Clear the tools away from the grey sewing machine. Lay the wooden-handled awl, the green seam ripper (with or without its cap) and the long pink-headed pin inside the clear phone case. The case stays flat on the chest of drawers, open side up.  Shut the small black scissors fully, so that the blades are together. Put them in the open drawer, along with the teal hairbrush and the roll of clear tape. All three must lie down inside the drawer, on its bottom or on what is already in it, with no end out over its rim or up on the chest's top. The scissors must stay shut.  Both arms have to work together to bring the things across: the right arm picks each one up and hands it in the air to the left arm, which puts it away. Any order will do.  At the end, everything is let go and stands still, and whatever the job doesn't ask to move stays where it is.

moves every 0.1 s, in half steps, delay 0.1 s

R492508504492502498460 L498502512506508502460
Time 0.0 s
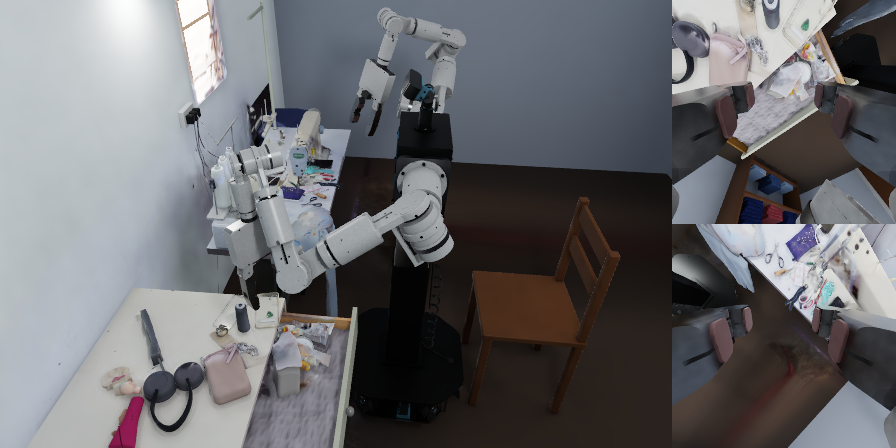C534 R525727769473596506448480583101e621647803 L448763537511599501574491567102e471721507

R484516510484502494460 L497504524512514504460
R472530517470504491471 L495506540520524507489e515502452
R463538523460508487475 L495510552526534511493e522508437
R459546525454510487500 L495512550528536511506
R455552529454510487500 L494512554530538511500
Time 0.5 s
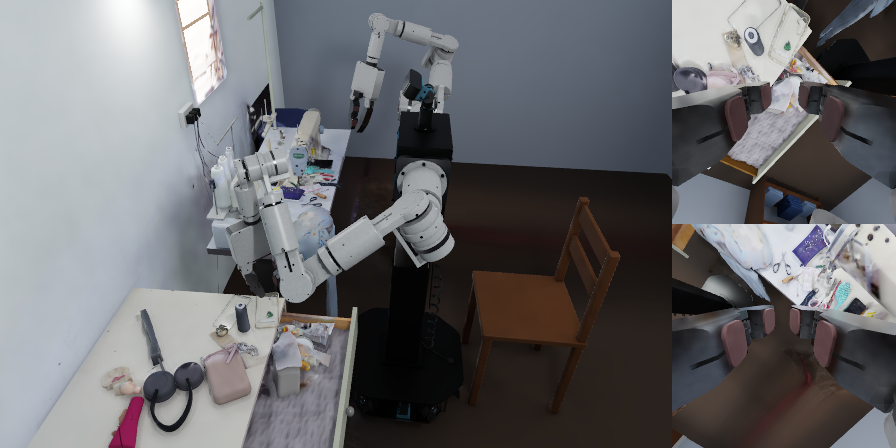C534 R517734774480596479452510587033e616661811 L446765549506598519589487543051e474723500

R455572529456508503500 L494512560532538511500
R455588531456510517500 L494512562532536511500
R460582517471508533500 L494512562532536511500
R470578511485508544500 L494512562532538511500
R460560495492508556500e474842417 L496514576532536511500
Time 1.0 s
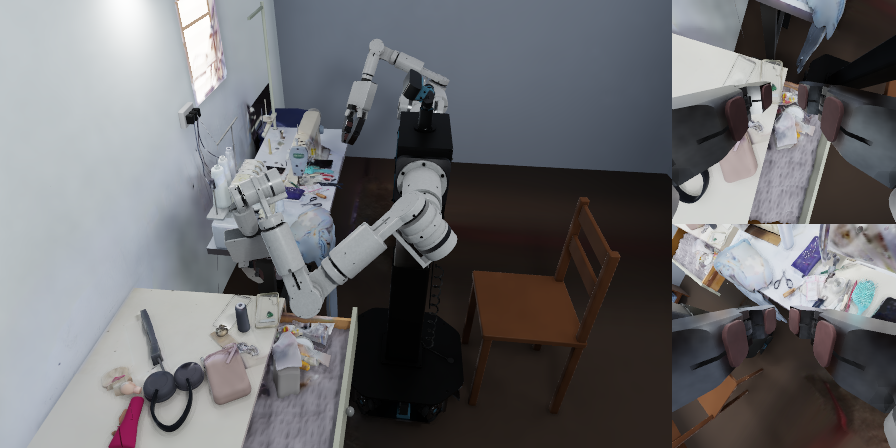C534 R508755782462581455453526584033e614710813 L444767566507588546600491502050e480735499

R472560493496510554500 L503516590534536509500
R476562489497516552500 L511518608534530507500
R476570489497522546500 L515518622534522503500
R474576483499528542500 L522518627530516501500
R471578477497532538505 L526518627526508497500
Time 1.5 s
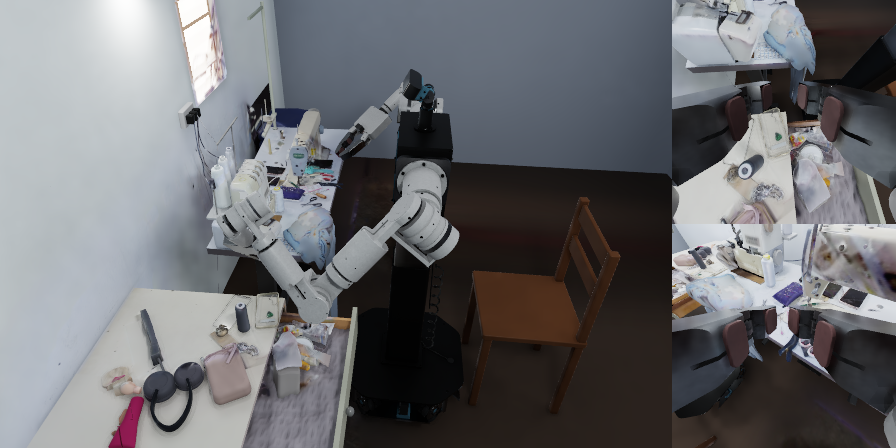C534 R499773780423553465460503592032e616767772 L446770597516570569597501476051e485748509

R465576467493538530500e534560227 L530516629522504495500
R461576457489542524500e572494222 L532516627520502495500
R467572457491540520500 L534516627520500495500
R475570455490536516500 L536518629520500493500
R481548469492526512500 L536516627520500493500
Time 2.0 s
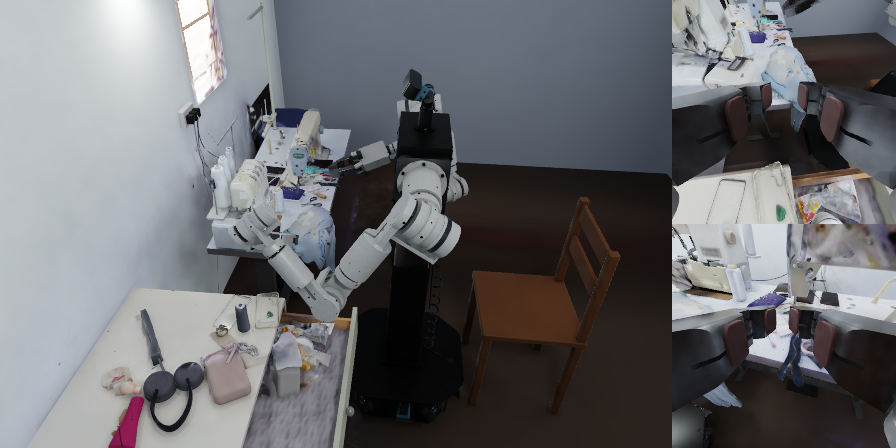C534 R490791773405531495495500600029e627773714 L454774632520555581597503475050e494761525

R487530478492516508500e504460414 L536518625518500495500
R496514490498508502500e531468473 L536520625516500496500
R502510492 L538520627514500496500
R502504498 L540520625512500496500
R502504502e536484517 L540520627512500496500
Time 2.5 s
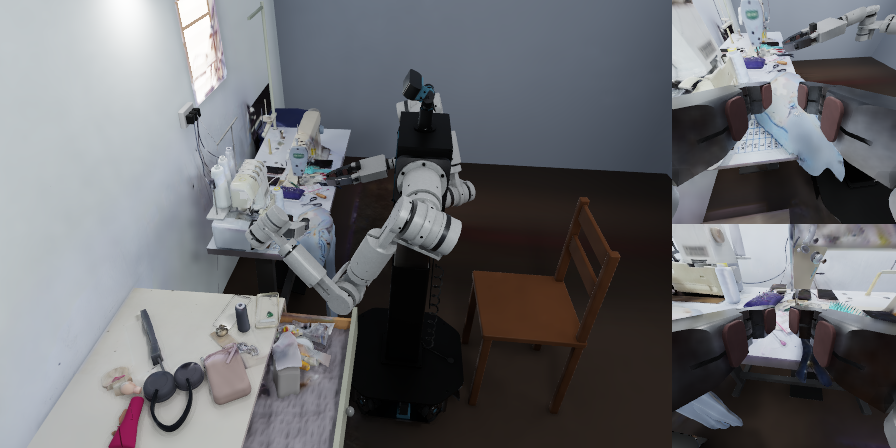C534 R487794770404528501502503600028e628766696 L462778666521542588597503476051e505770541

R502504500e547480523 L539522617510502498500e519510525
R504508498 L537518605508502498500e506504508
L526520569
Re545478527 L515514544
Re545478527 L509506520e494498490
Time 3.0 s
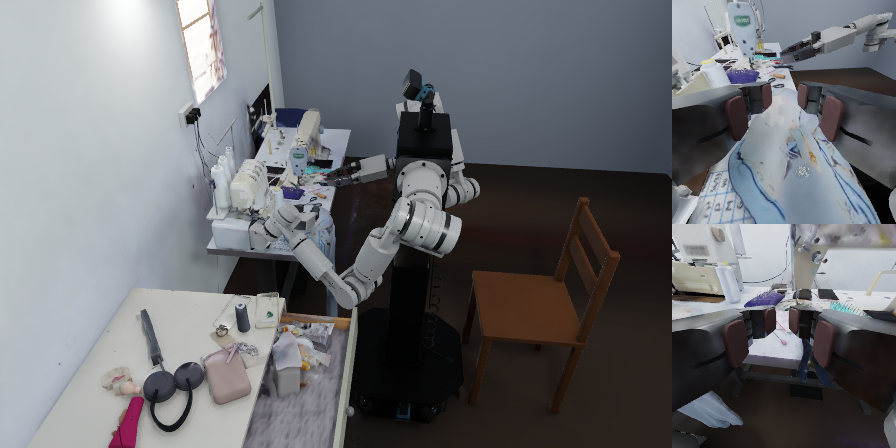C534 R487793772404527502503502600029e633764698 L469783689522536591597503475051e509771548

R504506494 L502502504e491500480
L500504498
hold
hold
hold
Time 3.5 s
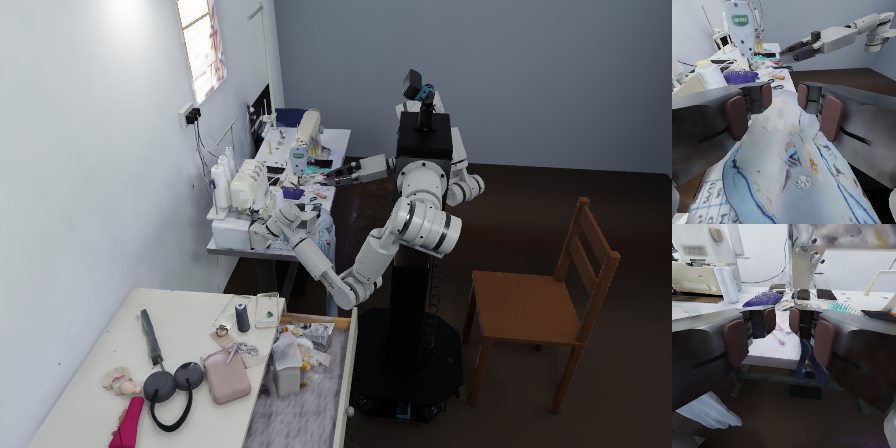C534 R488794770404528501502502600029e637762701 L470783690522536591597503475051e508771547

hold
hold
hold
hold
hold
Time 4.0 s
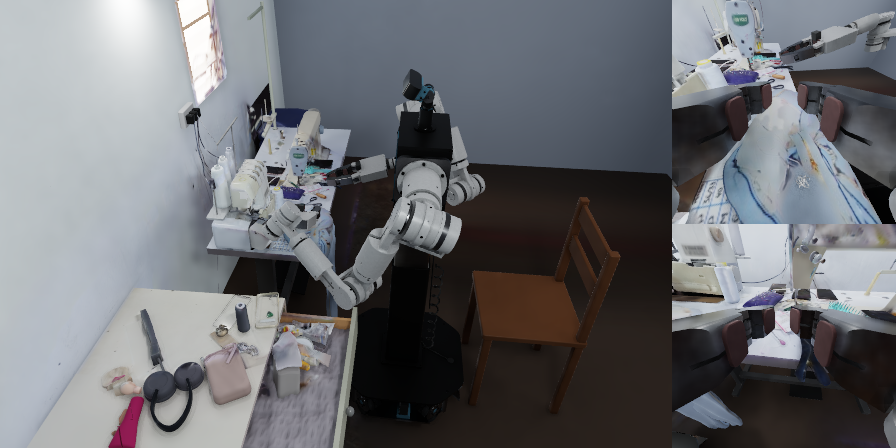C534 R488794771404528501502503600029e637762701 L470783690522536591597503475051e508771547

hold
hold
hold
hold
hold
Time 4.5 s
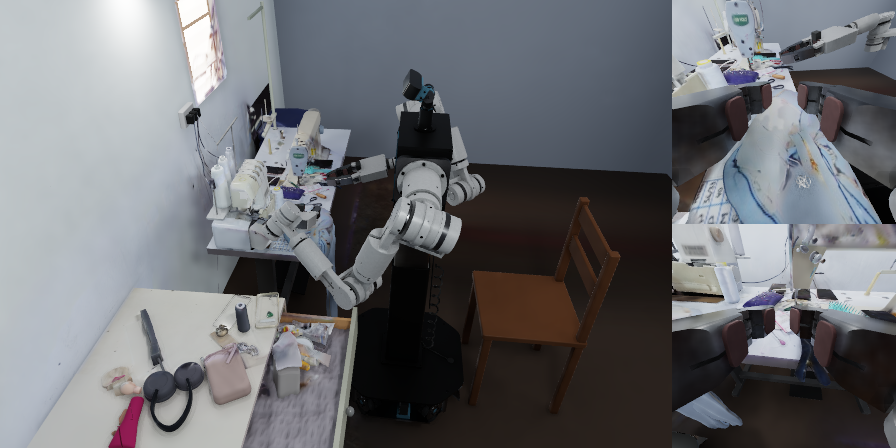C534 R488794771404528501502502600029e637762701 L470783690522536591597503475051e508771547

hold
hold
hold
hold
hold
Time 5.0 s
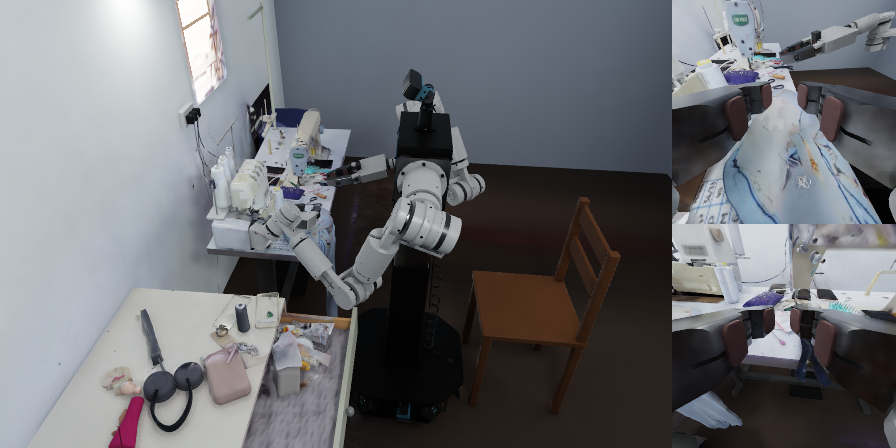C534 R488794771404528501502502600031e637762701 L470783690522536591597503475051e508771547

hold
hold
hold
hold
hold
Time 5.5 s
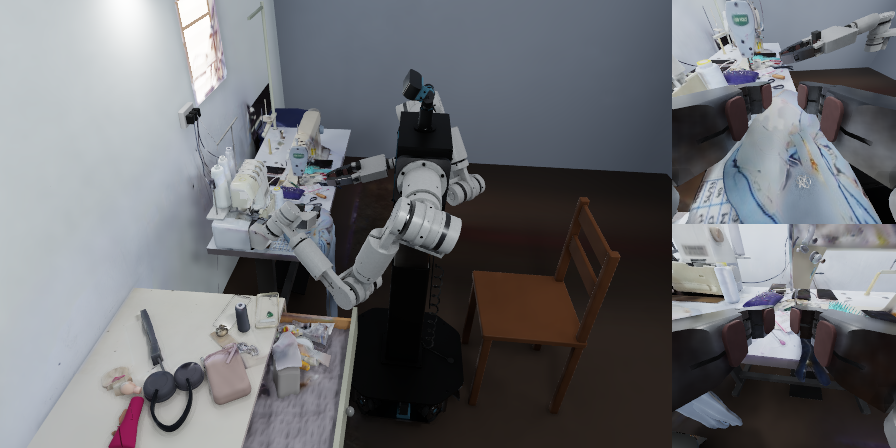C534 R488794771404528501502502600030e637762701 L470783690522536591597503475051e508771547

hold
hold
hold
hold
hold
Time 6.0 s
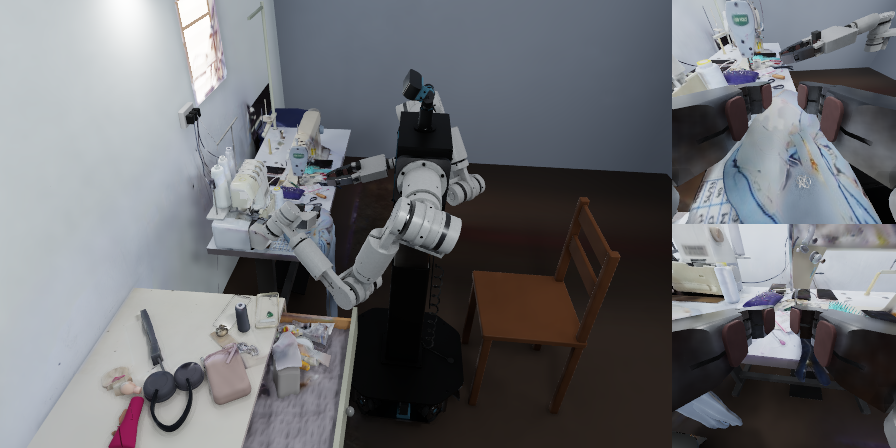C534 R488794771404528501502502600029e637762701 L470783690522536591597503475051e508771547

hold
hold
hold
hold
hold
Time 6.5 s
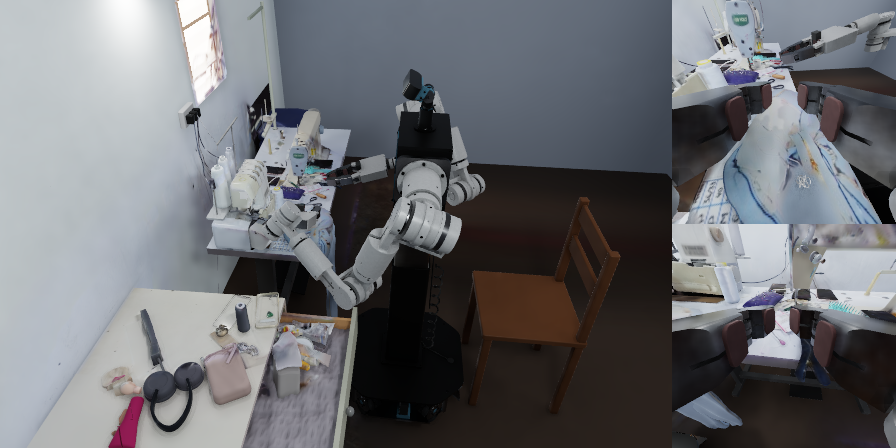C534 R488794771404528501502502600028e637762701 L470783690522536591597503475051e508771547

hold
hold
hold
hold
hold
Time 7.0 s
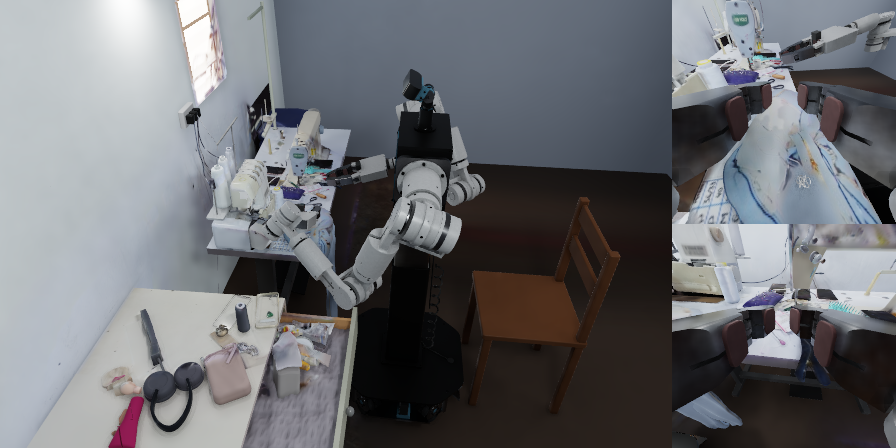C534 R488794771404528501502502600030e637762701 L470783690522536591597503475051e508771547

hold
hold
hold
hold
hold
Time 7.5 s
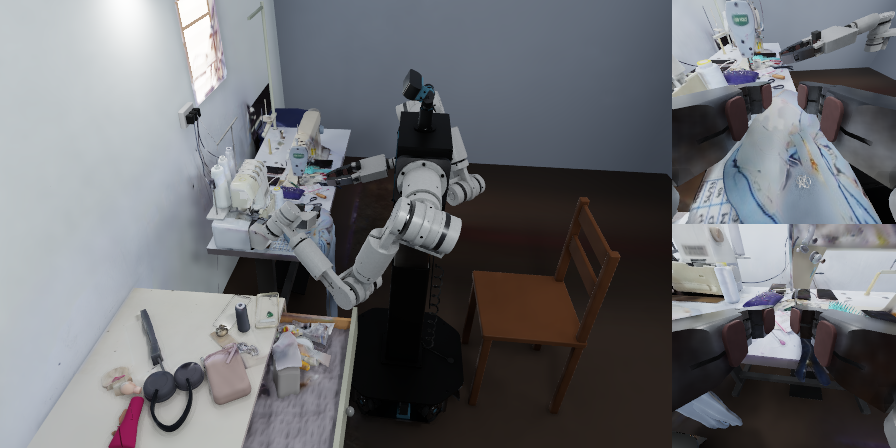C534 R488794771404528501502502600032e637762701 L470783690522536591597503475051e508771547

hold
hold
hold
hold
hold
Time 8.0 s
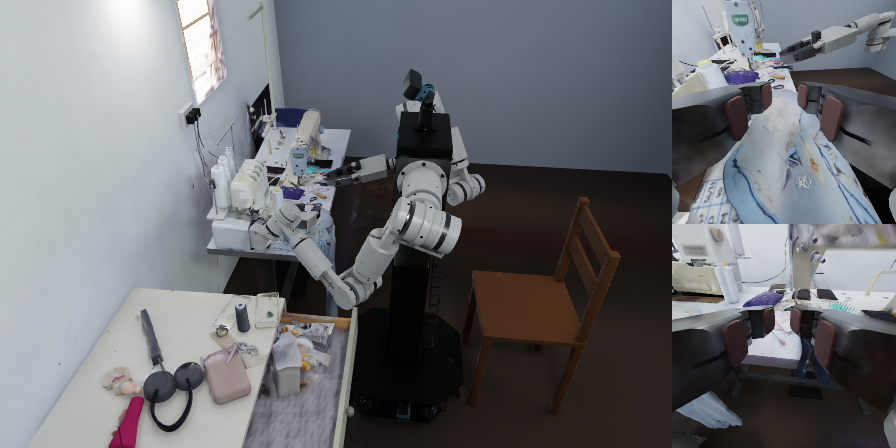C534 R488794771404528501502502600033e637762701 L470783690522536591597503475051e508771547

hold
hold
hold
hold
hold
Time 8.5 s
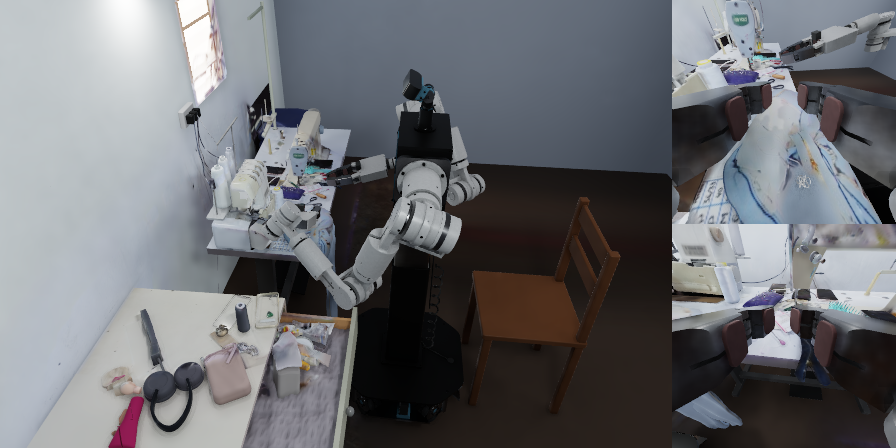C534 R488794771404528501502502600034e637762701 L470783690522536591597503475051e508771547

hold
hold
hold
hold
hold
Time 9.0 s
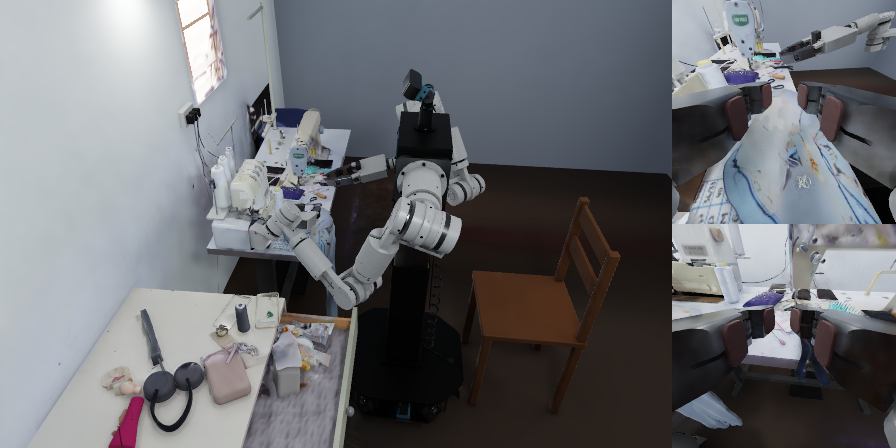C534 R488794771404528501502502600034e637762701 L470783690522536591597503475051e508771547

hold
hold
hold
hold
hold
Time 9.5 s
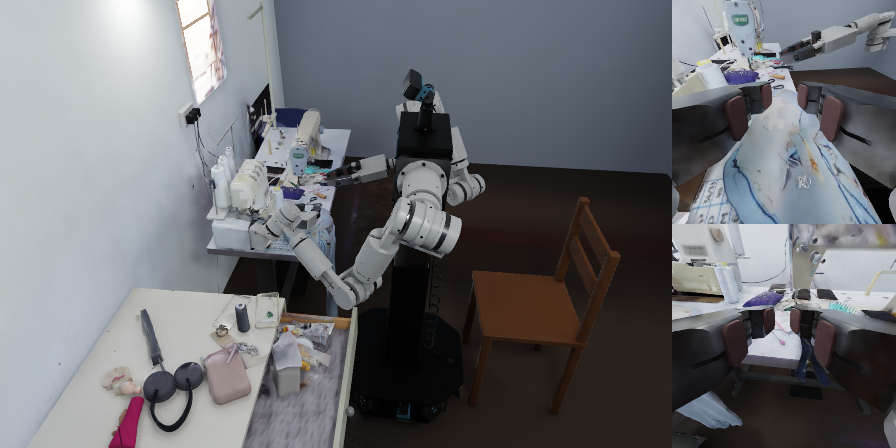C534 R488794771404528501502502600034e637762701 L470783690522536591597503475051e508771547

hold
hold
hold
hold
hold
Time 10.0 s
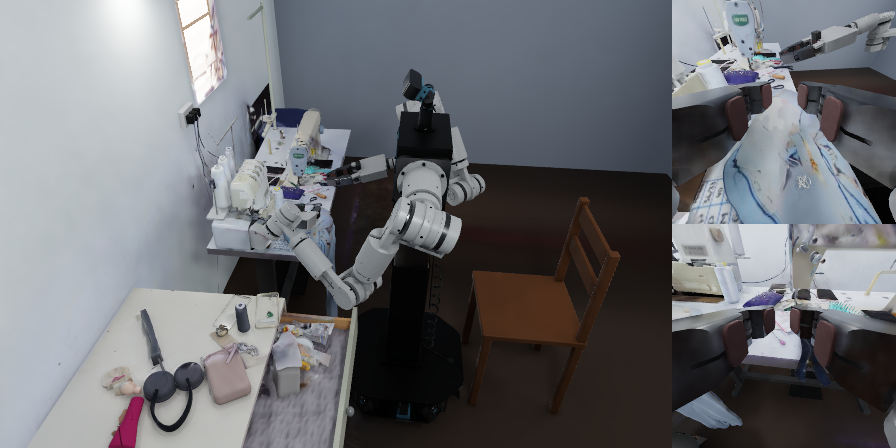C534 R488794771404528501502502600034e637762701 L470783690522536591597503475051e508771547

hold
hold
hold
hold
hold
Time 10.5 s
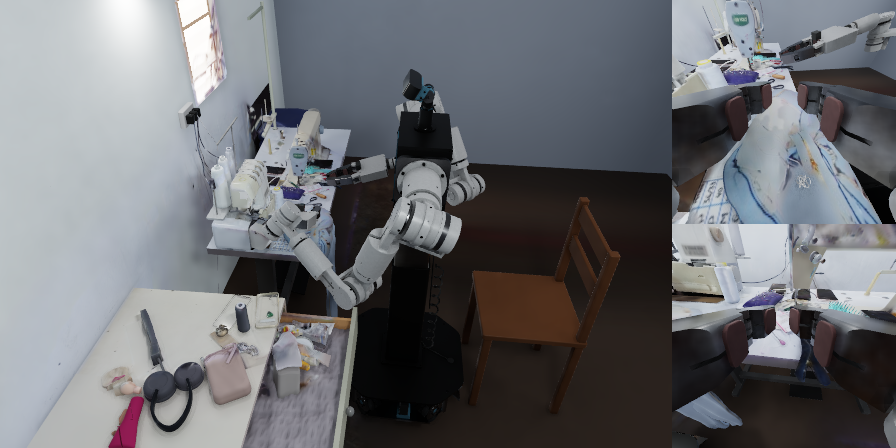C534 R488794771404528501502502600033e637762700 L470783690522536591597503475051e508771547

hold
hold
R498504498500506504500
R496510498500512508500
R494516498498516510500e535454475
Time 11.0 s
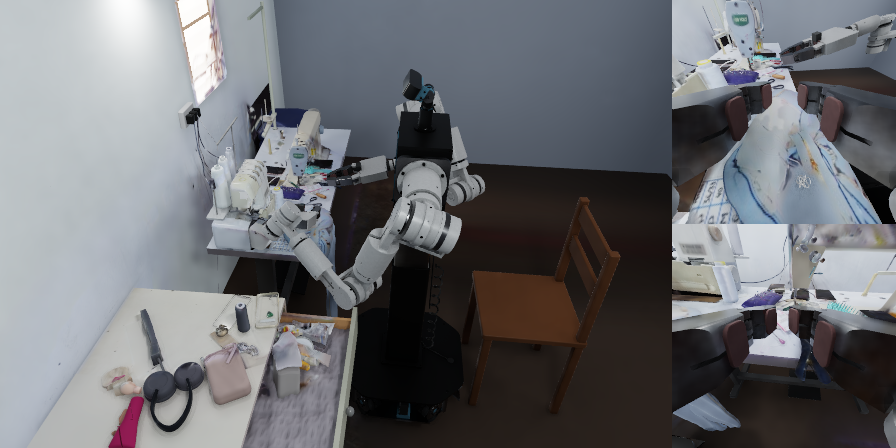C534 R487795771403525506506501600032e638760698 L470783690522536591597503475051e508771547

R494516498498518510500e564438500
R498528486496512504500
R496530488498508504500
R496524496e512494512
R496524494
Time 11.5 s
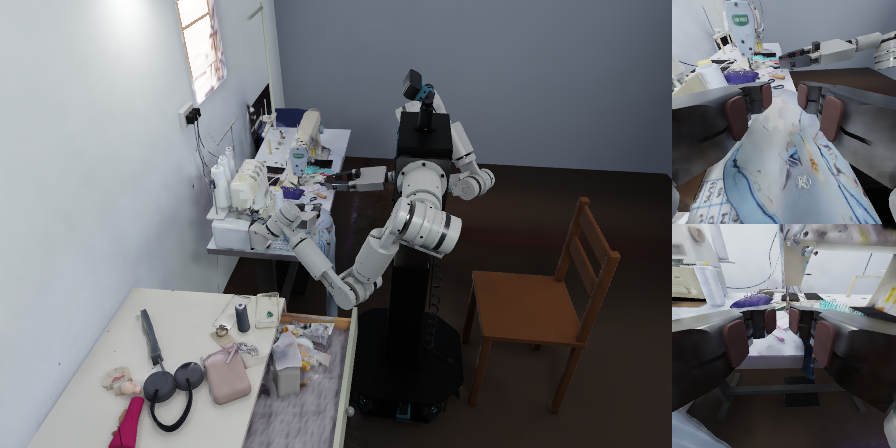C534 R486800771403518517518503598028e644752695 L470783690522536591597503475051e508771547

R498514496
hold
hold
hold
R498500500
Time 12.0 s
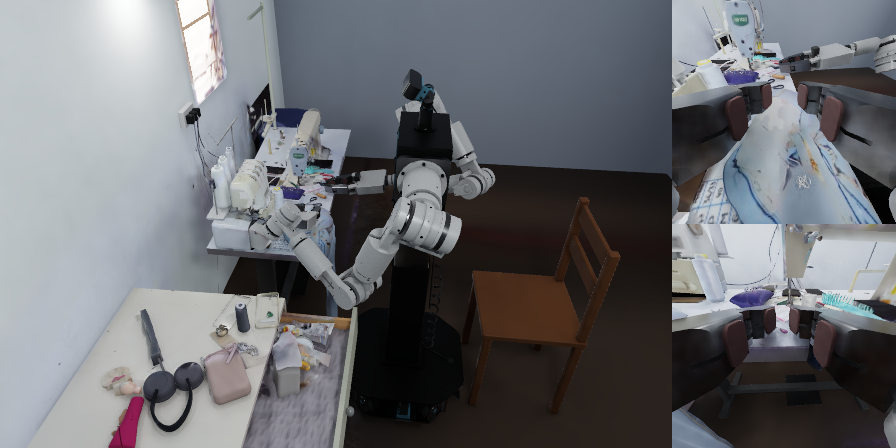C534 R486802770403519517517503598028e645752697 L470783690522536591597503475051e508771547

R500504500
R500504500e517494520
R498504500e521492525
R500506496
R500506498
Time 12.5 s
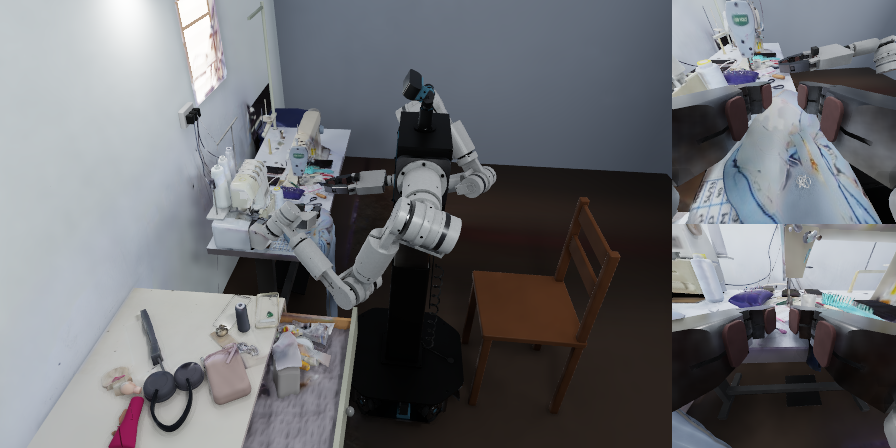C534 R485803771403518517518503598029e647752699 L470783690522536591597503475051e508771547

R500506500
Re514494518
R500504500e517492522
R500506496
R500504498
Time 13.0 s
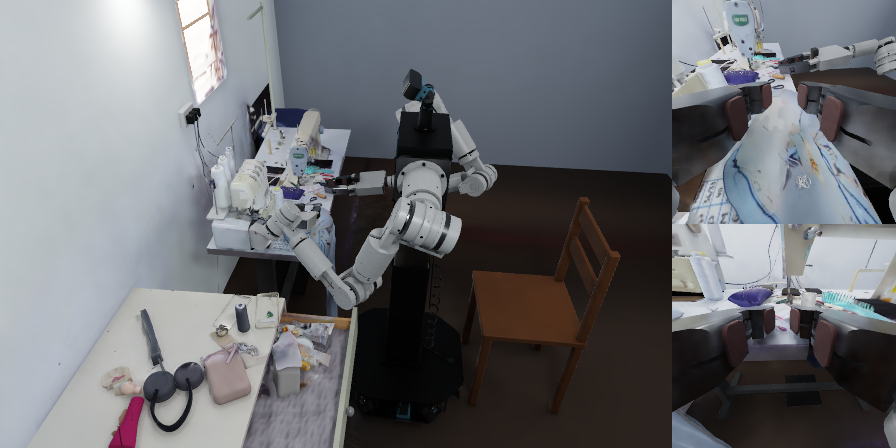C534 R485804771403518517517503598030e648751702 L470783690522536591597503475051e508771547

R500504500
R500506500e510496516
R500506500e512496518
R500504496
R500504500
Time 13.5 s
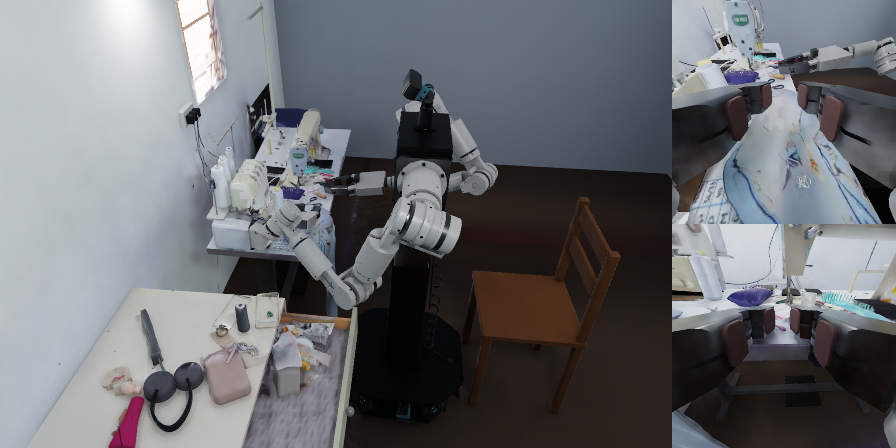C534 R485804771403518517517502598032e650751704 L470783690522536591597503475051e508771547

R500504500
R500500500
hold
R502500500
R502498498
hold
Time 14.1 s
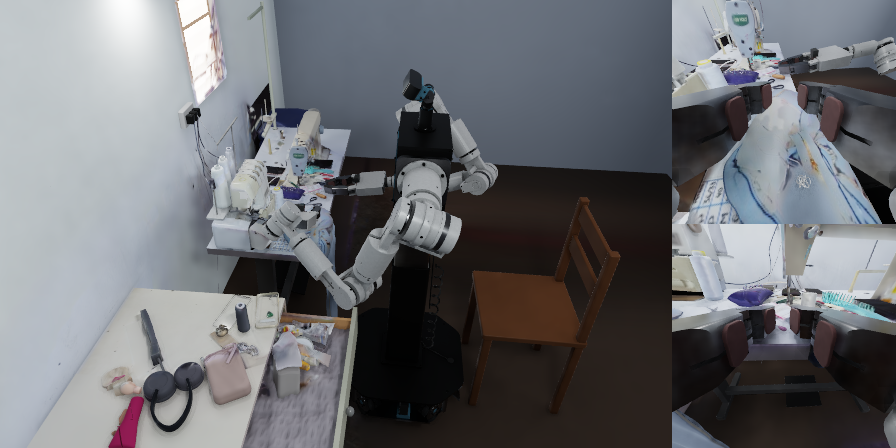C534 R485804771403518517517502598032e650751704 L470783690522536591597503475051e508771547

hold
hold
R498500496500498504500
R498500492500498508500
R498502490500496508500
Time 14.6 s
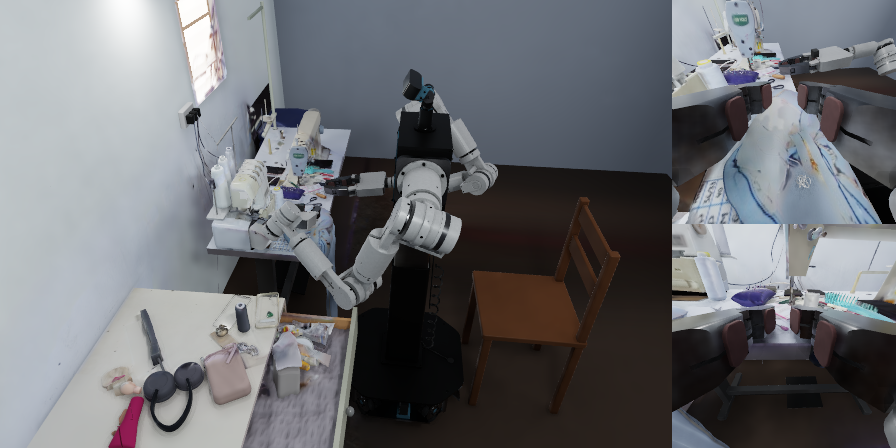C534 R485804769403516515516502599032e650751705 L470783690522536591597503475051e508771547

R500502492500496506500e503506520
R502502494500494504500e509504528
R502502488500492504500
R502502492500492504500
R502502492500492502500
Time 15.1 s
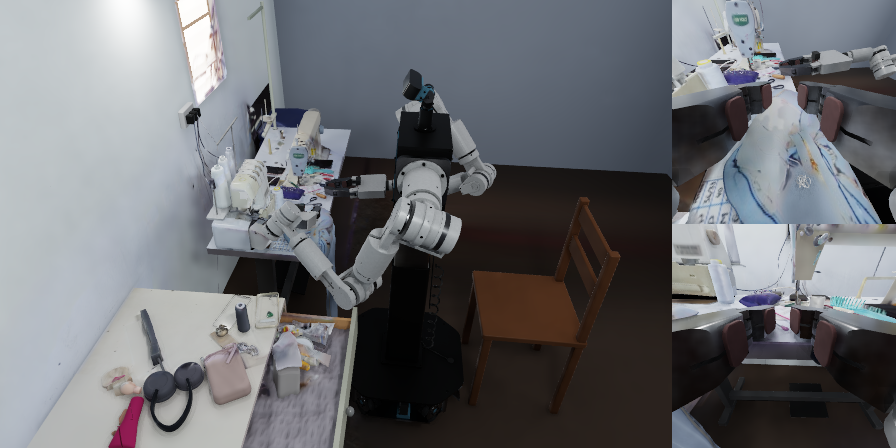C534 R485804766401510509510503600032e649753709 L470783690522536591597503475051e508771547

R502502492500492502500
R502502492500492502500
R502502492500494500500
R502502492498494500500
R502502492500492502500e507500534
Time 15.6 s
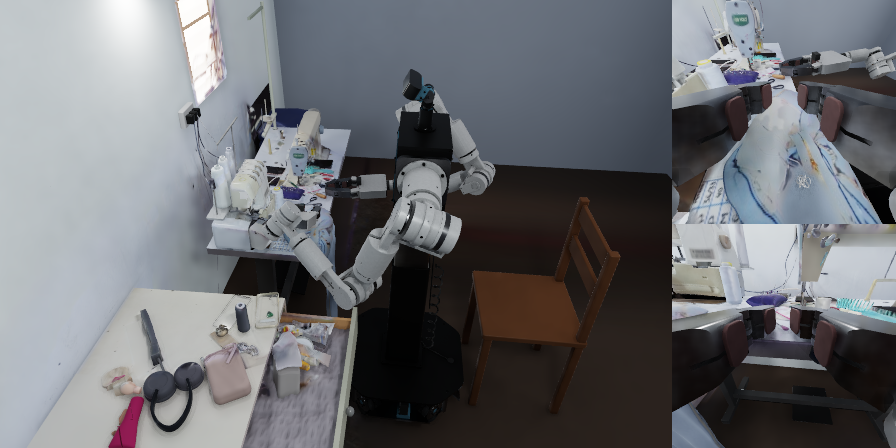C534 R486804765400509503503503600032e650754715 L470783690522536591597503475051e508771547

R500502492500492502500e507502534
R500502496
hold
hold
hold
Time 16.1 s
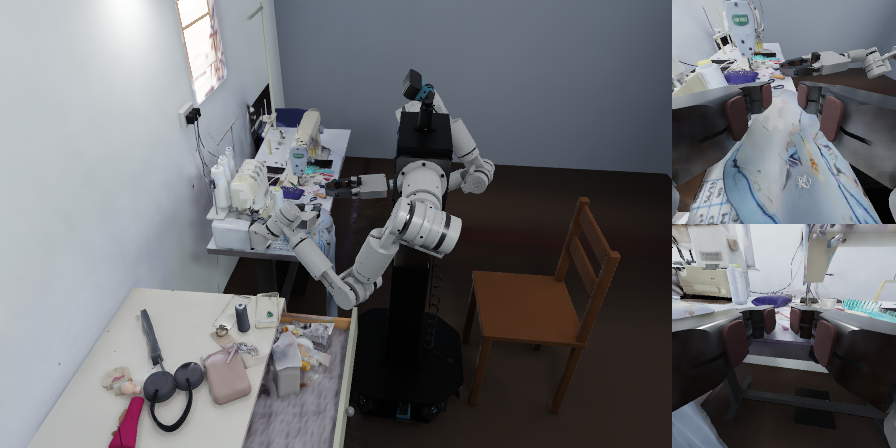C534 R486804764400508499500502600032e651755723 L470783690522536591597503475051e508771547

R500502500500490500500
R500500500500480500500
R500500502500478500500
R500502502500480498500
R500502502500490498500
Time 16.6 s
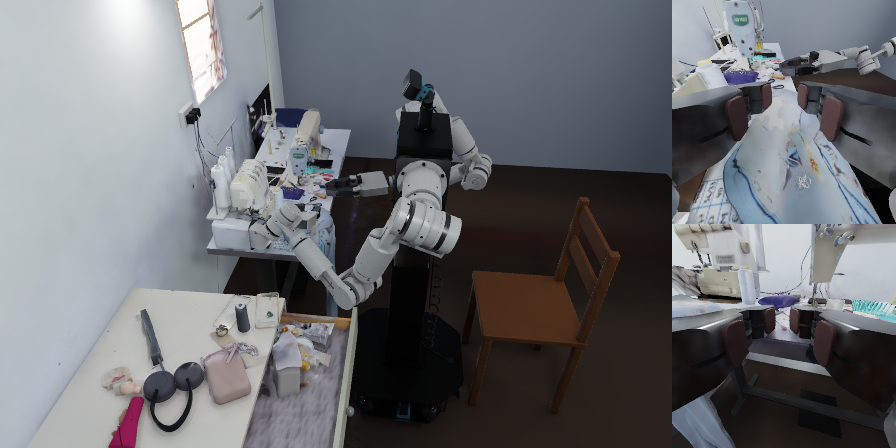C534 R486804764401508485485503599032e652755734 L470783690522536591597503475051e508771547

hold
hold
hold
hold
R500500500500500500486
R498500500500500500486
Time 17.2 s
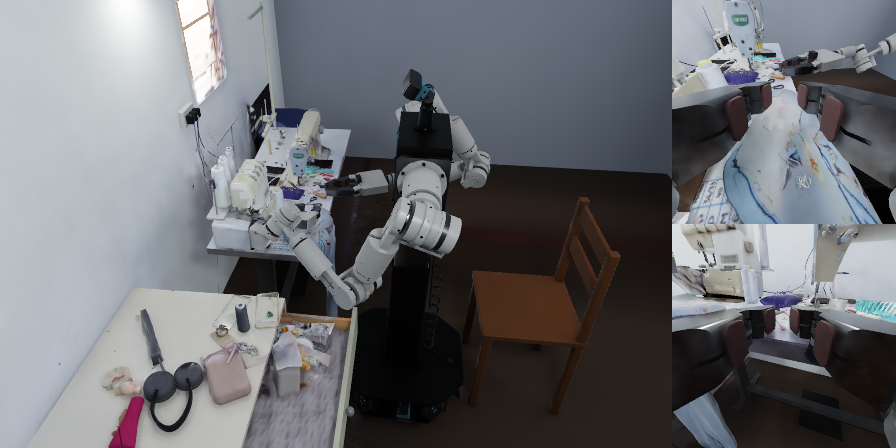C534 R486804764402508484484503599019e652755739 L470783690522536591597503475051e508771547

hold
R498500498
hold
hold
hold
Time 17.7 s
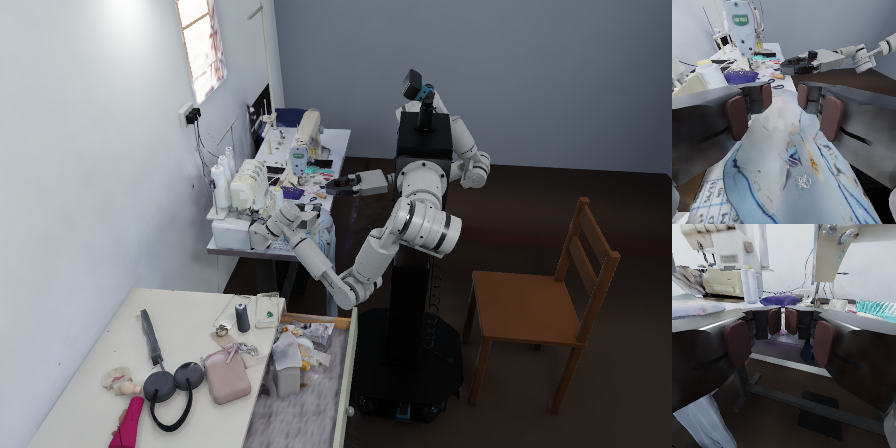C534 R486804764402508484484503599016e652756738 L470783690522536591597503475051e508771547

hold
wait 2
R502496502
R502492500
R502490500
R502492500
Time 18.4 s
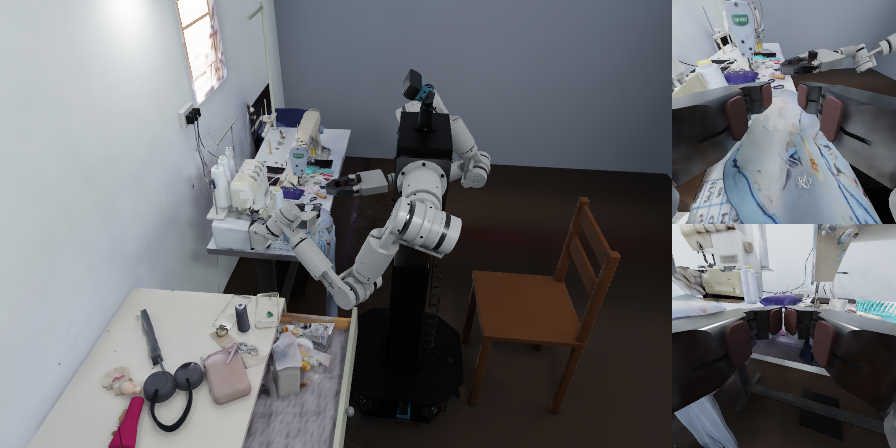C534 R486803764402509484484503599016e652755738 L470783690522536591597503475051e508771547

R500496500
hold
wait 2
R502498500500500500512
R502498502500500500512
R500498502
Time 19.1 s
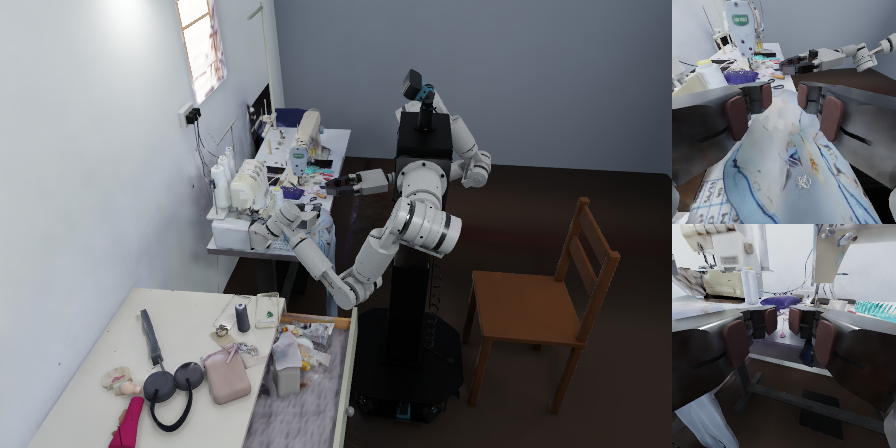C534 R486803764402509484484503599027e652755738 L470783690522536591597503475051e508771547

R500496500
R504500500500504502500
R510502502500510504500
R512504502500514504500
R512504502498514506500
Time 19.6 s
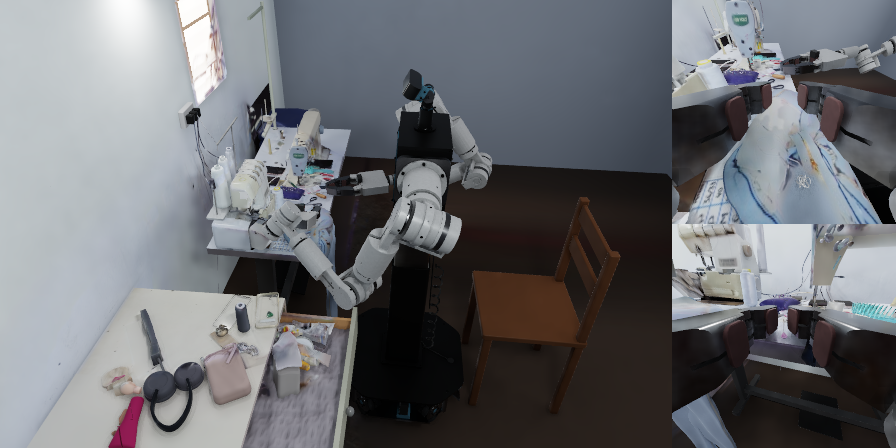C534 R487803764401507490490503599024e652755732 L470783690522536591597503475051e508771547

R512504502498512506500
R510506502500512504500
R506508500500506502500
R502510500
R500506502
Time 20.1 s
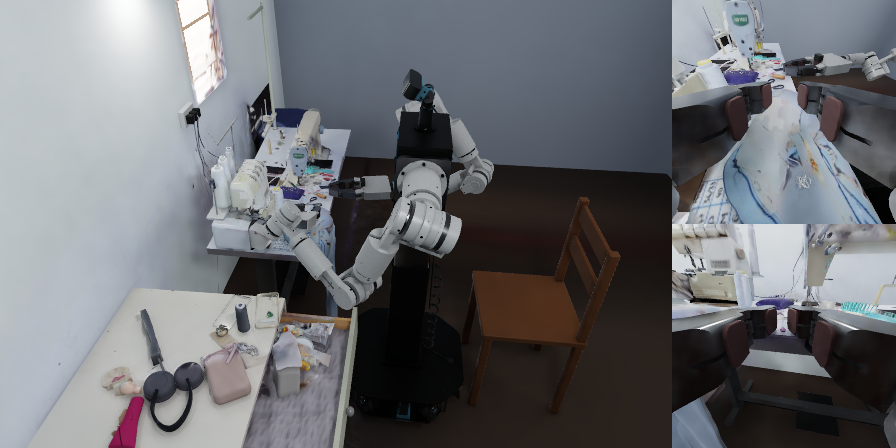C534 R489804763400502497497502600028e651756721 L470783690522536591597503475051e508771547

hold
Re498502490
Re498502490
hold
hold
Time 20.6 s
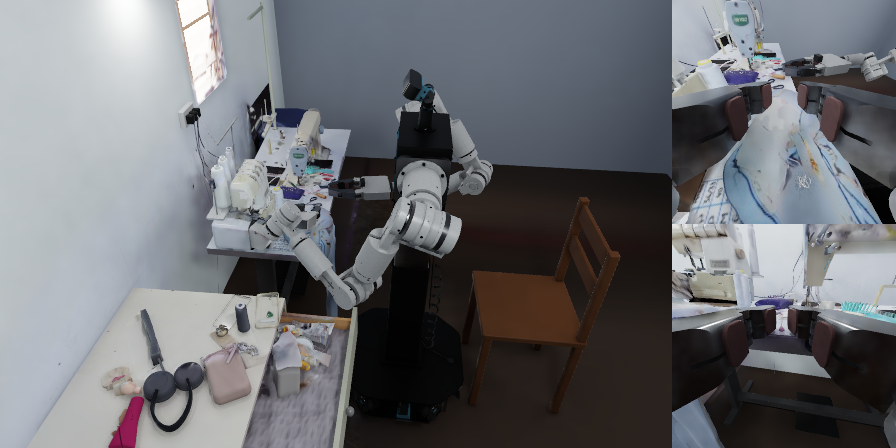C534 R489804764400502497497502600028e650757721 L470783690522536591597503475051e508771547

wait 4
R504502500
R508502500502502498500
R508502500
R508500500502500498500
R504500500
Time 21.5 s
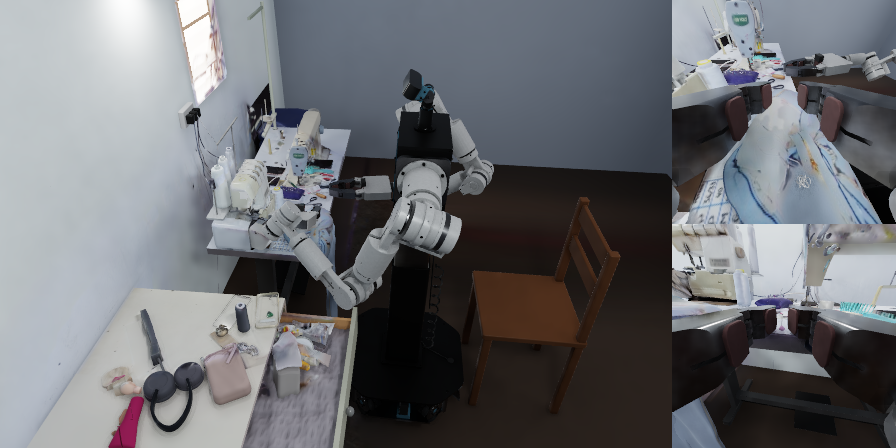C534 R490804764400503498498501600027e650756719 L470783690522536591597503475051e508771547

hold
hold
hold
R500502500500500498492
R500502500500500498492
R500500500
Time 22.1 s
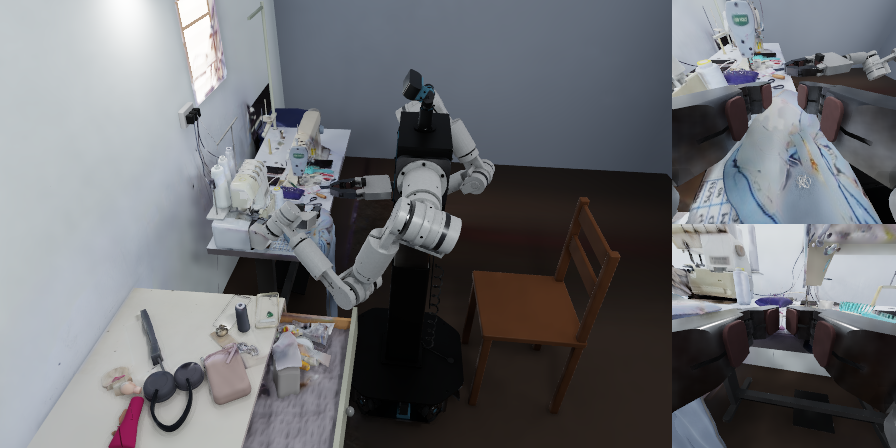C534 R491804764400504498498500600017e651755719 L470783690522536591597503475051e508771547

R498500502
hold
hold
hold
hold
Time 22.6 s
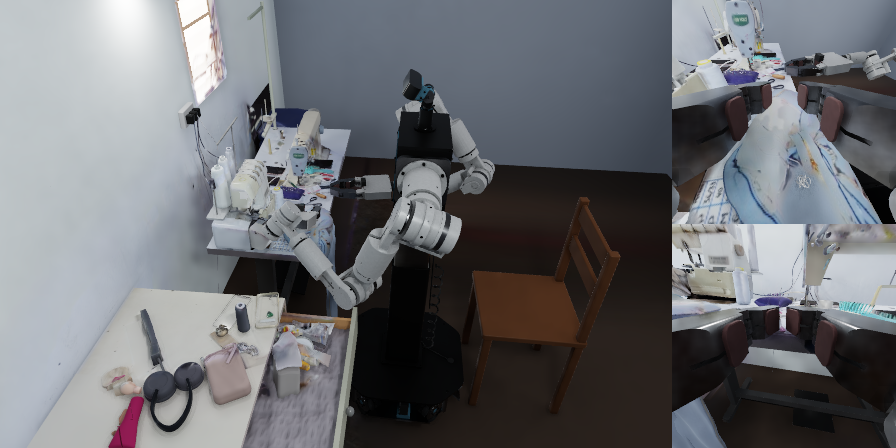C534 R491804764400505498498501600018e651755720 L470783690522536591597503475051e508771546

hold
R498482500 L493498480
R494462500 L489498458
R494462490500490500500 L480496425498498500500e484500432
R491464480500480500500 L473494401496498500500e482498416
R491476470502466500500 L480504419
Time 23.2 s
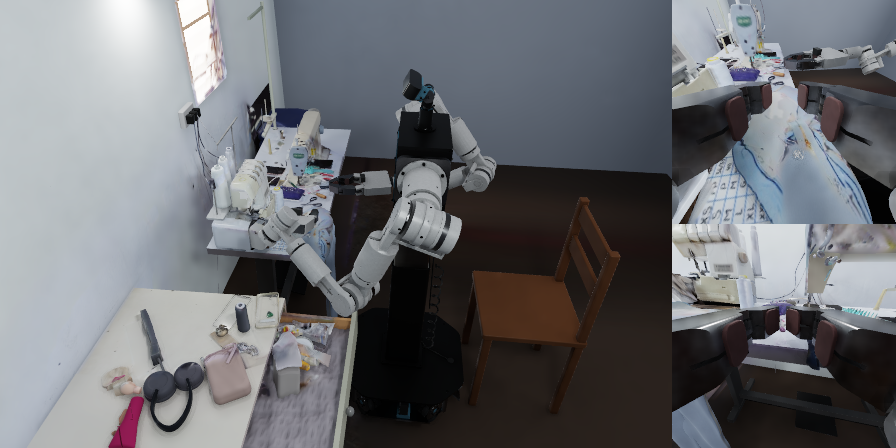C534 R489798763401506491491502600018e652753730 L466782675522537590597502476051e507772539

R491484460502456500500 L486510444496498502500
R489488458502452500500 L511518524500498500500
R489488458502450500500 L531524595
R487486458502450500500 L541522617504502498500
R487486456502452500500 L539518619506504500500
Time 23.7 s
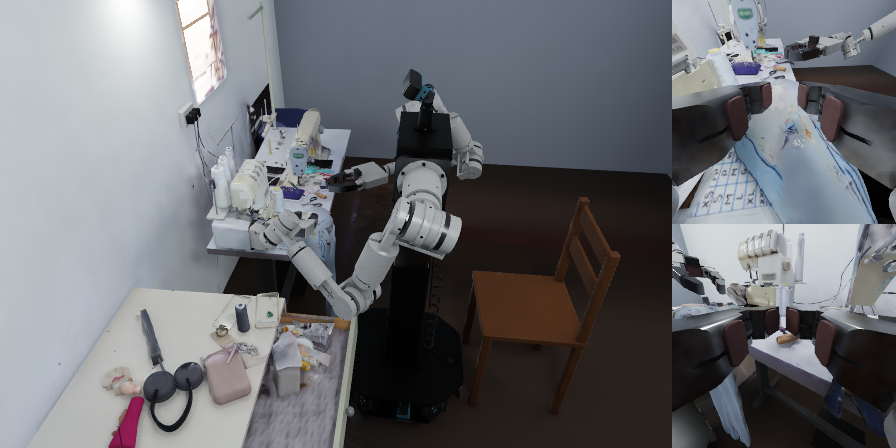C534 R487793750414505448448502586018e642754766 L469786685521537591597502477051e508772539

R487486456502452500500 L535518607e495492542
R487484456502450500500 L533516597504502498500e489488530
R485486458502450500500 L526514565
R479482461502452502500 L515510540
R483488466502456500500 L509504520e482492489
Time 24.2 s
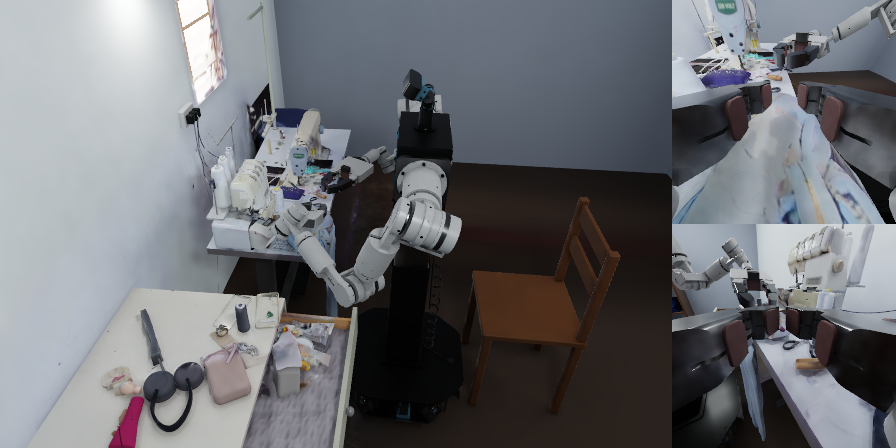C534 R485789737447505415415503553018e612756793 L476790707522534591597502475051e507771549

R483484466502460502500 L504500506e475492473
R485490476502474502500 L500504496
R488492484500484500500
R496496492500492500500
R496498498 Le490496488
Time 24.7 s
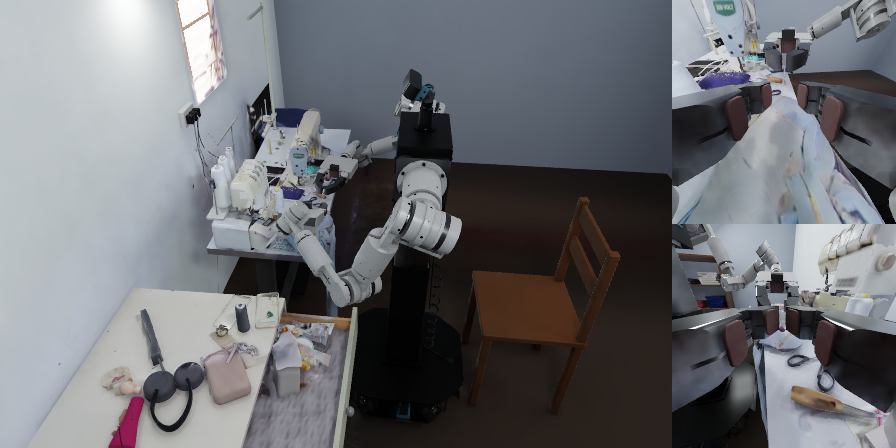C534 R482787732467505406406503533018e587758799 L476790708522534591597503475051e505769548

Le490496486
hold
hold
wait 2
L505500520502496500491
L509500540502494500491
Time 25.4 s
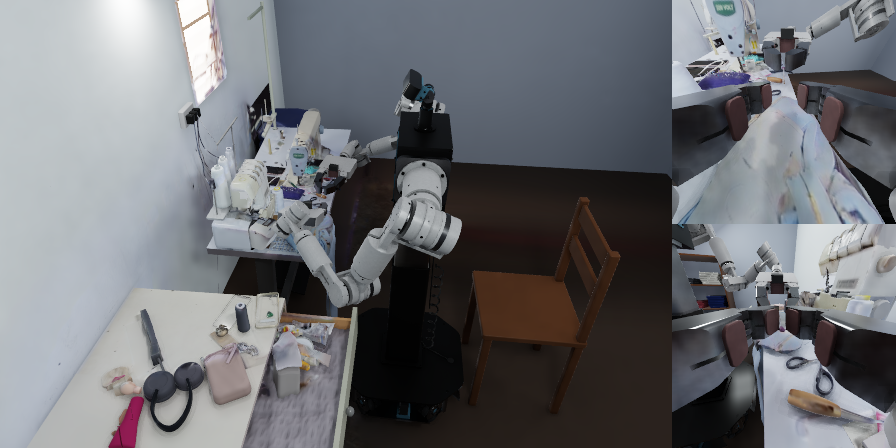C534 R482787732468505406405503533018e585758799 L475790709521534592597503477041e504769548

L515500548
L513496550e482484514
L511498550e474480511
L511498550
L507500540
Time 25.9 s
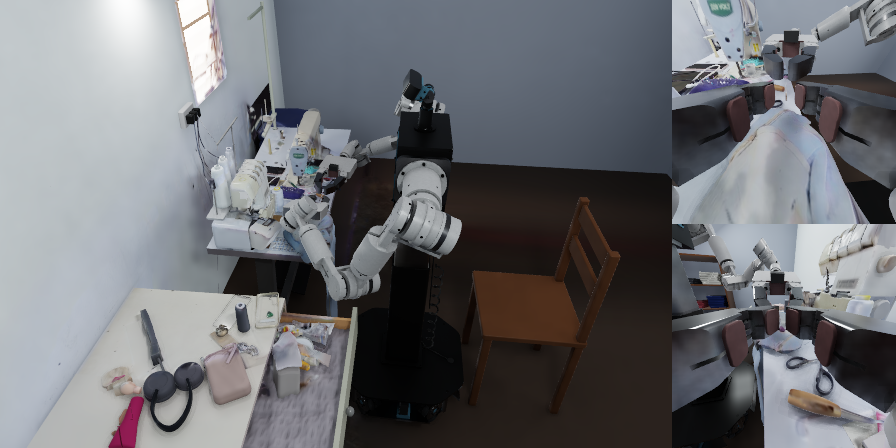C534 R482787732468505406405503533018e585758799 L479790722520534592597503478040e502767553

L509498536
L507498520e488490502
L502498504e486494488
hold
hold
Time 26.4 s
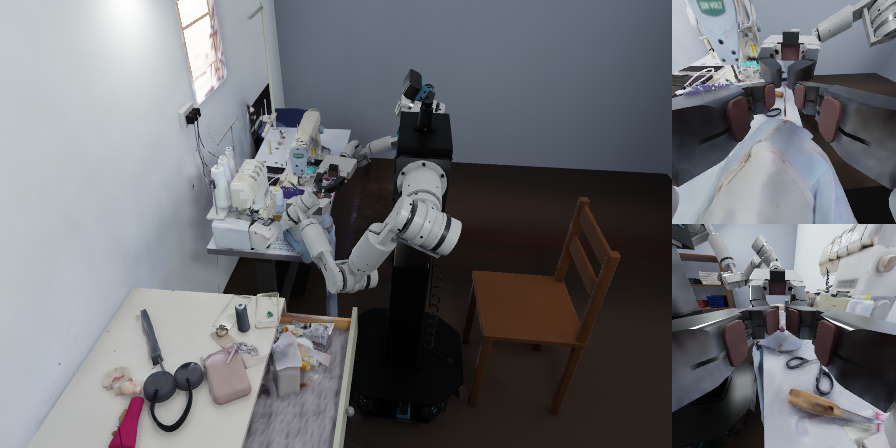C534 R482787732468505406405503533018e585758799 L481790727520533592597503478039e501764556

hold
hold
hold
hold
hold
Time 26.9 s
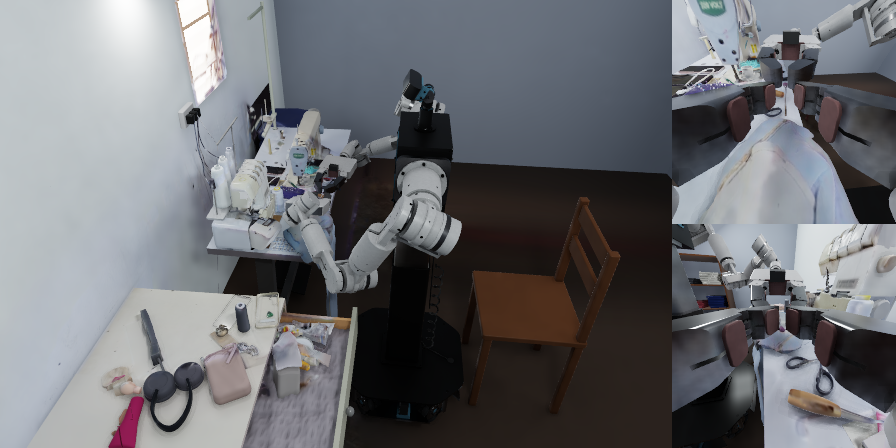C534 R482787732468505406405503533018e585758799 L480790727520533592597503478040e501764556

hold
hold
hold
hold
hold
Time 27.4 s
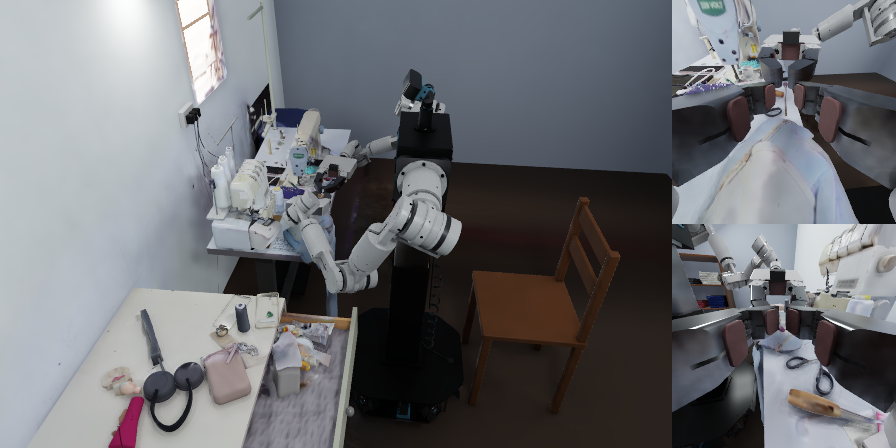C534 R482787732468505406405503533018e585758799 L480790727520533592597503478041e501764556

hold
hold
hold
hold
hold
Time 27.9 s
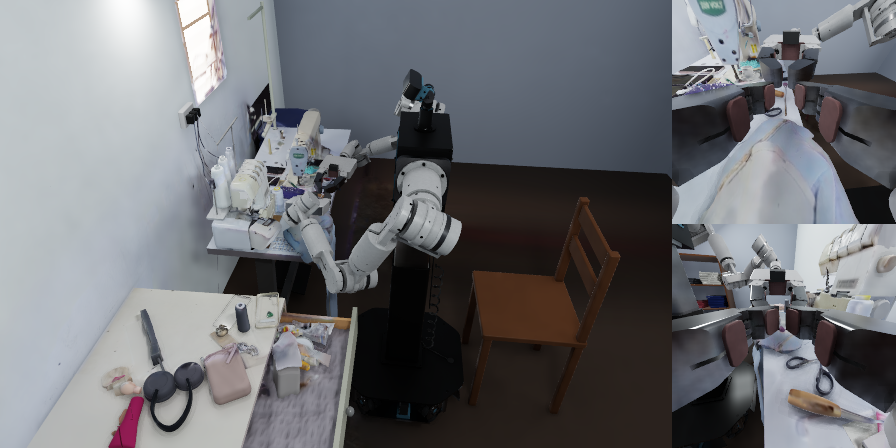C534 R482787732468505406405503533018e585758799 L480790727520533592597503478041e501764556

hold
hold
hold
hold
hold
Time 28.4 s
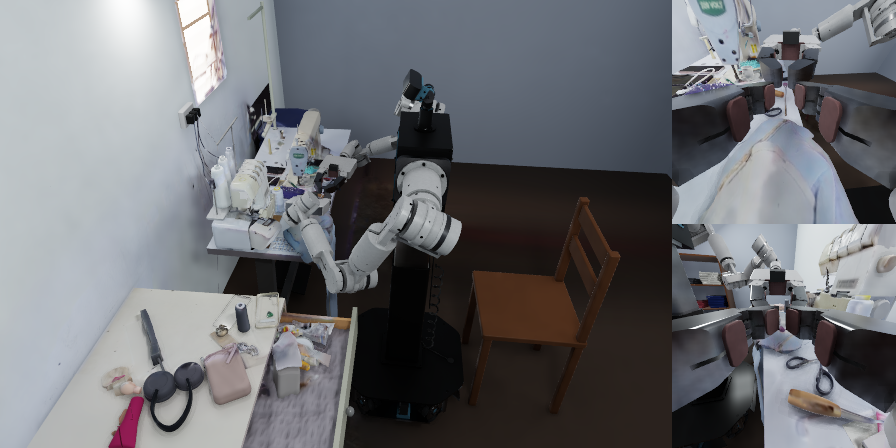C534 R482787732468505406405503533018e585758799 L480790727520533592597503478039e501764556

hold
hold
hold
hold
hold
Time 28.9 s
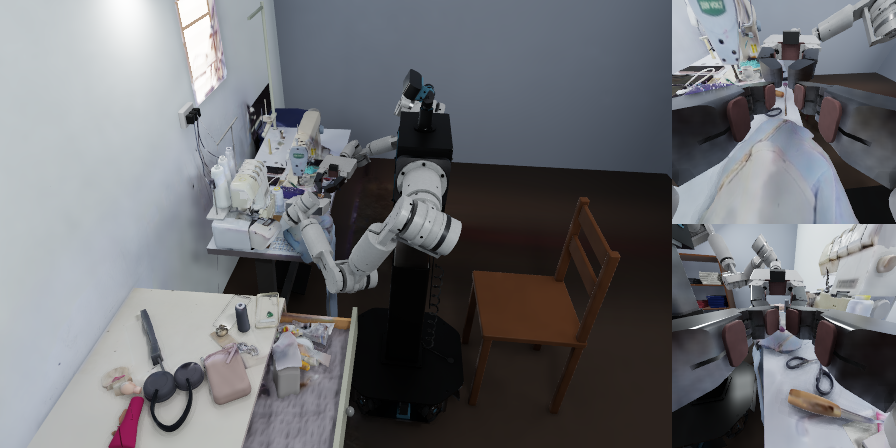C534 R482787732468505406405503533018e585758799 L480790727520533592597503478041e501764556

hold
hold
hold
hold
hold
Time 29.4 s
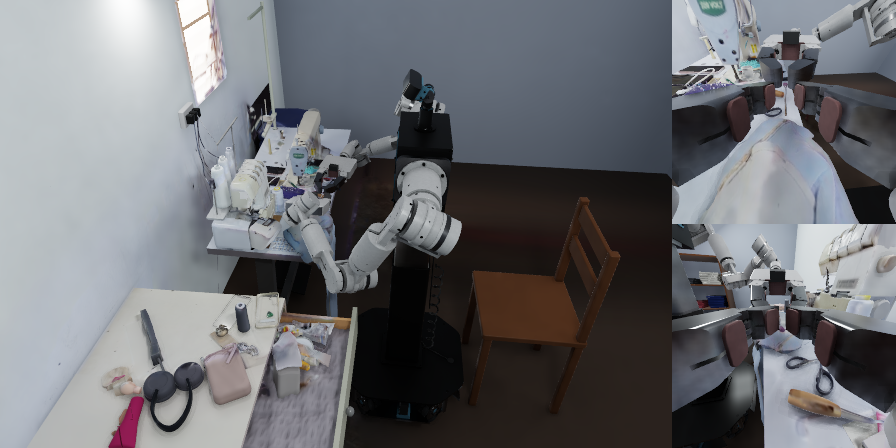C534 R482787732468505406405503533018e585758799 L480790727520533592597503478040e501764556

hold
L500500502500498500475
L500502502500498500475
L502500502
L500500504500500500506e488492494
Le486492492
L500502502
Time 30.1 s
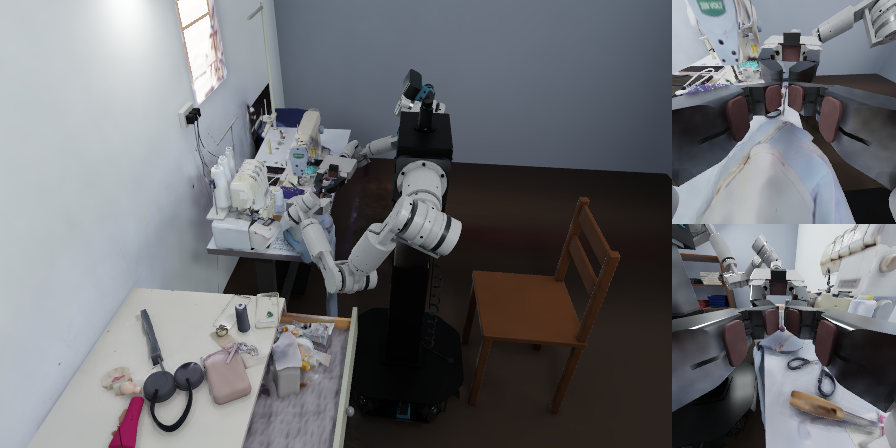C534 R482787731468505405405503532018e585758799 L481789728520533592598503478015e500764556

hold
hold
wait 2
R500500500500500500527
R500500500500500500527
R500500500500500500507
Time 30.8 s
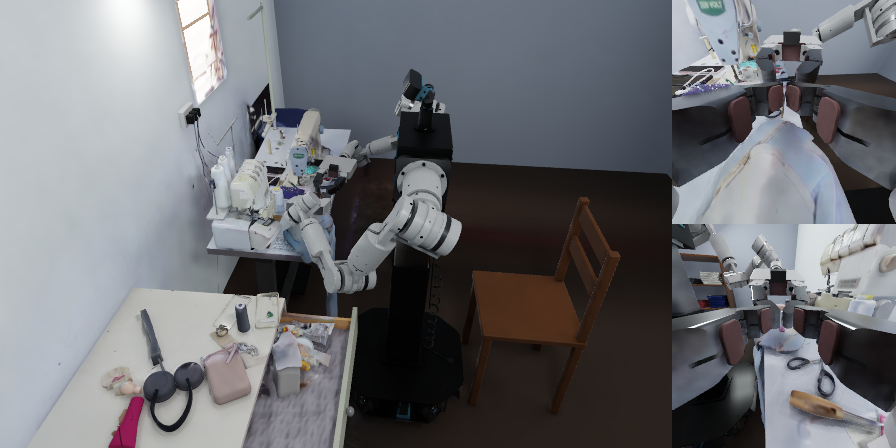C534 R482787731468505405405503532046e585758799 L481790728520533592598503478015e499763556

hold
hold
hold
hold
hold
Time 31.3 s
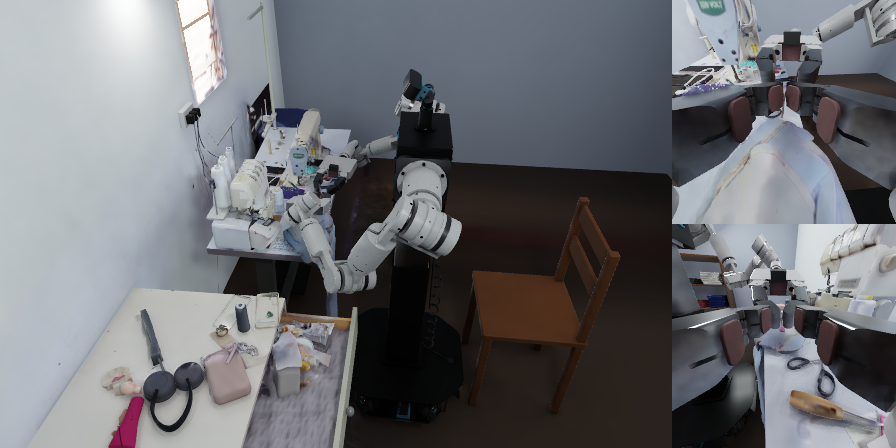C534 R482787731468505405405503532044e585758799 L481790728520533592598503478015e499763556

hold
hold
hold
hold
hold
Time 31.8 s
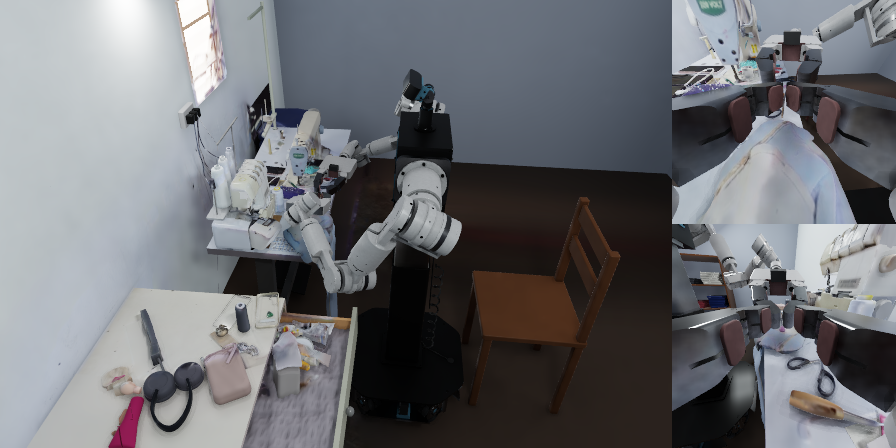C534 R482787731468505405405503532044e585758799 L481790728520533592598503478015e499763556

hold
hold
hold
hold
hold
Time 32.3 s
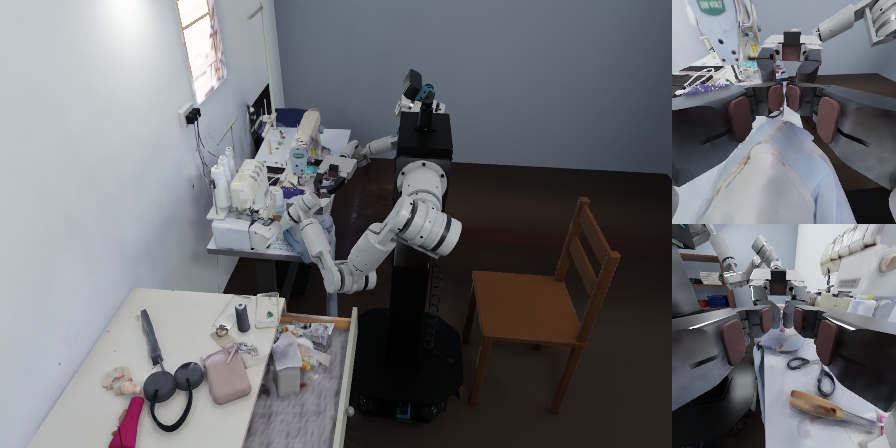C534 R482787731468505405405503532043e585758799 L481790728520533592598503478015e499763556

hold
hold
hold
hold
hold
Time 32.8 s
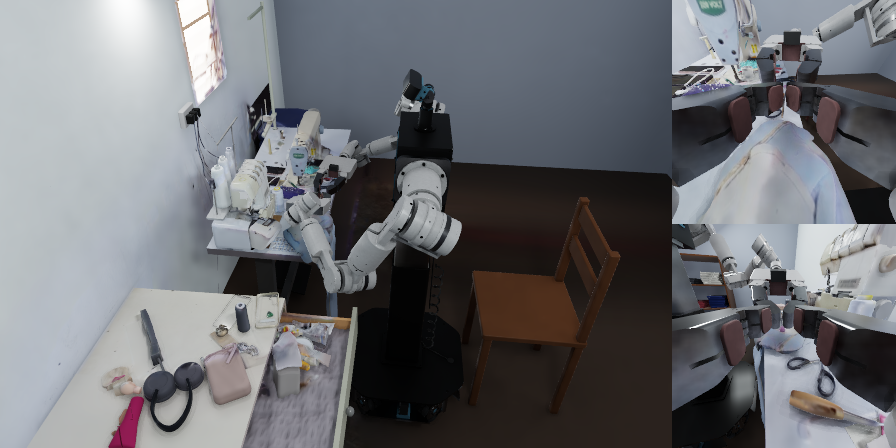C534 R482787731468505405405503532043e586757799 L481790728520533592598503478015e499763555

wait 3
R507500518
R511500536
R513506540504510498500 L493492478
R517508536506518496500 L489484456
R529514527510528494500 L480480423
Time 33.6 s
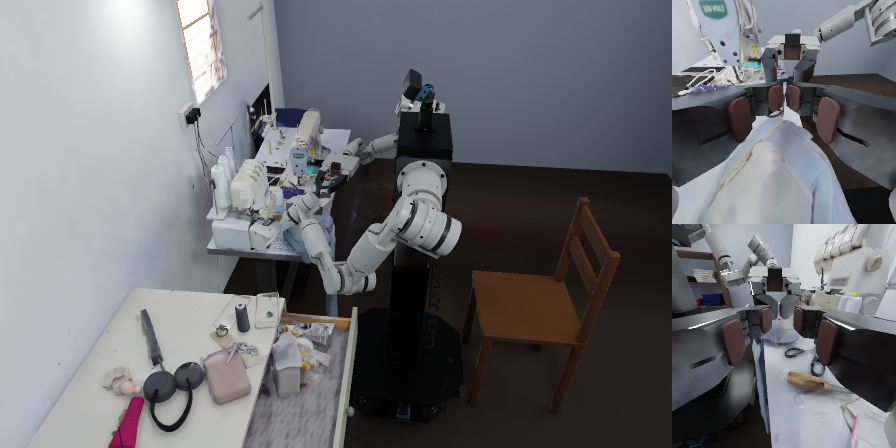C534 R485788739462508408408503539044e597754799 L479788724519533592598503478015e499764550

R529518523514538492500 L473478397
R532520517512544490500 L467486383498498500500
R526518513508546492500 L463492377496498500500
R520512511504548494500 L462498375496498502500
R514506504502548494500 L458502375494498502500
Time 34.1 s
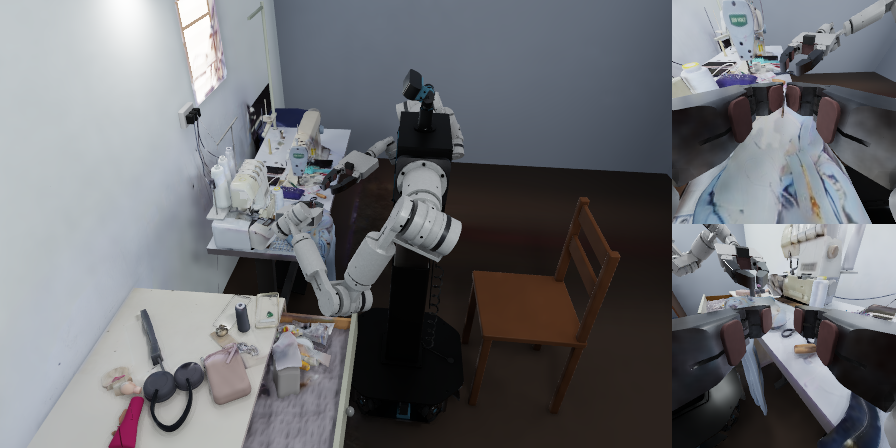C534 R489792745428519433432503573044e636744786 L471784693519535592598503479015e497765528

R508508510502548494500 L460502375
R506506506500548496500 L460504373496498502500e512492414
R502504506500550496500 L458508373494494502500
R500504504500550496500 L460508375496492500500
R496500506498550498500e530496291 L460512373496490500500
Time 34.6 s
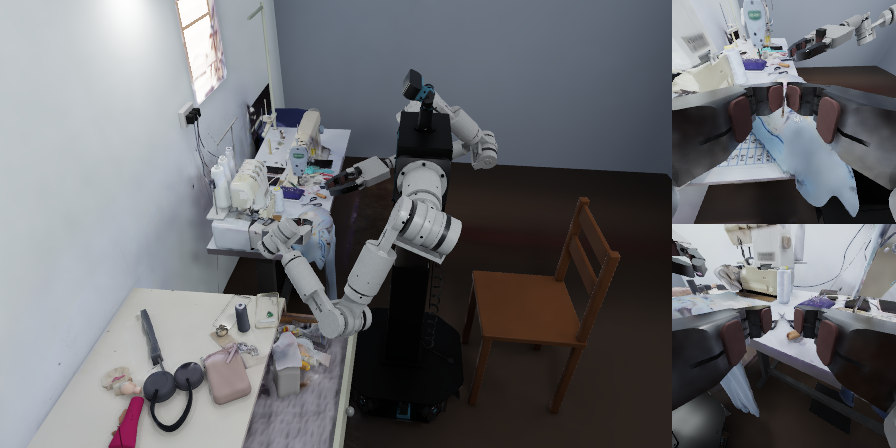C534 R489795748407524473473502596044e659739747 L461784659516538591598503482015e500762503

R496502506498550498500e502492278 L462516375496490500500
R494500508498546500500 L462520375496488500500
R496502504498540500500 L460522375496484500500
R496502506498530498500 L462524375498482500500
R498500504496520498500e478476429 L464530375498480500500
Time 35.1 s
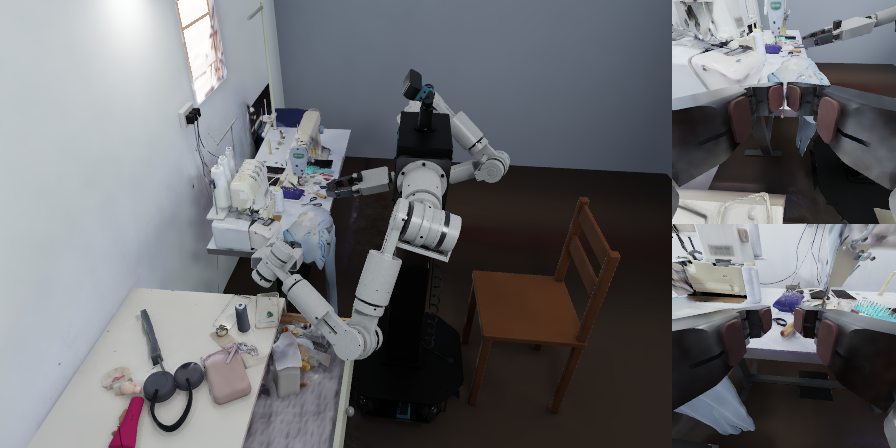C534 R488796748404526509510503599044e658736702 L452789626504541591600502494015e513759482

R500498502498508500500e495486480 L464532375498478500500
L467532377498480500500e579496454
L469538385498480498500e573502470
L469540395498480498500
L478558419496482498500
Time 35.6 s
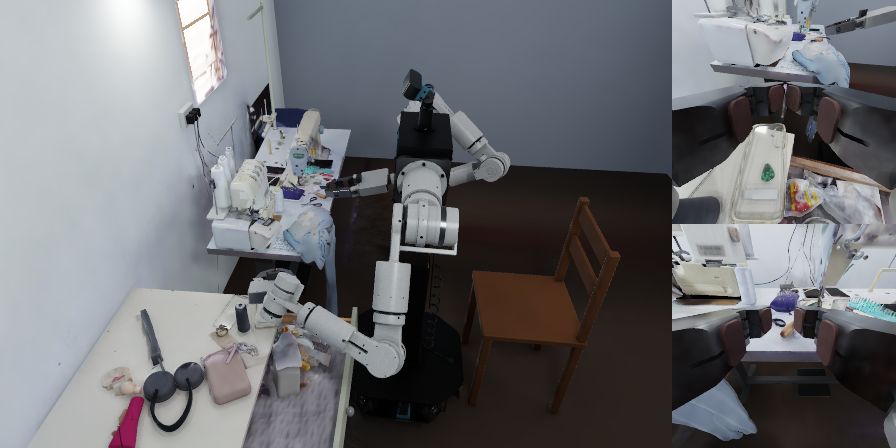C534 R488796749404526512513503599044e657734695 L442797595487542590599503513015e531758469

Re508496514 L484570442498486498500
Re508496516 L493560466498490500500
L495542480498494500500
L500520492
L500506498e506508508
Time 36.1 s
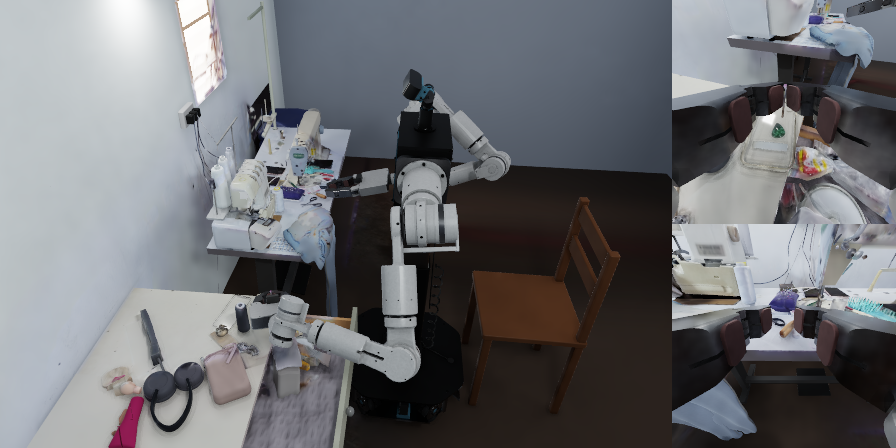C534 R488796749404526512513503599044e657733697 L439810586479544588598503522015e540760468

Le504508508
hold
hold
hold
hold
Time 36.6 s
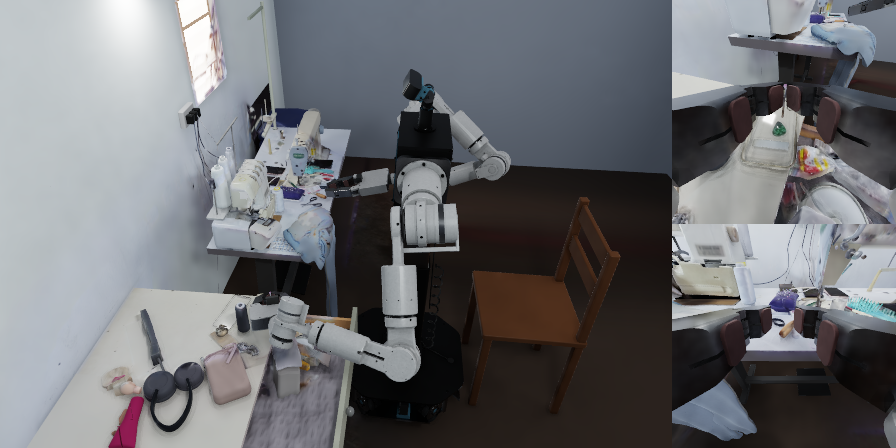C534 R488796749404526512514504599044e657735696 L439810586479543588598503522015e540761469

R492518504502504508500 L496512498
R484536508502508516500 L494526498
R480538509500508514500 L496528498
R476534505500504510500 L498524500
R480522509500504506500 L498522500
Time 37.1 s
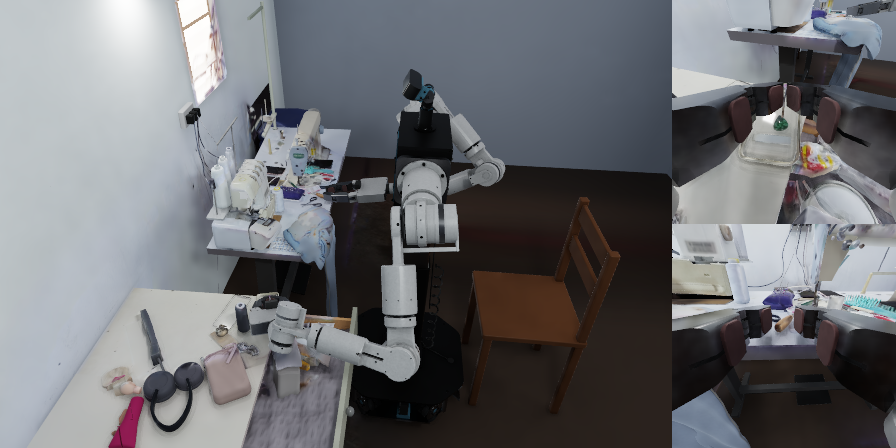C534 R484803751403516517518503598044e652741695 L438815585479543588598503522015e540762471

R484514514 L500520500
R492508516500504500500 L500510500
R499502518500506500500
R500500512
hold
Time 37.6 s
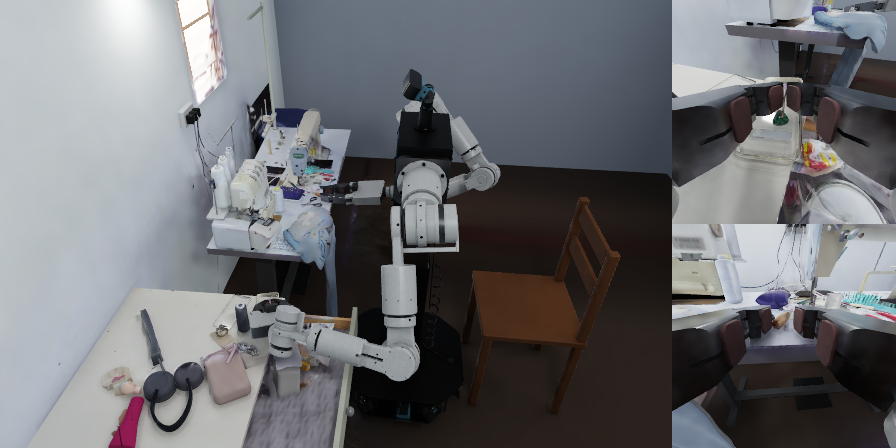C534 R482804755403515520521504598044e649745695 L438818585479543588598503522015e540763472

hold
hold
R496500502 L500498500500500500515
R494500502 L498496500500498500515
R494500502
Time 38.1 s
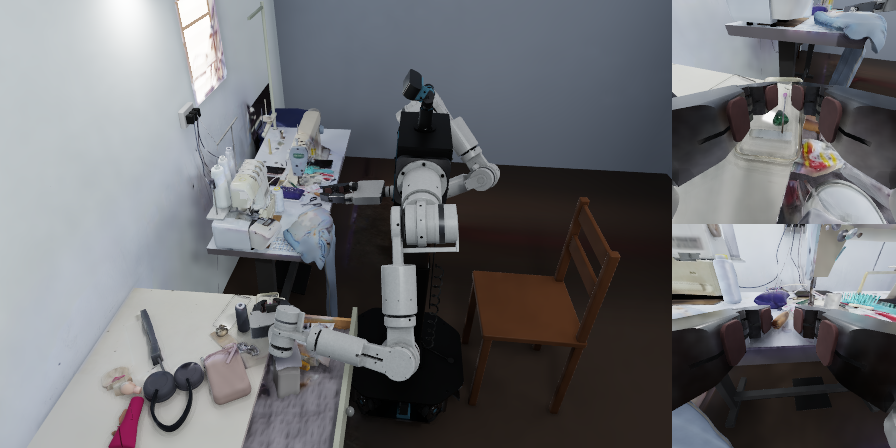C534 R482804755403515520521504598044e648746695 L438817585479543588598503522030e540763472

R492500502 L502498500
R492500502 L504476500
R494500502 L506454502
L508440512500506500500
L511432522500510500500
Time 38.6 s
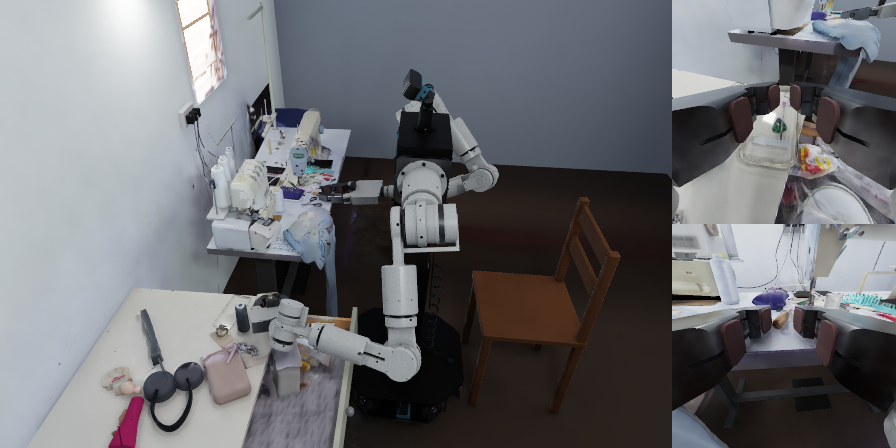C534 R480804756403515520521504598044e648747695 L439811586479543588598502522027e540761470

L511424536500518500500
L515420548500524500500
L507436536500518502500e438486510
L505456524500512502500e460492511
L500478512
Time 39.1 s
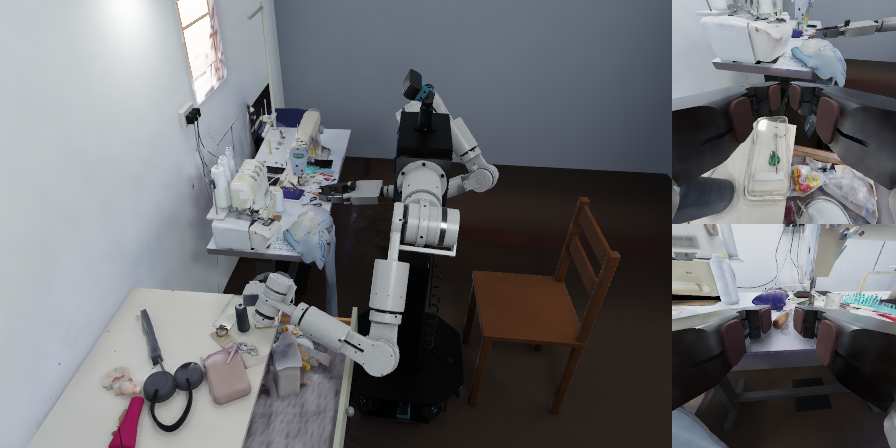C534 R480804756403515520521504598044e648747695 L443793595494544590600502505025e526756469

L500494504
hold
hold
hold
hold
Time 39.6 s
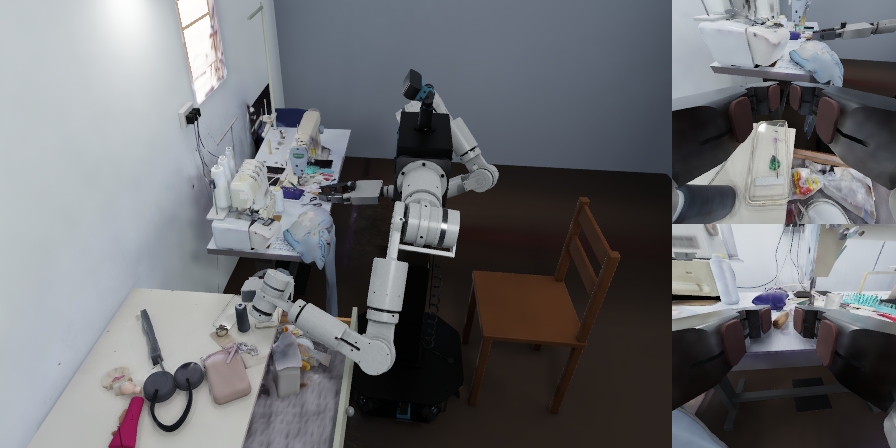C534 R480804756403515520521504598044e648747695 L443791596495543590600503505024e524755470

hold
hold
hold
hold
hold
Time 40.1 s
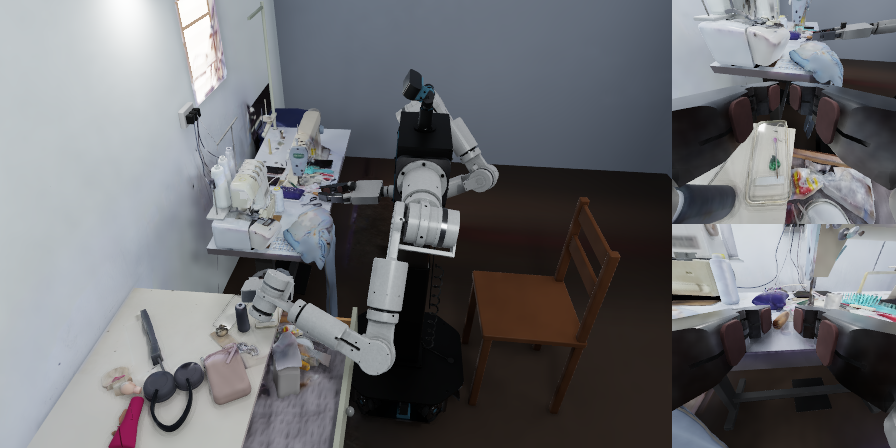C534 R480804756403515520521504598044e648747695 L443791596495543590600503505024e524755470

hold
hold
hold
hold
hold
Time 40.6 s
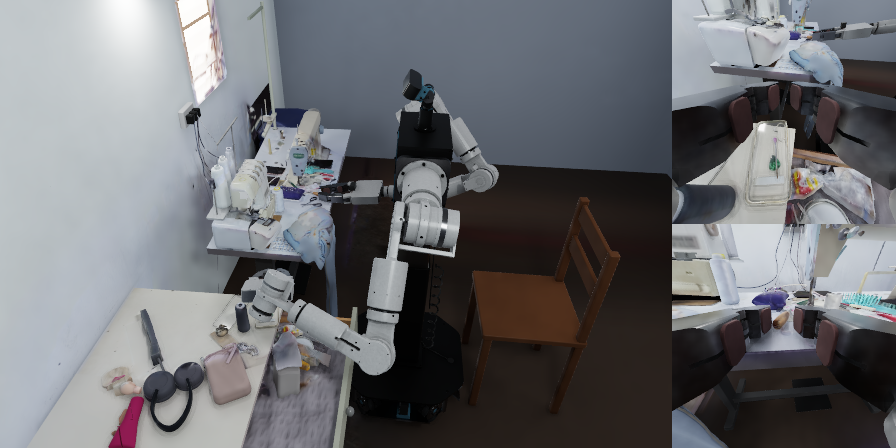C534 R480804756403515520521504598044e648747695 L443791596495543590600503505025e524755470

hold
hold
hold
hold
hold
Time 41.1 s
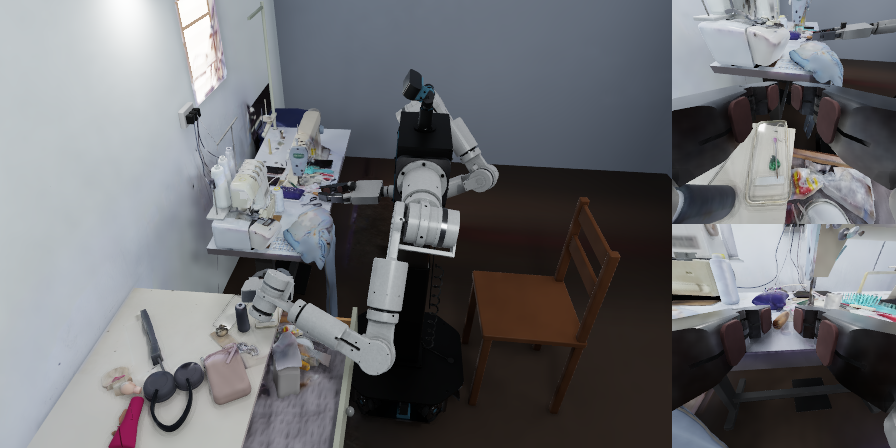C534 R480804756403515520521504598044e648747695 L443791596495543590600503505029e524755470

hold
hold
hold
hold
hold
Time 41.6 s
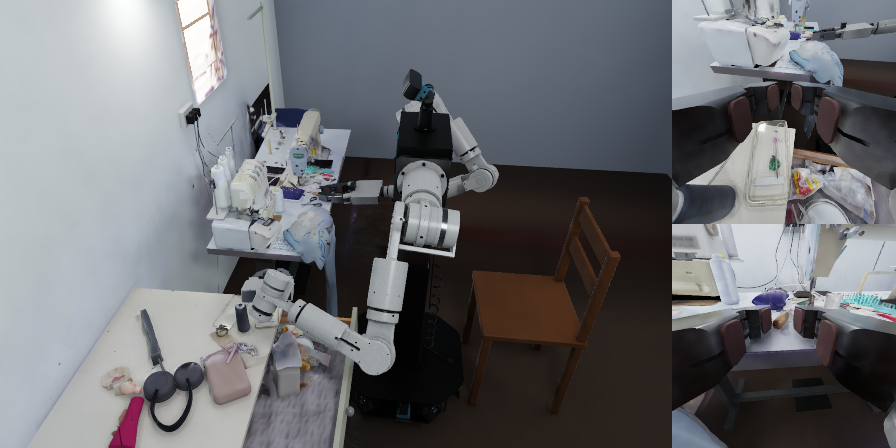C534 R480804756403515520521504598044e648747695 L443791596495543590600503505030e524755470

hold
hold
hold
hold
hold
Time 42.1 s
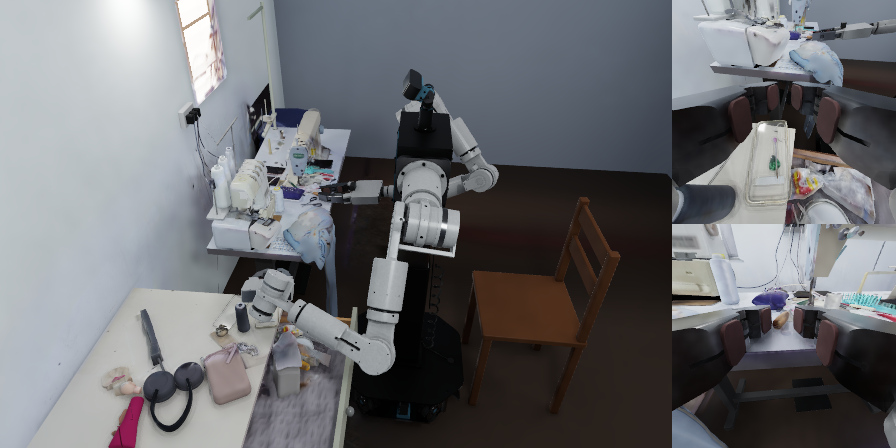C534 R480804756403515520521504598044e648747695 L443791596495543590600503505029e524755470

hold
hold
hold
hold
hold
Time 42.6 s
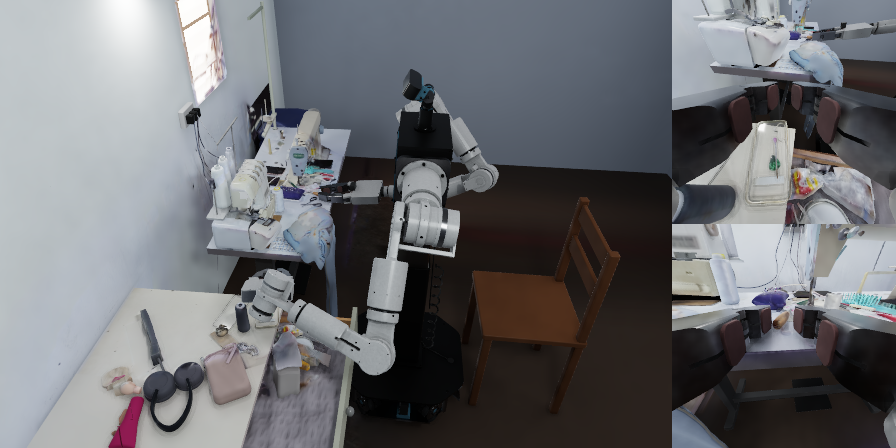C534 R480804756403515520521504598044e648747695 L443791596495543590600503505029e524755470

hold
hold
hold
hold
hold
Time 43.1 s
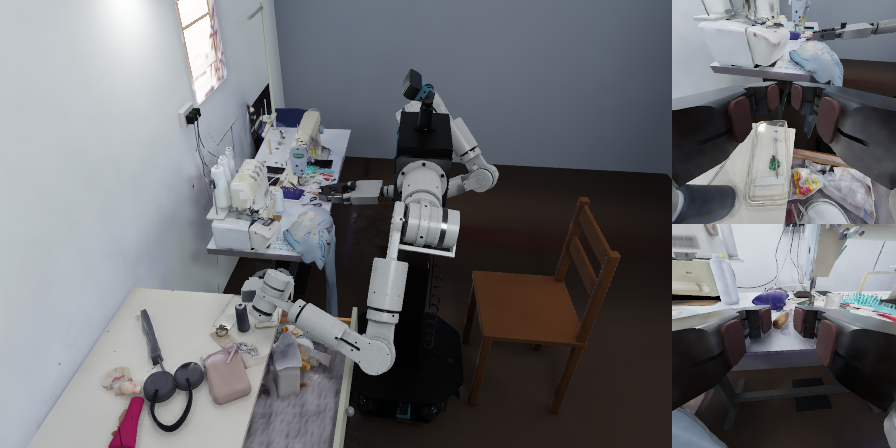C534 R480804756403515520521504598044e648747695 L443791596495543590600503505030e524755470

hold
hold
hold
hold
hold
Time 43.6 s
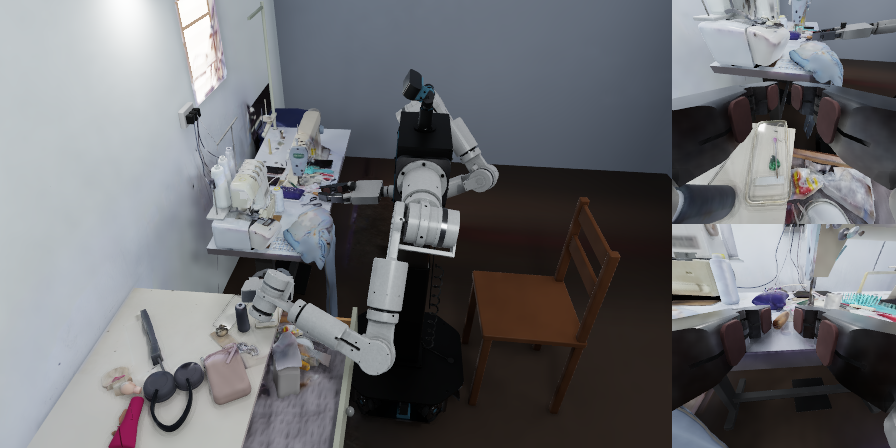C534 R480804756403515520521504598044e648747695 L443791596495543590600503505029e524755470

hold
hold
hold
hold
hold
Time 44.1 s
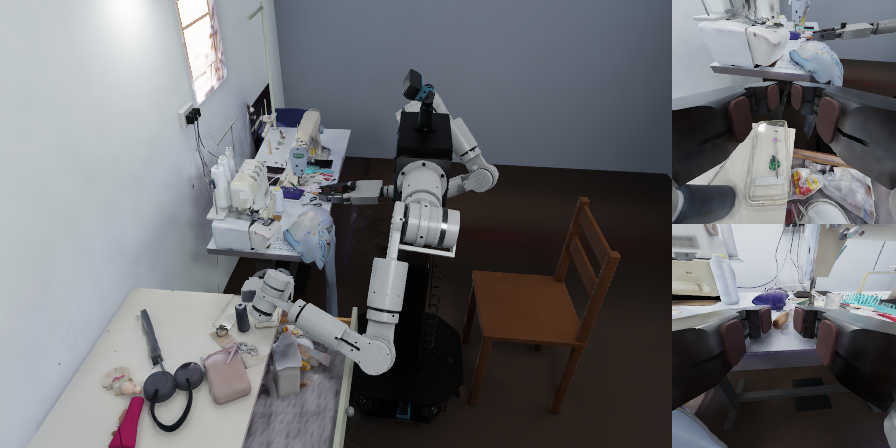C534 R480804756403515520521504598044e648747695 L443791596495543590600503505030e524755470

hold
hold
hold
hold
hold
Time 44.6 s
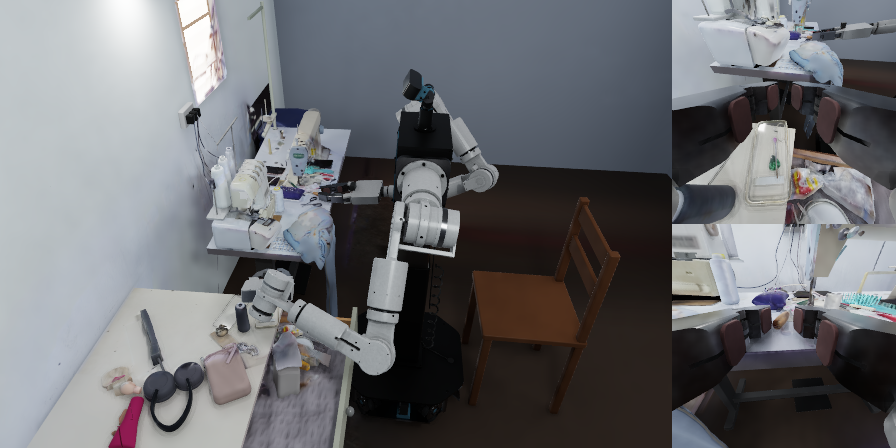C534 R480804756403515520521504598044e648747695 L443791596495543590600503505030e524755470

R500500496
R498500492
R494500494
R490500498
R490500500
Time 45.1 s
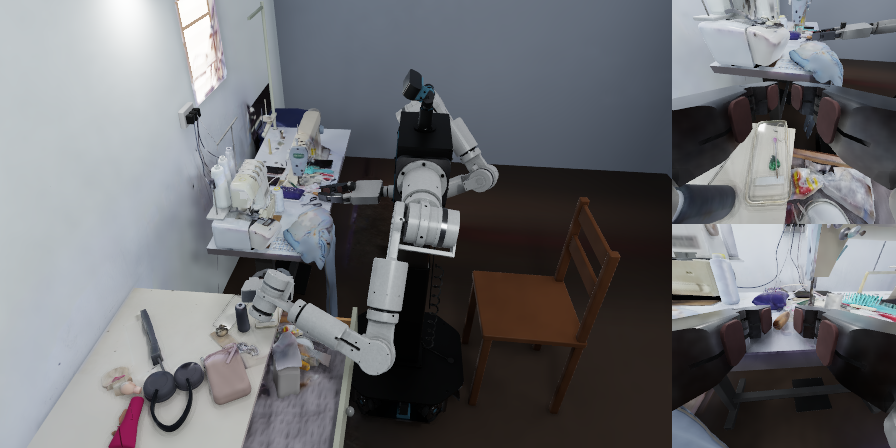C534 R479804755403515520521504598044e647747695 L443791596495543590600503505030e524755470

R492500500
R496500500
hold
hold
hold
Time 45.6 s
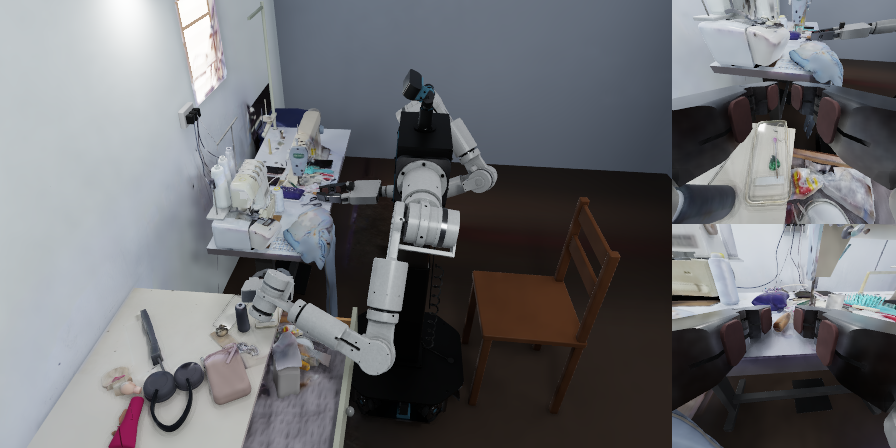C534 R478804756403515520521504598044e647748695 L443791596495543590600503505030e524755470

hold
hold
hold
hold
hold
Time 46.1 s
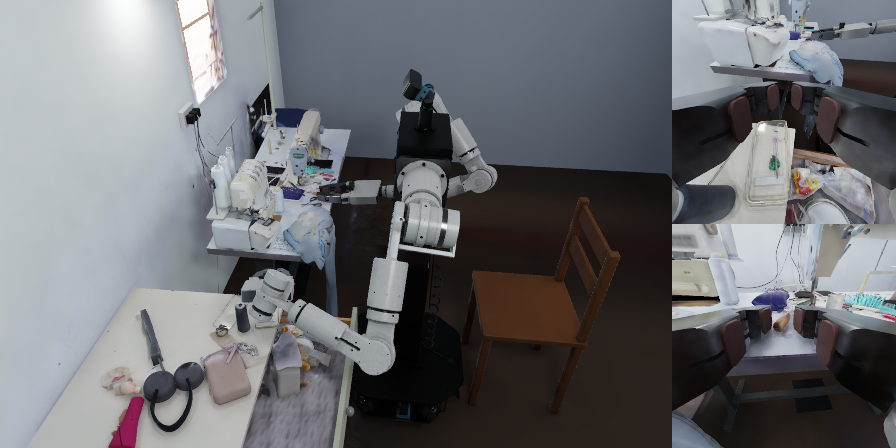C534 R478804756403515520521504598044e647748695 L443791596495543590600503505030e524755470

hold
hold
hold
hold
hold
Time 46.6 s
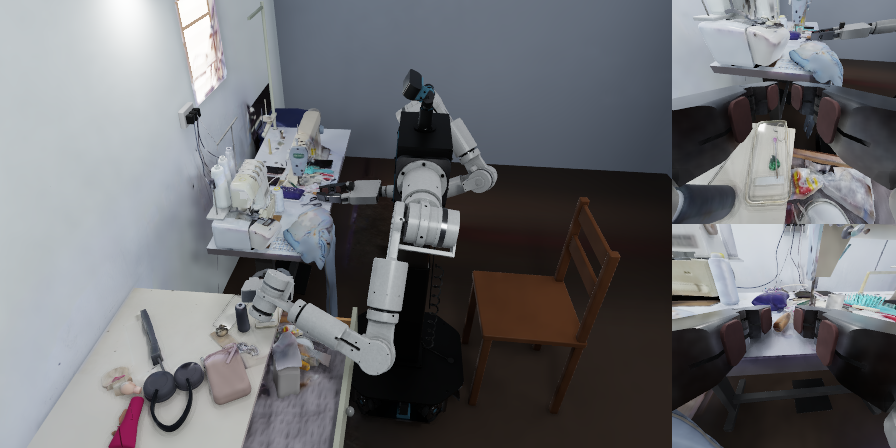C534 R478804756403515520521504598044e647748695 L443791596495543590600503505030e524755470

hold
hold
hold
hold
hold
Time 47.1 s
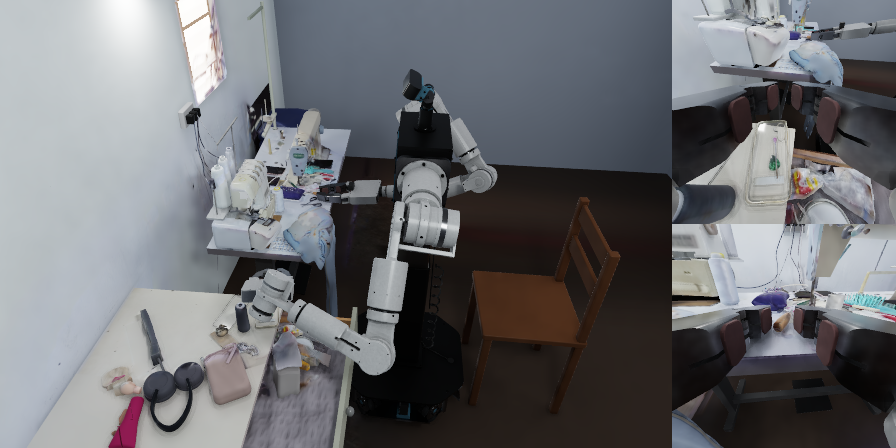C534 R478804756403515520521504598044e647748695 L443791596495543590600503505030e524755470

hold
hold
hold
hold
hold
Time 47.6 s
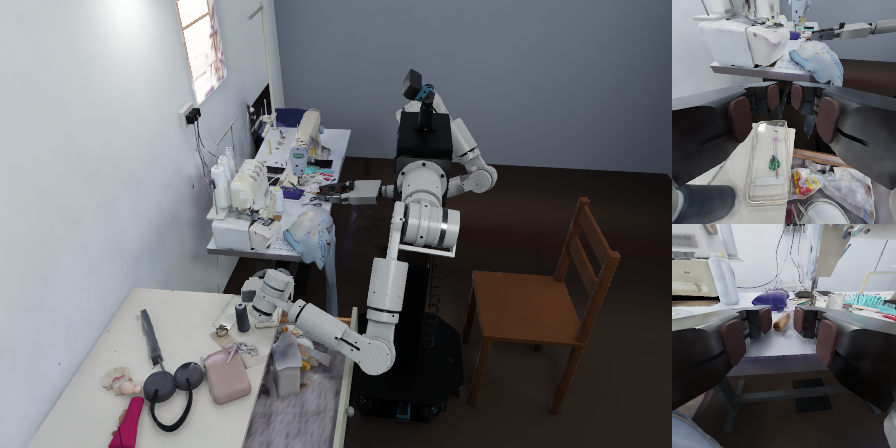C534 R478804756403515520521504598044e647748695 L443791596495543590600503505030e524755470

hold
hold
hold
hold
hold
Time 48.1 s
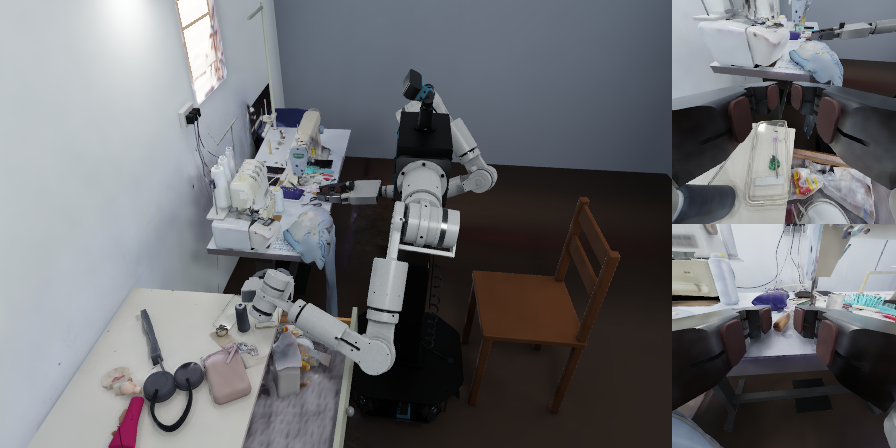C534 R478804756403515520521504598044e647748695 L443791596495543590600503505030e524755470

hold
hold
hold
hold
hold
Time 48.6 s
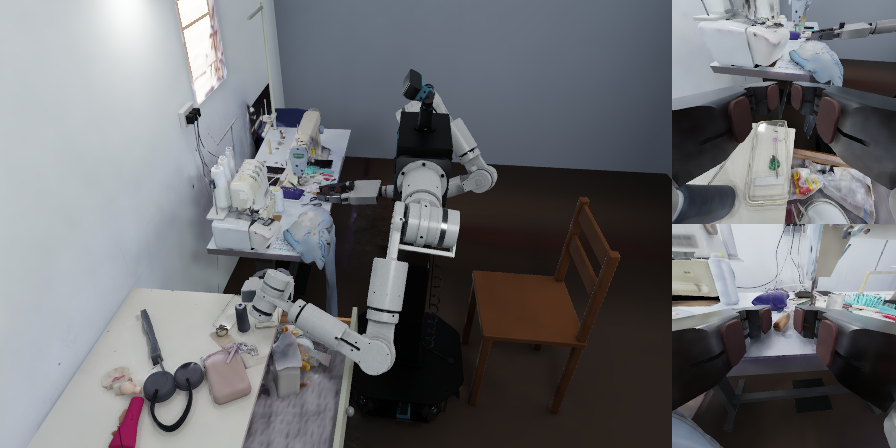C534 R478804756403515520521504598044e647748695 L443791596495543590600503505030e524755470

hold
hold
hold
hold
hold
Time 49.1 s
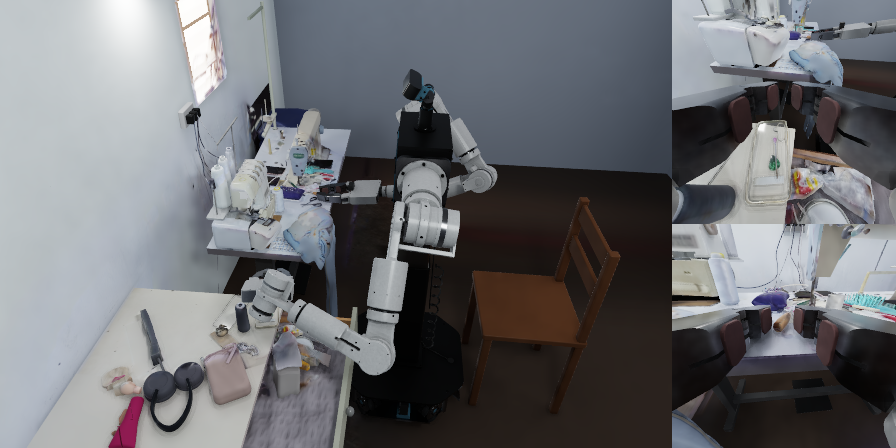C534 R478804756403515520521504598044e647748695 L443791596495543590600503505030e524755470

hold
hold
R500500500500500500491
R500500502500500500491
R502500502500500500486
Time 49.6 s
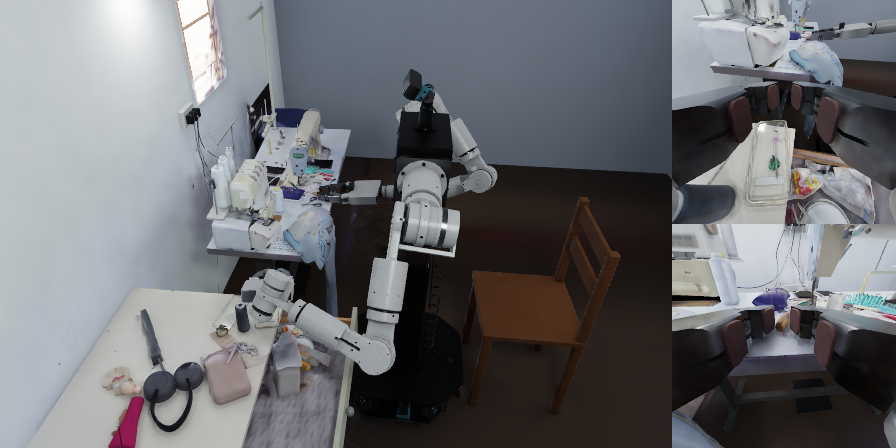C534 R478804755403515520521504598031e647748695 L443791596495543590600503505030e524755470

R502498502500500500489
R502500504
R502498504
hold
hold
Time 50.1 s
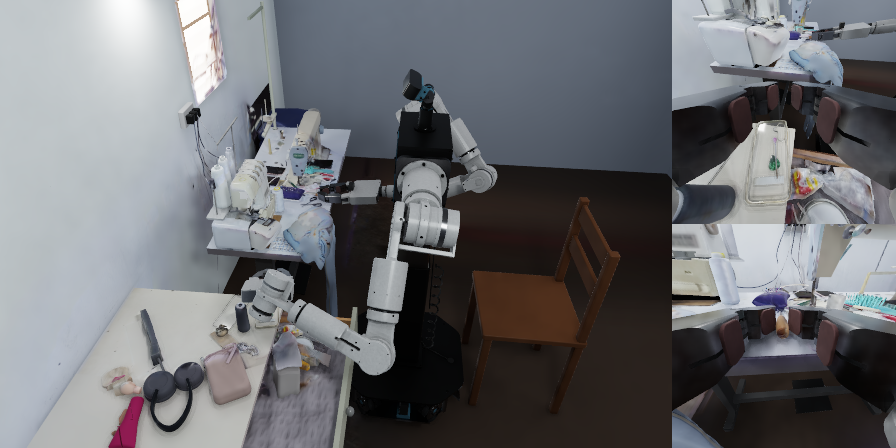C534 R478804755403515520521503598016e647748696 L443791596495543590600503505030e524755470

hold
hold
hold
hold
hold
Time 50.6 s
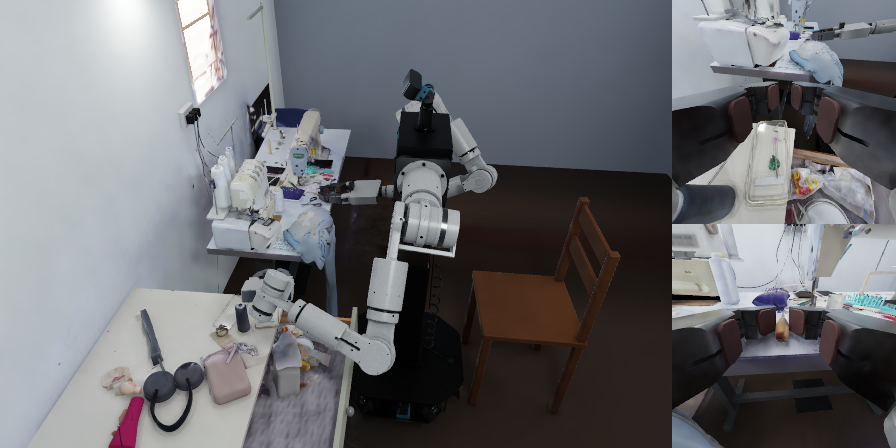C534 R478804755403515520521503598020e647748696 L443791596495543590600503505030e524755470

hold
hold
hold
hold
hold
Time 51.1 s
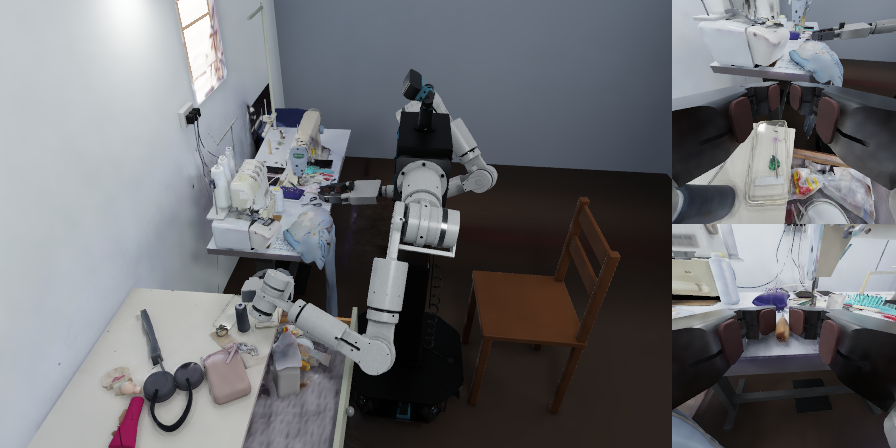C534 R478804755403515520521503598019e647748696 L443791596495543590600503505030e524755470

hold
hold
R502480500 L505496520500502500523
R504462500 L513492542500506500524
R506462494500488500500 L522484573502510500506
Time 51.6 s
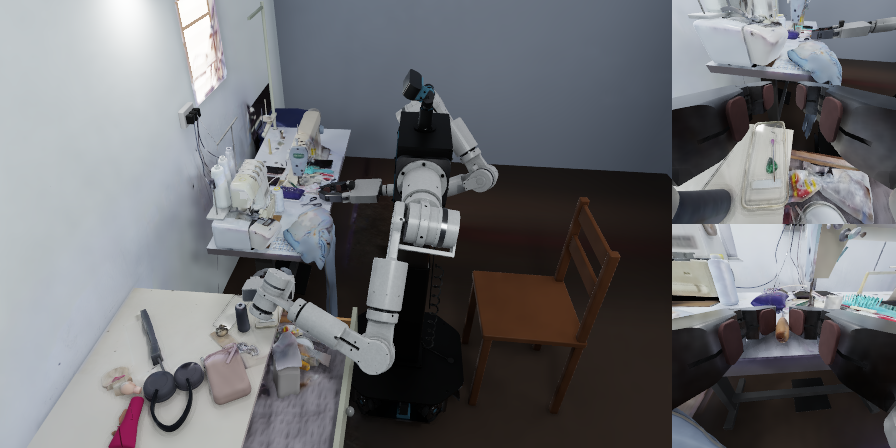C534 R479801756403516520521503598019e650747701 L445791600497544590600502502052e521756473

R506468486500478500500 L529480597502514500500
R505480480502464500500e544508637 L533476611502516502500
R503490472502454500500e533512681 L533472619502516502500
R505492478506450500500 L537472623504516500500
R503492472504448500500 L535474621504516500500
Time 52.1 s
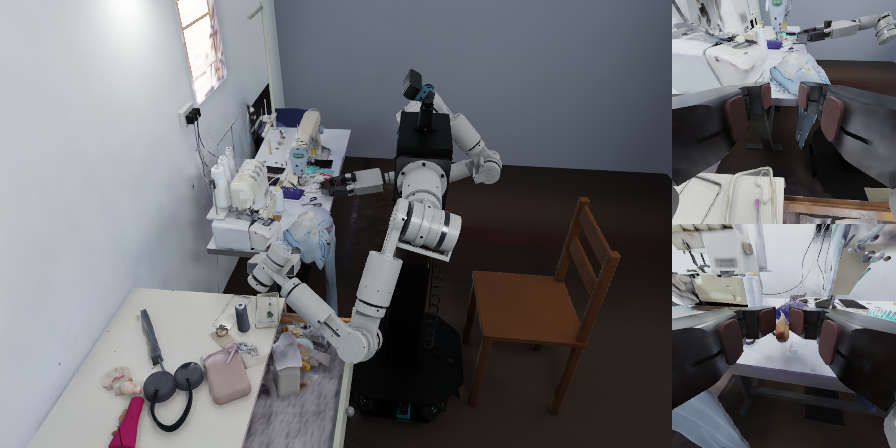C534 R480795749402515486487505599019e656746735 L454785629509542590599502489051e509759486

R503492472504448500500 L535480623504514500500
R503494474502450500500 L533484623504512502500e459518593
R503492474504448500500 L538490625504512500500e469518597
R501492474504448500500 L536492625504510500500
R501492476504448502500e387502621 L535502623504506500500
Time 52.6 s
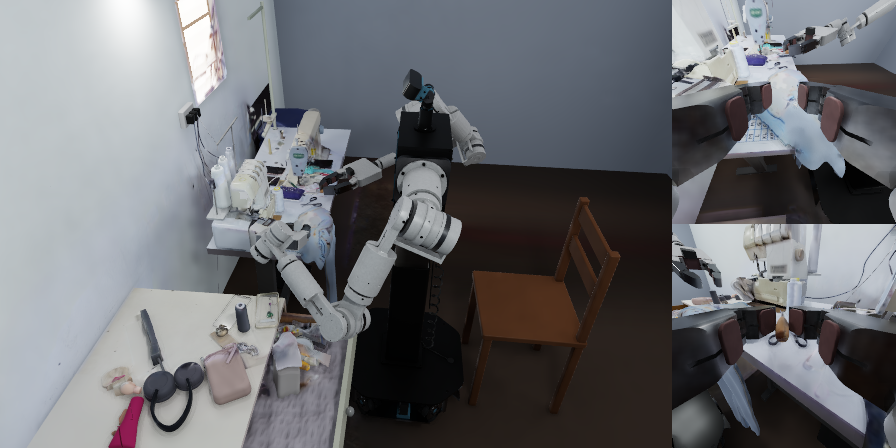C534 R481792741420515442442504581019e641744782 L462783662519539590598503478051e499763509

R499490476504450502500e375510600 L538504625504504498500
R495488478502450502500 L537510623504504498500
R497488476502450502500 L537514623506504500500
R493488482502456502500 L533516611
R493488482502460502500 L531512601504502498500
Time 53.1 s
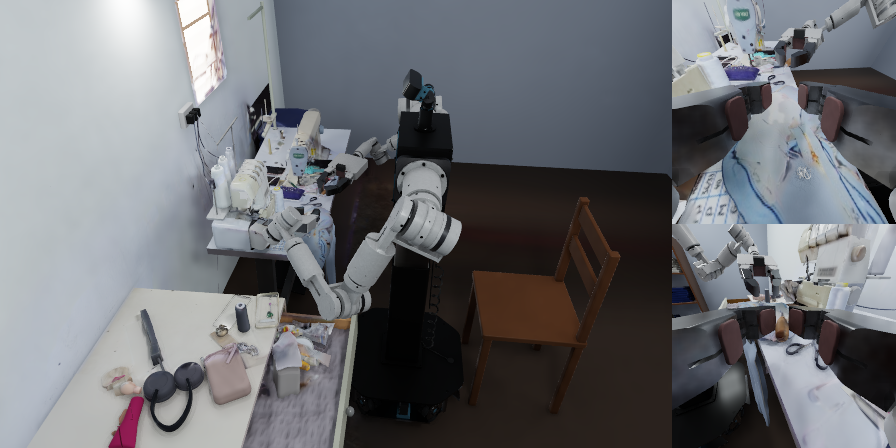C534 R483789734455515412411504546019e608746803 L471787694522536591597503476051e497766531

R492492488502472502500 L522508571e512506558
R490492492502482502500 L515504544
R494494496500492502500 L507500522
L502500506
hold
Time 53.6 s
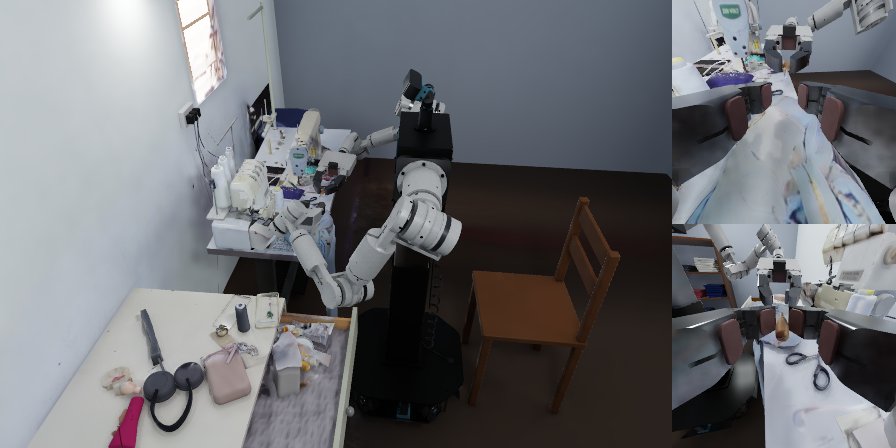C534 R482788732468515406405502532019e589749806 L474788705523535591597502475051e498766543

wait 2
L506500516500502500491
L513500534500504500491
L513498544
L513498546500504502500e481478529
L513498546e479476525
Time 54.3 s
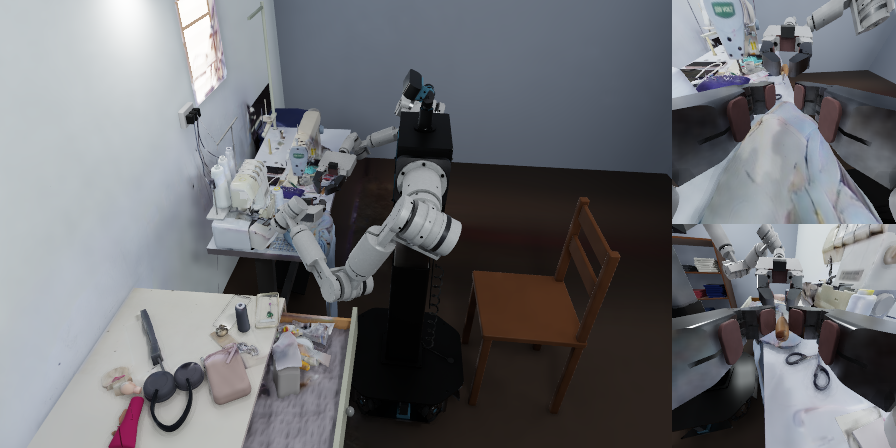C534 R482788732468515406405502532019e589749806 L477788713525535591596502473040e497764548

L513502546
L511500540
L511500532
L507498518e492492506
L502498504e490494494
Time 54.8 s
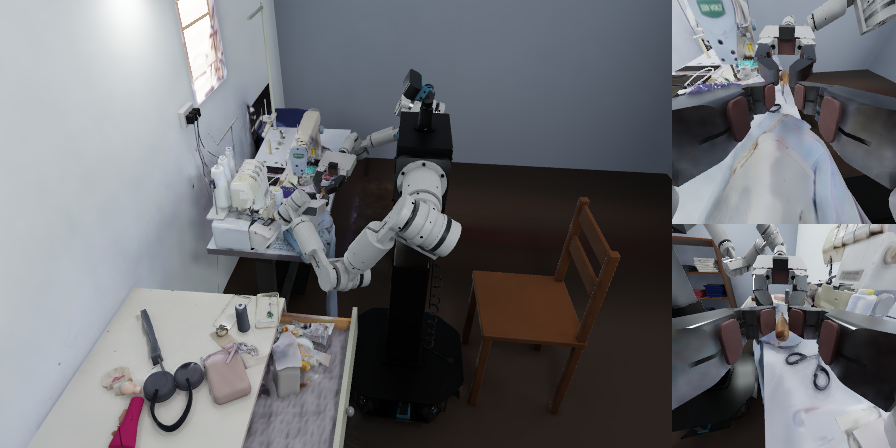C534 R482788732468515406405502532019e589749806 L480787723525534590596503472042e495760554

hold
hold
hold
hold
hold
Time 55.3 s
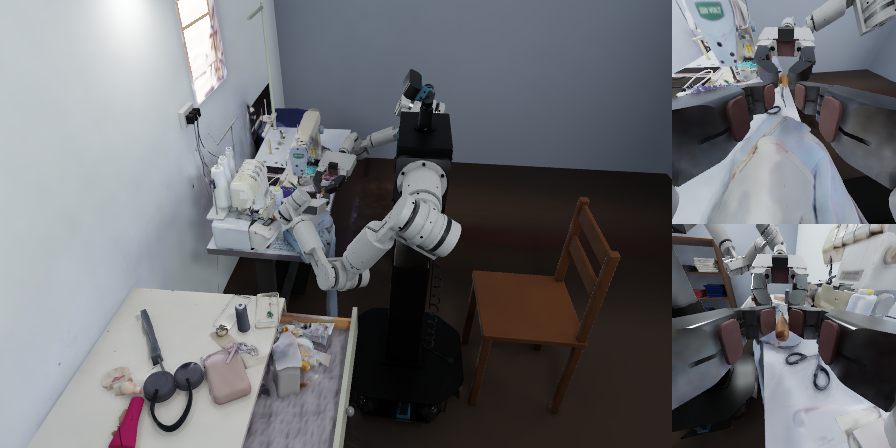C534 R482788732468515406405502532019e589749806 L480788723525535590596503472040e494759554

hold
hold
hold
hold
hold
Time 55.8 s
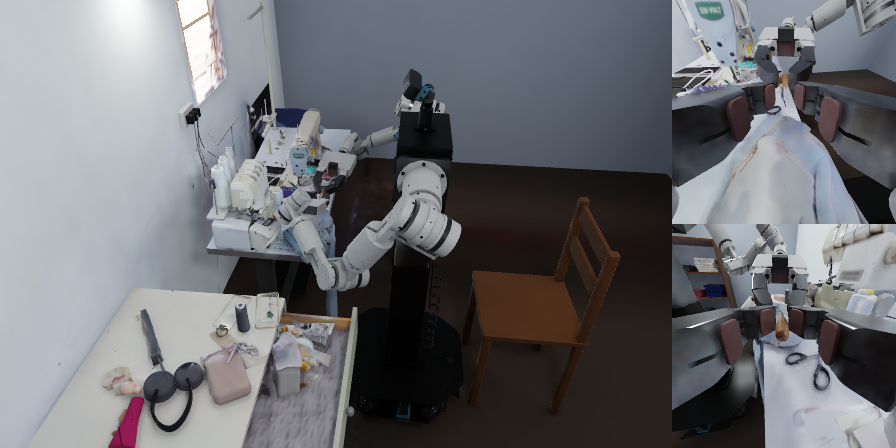C534 R482788732468515406405502532019e589749806 L480788723525535590596503472041e494759554

hold
hold
hold
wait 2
L498502502500500500474
L498502502500500500474
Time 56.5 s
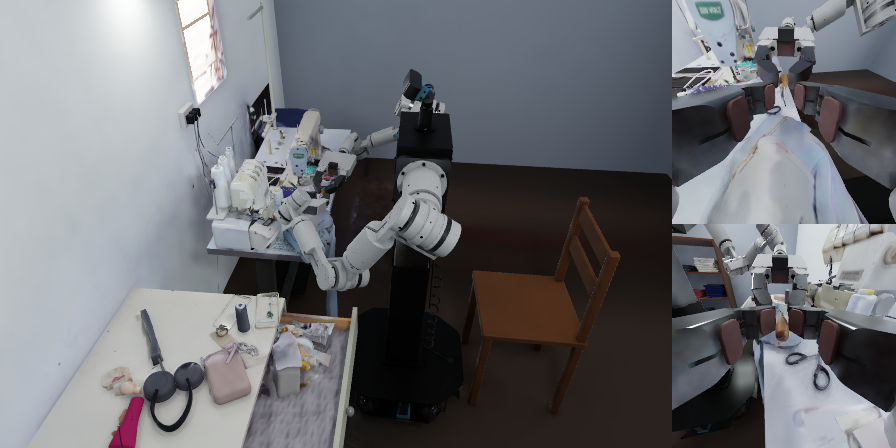C534 R482788732468515406405502532019e589749806 L479788723525535590596503472019e494759554

L498500502
L500498504
L500498504
L498500504e488492494
Le490492494
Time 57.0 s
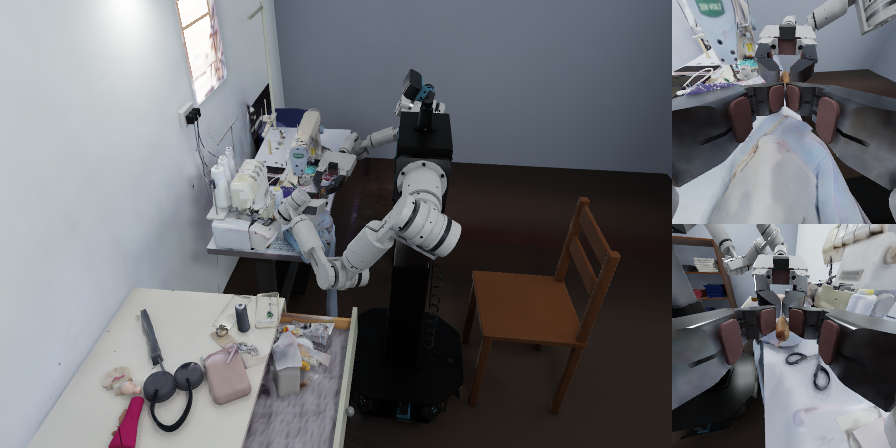C534 R482788732468515406405502533019e589749806 L479788724525535590596502473014e494759555

hold
hold
hold
L500500500500500500514
L500500500500500500514
L502500506
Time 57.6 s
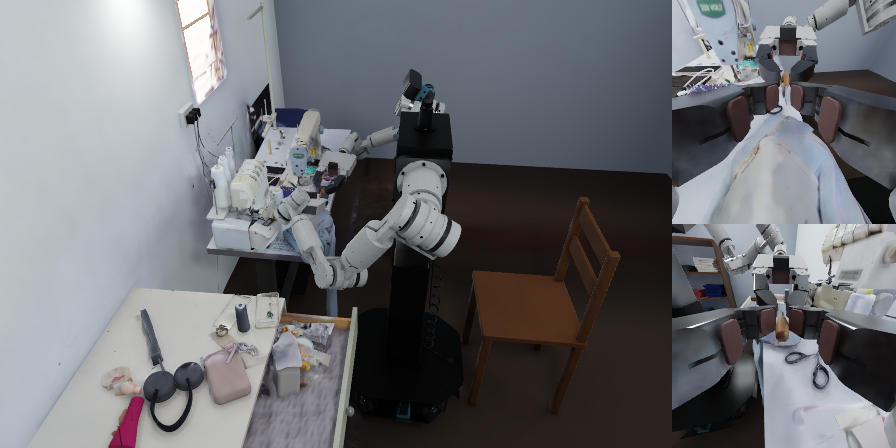C534 R482788732468515406405502533019e589749806 L479788724525535590596503472028e493758555

L504502512
L504502514
L504502512
L502500506
hold
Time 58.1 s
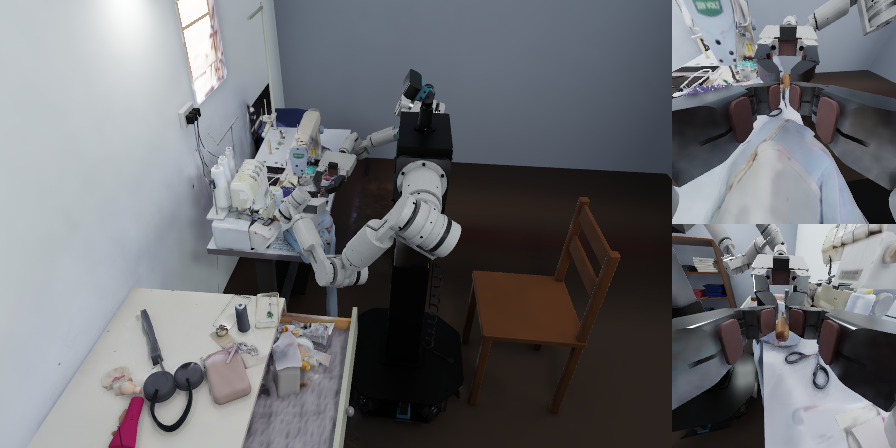C534 R482788732468515406405502533019e589749806 L479789726525535590596502472024e493757556

hold
hold
hold
L502500502500500500487
L502500504500500500488
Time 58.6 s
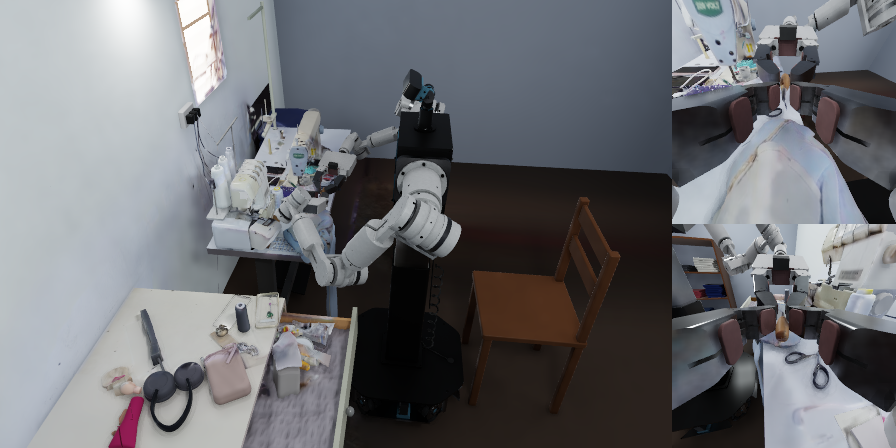C534 R482788732468515406405502532019e589749806 L480789726525535590596502472016e493757557

hold
L500500502
L500500504
hold
hold
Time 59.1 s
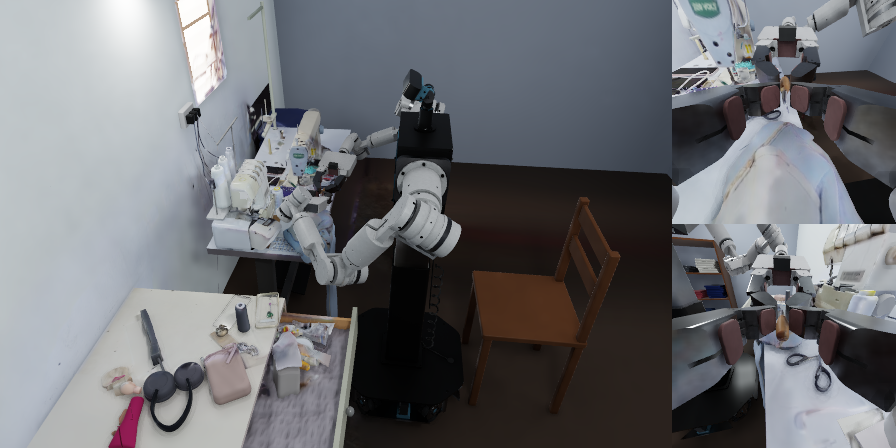C534 R482788732469515406405502532019e589749806 L480788727525535590596502472013e493757558

hold
L500500500500500500505
hold
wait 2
R500500500500500500540
R502500500500500500540
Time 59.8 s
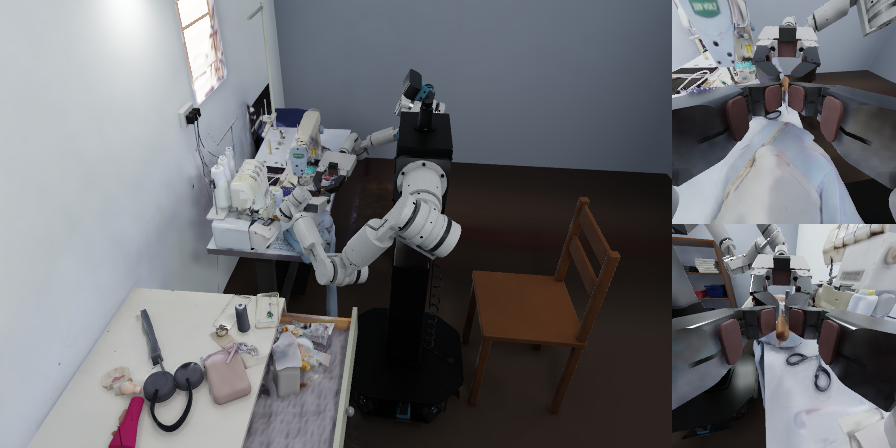C534 R482788732469515406405502532047e589749806 L480788728525535590596502472014e493757558

R500500500500500500540
R500500500500500500539
R500500500500500500519
hold
hold
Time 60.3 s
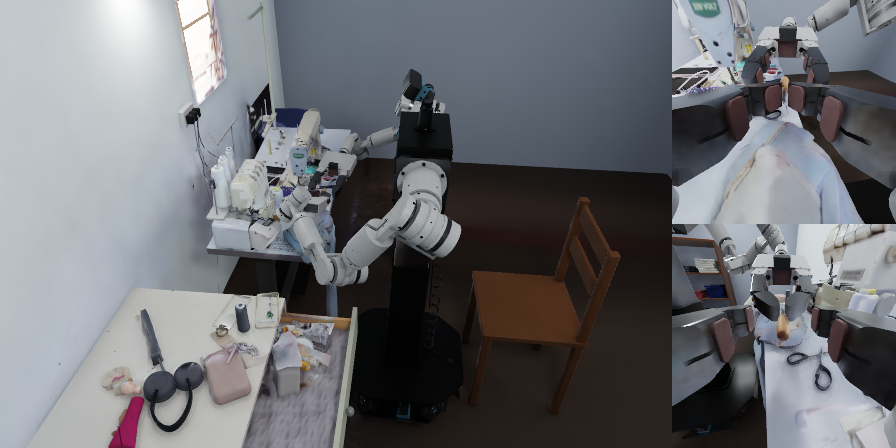C534 R482788732469515406405503532096e589749806 L480788728525535590596502472014e493757558

hold
hold
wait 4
R507500518
R513500536
R509504542500506498500 L495494480
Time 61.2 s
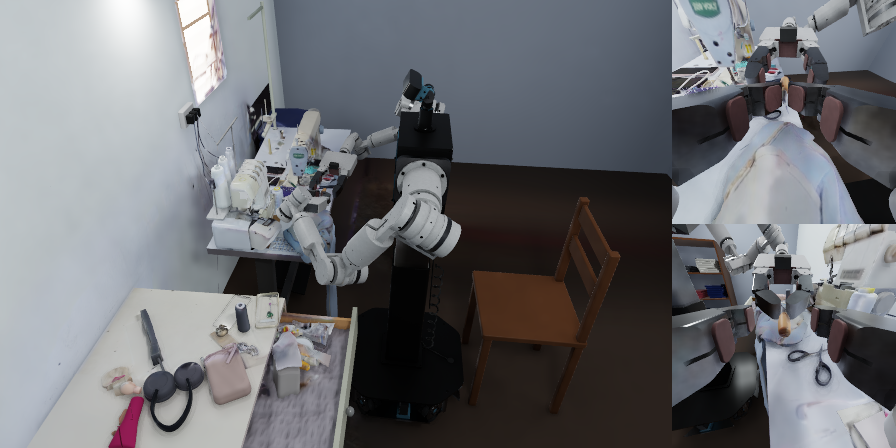C534 R484788735469515406405503532097e593748806 L480788728525535590596502472014e493757555

R505504540500514498500 L491488460
R501508526502528498500 L482482430
R496512512504540498500 L475480405498498500500
R500512504502546496500 L469486391
R498512504500548496500 L467492383498496500500
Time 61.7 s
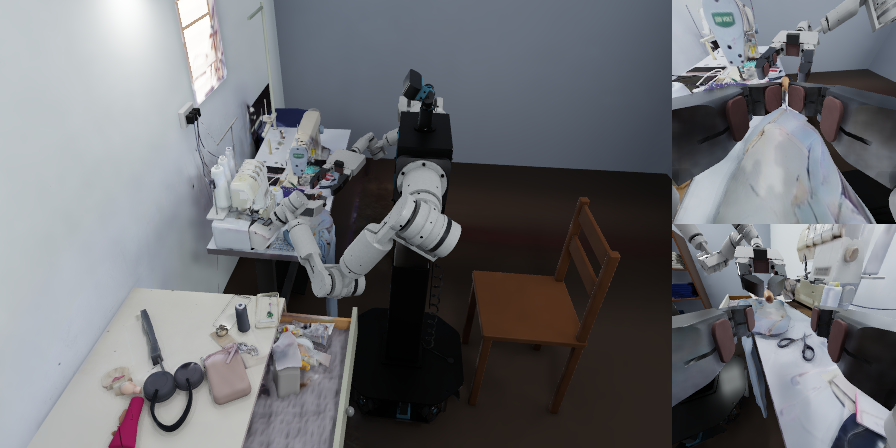C534 R481790742446517418417502555097e611743804 L476784711525535590596503473014e491759543

R496510504500548496500 L465500381496494500500
R498512504500550496500 L467502379496496502500
R498510502500544496500 L465502381496496502500
R496506500500540496500 L465504381496494500500e522504415
R496504500500530498500e559516404 L465506379498492500500e530504415
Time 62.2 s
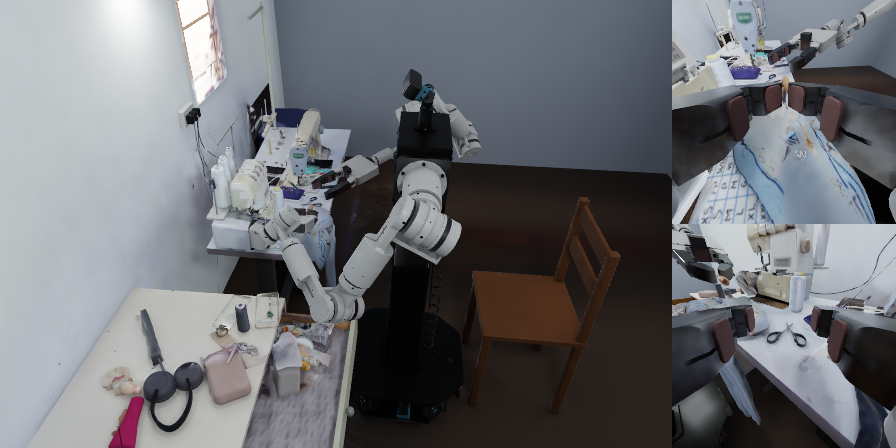C534 R478793744415521452452503588097e645740783 L466783676520538590597502477014e493760515

R500502500498518500500e534516429 L463508381498492500500
R498500502500508500500 L463512381496492500500
L463514383496490500500
L463518383498488500500
L463520381498486500500
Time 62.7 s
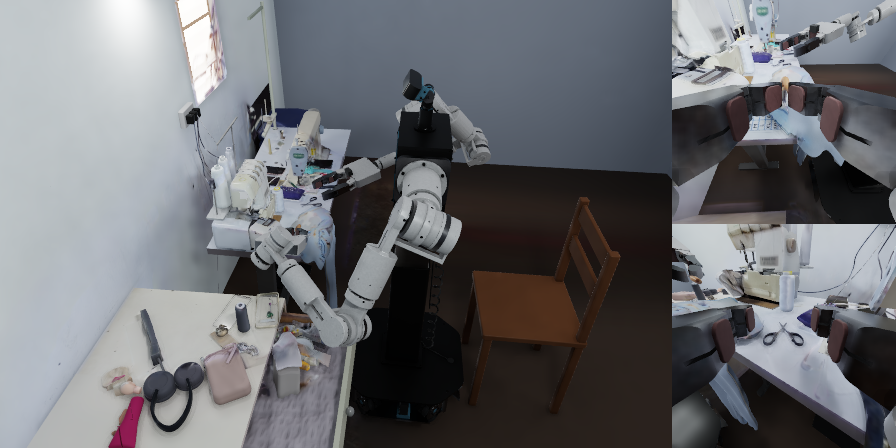C534 R478793744411521459459503591097e651742771 L457785647514540591599503484014e501759494

L463522381498484500500
L463526381498482500500
L463528383498482498500
Re502506490 L465528383498482498500
Re502508488 L463528383498480500500
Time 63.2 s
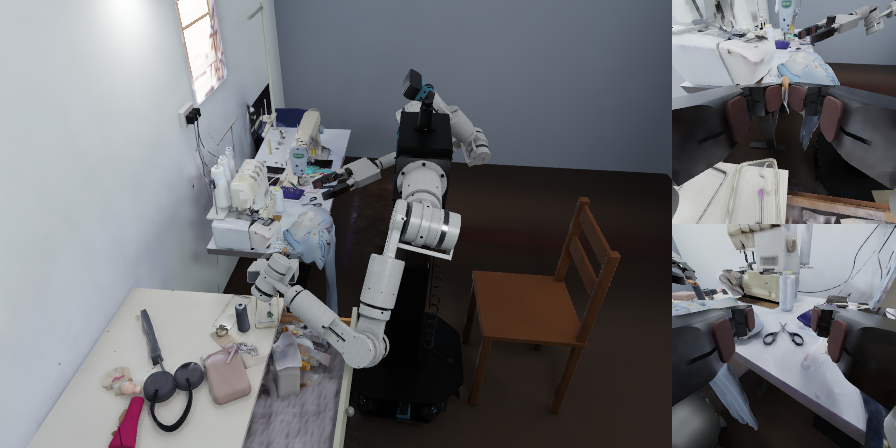C534 R479794743411521459458503591097e651743771 L446791613498541591600502501014e518756474

L461530383496480500500e565498464
L467538397498482498500e563506478
L467540405500480500500
L480556429498478498500
L487570448496478498500
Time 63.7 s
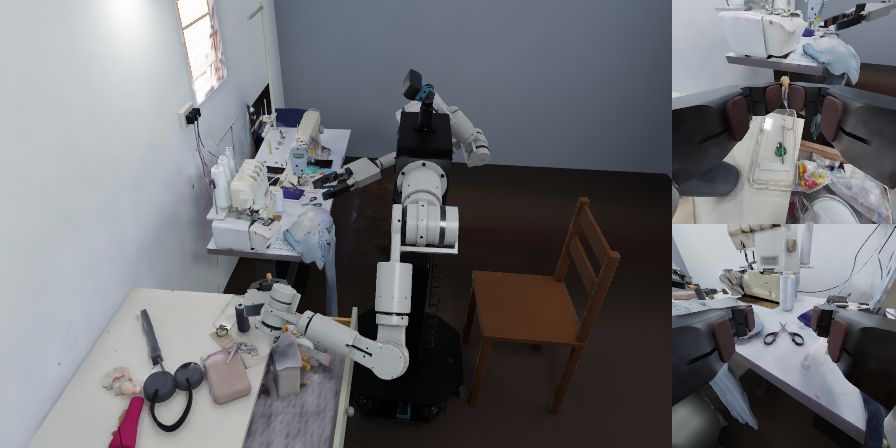C534 R479793744411521459458503591097e652743770 L436801586480542588598503520014e534756466

L495556470498484498500
L499540482498488498500
L502520492
L502506498e506510508
Le502508508
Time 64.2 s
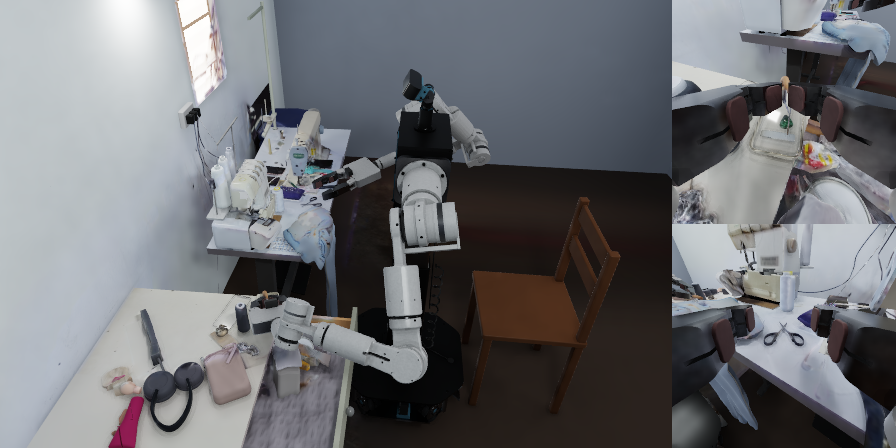C534 R479793743411521459458503591097e651744770 L436810582473544586596503529014e544758466

hold
hold
hold
R492512496496502508491 L498514500
R482522493494502514491 L494528500
R474532495492504514481 L494528500
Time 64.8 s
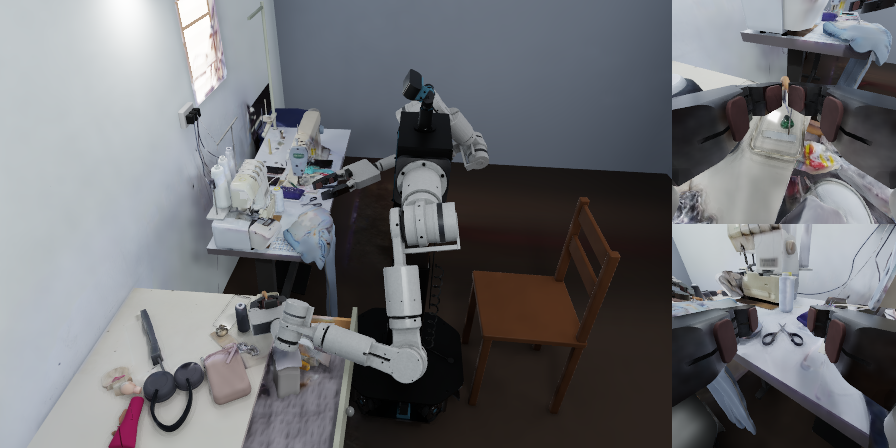C534 R477796743410516459459503591085e649749766 L435813582473544586596502529014e544760467

R474530493492504514481 L496524500
R480526495494502510481 L498520500
R488518498496500504485 L500518500
R494518500 L500510500
R496518498
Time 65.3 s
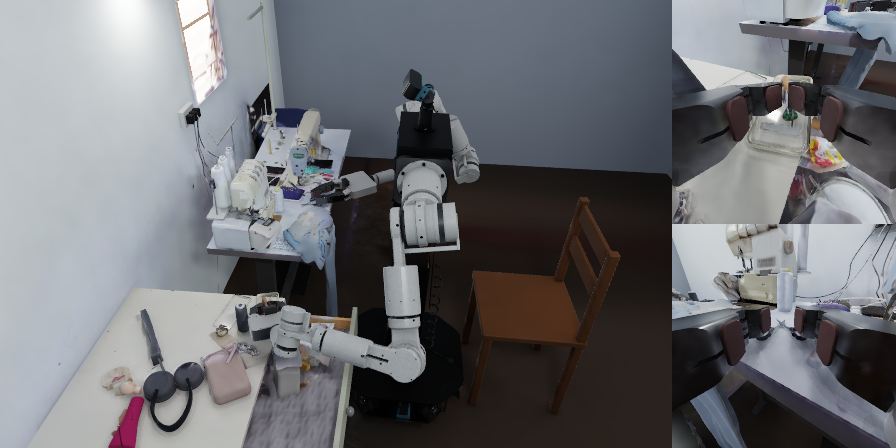C534 R473802742409507460460504592048e643759759 L435818582473544586596502529014e544761469

R498510498
hold
hold
hold
hold
R510502508 L500500500500500500516
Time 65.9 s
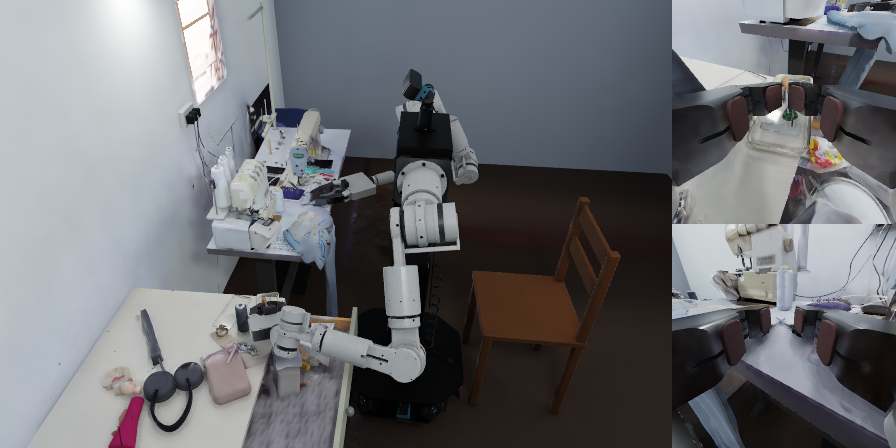C534 R472802742409506460460504592046e642760758 L435818582473544586596502529014e543761469

R520502513 L500498500500500500516
R524500515 L500496500
R524498515
R514486510 L502476500
R504474502 L506454502
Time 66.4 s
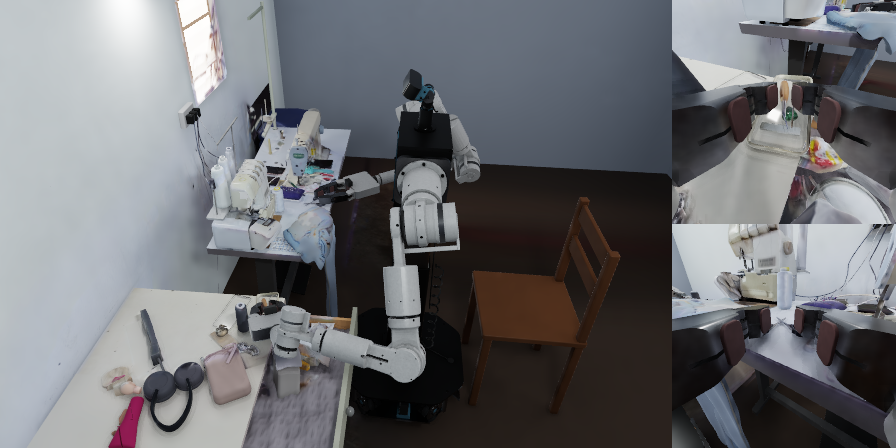C534 R477802744409506460460504591046e644758759 L435817582473544586596502529027e543761469

R500484500 L510440512500508500500
R500496500 L513432522500514500500
L511424536500524502500
L513420548500532502500
L505434536500524502500
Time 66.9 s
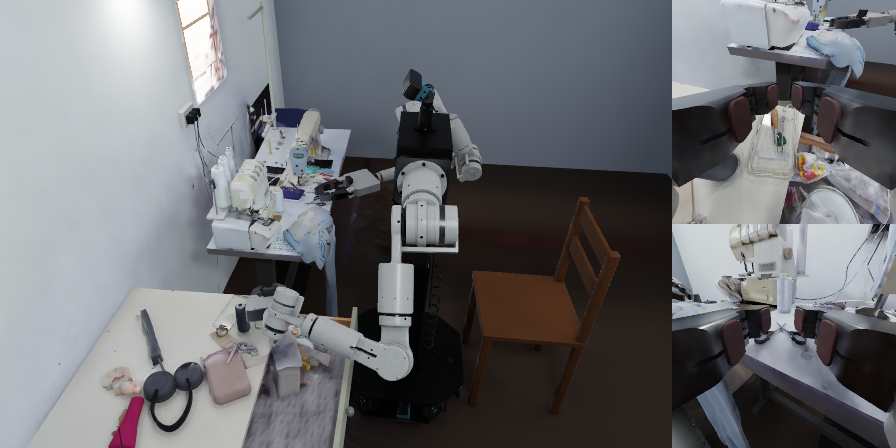C534 R477799744409506460460504591046e645757759 L439797590488544589599502512028e532755466

L501454524500516502500
L500478512500508500500e472498513
L498494502
hold
hold
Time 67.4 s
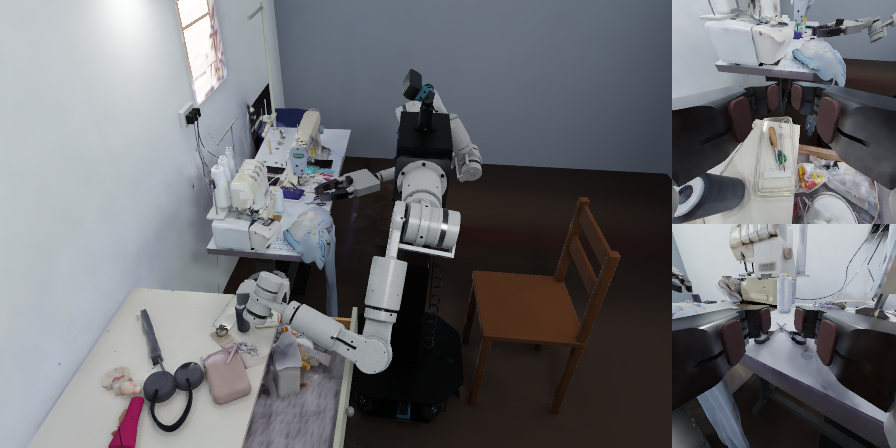C534 R477799744409506460460504591046e645757759 L440791593495543590600503505029e522752468

hold
hold
hold
hold
hold
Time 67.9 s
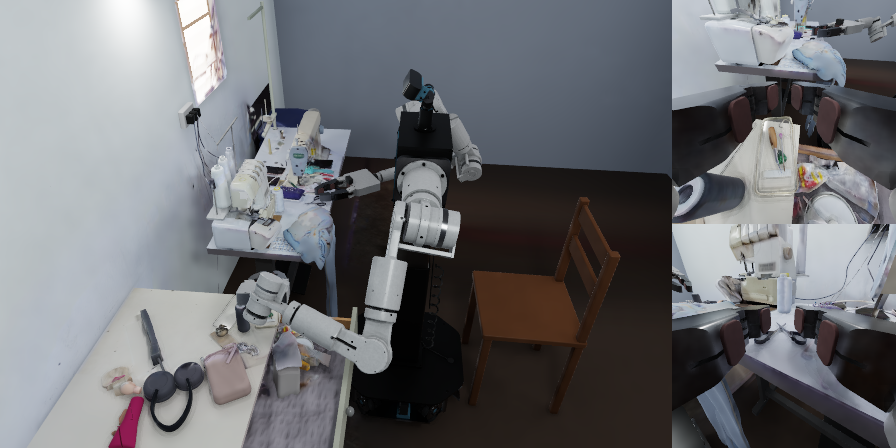C534 R477799744409506460460504591046e645757759 L440791593495543590600503505028e522752468

hold
hold
hold
hold
hold
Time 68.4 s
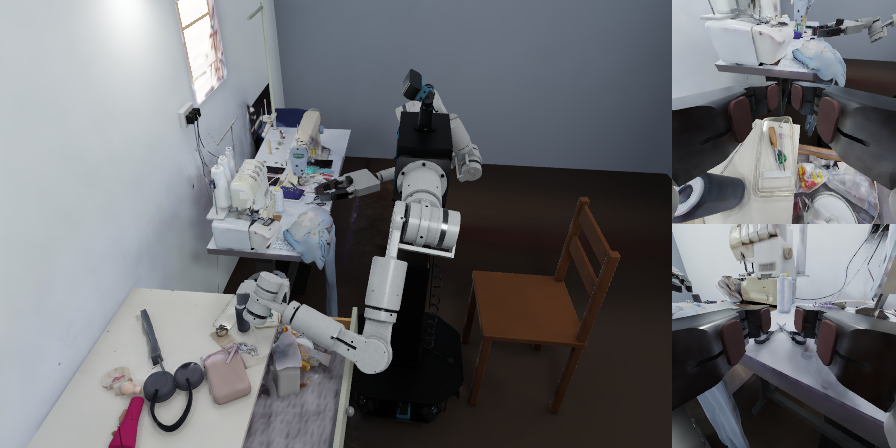C534 R477799744409506460460504591046e645757759 L440791593495543590600503505029e522752468

hold
hold
hold
hold
hold
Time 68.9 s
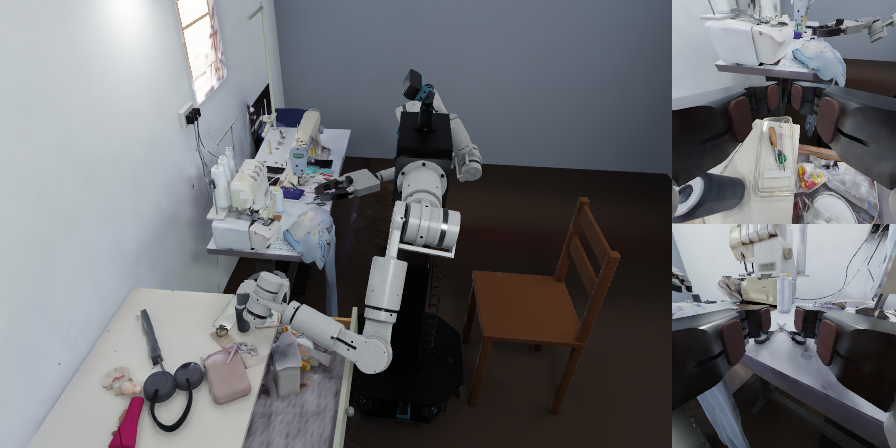C534 R477799744409506460460504591046e645757759 L440791593495543590600503505030e522752468

hold
hold
hold
hold
hold
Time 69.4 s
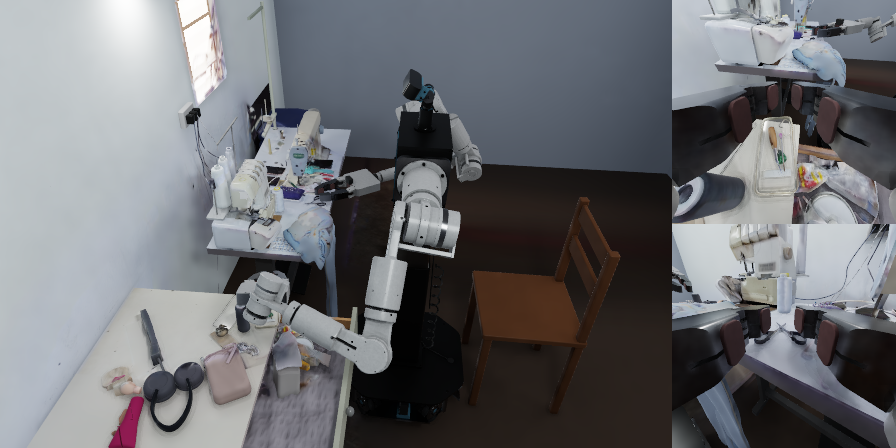C534 R477799744409506460460504591046e645757759 L440791593495543590600503505030e522752468

hold
hold
hold
hold
hold
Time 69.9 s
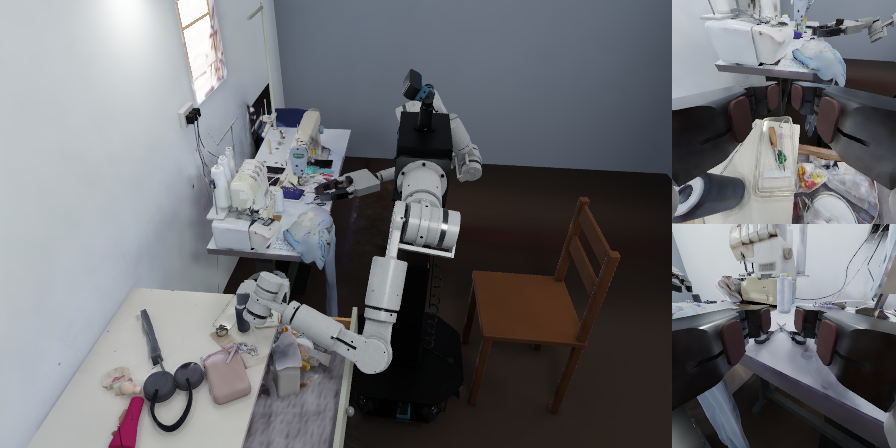C534 R477799744409506460460504591046e645757759 L440791593495543590600503505030e522752468

hold
hold
hold
hold
hold
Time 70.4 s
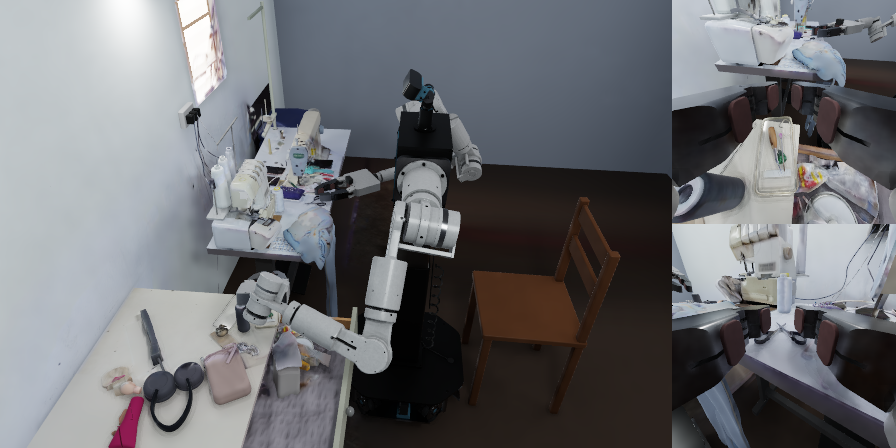C534 R477799744409506460460504591046e645757759 L440791593495543590600503505031e522752468

hold
hold
hold
hold
hold
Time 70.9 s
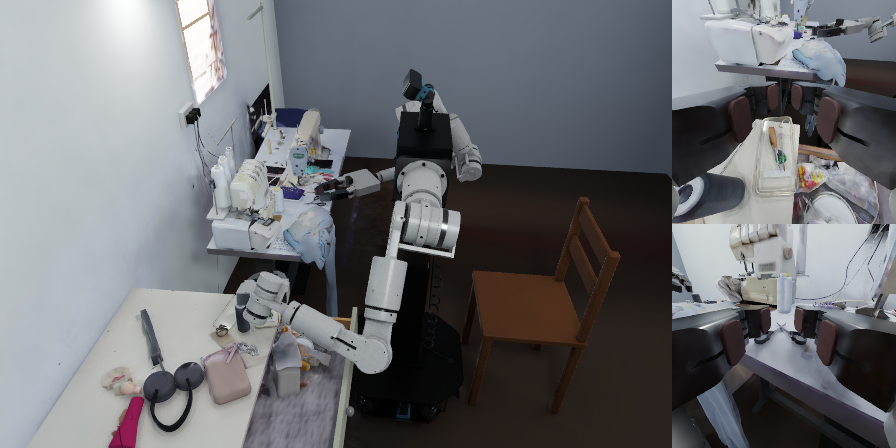C534 R477799744409506460460504591046e645757759 L440791593495543590600503505031e522752468

hold
hold
hold
hold
hold
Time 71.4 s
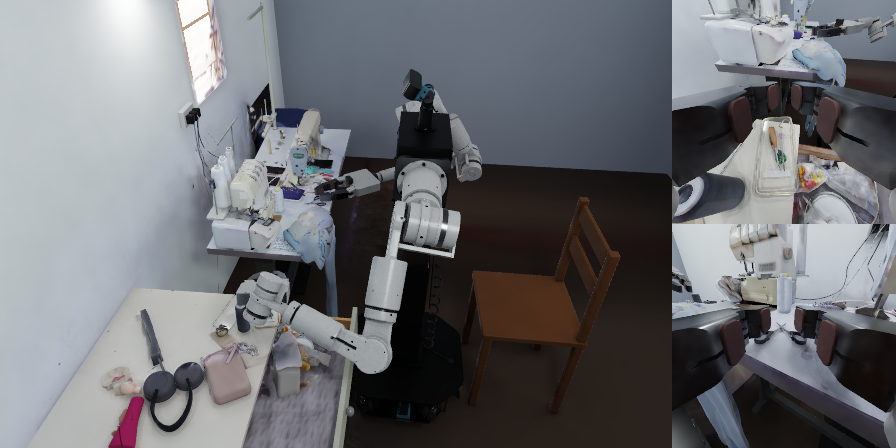C534 R477799744409506460460504591046e645757759 L440791593495543590600503505031e522752468

hold
hold
hold
hold
hold
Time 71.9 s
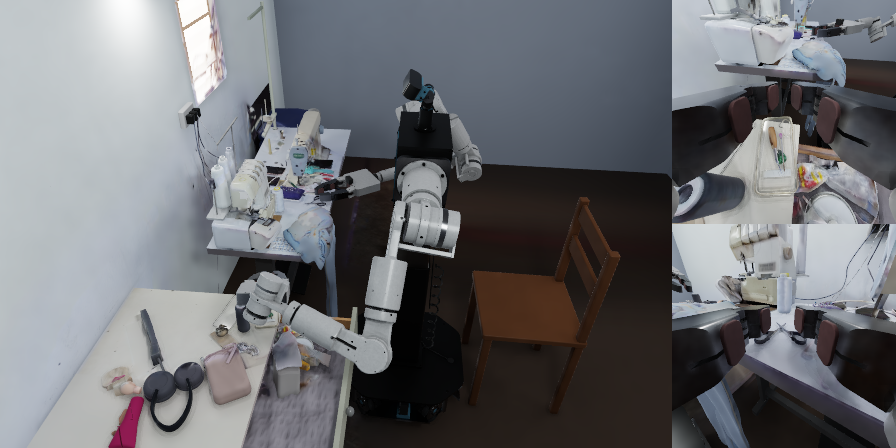C534 R477799744409506460460504591046e645757759 L440791593495543590600503505031e522752468

hold
hold
hold
hold
hold
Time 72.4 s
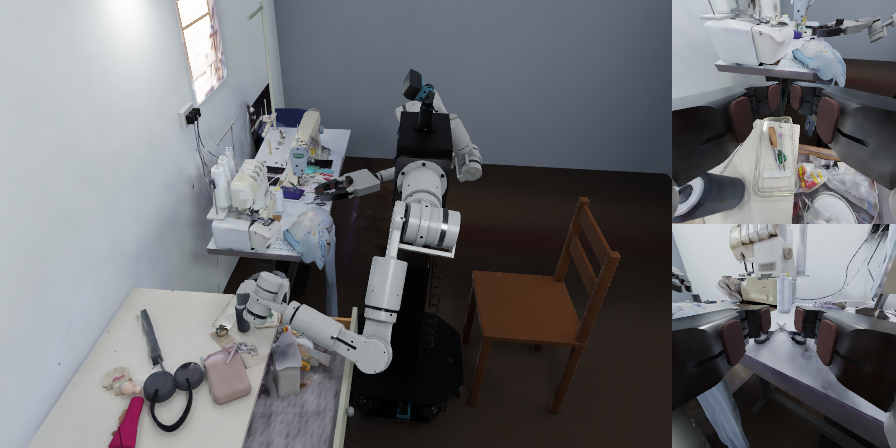C534 R477799744409506460460504591046e645757759 L440791593495543590600503505029e522752468

hold
hold
hold
hold
hold
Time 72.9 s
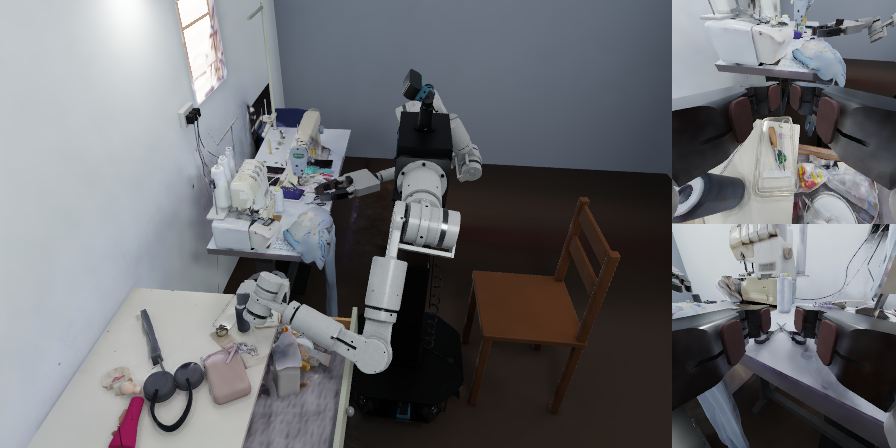C534 R477799744409506460460504591046e645757759 L440791593495543590600503505030e522752468

hold
hold
hold
hold
hold
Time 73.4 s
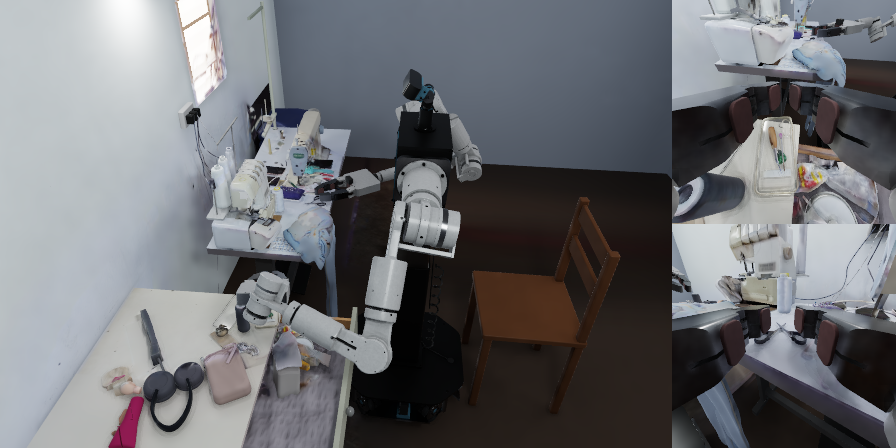C534 R477799744409506460460504591046e645757759 L440791593495543590600503505028e522752468

hold
hold
hold
hold
hold
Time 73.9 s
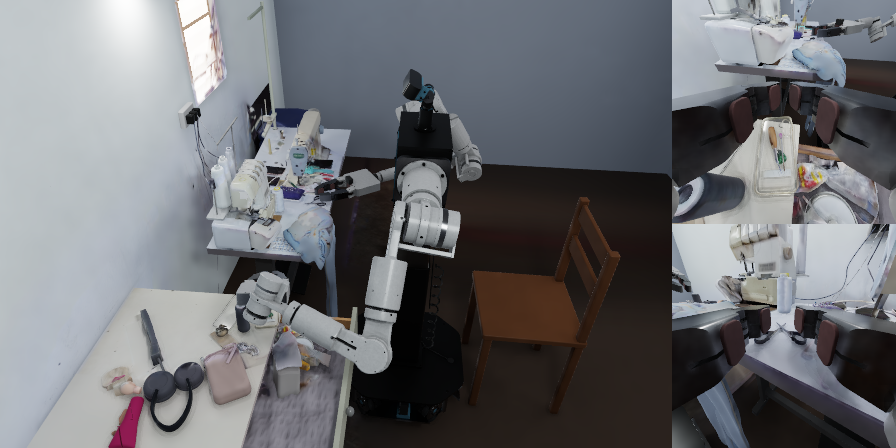C534 R477799744409506460460504591046e645757759 L440791593495544590600503505027e522752468

hold
hold
hold
hold
hold
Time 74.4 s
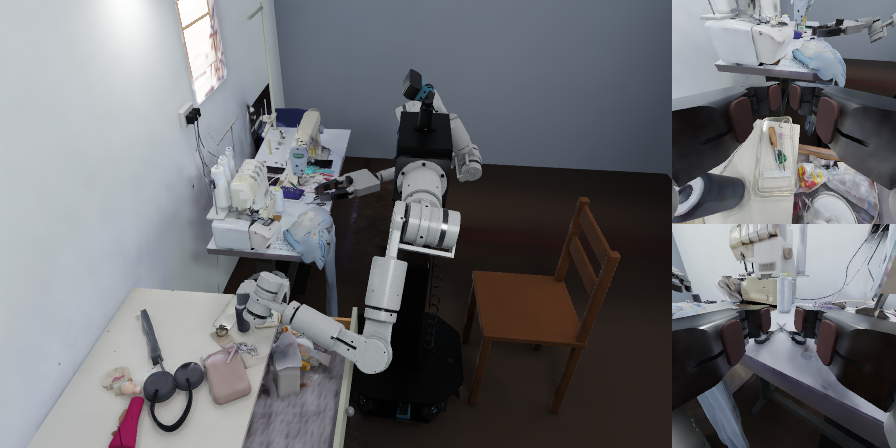C534 R477799744409506460460504591046e645757759 L440791593495544590600503505027e522752468

hold
hold
hold
R500502498500500500540
R500502496500500500540
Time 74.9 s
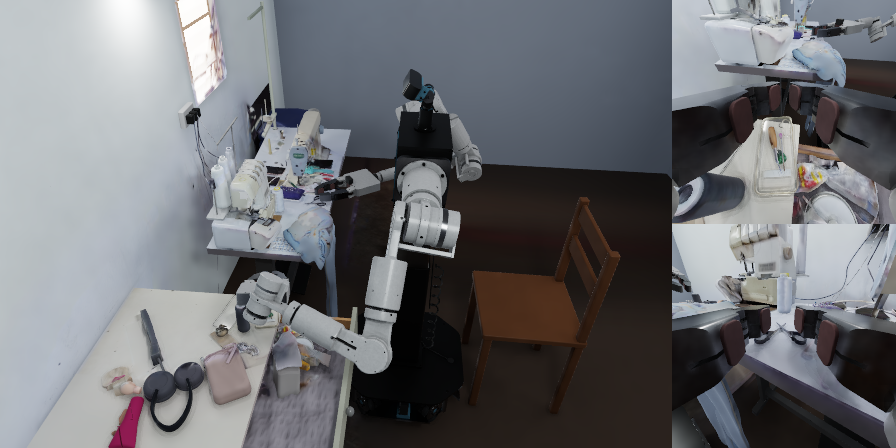C534 R477799744409506460460504591074e645757759 L440791593495544590600503505028e522752468

R498504496500500500528
R498504496500500500516
R500504496500500500505
R500504496
hold
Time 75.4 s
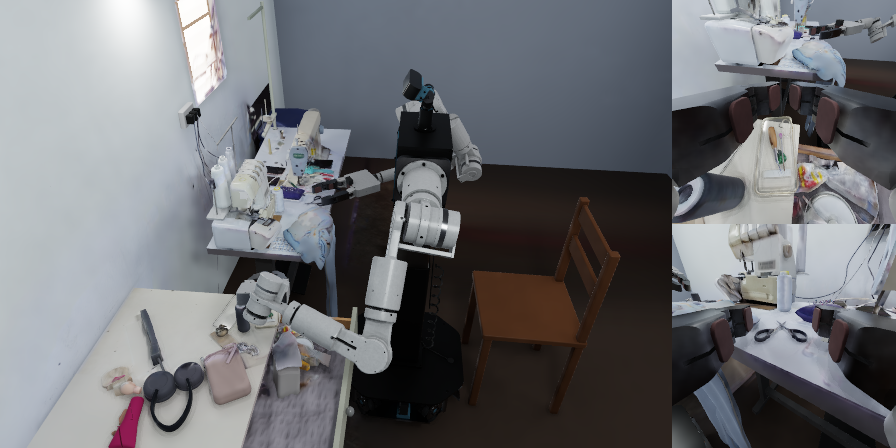C534 R478800744409507460460504592101e645757759 L440791593495544590600503505026e522752468

hold
hold
hold
hold
hold
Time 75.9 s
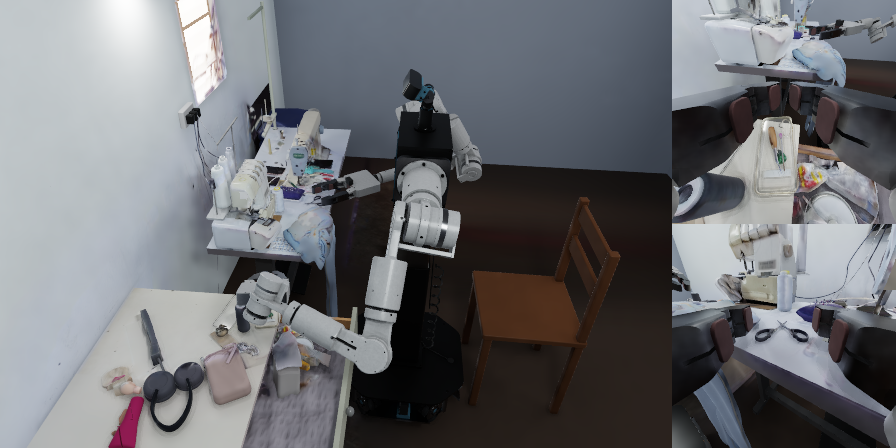C534 R477800744409507460460504592101e645757759 L440791593495544590600503505028e522752468

hold
hold
hold
hold
hold
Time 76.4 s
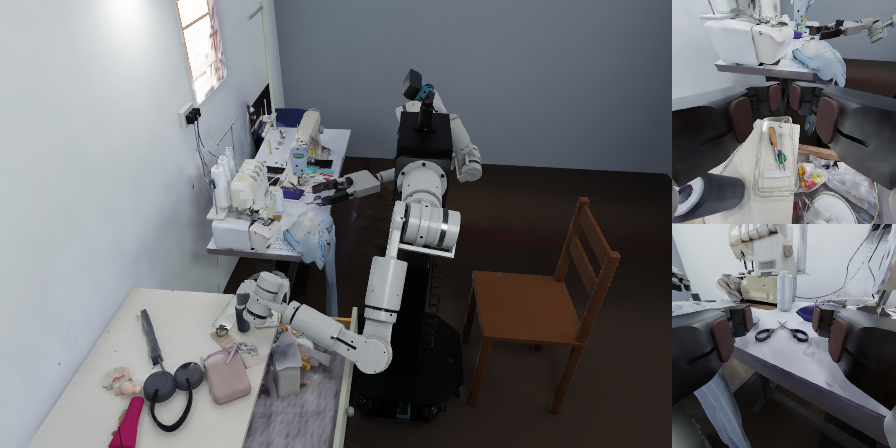C534 R477800744409507460460504592101e645757759 L440791593495544590600503505025e522752468

hold
hold
hold
hold
hold
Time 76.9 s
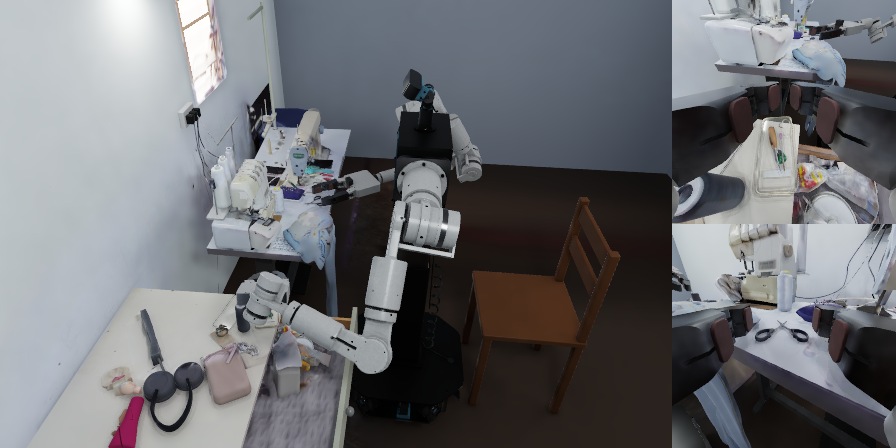C534 R477800744409507460460504592101e645757759 L440791593495544590600503505024e522752468

hold
hold
hold
hold
hold
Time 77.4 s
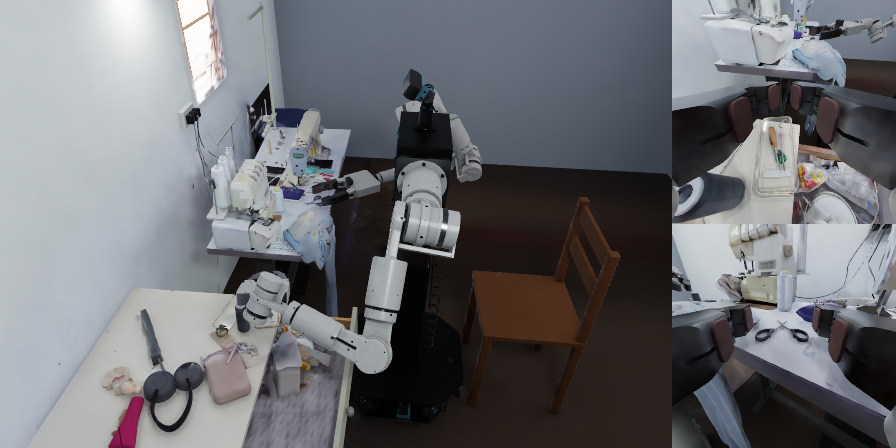C534 R477800744409507460460504592101e645757759 L440791593495544590600503505025e522752468

hold
hold
hold
hold
hold
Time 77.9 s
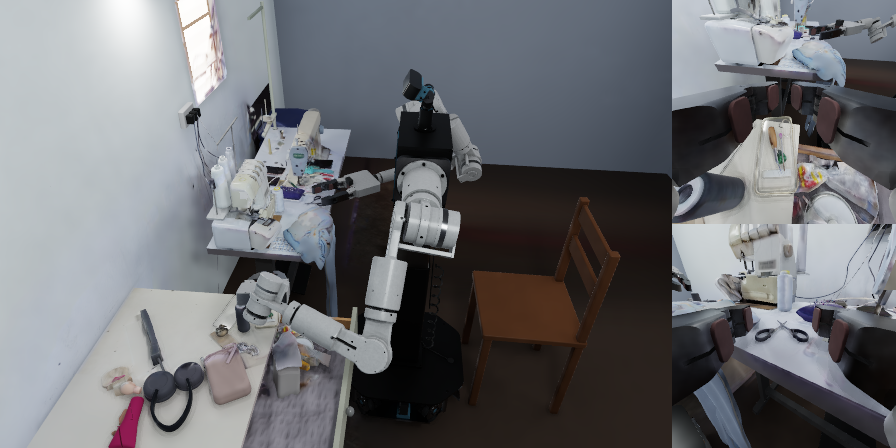C534 R477800744409507460460504592101e645757759 L440791593495544590600503505026e522752468

hold
hold
hold
hold
R500502500
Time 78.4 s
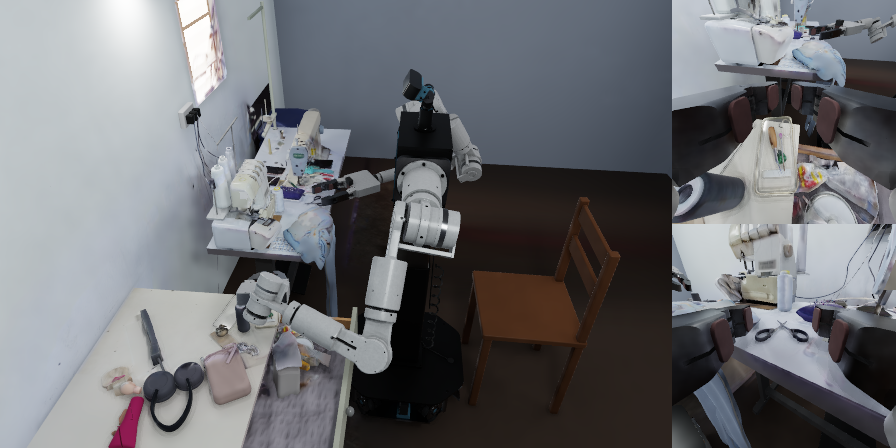C534 R477800744409507460460504592101e645757759 L440791593495544590600503505027e522752468

R500504500
R500504500
R500504500
R502506500
R502506500
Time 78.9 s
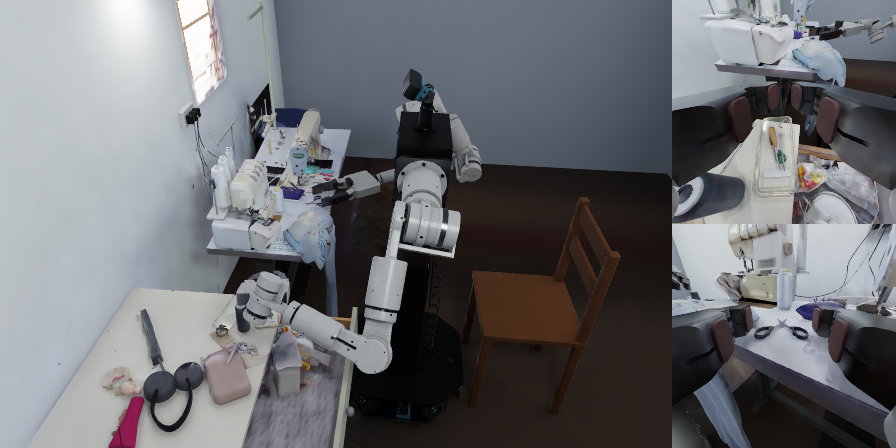C534 R477802744409507460460504592101e645757759 L440791593495544590600503505028e522752468

R500504500
R500504500
R500504502
R500504502
R502506500
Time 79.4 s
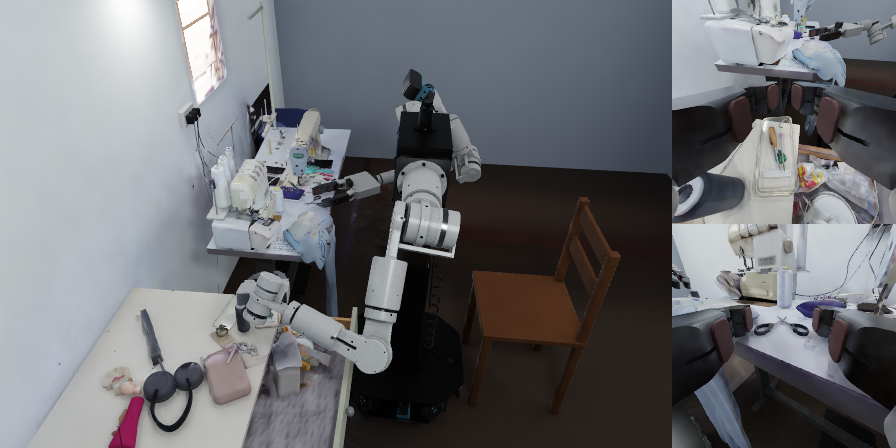C534 R478803744409507460460504592101e645758758 L440791593495544590600503505030e522752468

R502506500
R500504500
R500504500
R500504500
hold
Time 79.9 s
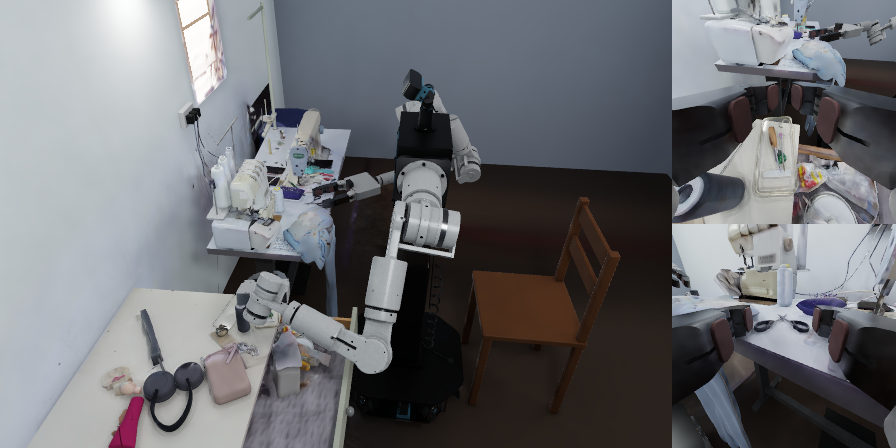C534 R478804744409507460460504592101e644758758 L440791593495544590600503505030e522752468

hold
hold
hold
hold
hold
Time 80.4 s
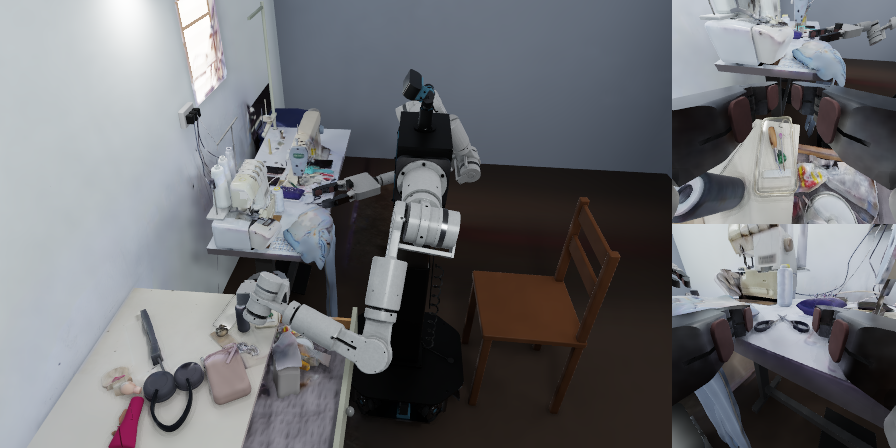C534 R478804744409507460460504592101e644758758 L440791593495544590600503505030e522752468

hold
hold
hold
hold
hold
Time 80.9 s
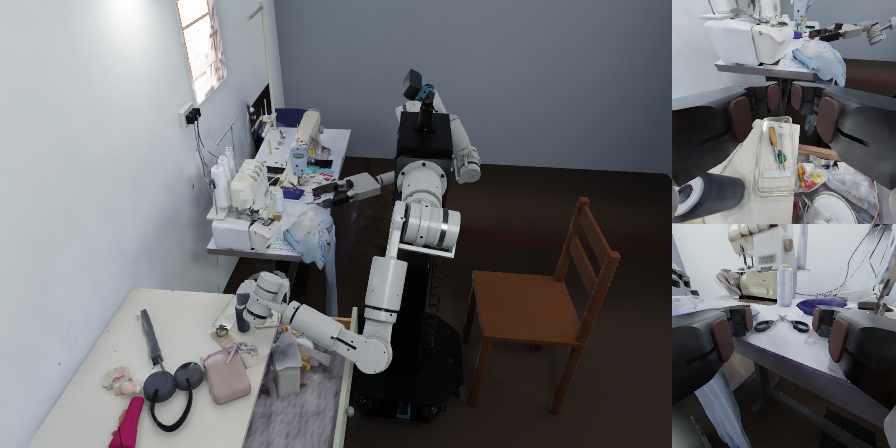C534 R478804744409507460460504592101e644758758 L440791593495544590600503505031e522752468

hold
hold
hold
hold
hold
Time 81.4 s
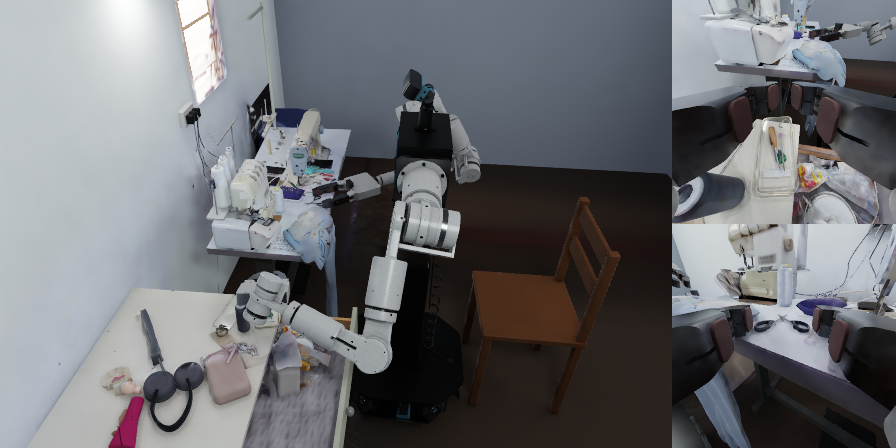C534 R478804744409507460460504592101e644758758 L440791593495544590600503505030e522752468

hold
hold
hold
hold
hold
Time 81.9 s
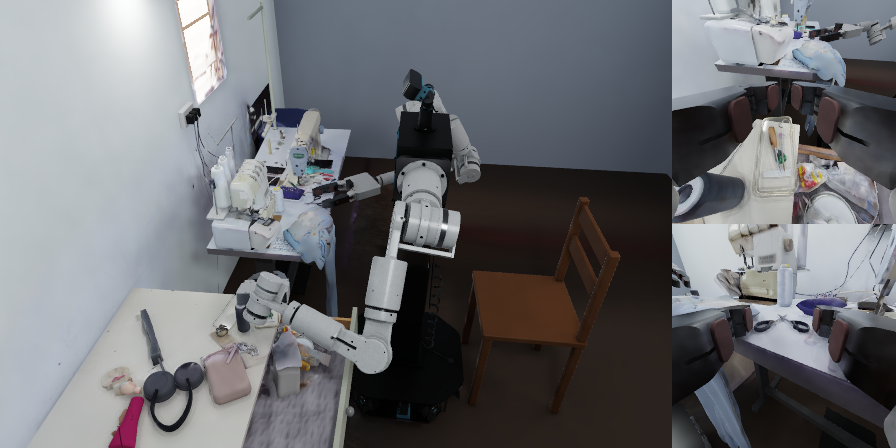C534 R478804744409507460460504592101e644758758 L440791593495544590600503505031e522752468

hold
hold
hold
hold
hold
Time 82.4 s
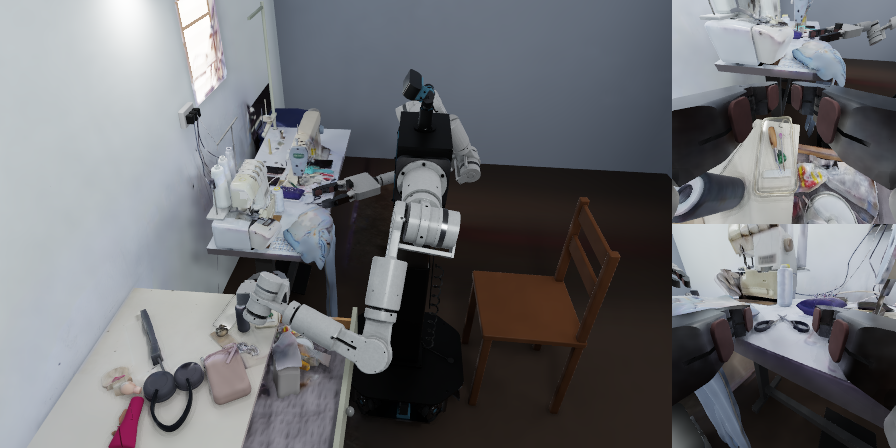C534 R478804744409507460460504592101e644758758 L440791593495544590600503505030e522752468

hold
R500500500500500500491
R500500500500500500491
R498500500502500500481
R498500498500500500481
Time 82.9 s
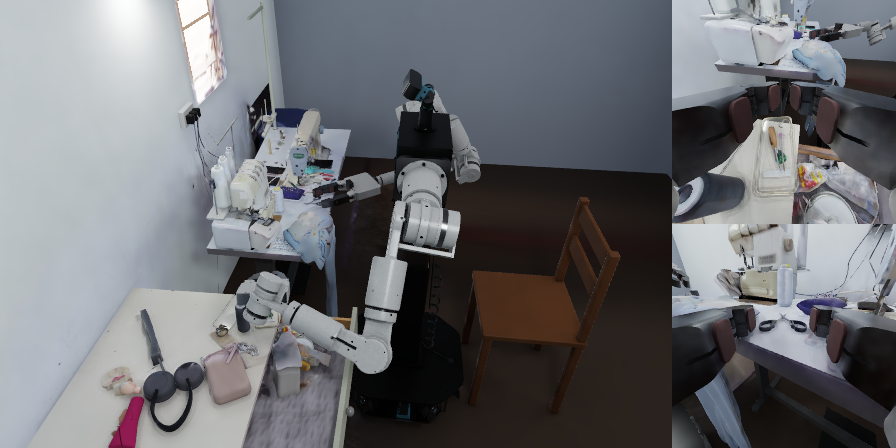C534 R478804744409507460460503592072e644758758 L440791593495544590600503505031e522752468

R498500498500500502481
R498500500500500500481
hold
R498500498
hold
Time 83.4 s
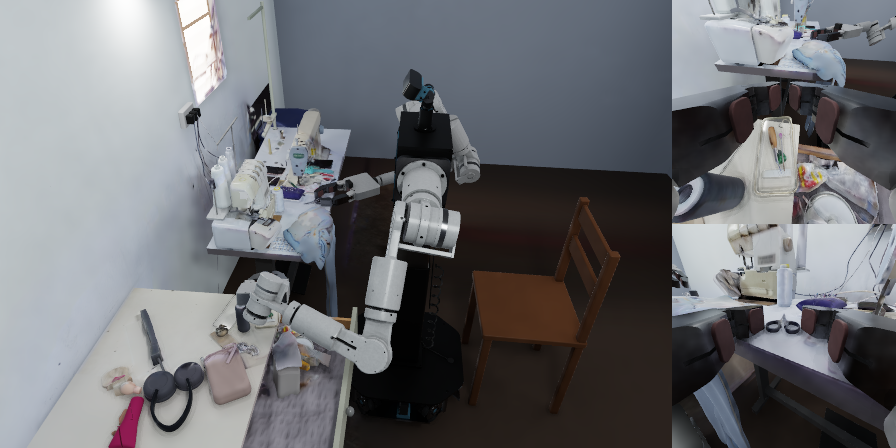C534 R477804744409506460460504592054e644759758 L440791593495544590600503505030e522752468

hold
hold
hold
hold
hold
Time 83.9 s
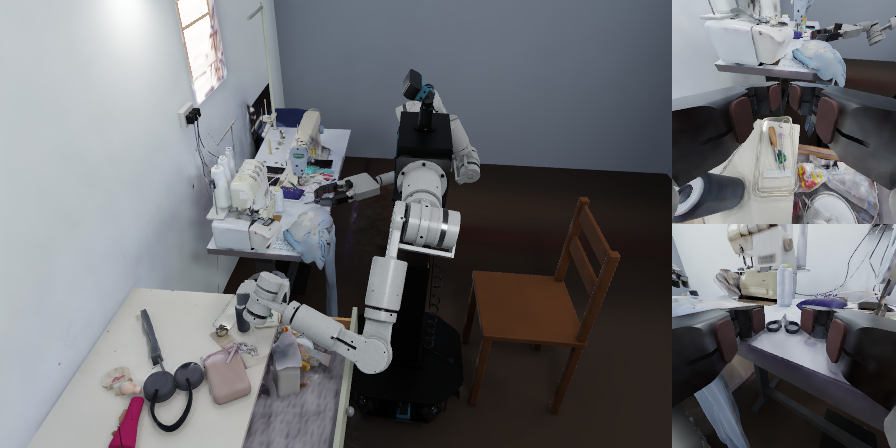C534 R477804744409507460460504592052e644759758 L440791593495544590600503505027e522752468

hold
hold
hold
hold
hold
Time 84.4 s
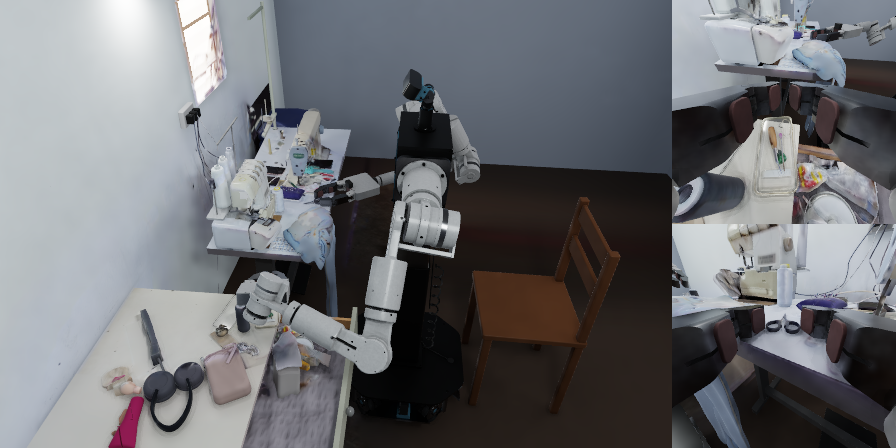C534 R477804744409507460460504592052e644759758 L440791593495544590600503505026e522752468

hold
hold
hold
hold
hold
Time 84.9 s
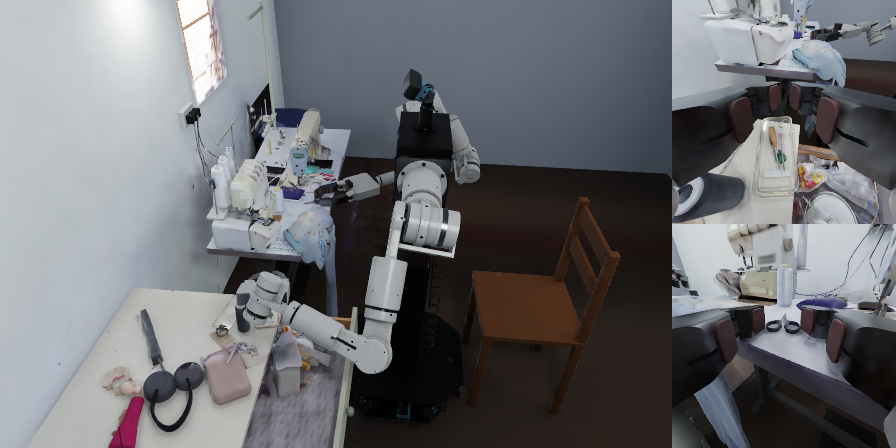C534 R477804744409507460460504592052e644759758 L440791593495544590600503505025e522752468

hold
hold
hold
hold
hold
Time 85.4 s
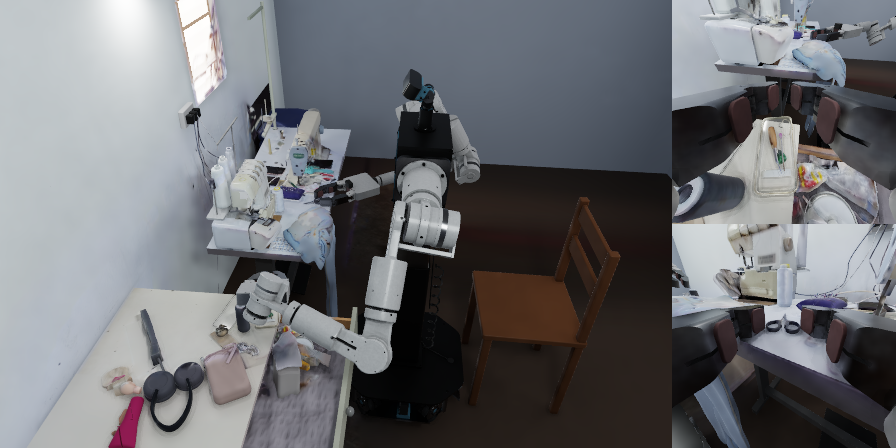C534 R477804744409507460460504592052e644759758 L440791593495544590600503505025e522752468

hold
hold
hold
hold
hold
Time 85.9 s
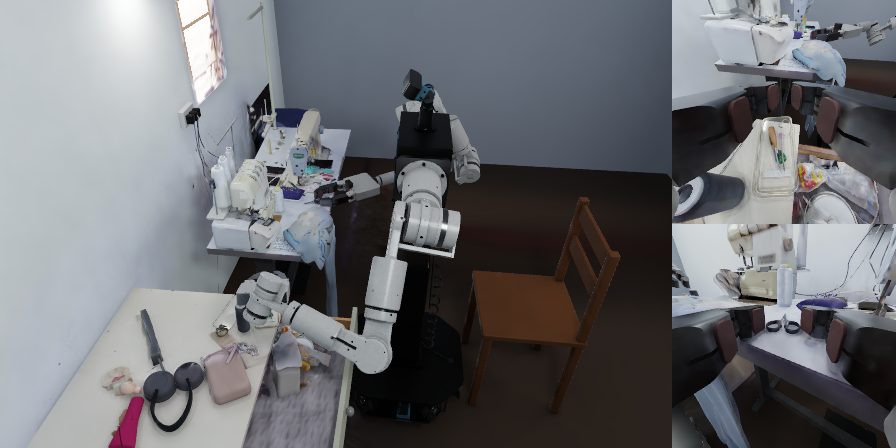C534 R477804744409507460460504592052e644759758 L440791593495544590600503505029e522752468

hold
hold
hold
hold
hold
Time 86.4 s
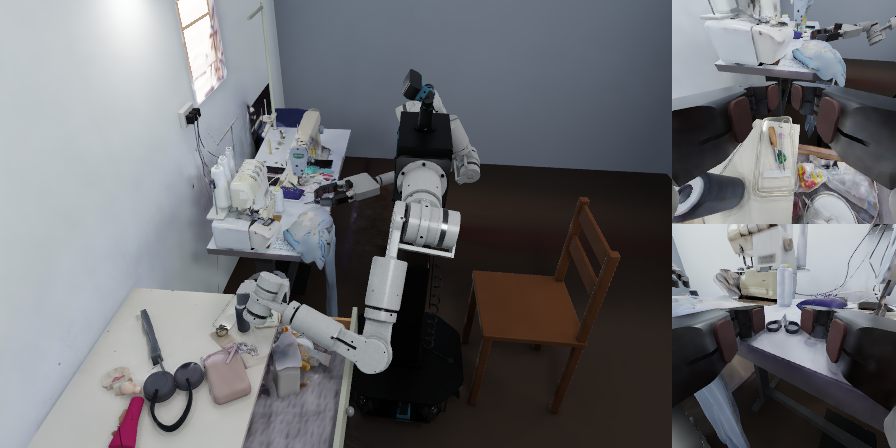C534 R477804744409507460460504592052e644759758 L440791593495544590600503505027e522752468

hold
hold
hold
hold
hold
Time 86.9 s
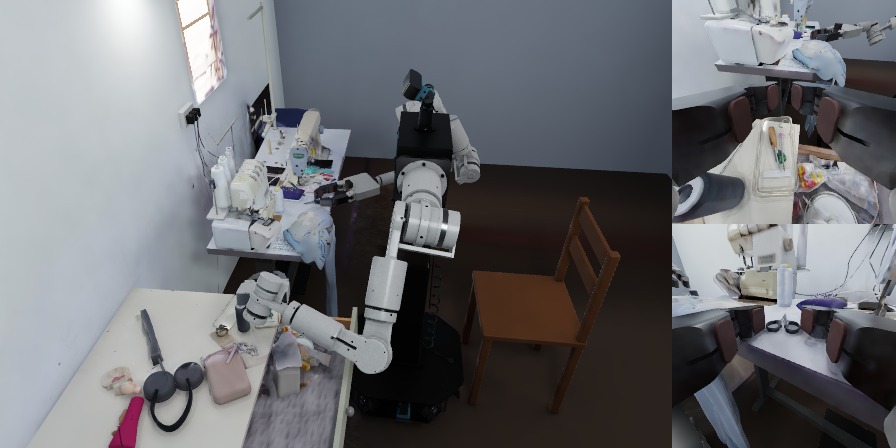C534 R477804744409507460460504592052e644759758 L440791593495544590600503505030e522752468

hold
hold
hold
hold
hold
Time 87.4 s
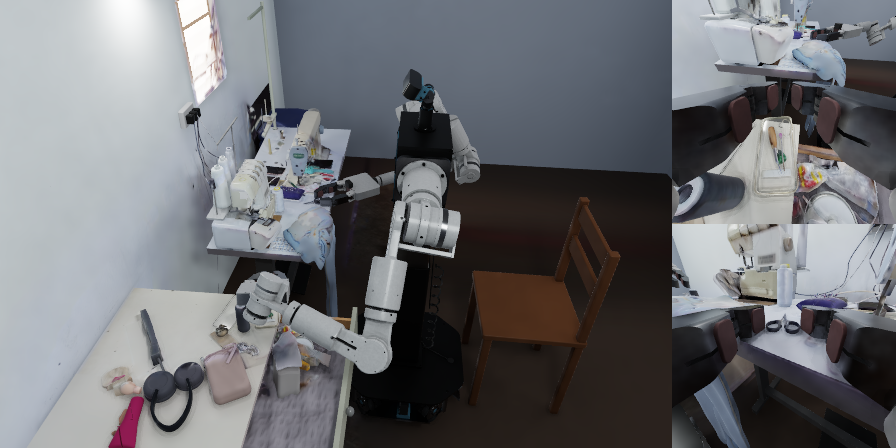C534 R477804744409507460460504592052e644759758 L440791593495544590600503505030e522752468

hold
hold
hold
hold
hold
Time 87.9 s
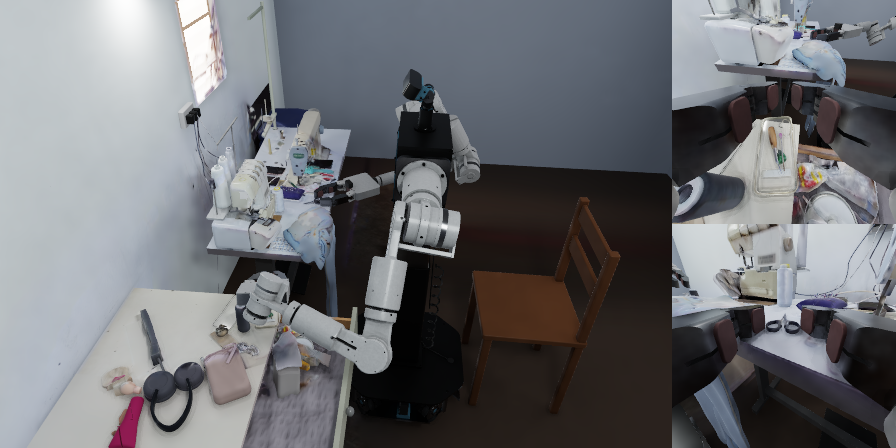C534 R477804744409507460460504592052e644759758 L440791593495544590600503505030e521752468

hold
hold
R502488500 L507494522502500492525
R504476500 L515488544501498482526
R506468500 L524476571503498472505
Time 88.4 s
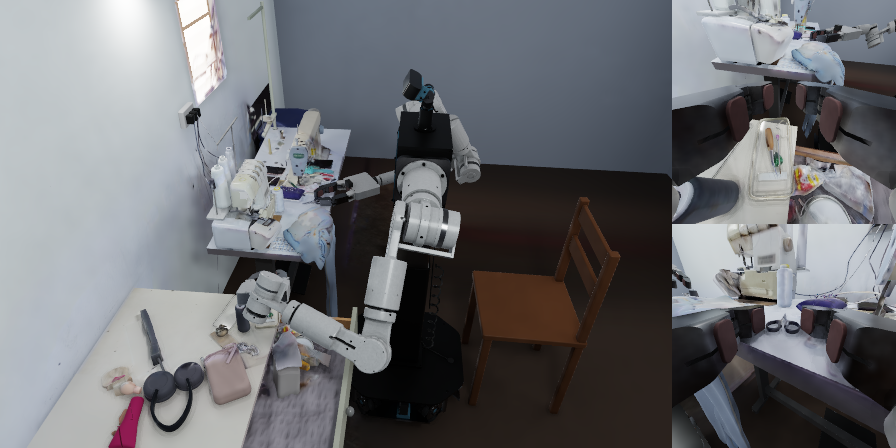C534 R477802743409507460460504592052e644757760 L442791597497543590600495506052e518753471

R506466498500496500500 L531468595505498462500
R504468496500488502500 L535464609507498458500
R504470494502482500500 L537462615507498456500
R504470490502474500500 L541462619507498454500
R504470488502468500500 L539462617507498454500
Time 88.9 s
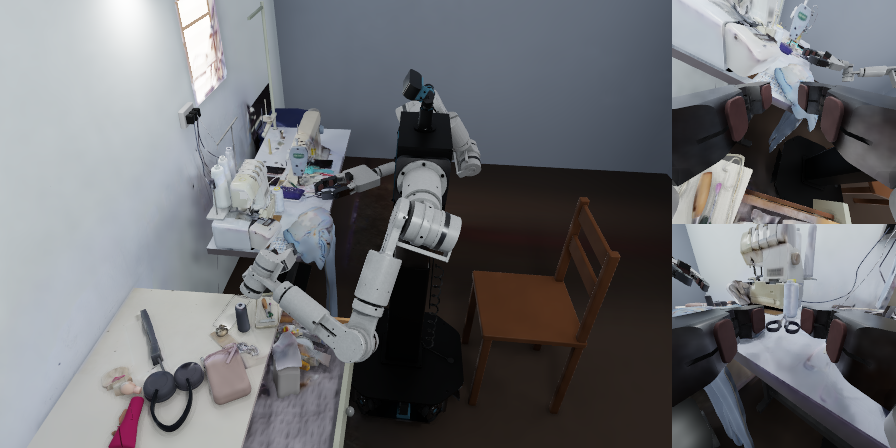C534 R479793741415506448448503585052e641753771 L451782626511537592588454507050e507755482

R502468490502466500500 L537468617505498456500
R502468490502466502500 L535472621505498458500e468526579
R500468490502466502500 L537478623507498458500e474530587
R500466490500466500500 L535480623507498458500
R500466490502466500500 L535486623505500460500
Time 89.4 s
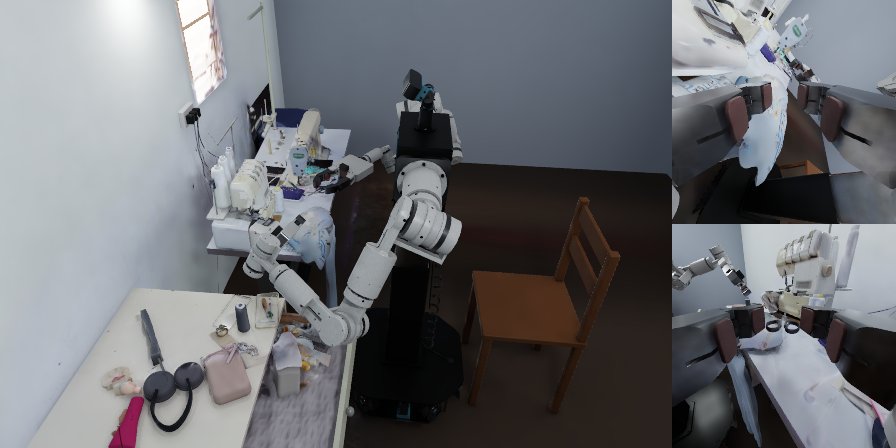C534 R480784737436506423423504564052e622750793 L461776658522525594561421507051e498760502

R498466490502466502500 L533490623503500460500
R498466492502468502500 L532496625503500462500
R498468492502470502500 L532500627505500464500e501520612
R498472492500476500500 L530500625503500462500e507516616
R494476492500480500500 L530498625503500462500
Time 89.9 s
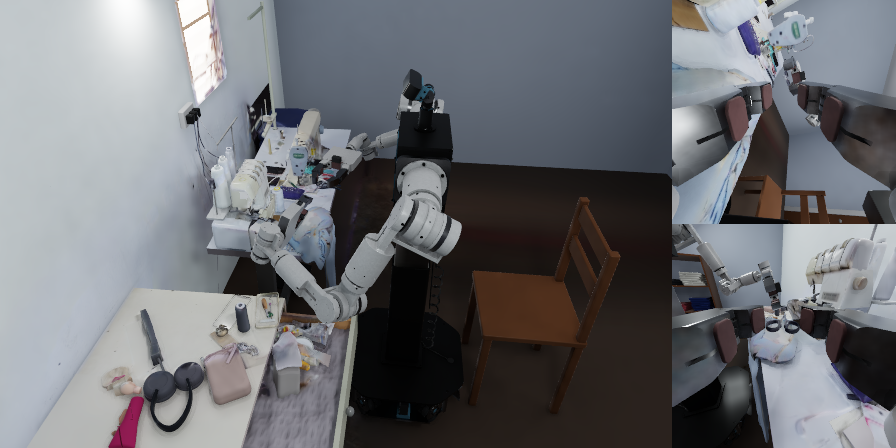C534 R481776734461506408408503539052e598750804 L469776691528513595528404505050e495763528

R496484496500486502500 L527502615503500466500
R496490498500492502500 L525504603503500470500
R498494498 L518500576503500480500
L511498548502500486500
L507496524500500492500
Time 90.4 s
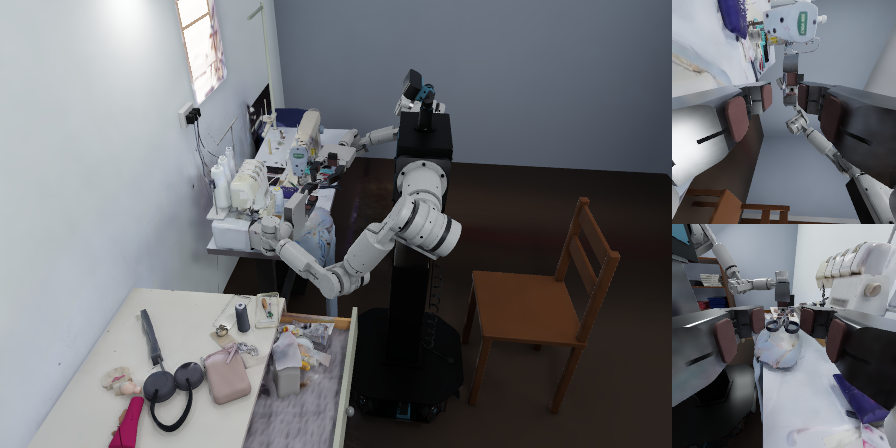C534 R481774734468506405405502532052e588750805 L474776715530504595504400502050e496762550

L502498506e492494498
Le492496492
hold
hold
hold
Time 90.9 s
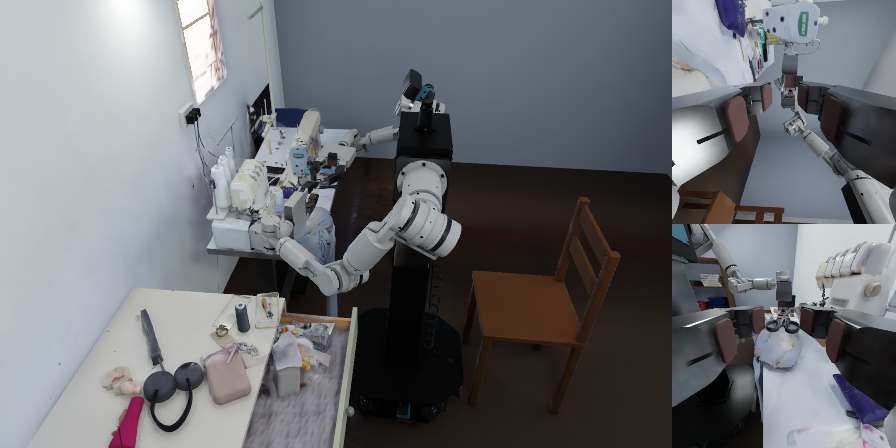C534 R481774734468506405405502532052e588750805 L474775716530503595503400502050e496761553

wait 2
L509500520500500502491
L515500538500500502491
L517500546
L517498548
L515498542e489478526
L513500538e485476522
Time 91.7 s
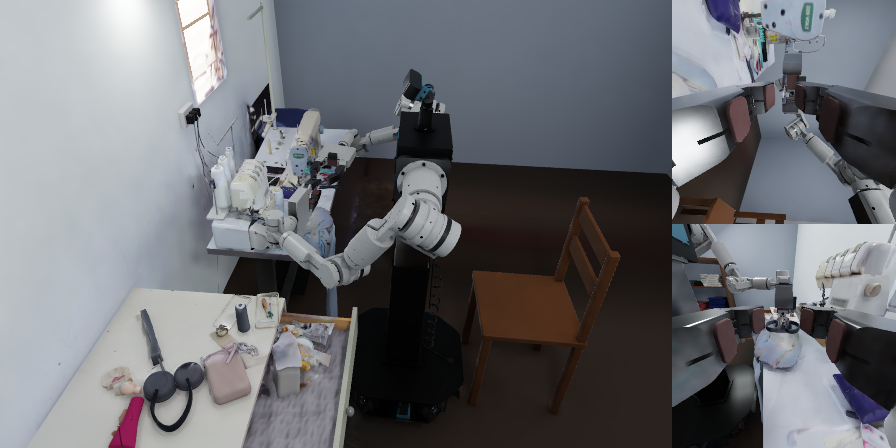C534 R481774734468506405405502532052e588750805 L478776727530503595504400502041e496759559

L507500518
L502500504
hold
hold
hold
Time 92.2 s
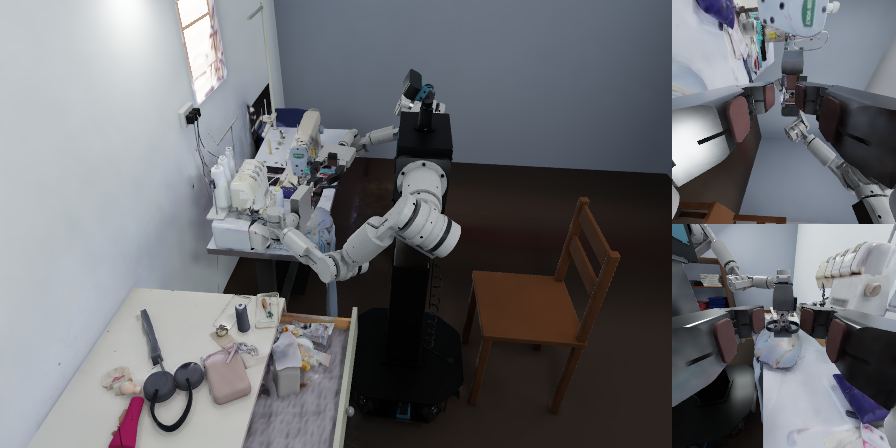C534 R481774734468506405405502532052e588750805 L479776729530504595504400503041e494756561

hold
hold
hold
hold
hold
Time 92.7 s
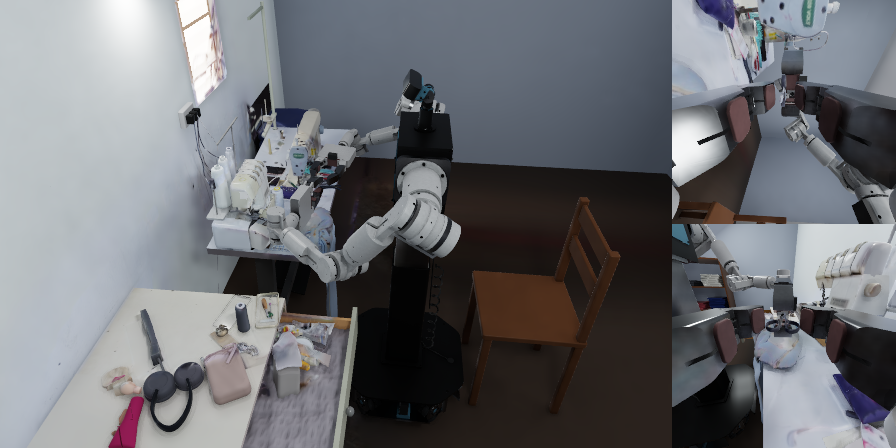C534 R481774734468506405405502532052e588750805 L479776729530504595504400503040e494756561

hold
hold
hold
hold
hold
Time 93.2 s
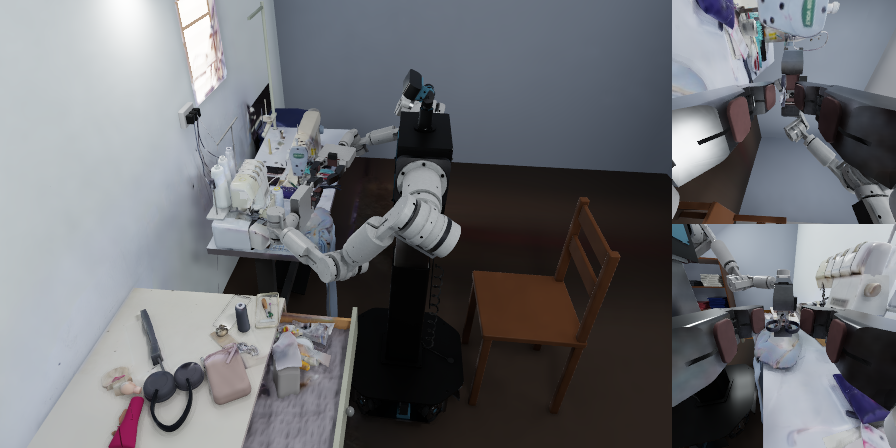C534 R481774734468506405405502532052e588750805 L479776729530504595504400503041e494756561

hold
hold
hold
hold
hold
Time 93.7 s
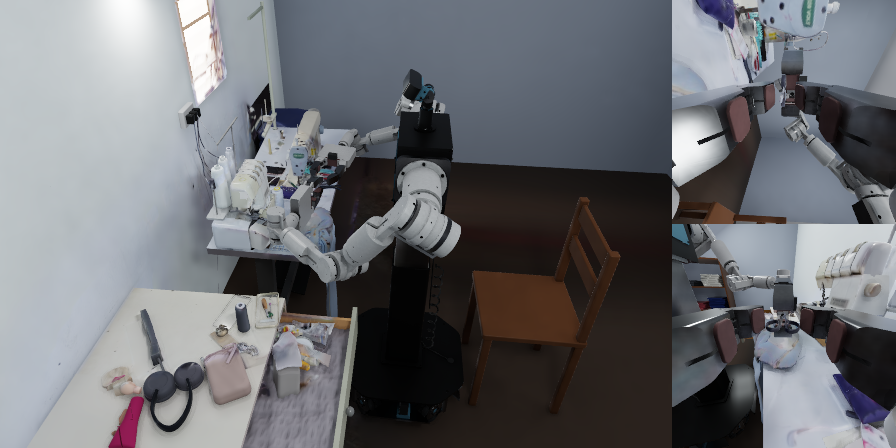C534 R481774734468506405405502532052e588750805 L479776729530504595504400503041e494756561

hold
hold
hold
hold
hold
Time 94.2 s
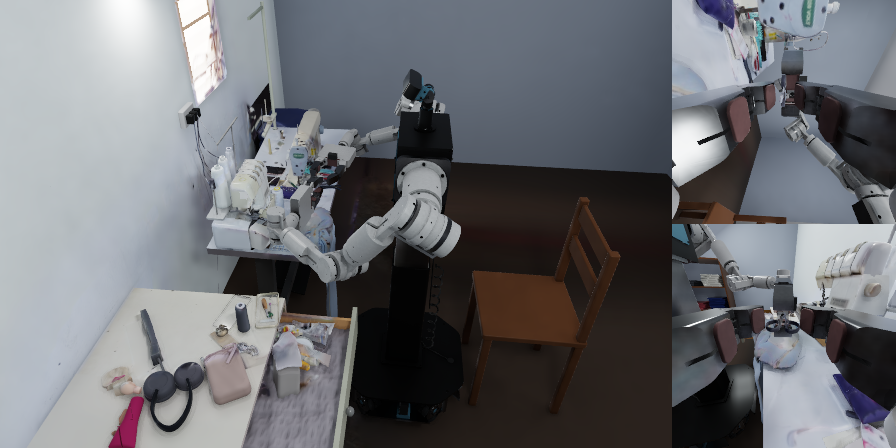C534 R481774734468506405405502532052e588750805 L479776729530504595504400503041e494756561

hold
hold
L500500500500500500474
L500502502500500500474
hold
L502500504500500500505
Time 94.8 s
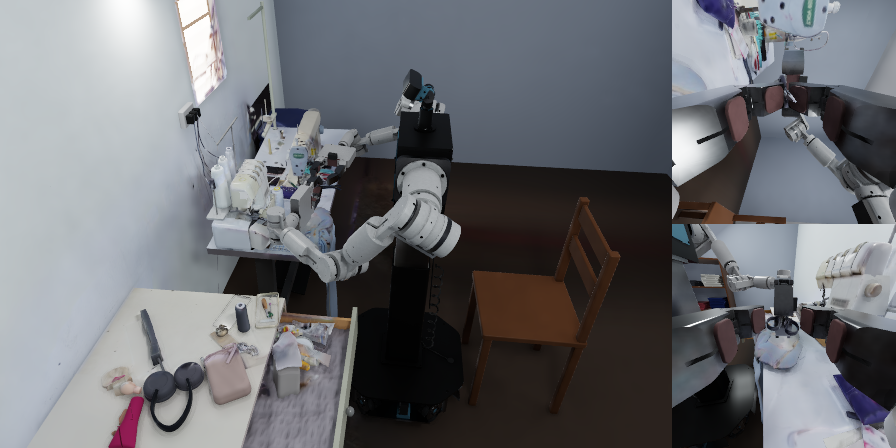C534 R481774733468506405405502532051e588750805 L479776729530504595504400503015e494756561

Le486488496
L500502502e482486495
hold
hold
hold
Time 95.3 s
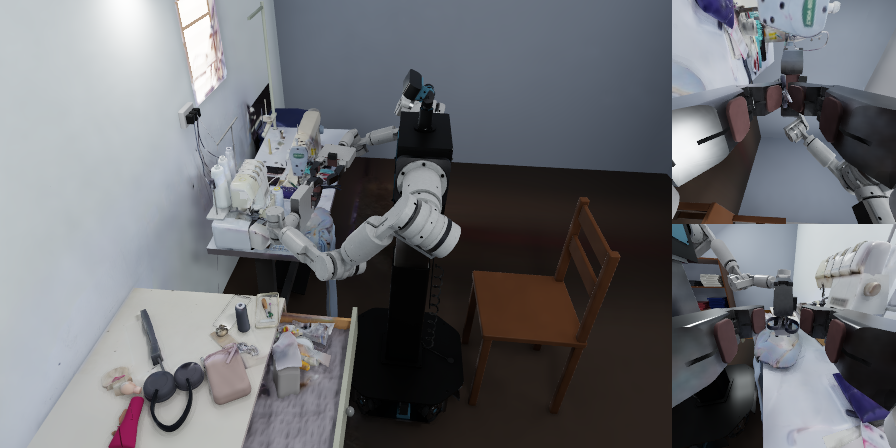C534 R481774734468506405405502532052e588750805 L479776730530504595504400503012e492755560

hold
hold
hold
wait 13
R500502502500500500540
R500500500500500500540
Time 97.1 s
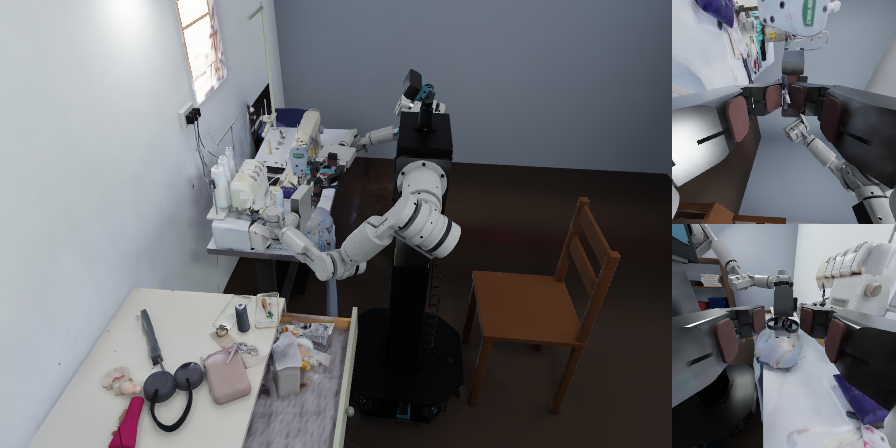C534 R481774734468506405405502532078e588750805 L479776730530504595504400503014e492754561

R500500500500500500516
hold
hold
hold
hold
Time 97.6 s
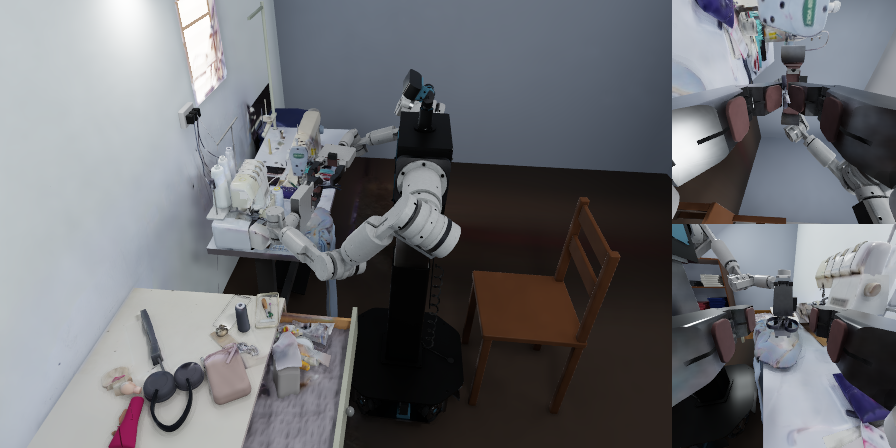C534 R481774734468506405405502532093e589749806 L479776730530504595504400503014e492755558

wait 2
R507500520 L495498480
R513500540 L489496458
R517506550502508500500 L480494431
R520508553502516498500 L475498411
R536520563504530496500 L473502395494498502500
R544528569506544496500 L473502387490496502500
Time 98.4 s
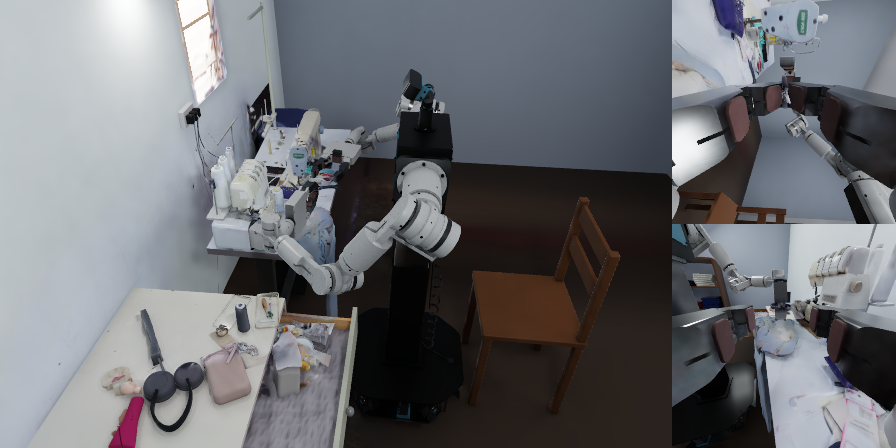C534 R485775745459507409409503541093e598746806 L474775714530504595504400503014e490757544

R554534575504548492500 L475502379488496504500
R554536579504552492500 L472504373486496504500
R546534583504552492500 L474504373486496504500
R543532589504552492500 L472504375488496504500
R529528595502554494500 L473504377488496504500
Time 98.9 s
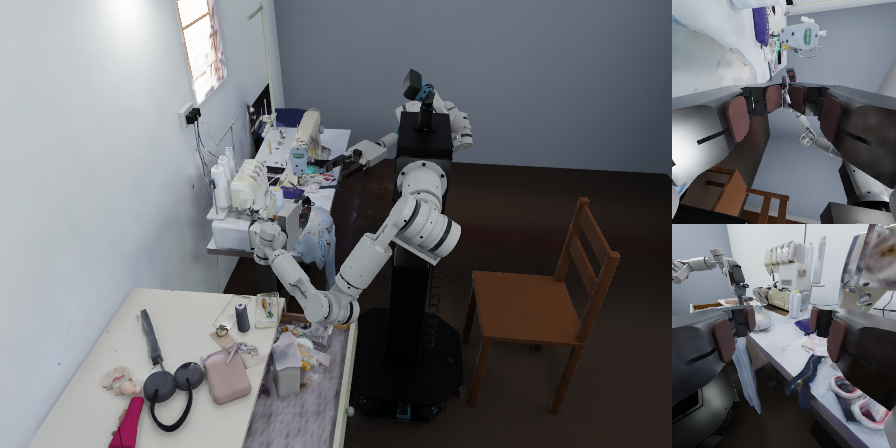C534 R496783770420515442442503581094e642734790 L467775678526517595507401516014e489753509

R523528601502554494500e589504381 L473504377488496504500
R513524608502554496500e567518380 L474504375490498504500e524474413
R509524612500554496500 L474504375490498502500e528476421
R507522600500548496500 L475504377490498502500
R505520590500544498500 L474504375490498502500
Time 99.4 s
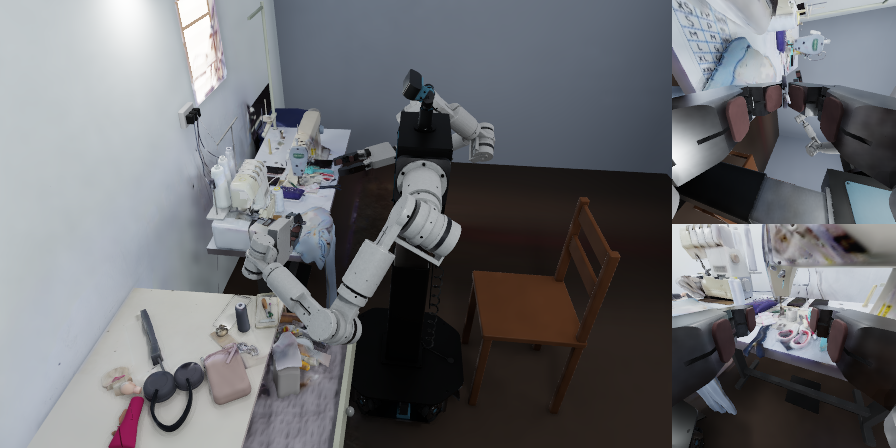C534 R499791798403520487487504599094e660735764 L461775645523527593509404525014e493745485

R502514566500532500500 L474504375490498502500
R503510542500520498500 L476506375492500502500
R501504520500510498500 L476506375492500502500
Re498508490 L474506375492498502500
L477504377492498502500
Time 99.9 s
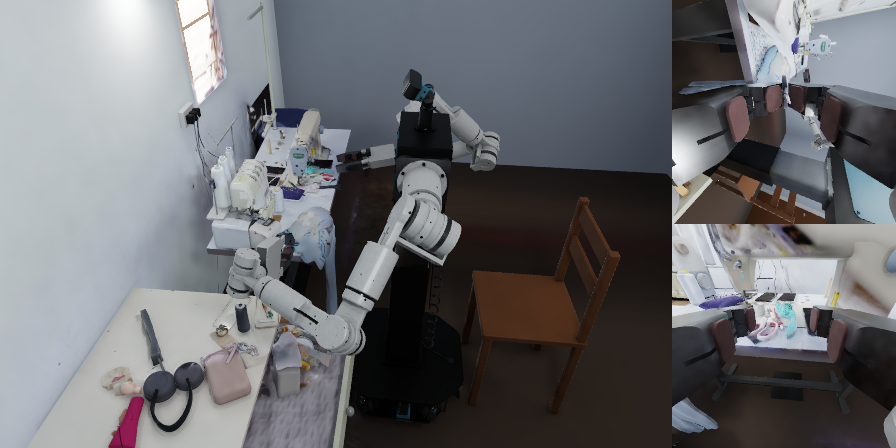C534 R500794808402521504505503600094e662738752 L455776611523534591512406532014e499735470

L479506377492500500500e519476469
L480510374492500502500e517480476
L483510378494500502500
L489518378492500500500
L493524376490498502500
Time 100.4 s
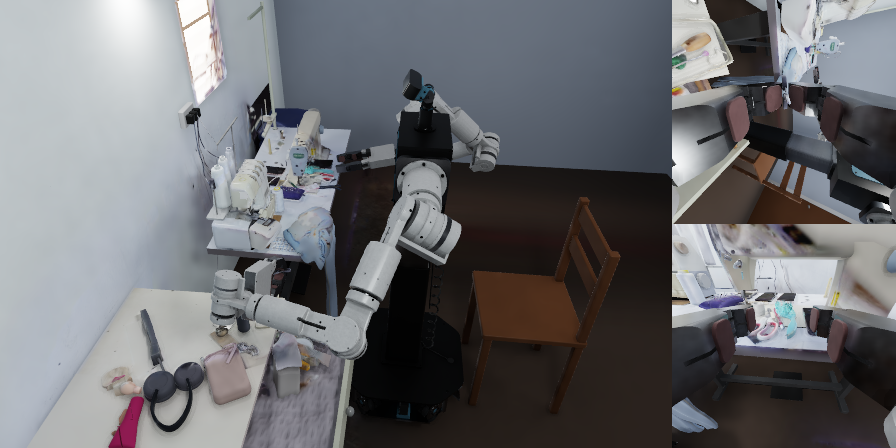C534 R500793808402521504505503600094e662739751 L452779577523541588513409539014e504728462

L499530378490498502500
L503536380492500502500
L509542384492500502500
L513546386490498500500
L517550389490498500500
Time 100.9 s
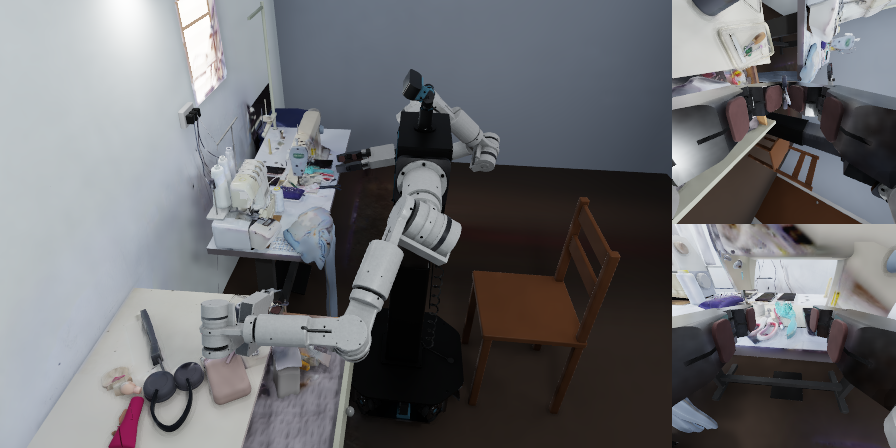C534 R500793808402521504505503600094e662739751 L453789545522549585516413546014e508722457

L519552391490498502500e514502494
L517558393488498502500e512506496
L515562398488496502500
L509564410488494502500
L504564422488494500500
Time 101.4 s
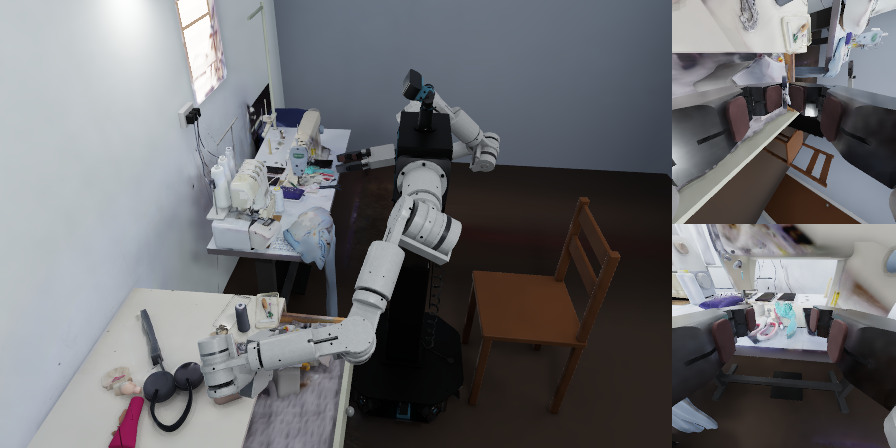C534 R500793809402521504505503600094e662739751 L457805517518558579517419556014e511722455

L498568434488492502500
L494574440486488502500
L494576444486488500500
L493576450486490502500
L493556464490492502500
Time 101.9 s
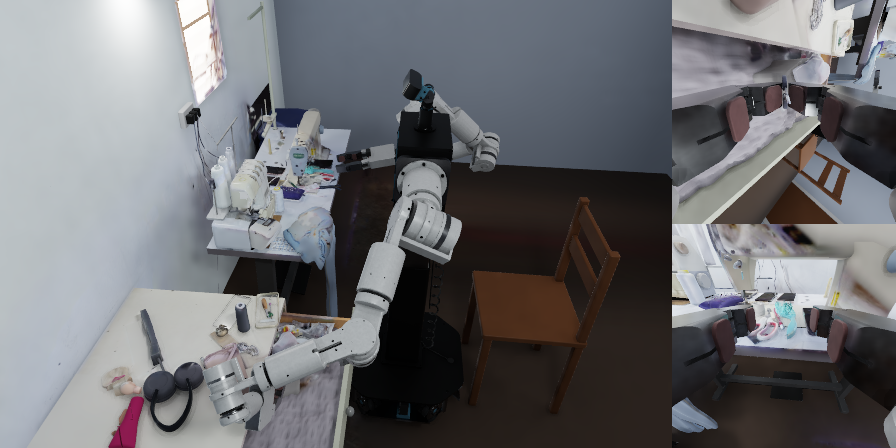C534 R500793809402521504505503600094e662739751 L455825501510569572512427567014e512723454

L499536476494494500500
L500518488
L502504498
hold
hold
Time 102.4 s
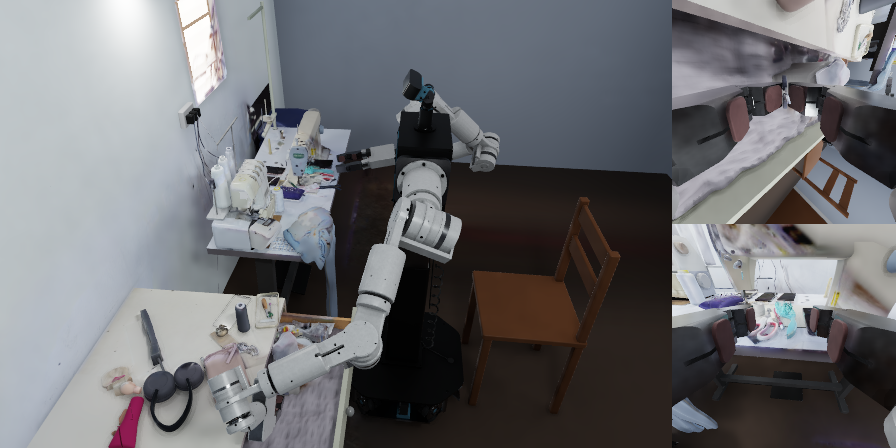C534 R500793809402521504505503600094e661740753 L455830498508570571511429569014e513725455

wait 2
R496504502500496502491 L500516500
R492510504500492502491 L500530500
R488516506500490502481 L500528502
R486518508500488504481 L498524502
R486518508500488504481 L498520502
R486518508500490502481 L500516502
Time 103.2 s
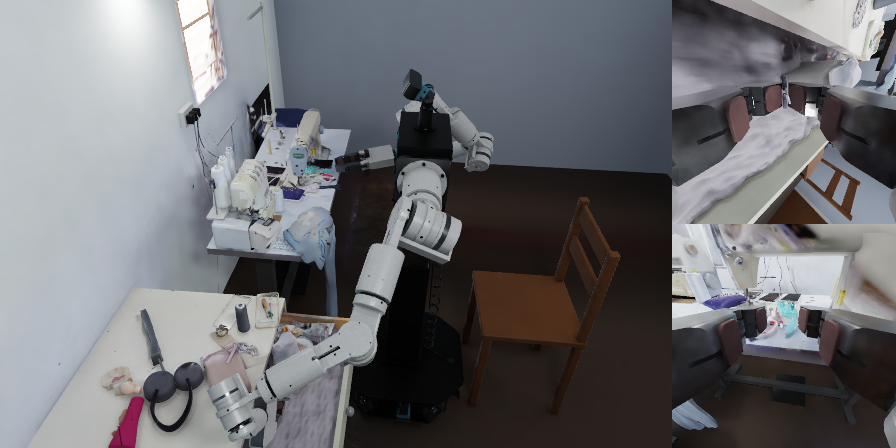C534 R497797810402518495495504600040e657743761 L455837498508570571511429570014e510727457

R488512508502492502494 L500508502
R492508506502494502500
R496506504
hold
hold
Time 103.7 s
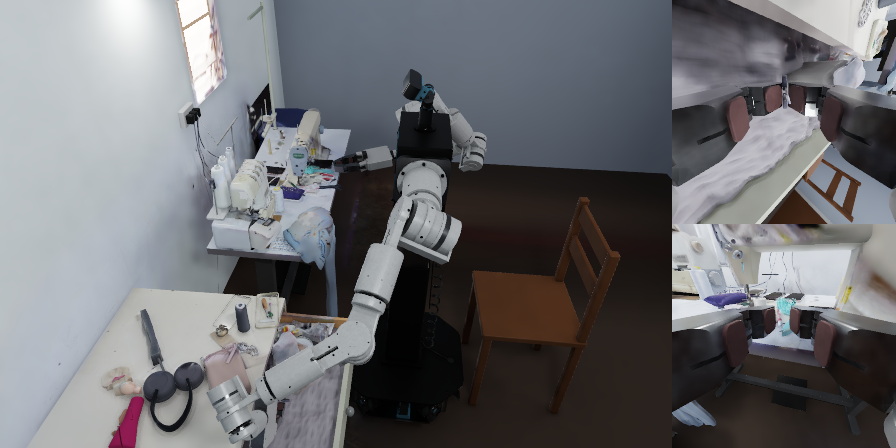C534 R495799811402517490491503600034e653745767 L455838498507570571511429570014e510728458

hold
hold
R498510500 L500498498500500500519
R496520500 L500498498500500500519
R496520498 L498496498500500500505
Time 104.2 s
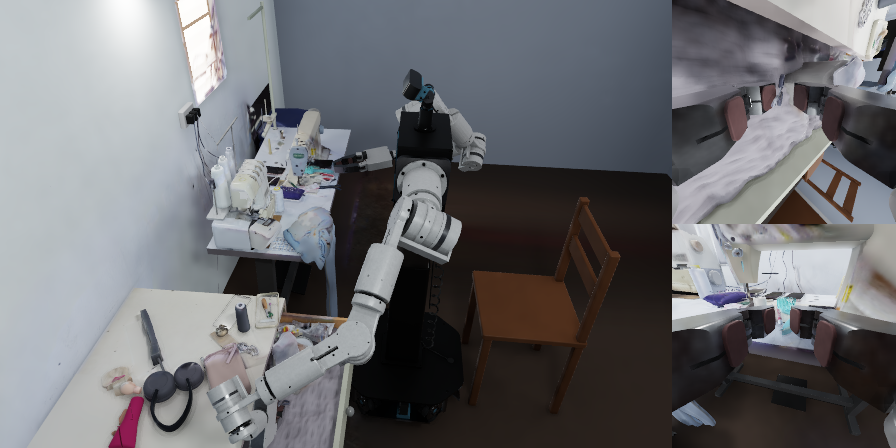C534 R495801811402517490491503600033e652746767 L455838498507570571511429570033e510728458

R496518498 L500496498
R486510504 L497498482494500500500
R476504509 L497500464490500500500
R474502511 L497500454488500502500
R476500511 L495498450486500502500
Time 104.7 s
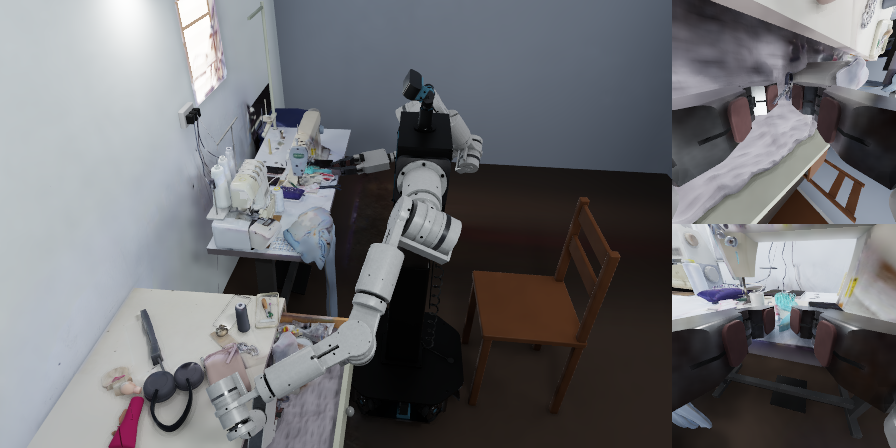C534 R491803813402517490491503600033e649749768 L454837492507575566512433574032e511725456

R478500509 L499476458488500500500
R478500509 L497454472492500500500
R486500504 L499456480
R496500500 L502464492
L502482496
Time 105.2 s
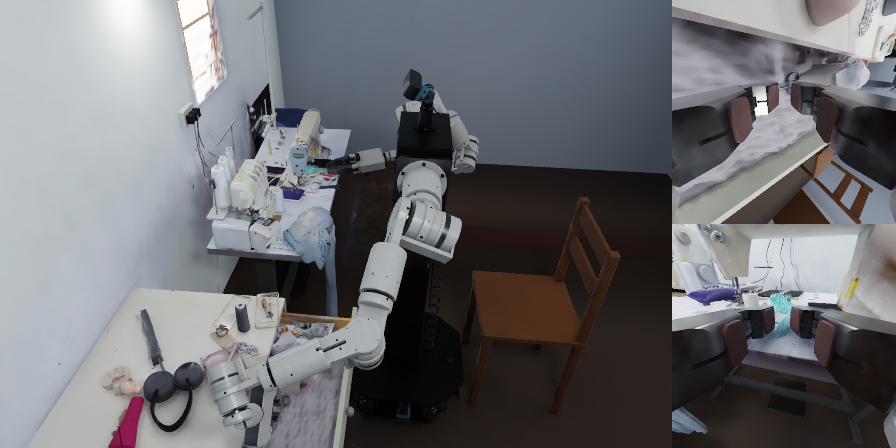C534 R487803814402517490491503600033e646751771 L453829485506579561512438578029e515719452

L500496498
hold
hold
hold
hold
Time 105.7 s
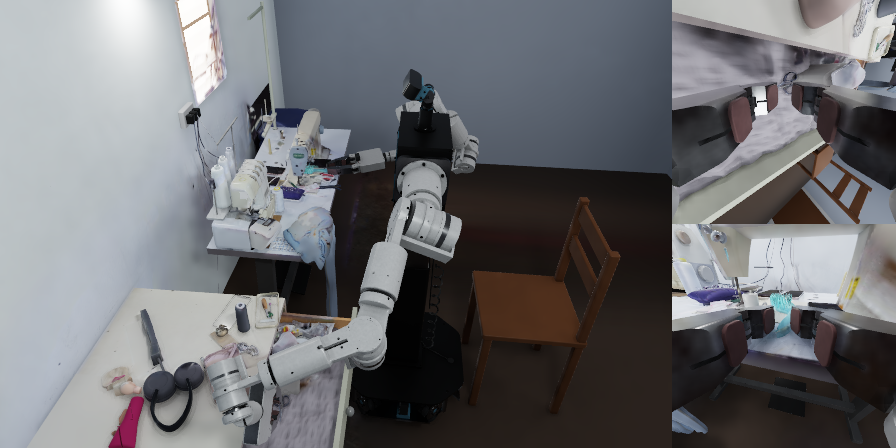C534 R487803814402517490491503600033e646751771 L453828485506579561512439578028e516718451

hold
hold
hold
hold
hold
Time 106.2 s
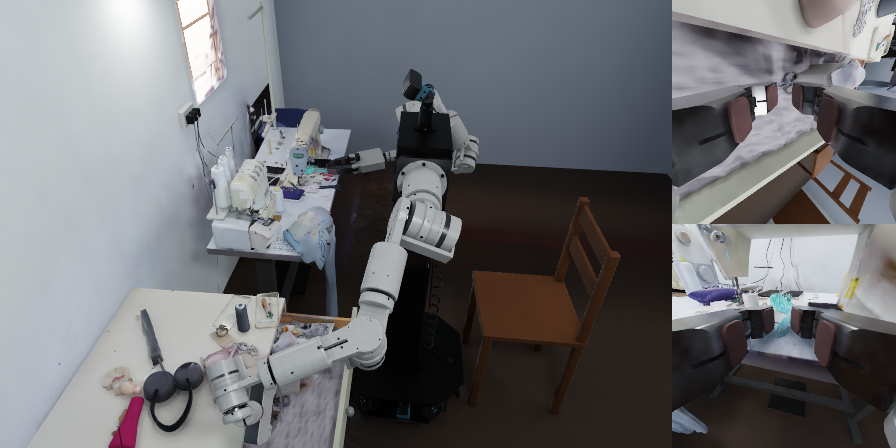C534 R487803814402517490491503600033e646751771 L453828485506579561512439578029e516718451

hold
hold
hold
hold
hold
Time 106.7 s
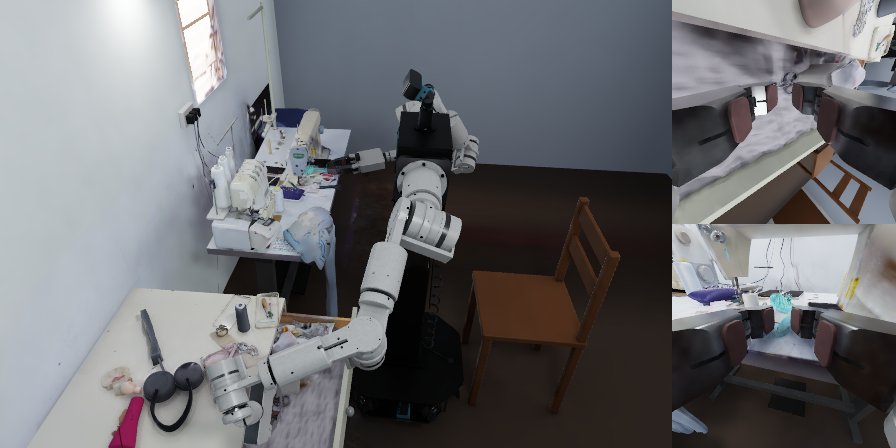C534 R487803814402517490491503600033e646751771 L453828485506579561512439578032e516718451

hold
hold
hold
hold
hold
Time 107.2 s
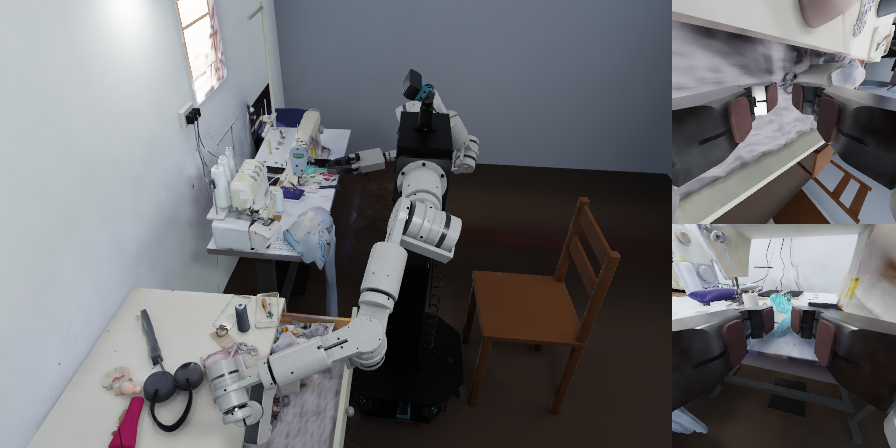C534 R487803814402517490491503600034e646751771 L453828485506579561512439578032e516718451

hold
hold
hold
hold
hold
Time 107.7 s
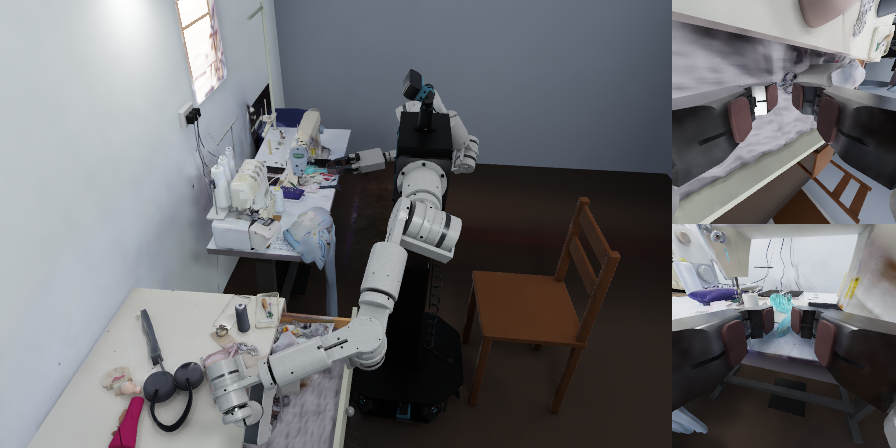C534 R487803814402517490491503600034e646751771 L453828485506579561512439578032e516718451

hold
hold
hold
hold
hold
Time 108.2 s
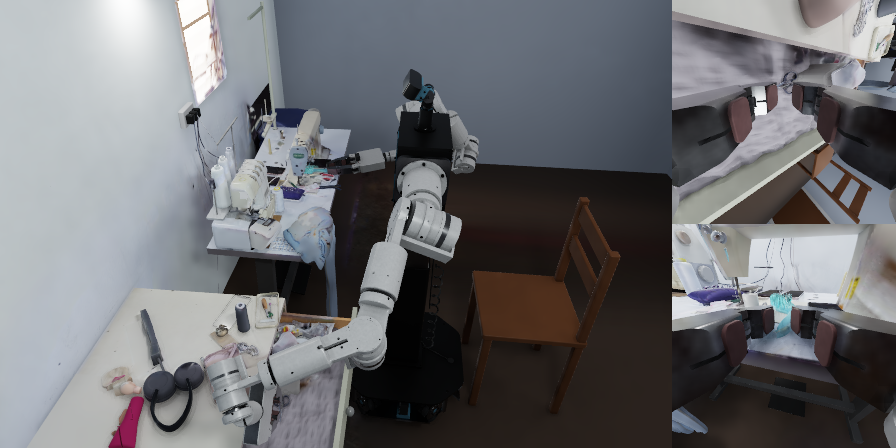C534 R487803814402517490491503600034e646751771 L453828485506579561512439578032e516718451

hold
hold
hold
hold
hold
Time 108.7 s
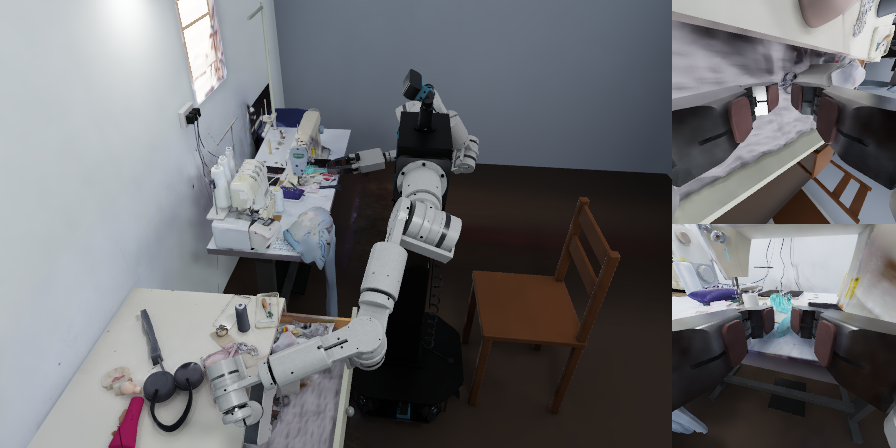C534 R487803814402517490491503600034e646751771 L453828485506579561512439578031e516718451

hold
hold
hold
hold
hold
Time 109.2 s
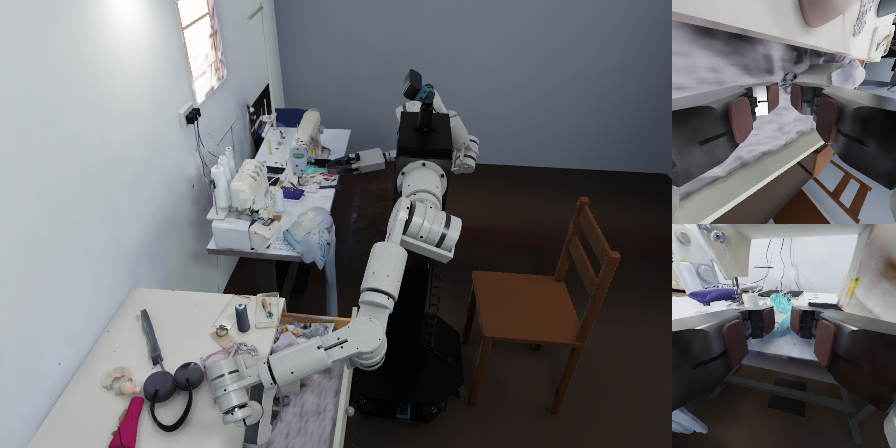C534 R487803814402517490491503600034e646751771 L453828485506579561512439578028e516718451

hold
hold
hold
hold
hold
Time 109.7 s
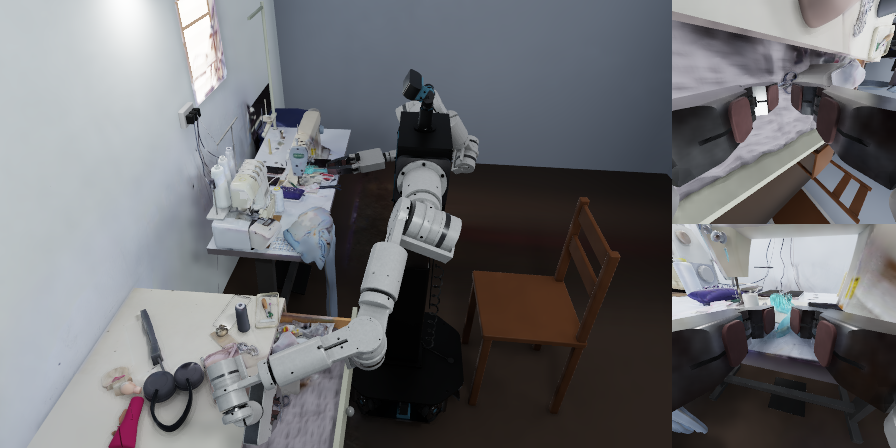C534 R487803814402517490491503600034e646751771 L453828485506579561512439578027e516718451

hold
hold
hold
hold
hold
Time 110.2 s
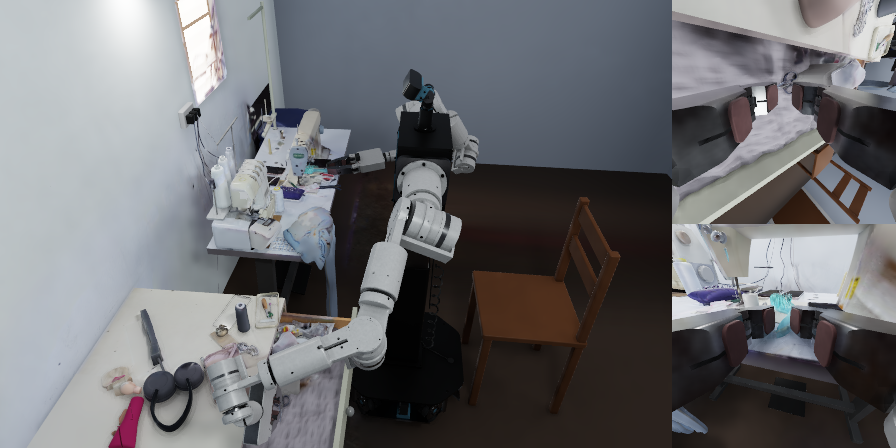C534 R487803814402517490491503600034e646751771 L453828485506579561512439578028e516718451

hold
L500500500500500500505
hold
hold
hold
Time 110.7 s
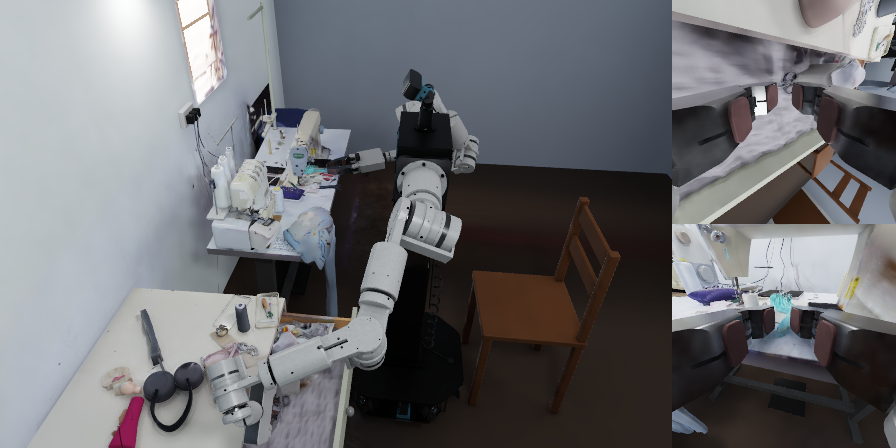C534 R487803814402517490491503600034e646751771 L453828485506579561512439578030e515718451

hold
hold
hold
hold
hold
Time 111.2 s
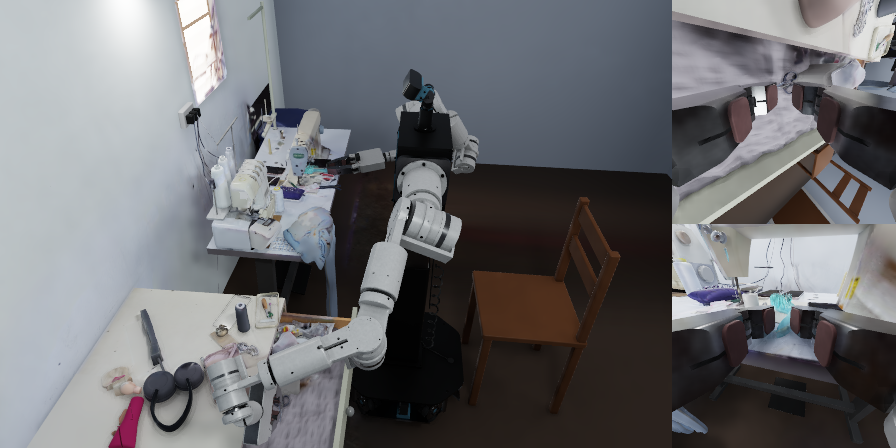C534 R487803814402517490491503600034e646751771 L453828485506579561512439578032e515718451

hold
hold
hold
hold
hold
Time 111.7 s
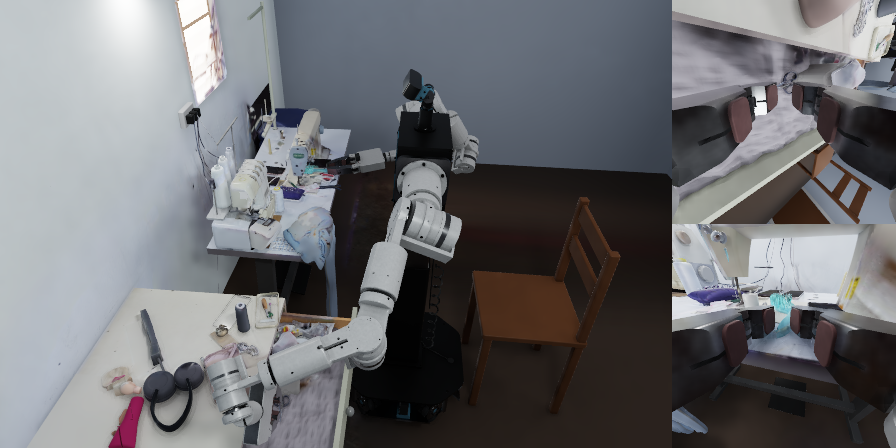C534 R487803814402517490491503600035e646751771 L453828485506579561512439578033e515718451

hold
hold
hold
hold
hold
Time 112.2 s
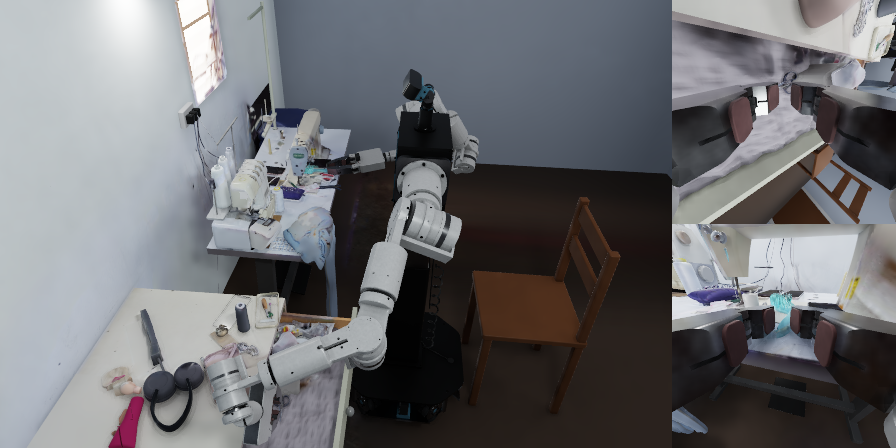C534 R487803814402517490491503600034e646751771 L453828485506579561512439578032e515718451

hold
hold
hold
hold
hold
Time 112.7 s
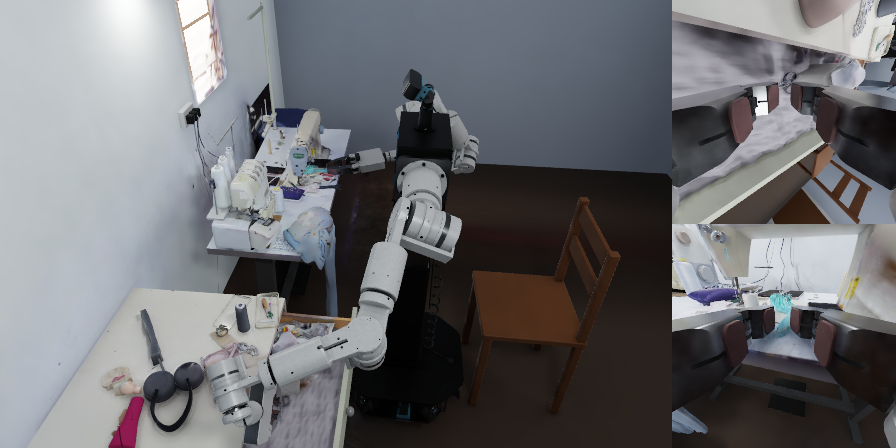C534 R487803814402517490491503600035e646751771 L453828485506579561512439578029e515718451

hold
hold
hold
hold
hold
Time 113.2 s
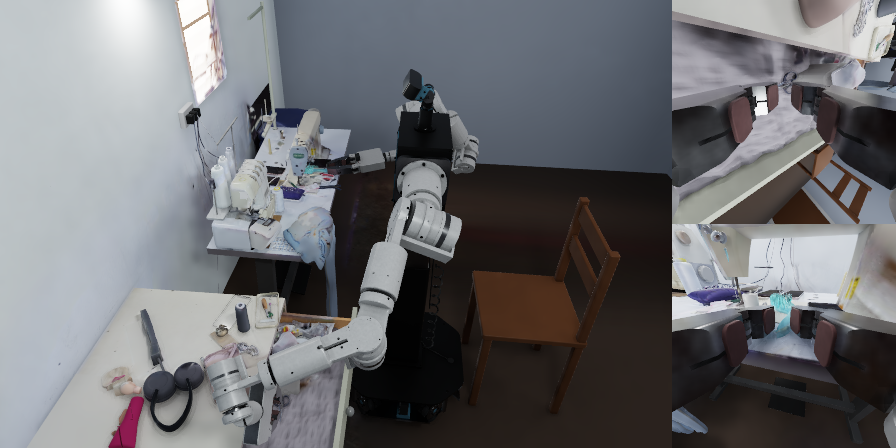C534 R487803814402517490491503600035e646751770 L453828485506579561512439578028e515718451

hold
R500500502500506500492
R500498502500512500495
R502500502500514500495
R502500502500516500492
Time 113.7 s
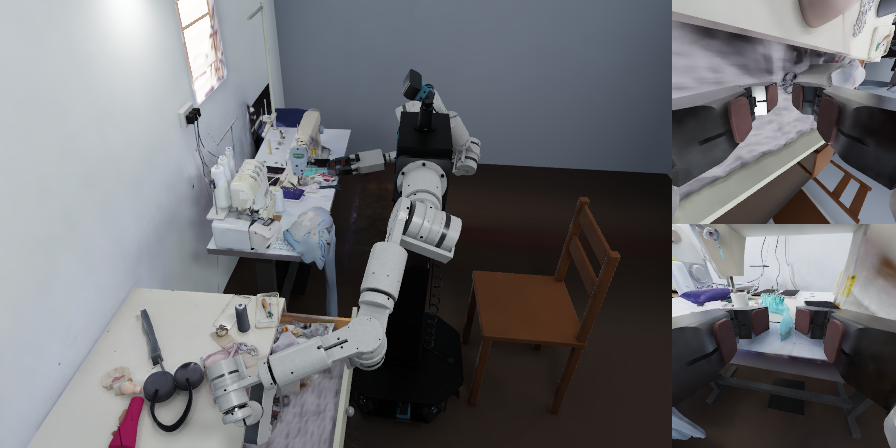C534 R486804815402517496497503600024e647752766 L453828485506579561512439578032e515718451

R502500500498516500500
R502498500498514500496
R500500502500514500500
R500500502500516500500
R502498500500516500500
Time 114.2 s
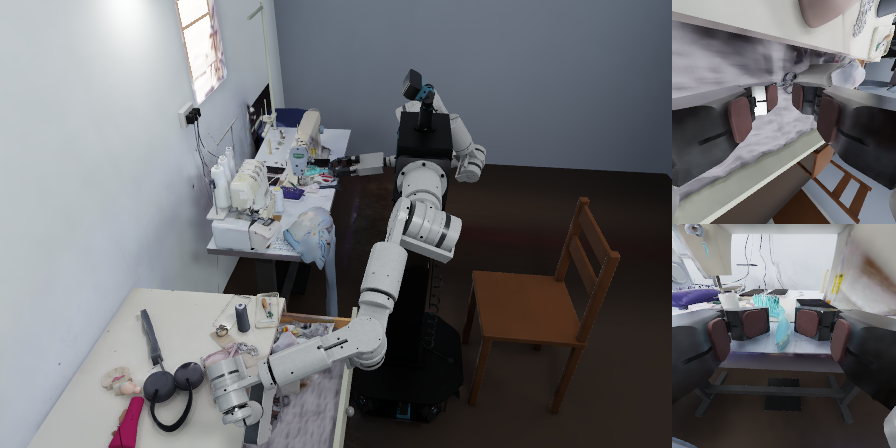C534 R487804815402517510511504599015e650755752 L453828485506579561512439578032e515718451

R502498500500514500500
R500500502500514500506
R500500502500512502500
R500500498498506502506
hold
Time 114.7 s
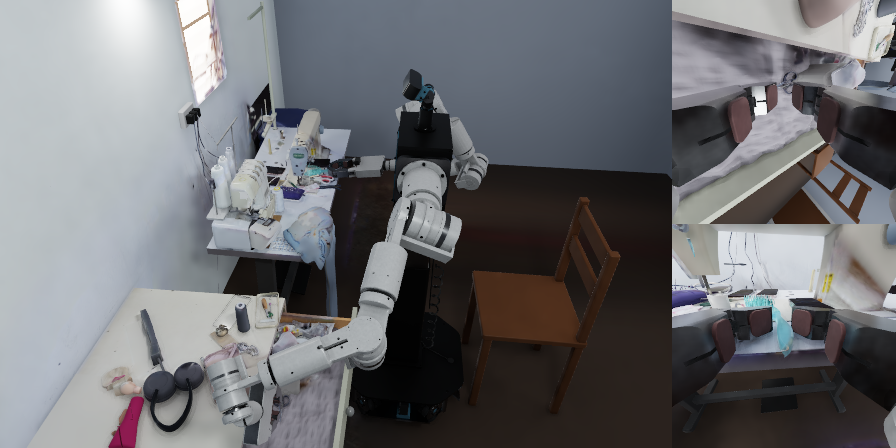C534 R487804816404517522523504597016e650758739 L453828485506579561512439578033e515718451

R500498500500500500505
hold
hold
hold
hold
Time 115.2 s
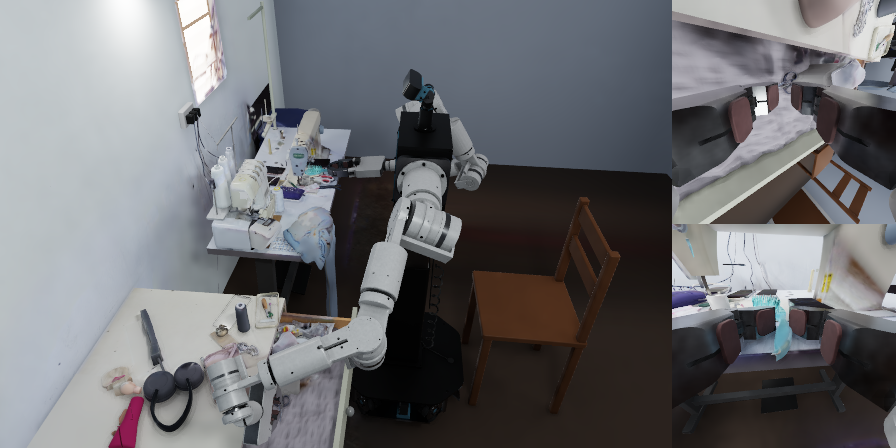C534 R487804816404517522523504597016e650758738 L453828485506579561512439578033e515718451

hold
hold
hold
hold
hold
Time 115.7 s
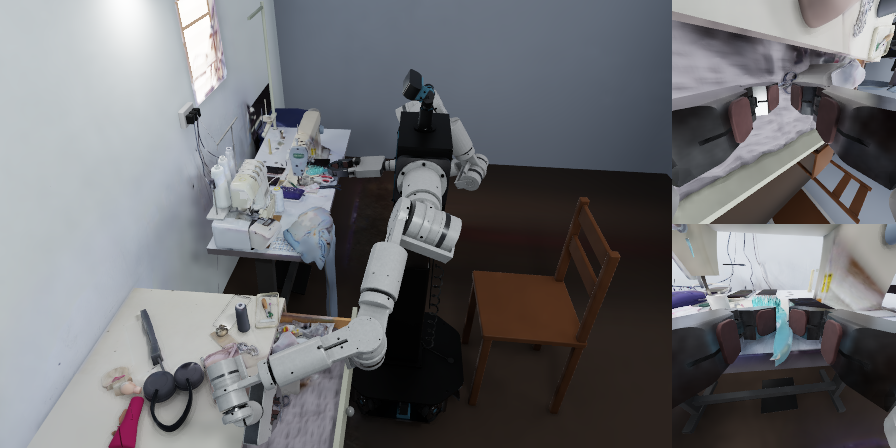C534 R487804816404517522523504597017e650758738 L453828485506579561512439578028e515718451

hold
hold
hold
hold
hold
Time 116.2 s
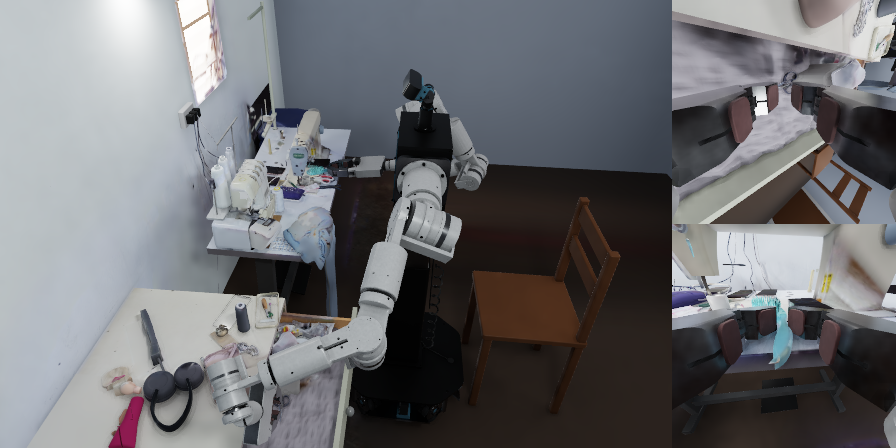C534 R487804816404517522523504597015e650758738 L453828485506579561512439578029e515718451

hold
hold
hold
hold
hold
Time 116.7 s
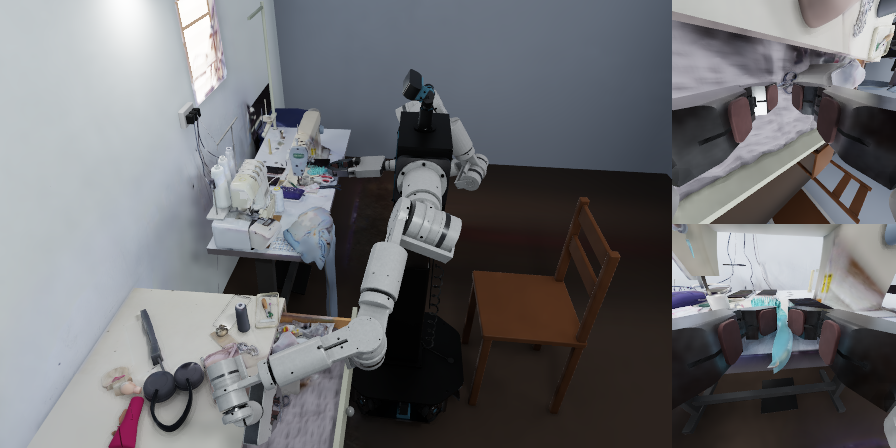C534 R487804816404517522523504597016e650758738 L453828485506579561512439578031e515718451

hold
hold
hold
hold
hold
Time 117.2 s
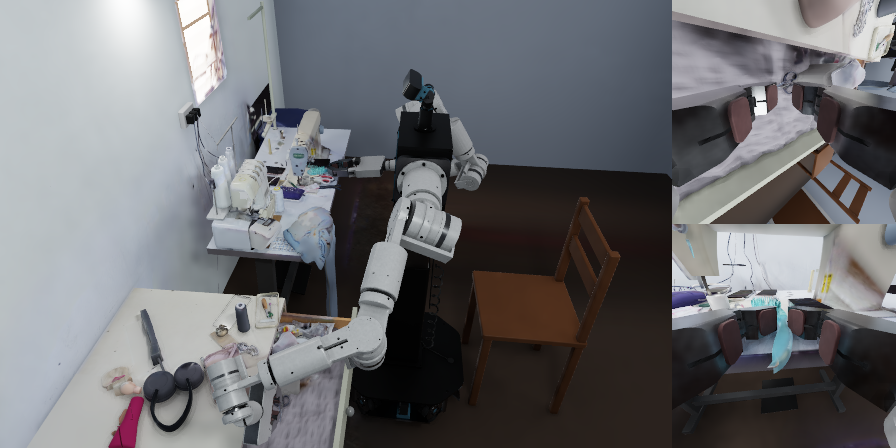C534 R487804816404517522523504597016e650758738 L453828485506579561512439578033e515718451

hold
hold
hold
hold
hold
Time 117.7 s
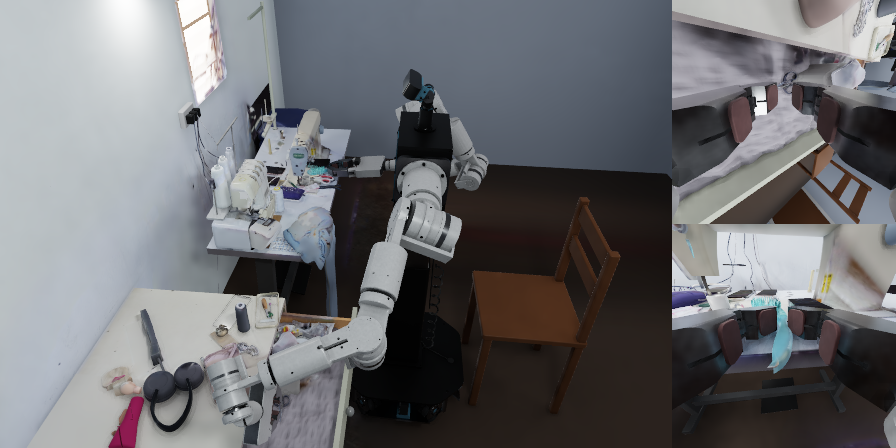C534 R487804816404517522523504597016e650758738 L453828485506579561512439578033e515718451

hold
hold
hold
hold
hold
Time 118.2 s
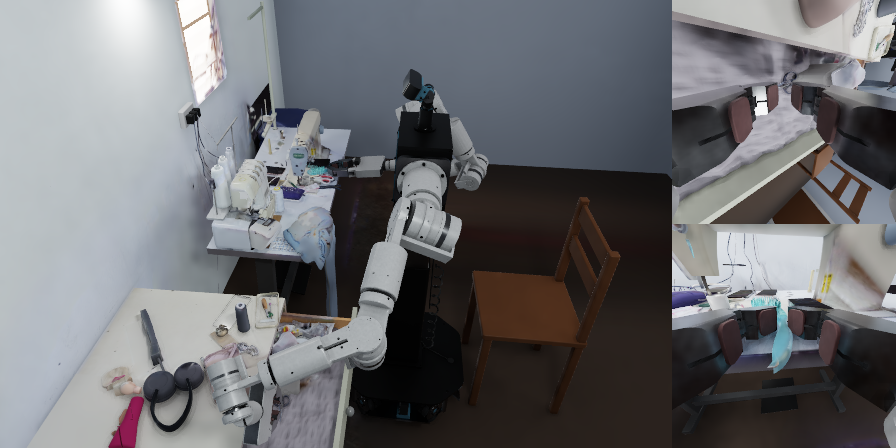C534 R487804816404517522523504597016e650758738 L453828485506579561512439578033e515718451

hold
hold
R504490500 L503490520504504500537
R506478500502500502500 L503480542508506500538
R508470496502498504500 L504464572514508498510
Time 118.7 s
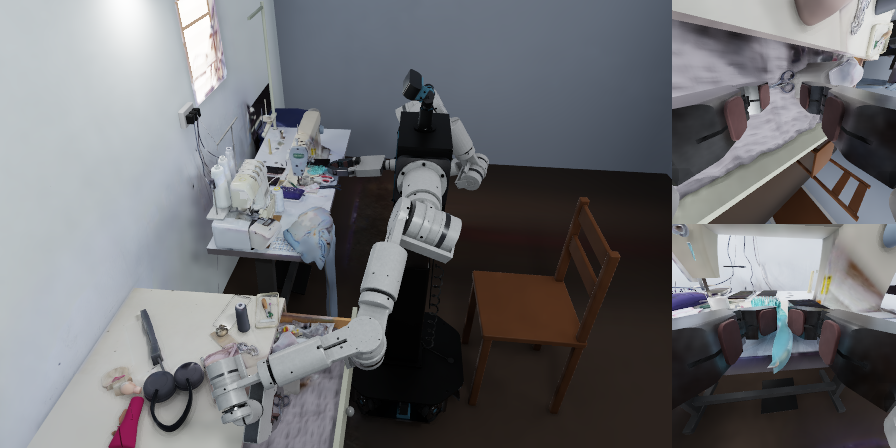C534 R487802816404516522523504597016e651757739 L454826489508577563513437576069e515718451

R510468494 L507454596518512495500
R513476482500492502500 L501446608516512498500
R515480466500484504500 L495438612514510500500
R519488451500478502500 L497436610512508498500
R522494443500474500500 L493434608510504498500
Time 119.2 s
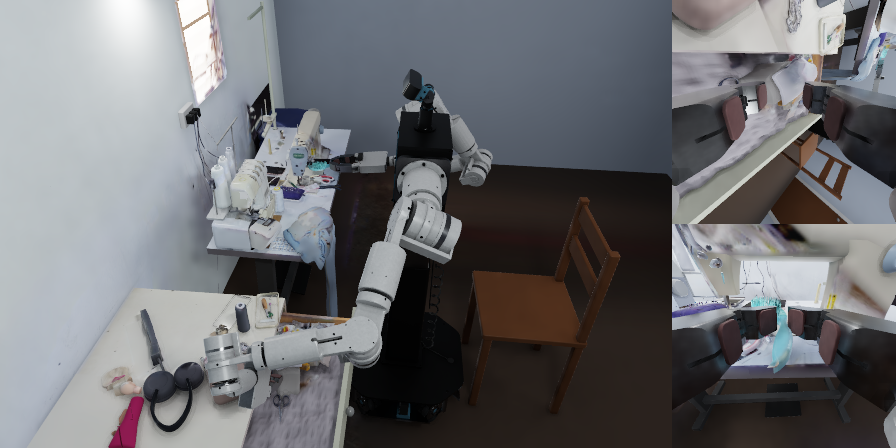C534 R491794808401513511512504599016e654752743 L455811517517567572517426565068e513720453

R526494435500468500500 L489432608510504500500
R526494429502466500500 L491432606508504500500e492514510
R524494427502466500500e502476556 L487430606506502500500e488514512
R522492427500466500500 L487432608508502500500
R516490430500466500500 L491436610508502500500
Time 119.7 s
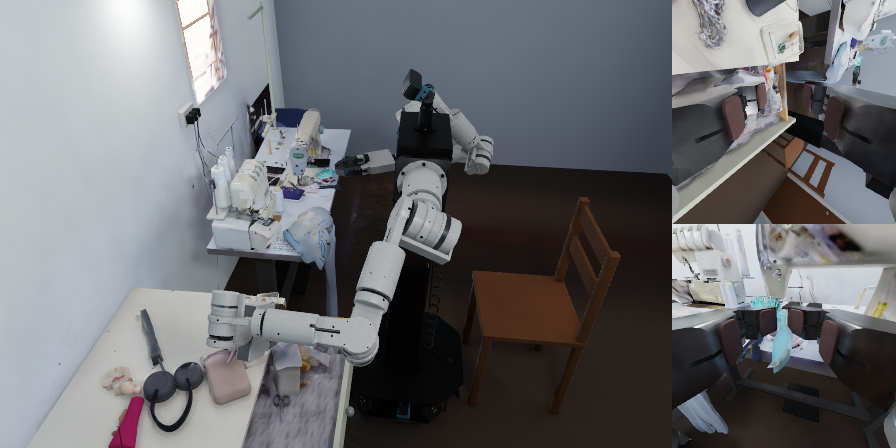C534 R497792788403512480480503598016e656744759 L451792547519561577517421559068e510722455

R508488426500466500500 L493440614508502498500
R502488424502466500500 L497448618510502498500
R496486424502466500500 L501454622512502500500
R488482422500466502500 L509466624514504498500
R484482422500466500500 L514472628516504496500e475552547
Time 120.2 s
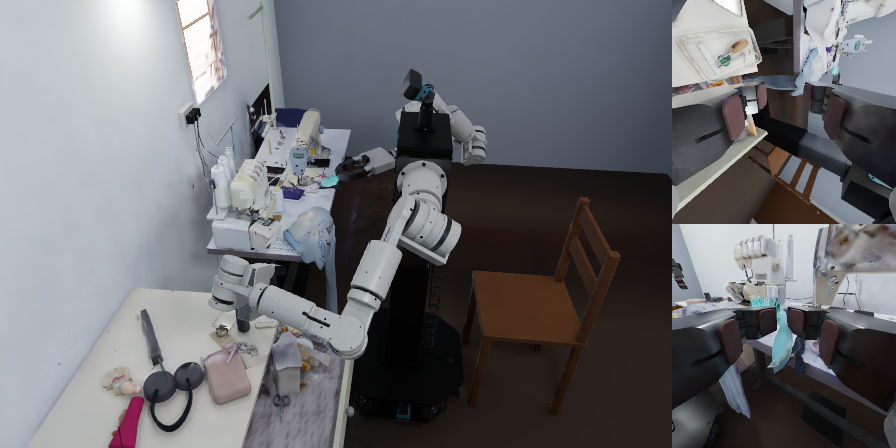C534 R498789770413512453453503588016e651741775 L451780576521554582516416552068e505727461

R478480425500468500500 L518482630516502496500e481560549
R472478425502468502500e438516558 L524492629518502495500
R466476427502468502500 L528496627518502495500
R462474429500470500500 L528498627516502496500
R460476429500470500500 L528498627516504496500
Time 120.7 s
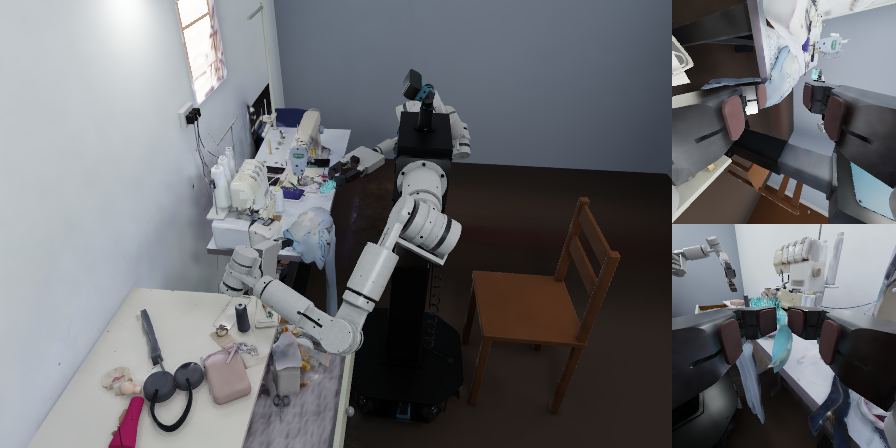C534 R490782747433512427427504568016e632744792 L456777614524538589513408536068e499742476

R460476429502470502500 L528498627518504493500
R460476433502472502500 L526496631518502493500
R464476437500474502500 L528496629518502495500
R470482447500478502500 L528494629518502495500e503560594
R473484457502482502500 L528496629518502493500e505556602
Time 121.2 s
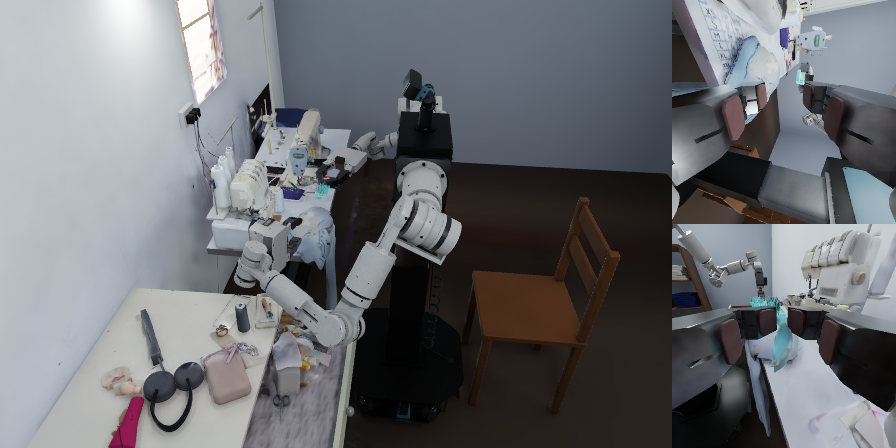C534 R481777729453511412412503548016e611749801 L462776648527523593509403521068e497756497

R479488471502488500500 L528492631520502493500
R487490480500492500500 L526496629518502493500
R496498492e486510494 L523496619516502496500
L523496609514502496500
L516496576510502496500
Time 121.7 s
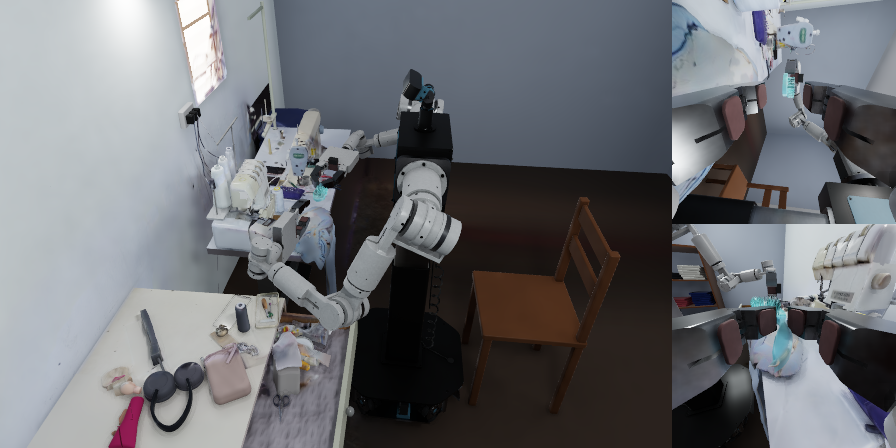C534 R479776724459512409409503541016e601751803 L468776680529507595505400505068e498765521

L511496550508502498500
L505498524
L500500506
hold
hold
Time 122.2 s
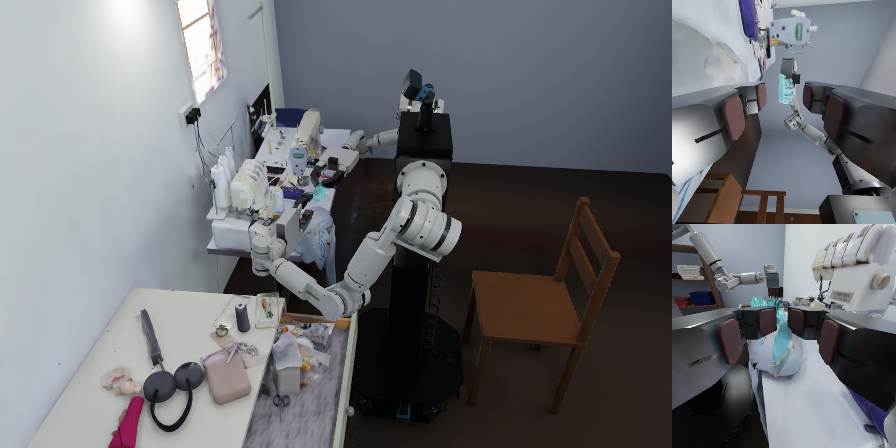C534 R479776724459512409409503541016e601751802 L470776687530503595504400502068e498766531

hold
L509498520
L517498540
L521498549
L524496553
L521498551
L519500547
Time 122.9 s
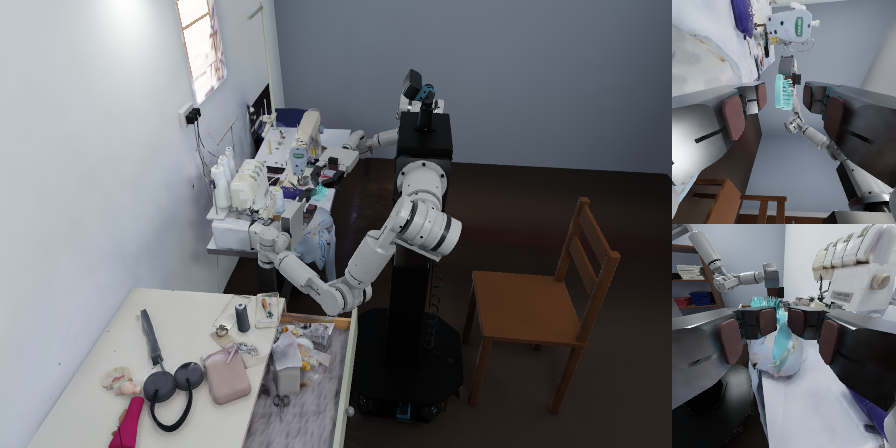C534 R479776724459512409409503541016e601751802 L474775699530503595504400502068e499766537

L515500542
L513500536
L507500520
L502498506
hold
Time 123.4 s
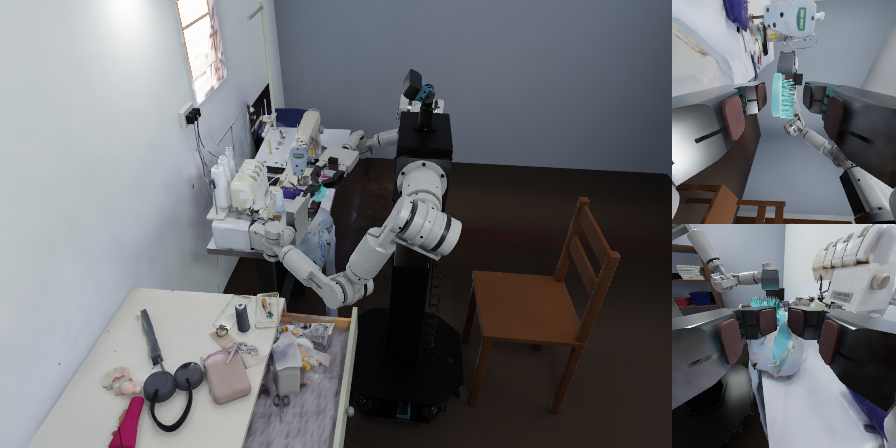C534 R479776724459512409409503541016e601751802 L477775706530503595503400502068e499766542

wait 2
L500500500498500500491
L502500502500500500491
L500500502500500500481
L502502504500500498481
hold
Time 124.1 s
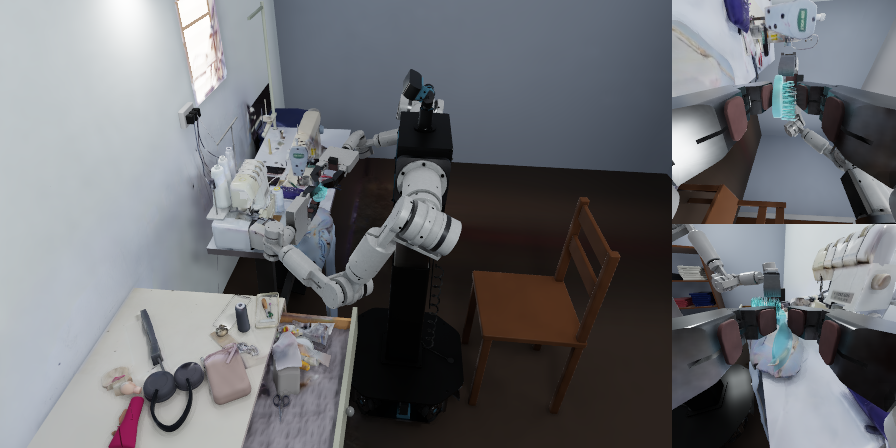C534 R479776724460512409409503541016e601751802 L477775707530503595503400502039e499766542

L500500502500500500492e492494490
L500500504498500502494e488492490
L502502502498500502507
hold
hold
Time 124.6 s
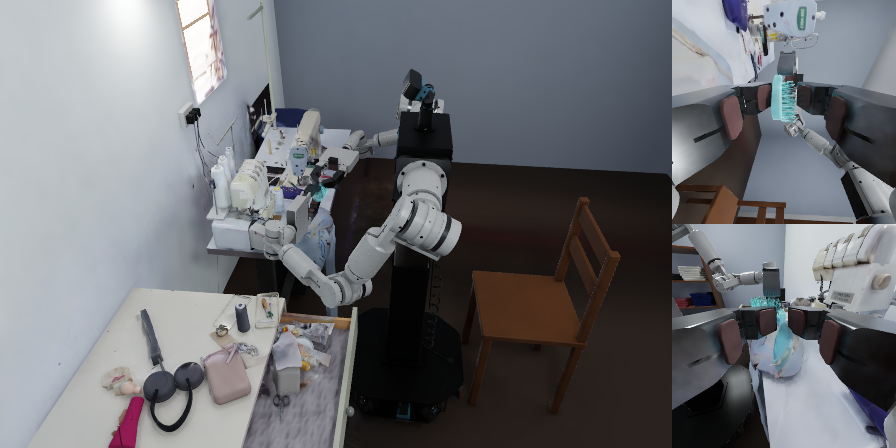C534 R479776724460512409409503541016e601751802 L477775708530503595504400502030e498765542

L500500502500500500507
hold
hold
hold
R500500500500500500540
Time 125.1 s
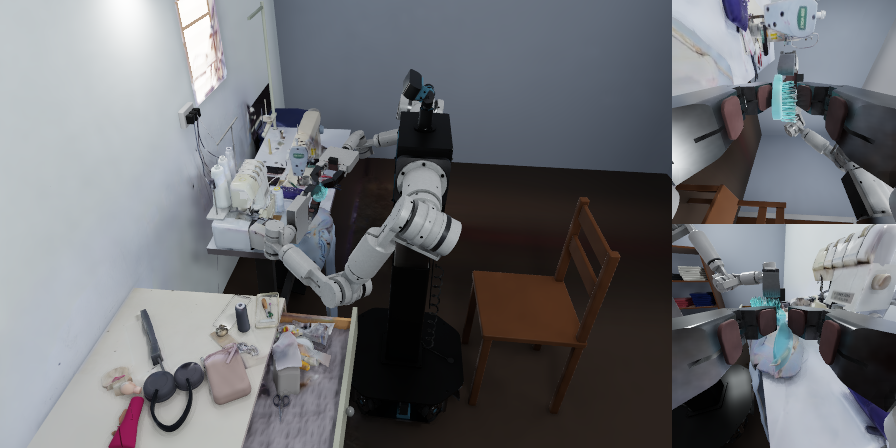C534 R479776724460512409409503541016e601751802 L477775708530503595504400502031e498765542

R500500500500500500540
R500500500500500500522
R500500500500500500510
hold
hold
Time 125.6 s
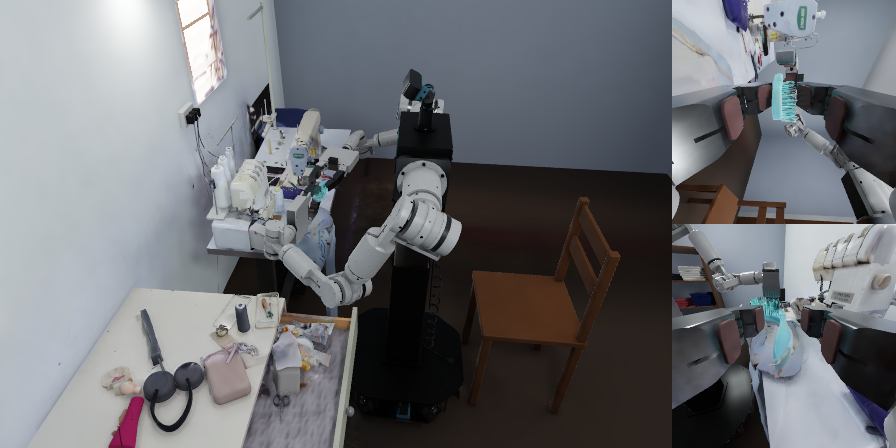C534 R479776724460512409409503541066e601751802 L477775708530503595504400502031e498765542

hold
hold
hold
hold
hold
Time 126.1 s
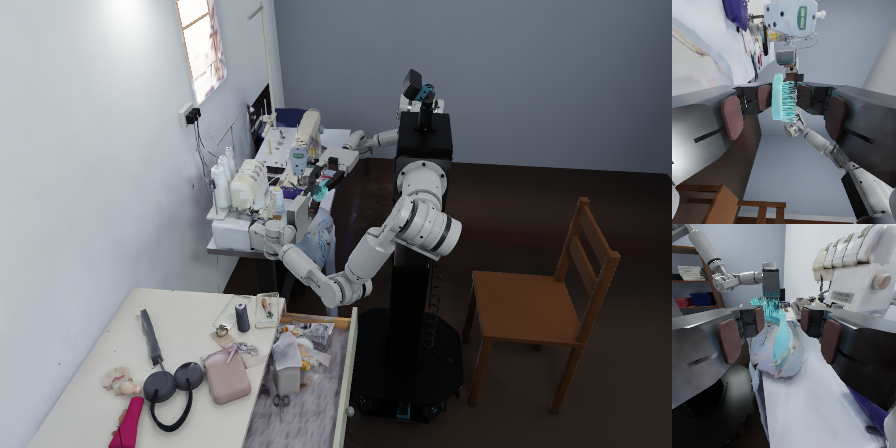C534 R479776724460512409409503541064e601751802 L477775708530503595504400502031e498765542

hold
hold
hold
hold
hold
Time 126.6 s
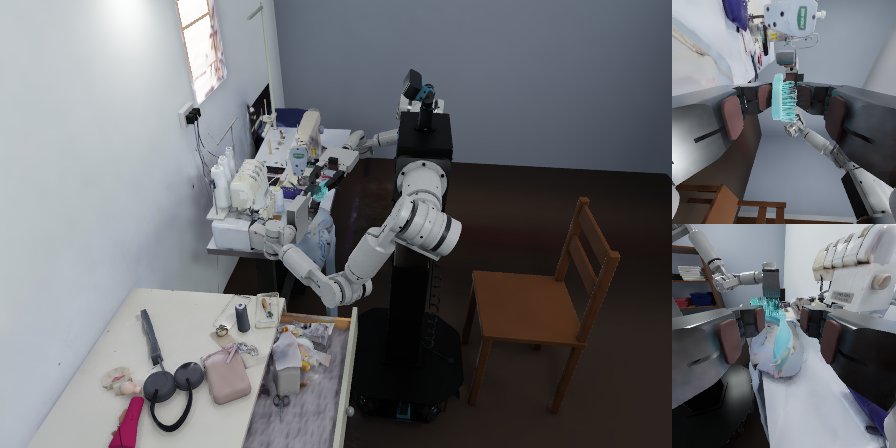C534 R479776724460512409409503541064e601751802 L477775708530503595504400502031e498765542

hold
hold
hold
hold
hold
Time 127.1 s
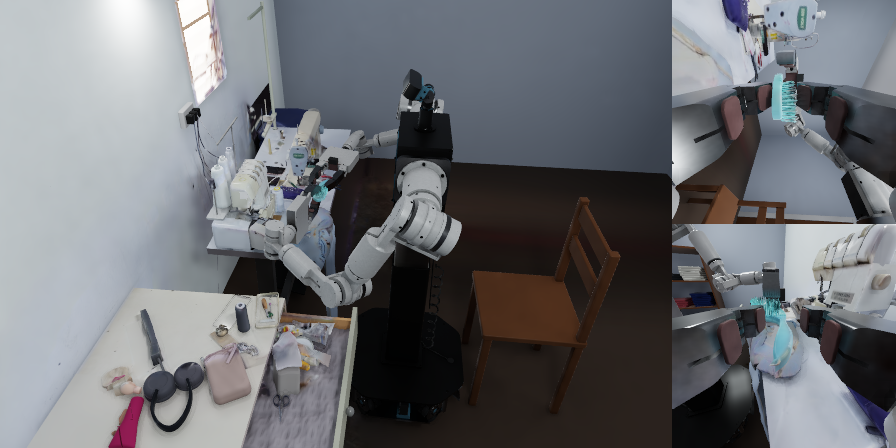C534 R479776724460512409409503541066e601751802 L477775708530503595504400502031e498765542

hold
hold
hold
hold
hold
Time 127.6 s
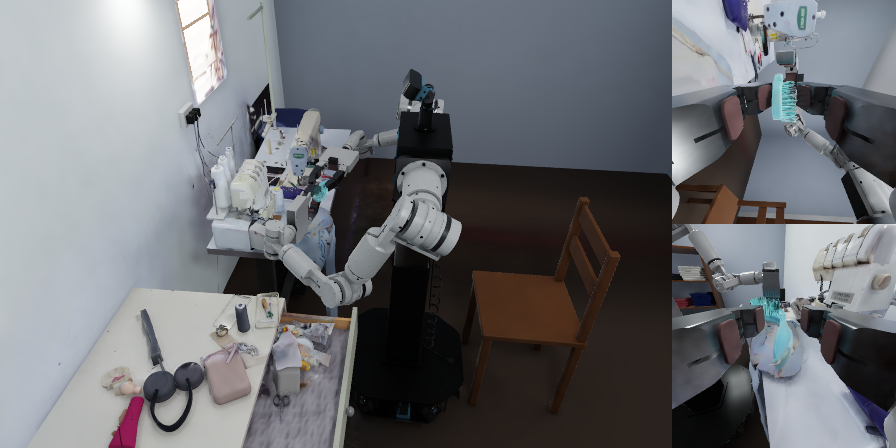C534 R479776724460512409409503541066e601751802 L477775708530503595504400502031e498765542

hold
hold
hold
hold
hold
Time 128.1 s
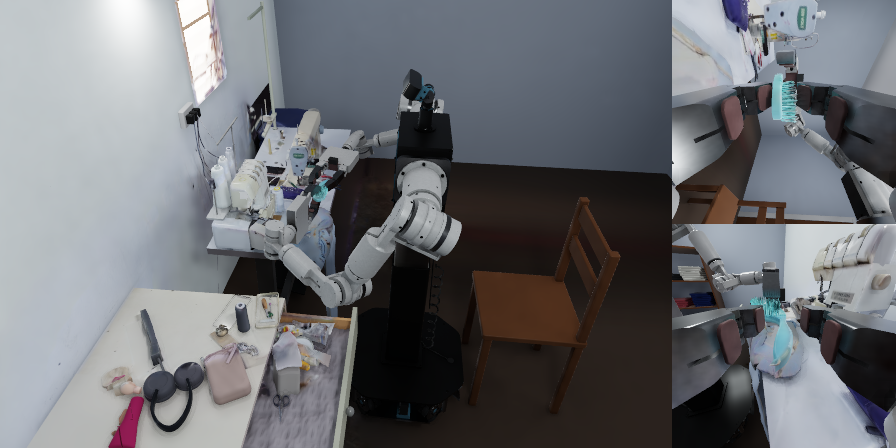C534 R479776724460512409409503541064e601751802 L477775708530503595504400502031e498765542

hold
hold
hold
hold
hold
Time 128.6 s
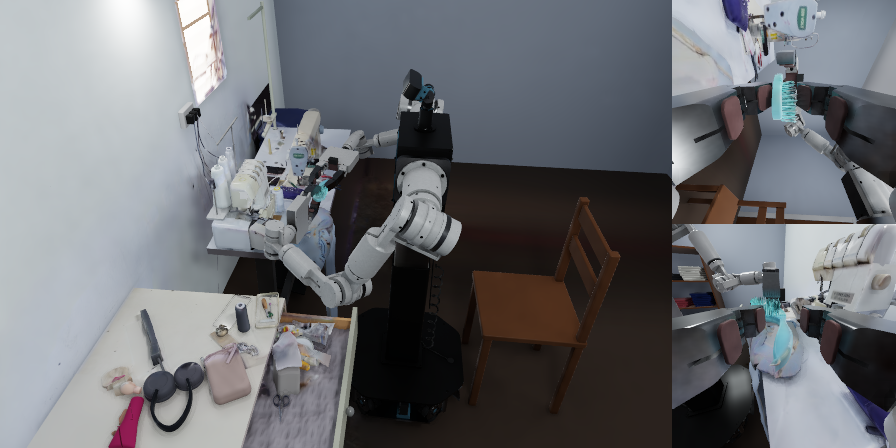C534 R479776724460512409409503541066e601751802 L477775708530503595504400502031e498765542

hold
hold
hold
hold
hold
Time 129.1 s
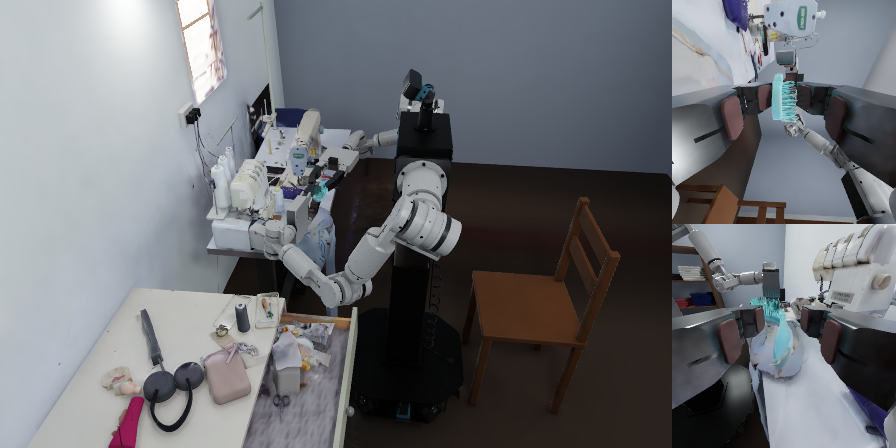C534 R479776724460512409409503541065e601751802 L477775708530503595504400502031e498765542

hold
hold
hold
R509500518 L493500476
R517500536 L487498454
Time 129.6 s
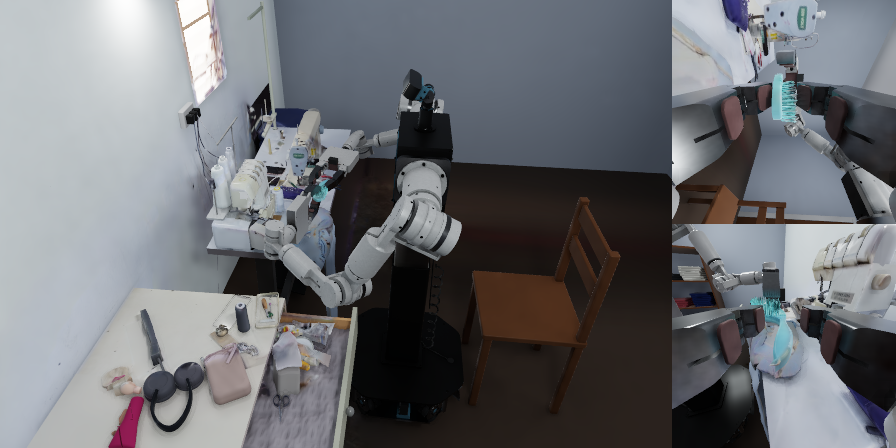C534 R479776725460512409409503541065e601751803 L477775707530503595504400502031e498765540

R519502545 L478498431
R519502549 L473498411
R522510557502510498500 L469500397492496502500
R522520561506520498500 L465504391486494502500
R532538581508532494500 L469502381482496507500
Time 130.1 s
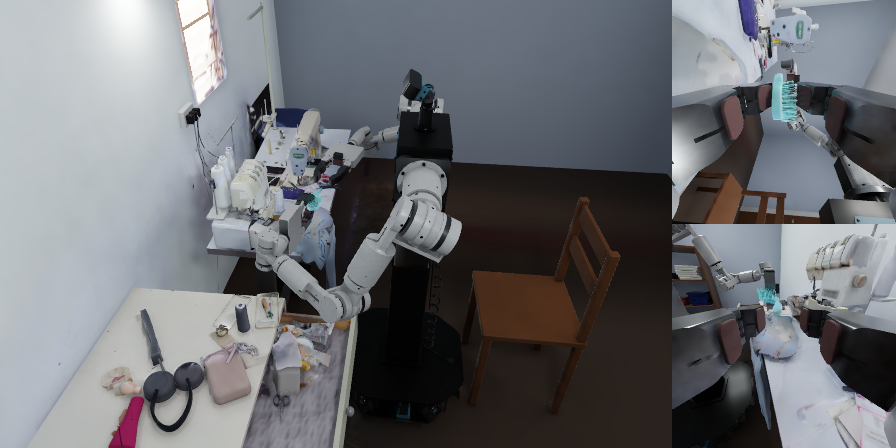C534 R484778740453514413412503548066e610745804 L470774682528508596505400507031e497764521

R535548599510540490500 L464506375480494507500
R533544611512536488500 L466504375482494507500e507474402
R523538619512532490500 L468506373482496507500e511472410
R507526624510524490500e528474499 L468502375486496504500
R497516622510516490500 L472504375488498504500
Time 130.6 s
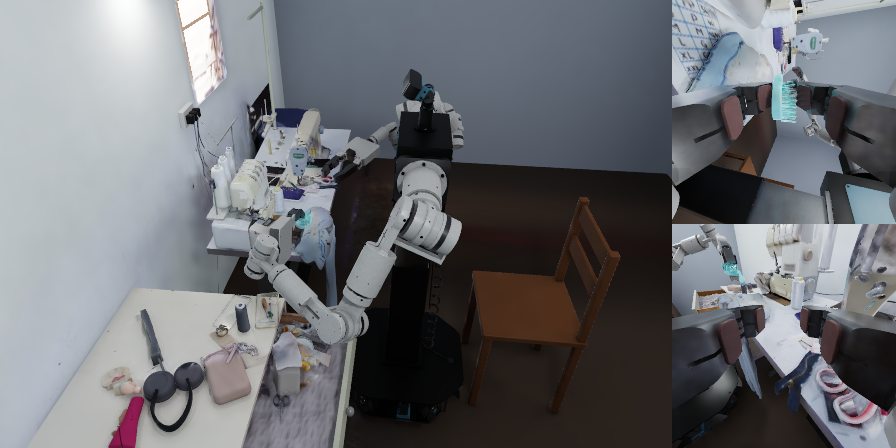C534 R490787770431527433431504573065e629734802 L462775649524525594509403523031e498757495

R483508625510510492500 L472504375490498502500
R479508625508506490500 L472506373490498502500
R455510599510504490500 L474504373490500502500
R436516574512504490500 L476506371492500502500
R427518534512502490500 L476506373492500502500
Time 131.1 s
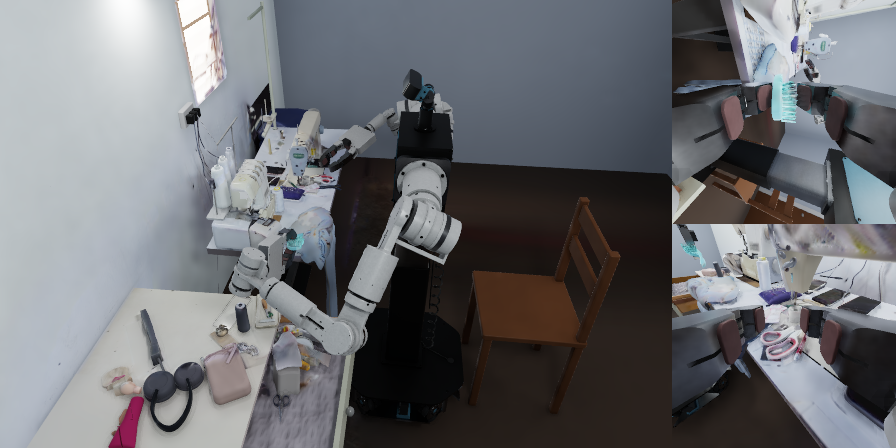C534 R481790798429539441437503577065e619730810 L456776615523533591511406531031e502747478

R418520502510500490500 L476504375492498502500
R436512490506500494500 L478508375492498502500e515472464
R454506491504500498500 L482508372492500502500e511474472
R478502497 L488512374492500502500
R496500498 L496518374492500502500
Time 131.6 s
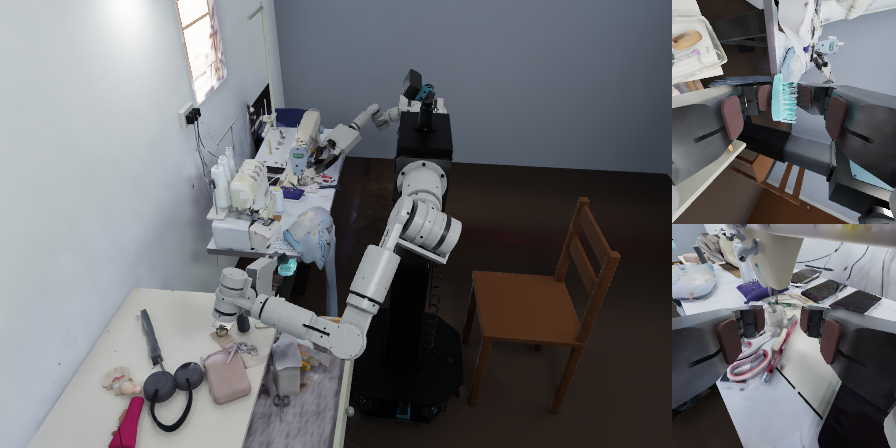C534 R467794798432546443437503578065e608730814 L452778581523540589513409538031e506738467

L503522376492498502500
L511526378492498500500
L519532379492500500500
L525536381492500502500
L531540383492498502500
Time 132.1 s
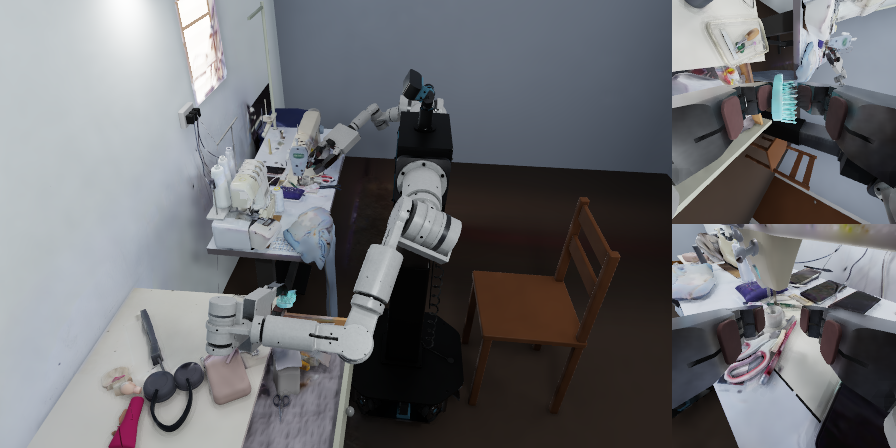C534 R467794798431546443437503578065e608730814 L456785548522547586515412544031e511731459

L535542387492498500500e527494481
L539544385492500500500e522494487
L535544387492500502500
L535544389490498502500
L535544389490498502500
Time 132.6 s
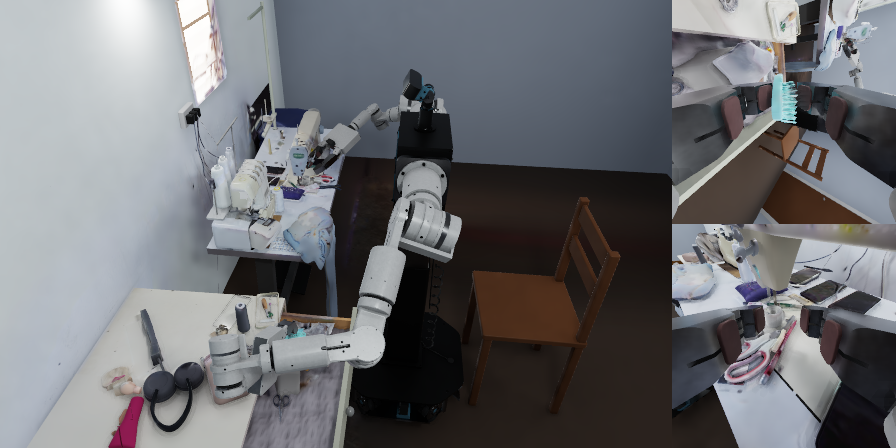C534 R467794798431546443437503578065e608730814 L465797517520554582517416551031e517727454

L533546397488500502500
L527546409488500502500
L522550421484502502500
L516554428480502505500
L515540448484502504500
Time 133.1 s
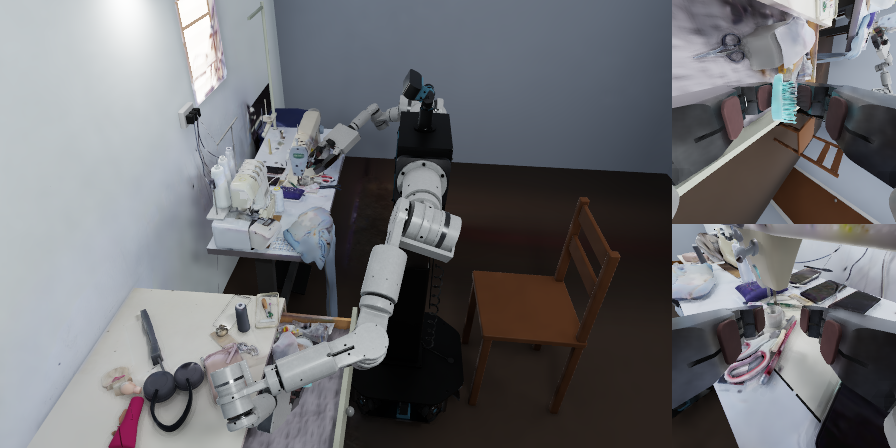C534 R467794798432546443437503578065e608730814 L473811493519565573521424562031e519723452

L511528466490500502500
L506516484e506508502
L502504496
hold
hold
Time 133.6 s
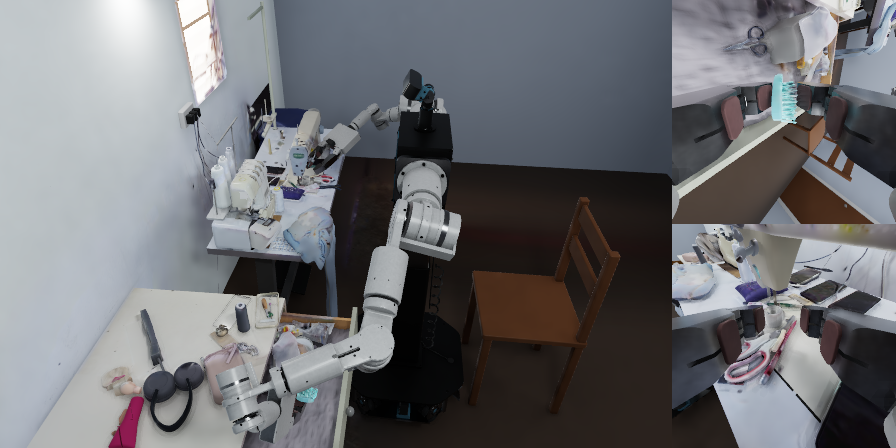C534 R467794798432546443437503578065e608730814 L474815487519569570522428566031e522724451

hold
R500502484 L500514500500494500500
R499504468 L500526500500486500500
R493510464 L504534498500486498500
R487520462 L506540494500488498500
R481522469 L502536492500492500500
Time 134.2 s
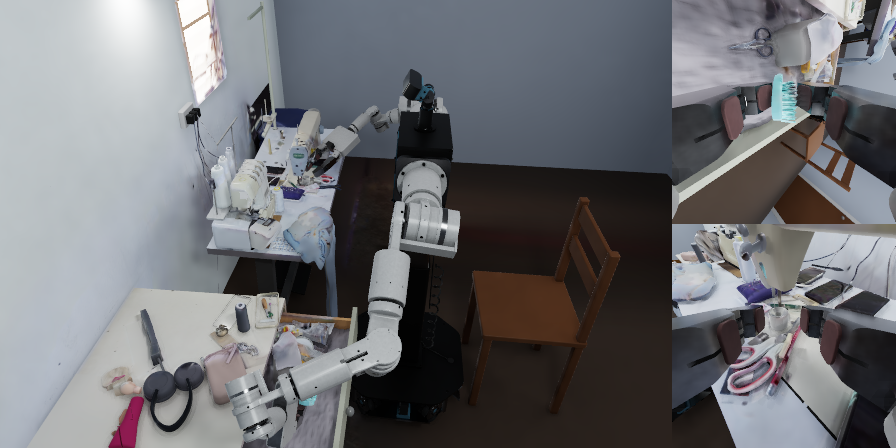C534 R465796793431546444438502578065e610731813 L474821487513569571516428567031e525726450

R479520477 L502530492500496500500
R480516483 L498528492
R484514486 L498528490
R492506492 L496526490
L494526492
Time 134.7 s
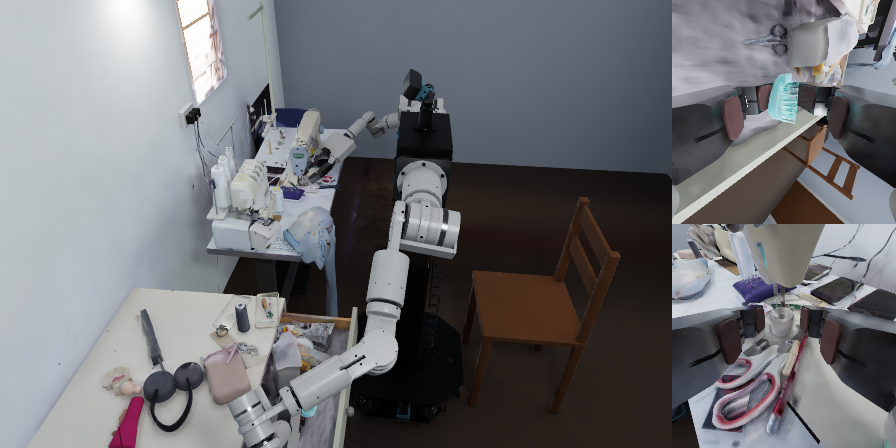C534 R461801787432546444438503578065e607735812 L474830484511569572514428568031e522729453

L494524492
L496524492
L496512498
L496500502
hold
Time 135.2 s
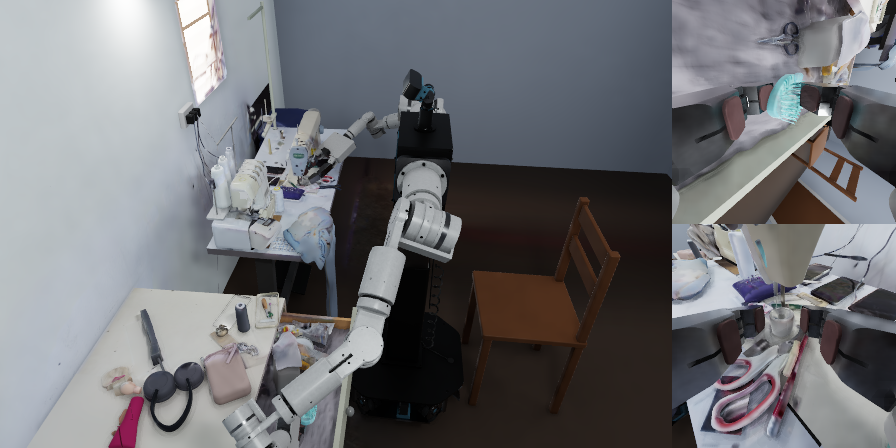C534 R461801787432546444438503578065e607735812 L473834483510569572514428568031e516729456

hold
hold
R498500500500500500491 L500500500500498500524
R498500498500500500491 L500498498500498500524
R498500498500500500483 L502496496498500500505
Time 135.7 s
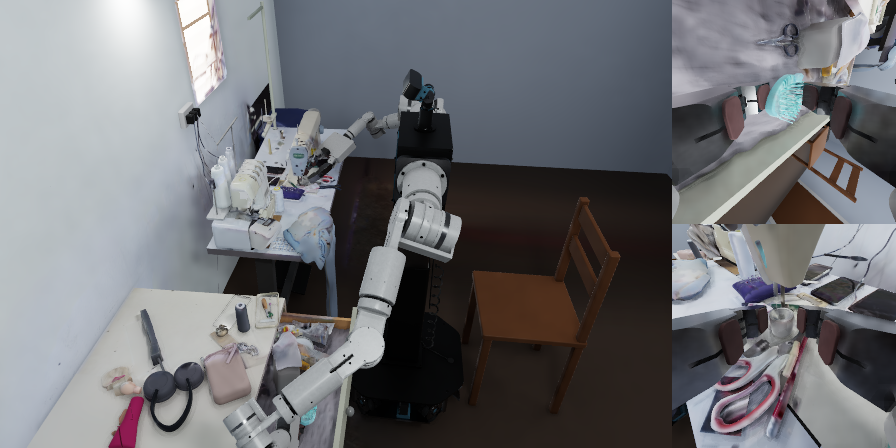C534 R461801787431546444438503578053e607735812 L473834483510569572513428568053e516729455

R498500498500500500485 L500496500
R498502498500500500508 L499500482496500500500e496492498
R496500498 L495500462490500500500e494486496
L489498454488500502500
R498500500502500500505 L489496452486500502500
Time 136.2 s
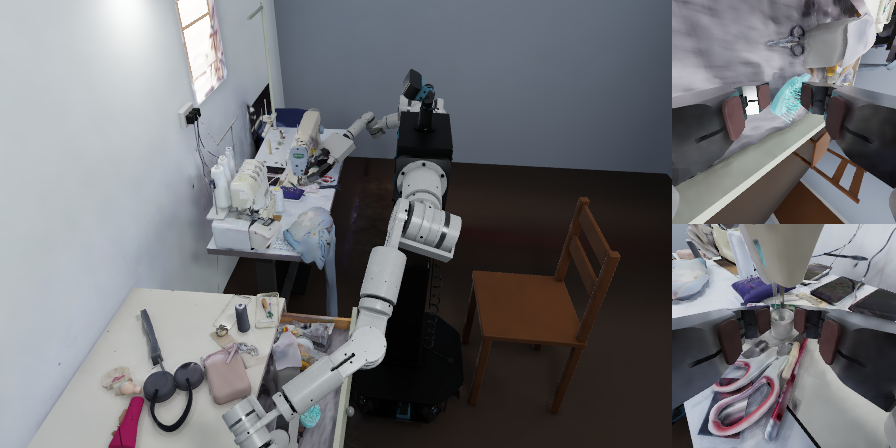C534 R460801787431546444438503578037e607735812 L472834477510573567514432572051e518727453

L495476464490498500500
L499454472494500502500
L499456482
L500464494
L500480498
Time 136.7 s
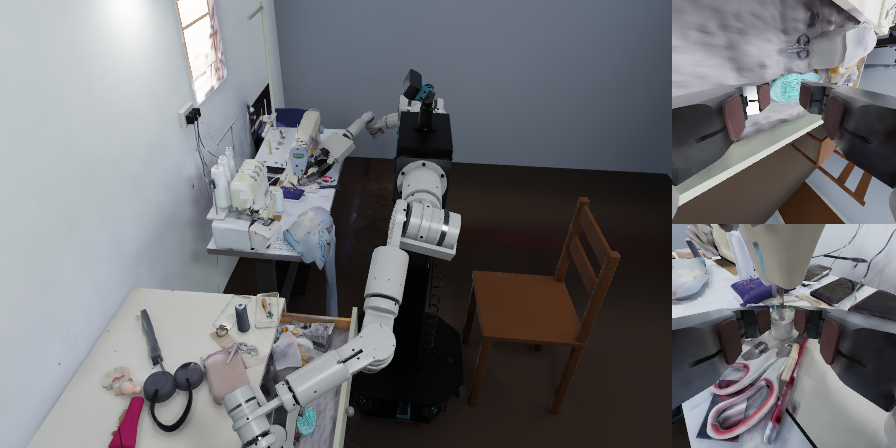C534 R460801786431546444438502578038e607735812 L471825470509577563515437576051e522722450

L500496500
hold
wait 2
R502500508
R503500518
R501500522
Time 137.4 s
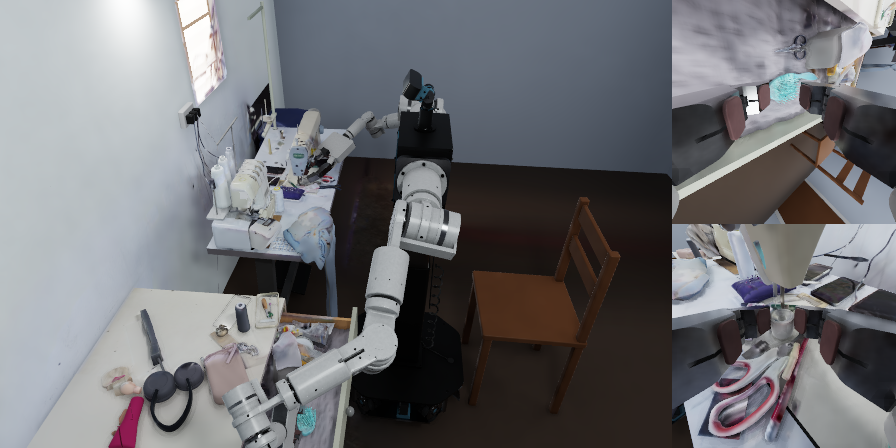C534 R460801788432547444438503578038e606735812 L471825470509577563515437576051e523722449

R501500522
R501498518
R501498518
R498498510
R498500504
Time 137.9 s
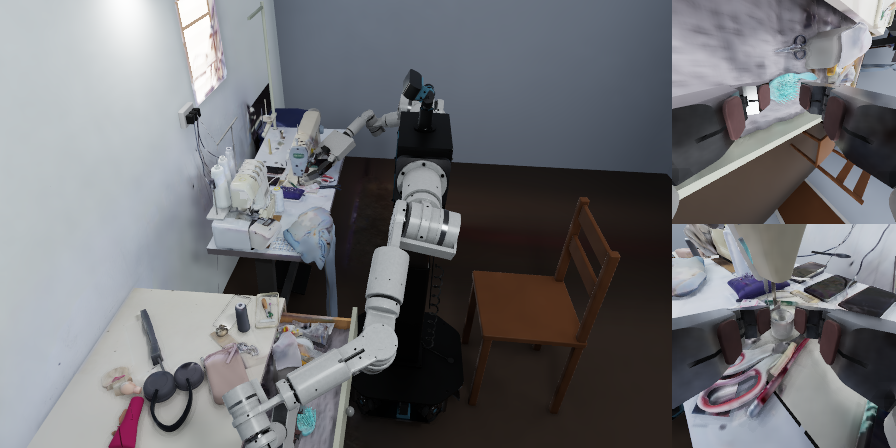C534 R460801793432547444438502578038e605735812 L471825470509577563515437576051e523722449

hold
hold
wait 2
R508482506496500504500 L499492522502502498511
R516466514490500510500 L495484542506504498511
R533470519490500510500 L490474572512508500500
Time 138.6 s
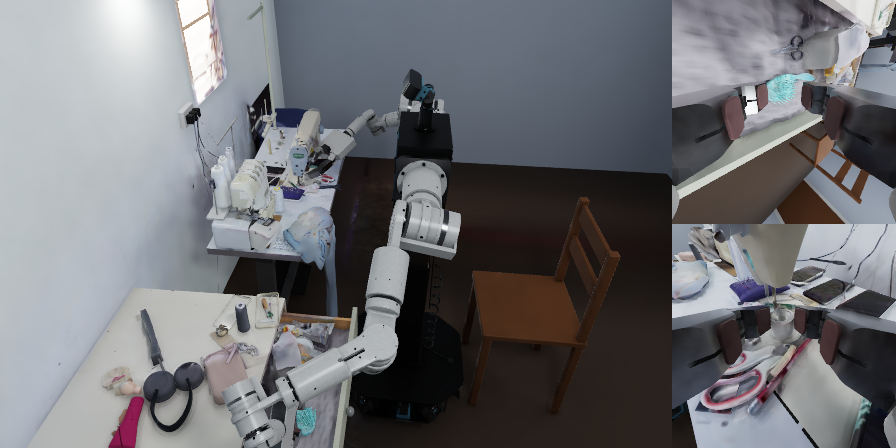C534 R461798793431544443437502578038e606735812 L471824473510577563515436575060e523722450

R545474523492500508500 L485466598516508498500
R572480512488502502500 L481458611516512504500
R596486499482506497500 L477454615516516510500
R581486456473510481500 L477452613514520512500
R558482418465512469500 L473446613512520516500
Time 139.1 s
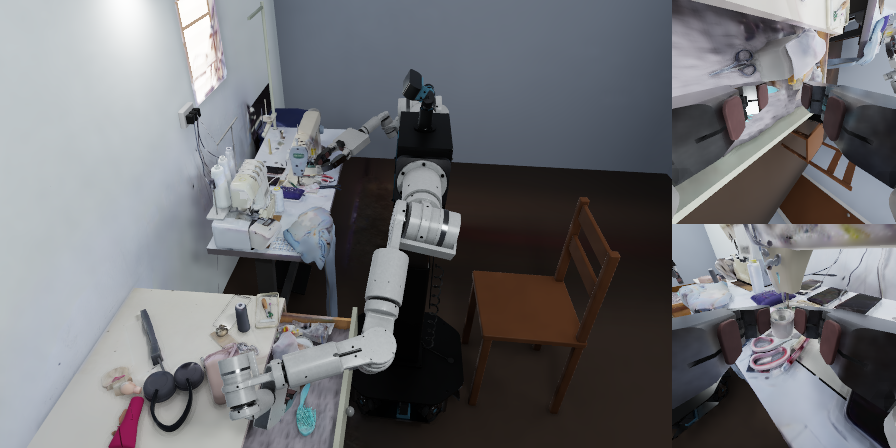C534 R480791793428535440441517579038e618731809 L466812503516567573527426562061e522728452

R541478405463512467500 L473444613513520522500e496532516
R539478403465512467500 L473444611513522524500e491536522
R531478407465512467500 L469444611513522524500
R526484413465512465500 L469442611511522526500
R518486417467512465500 L469442611511522526500
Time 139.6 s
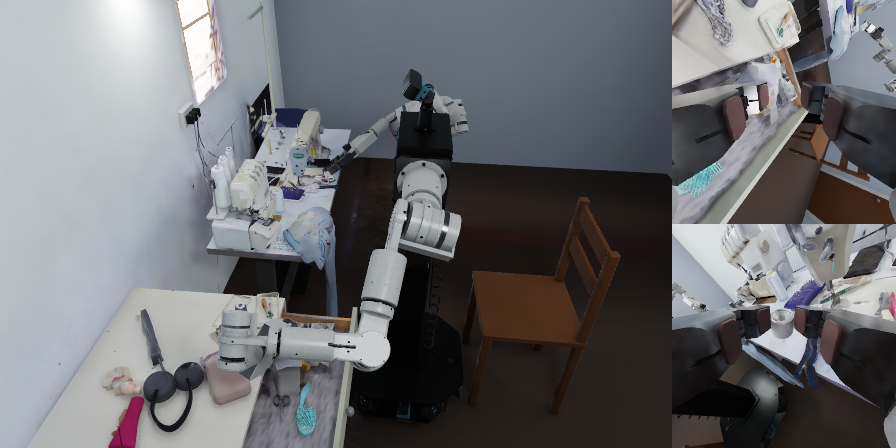C534 R488785768432535436463559572038e633719807 L458796533518562576554429546061e517734458

R514486420467512463500e518462499 L471440611513522526500
R506488428469512463500e506462506 L473444615511520522500
R498490434471512463500 L479448617509518518500e451524549
R496492436471512463500 L485452620508514514500e455528551
R492494438471512463500 L489458624508510510500
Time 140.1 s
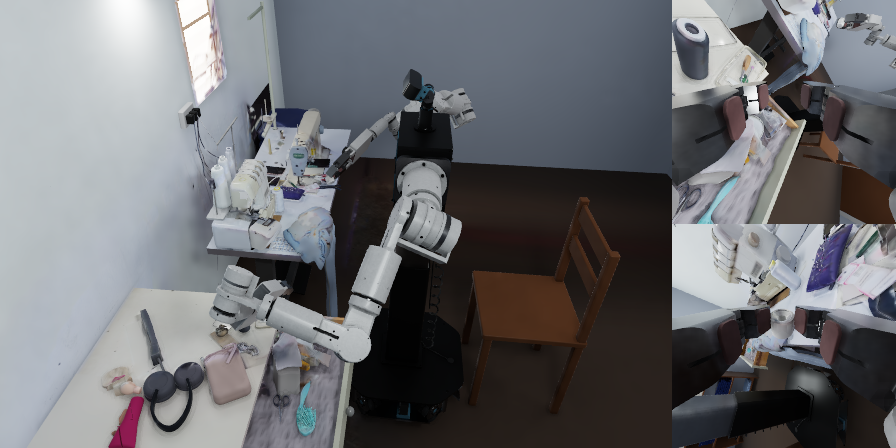C534 R488781751436538434494584554038e634708809 L452784561520559579571436530061e508739466

R488496440471512461500 L502468626504506504500
R488496440471512461500 L508472628
R488496440473512461500 L516480628500500494500
R490498442473512461500 L522486625500496490500
R490498442473512461500e449476521 L526488625500494488500e478530559
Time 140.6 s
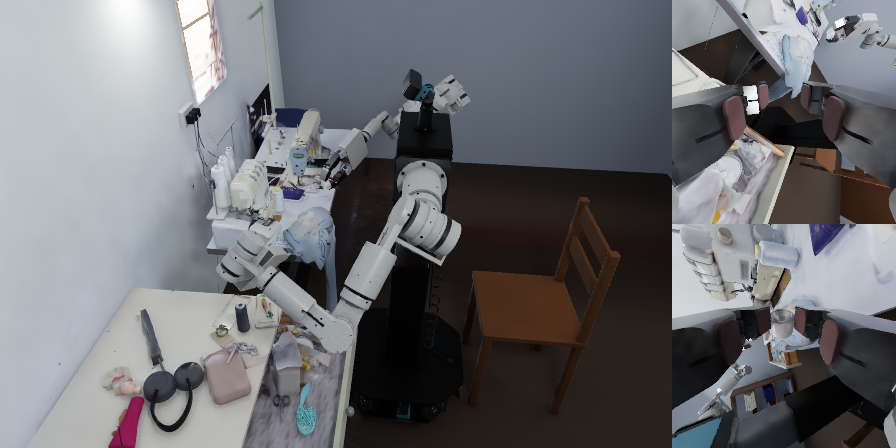C534 R485780735442542430533590527038e623696816 L454777595521557579571435528061e499745479

R488500440475512461500e445478520 L530490625498492486500e476530565
R484496442477512463500 L528490629498492486500
R490502442477514461500 L528492627500494486500
R488500442477514461500 L530492627500494486500
R486498442479514461500 L530490625498492486500
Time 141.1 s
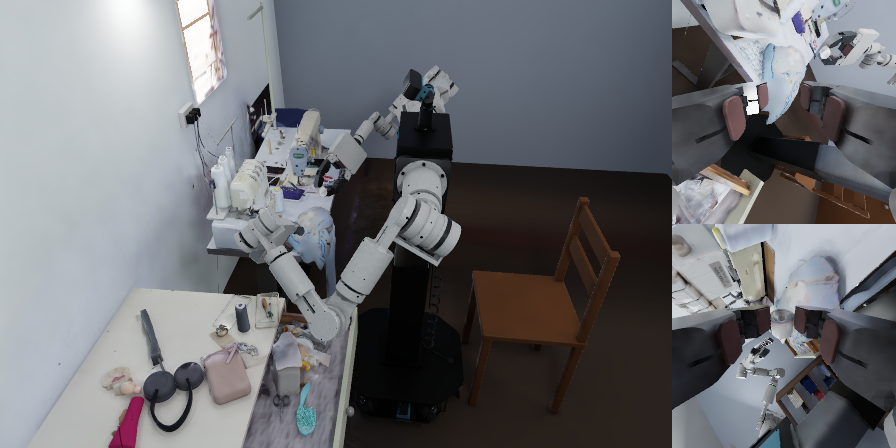C534 R482781718450546426571570495038e607692821 L461775632523555580557426536061e491751499

R474494445477516459500 L530488627498492486500
R472492443477514461500e468588501 L530490629498492484500
R474494441479514461500 L530490629498492484500
R474494445479514463500 L530490627498494486500
R479494449481514467500 L527490615498494488500
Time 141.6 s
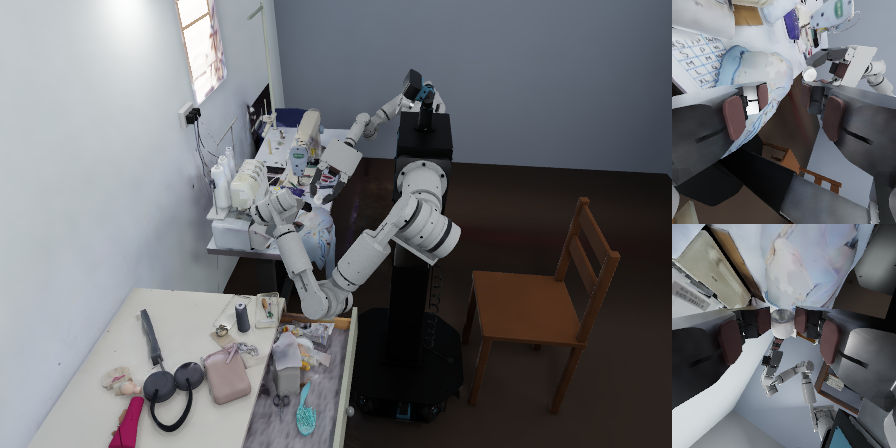C534 R478781703458548423590532471038e598708821 L467773666524555580541420543061e485753520

R485496452483512470500 L525490605500494488500
R491498466487508478500 L518494576500496492500
R493498478492504486500e482528495 L511496548500498494500
R496498490496502494500e494520496 L507496524
R498498496 L502500504
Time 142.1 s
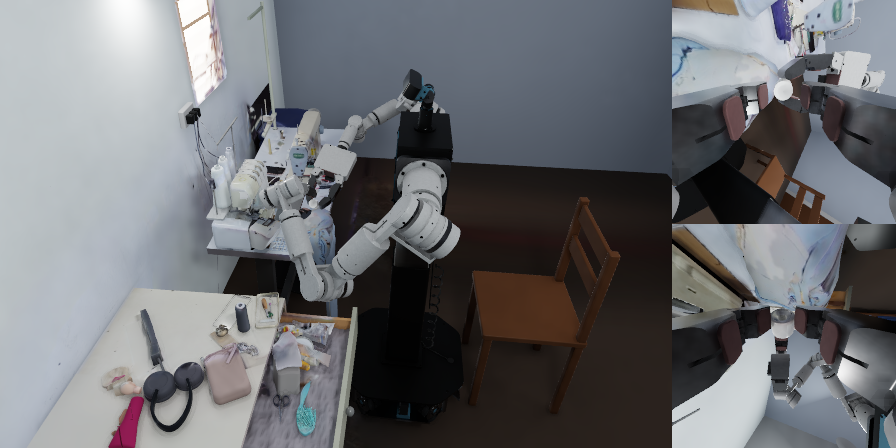C534 R475780695462548421592511462038e590716821 L471771684525553581534417544061e484753535

hold
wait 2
L504512512
L509526522
L511528526
L511524528
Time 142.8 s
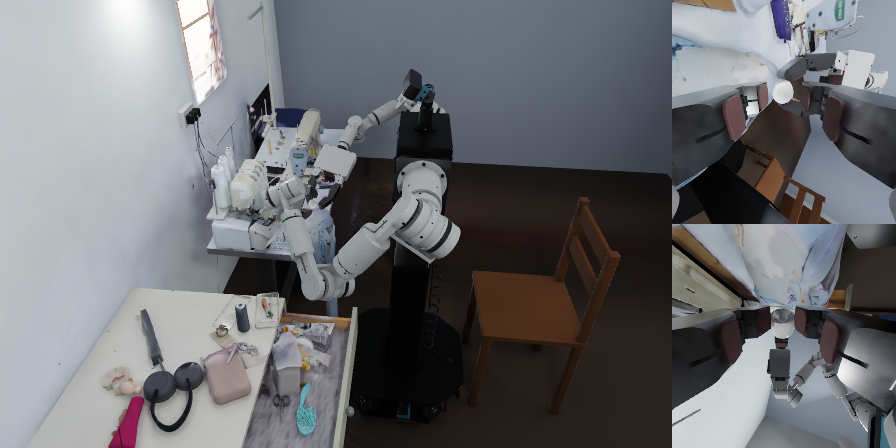C534 R475781695462548421592511462038e590716821 L472775688524553581534417545061e485754537

L511520526
L509516522
L504508512
hold
hold
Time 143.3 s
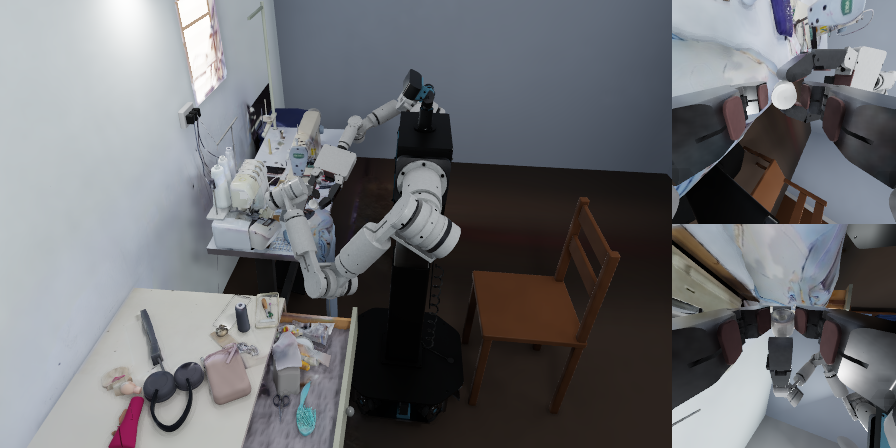C534 R475781695462548421592511462038e590716821 L474778692524553581534417545061e486755540

hold
L500502500498500502491
L500502500500500500491
L500500502500500500487
L500500502500500500488
L502500502500500500508
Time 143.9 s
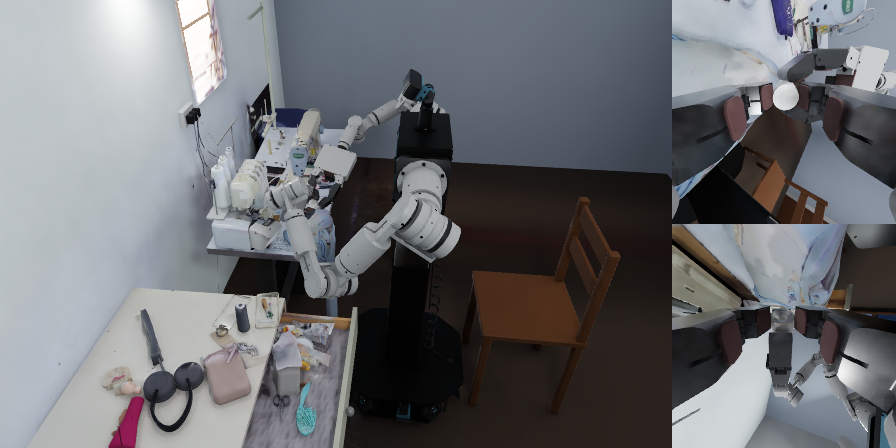C534 R475780694462547421592512463038e590716821 L474779692524554581534417545038e486755540

L500502502
Le494494492
Le494494492
hold
hold
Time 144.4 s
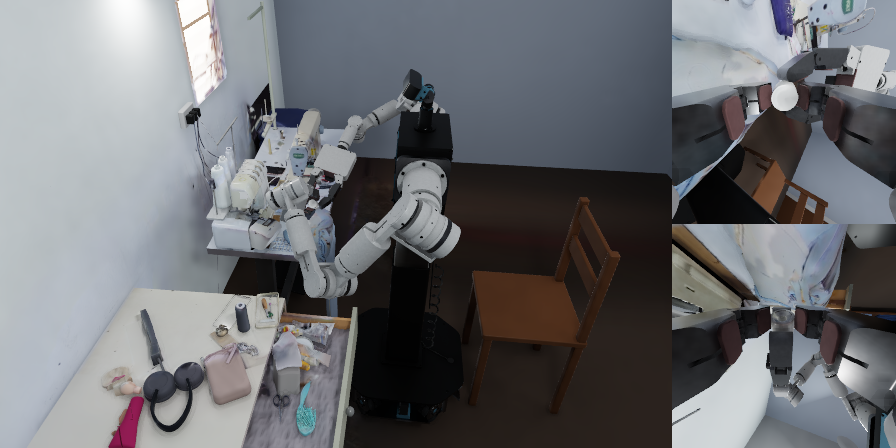C534 R475780694462547421592512463038e590716821 L474779693524554581534417545038e486754540

hold
R500500500500500500536
R500500500500500500536
R500500500500500500510
hold
hold
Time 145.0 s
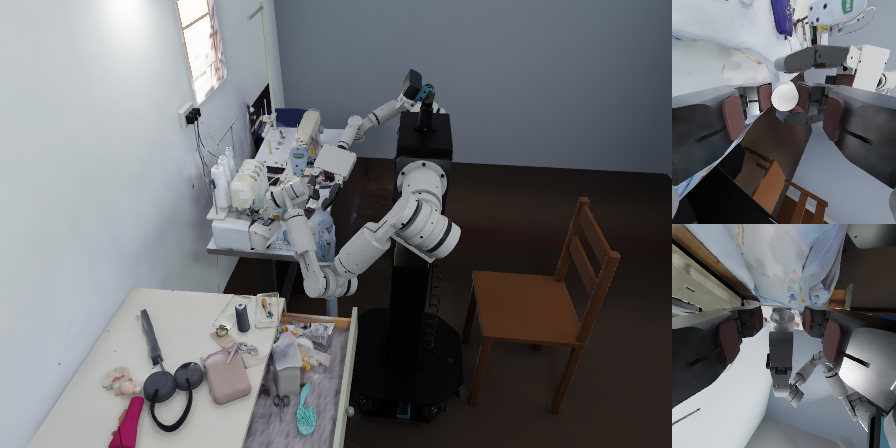C534 R475780694462547421592512463072e590716821 L474779693524554581534417545038e486754540

hold
hold
hold
hold
hold
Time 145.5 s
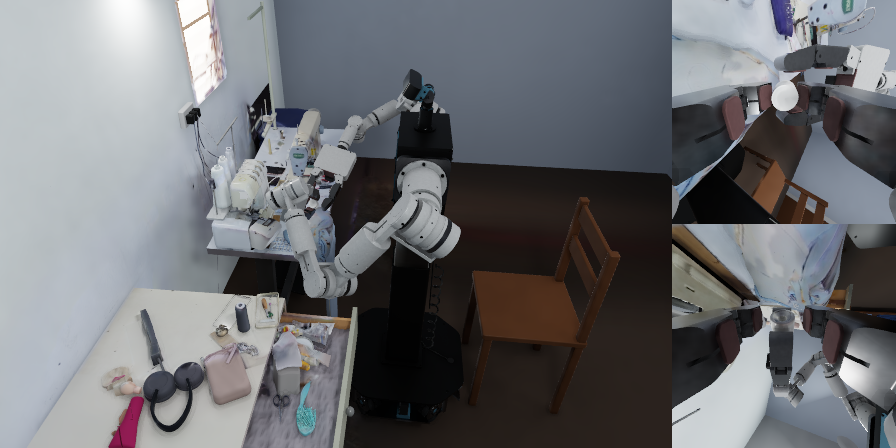C534 R475780694462547421592512463071e590716821 L474779693524554581534417545038e486754540

hold
hold
hold
hold
hold
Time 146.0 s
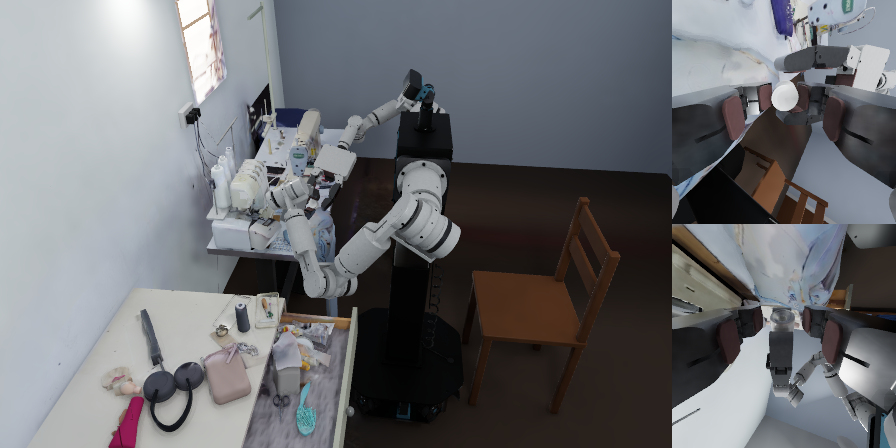C534 R475780694462547421592512463070e590716821 L474779693524554581534417545038e486754540

hold
hold
hold
hold
hold
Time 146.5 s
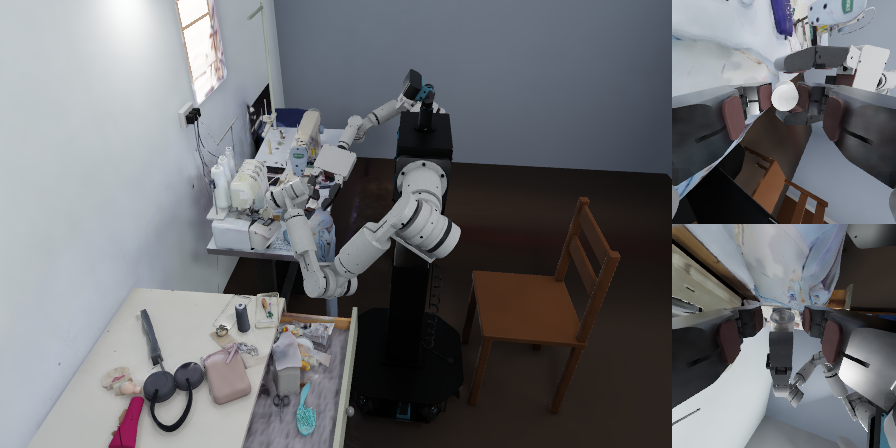C534 R475780694462547421592512463072e590716821 L474779693524554581534417545038e486754540

hold
hold
hold
hold
hold
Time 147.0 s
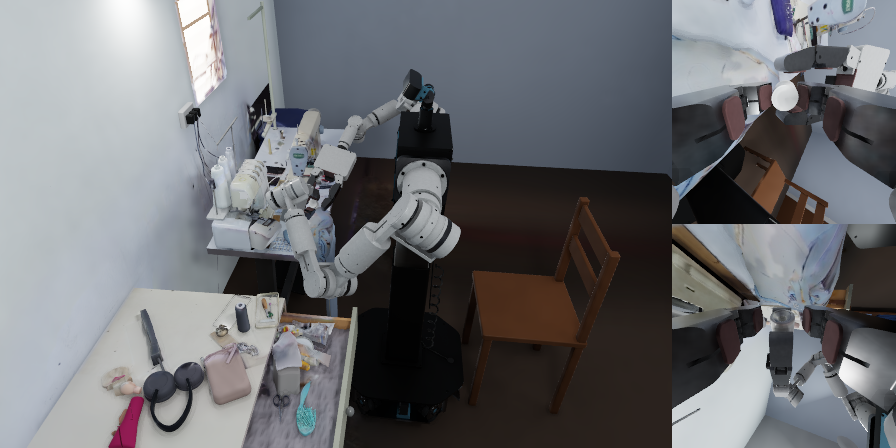C534 R475780694462547421592512463071e591715821 L474779693524554581534417545038e485754538

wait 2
R509500520 L493488480
R517500538502500502500 L489474462
R515502544508496516500 L480468443502506510500
R513502544515490528500 L476466429505512520500
R515502548519488533500 L476482439507518530500
R515500550523486539500 L483500454509524540500
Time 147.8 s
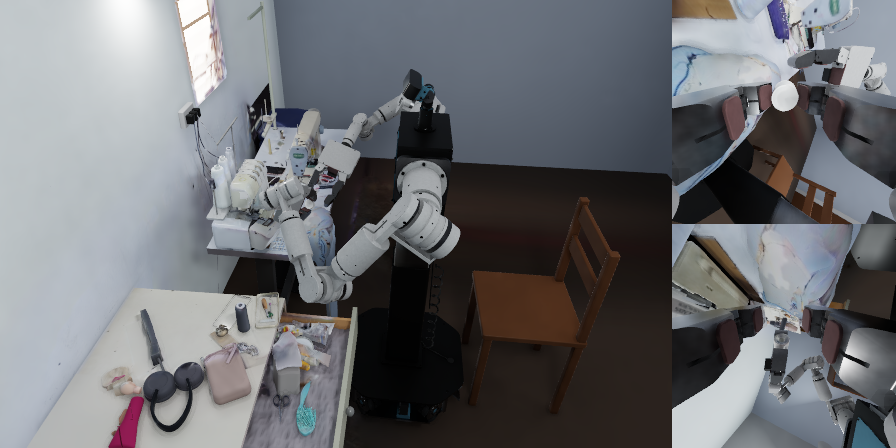C534 R478780706457548423589534471071e600708821 L470771679524554581549422538038e483751530

R517504552525486539500e548460497 L487506460509526542500
R517506552523486539500e548468495 L487506460509526542500
R517504552521486539500 L487504462509526542500
R517504552523486539500 L487506462509526542500
R515506552525488539500 L487506460509526542500
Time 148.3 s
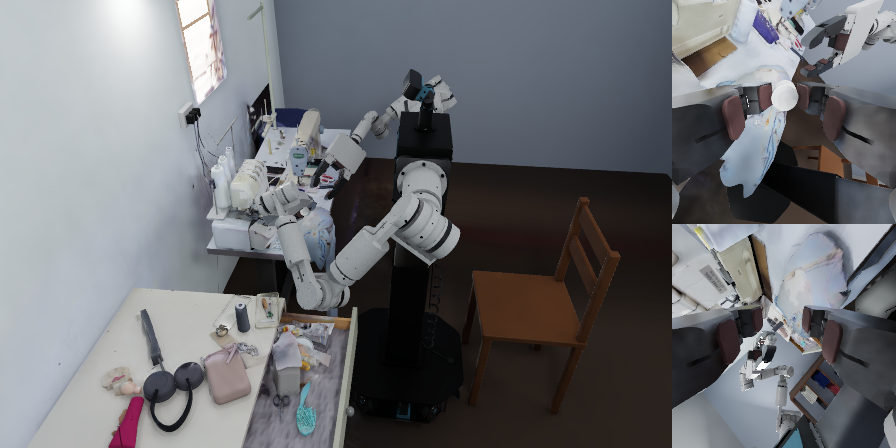C534 R482779719449546427569572497071e614701819 L466773668522556580584448513038e483750521

R515504552527488539500 L487506460509526540500
R515504552529490537500 L487506456509526540500
R511504552529492539500e579556452 L485506452509526542500
R511502552531494539500e582562442 L480508427509526540500
R509502552531496537500 L479508401507526538500
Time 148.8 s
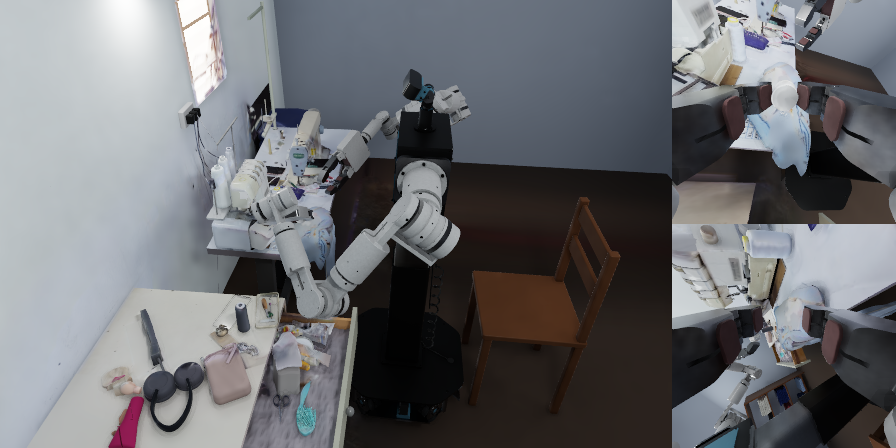C534 R486781734439545435537589527071e633711808 L463774654521557580598485485038e484748509

R511504550533498537500 L475510385505518530500
R511504548535500537500 L474508375503512518500
R513506546535500535500 L474508371498506510500
R513506546535500535500 L476506373
R511506548537502535500e553570390 L476506373
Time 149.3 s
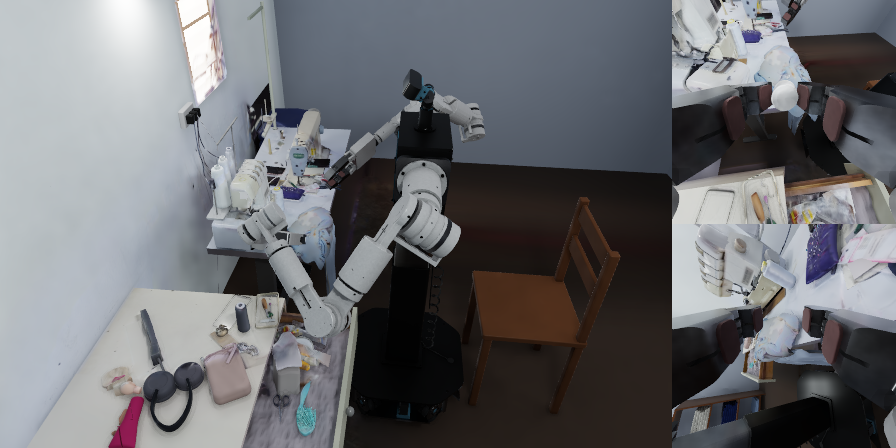C534 R489782746426541448504581559071e650725787 L457775622520559579597502474038e491745489

R509508546537502535500e543574383 L476506371498500500500
R505510544537504533500 L476506373
R505512540539508531500 L476504373496498500500
R503520534541512525500 L480508370494498502500
R499526530543516523500 L482512372
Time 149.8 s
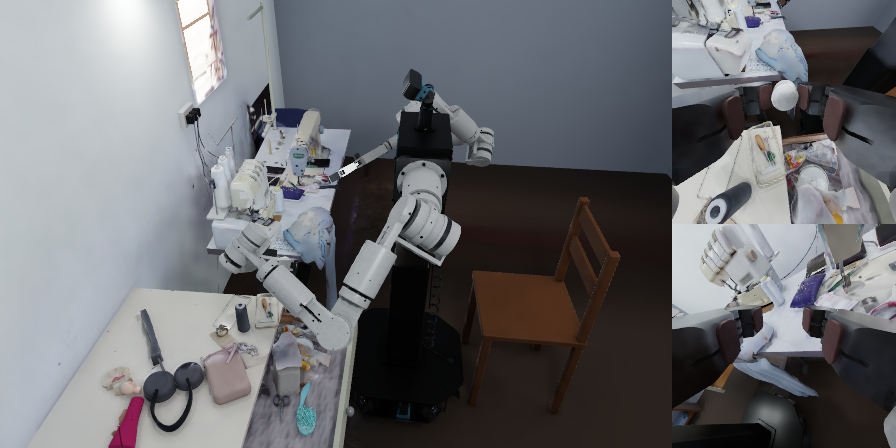C534 R492787757413535466487550586071e659740755 L452777587519561577596503473038e499738473

R497528522543518519500 L488516372494500500500
R495532518540522517500 L492520372492500500500
R494530512538522515500e471526323 L494522374490500502500
R492528510532522511500 L500526374488498502500
R494520506522516509500 L505530376488498502500
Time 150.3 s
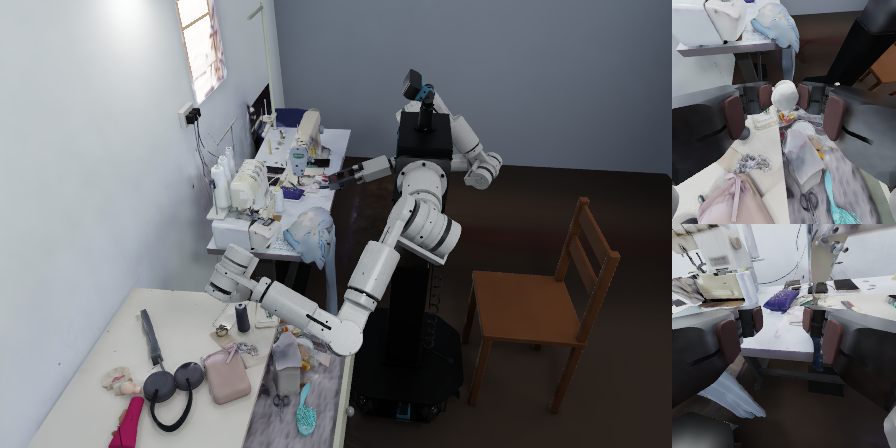C534 R490795761404528496498510600071e657748718 L450783553519567572596503473038e506731463

R496514504512510506500 L509534376488498502500
R498508504506506502500e506488490 L511536378488500502500e527490477
Re521482519 L513538376486500502500e523490481
R502502494 L511536380486498504500
L513534378486498504500
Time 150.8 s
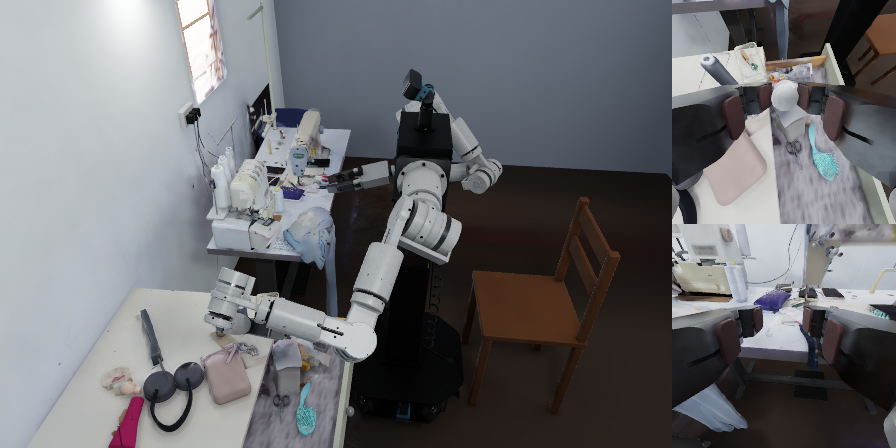C534 R489797763403526502503504600071e654747706 L453791523517575564596503472038e512727457

L515536378486500502500
Re517488524 L513538378486500502500
Re519486529 L509546384486498502500
R502502496 L509552388484496502500e514500494
L505560404482494503500e518510495
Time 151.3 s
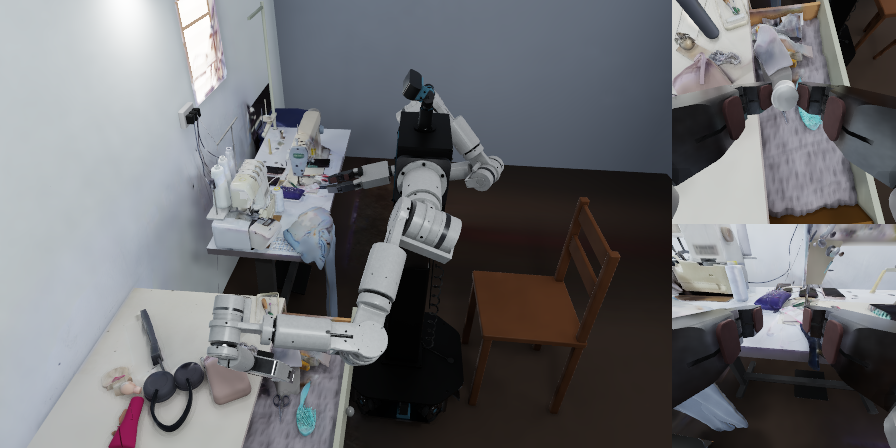C534 R490797762403526502503503600071e656745709 L456804487513584552596502473038e518722452

L502564424484494502500
Re515488526 L500574434482494503500
Re517488528 L496582442480492505500
R502504498 L499584448480492503500
L501586452480492503500
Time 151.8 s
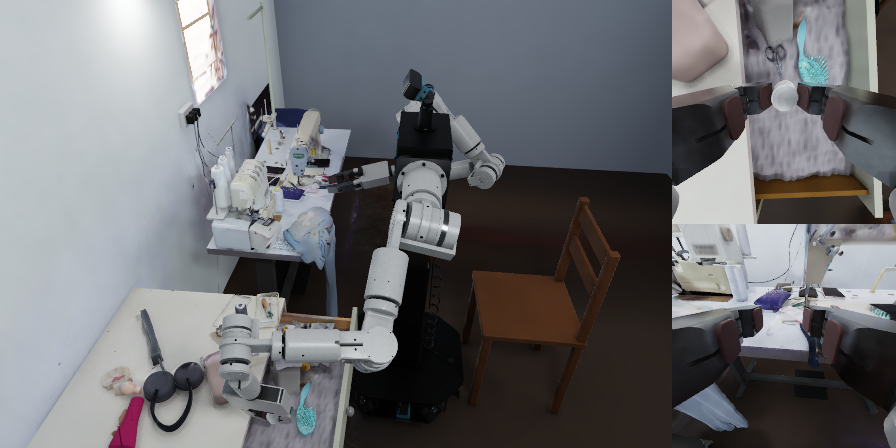C534 R490797762403526502503504600071e658744712 L454824468506593537598501480038e524727451

L499562468486496502500
L503542480490498500500
Re509492518 L502520490
Re508494516 L502504498
hold
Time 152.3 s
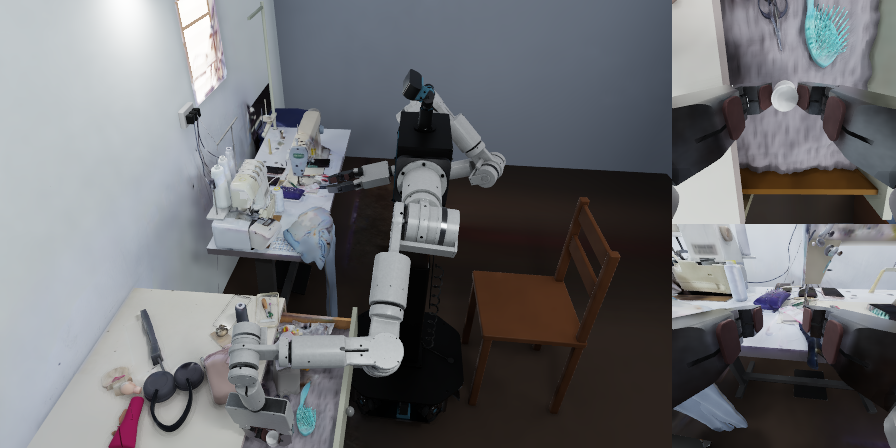C534 R490797763403526502503503600071e658743713 L454834463504596529598501482038e527731452

hold
hold
hold
hold
hold
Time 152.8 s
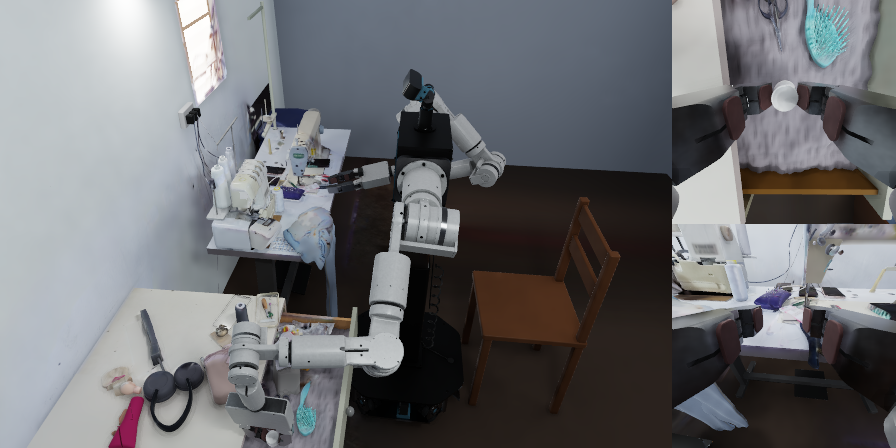C534 R490797763403526502503504600071e658744713 L454834463504596529598501482038e527731452

hold
R486504500500502502491 L500514500
R472510503500506502491 L502530500
R464510501500508502481 L502530500
R464512501500508502481 L502524500
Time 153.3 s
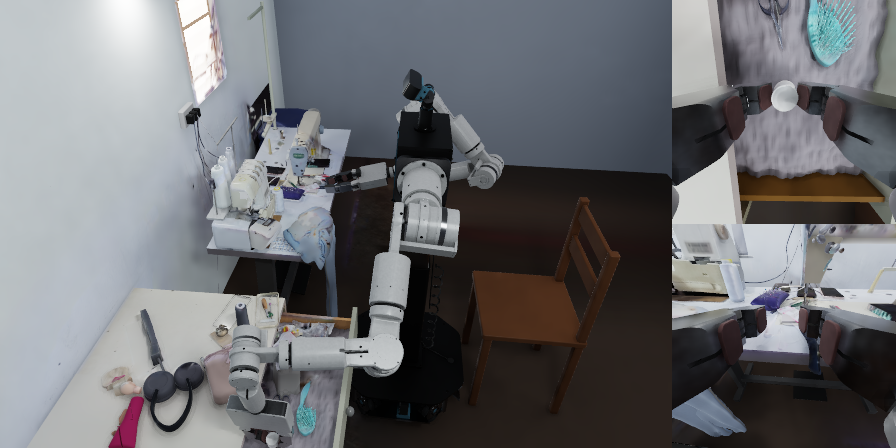C534 R485798763403525506507503600040e656746712 L454838463504596529598501483038e527732452

R468512503500508502488e480520491 L500520500
R472512503500506502492e484516494 L500518500
R484514498498502500505 L500510500
R490516500
R494516500
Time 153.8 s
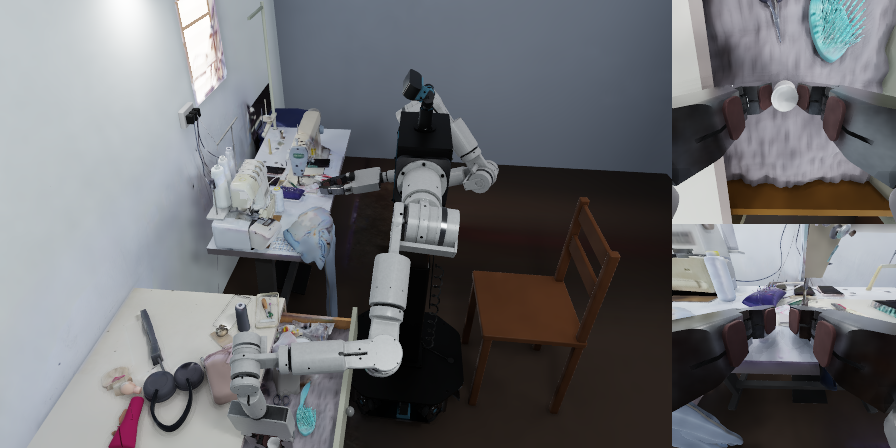C534 R479803764404525510511504599029e651751709 L454842463504596529598501483038e527734453

R496514502
R498508502
hold
hold
hold
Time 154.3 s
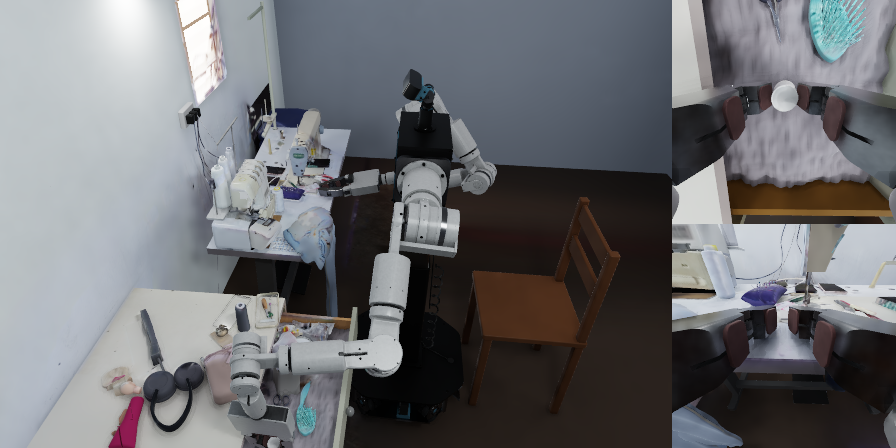C534 R479804763403524510511503599029e650753710 L454842463504596529598501483038e527734453

hold
hold
R500500510e500502504 L500498500500500500520
R503498522e502504516 L500496500500500500520
R503498526 L500496500500500500505
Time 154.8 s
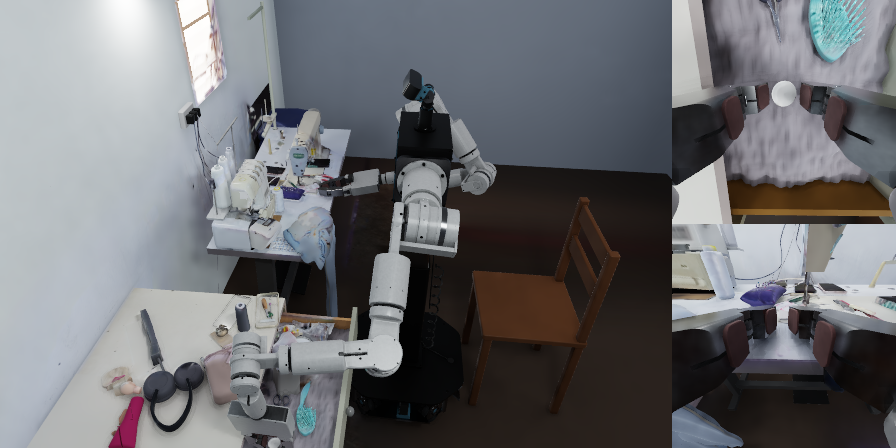C534 R479804765403524510511504599028e650753710 L454842463504596529598501483055e527734453

R503500524 L500496500
R503500522 L500476500
R503500522 L500456502
R502500514 L498436500
R500500504 L500424498
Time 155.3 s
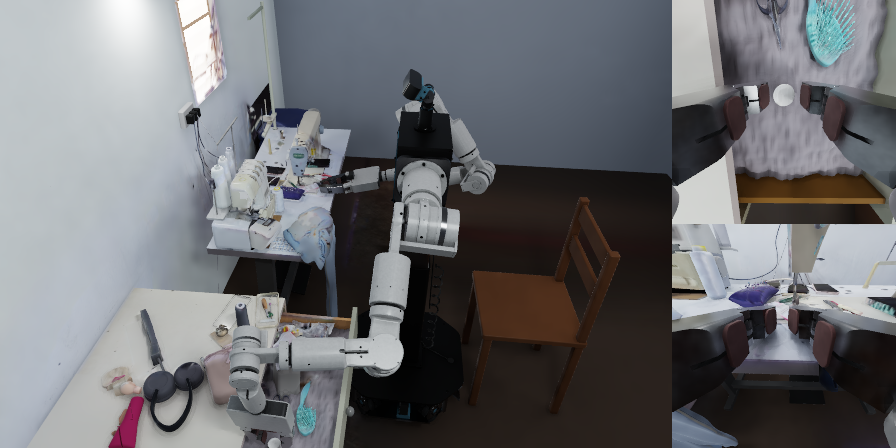C534 R479804771403524510511503599028e651754716 L454833463505596529598501482057e527731452

L498438498
Re506494510 L498458498
Re506494510 L498480498
L498494498
hold
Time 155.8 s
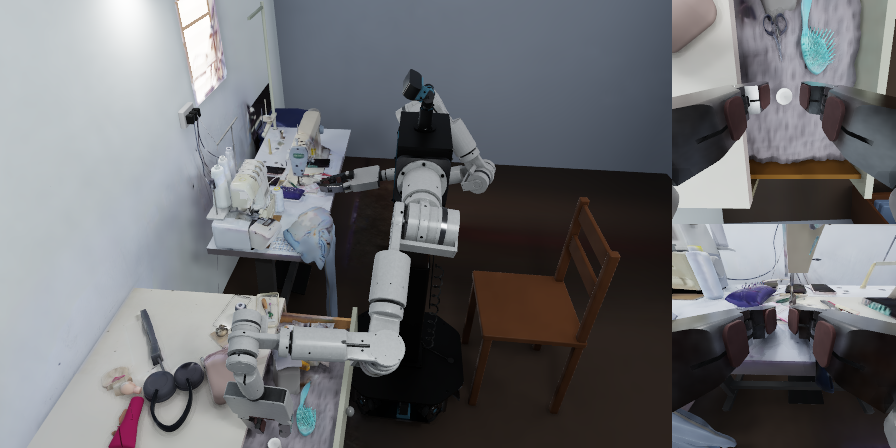C534 R479804772403524510511503599028e651754717 L454824463504596529598501482056e527727450

hold
hold
hold
hold
hold
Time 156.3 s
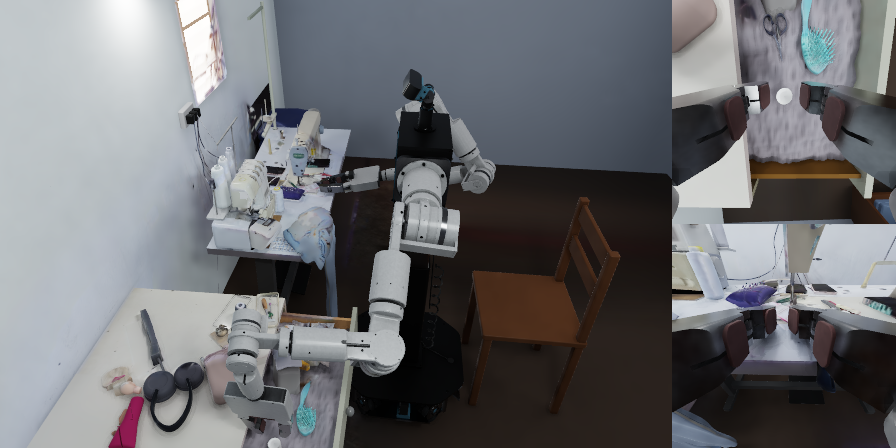C534 R479804772403524510511504599028e652754717 L454824463504596529598501482056e527727450

R500488496500500500540e502494494
R500476492500502500540e508488496
R496466512502500500540
R491462528504498500534
R476478555510496498514
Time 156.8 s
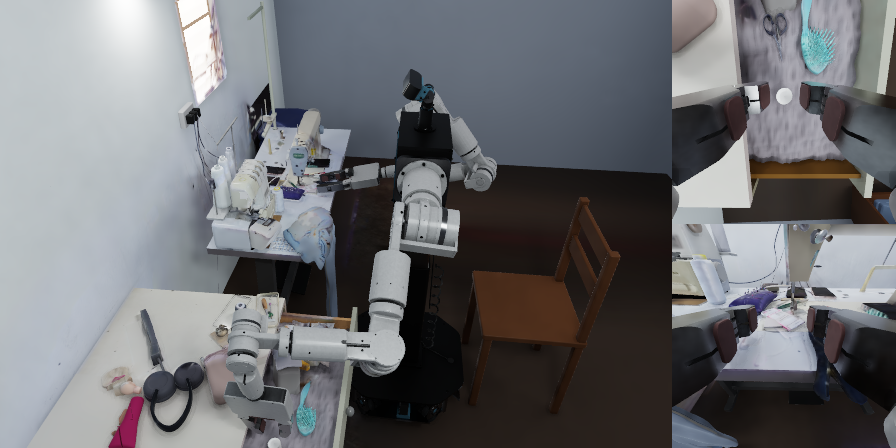C534 R479799773404524510511503599094e653753721 L454824463504596529598501482056e527727450

R464498573514494496500
R468500561512496498500
R475500545510496500500e481518553
R487500522
R496498508
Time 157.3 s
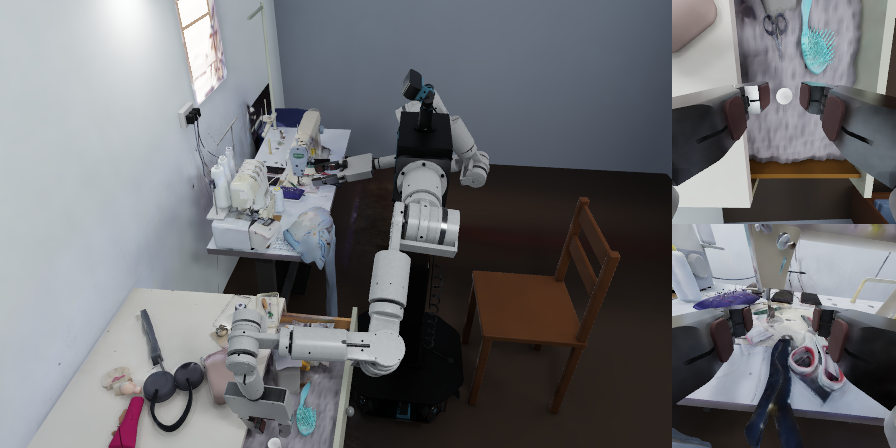C534 R472797788404525509508493599101e651756741 L454824463504596529598501482056e527727450

hold
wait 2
R480504499
R458508499
R446508500500500502500
R442506500
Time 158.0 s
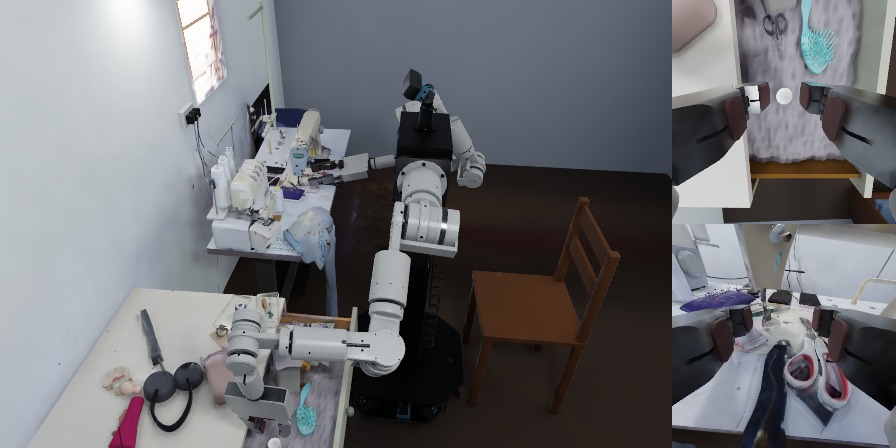C534 R465799788404525510508493599101e646760744 L454824463504596529598501482056e527727450

R450508499500502504500
R458512501e455542475
R460510503500504504500
R462504507502504506500
R464502503e468522497
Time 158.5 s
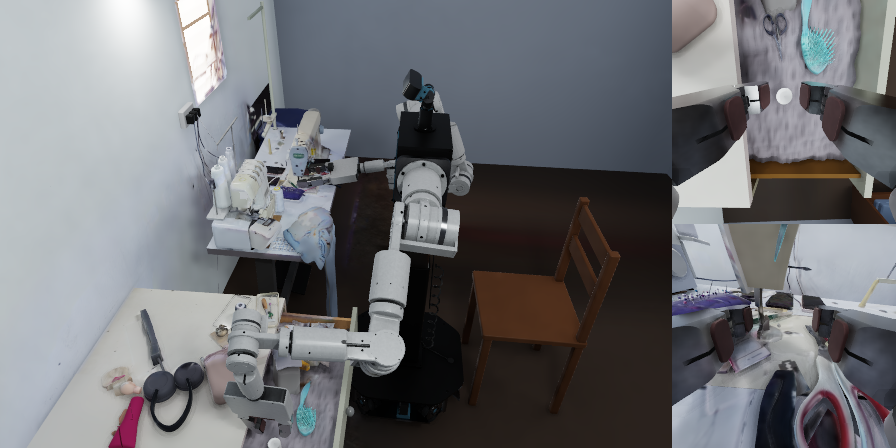C534 R453801788403521512511494599101e635770742 L454824463504596529598501482056e527727450

R462498505502504504500e470518505
R464500503
R466502497498502504500
R472500499500504504500e467520475
R476500501
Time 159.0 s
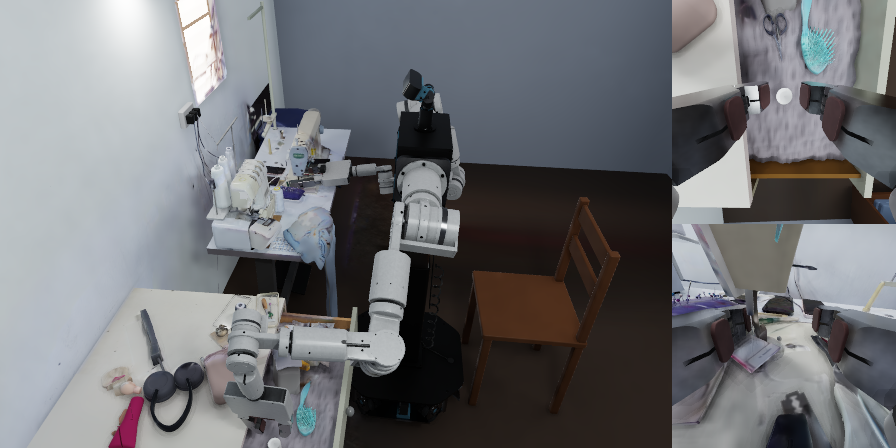C534 R445802788403519514513493599101e627774740 L454824463504596529598501482056e527727450

R476498499500504502500
R478498499e471516469
R508496498500498500500
R538492503502494500500
R560492502500492496500
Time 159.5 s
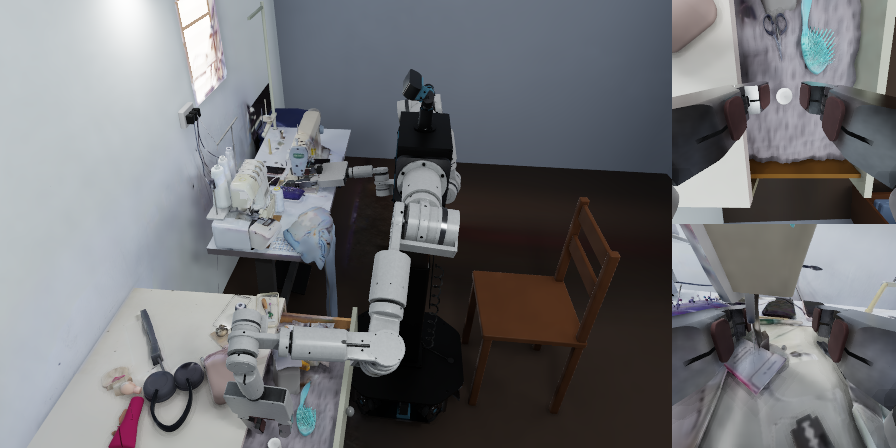C534 R444801788403518514513494599101e626775738 L454824463504596529598501482056e527727450

R572492500498492494500e577450552
R574492498492488494500e576444554
R576494498486486494500
R560494504490488496500
R542496505492492498500
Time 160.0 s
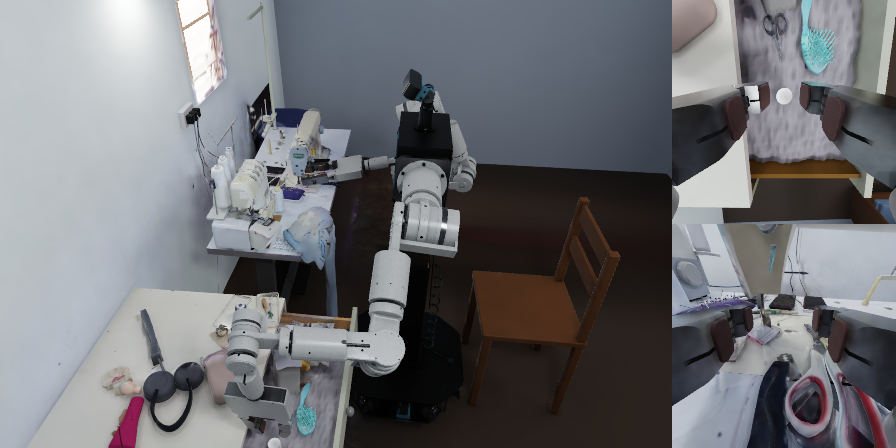C534 R461799788403522504504501600101e641765747 L454824463504596529598501482056e527727450

R522498503
R506500504
hold
hold
R499500476506502502500
R501498454512506502500
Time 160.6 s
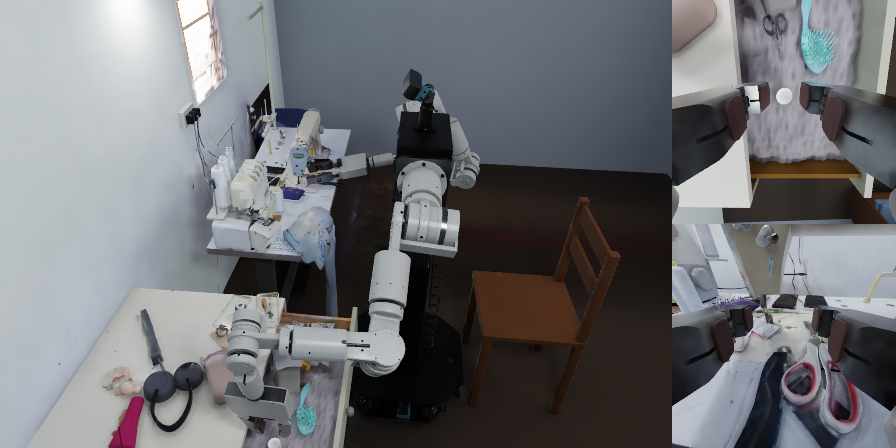C534 R465798788402522502502501600101e644762744 L454824463504596529598501482056e527727450

R502498438514508504500
R504496430516508506500
R501508454510506504500
R499518478502504502500
R498522492
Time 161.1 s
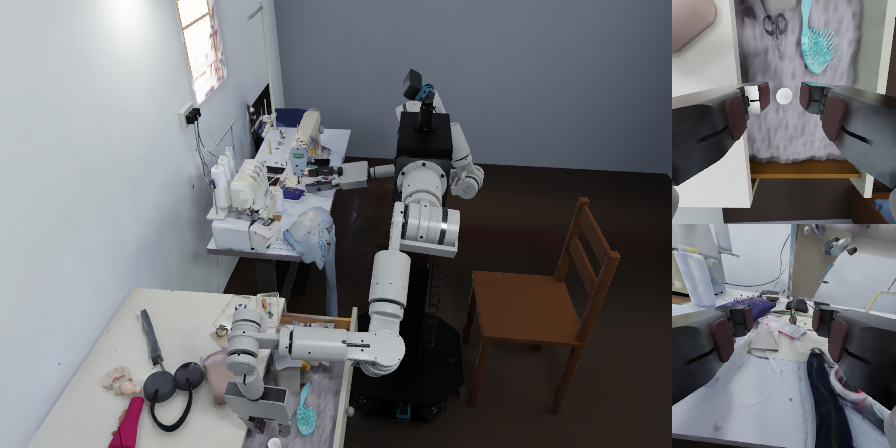C534 R465799774402518509508490599101e642764722 L454824463504596529598501482056e527727450

R498522498
R498514502
hold
hold
hold
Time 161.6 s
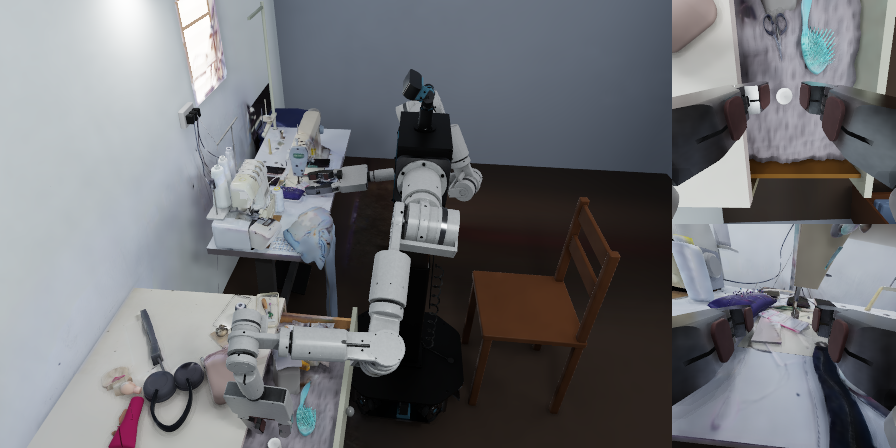C534 R465801773402518509508491599101e640765719 L454824463504596529598501482056e527727450

R506500508
R510498516
R509500522
R507500522
R507500522
R507500520
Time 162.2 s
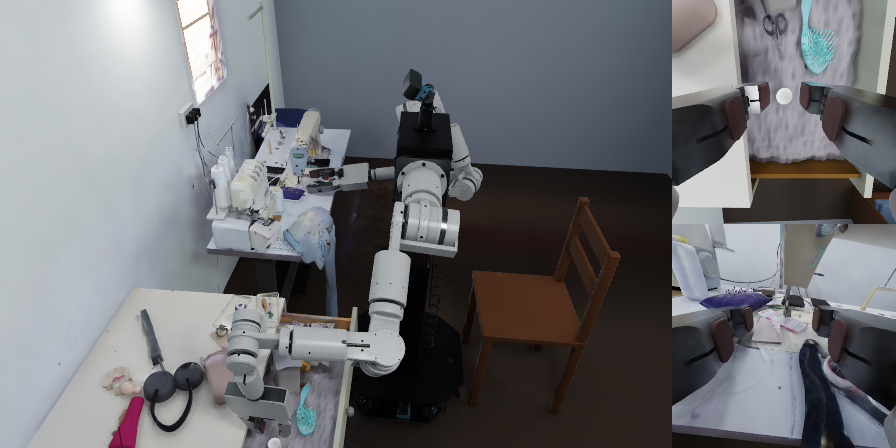C534 R467801778402518509508490599101e641765722 L454824463504596529598501482056e527727450

R502500512
hold
hold
hold
R500490496500500498491
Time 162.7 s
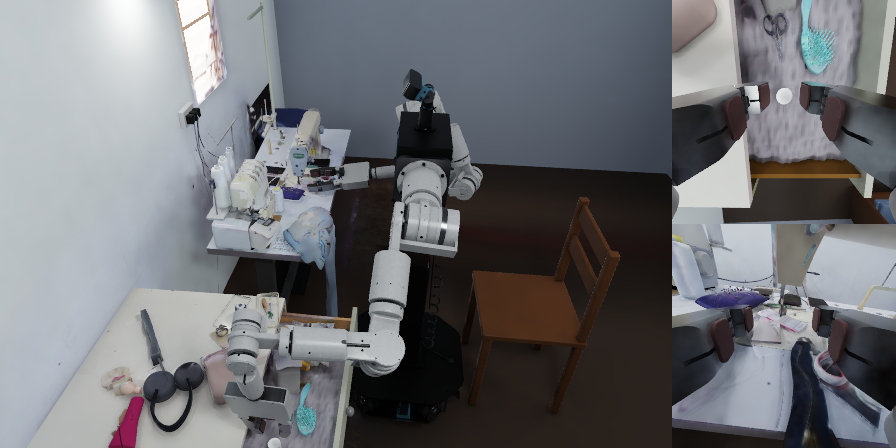C534 R467801780402518509508490599101e642765725 L454824463504596529598501482056e527727450

R500478494502500500491
R496478500500494500481
R494480510498490498481
R492488514498478496487
R490498512496468496492
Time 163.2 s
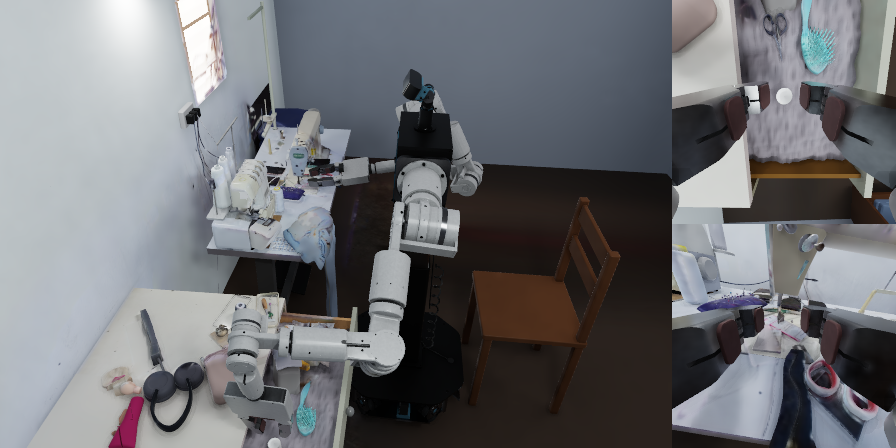C534 R466797780402520500499492600053e642763739 L454824463504596529598501482056e527727450

R490504516498464496505
R489500518496466496500
R491500518498466494500
R489500520498466496500
R487500520496468496500
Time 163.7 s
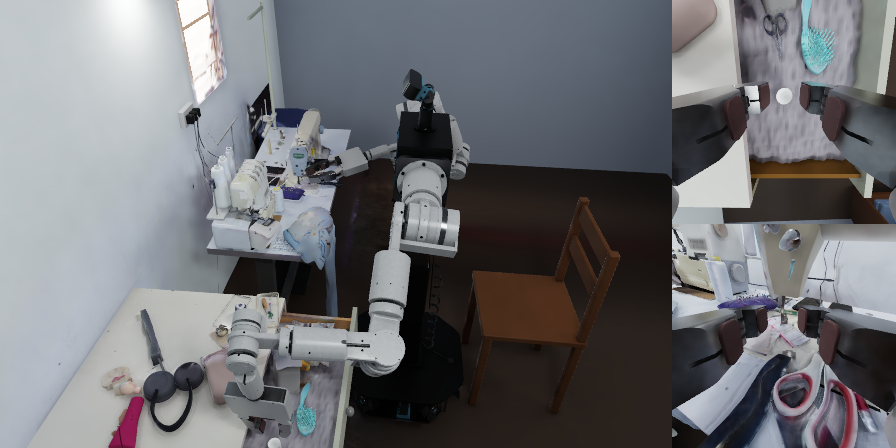C534 R464797784408523467466497594059e632758776 L454824463504596529598501482056e527727450

R487498518496468496500
R489500520498466496500
R485496520496466496500
R485504520498474496500
R484500516500478500500
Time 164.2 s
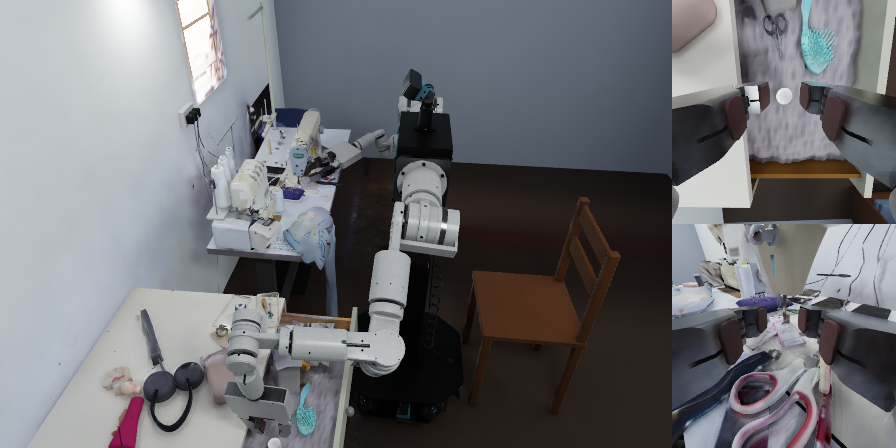C534 R461797788423524441440503580059e605754799 L454824463504596529598501482056e527727450

R486506508500478500500
R484506504500480500500
R486504504500484500500
R486502504500486500500
R490500504500492502500
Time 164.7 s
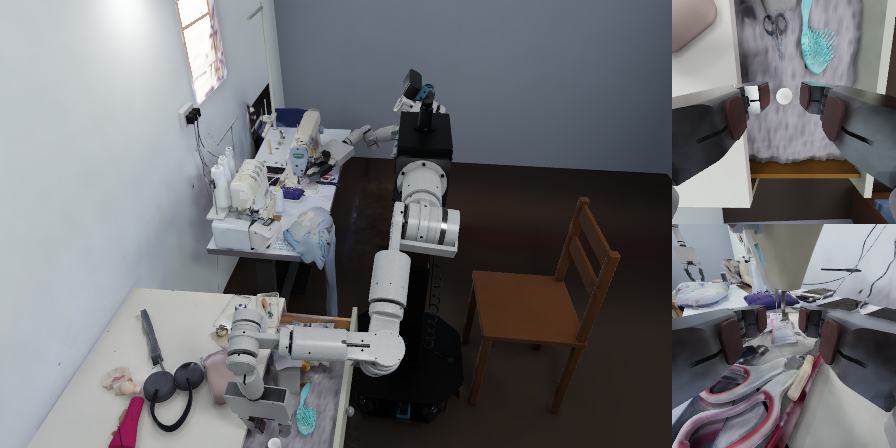C534 R460800788434524428427503568059e581751805 L454824463504596529598501482056e527727450

R492496504
hold
hold
hold
hold
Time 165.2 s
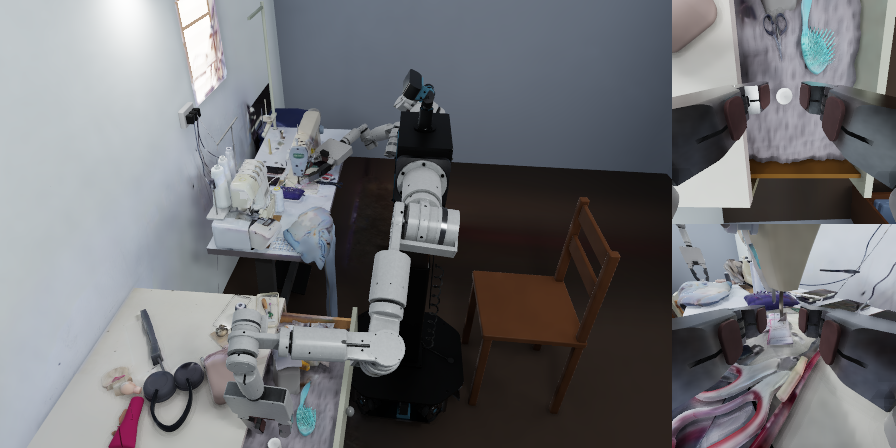C534 R459800789436523427425503567058e574749806 L454824463504596529598501482056e527727450

hold
hold
hold
hold
hold
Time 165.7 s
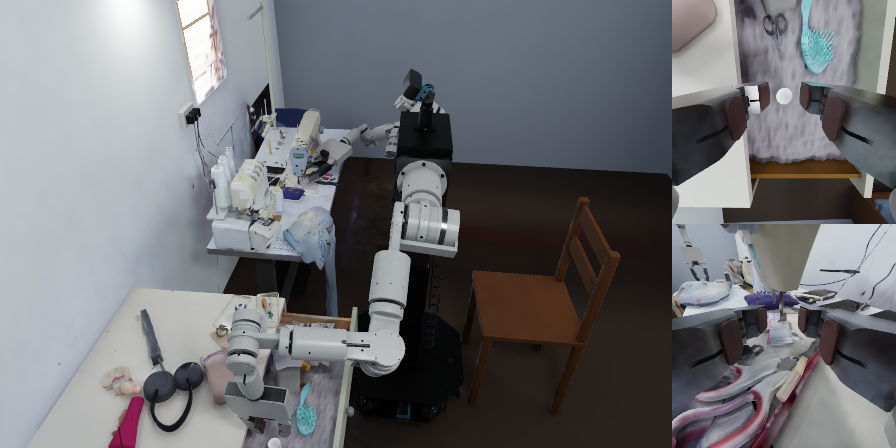C534 R459800789436523427425502567057e573749806 L454824463504596529598501482056e527727450

hold
hold
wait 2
R502510500
R508518498
R506518498
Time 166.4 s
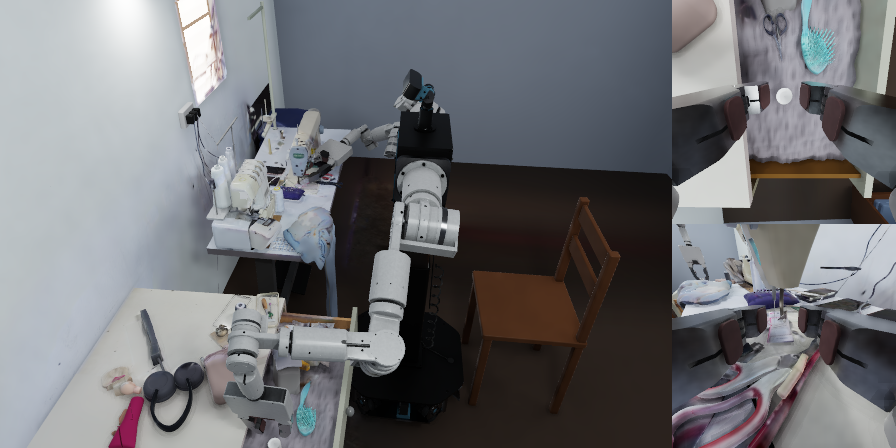C534 R459801788436523427425502567058e573749805 L454823463504596529598501482056e527727450

R500516500
R500510500
hold
hold
hold
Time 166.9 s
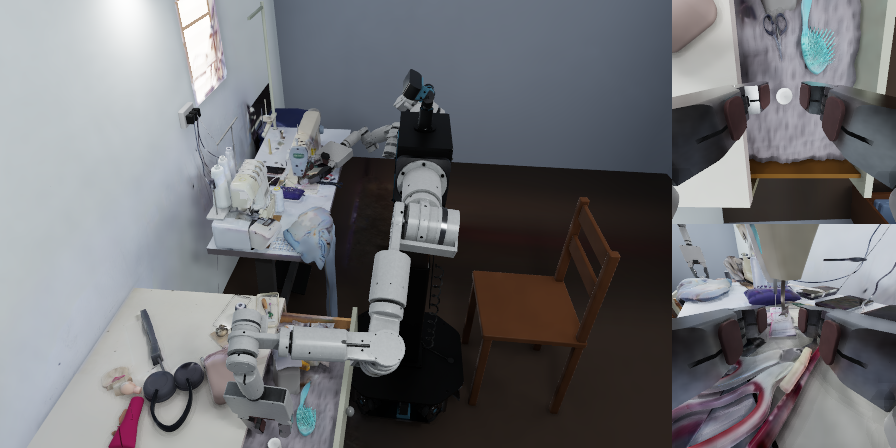C534 R460803788436523427425502566058e571749805 L454823463504596529598501482056e527727450

R500500500498502498491
R498500498498500496491
R500502498498500498492
R498500500500500500494
hold
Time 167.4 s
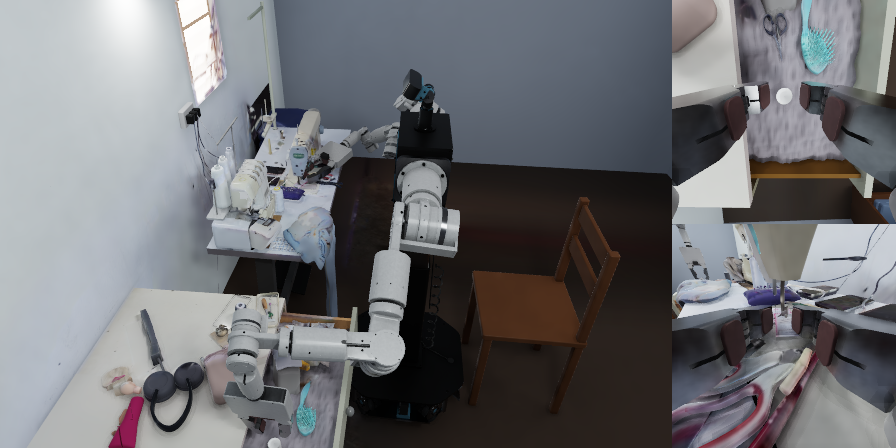C534 R459803788436523427426503567039e571749805 L454823463504596529598501482056e527727450

hold
hold
hold
R502492496498502494500
R506484494498502488500
R512486490498502486500
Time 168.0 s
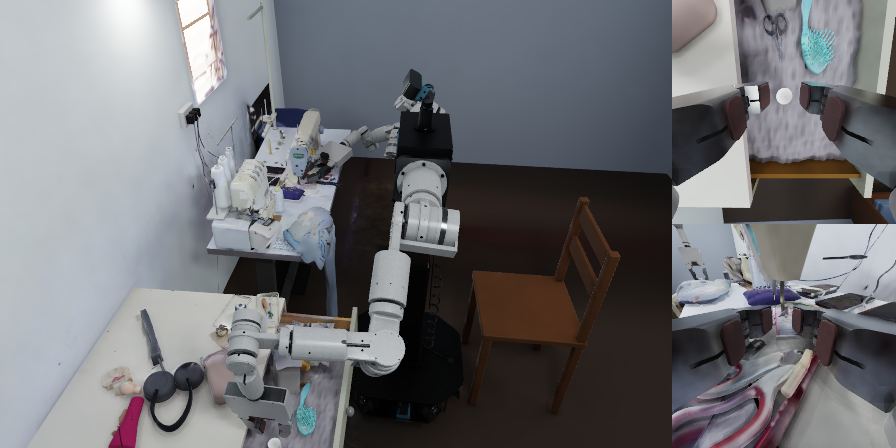C534 R460802787437526427426507567039e576749805 L454823463504596529598501482056e527727450

R514494490495504482500
R516498488495504482500
R514496488497504482500
R510508494500502488500
R506514496
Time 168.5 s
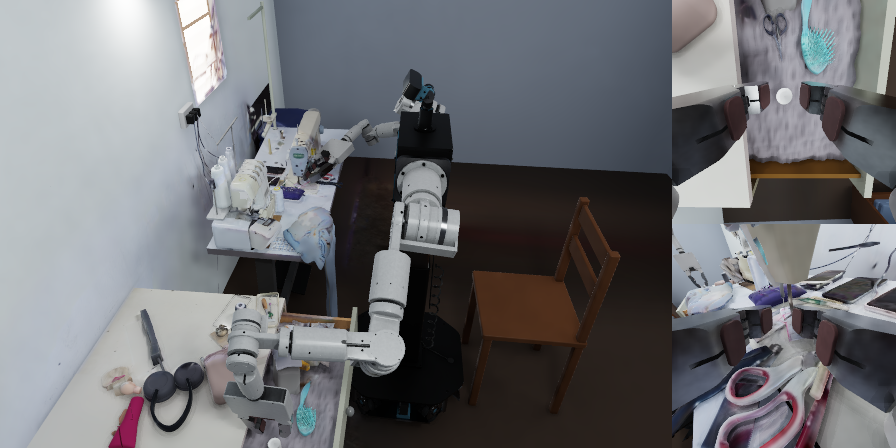C534 R463801785438533429430519569039e586748807 L454823463504596529598501482056e527727450

R502508498
hold
hold
hold
R504502494498504498500
R510502490498508498500
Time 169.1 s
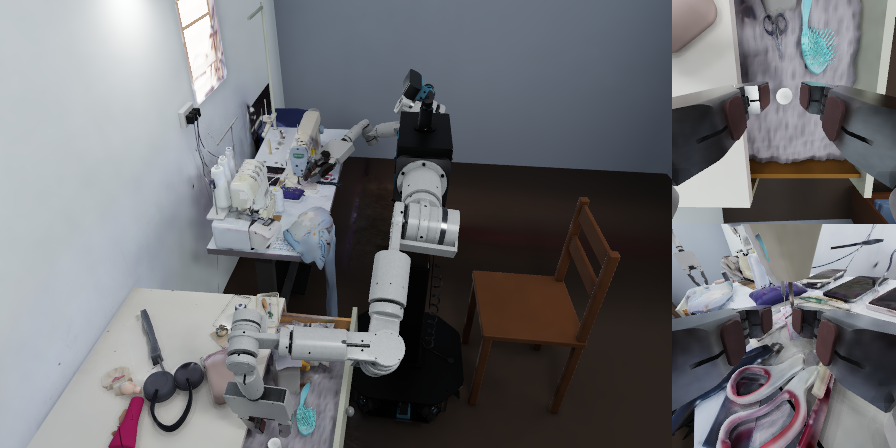C534 R463802785437533430431519570039e589748806 L454823463504596529598501482056e527727450

R514502488500508500500
R516500484500506500500
R516500484500506498500
R514502488500508498500
R510504492
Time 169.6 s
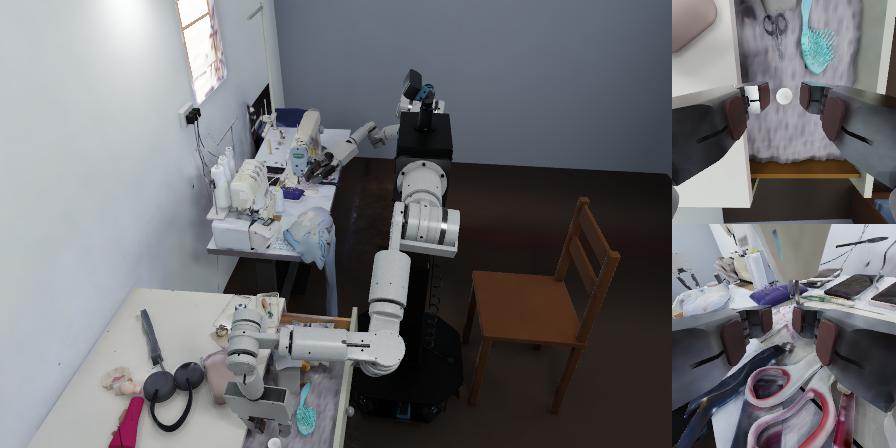C534 R466802781432533434437519575039e601749804 L454823463504596529598501482056e527727450

R504500496
hold
hold
R504502488500506500500
R505502476500514500500
R511502472498518500500
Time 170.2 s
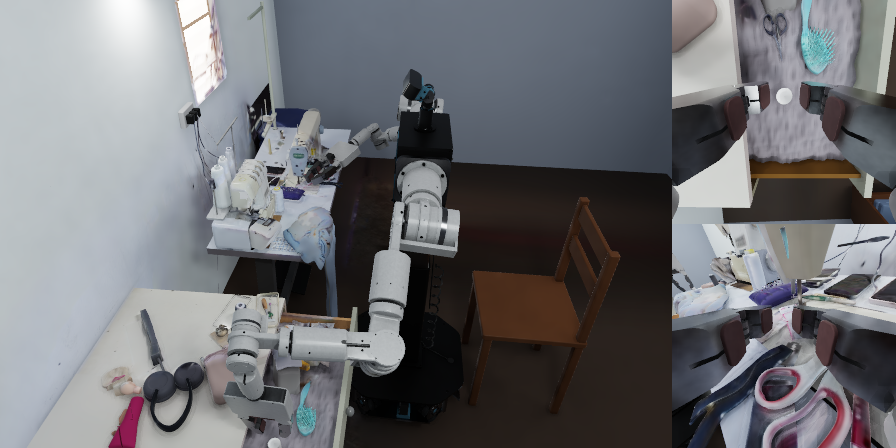C534 R466802779428533439441519579039e610750801 L454823463504596529598501482056e527727450

R513504476498518498500
R513502480500520498500
R511500482500520500500
R511498482498516500500
R510500486498516500500
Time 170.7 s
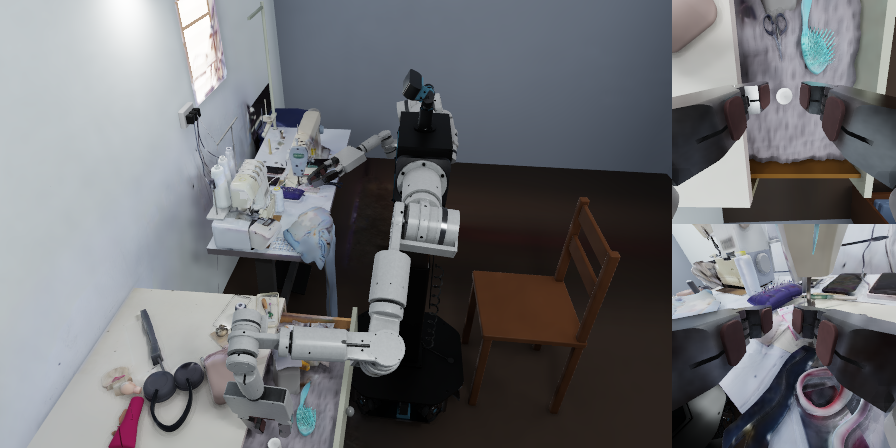C534 R468801774419533452456519588039e628750791 L454823463504596529598501482056e527727450

R506502492500510500500
R502502496
hold
hold
hold
R502492498498500500528
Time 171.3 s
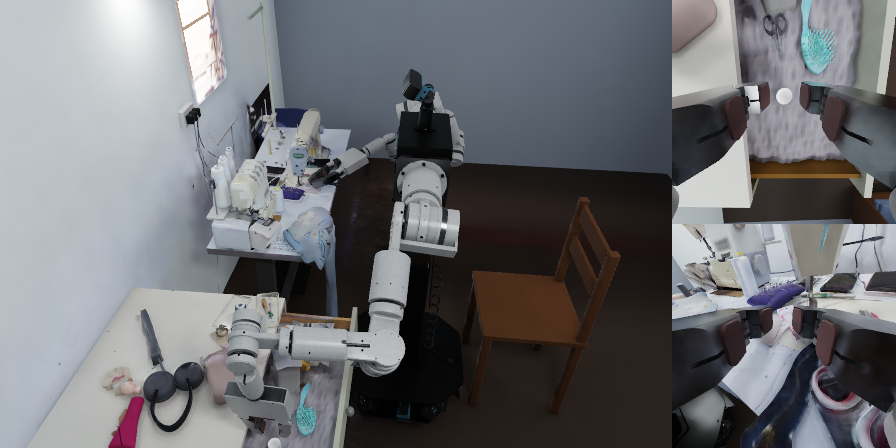C534 R469802773417533456460519590039e633750787 L454823463504596529598501482056e527727450

R504484496498500500528
R504492498504496502509
R506500500508492506500
R508500502510490508500
R506500500512488508500
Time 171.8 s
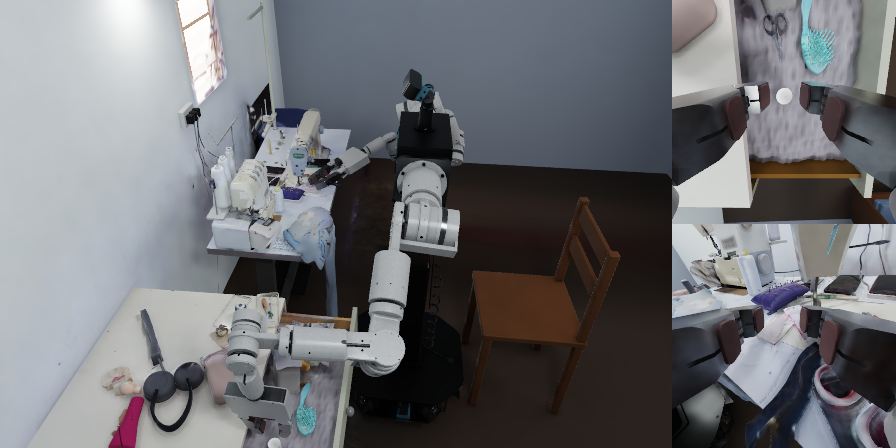C534 R471801772418532453455514588065e633750787 L454823463504596529598501482056e527727450

R506502500512488508500
R506502502510490508500
R502508500504496504500
R498514502
R500508500
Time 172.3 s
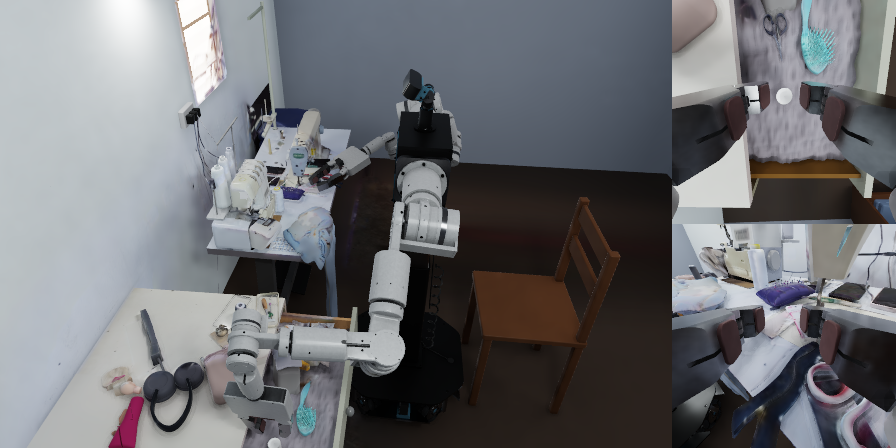C534 R472802772420532449448505585066e630751788 L454823463504596529598501482056e527727450

hold
hold
hold
R500500502502500502491
R500502502504500502491
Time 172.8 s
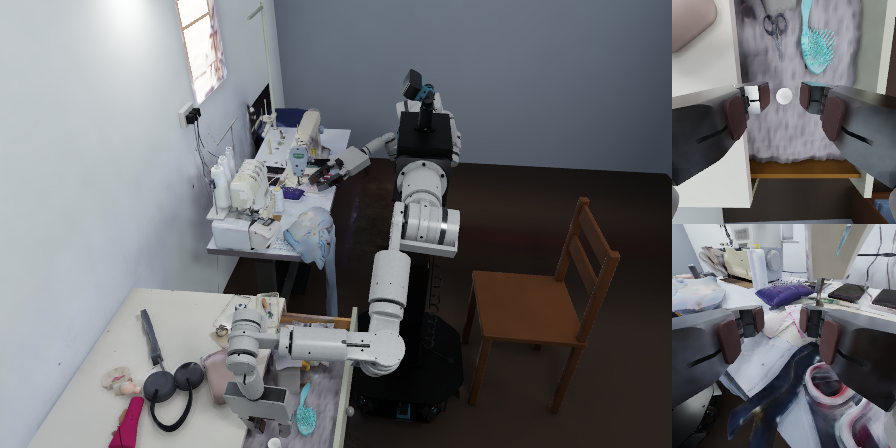C534 R472802773419532450448504586054e630752788 L454823463504596529598501482056e527727450

R500502502504500502481
R500502504504500504481
R500502504504500502485
R500502504502500500490
hold
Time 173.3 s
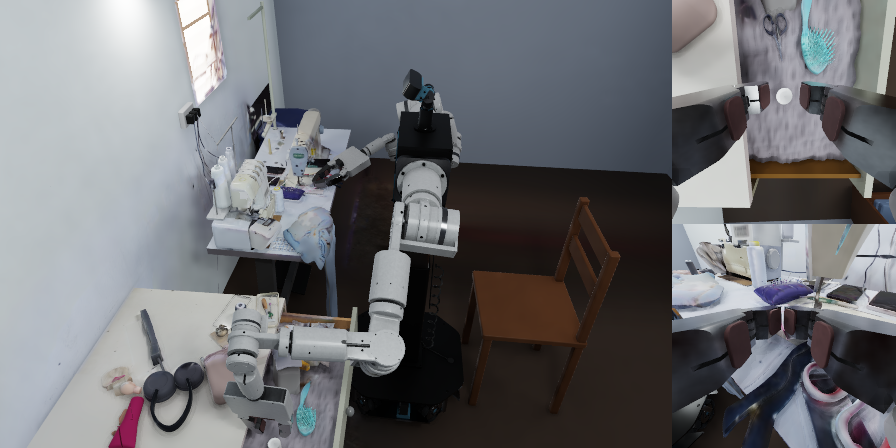C534 R472803773419532451448502586020e630752787 L454823463504596529598501482056e527727450

hold
hold
hold
hold
R500488500500500500538
R500478500500500500538
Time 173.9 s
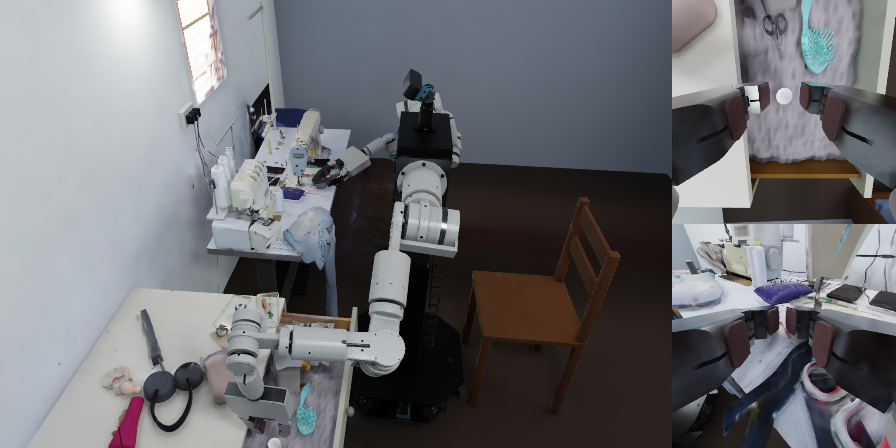C534 R472803773419532451448502586048e632753785 L454823463504596529598501482056e527727450

R502484496500508504511
R506494490498518506500
R513498482494528508500
R515494480494534512500
R515494476492536512500
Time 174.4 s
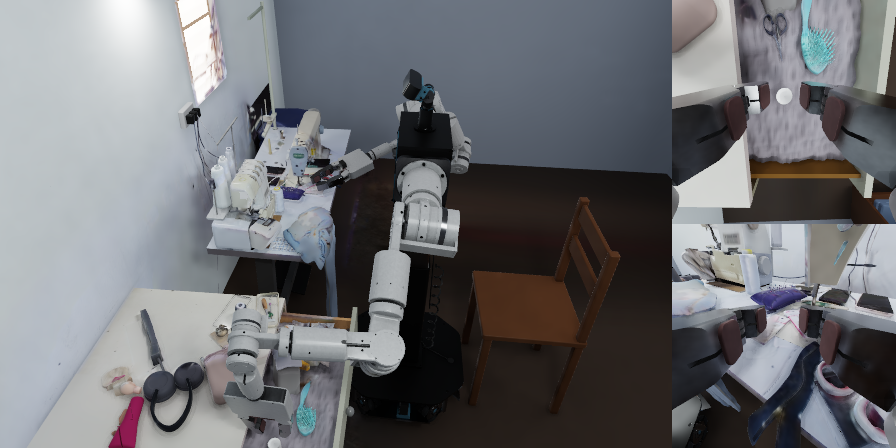C534 R474800771409526467466501594058e641755767 L454823463504596529598501482056e527727450

R517496478492536510500
R513498480494534510500
R511500480494530510500
R510502484496526508500
R508506488496524508500
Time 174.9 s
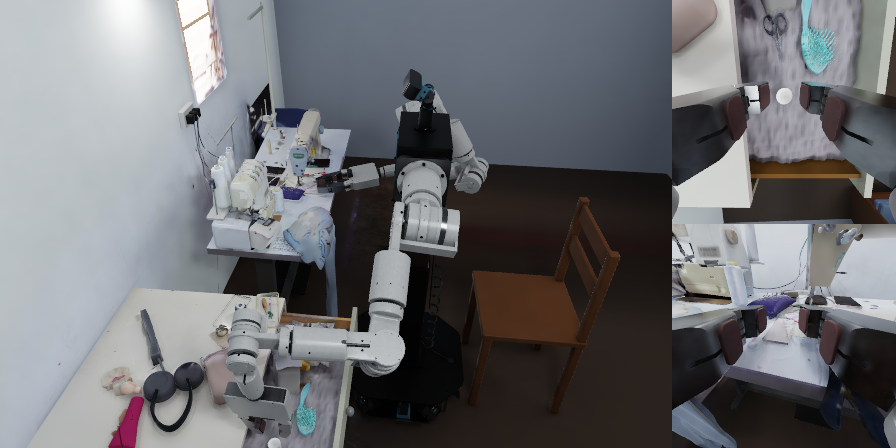C534 R477800766401516494494503600058e647759727 L454823463504596529598501482056e527727450

R506506490496520508500
R504504492498516506500
R504502496498510502500
Re506494496
Re508496510
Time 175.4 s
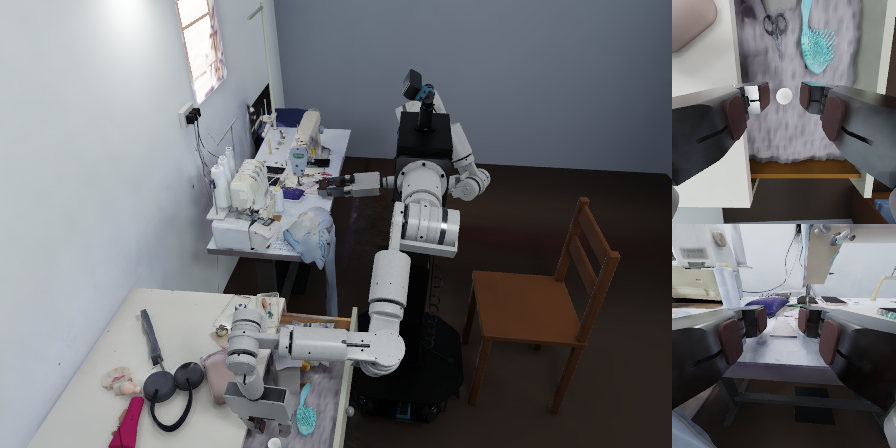C534 R478801765401512506507504600057e644758707 L454823463504596529598501482056e527727450

hold
hold
hold
hold
hold
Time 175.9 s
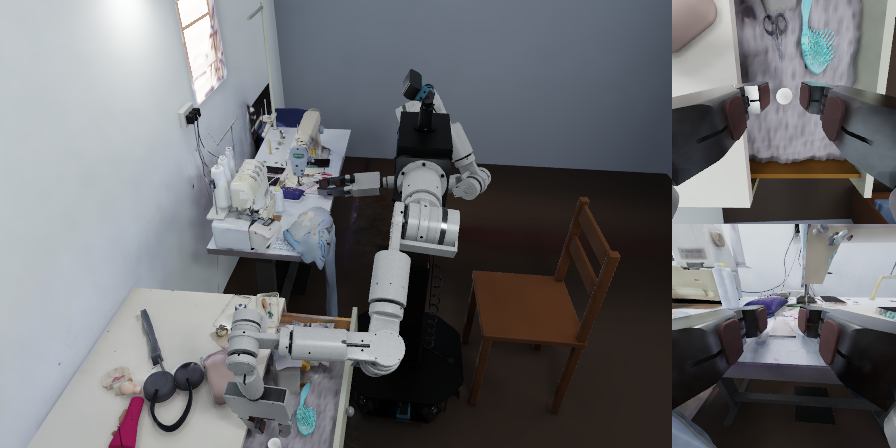C534 R478802764401512506506504600059e644758707 L454823463504596529598501482056e527727450

hold
hold
hold
hold
hold
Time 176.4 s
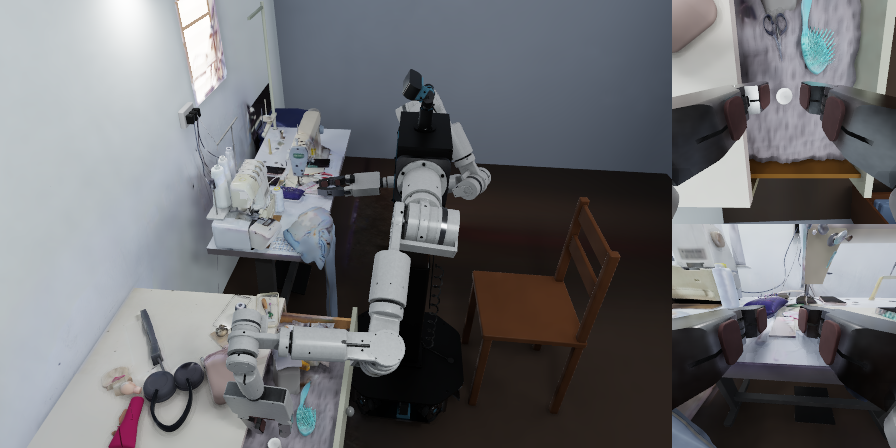C534 R478801764401512506506504600058e645758713 L454823463504596529598501482056e527727450

R488498502498494496500
R476496507494488490500
R464494511492482486500
R456492509489478482500
R458492509492480484500
R464494507494480486500
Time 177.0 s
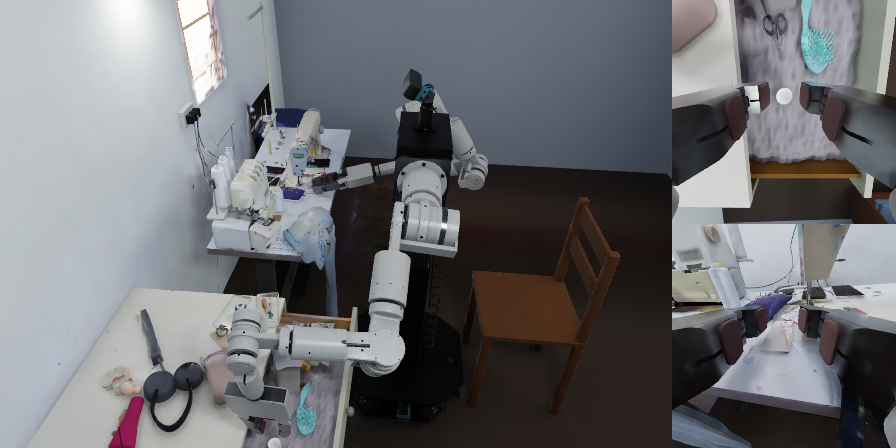C534 R469800767404524490493514599058e649757742 L454823463504596529598501482056e527727450

R476502509496488490500e483478615
R484510506500494496500
R490514502
R494516504
R498508502
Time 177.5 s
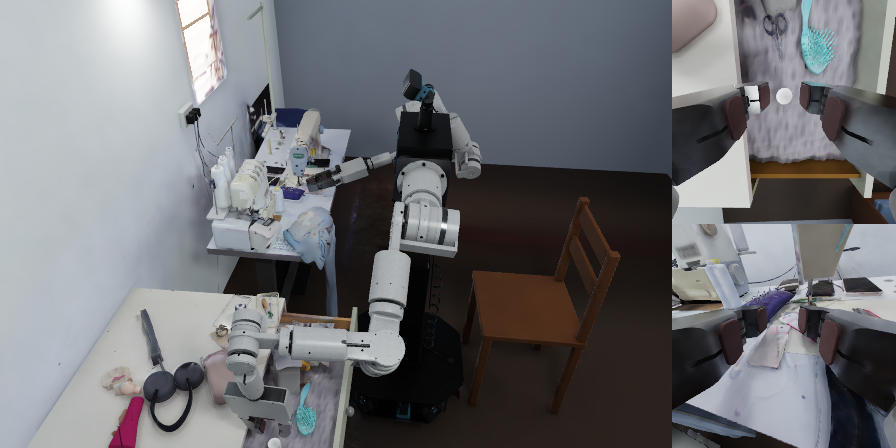C534 R465801769405528483487516598058e646755762 L454823463504596529598501482056e527727450

hold
hold
hold
R504500496500504498500
R508500492500508498500
R510500488498510500500
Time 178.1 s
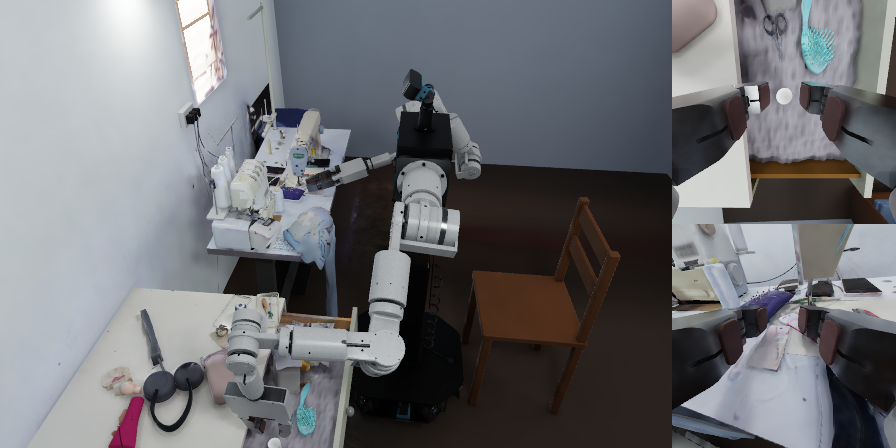C534 R465801768405528486491516598058e647755759 L454823463504596529598501482056e527727450

R510502488498512500500
R512502486498512500500
R512502486498510500500
R510502488498510500500
R508502490498510500500
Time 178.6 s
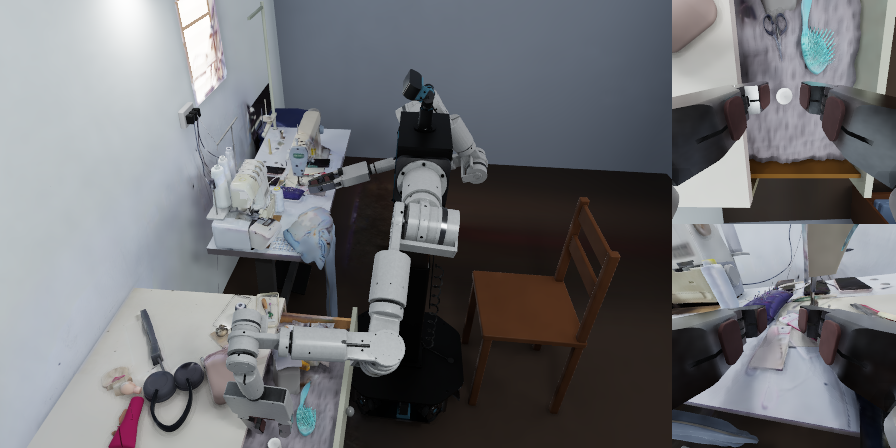C534 R467801765404528496500516599059e650756744 L454823463504596529598501482056e527727450

R514488494502506504500
R518478497504504506500
R536492499512506514500
R552504497519506523500e461514307
R544514503511510518500
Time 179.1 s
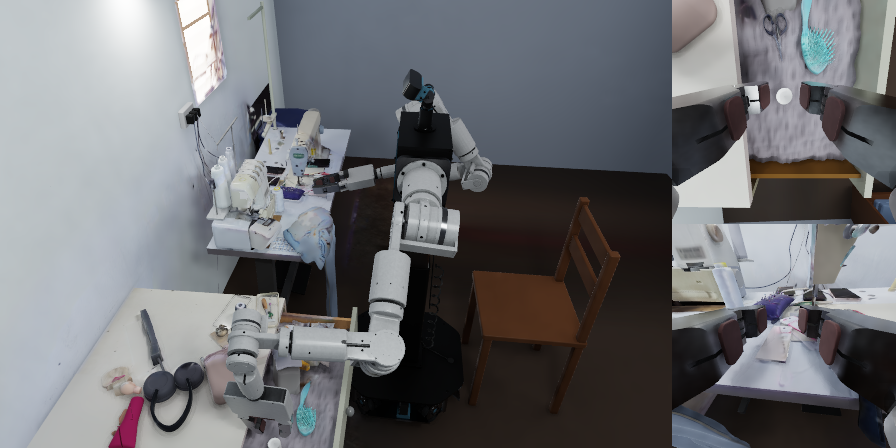C534 R476800762402518501503506600058e650756722 L454823463504596529598501482056e527727450

R530512505506508512500
R516504502502504506500
R502502504e502498500
Re506498508
hold
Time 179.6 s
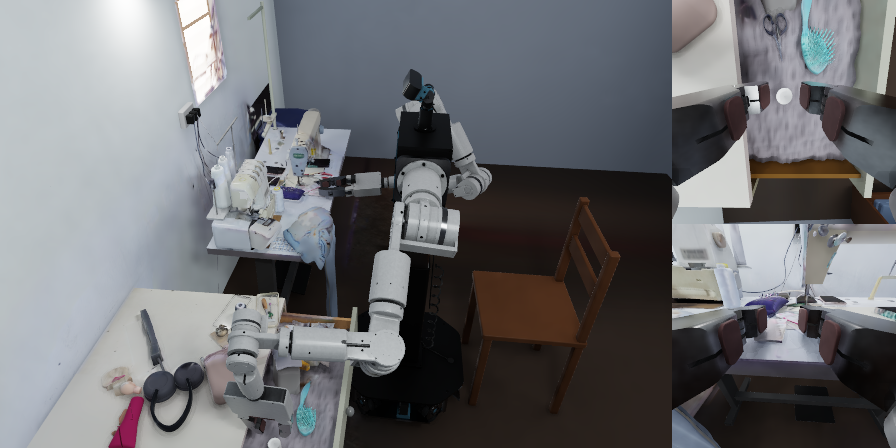C534 R480801764401512506507504600058e645757705 L454823463504596529598501482056e527727450

hold
hold
R495504482
R491510466500504500500
R493516478
R498518494e504500512
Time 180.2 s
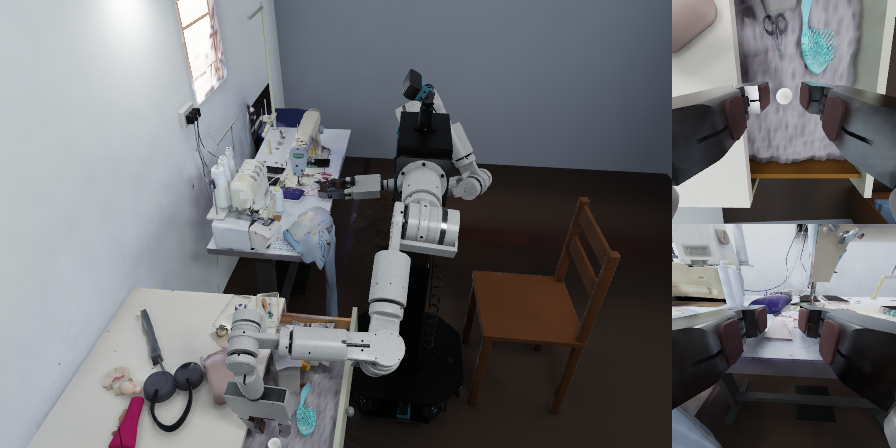C534 R478803759401512507508504600058e644756702 L454823463504596529598501482056e527727450

R500512498e511500522
R500504496
hold
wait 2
R500502498500500500491
R500502498498500500491
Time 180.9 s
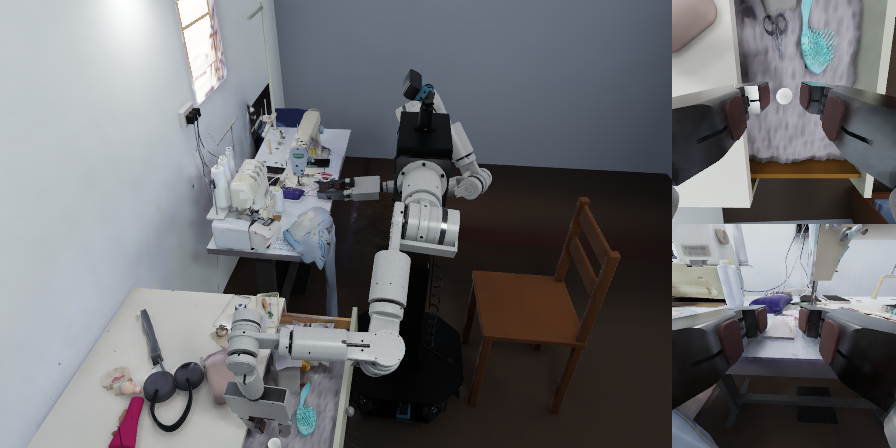C534 R478803759401511507508504600049e645756704 L454823463504596529598501482056e527727450

R500502498498500500496
R500500498500500500495e515496522
R500502500500500500511e515496522
R500502496
hold
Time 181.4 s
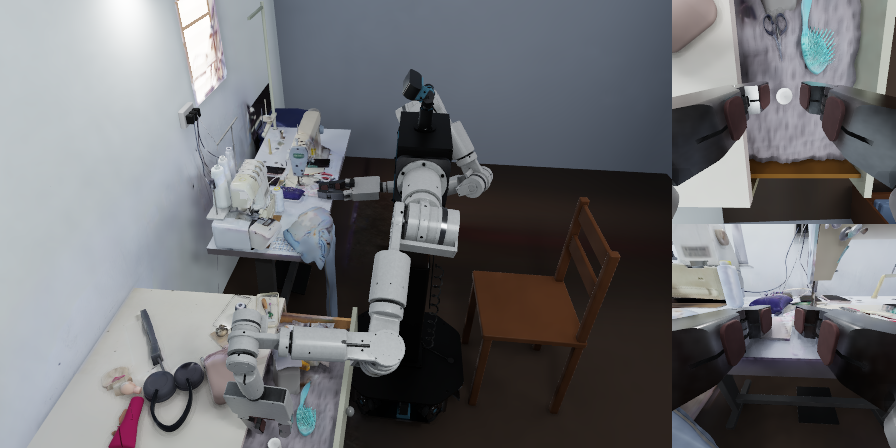C534 R478803759401511508508505600043e646756706 L454823463504596529598501482056e527727450

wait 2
R500492500
R500480500
R500486498
Re508496510
Re506498512
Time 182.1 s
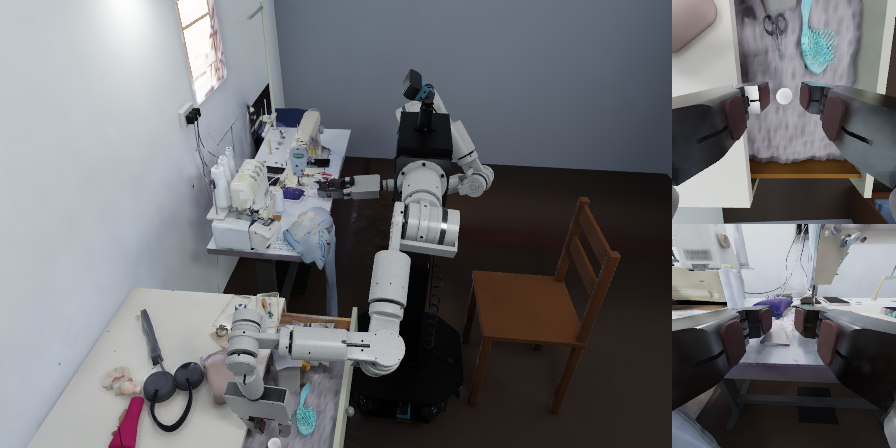C534 R478801759401512508508505600043e647755706 L454823463504596529598501482056e527727450

hold
hold
hold
R502504494500500500525
R502508488502500500525
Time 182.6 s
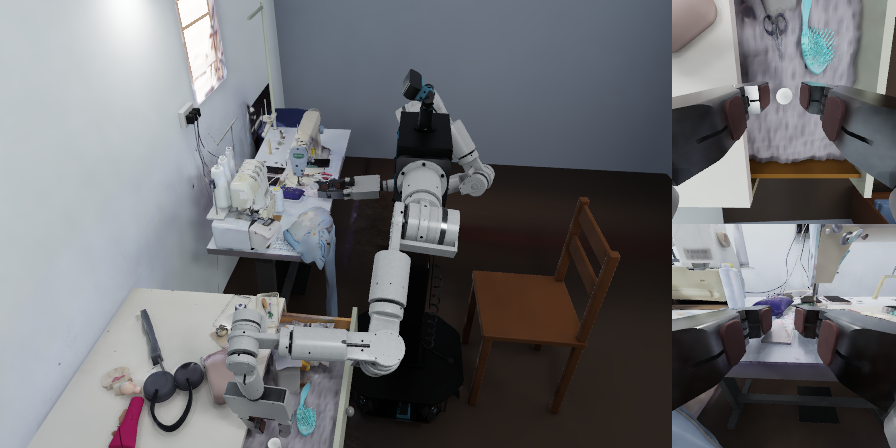C534 R478802759401512508508505600061e648754707 L454823463504596529598501482056e527727450

R502514492502500500506
R502516498
R500510500e502502510
Re504500510
hold
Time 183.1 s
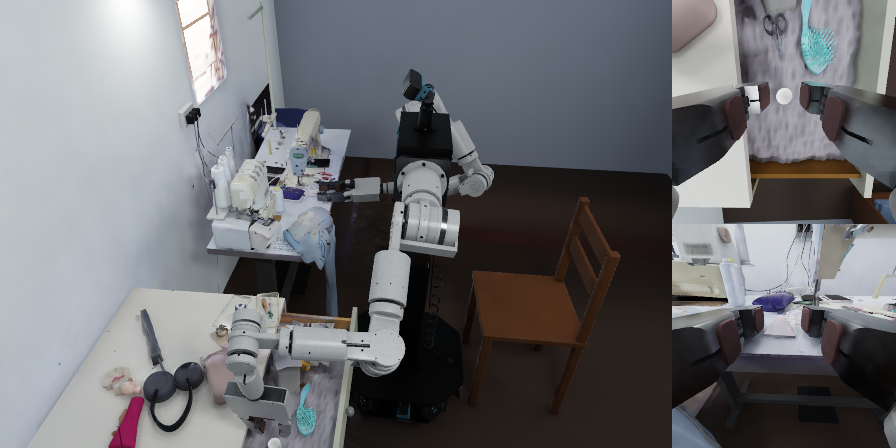C534 R478804758401511508508504600066e647755706 L454823463504596529598501482056e527727450

hold
hold
R500502500
hold
hold
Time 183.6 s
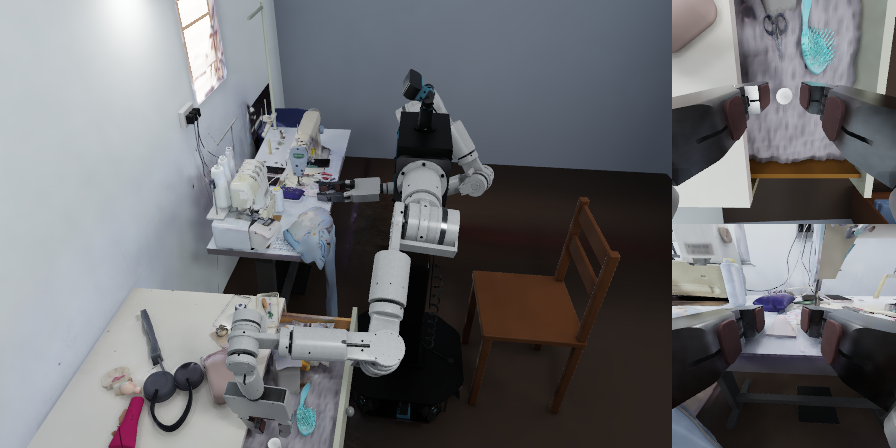C534 R478804757401511508508504600066e647755707 L454823463504596529598501482056e527727450

hold
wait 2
R500502500498500500491
R500502500498500500491
R500502500498500500490
R500502500498500500491
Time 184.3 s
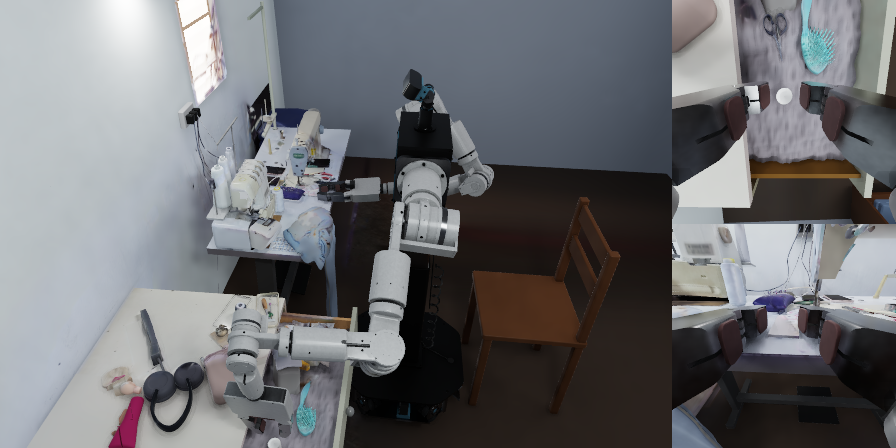C534 R478804757401511507508504600049e647755707 L454823463504596529598501482056e527727450

hold
R498502500
hold
hold
hold
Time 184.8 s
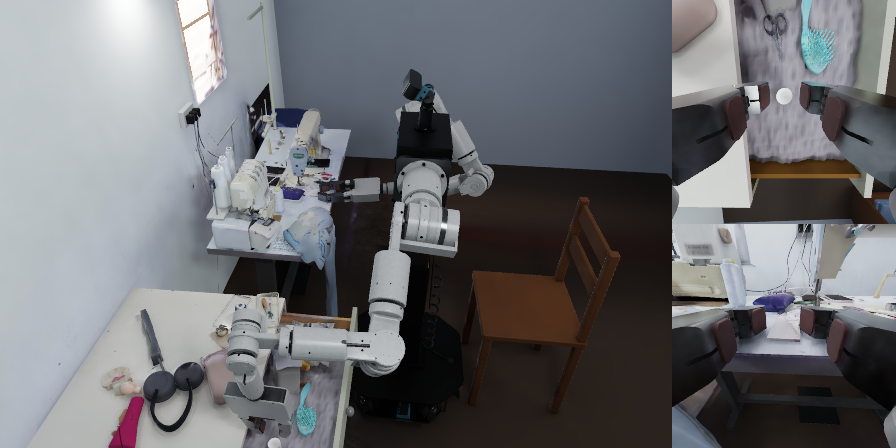C534 R478804758401511507508504600045e648755710 L454823463504596529598501482056e527727450

hold
R500484500
R500468502
R487476518500490500500
R469484535502480500500
R461492545504474500500
R457496549502472500500
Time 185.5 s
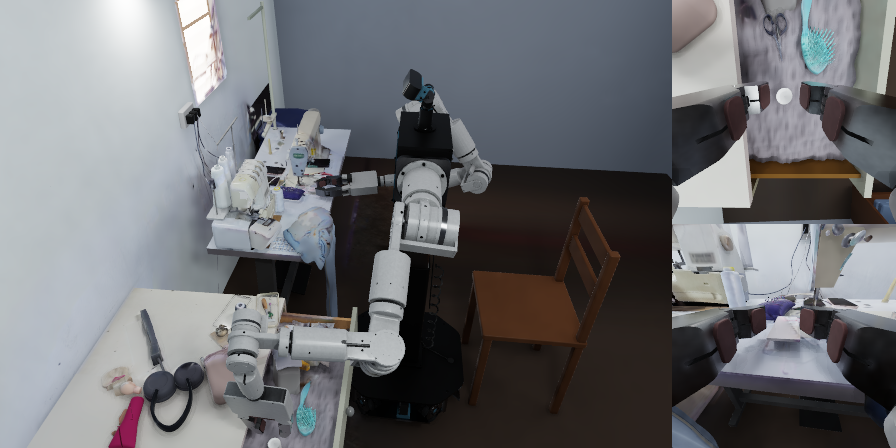C534 R474800762401512498499505600045e649757724 L454823463504596529598501482056e527727450

R463500545504478500500
R471502535504484500500
R479506525500492500500
R484510516
R494506506
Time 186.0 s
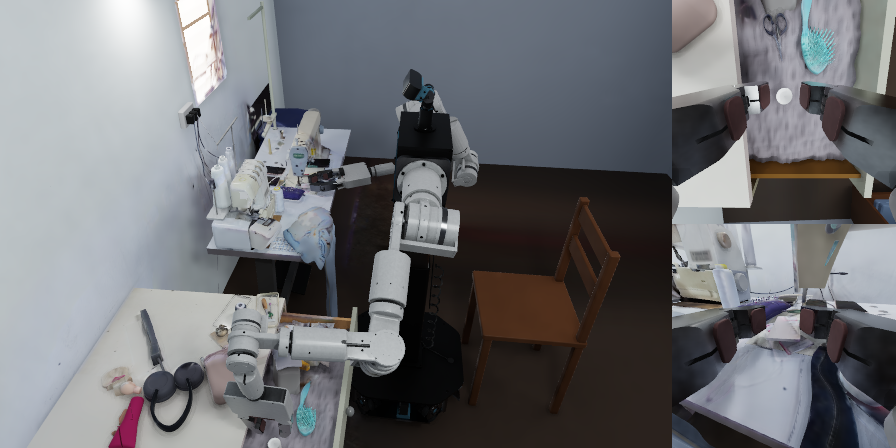C534 R466801772402512484484504599045e643761753 L454823463504596529598501482056e527727450

hold
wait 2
R500502500
R500506500
R500506500
R498506500
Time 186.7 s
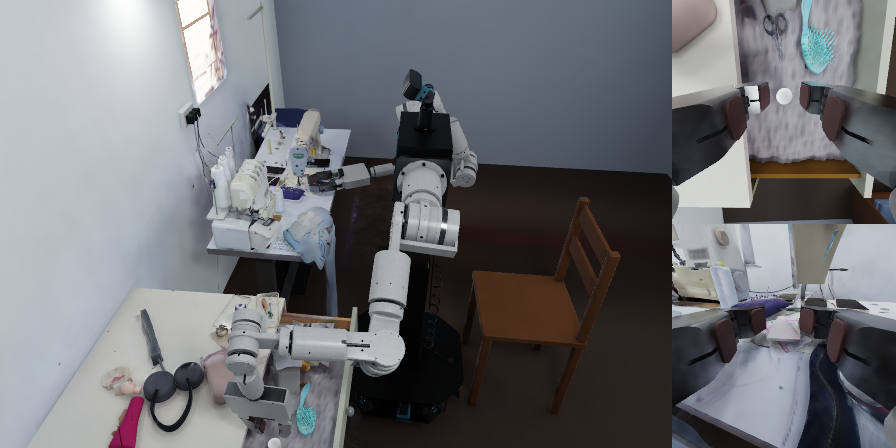C534 R466802772402512484484505599045e642762754 L454823463504596529598501482056e527727450

R498504500
hold
hold
hold
R500500500502500500535
R500498500500500500535
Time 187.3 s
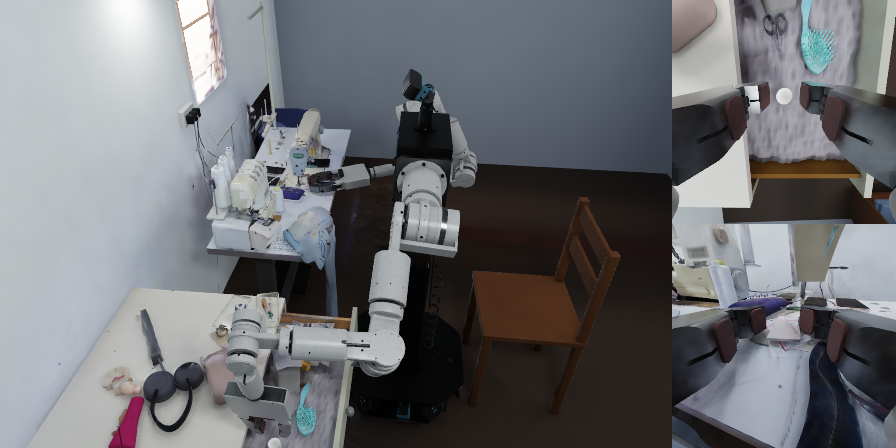C534 R466803772402512484484504599067e642762754 L454823463504596529598501482056e527727450

R500498500500500500509
R502500500
R504480500
R504462500
R501470528502500496500
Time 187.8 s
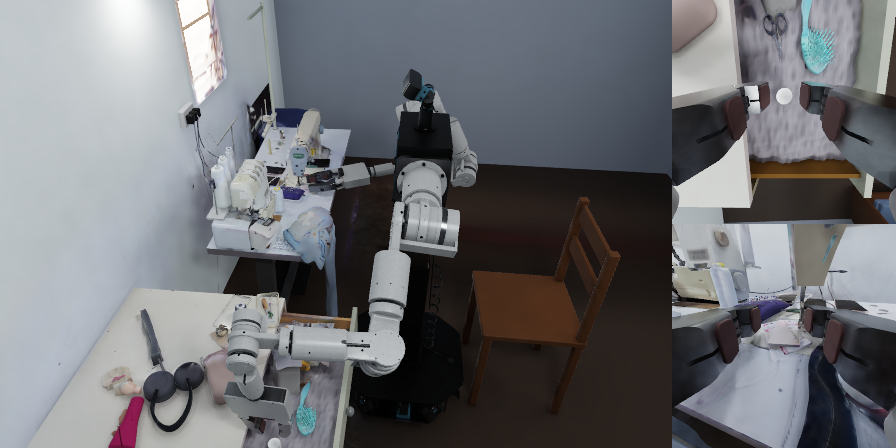C534 R466799772402512484484504599074e642760756 L454823463504596529598501482056e527727450

R498486558502502492500
R494496572504504490500
R492500578504504488500
R494500560504502492500
R495500540504500494500
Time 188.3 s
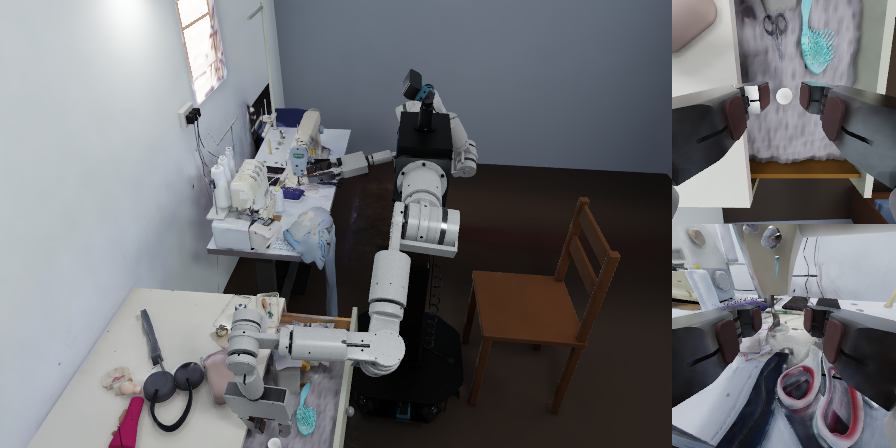C534 R464797790403520487487503599076e643754768 L454823463504596529598501482056e527727450

R497500518
hold
hold
hold
hold
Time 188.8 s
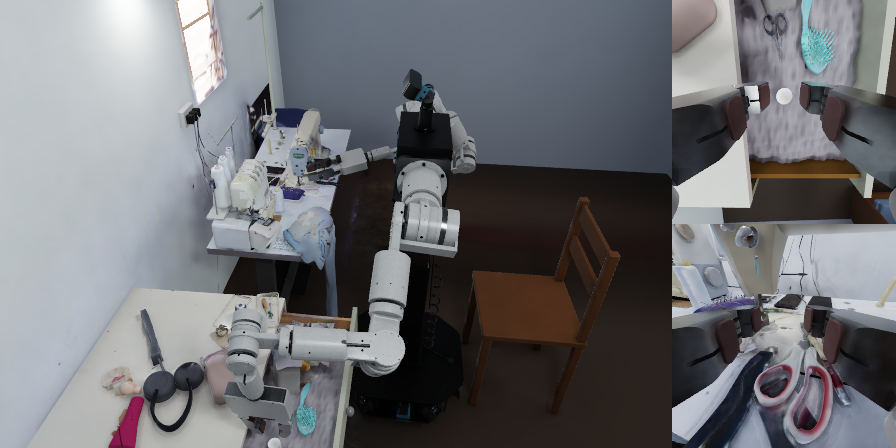C534 R464797792403523487487503599075e640752776 L454823463504596529598501482056e527727450

hold
R492500510500492502491
R487500522500484502491
R473500537500476504485
R461500545500470504487
R449506535500472504500
R435502524500476504500
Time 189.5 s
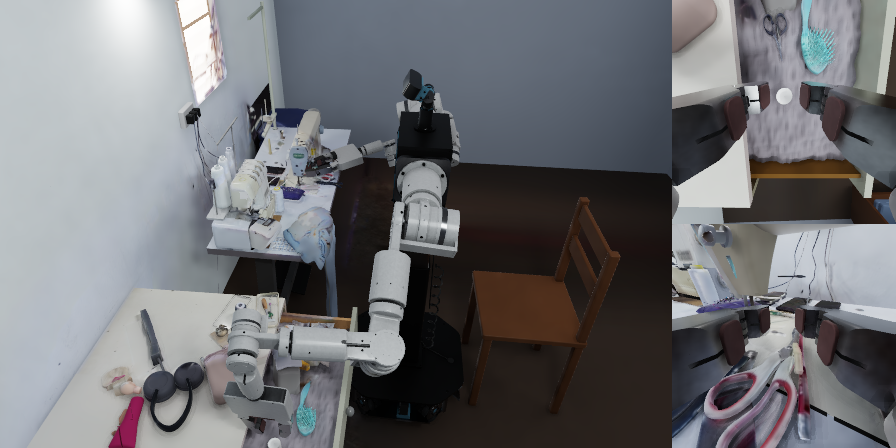C534 R456798799408519465465504594050e622753791 L454823463504596529598501482056e527727450

R428504510500482502500
R428504502502484502500
R440508498500486502500
R446508500500490502500
R462510497500492502500
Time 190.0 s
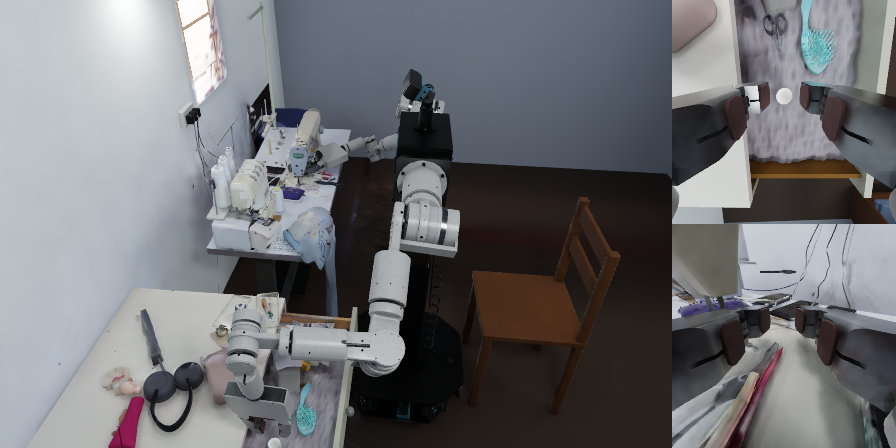C534 R440800800414517452452504587051e594755800 L454823463504596529598501482056e527727450

R476512495
R484516494500496500500
R488514490
R490508496
hold
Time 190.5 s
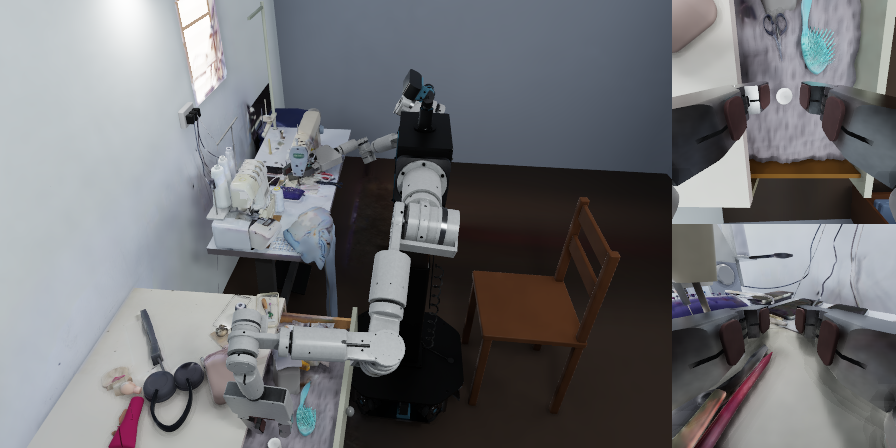C534 R436804798416517449449504586050e583756800 L454823463504596529598501482056e527727450

hold
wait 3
R500502500
hold
hold
hold
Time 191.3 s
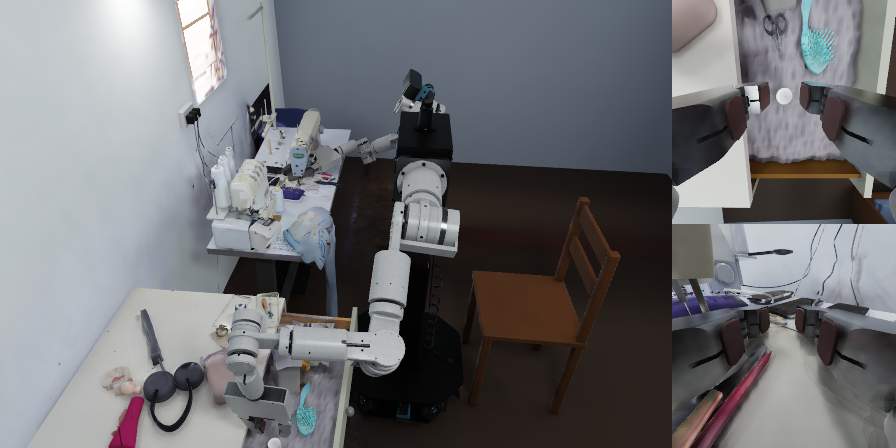C534 R436804798416517449449503586050e582757800 L454823463504596529598501482056e527727450

hold
R500502498
R500504500
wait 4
R492500490500498500500
R483500480500496500500
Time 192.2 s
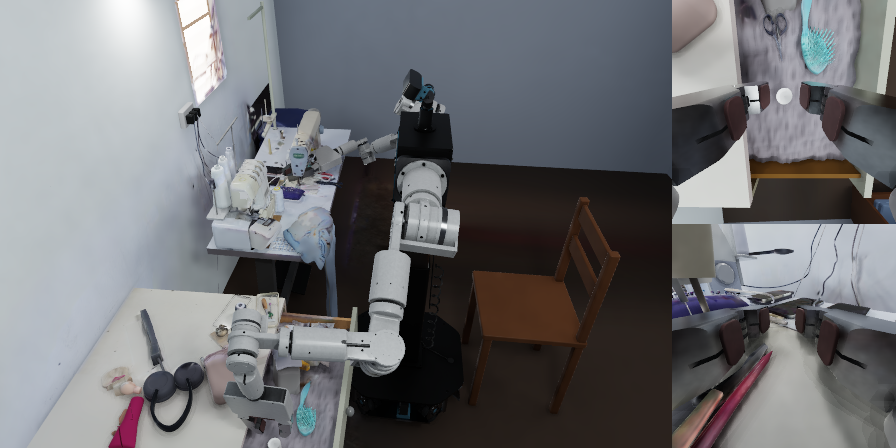C534 R435804797416517448448503585050e582757800 L454823463504596529598501482056e527727450

R500500500500500500500
R500500500
R496502492
R508500494
R514498500
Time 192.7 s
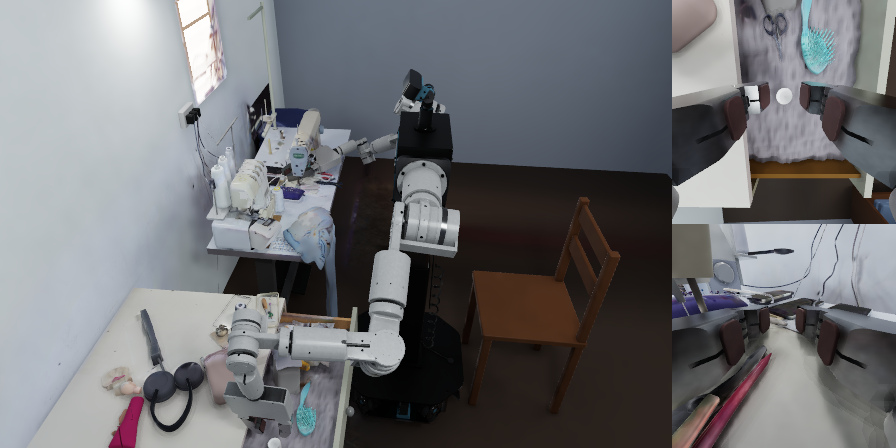C534 R435804797416517449448503586050e582757800 L454823463504596529598501482056e527727450

R510500504e498498502
R502500504
hold
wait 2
R500500498500498500500
R500500496
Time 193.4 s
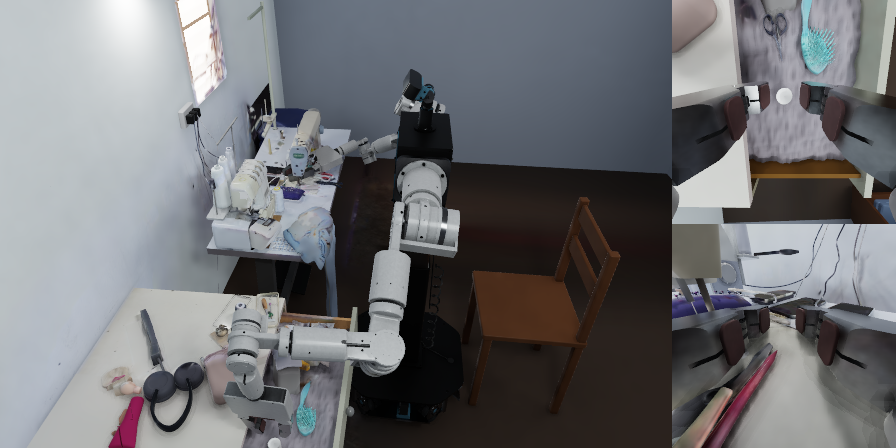C534 R437804797416517448448503585050e583757800 L454823463504596529598501482056e527727450

R500500496500498500500
R502502494
R500500496500496500500
R500500494
R500502496
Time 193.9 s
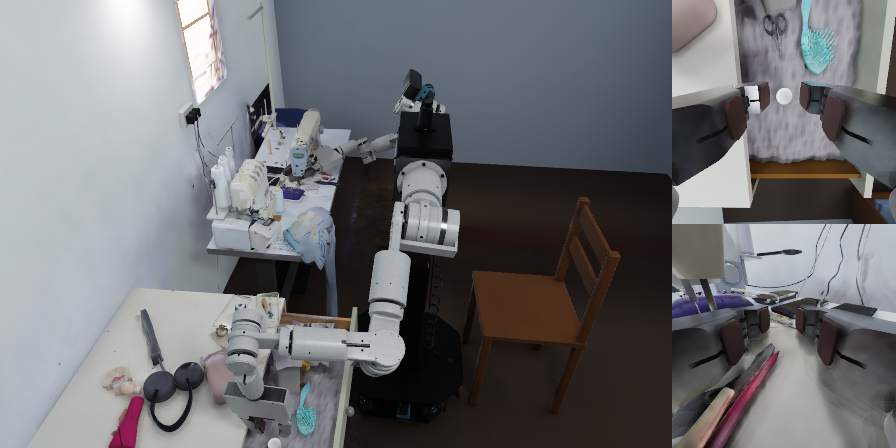C534 R437804796417517447446504584050e581756800 L454823463504596529598501482056e527727450

R502502494500496500500
R502500496
R496498498
R498500494
R498500494
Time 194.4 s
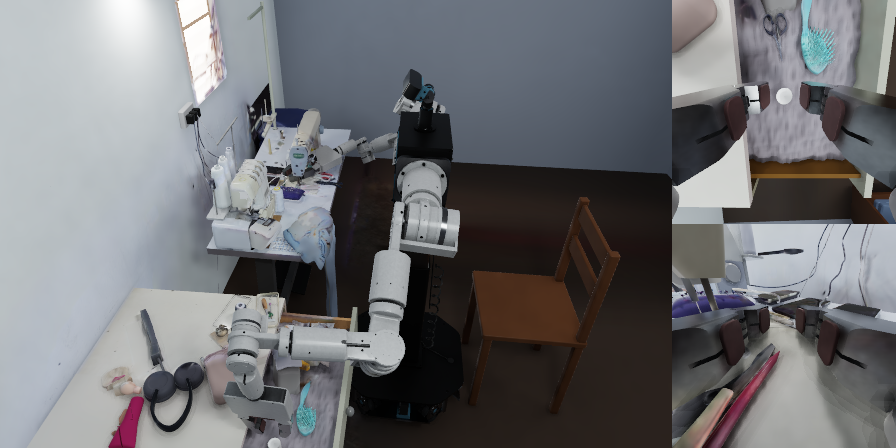C534 R437804796418517445445503584050e579756800 L454823463504596529598501482056e527727450

R498500494
R498500496
R498500496500498500500
R498500496
R496500494
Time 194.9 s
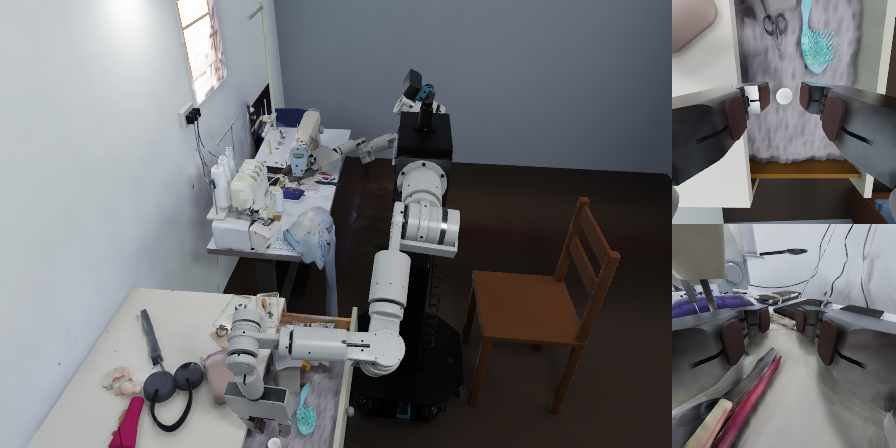C534 R436804794418517445445503583050e579756800 L454823463504596529598501482056e527727450

R498500494
R498500494500498500500
R498500494
R498500496
R500502496
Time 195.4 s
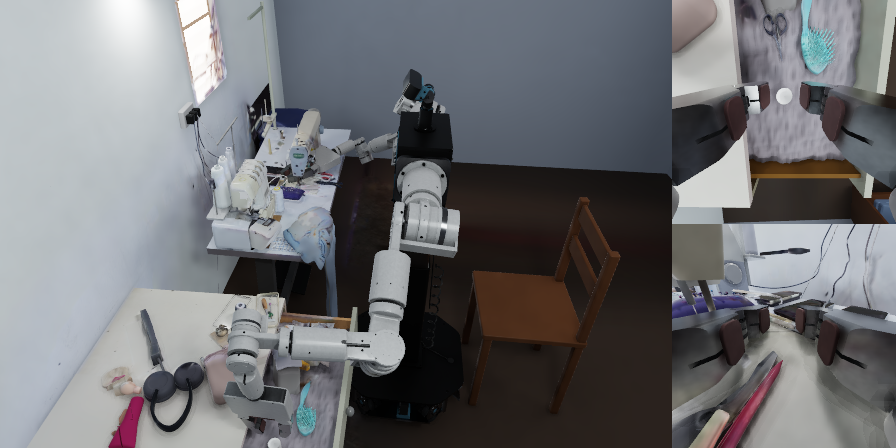C534 R435804793419517444444503583050e578756800 L454823463504596529598501482056e527727450

R502502494500496500500
R502500494e486498500
R498498496
R500500494
R502500494500498500500
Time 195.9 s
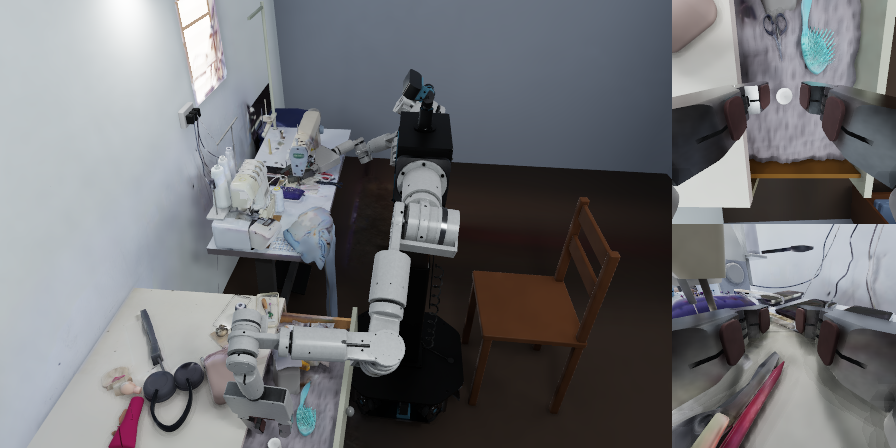C534 R435804792419517443443503582050e576756800 L454823463504596529598501482056e527727450

R502500496
R502500496
R504500496500498500500
R504500498
R506502500
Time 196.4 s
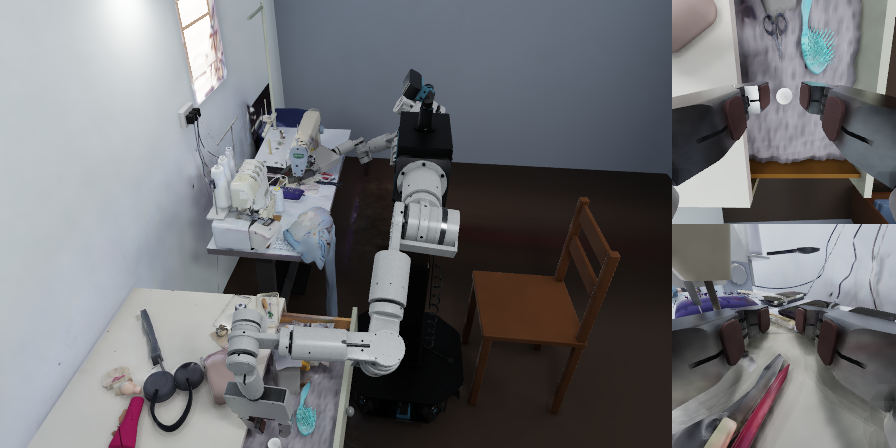C534 R436804791420517442442503581050e576756800 L454823463504596529598501482056e527727450

R506500500500498500500
R504500500
R504502500
R504500500500498500500
R506500500
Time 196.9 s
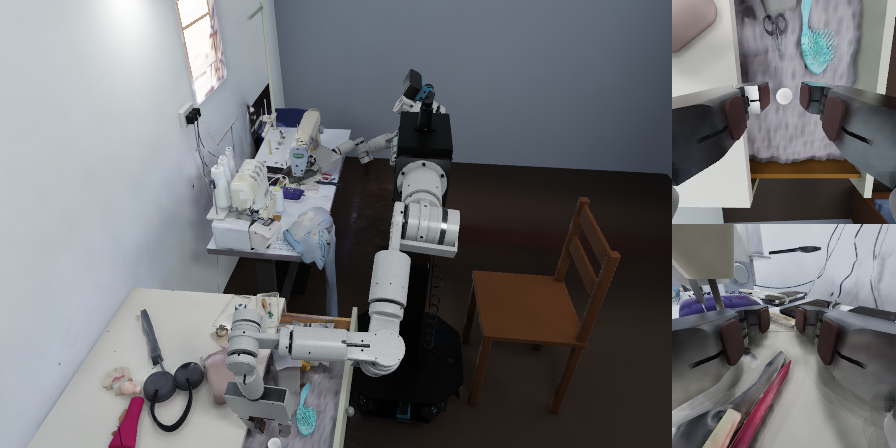C534 R437804791421517441441503580050e575756800 L454823463504596529598501482056e527727450

R506500500
R506500498500498500500
R506500500
hold
hold
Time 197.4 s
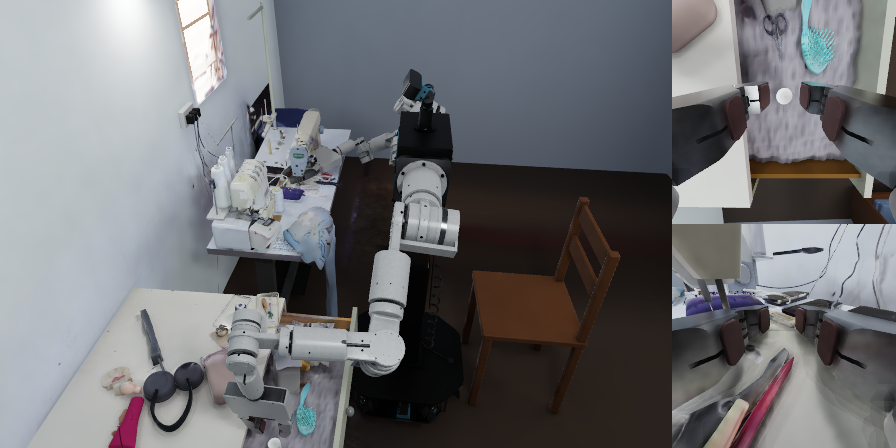C534 R438804791421517441440503580050e575755800 L454823463504596529598501482056e527727450

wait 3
R498500498
R496500498
R496500498
R496500498500498500500
R496500498e484498500
R492500498
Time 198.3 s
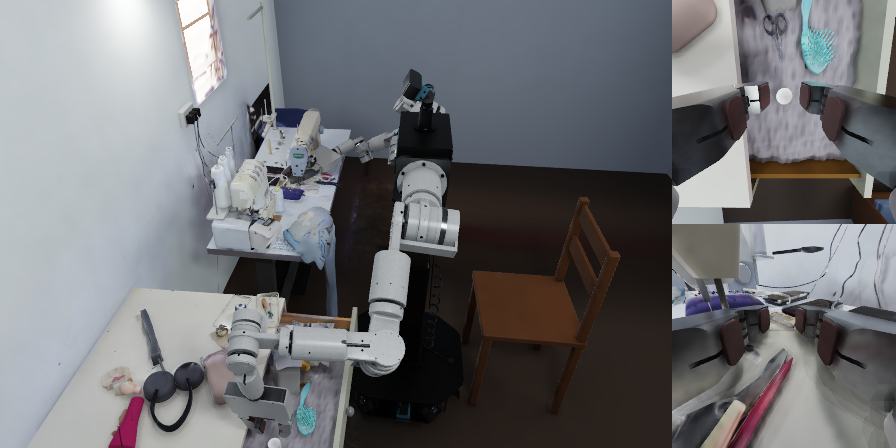C534 R438804791422517440439503580050e573755800 L454823463504596529598501482056e527727450

R494500498
R496500498
R496500498
R496500498
R496500498
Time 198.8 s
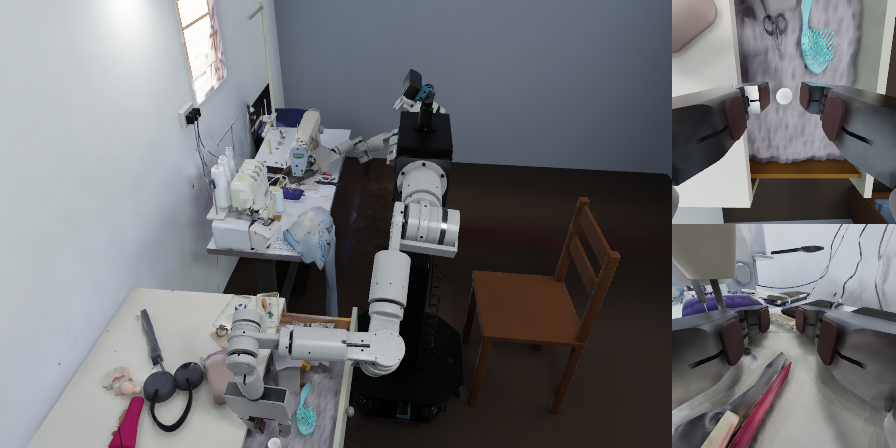C534 R437804790422517440439503579050e572755800 L454823463504596529598501482056e527727450

R500500500
R500500500
R500500498
R502500498
hold
hold
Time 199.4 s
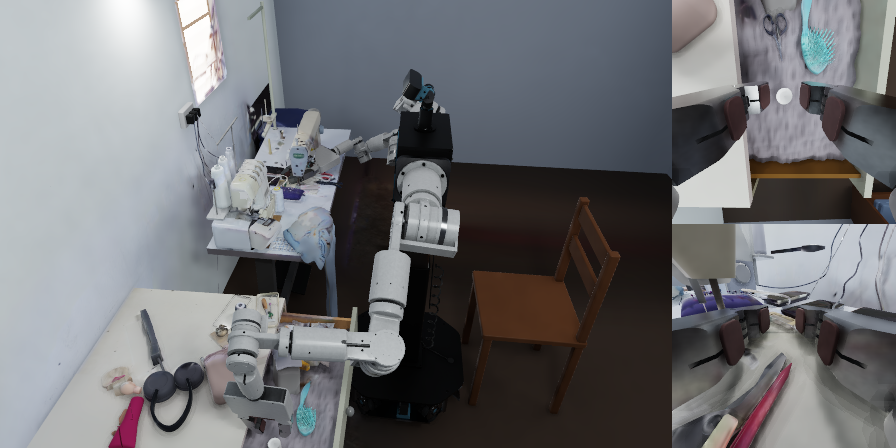C534 R437804790422517440439503579050e573755800 L454823463504596529598501482056e527727450

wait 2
R498500498
R498500498502504500500
R498500496e536508499
R502498492500502500500
R498500498
R498502496
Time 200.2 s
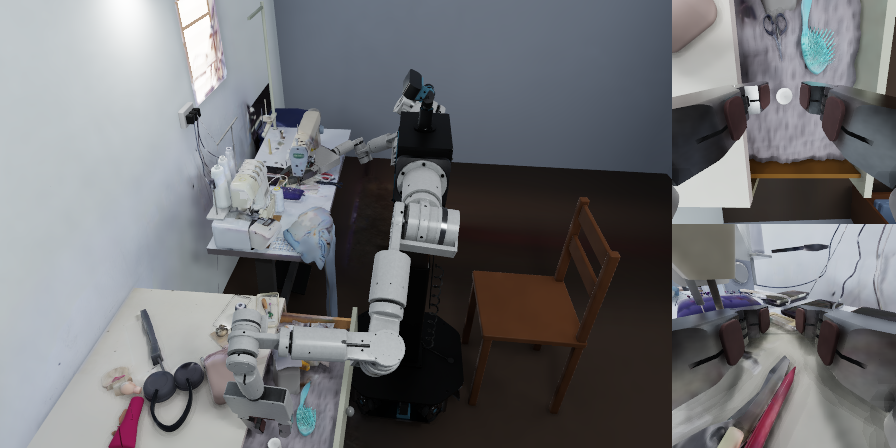C534 R436804789421517442441503581050e577756800 L454823463504596529598501482056e527727450

R496500496
R496500498
R496500498
R496500496
R498500496
hold
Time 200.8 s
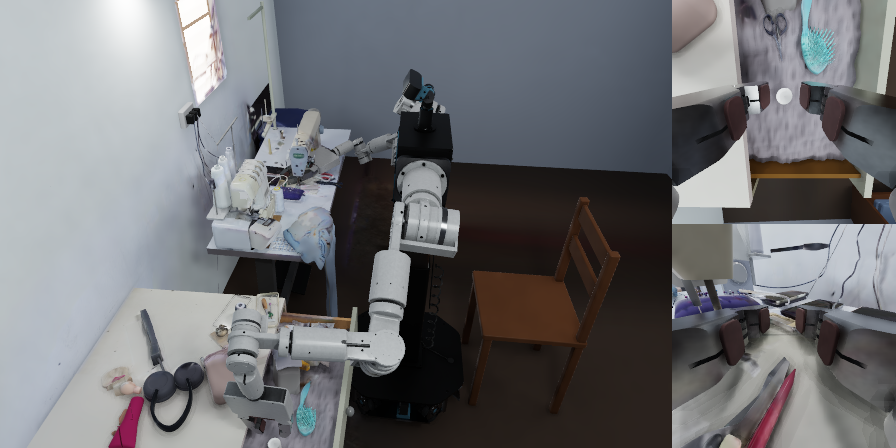C534 R435804789420517442442503581050e577756800 L454823463504596529598501482056e527727450

hold
hold
hold
R498500498500500500491
R496502498500500500491
R496502496500500500481
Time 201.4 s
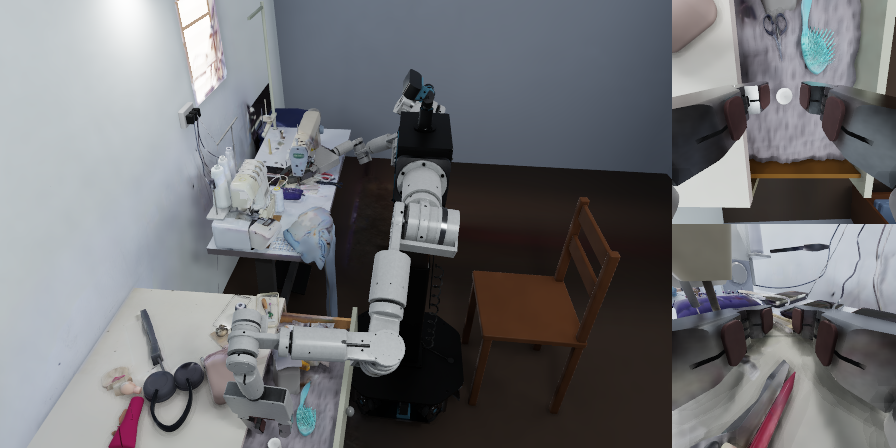C534 R435804788420517442442503581038e577757799 L454823463504596529598501482056e527727450

R496502496500500500481
R496502496
R496502498
hold
hold
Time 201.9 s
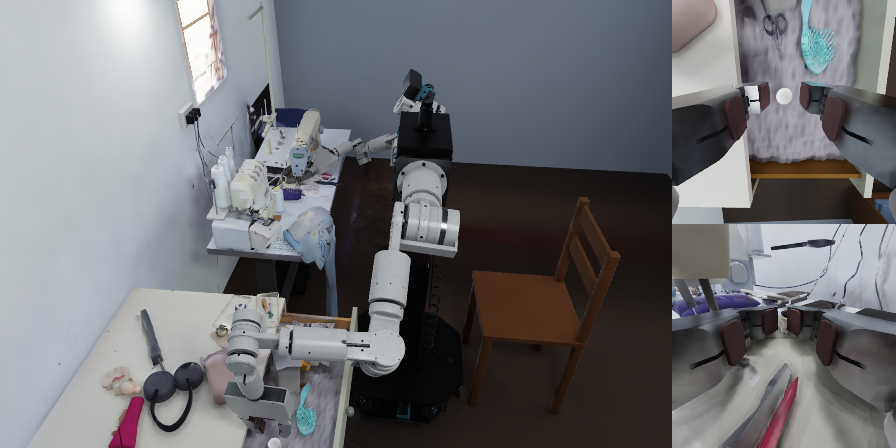C534 R434804788420517442441503581019e577757799 L454823463504596529598501482056e527727450

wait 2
R502488504
R508476506
R514476512
R518482515
R510492510
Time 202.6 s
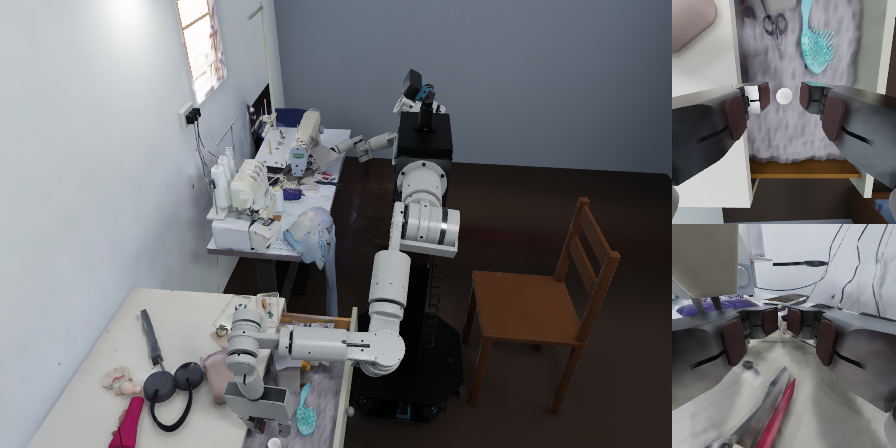C534 R436801789421518442441502581019e579756801 L454823463504596529598501482056e527727450

hold
hold
hold
R510498508 L501494524508502498496
R520496515 L503488546516502498500
R533496525500504500500 L500476572526504497500
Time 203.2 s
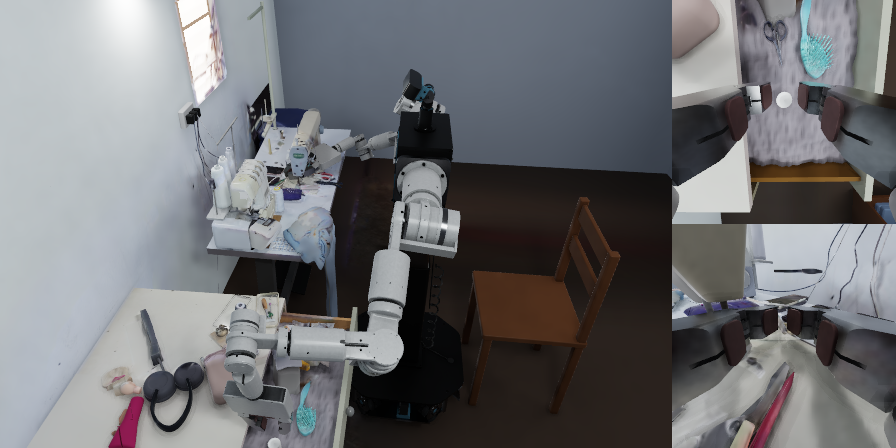C534 R439799791421517442441503581019e582754802 L454822468506594534598501482050e525727451

R543496533 L503470596532508493500
R551494535500504500500 L497460610530506495500
R551490539 L493456616530504495500
R555490538500502500500 L493454616526504495500
R555486538500504500500 L489448616520504497500
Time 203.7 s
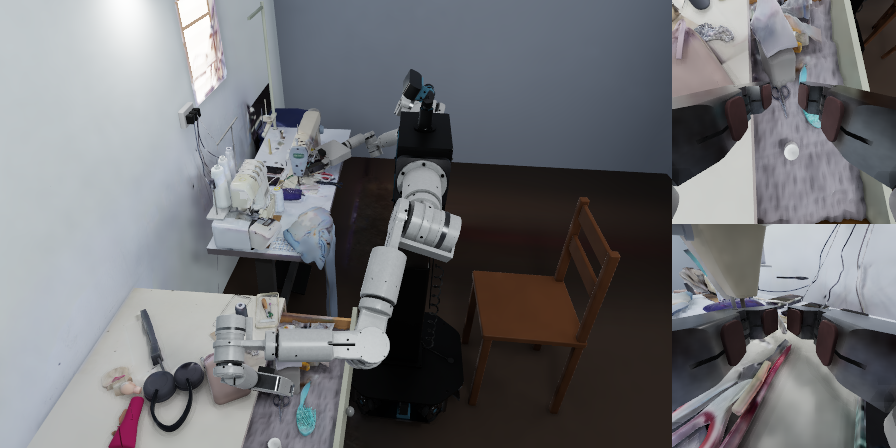C534 R450797799419517444444503583019e591752804 L455813494512582557597501477051e518729455

R563488526 L489448614516504498500e479530527
R571490518 L489448614516504498500e477532531
R580496504500496498500 L489448616516502498500
R588496496 L489446614514502498500
R586494486502494500500 L489446612514502498500
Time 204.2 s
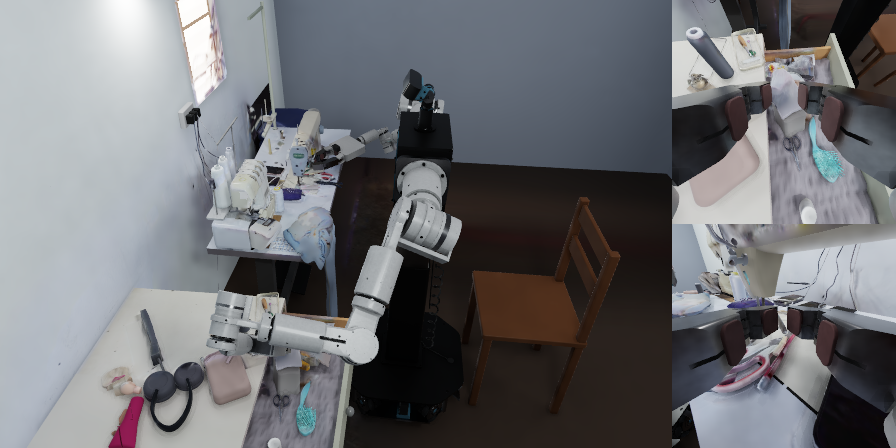C534 R471794804419517444444503583019e605746805 L452797528517570569597501475051e511735462

R583496476502492500500 L489446614514502498500
R565494454500492498500 L491450616512502498500
R552496433500488498500 L493450618512502498500
R534492423500486500500e532496487 L497458618514502500500e473534549
R522492419500486500500 L499464620512502500500e475540553
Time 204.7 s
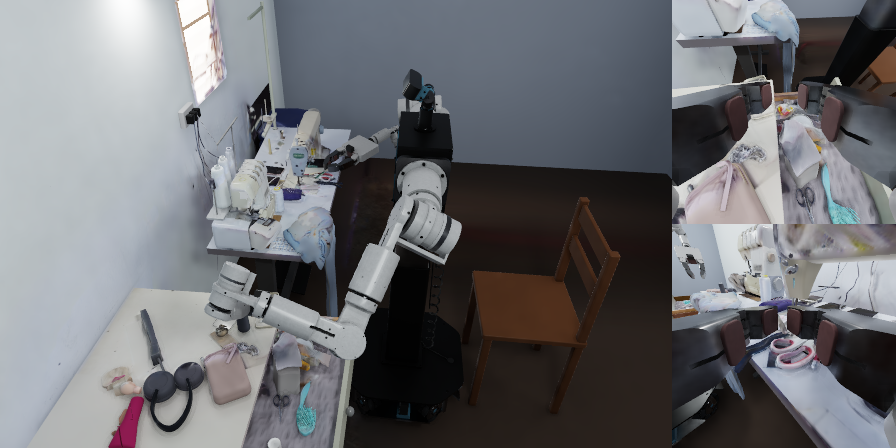C534 R487792790425518436435502576019e618742804 L450784559519561577597502474051e505741471

R516490416498486500500 L504470626512502498500
R514492416500486500500 L507476624512502498500
R508494414500486500500 L511486624510500498500
R504494414500484500500 L516492626510500498500
R498494414500484500500 L520496626510500498500
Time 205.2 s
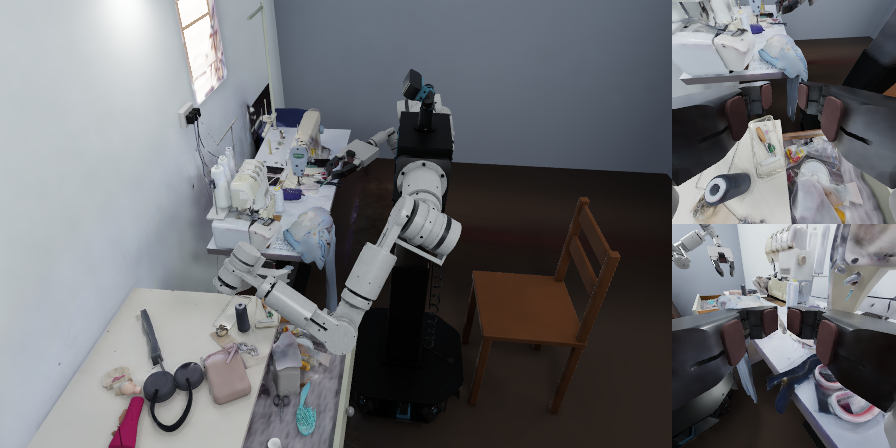C534 R490790767435518426425502567019e621742802 L451778593520553583597502475051e501751485

R492494414500484498500 L522502625508500498500
R486492412500482500500 L522502627508500500500e500546574
R482494414500482500500 L522500627508500500500e502546580
R478494421500482500500 L524502627510500498500
R478494425500484502500e452530497 L524504627510500498500
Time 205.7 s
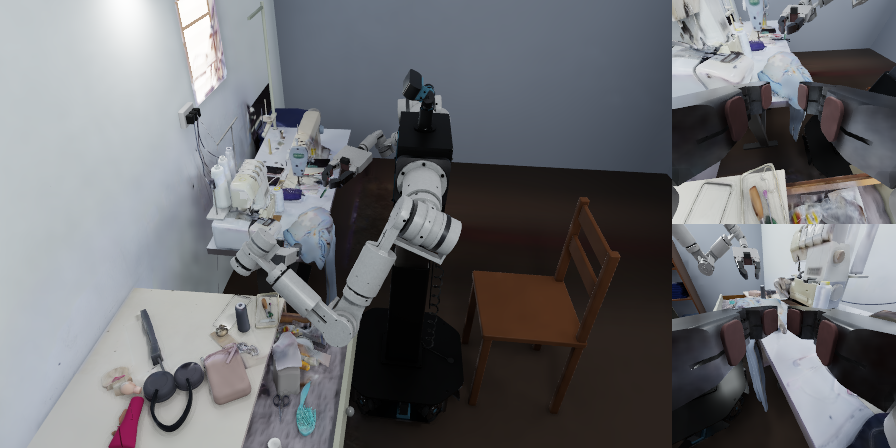C534 R486789746446518418417503555019e615745802 L456779623520547586597503476051e501761501

R480494439500488502500e460528493 L526506625508500498500
R485496448498488500500 L527506623508500498500
R489498464498492500500 L530508625506500498500
R491496476500496502500 L530510625506502498500
R496498488 L532512625506502498500
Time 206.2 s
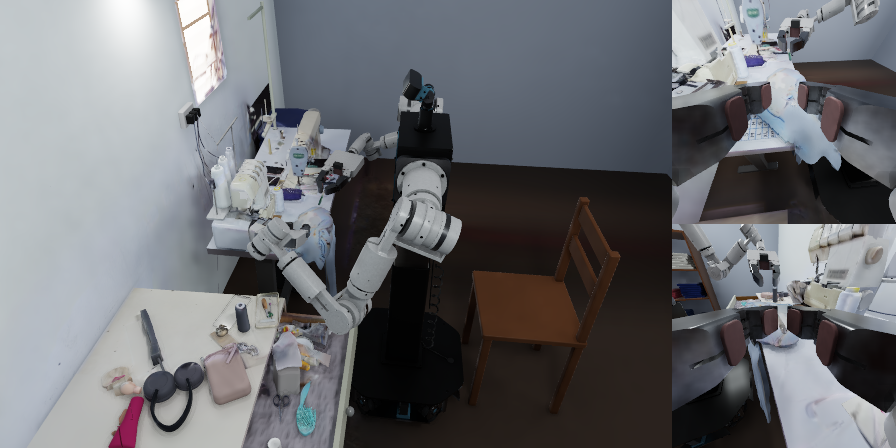C534 R482788732455517412411502546019e606750802 L462782660520540589597503477051e503769522

L533514621506502498500
L537514623506502498500
L535520623506502498500
L533518611
L531516597504502500500
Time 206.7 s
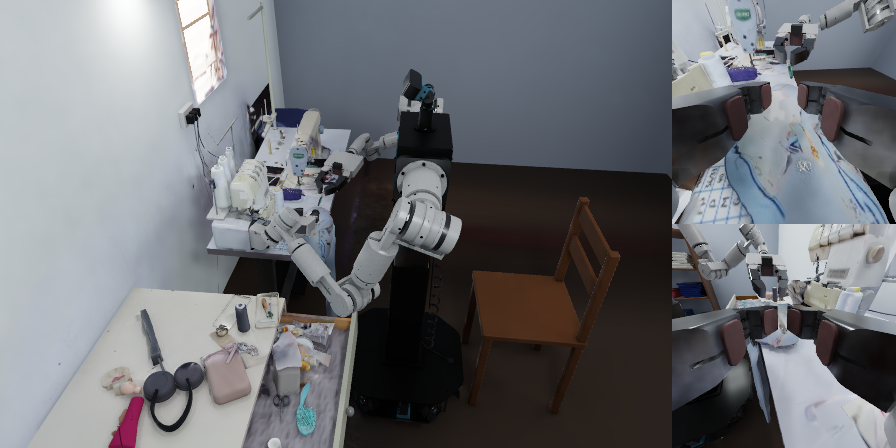C534 R482788732455518412411502546019e606750802 L470787692522536591597502476051e505771540

L522508571
L515506546e484490504
L507502522e482492489
L504506502
hold
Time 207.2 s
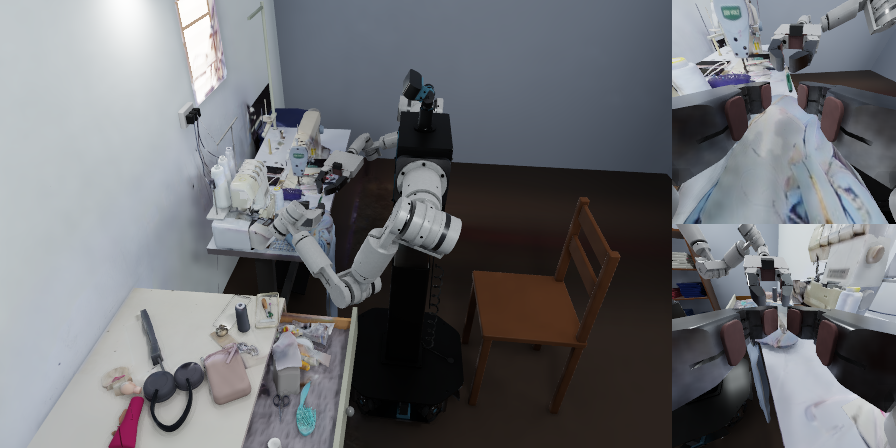C534 R482788732455518412411502546019e606750802 L474788704522534591597503475051e506770547

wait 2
L514512512502496500495
L529524521502490500495
L529518537500494498500
L523508551e486490512
L514498558e470480513
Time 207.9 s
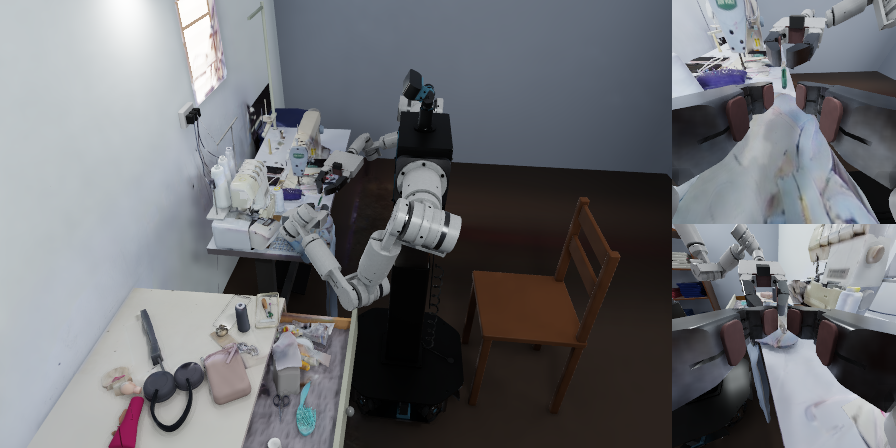C534 R482788732455518412411502546019e606750802 L478792710518534592598502480045e511773549

L514502556
L509500548
L509496542e478482515
L505498524e480488499
L502500504
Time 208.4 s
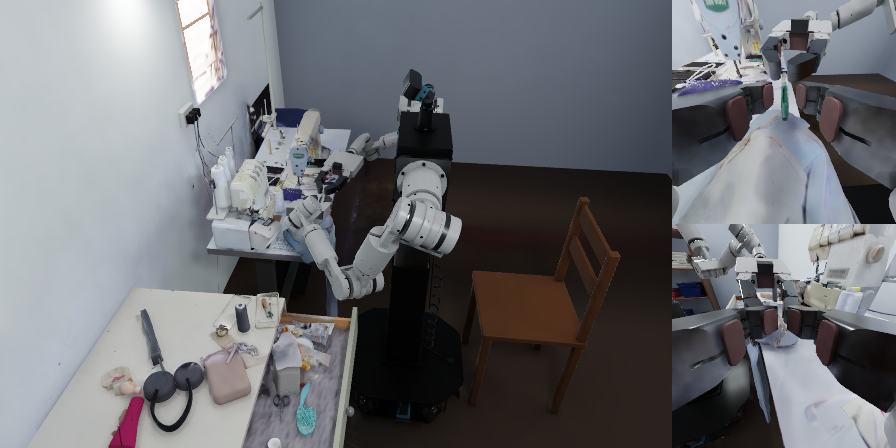C534 R482788732455518412411502546019e606750802 L481791723519533592598503479044e506769554

hold
hold
hold
hold
hold
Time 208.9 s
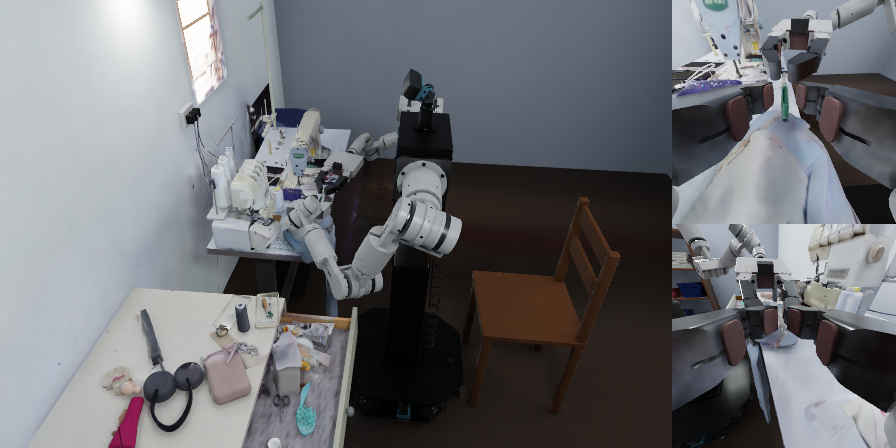C534 R482788732455518412411502546019e606751802 L480792723518533592598502480045e505768554

hold
L500500502500500500491
L500502504500500500491
L500500506500500500481
L502500506500500500483e486492490
L502498506e482492489
L500502506
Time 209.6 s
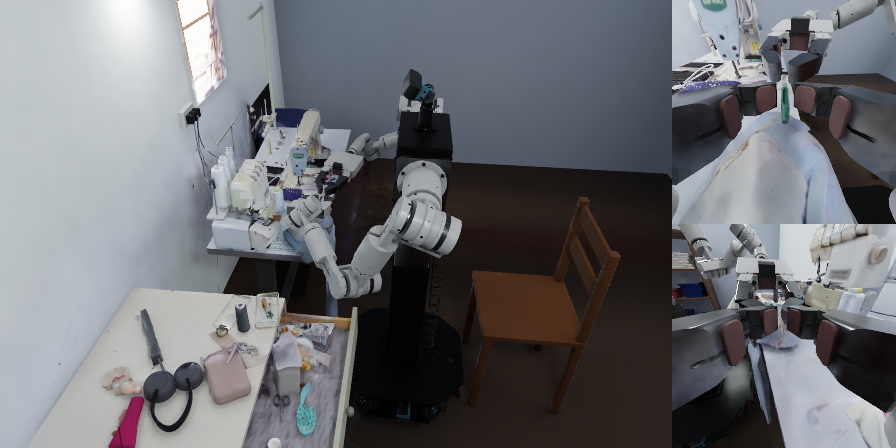C534 R482787731456517412411502545019e606751802 L481792724519533592598503479014e503767554

hold
hold
hold
hold
hold
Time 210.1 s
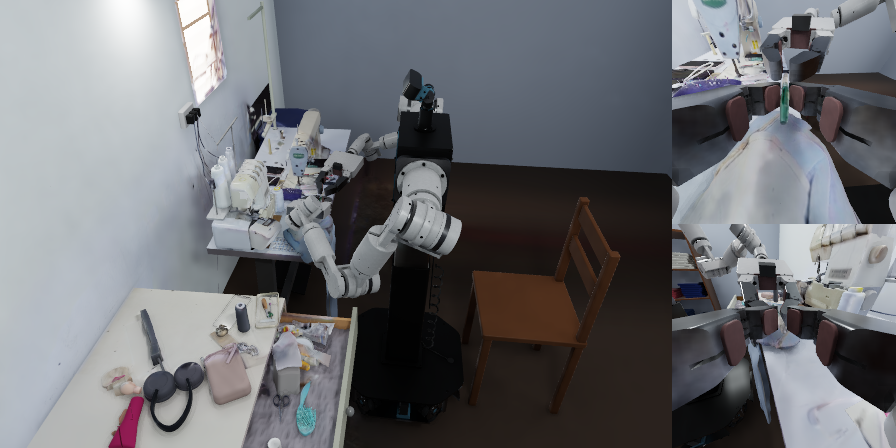C534 R482788731456517412411502545019e606751802 L481792724518534592598502480015e502767553

hold
hold
R500500500500500500533
R500500500500500500533
R500500500500500500509
hold
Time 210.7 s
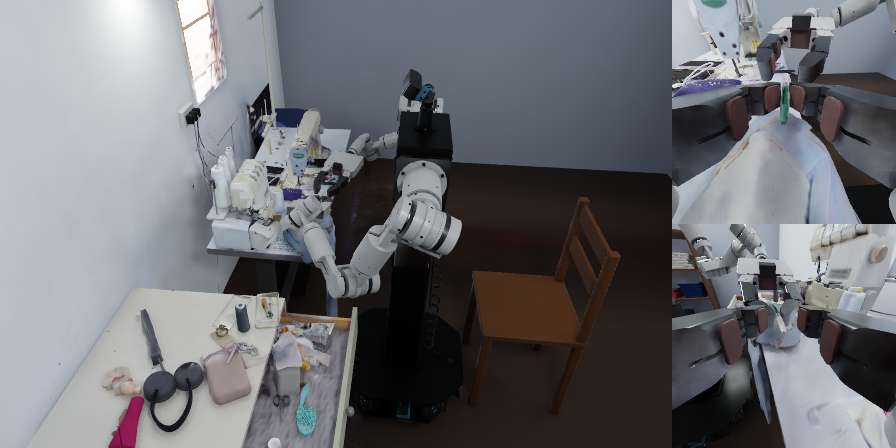C534 R482788731456517412411502545051e606751802 L481792724518534592598502480016e502766553

hold
hold
hold
hold
hold
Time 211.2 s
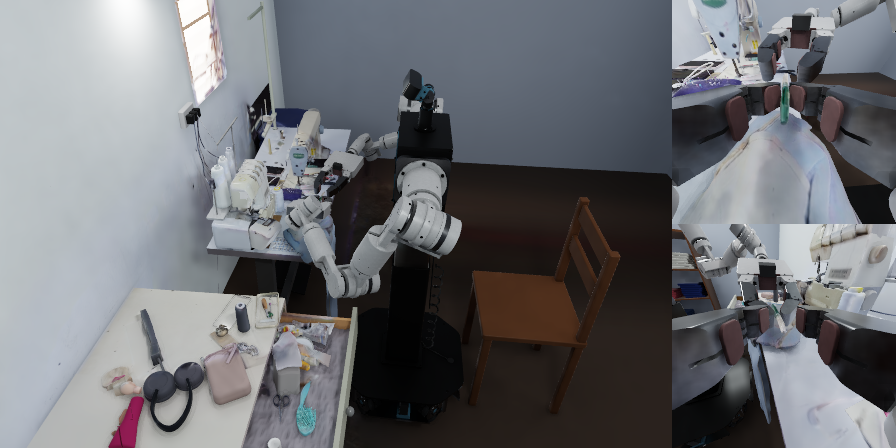C534 R482788731456517412411502545050e606751802 L481792724518534592598502480016e502766553

hold
hold
hold
hold
hold
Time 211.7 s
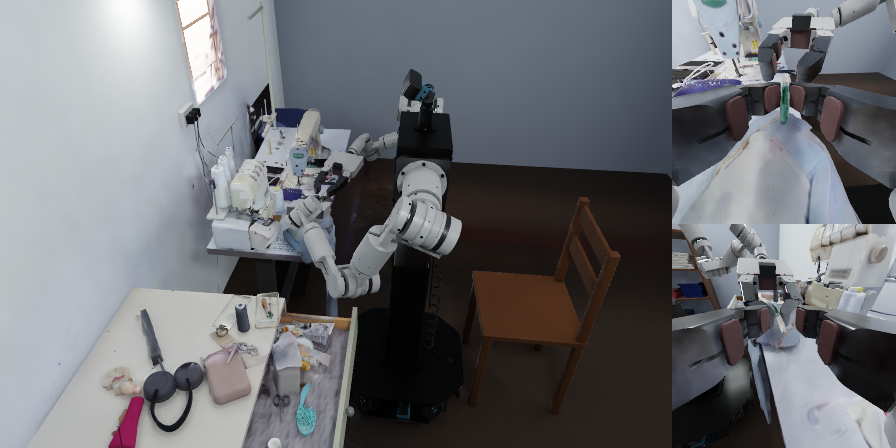C534 R482788731456517412411502545050e606751802 L481792724518534592598502480016e502766553

hold
hold
hold
hold
hold
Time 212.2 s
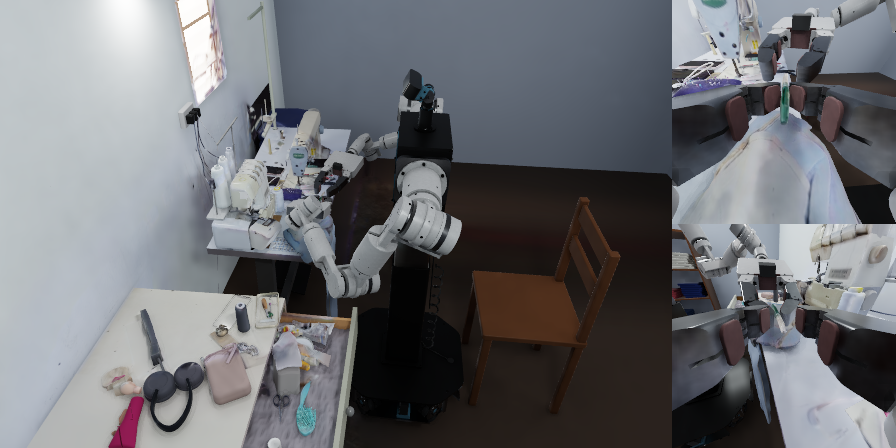C534 R482788731456517412411502545050e606751802 L481792724518534592598502480016e502766553

hold
hold
hold
hold
hold
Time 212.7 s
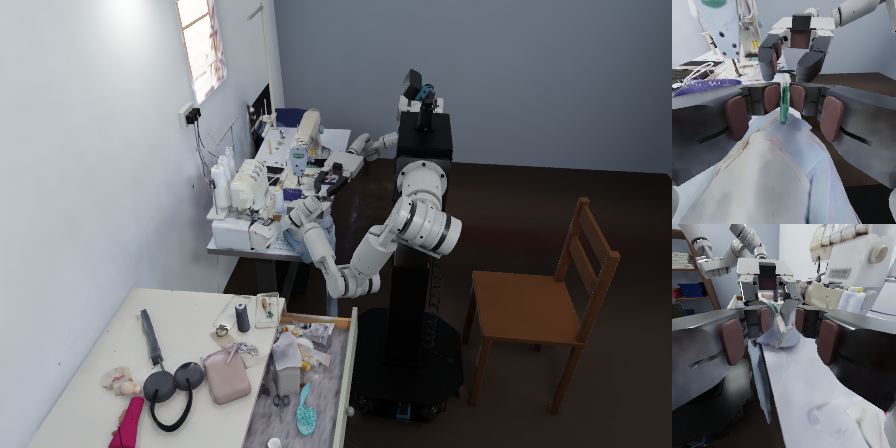C534 R482788731456517412411502545051e606751802 L481792724518534592598502480016e502766553

hold
hold
hold
hold
hold
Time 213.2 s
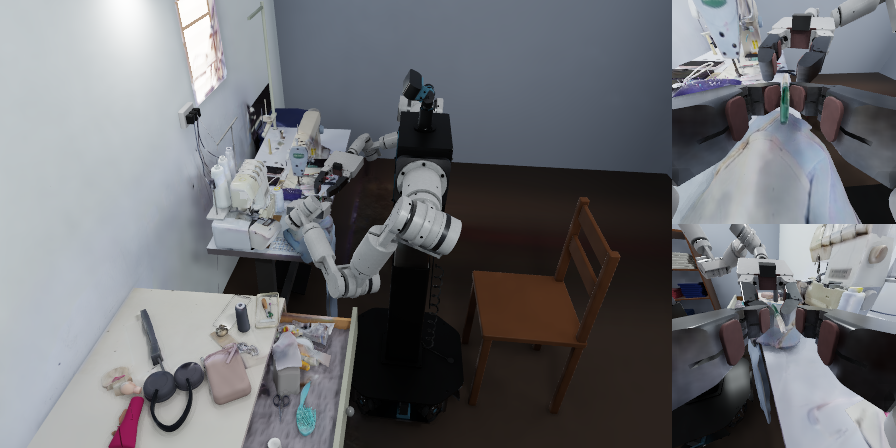C534 R482788731456517412411502545052e606751802 L481792724518534592598502480016e502766553

hold
hold
hold
hold
hold
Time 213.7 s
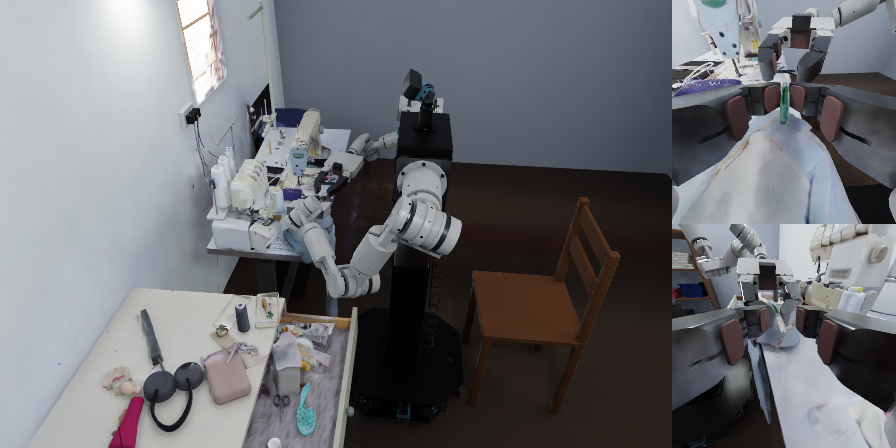C534 R482788731456517412411502545052e606751802 L481792724518534592598502480016e502766553

hold
hold
hold
hold
hold
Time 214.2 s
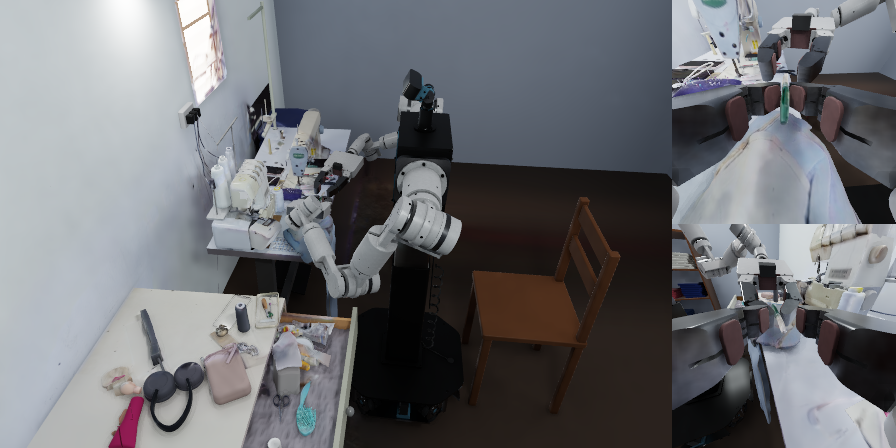C534 R482788731456517412411502545052e606751802 L481792724518534592598502480016e502766553

hold
hold
hold
hold
hold
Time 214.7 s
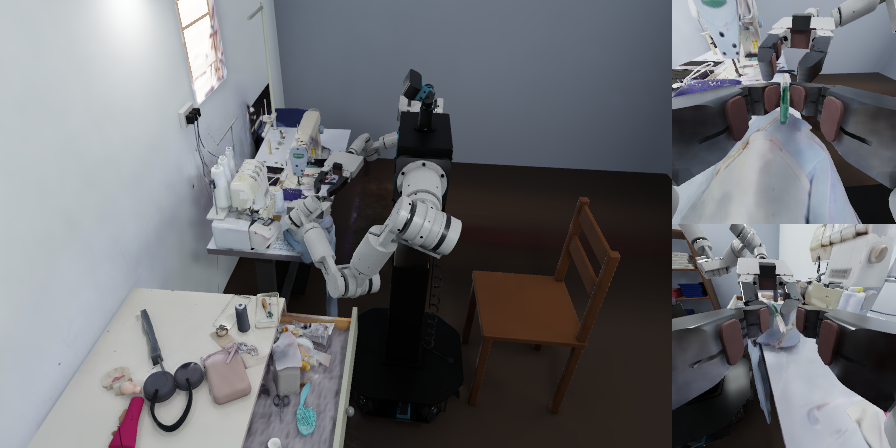C534 R482788731456517412411502545051e606750802 L481792724518534592598502480016e502767553

R508500516
R515500530
R521498535 L495492478
R527494537 L491486454
R535486533 L480480423
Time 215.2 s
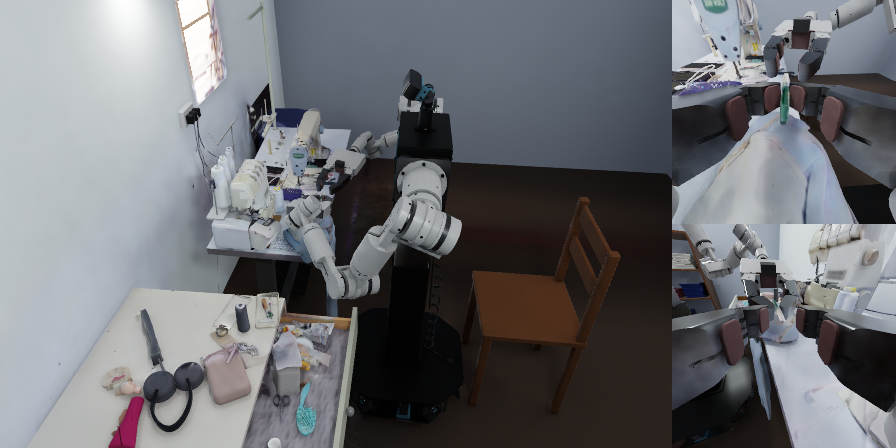C534 R486787737456517412411502545051e607748803 L480790722518533592598503479016e502767550

R543478527 L471478397
R537484521 L465484385498498500500
R526488515 L463488379496498500500
R512494508 L460492375496498502500
L458494375496498502500
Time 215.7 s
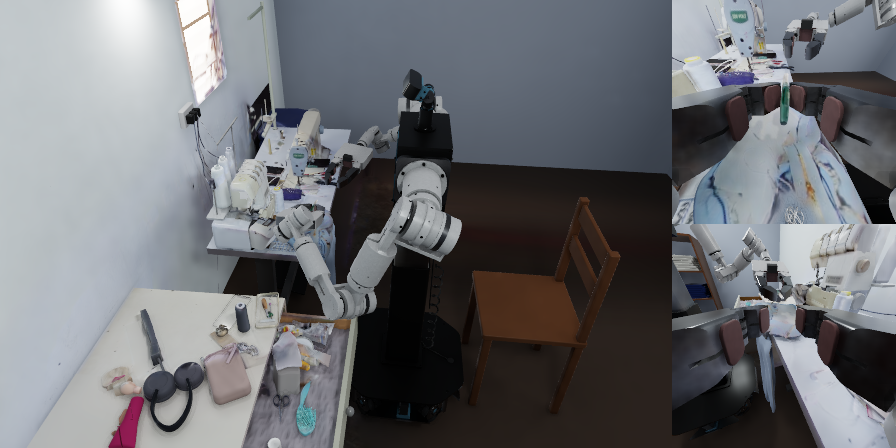C534 R494783743455518412411503546050e613743805 L471785690518535592598502480016e500767526

L458498373494498502500
L458500375
L458502375496496500500
L456506373494492500500
L460510373496490500500
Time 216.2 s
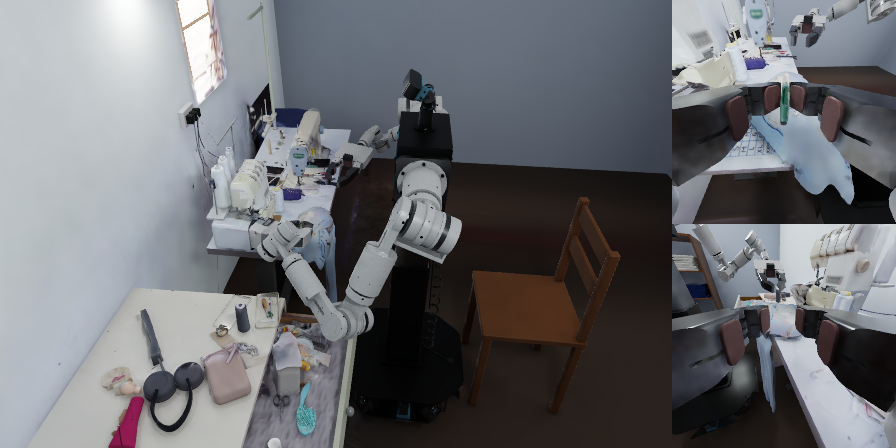C534 R494783743455518412411503546050e614743805 L461785656515539591599502483016e502763502

L462514373498490500500
L462518373496486500500
L464520375496484500500
L468526375498484500500
L468530371498480500500
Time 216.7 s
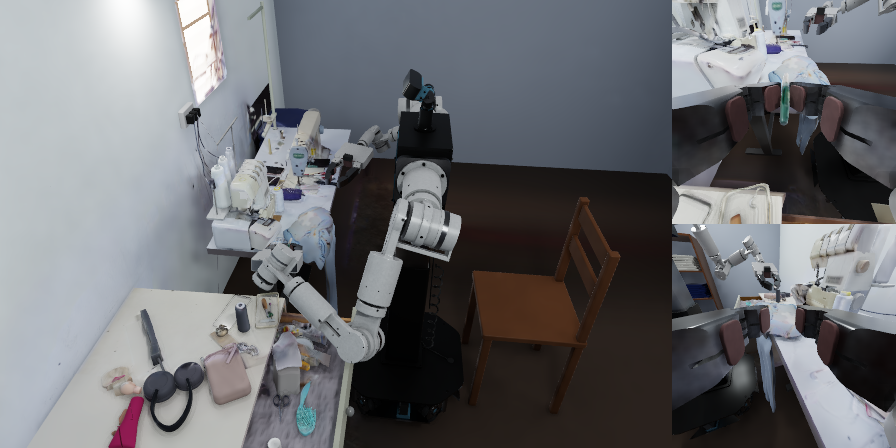C534 R494783743455518412411503546051e614743805 L451788623503541591600503495016e515759480

L470530375498480500500e580492442
L470532375498480498500e581496458
L473536385498480498500
L473542391496482498500
L482558418494490498500
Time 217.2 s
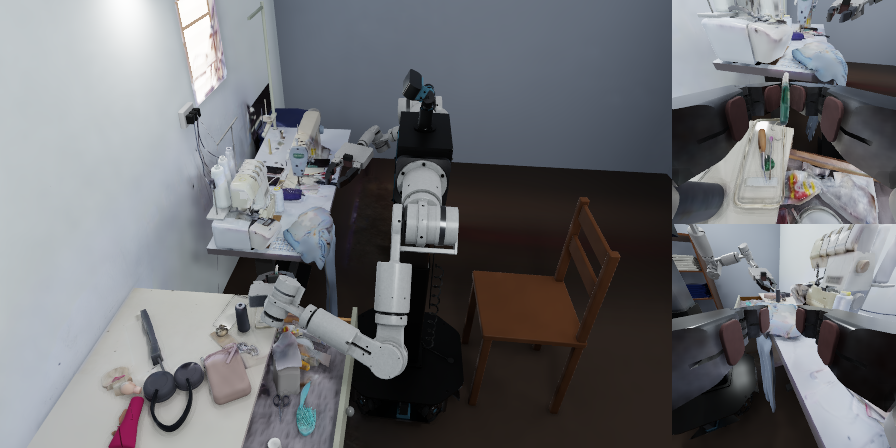C534 R494783743455518412411503546052e614743805 L443797591487542590599503513016e532757468

L484568440492496498500
L489554466494498498500
L491542480e502512512
L498522492e502512510
L500504498
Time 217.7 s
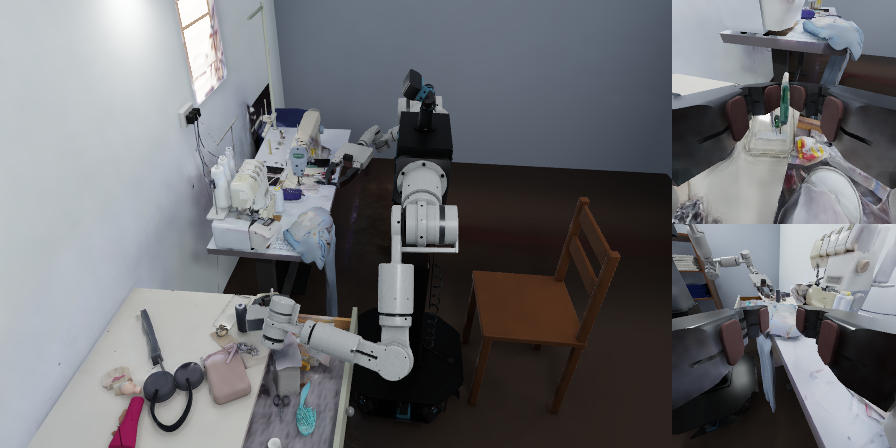C534 R494783743455518412411503546051e614743805 L441810581486546587599502515016e536757467

hold
hold
hold
hold
hold
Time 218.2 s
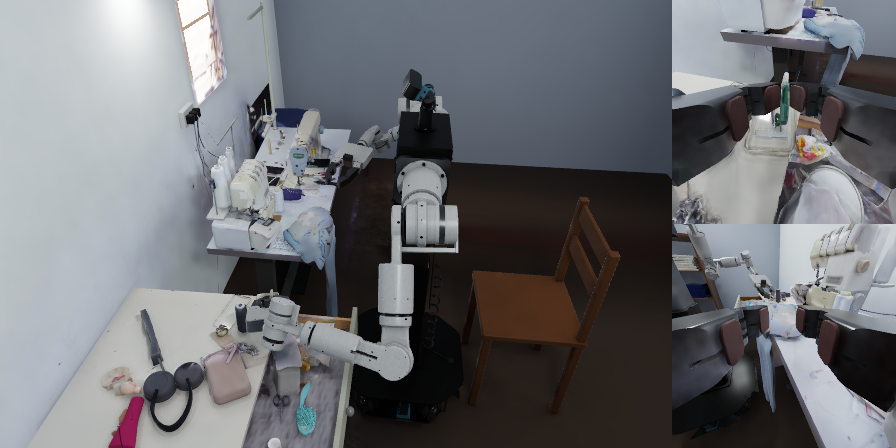C534 R494783743455518412411503546050e614743805 L441810581485546587599502515016e536758468

hold
hold
hold
hold
hold
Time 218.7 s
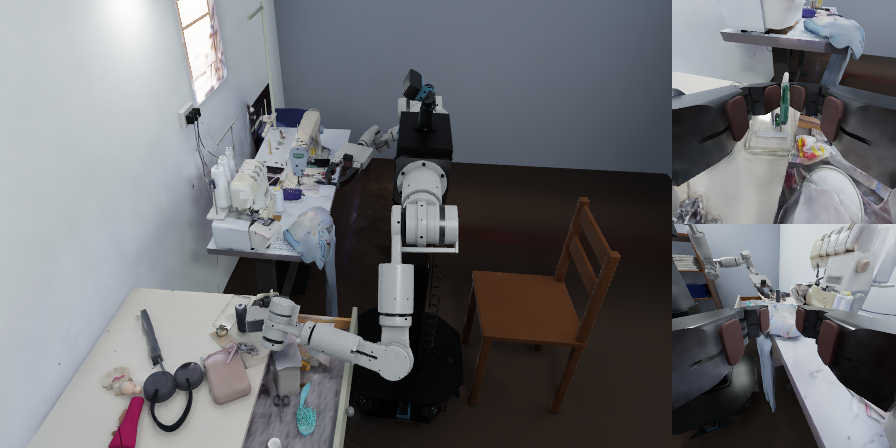C534 R494783743455518412411503546050e614743805 L441810581485546587599502515016e536758468

hold
hold
hold
hold
hold
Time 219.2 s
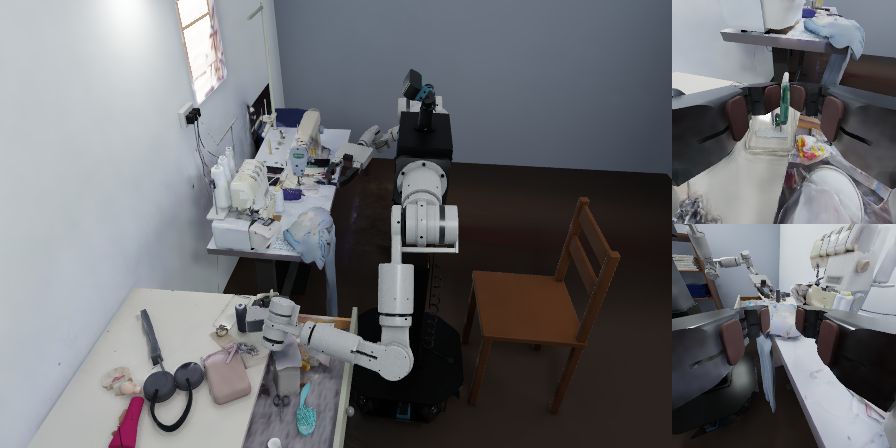C534 R494783743455518412411503546050e614743805 L441810581485546587599502515016e536758468

hold
hold
hold
hold
hold
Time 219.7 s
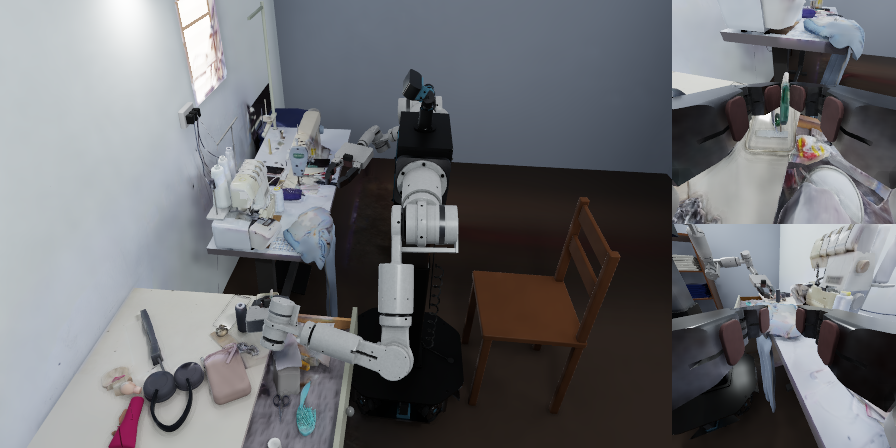C534 R494783743455518412411503546051e614743805 L441810581485546587599502515016e535758468

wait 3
L500514506494502498500
L502528512488502498500
L502526512490502500500
L500526508494502500500
L500524504
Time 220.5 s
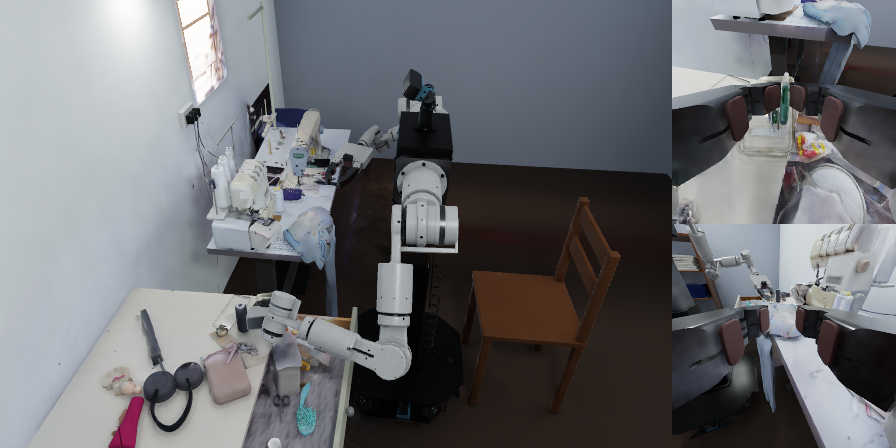C534 R494783743455518412411503546051e614743805 L442816583487552584599503513016e533758468

L500520500
L500512500
hold
hold
hold
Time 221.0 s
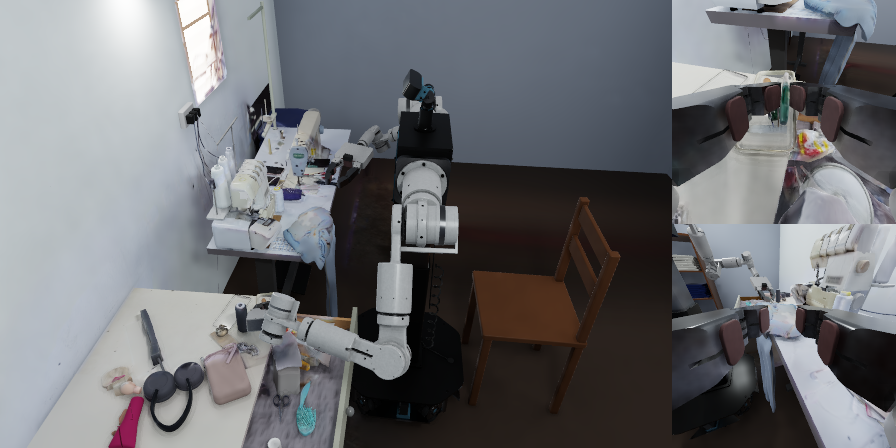C534 R494783743455518412411503546051e614743805 L441818584487552584599502513016e533758469

L500498500500500500514
L500496500500500500514
hold
L500496500
L502476500
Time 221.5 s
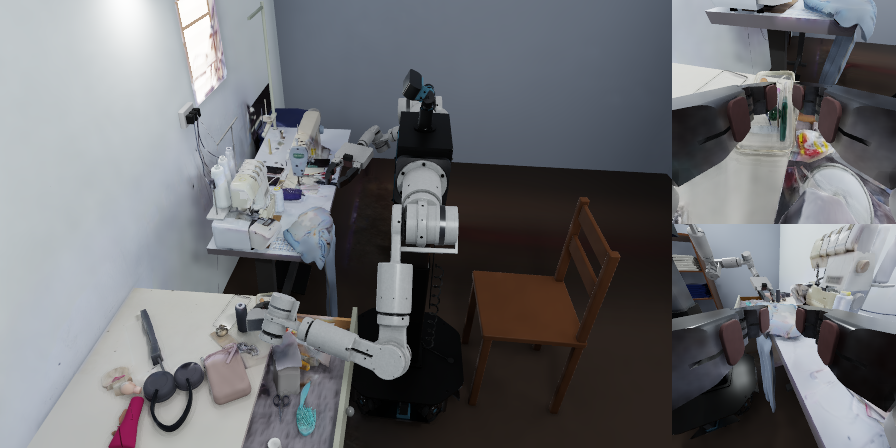C534 R494783743455518412411503546051e614743805 L441818584488552584599503513029e533758468

L506456502
L508442512502502500500
L511432522506506500500
L513424536510510502500
L515420548512510502500
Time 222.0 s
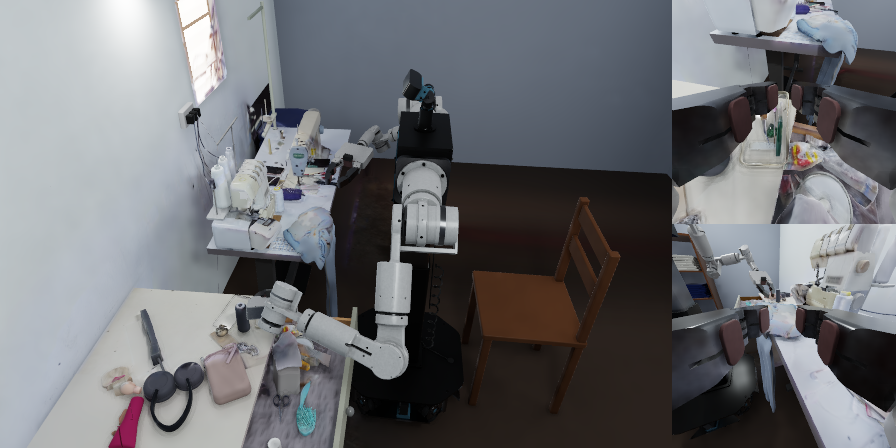C534 R494783743455518412411503546051e614743805 L444802588491549587600502509030e531755467

L511438538510508502500
L507460524508506502500e486508514
L502482512e494508510
L500494504
hold
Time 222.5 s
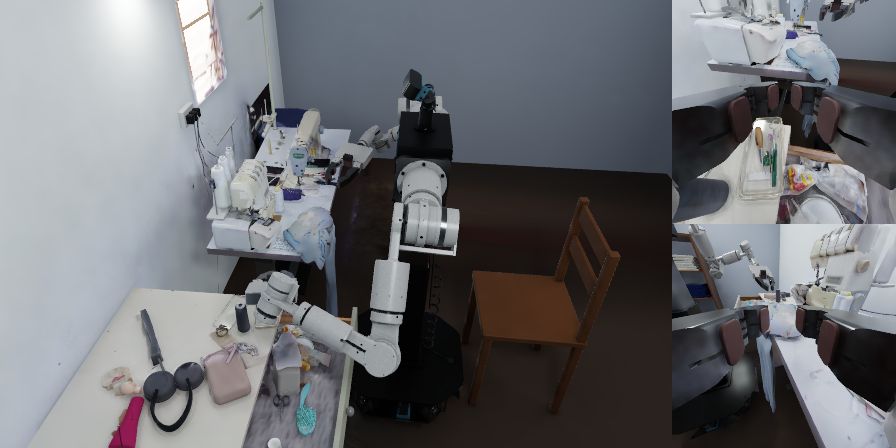C534 R494783743455518412411503546051e614743805 L446792594495543590600502505030e527756469

hold
hold
hold
hold
hold
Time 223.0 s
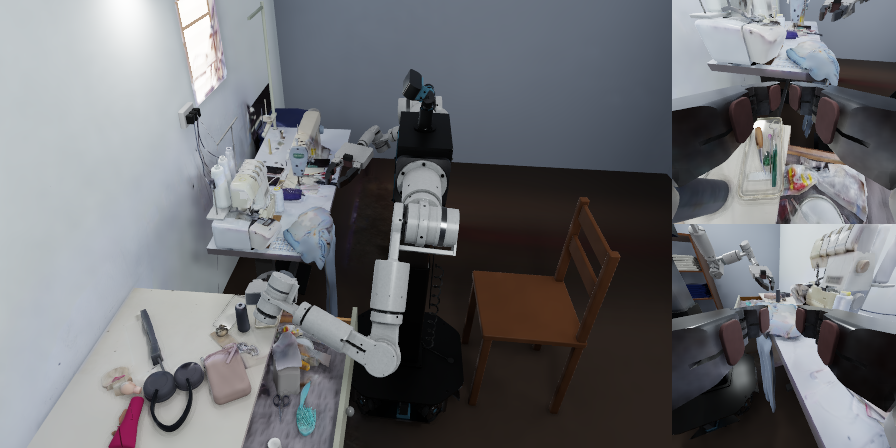C534 R494783743455518412411503546051e614743805 L446792594495543590600502505028e527756469

hold
hold
hold
hold
hold
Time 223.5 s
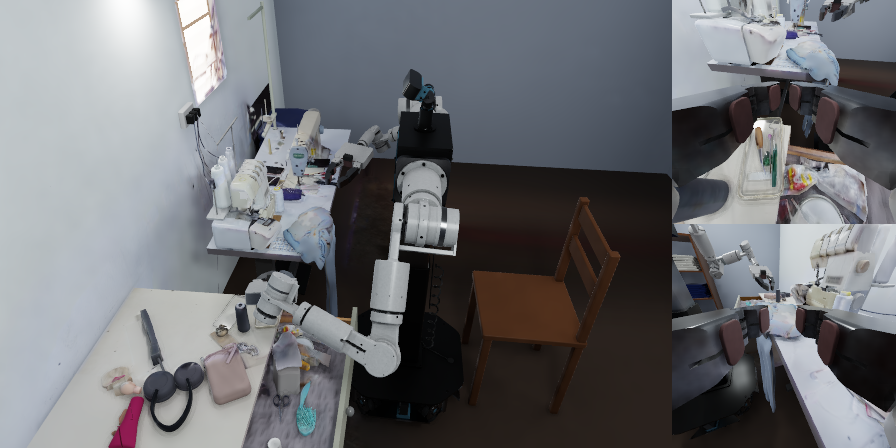C534 R494783743455518412411503546051e614743805 L446792594495543590600502505028e527756469

hold
hold
hold
hold
hold
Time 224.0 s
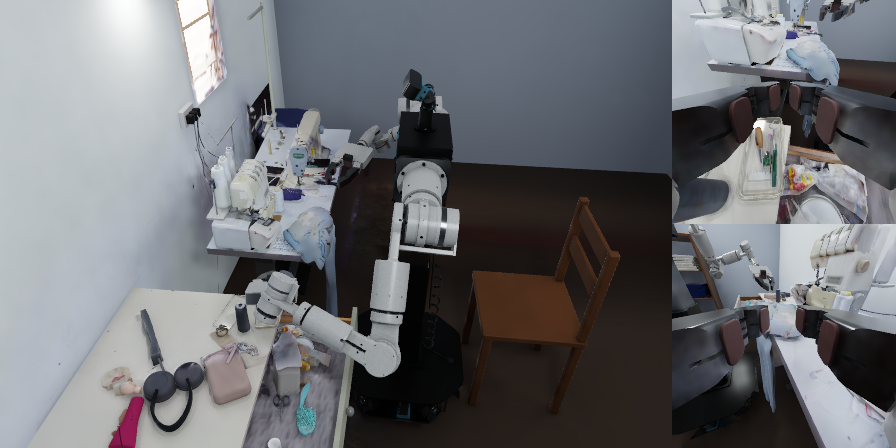C534 R494783743455518412411503546051e614743805 L446792594495543590600502505026e527756469

hold
hold
hold
hold
hold
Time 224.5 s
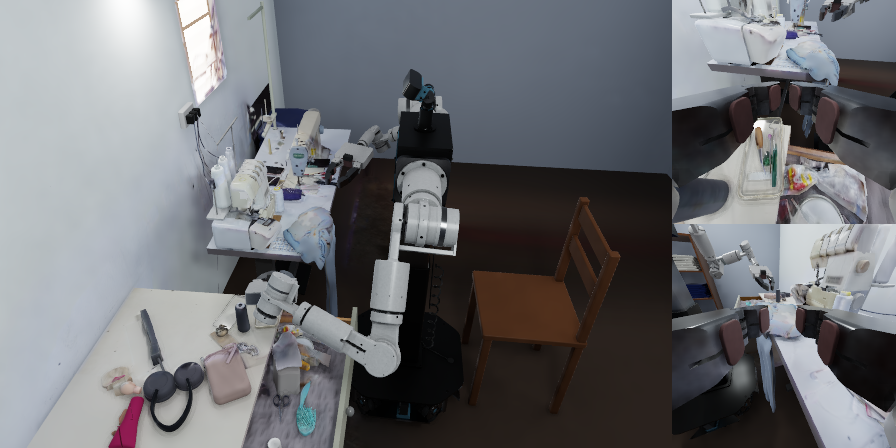C534 R494783743455518412411503546051e614743805 L446792594495543590600502505025e527756469

hold
hold
hold
hold
hold
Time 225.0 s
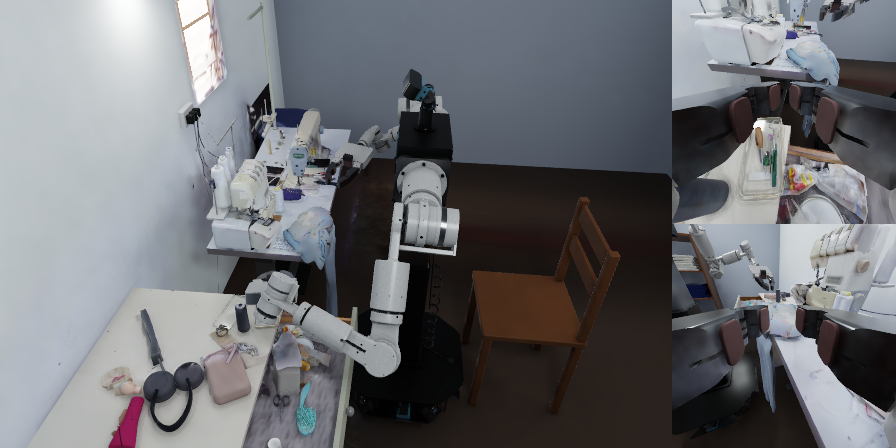C534 R494783743455518412411503546051e614743805 L446792594495543590600502505025e527756469

hold
hold
hold
hold
hold
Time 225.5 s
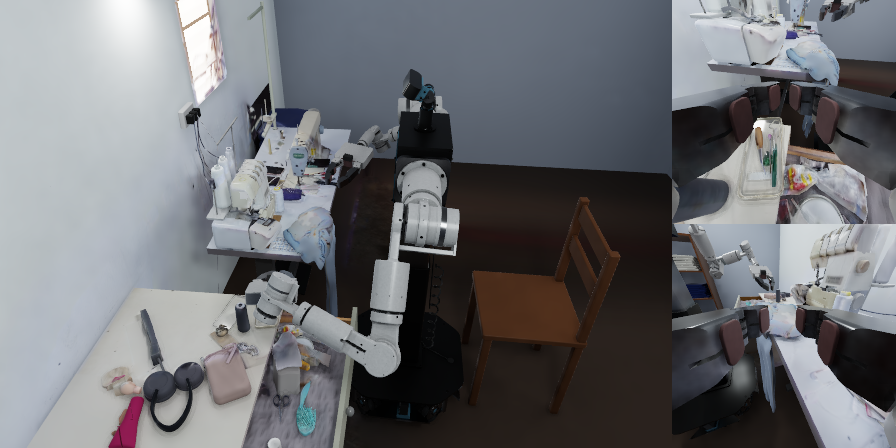C534 R494783743455518412411503546051e614743805 L446792594495543590600502505025e527756469

hold
hold
hold
hold
hold
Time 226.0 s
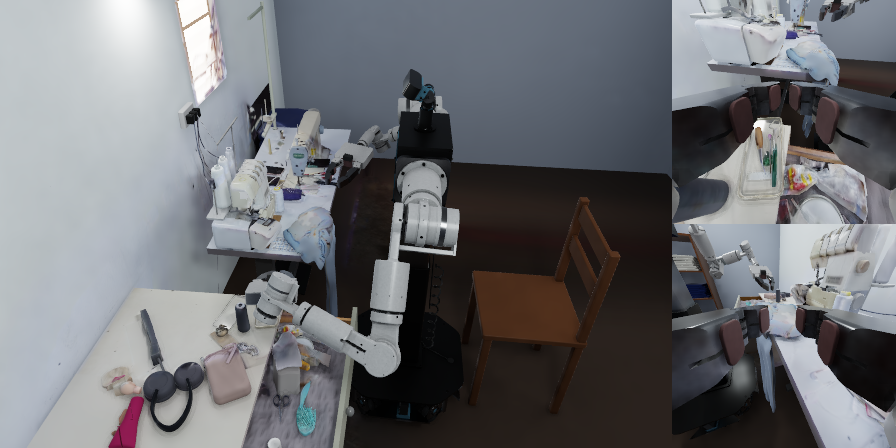C534 R494783743455518412411503546051e614743805 L446792594495543590600502505026e527756469

hold
hold
hold
hold
hold
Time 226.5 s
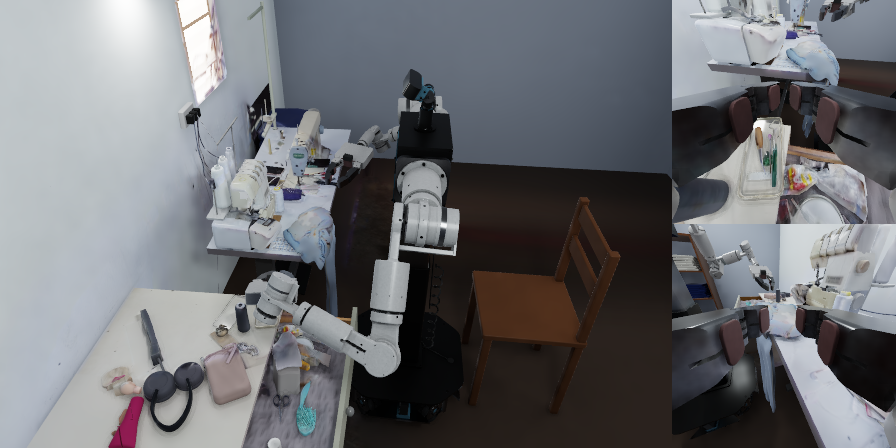C534 R494783743455518412411503546051e614743805 L446792594495543590600502505024e527756469

hold
hold
hold
hold
hold
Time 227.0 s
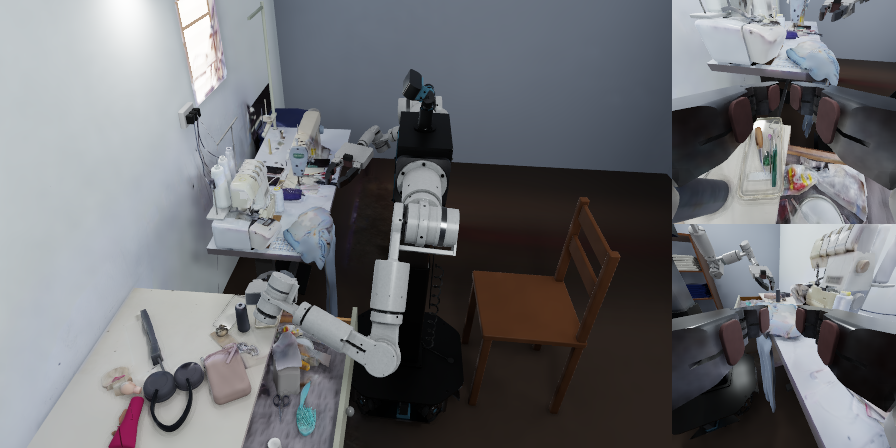C534 R494783743455518412411503546051e614743805 L446792594495543590600502505024e527756469

hold
hold
hold
hold
hold
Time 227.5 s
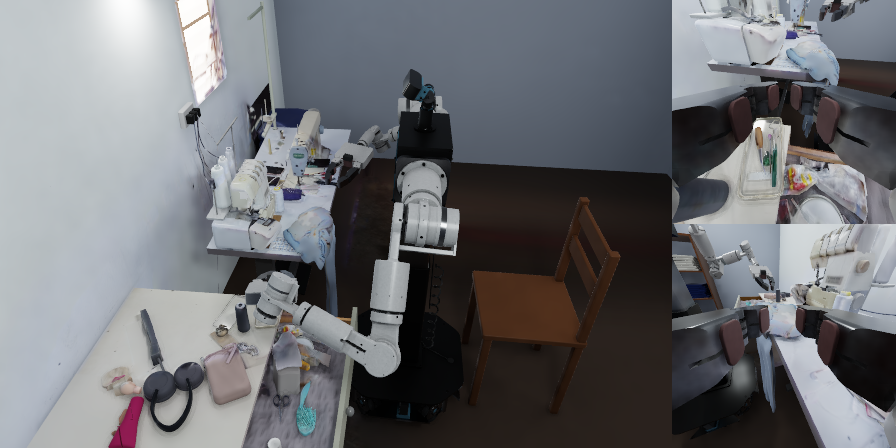C534 R494783743455518412411503546051e614743805 L446792594495543590600502505025e527756469

hold
hold
hold
hold
hold
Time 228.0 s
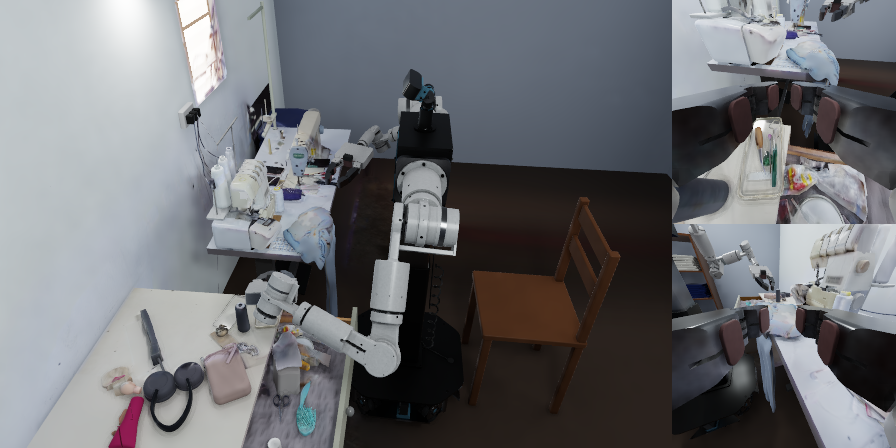C534 R494783743455518412411503546051e614743805 L446792594495543590600502505025e527756469

hold
hold
hold
hold
hold
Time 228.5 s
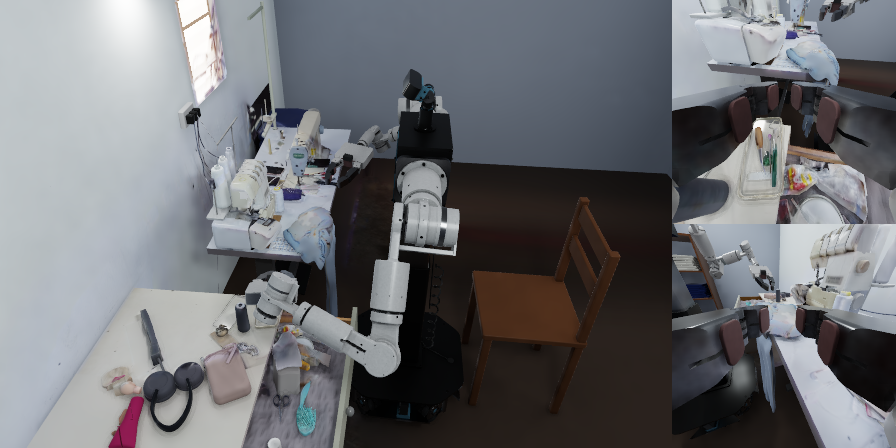C534 R494783743455518412411503546051e614743805 L446792594495543590600502505025e527756469

hold
hold
hold
hold
hold
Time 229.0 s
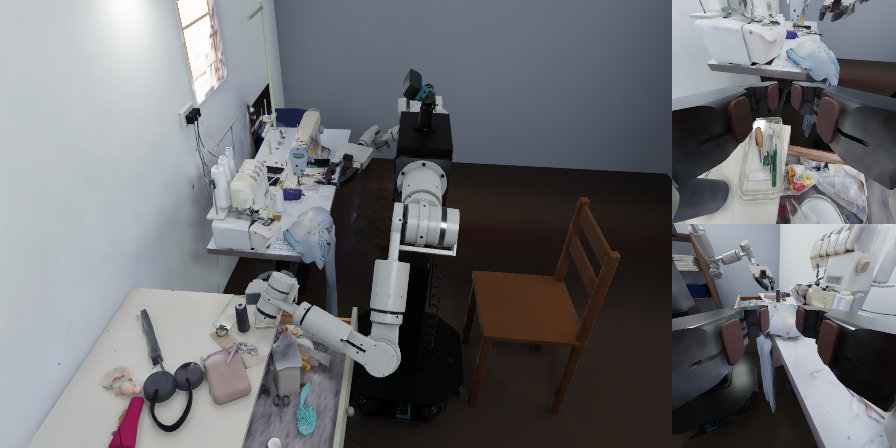C534 R494783743455518412411503546051e614743805 L446792594495543590600502505028e527756469

hold
hold
hold
hold
hold
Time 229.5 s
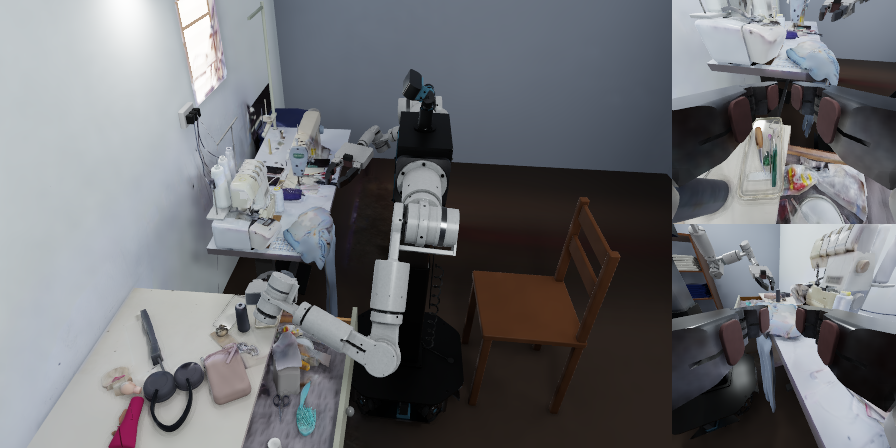C534 R494783743455518412411503546051e614743805 L446792594495543590600502505030e527756469

hold
hold
hold
hold
hold
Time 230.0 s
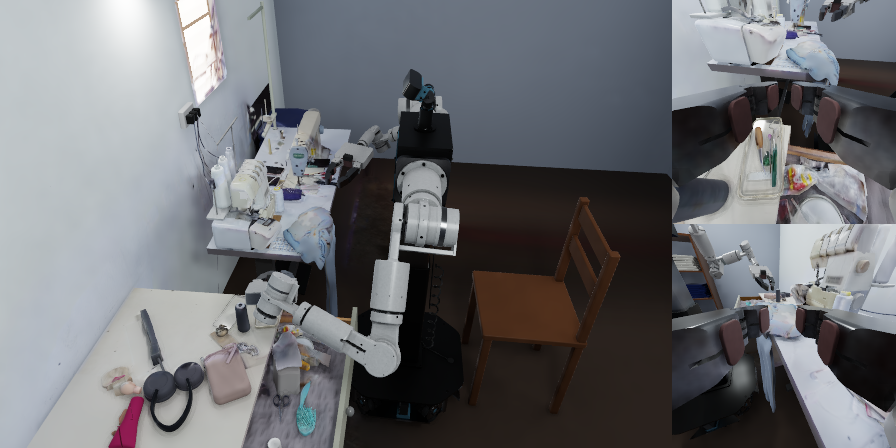C534 R494783743455518412411503546051e614743805 L446792594495543590600502505030e527756469

done
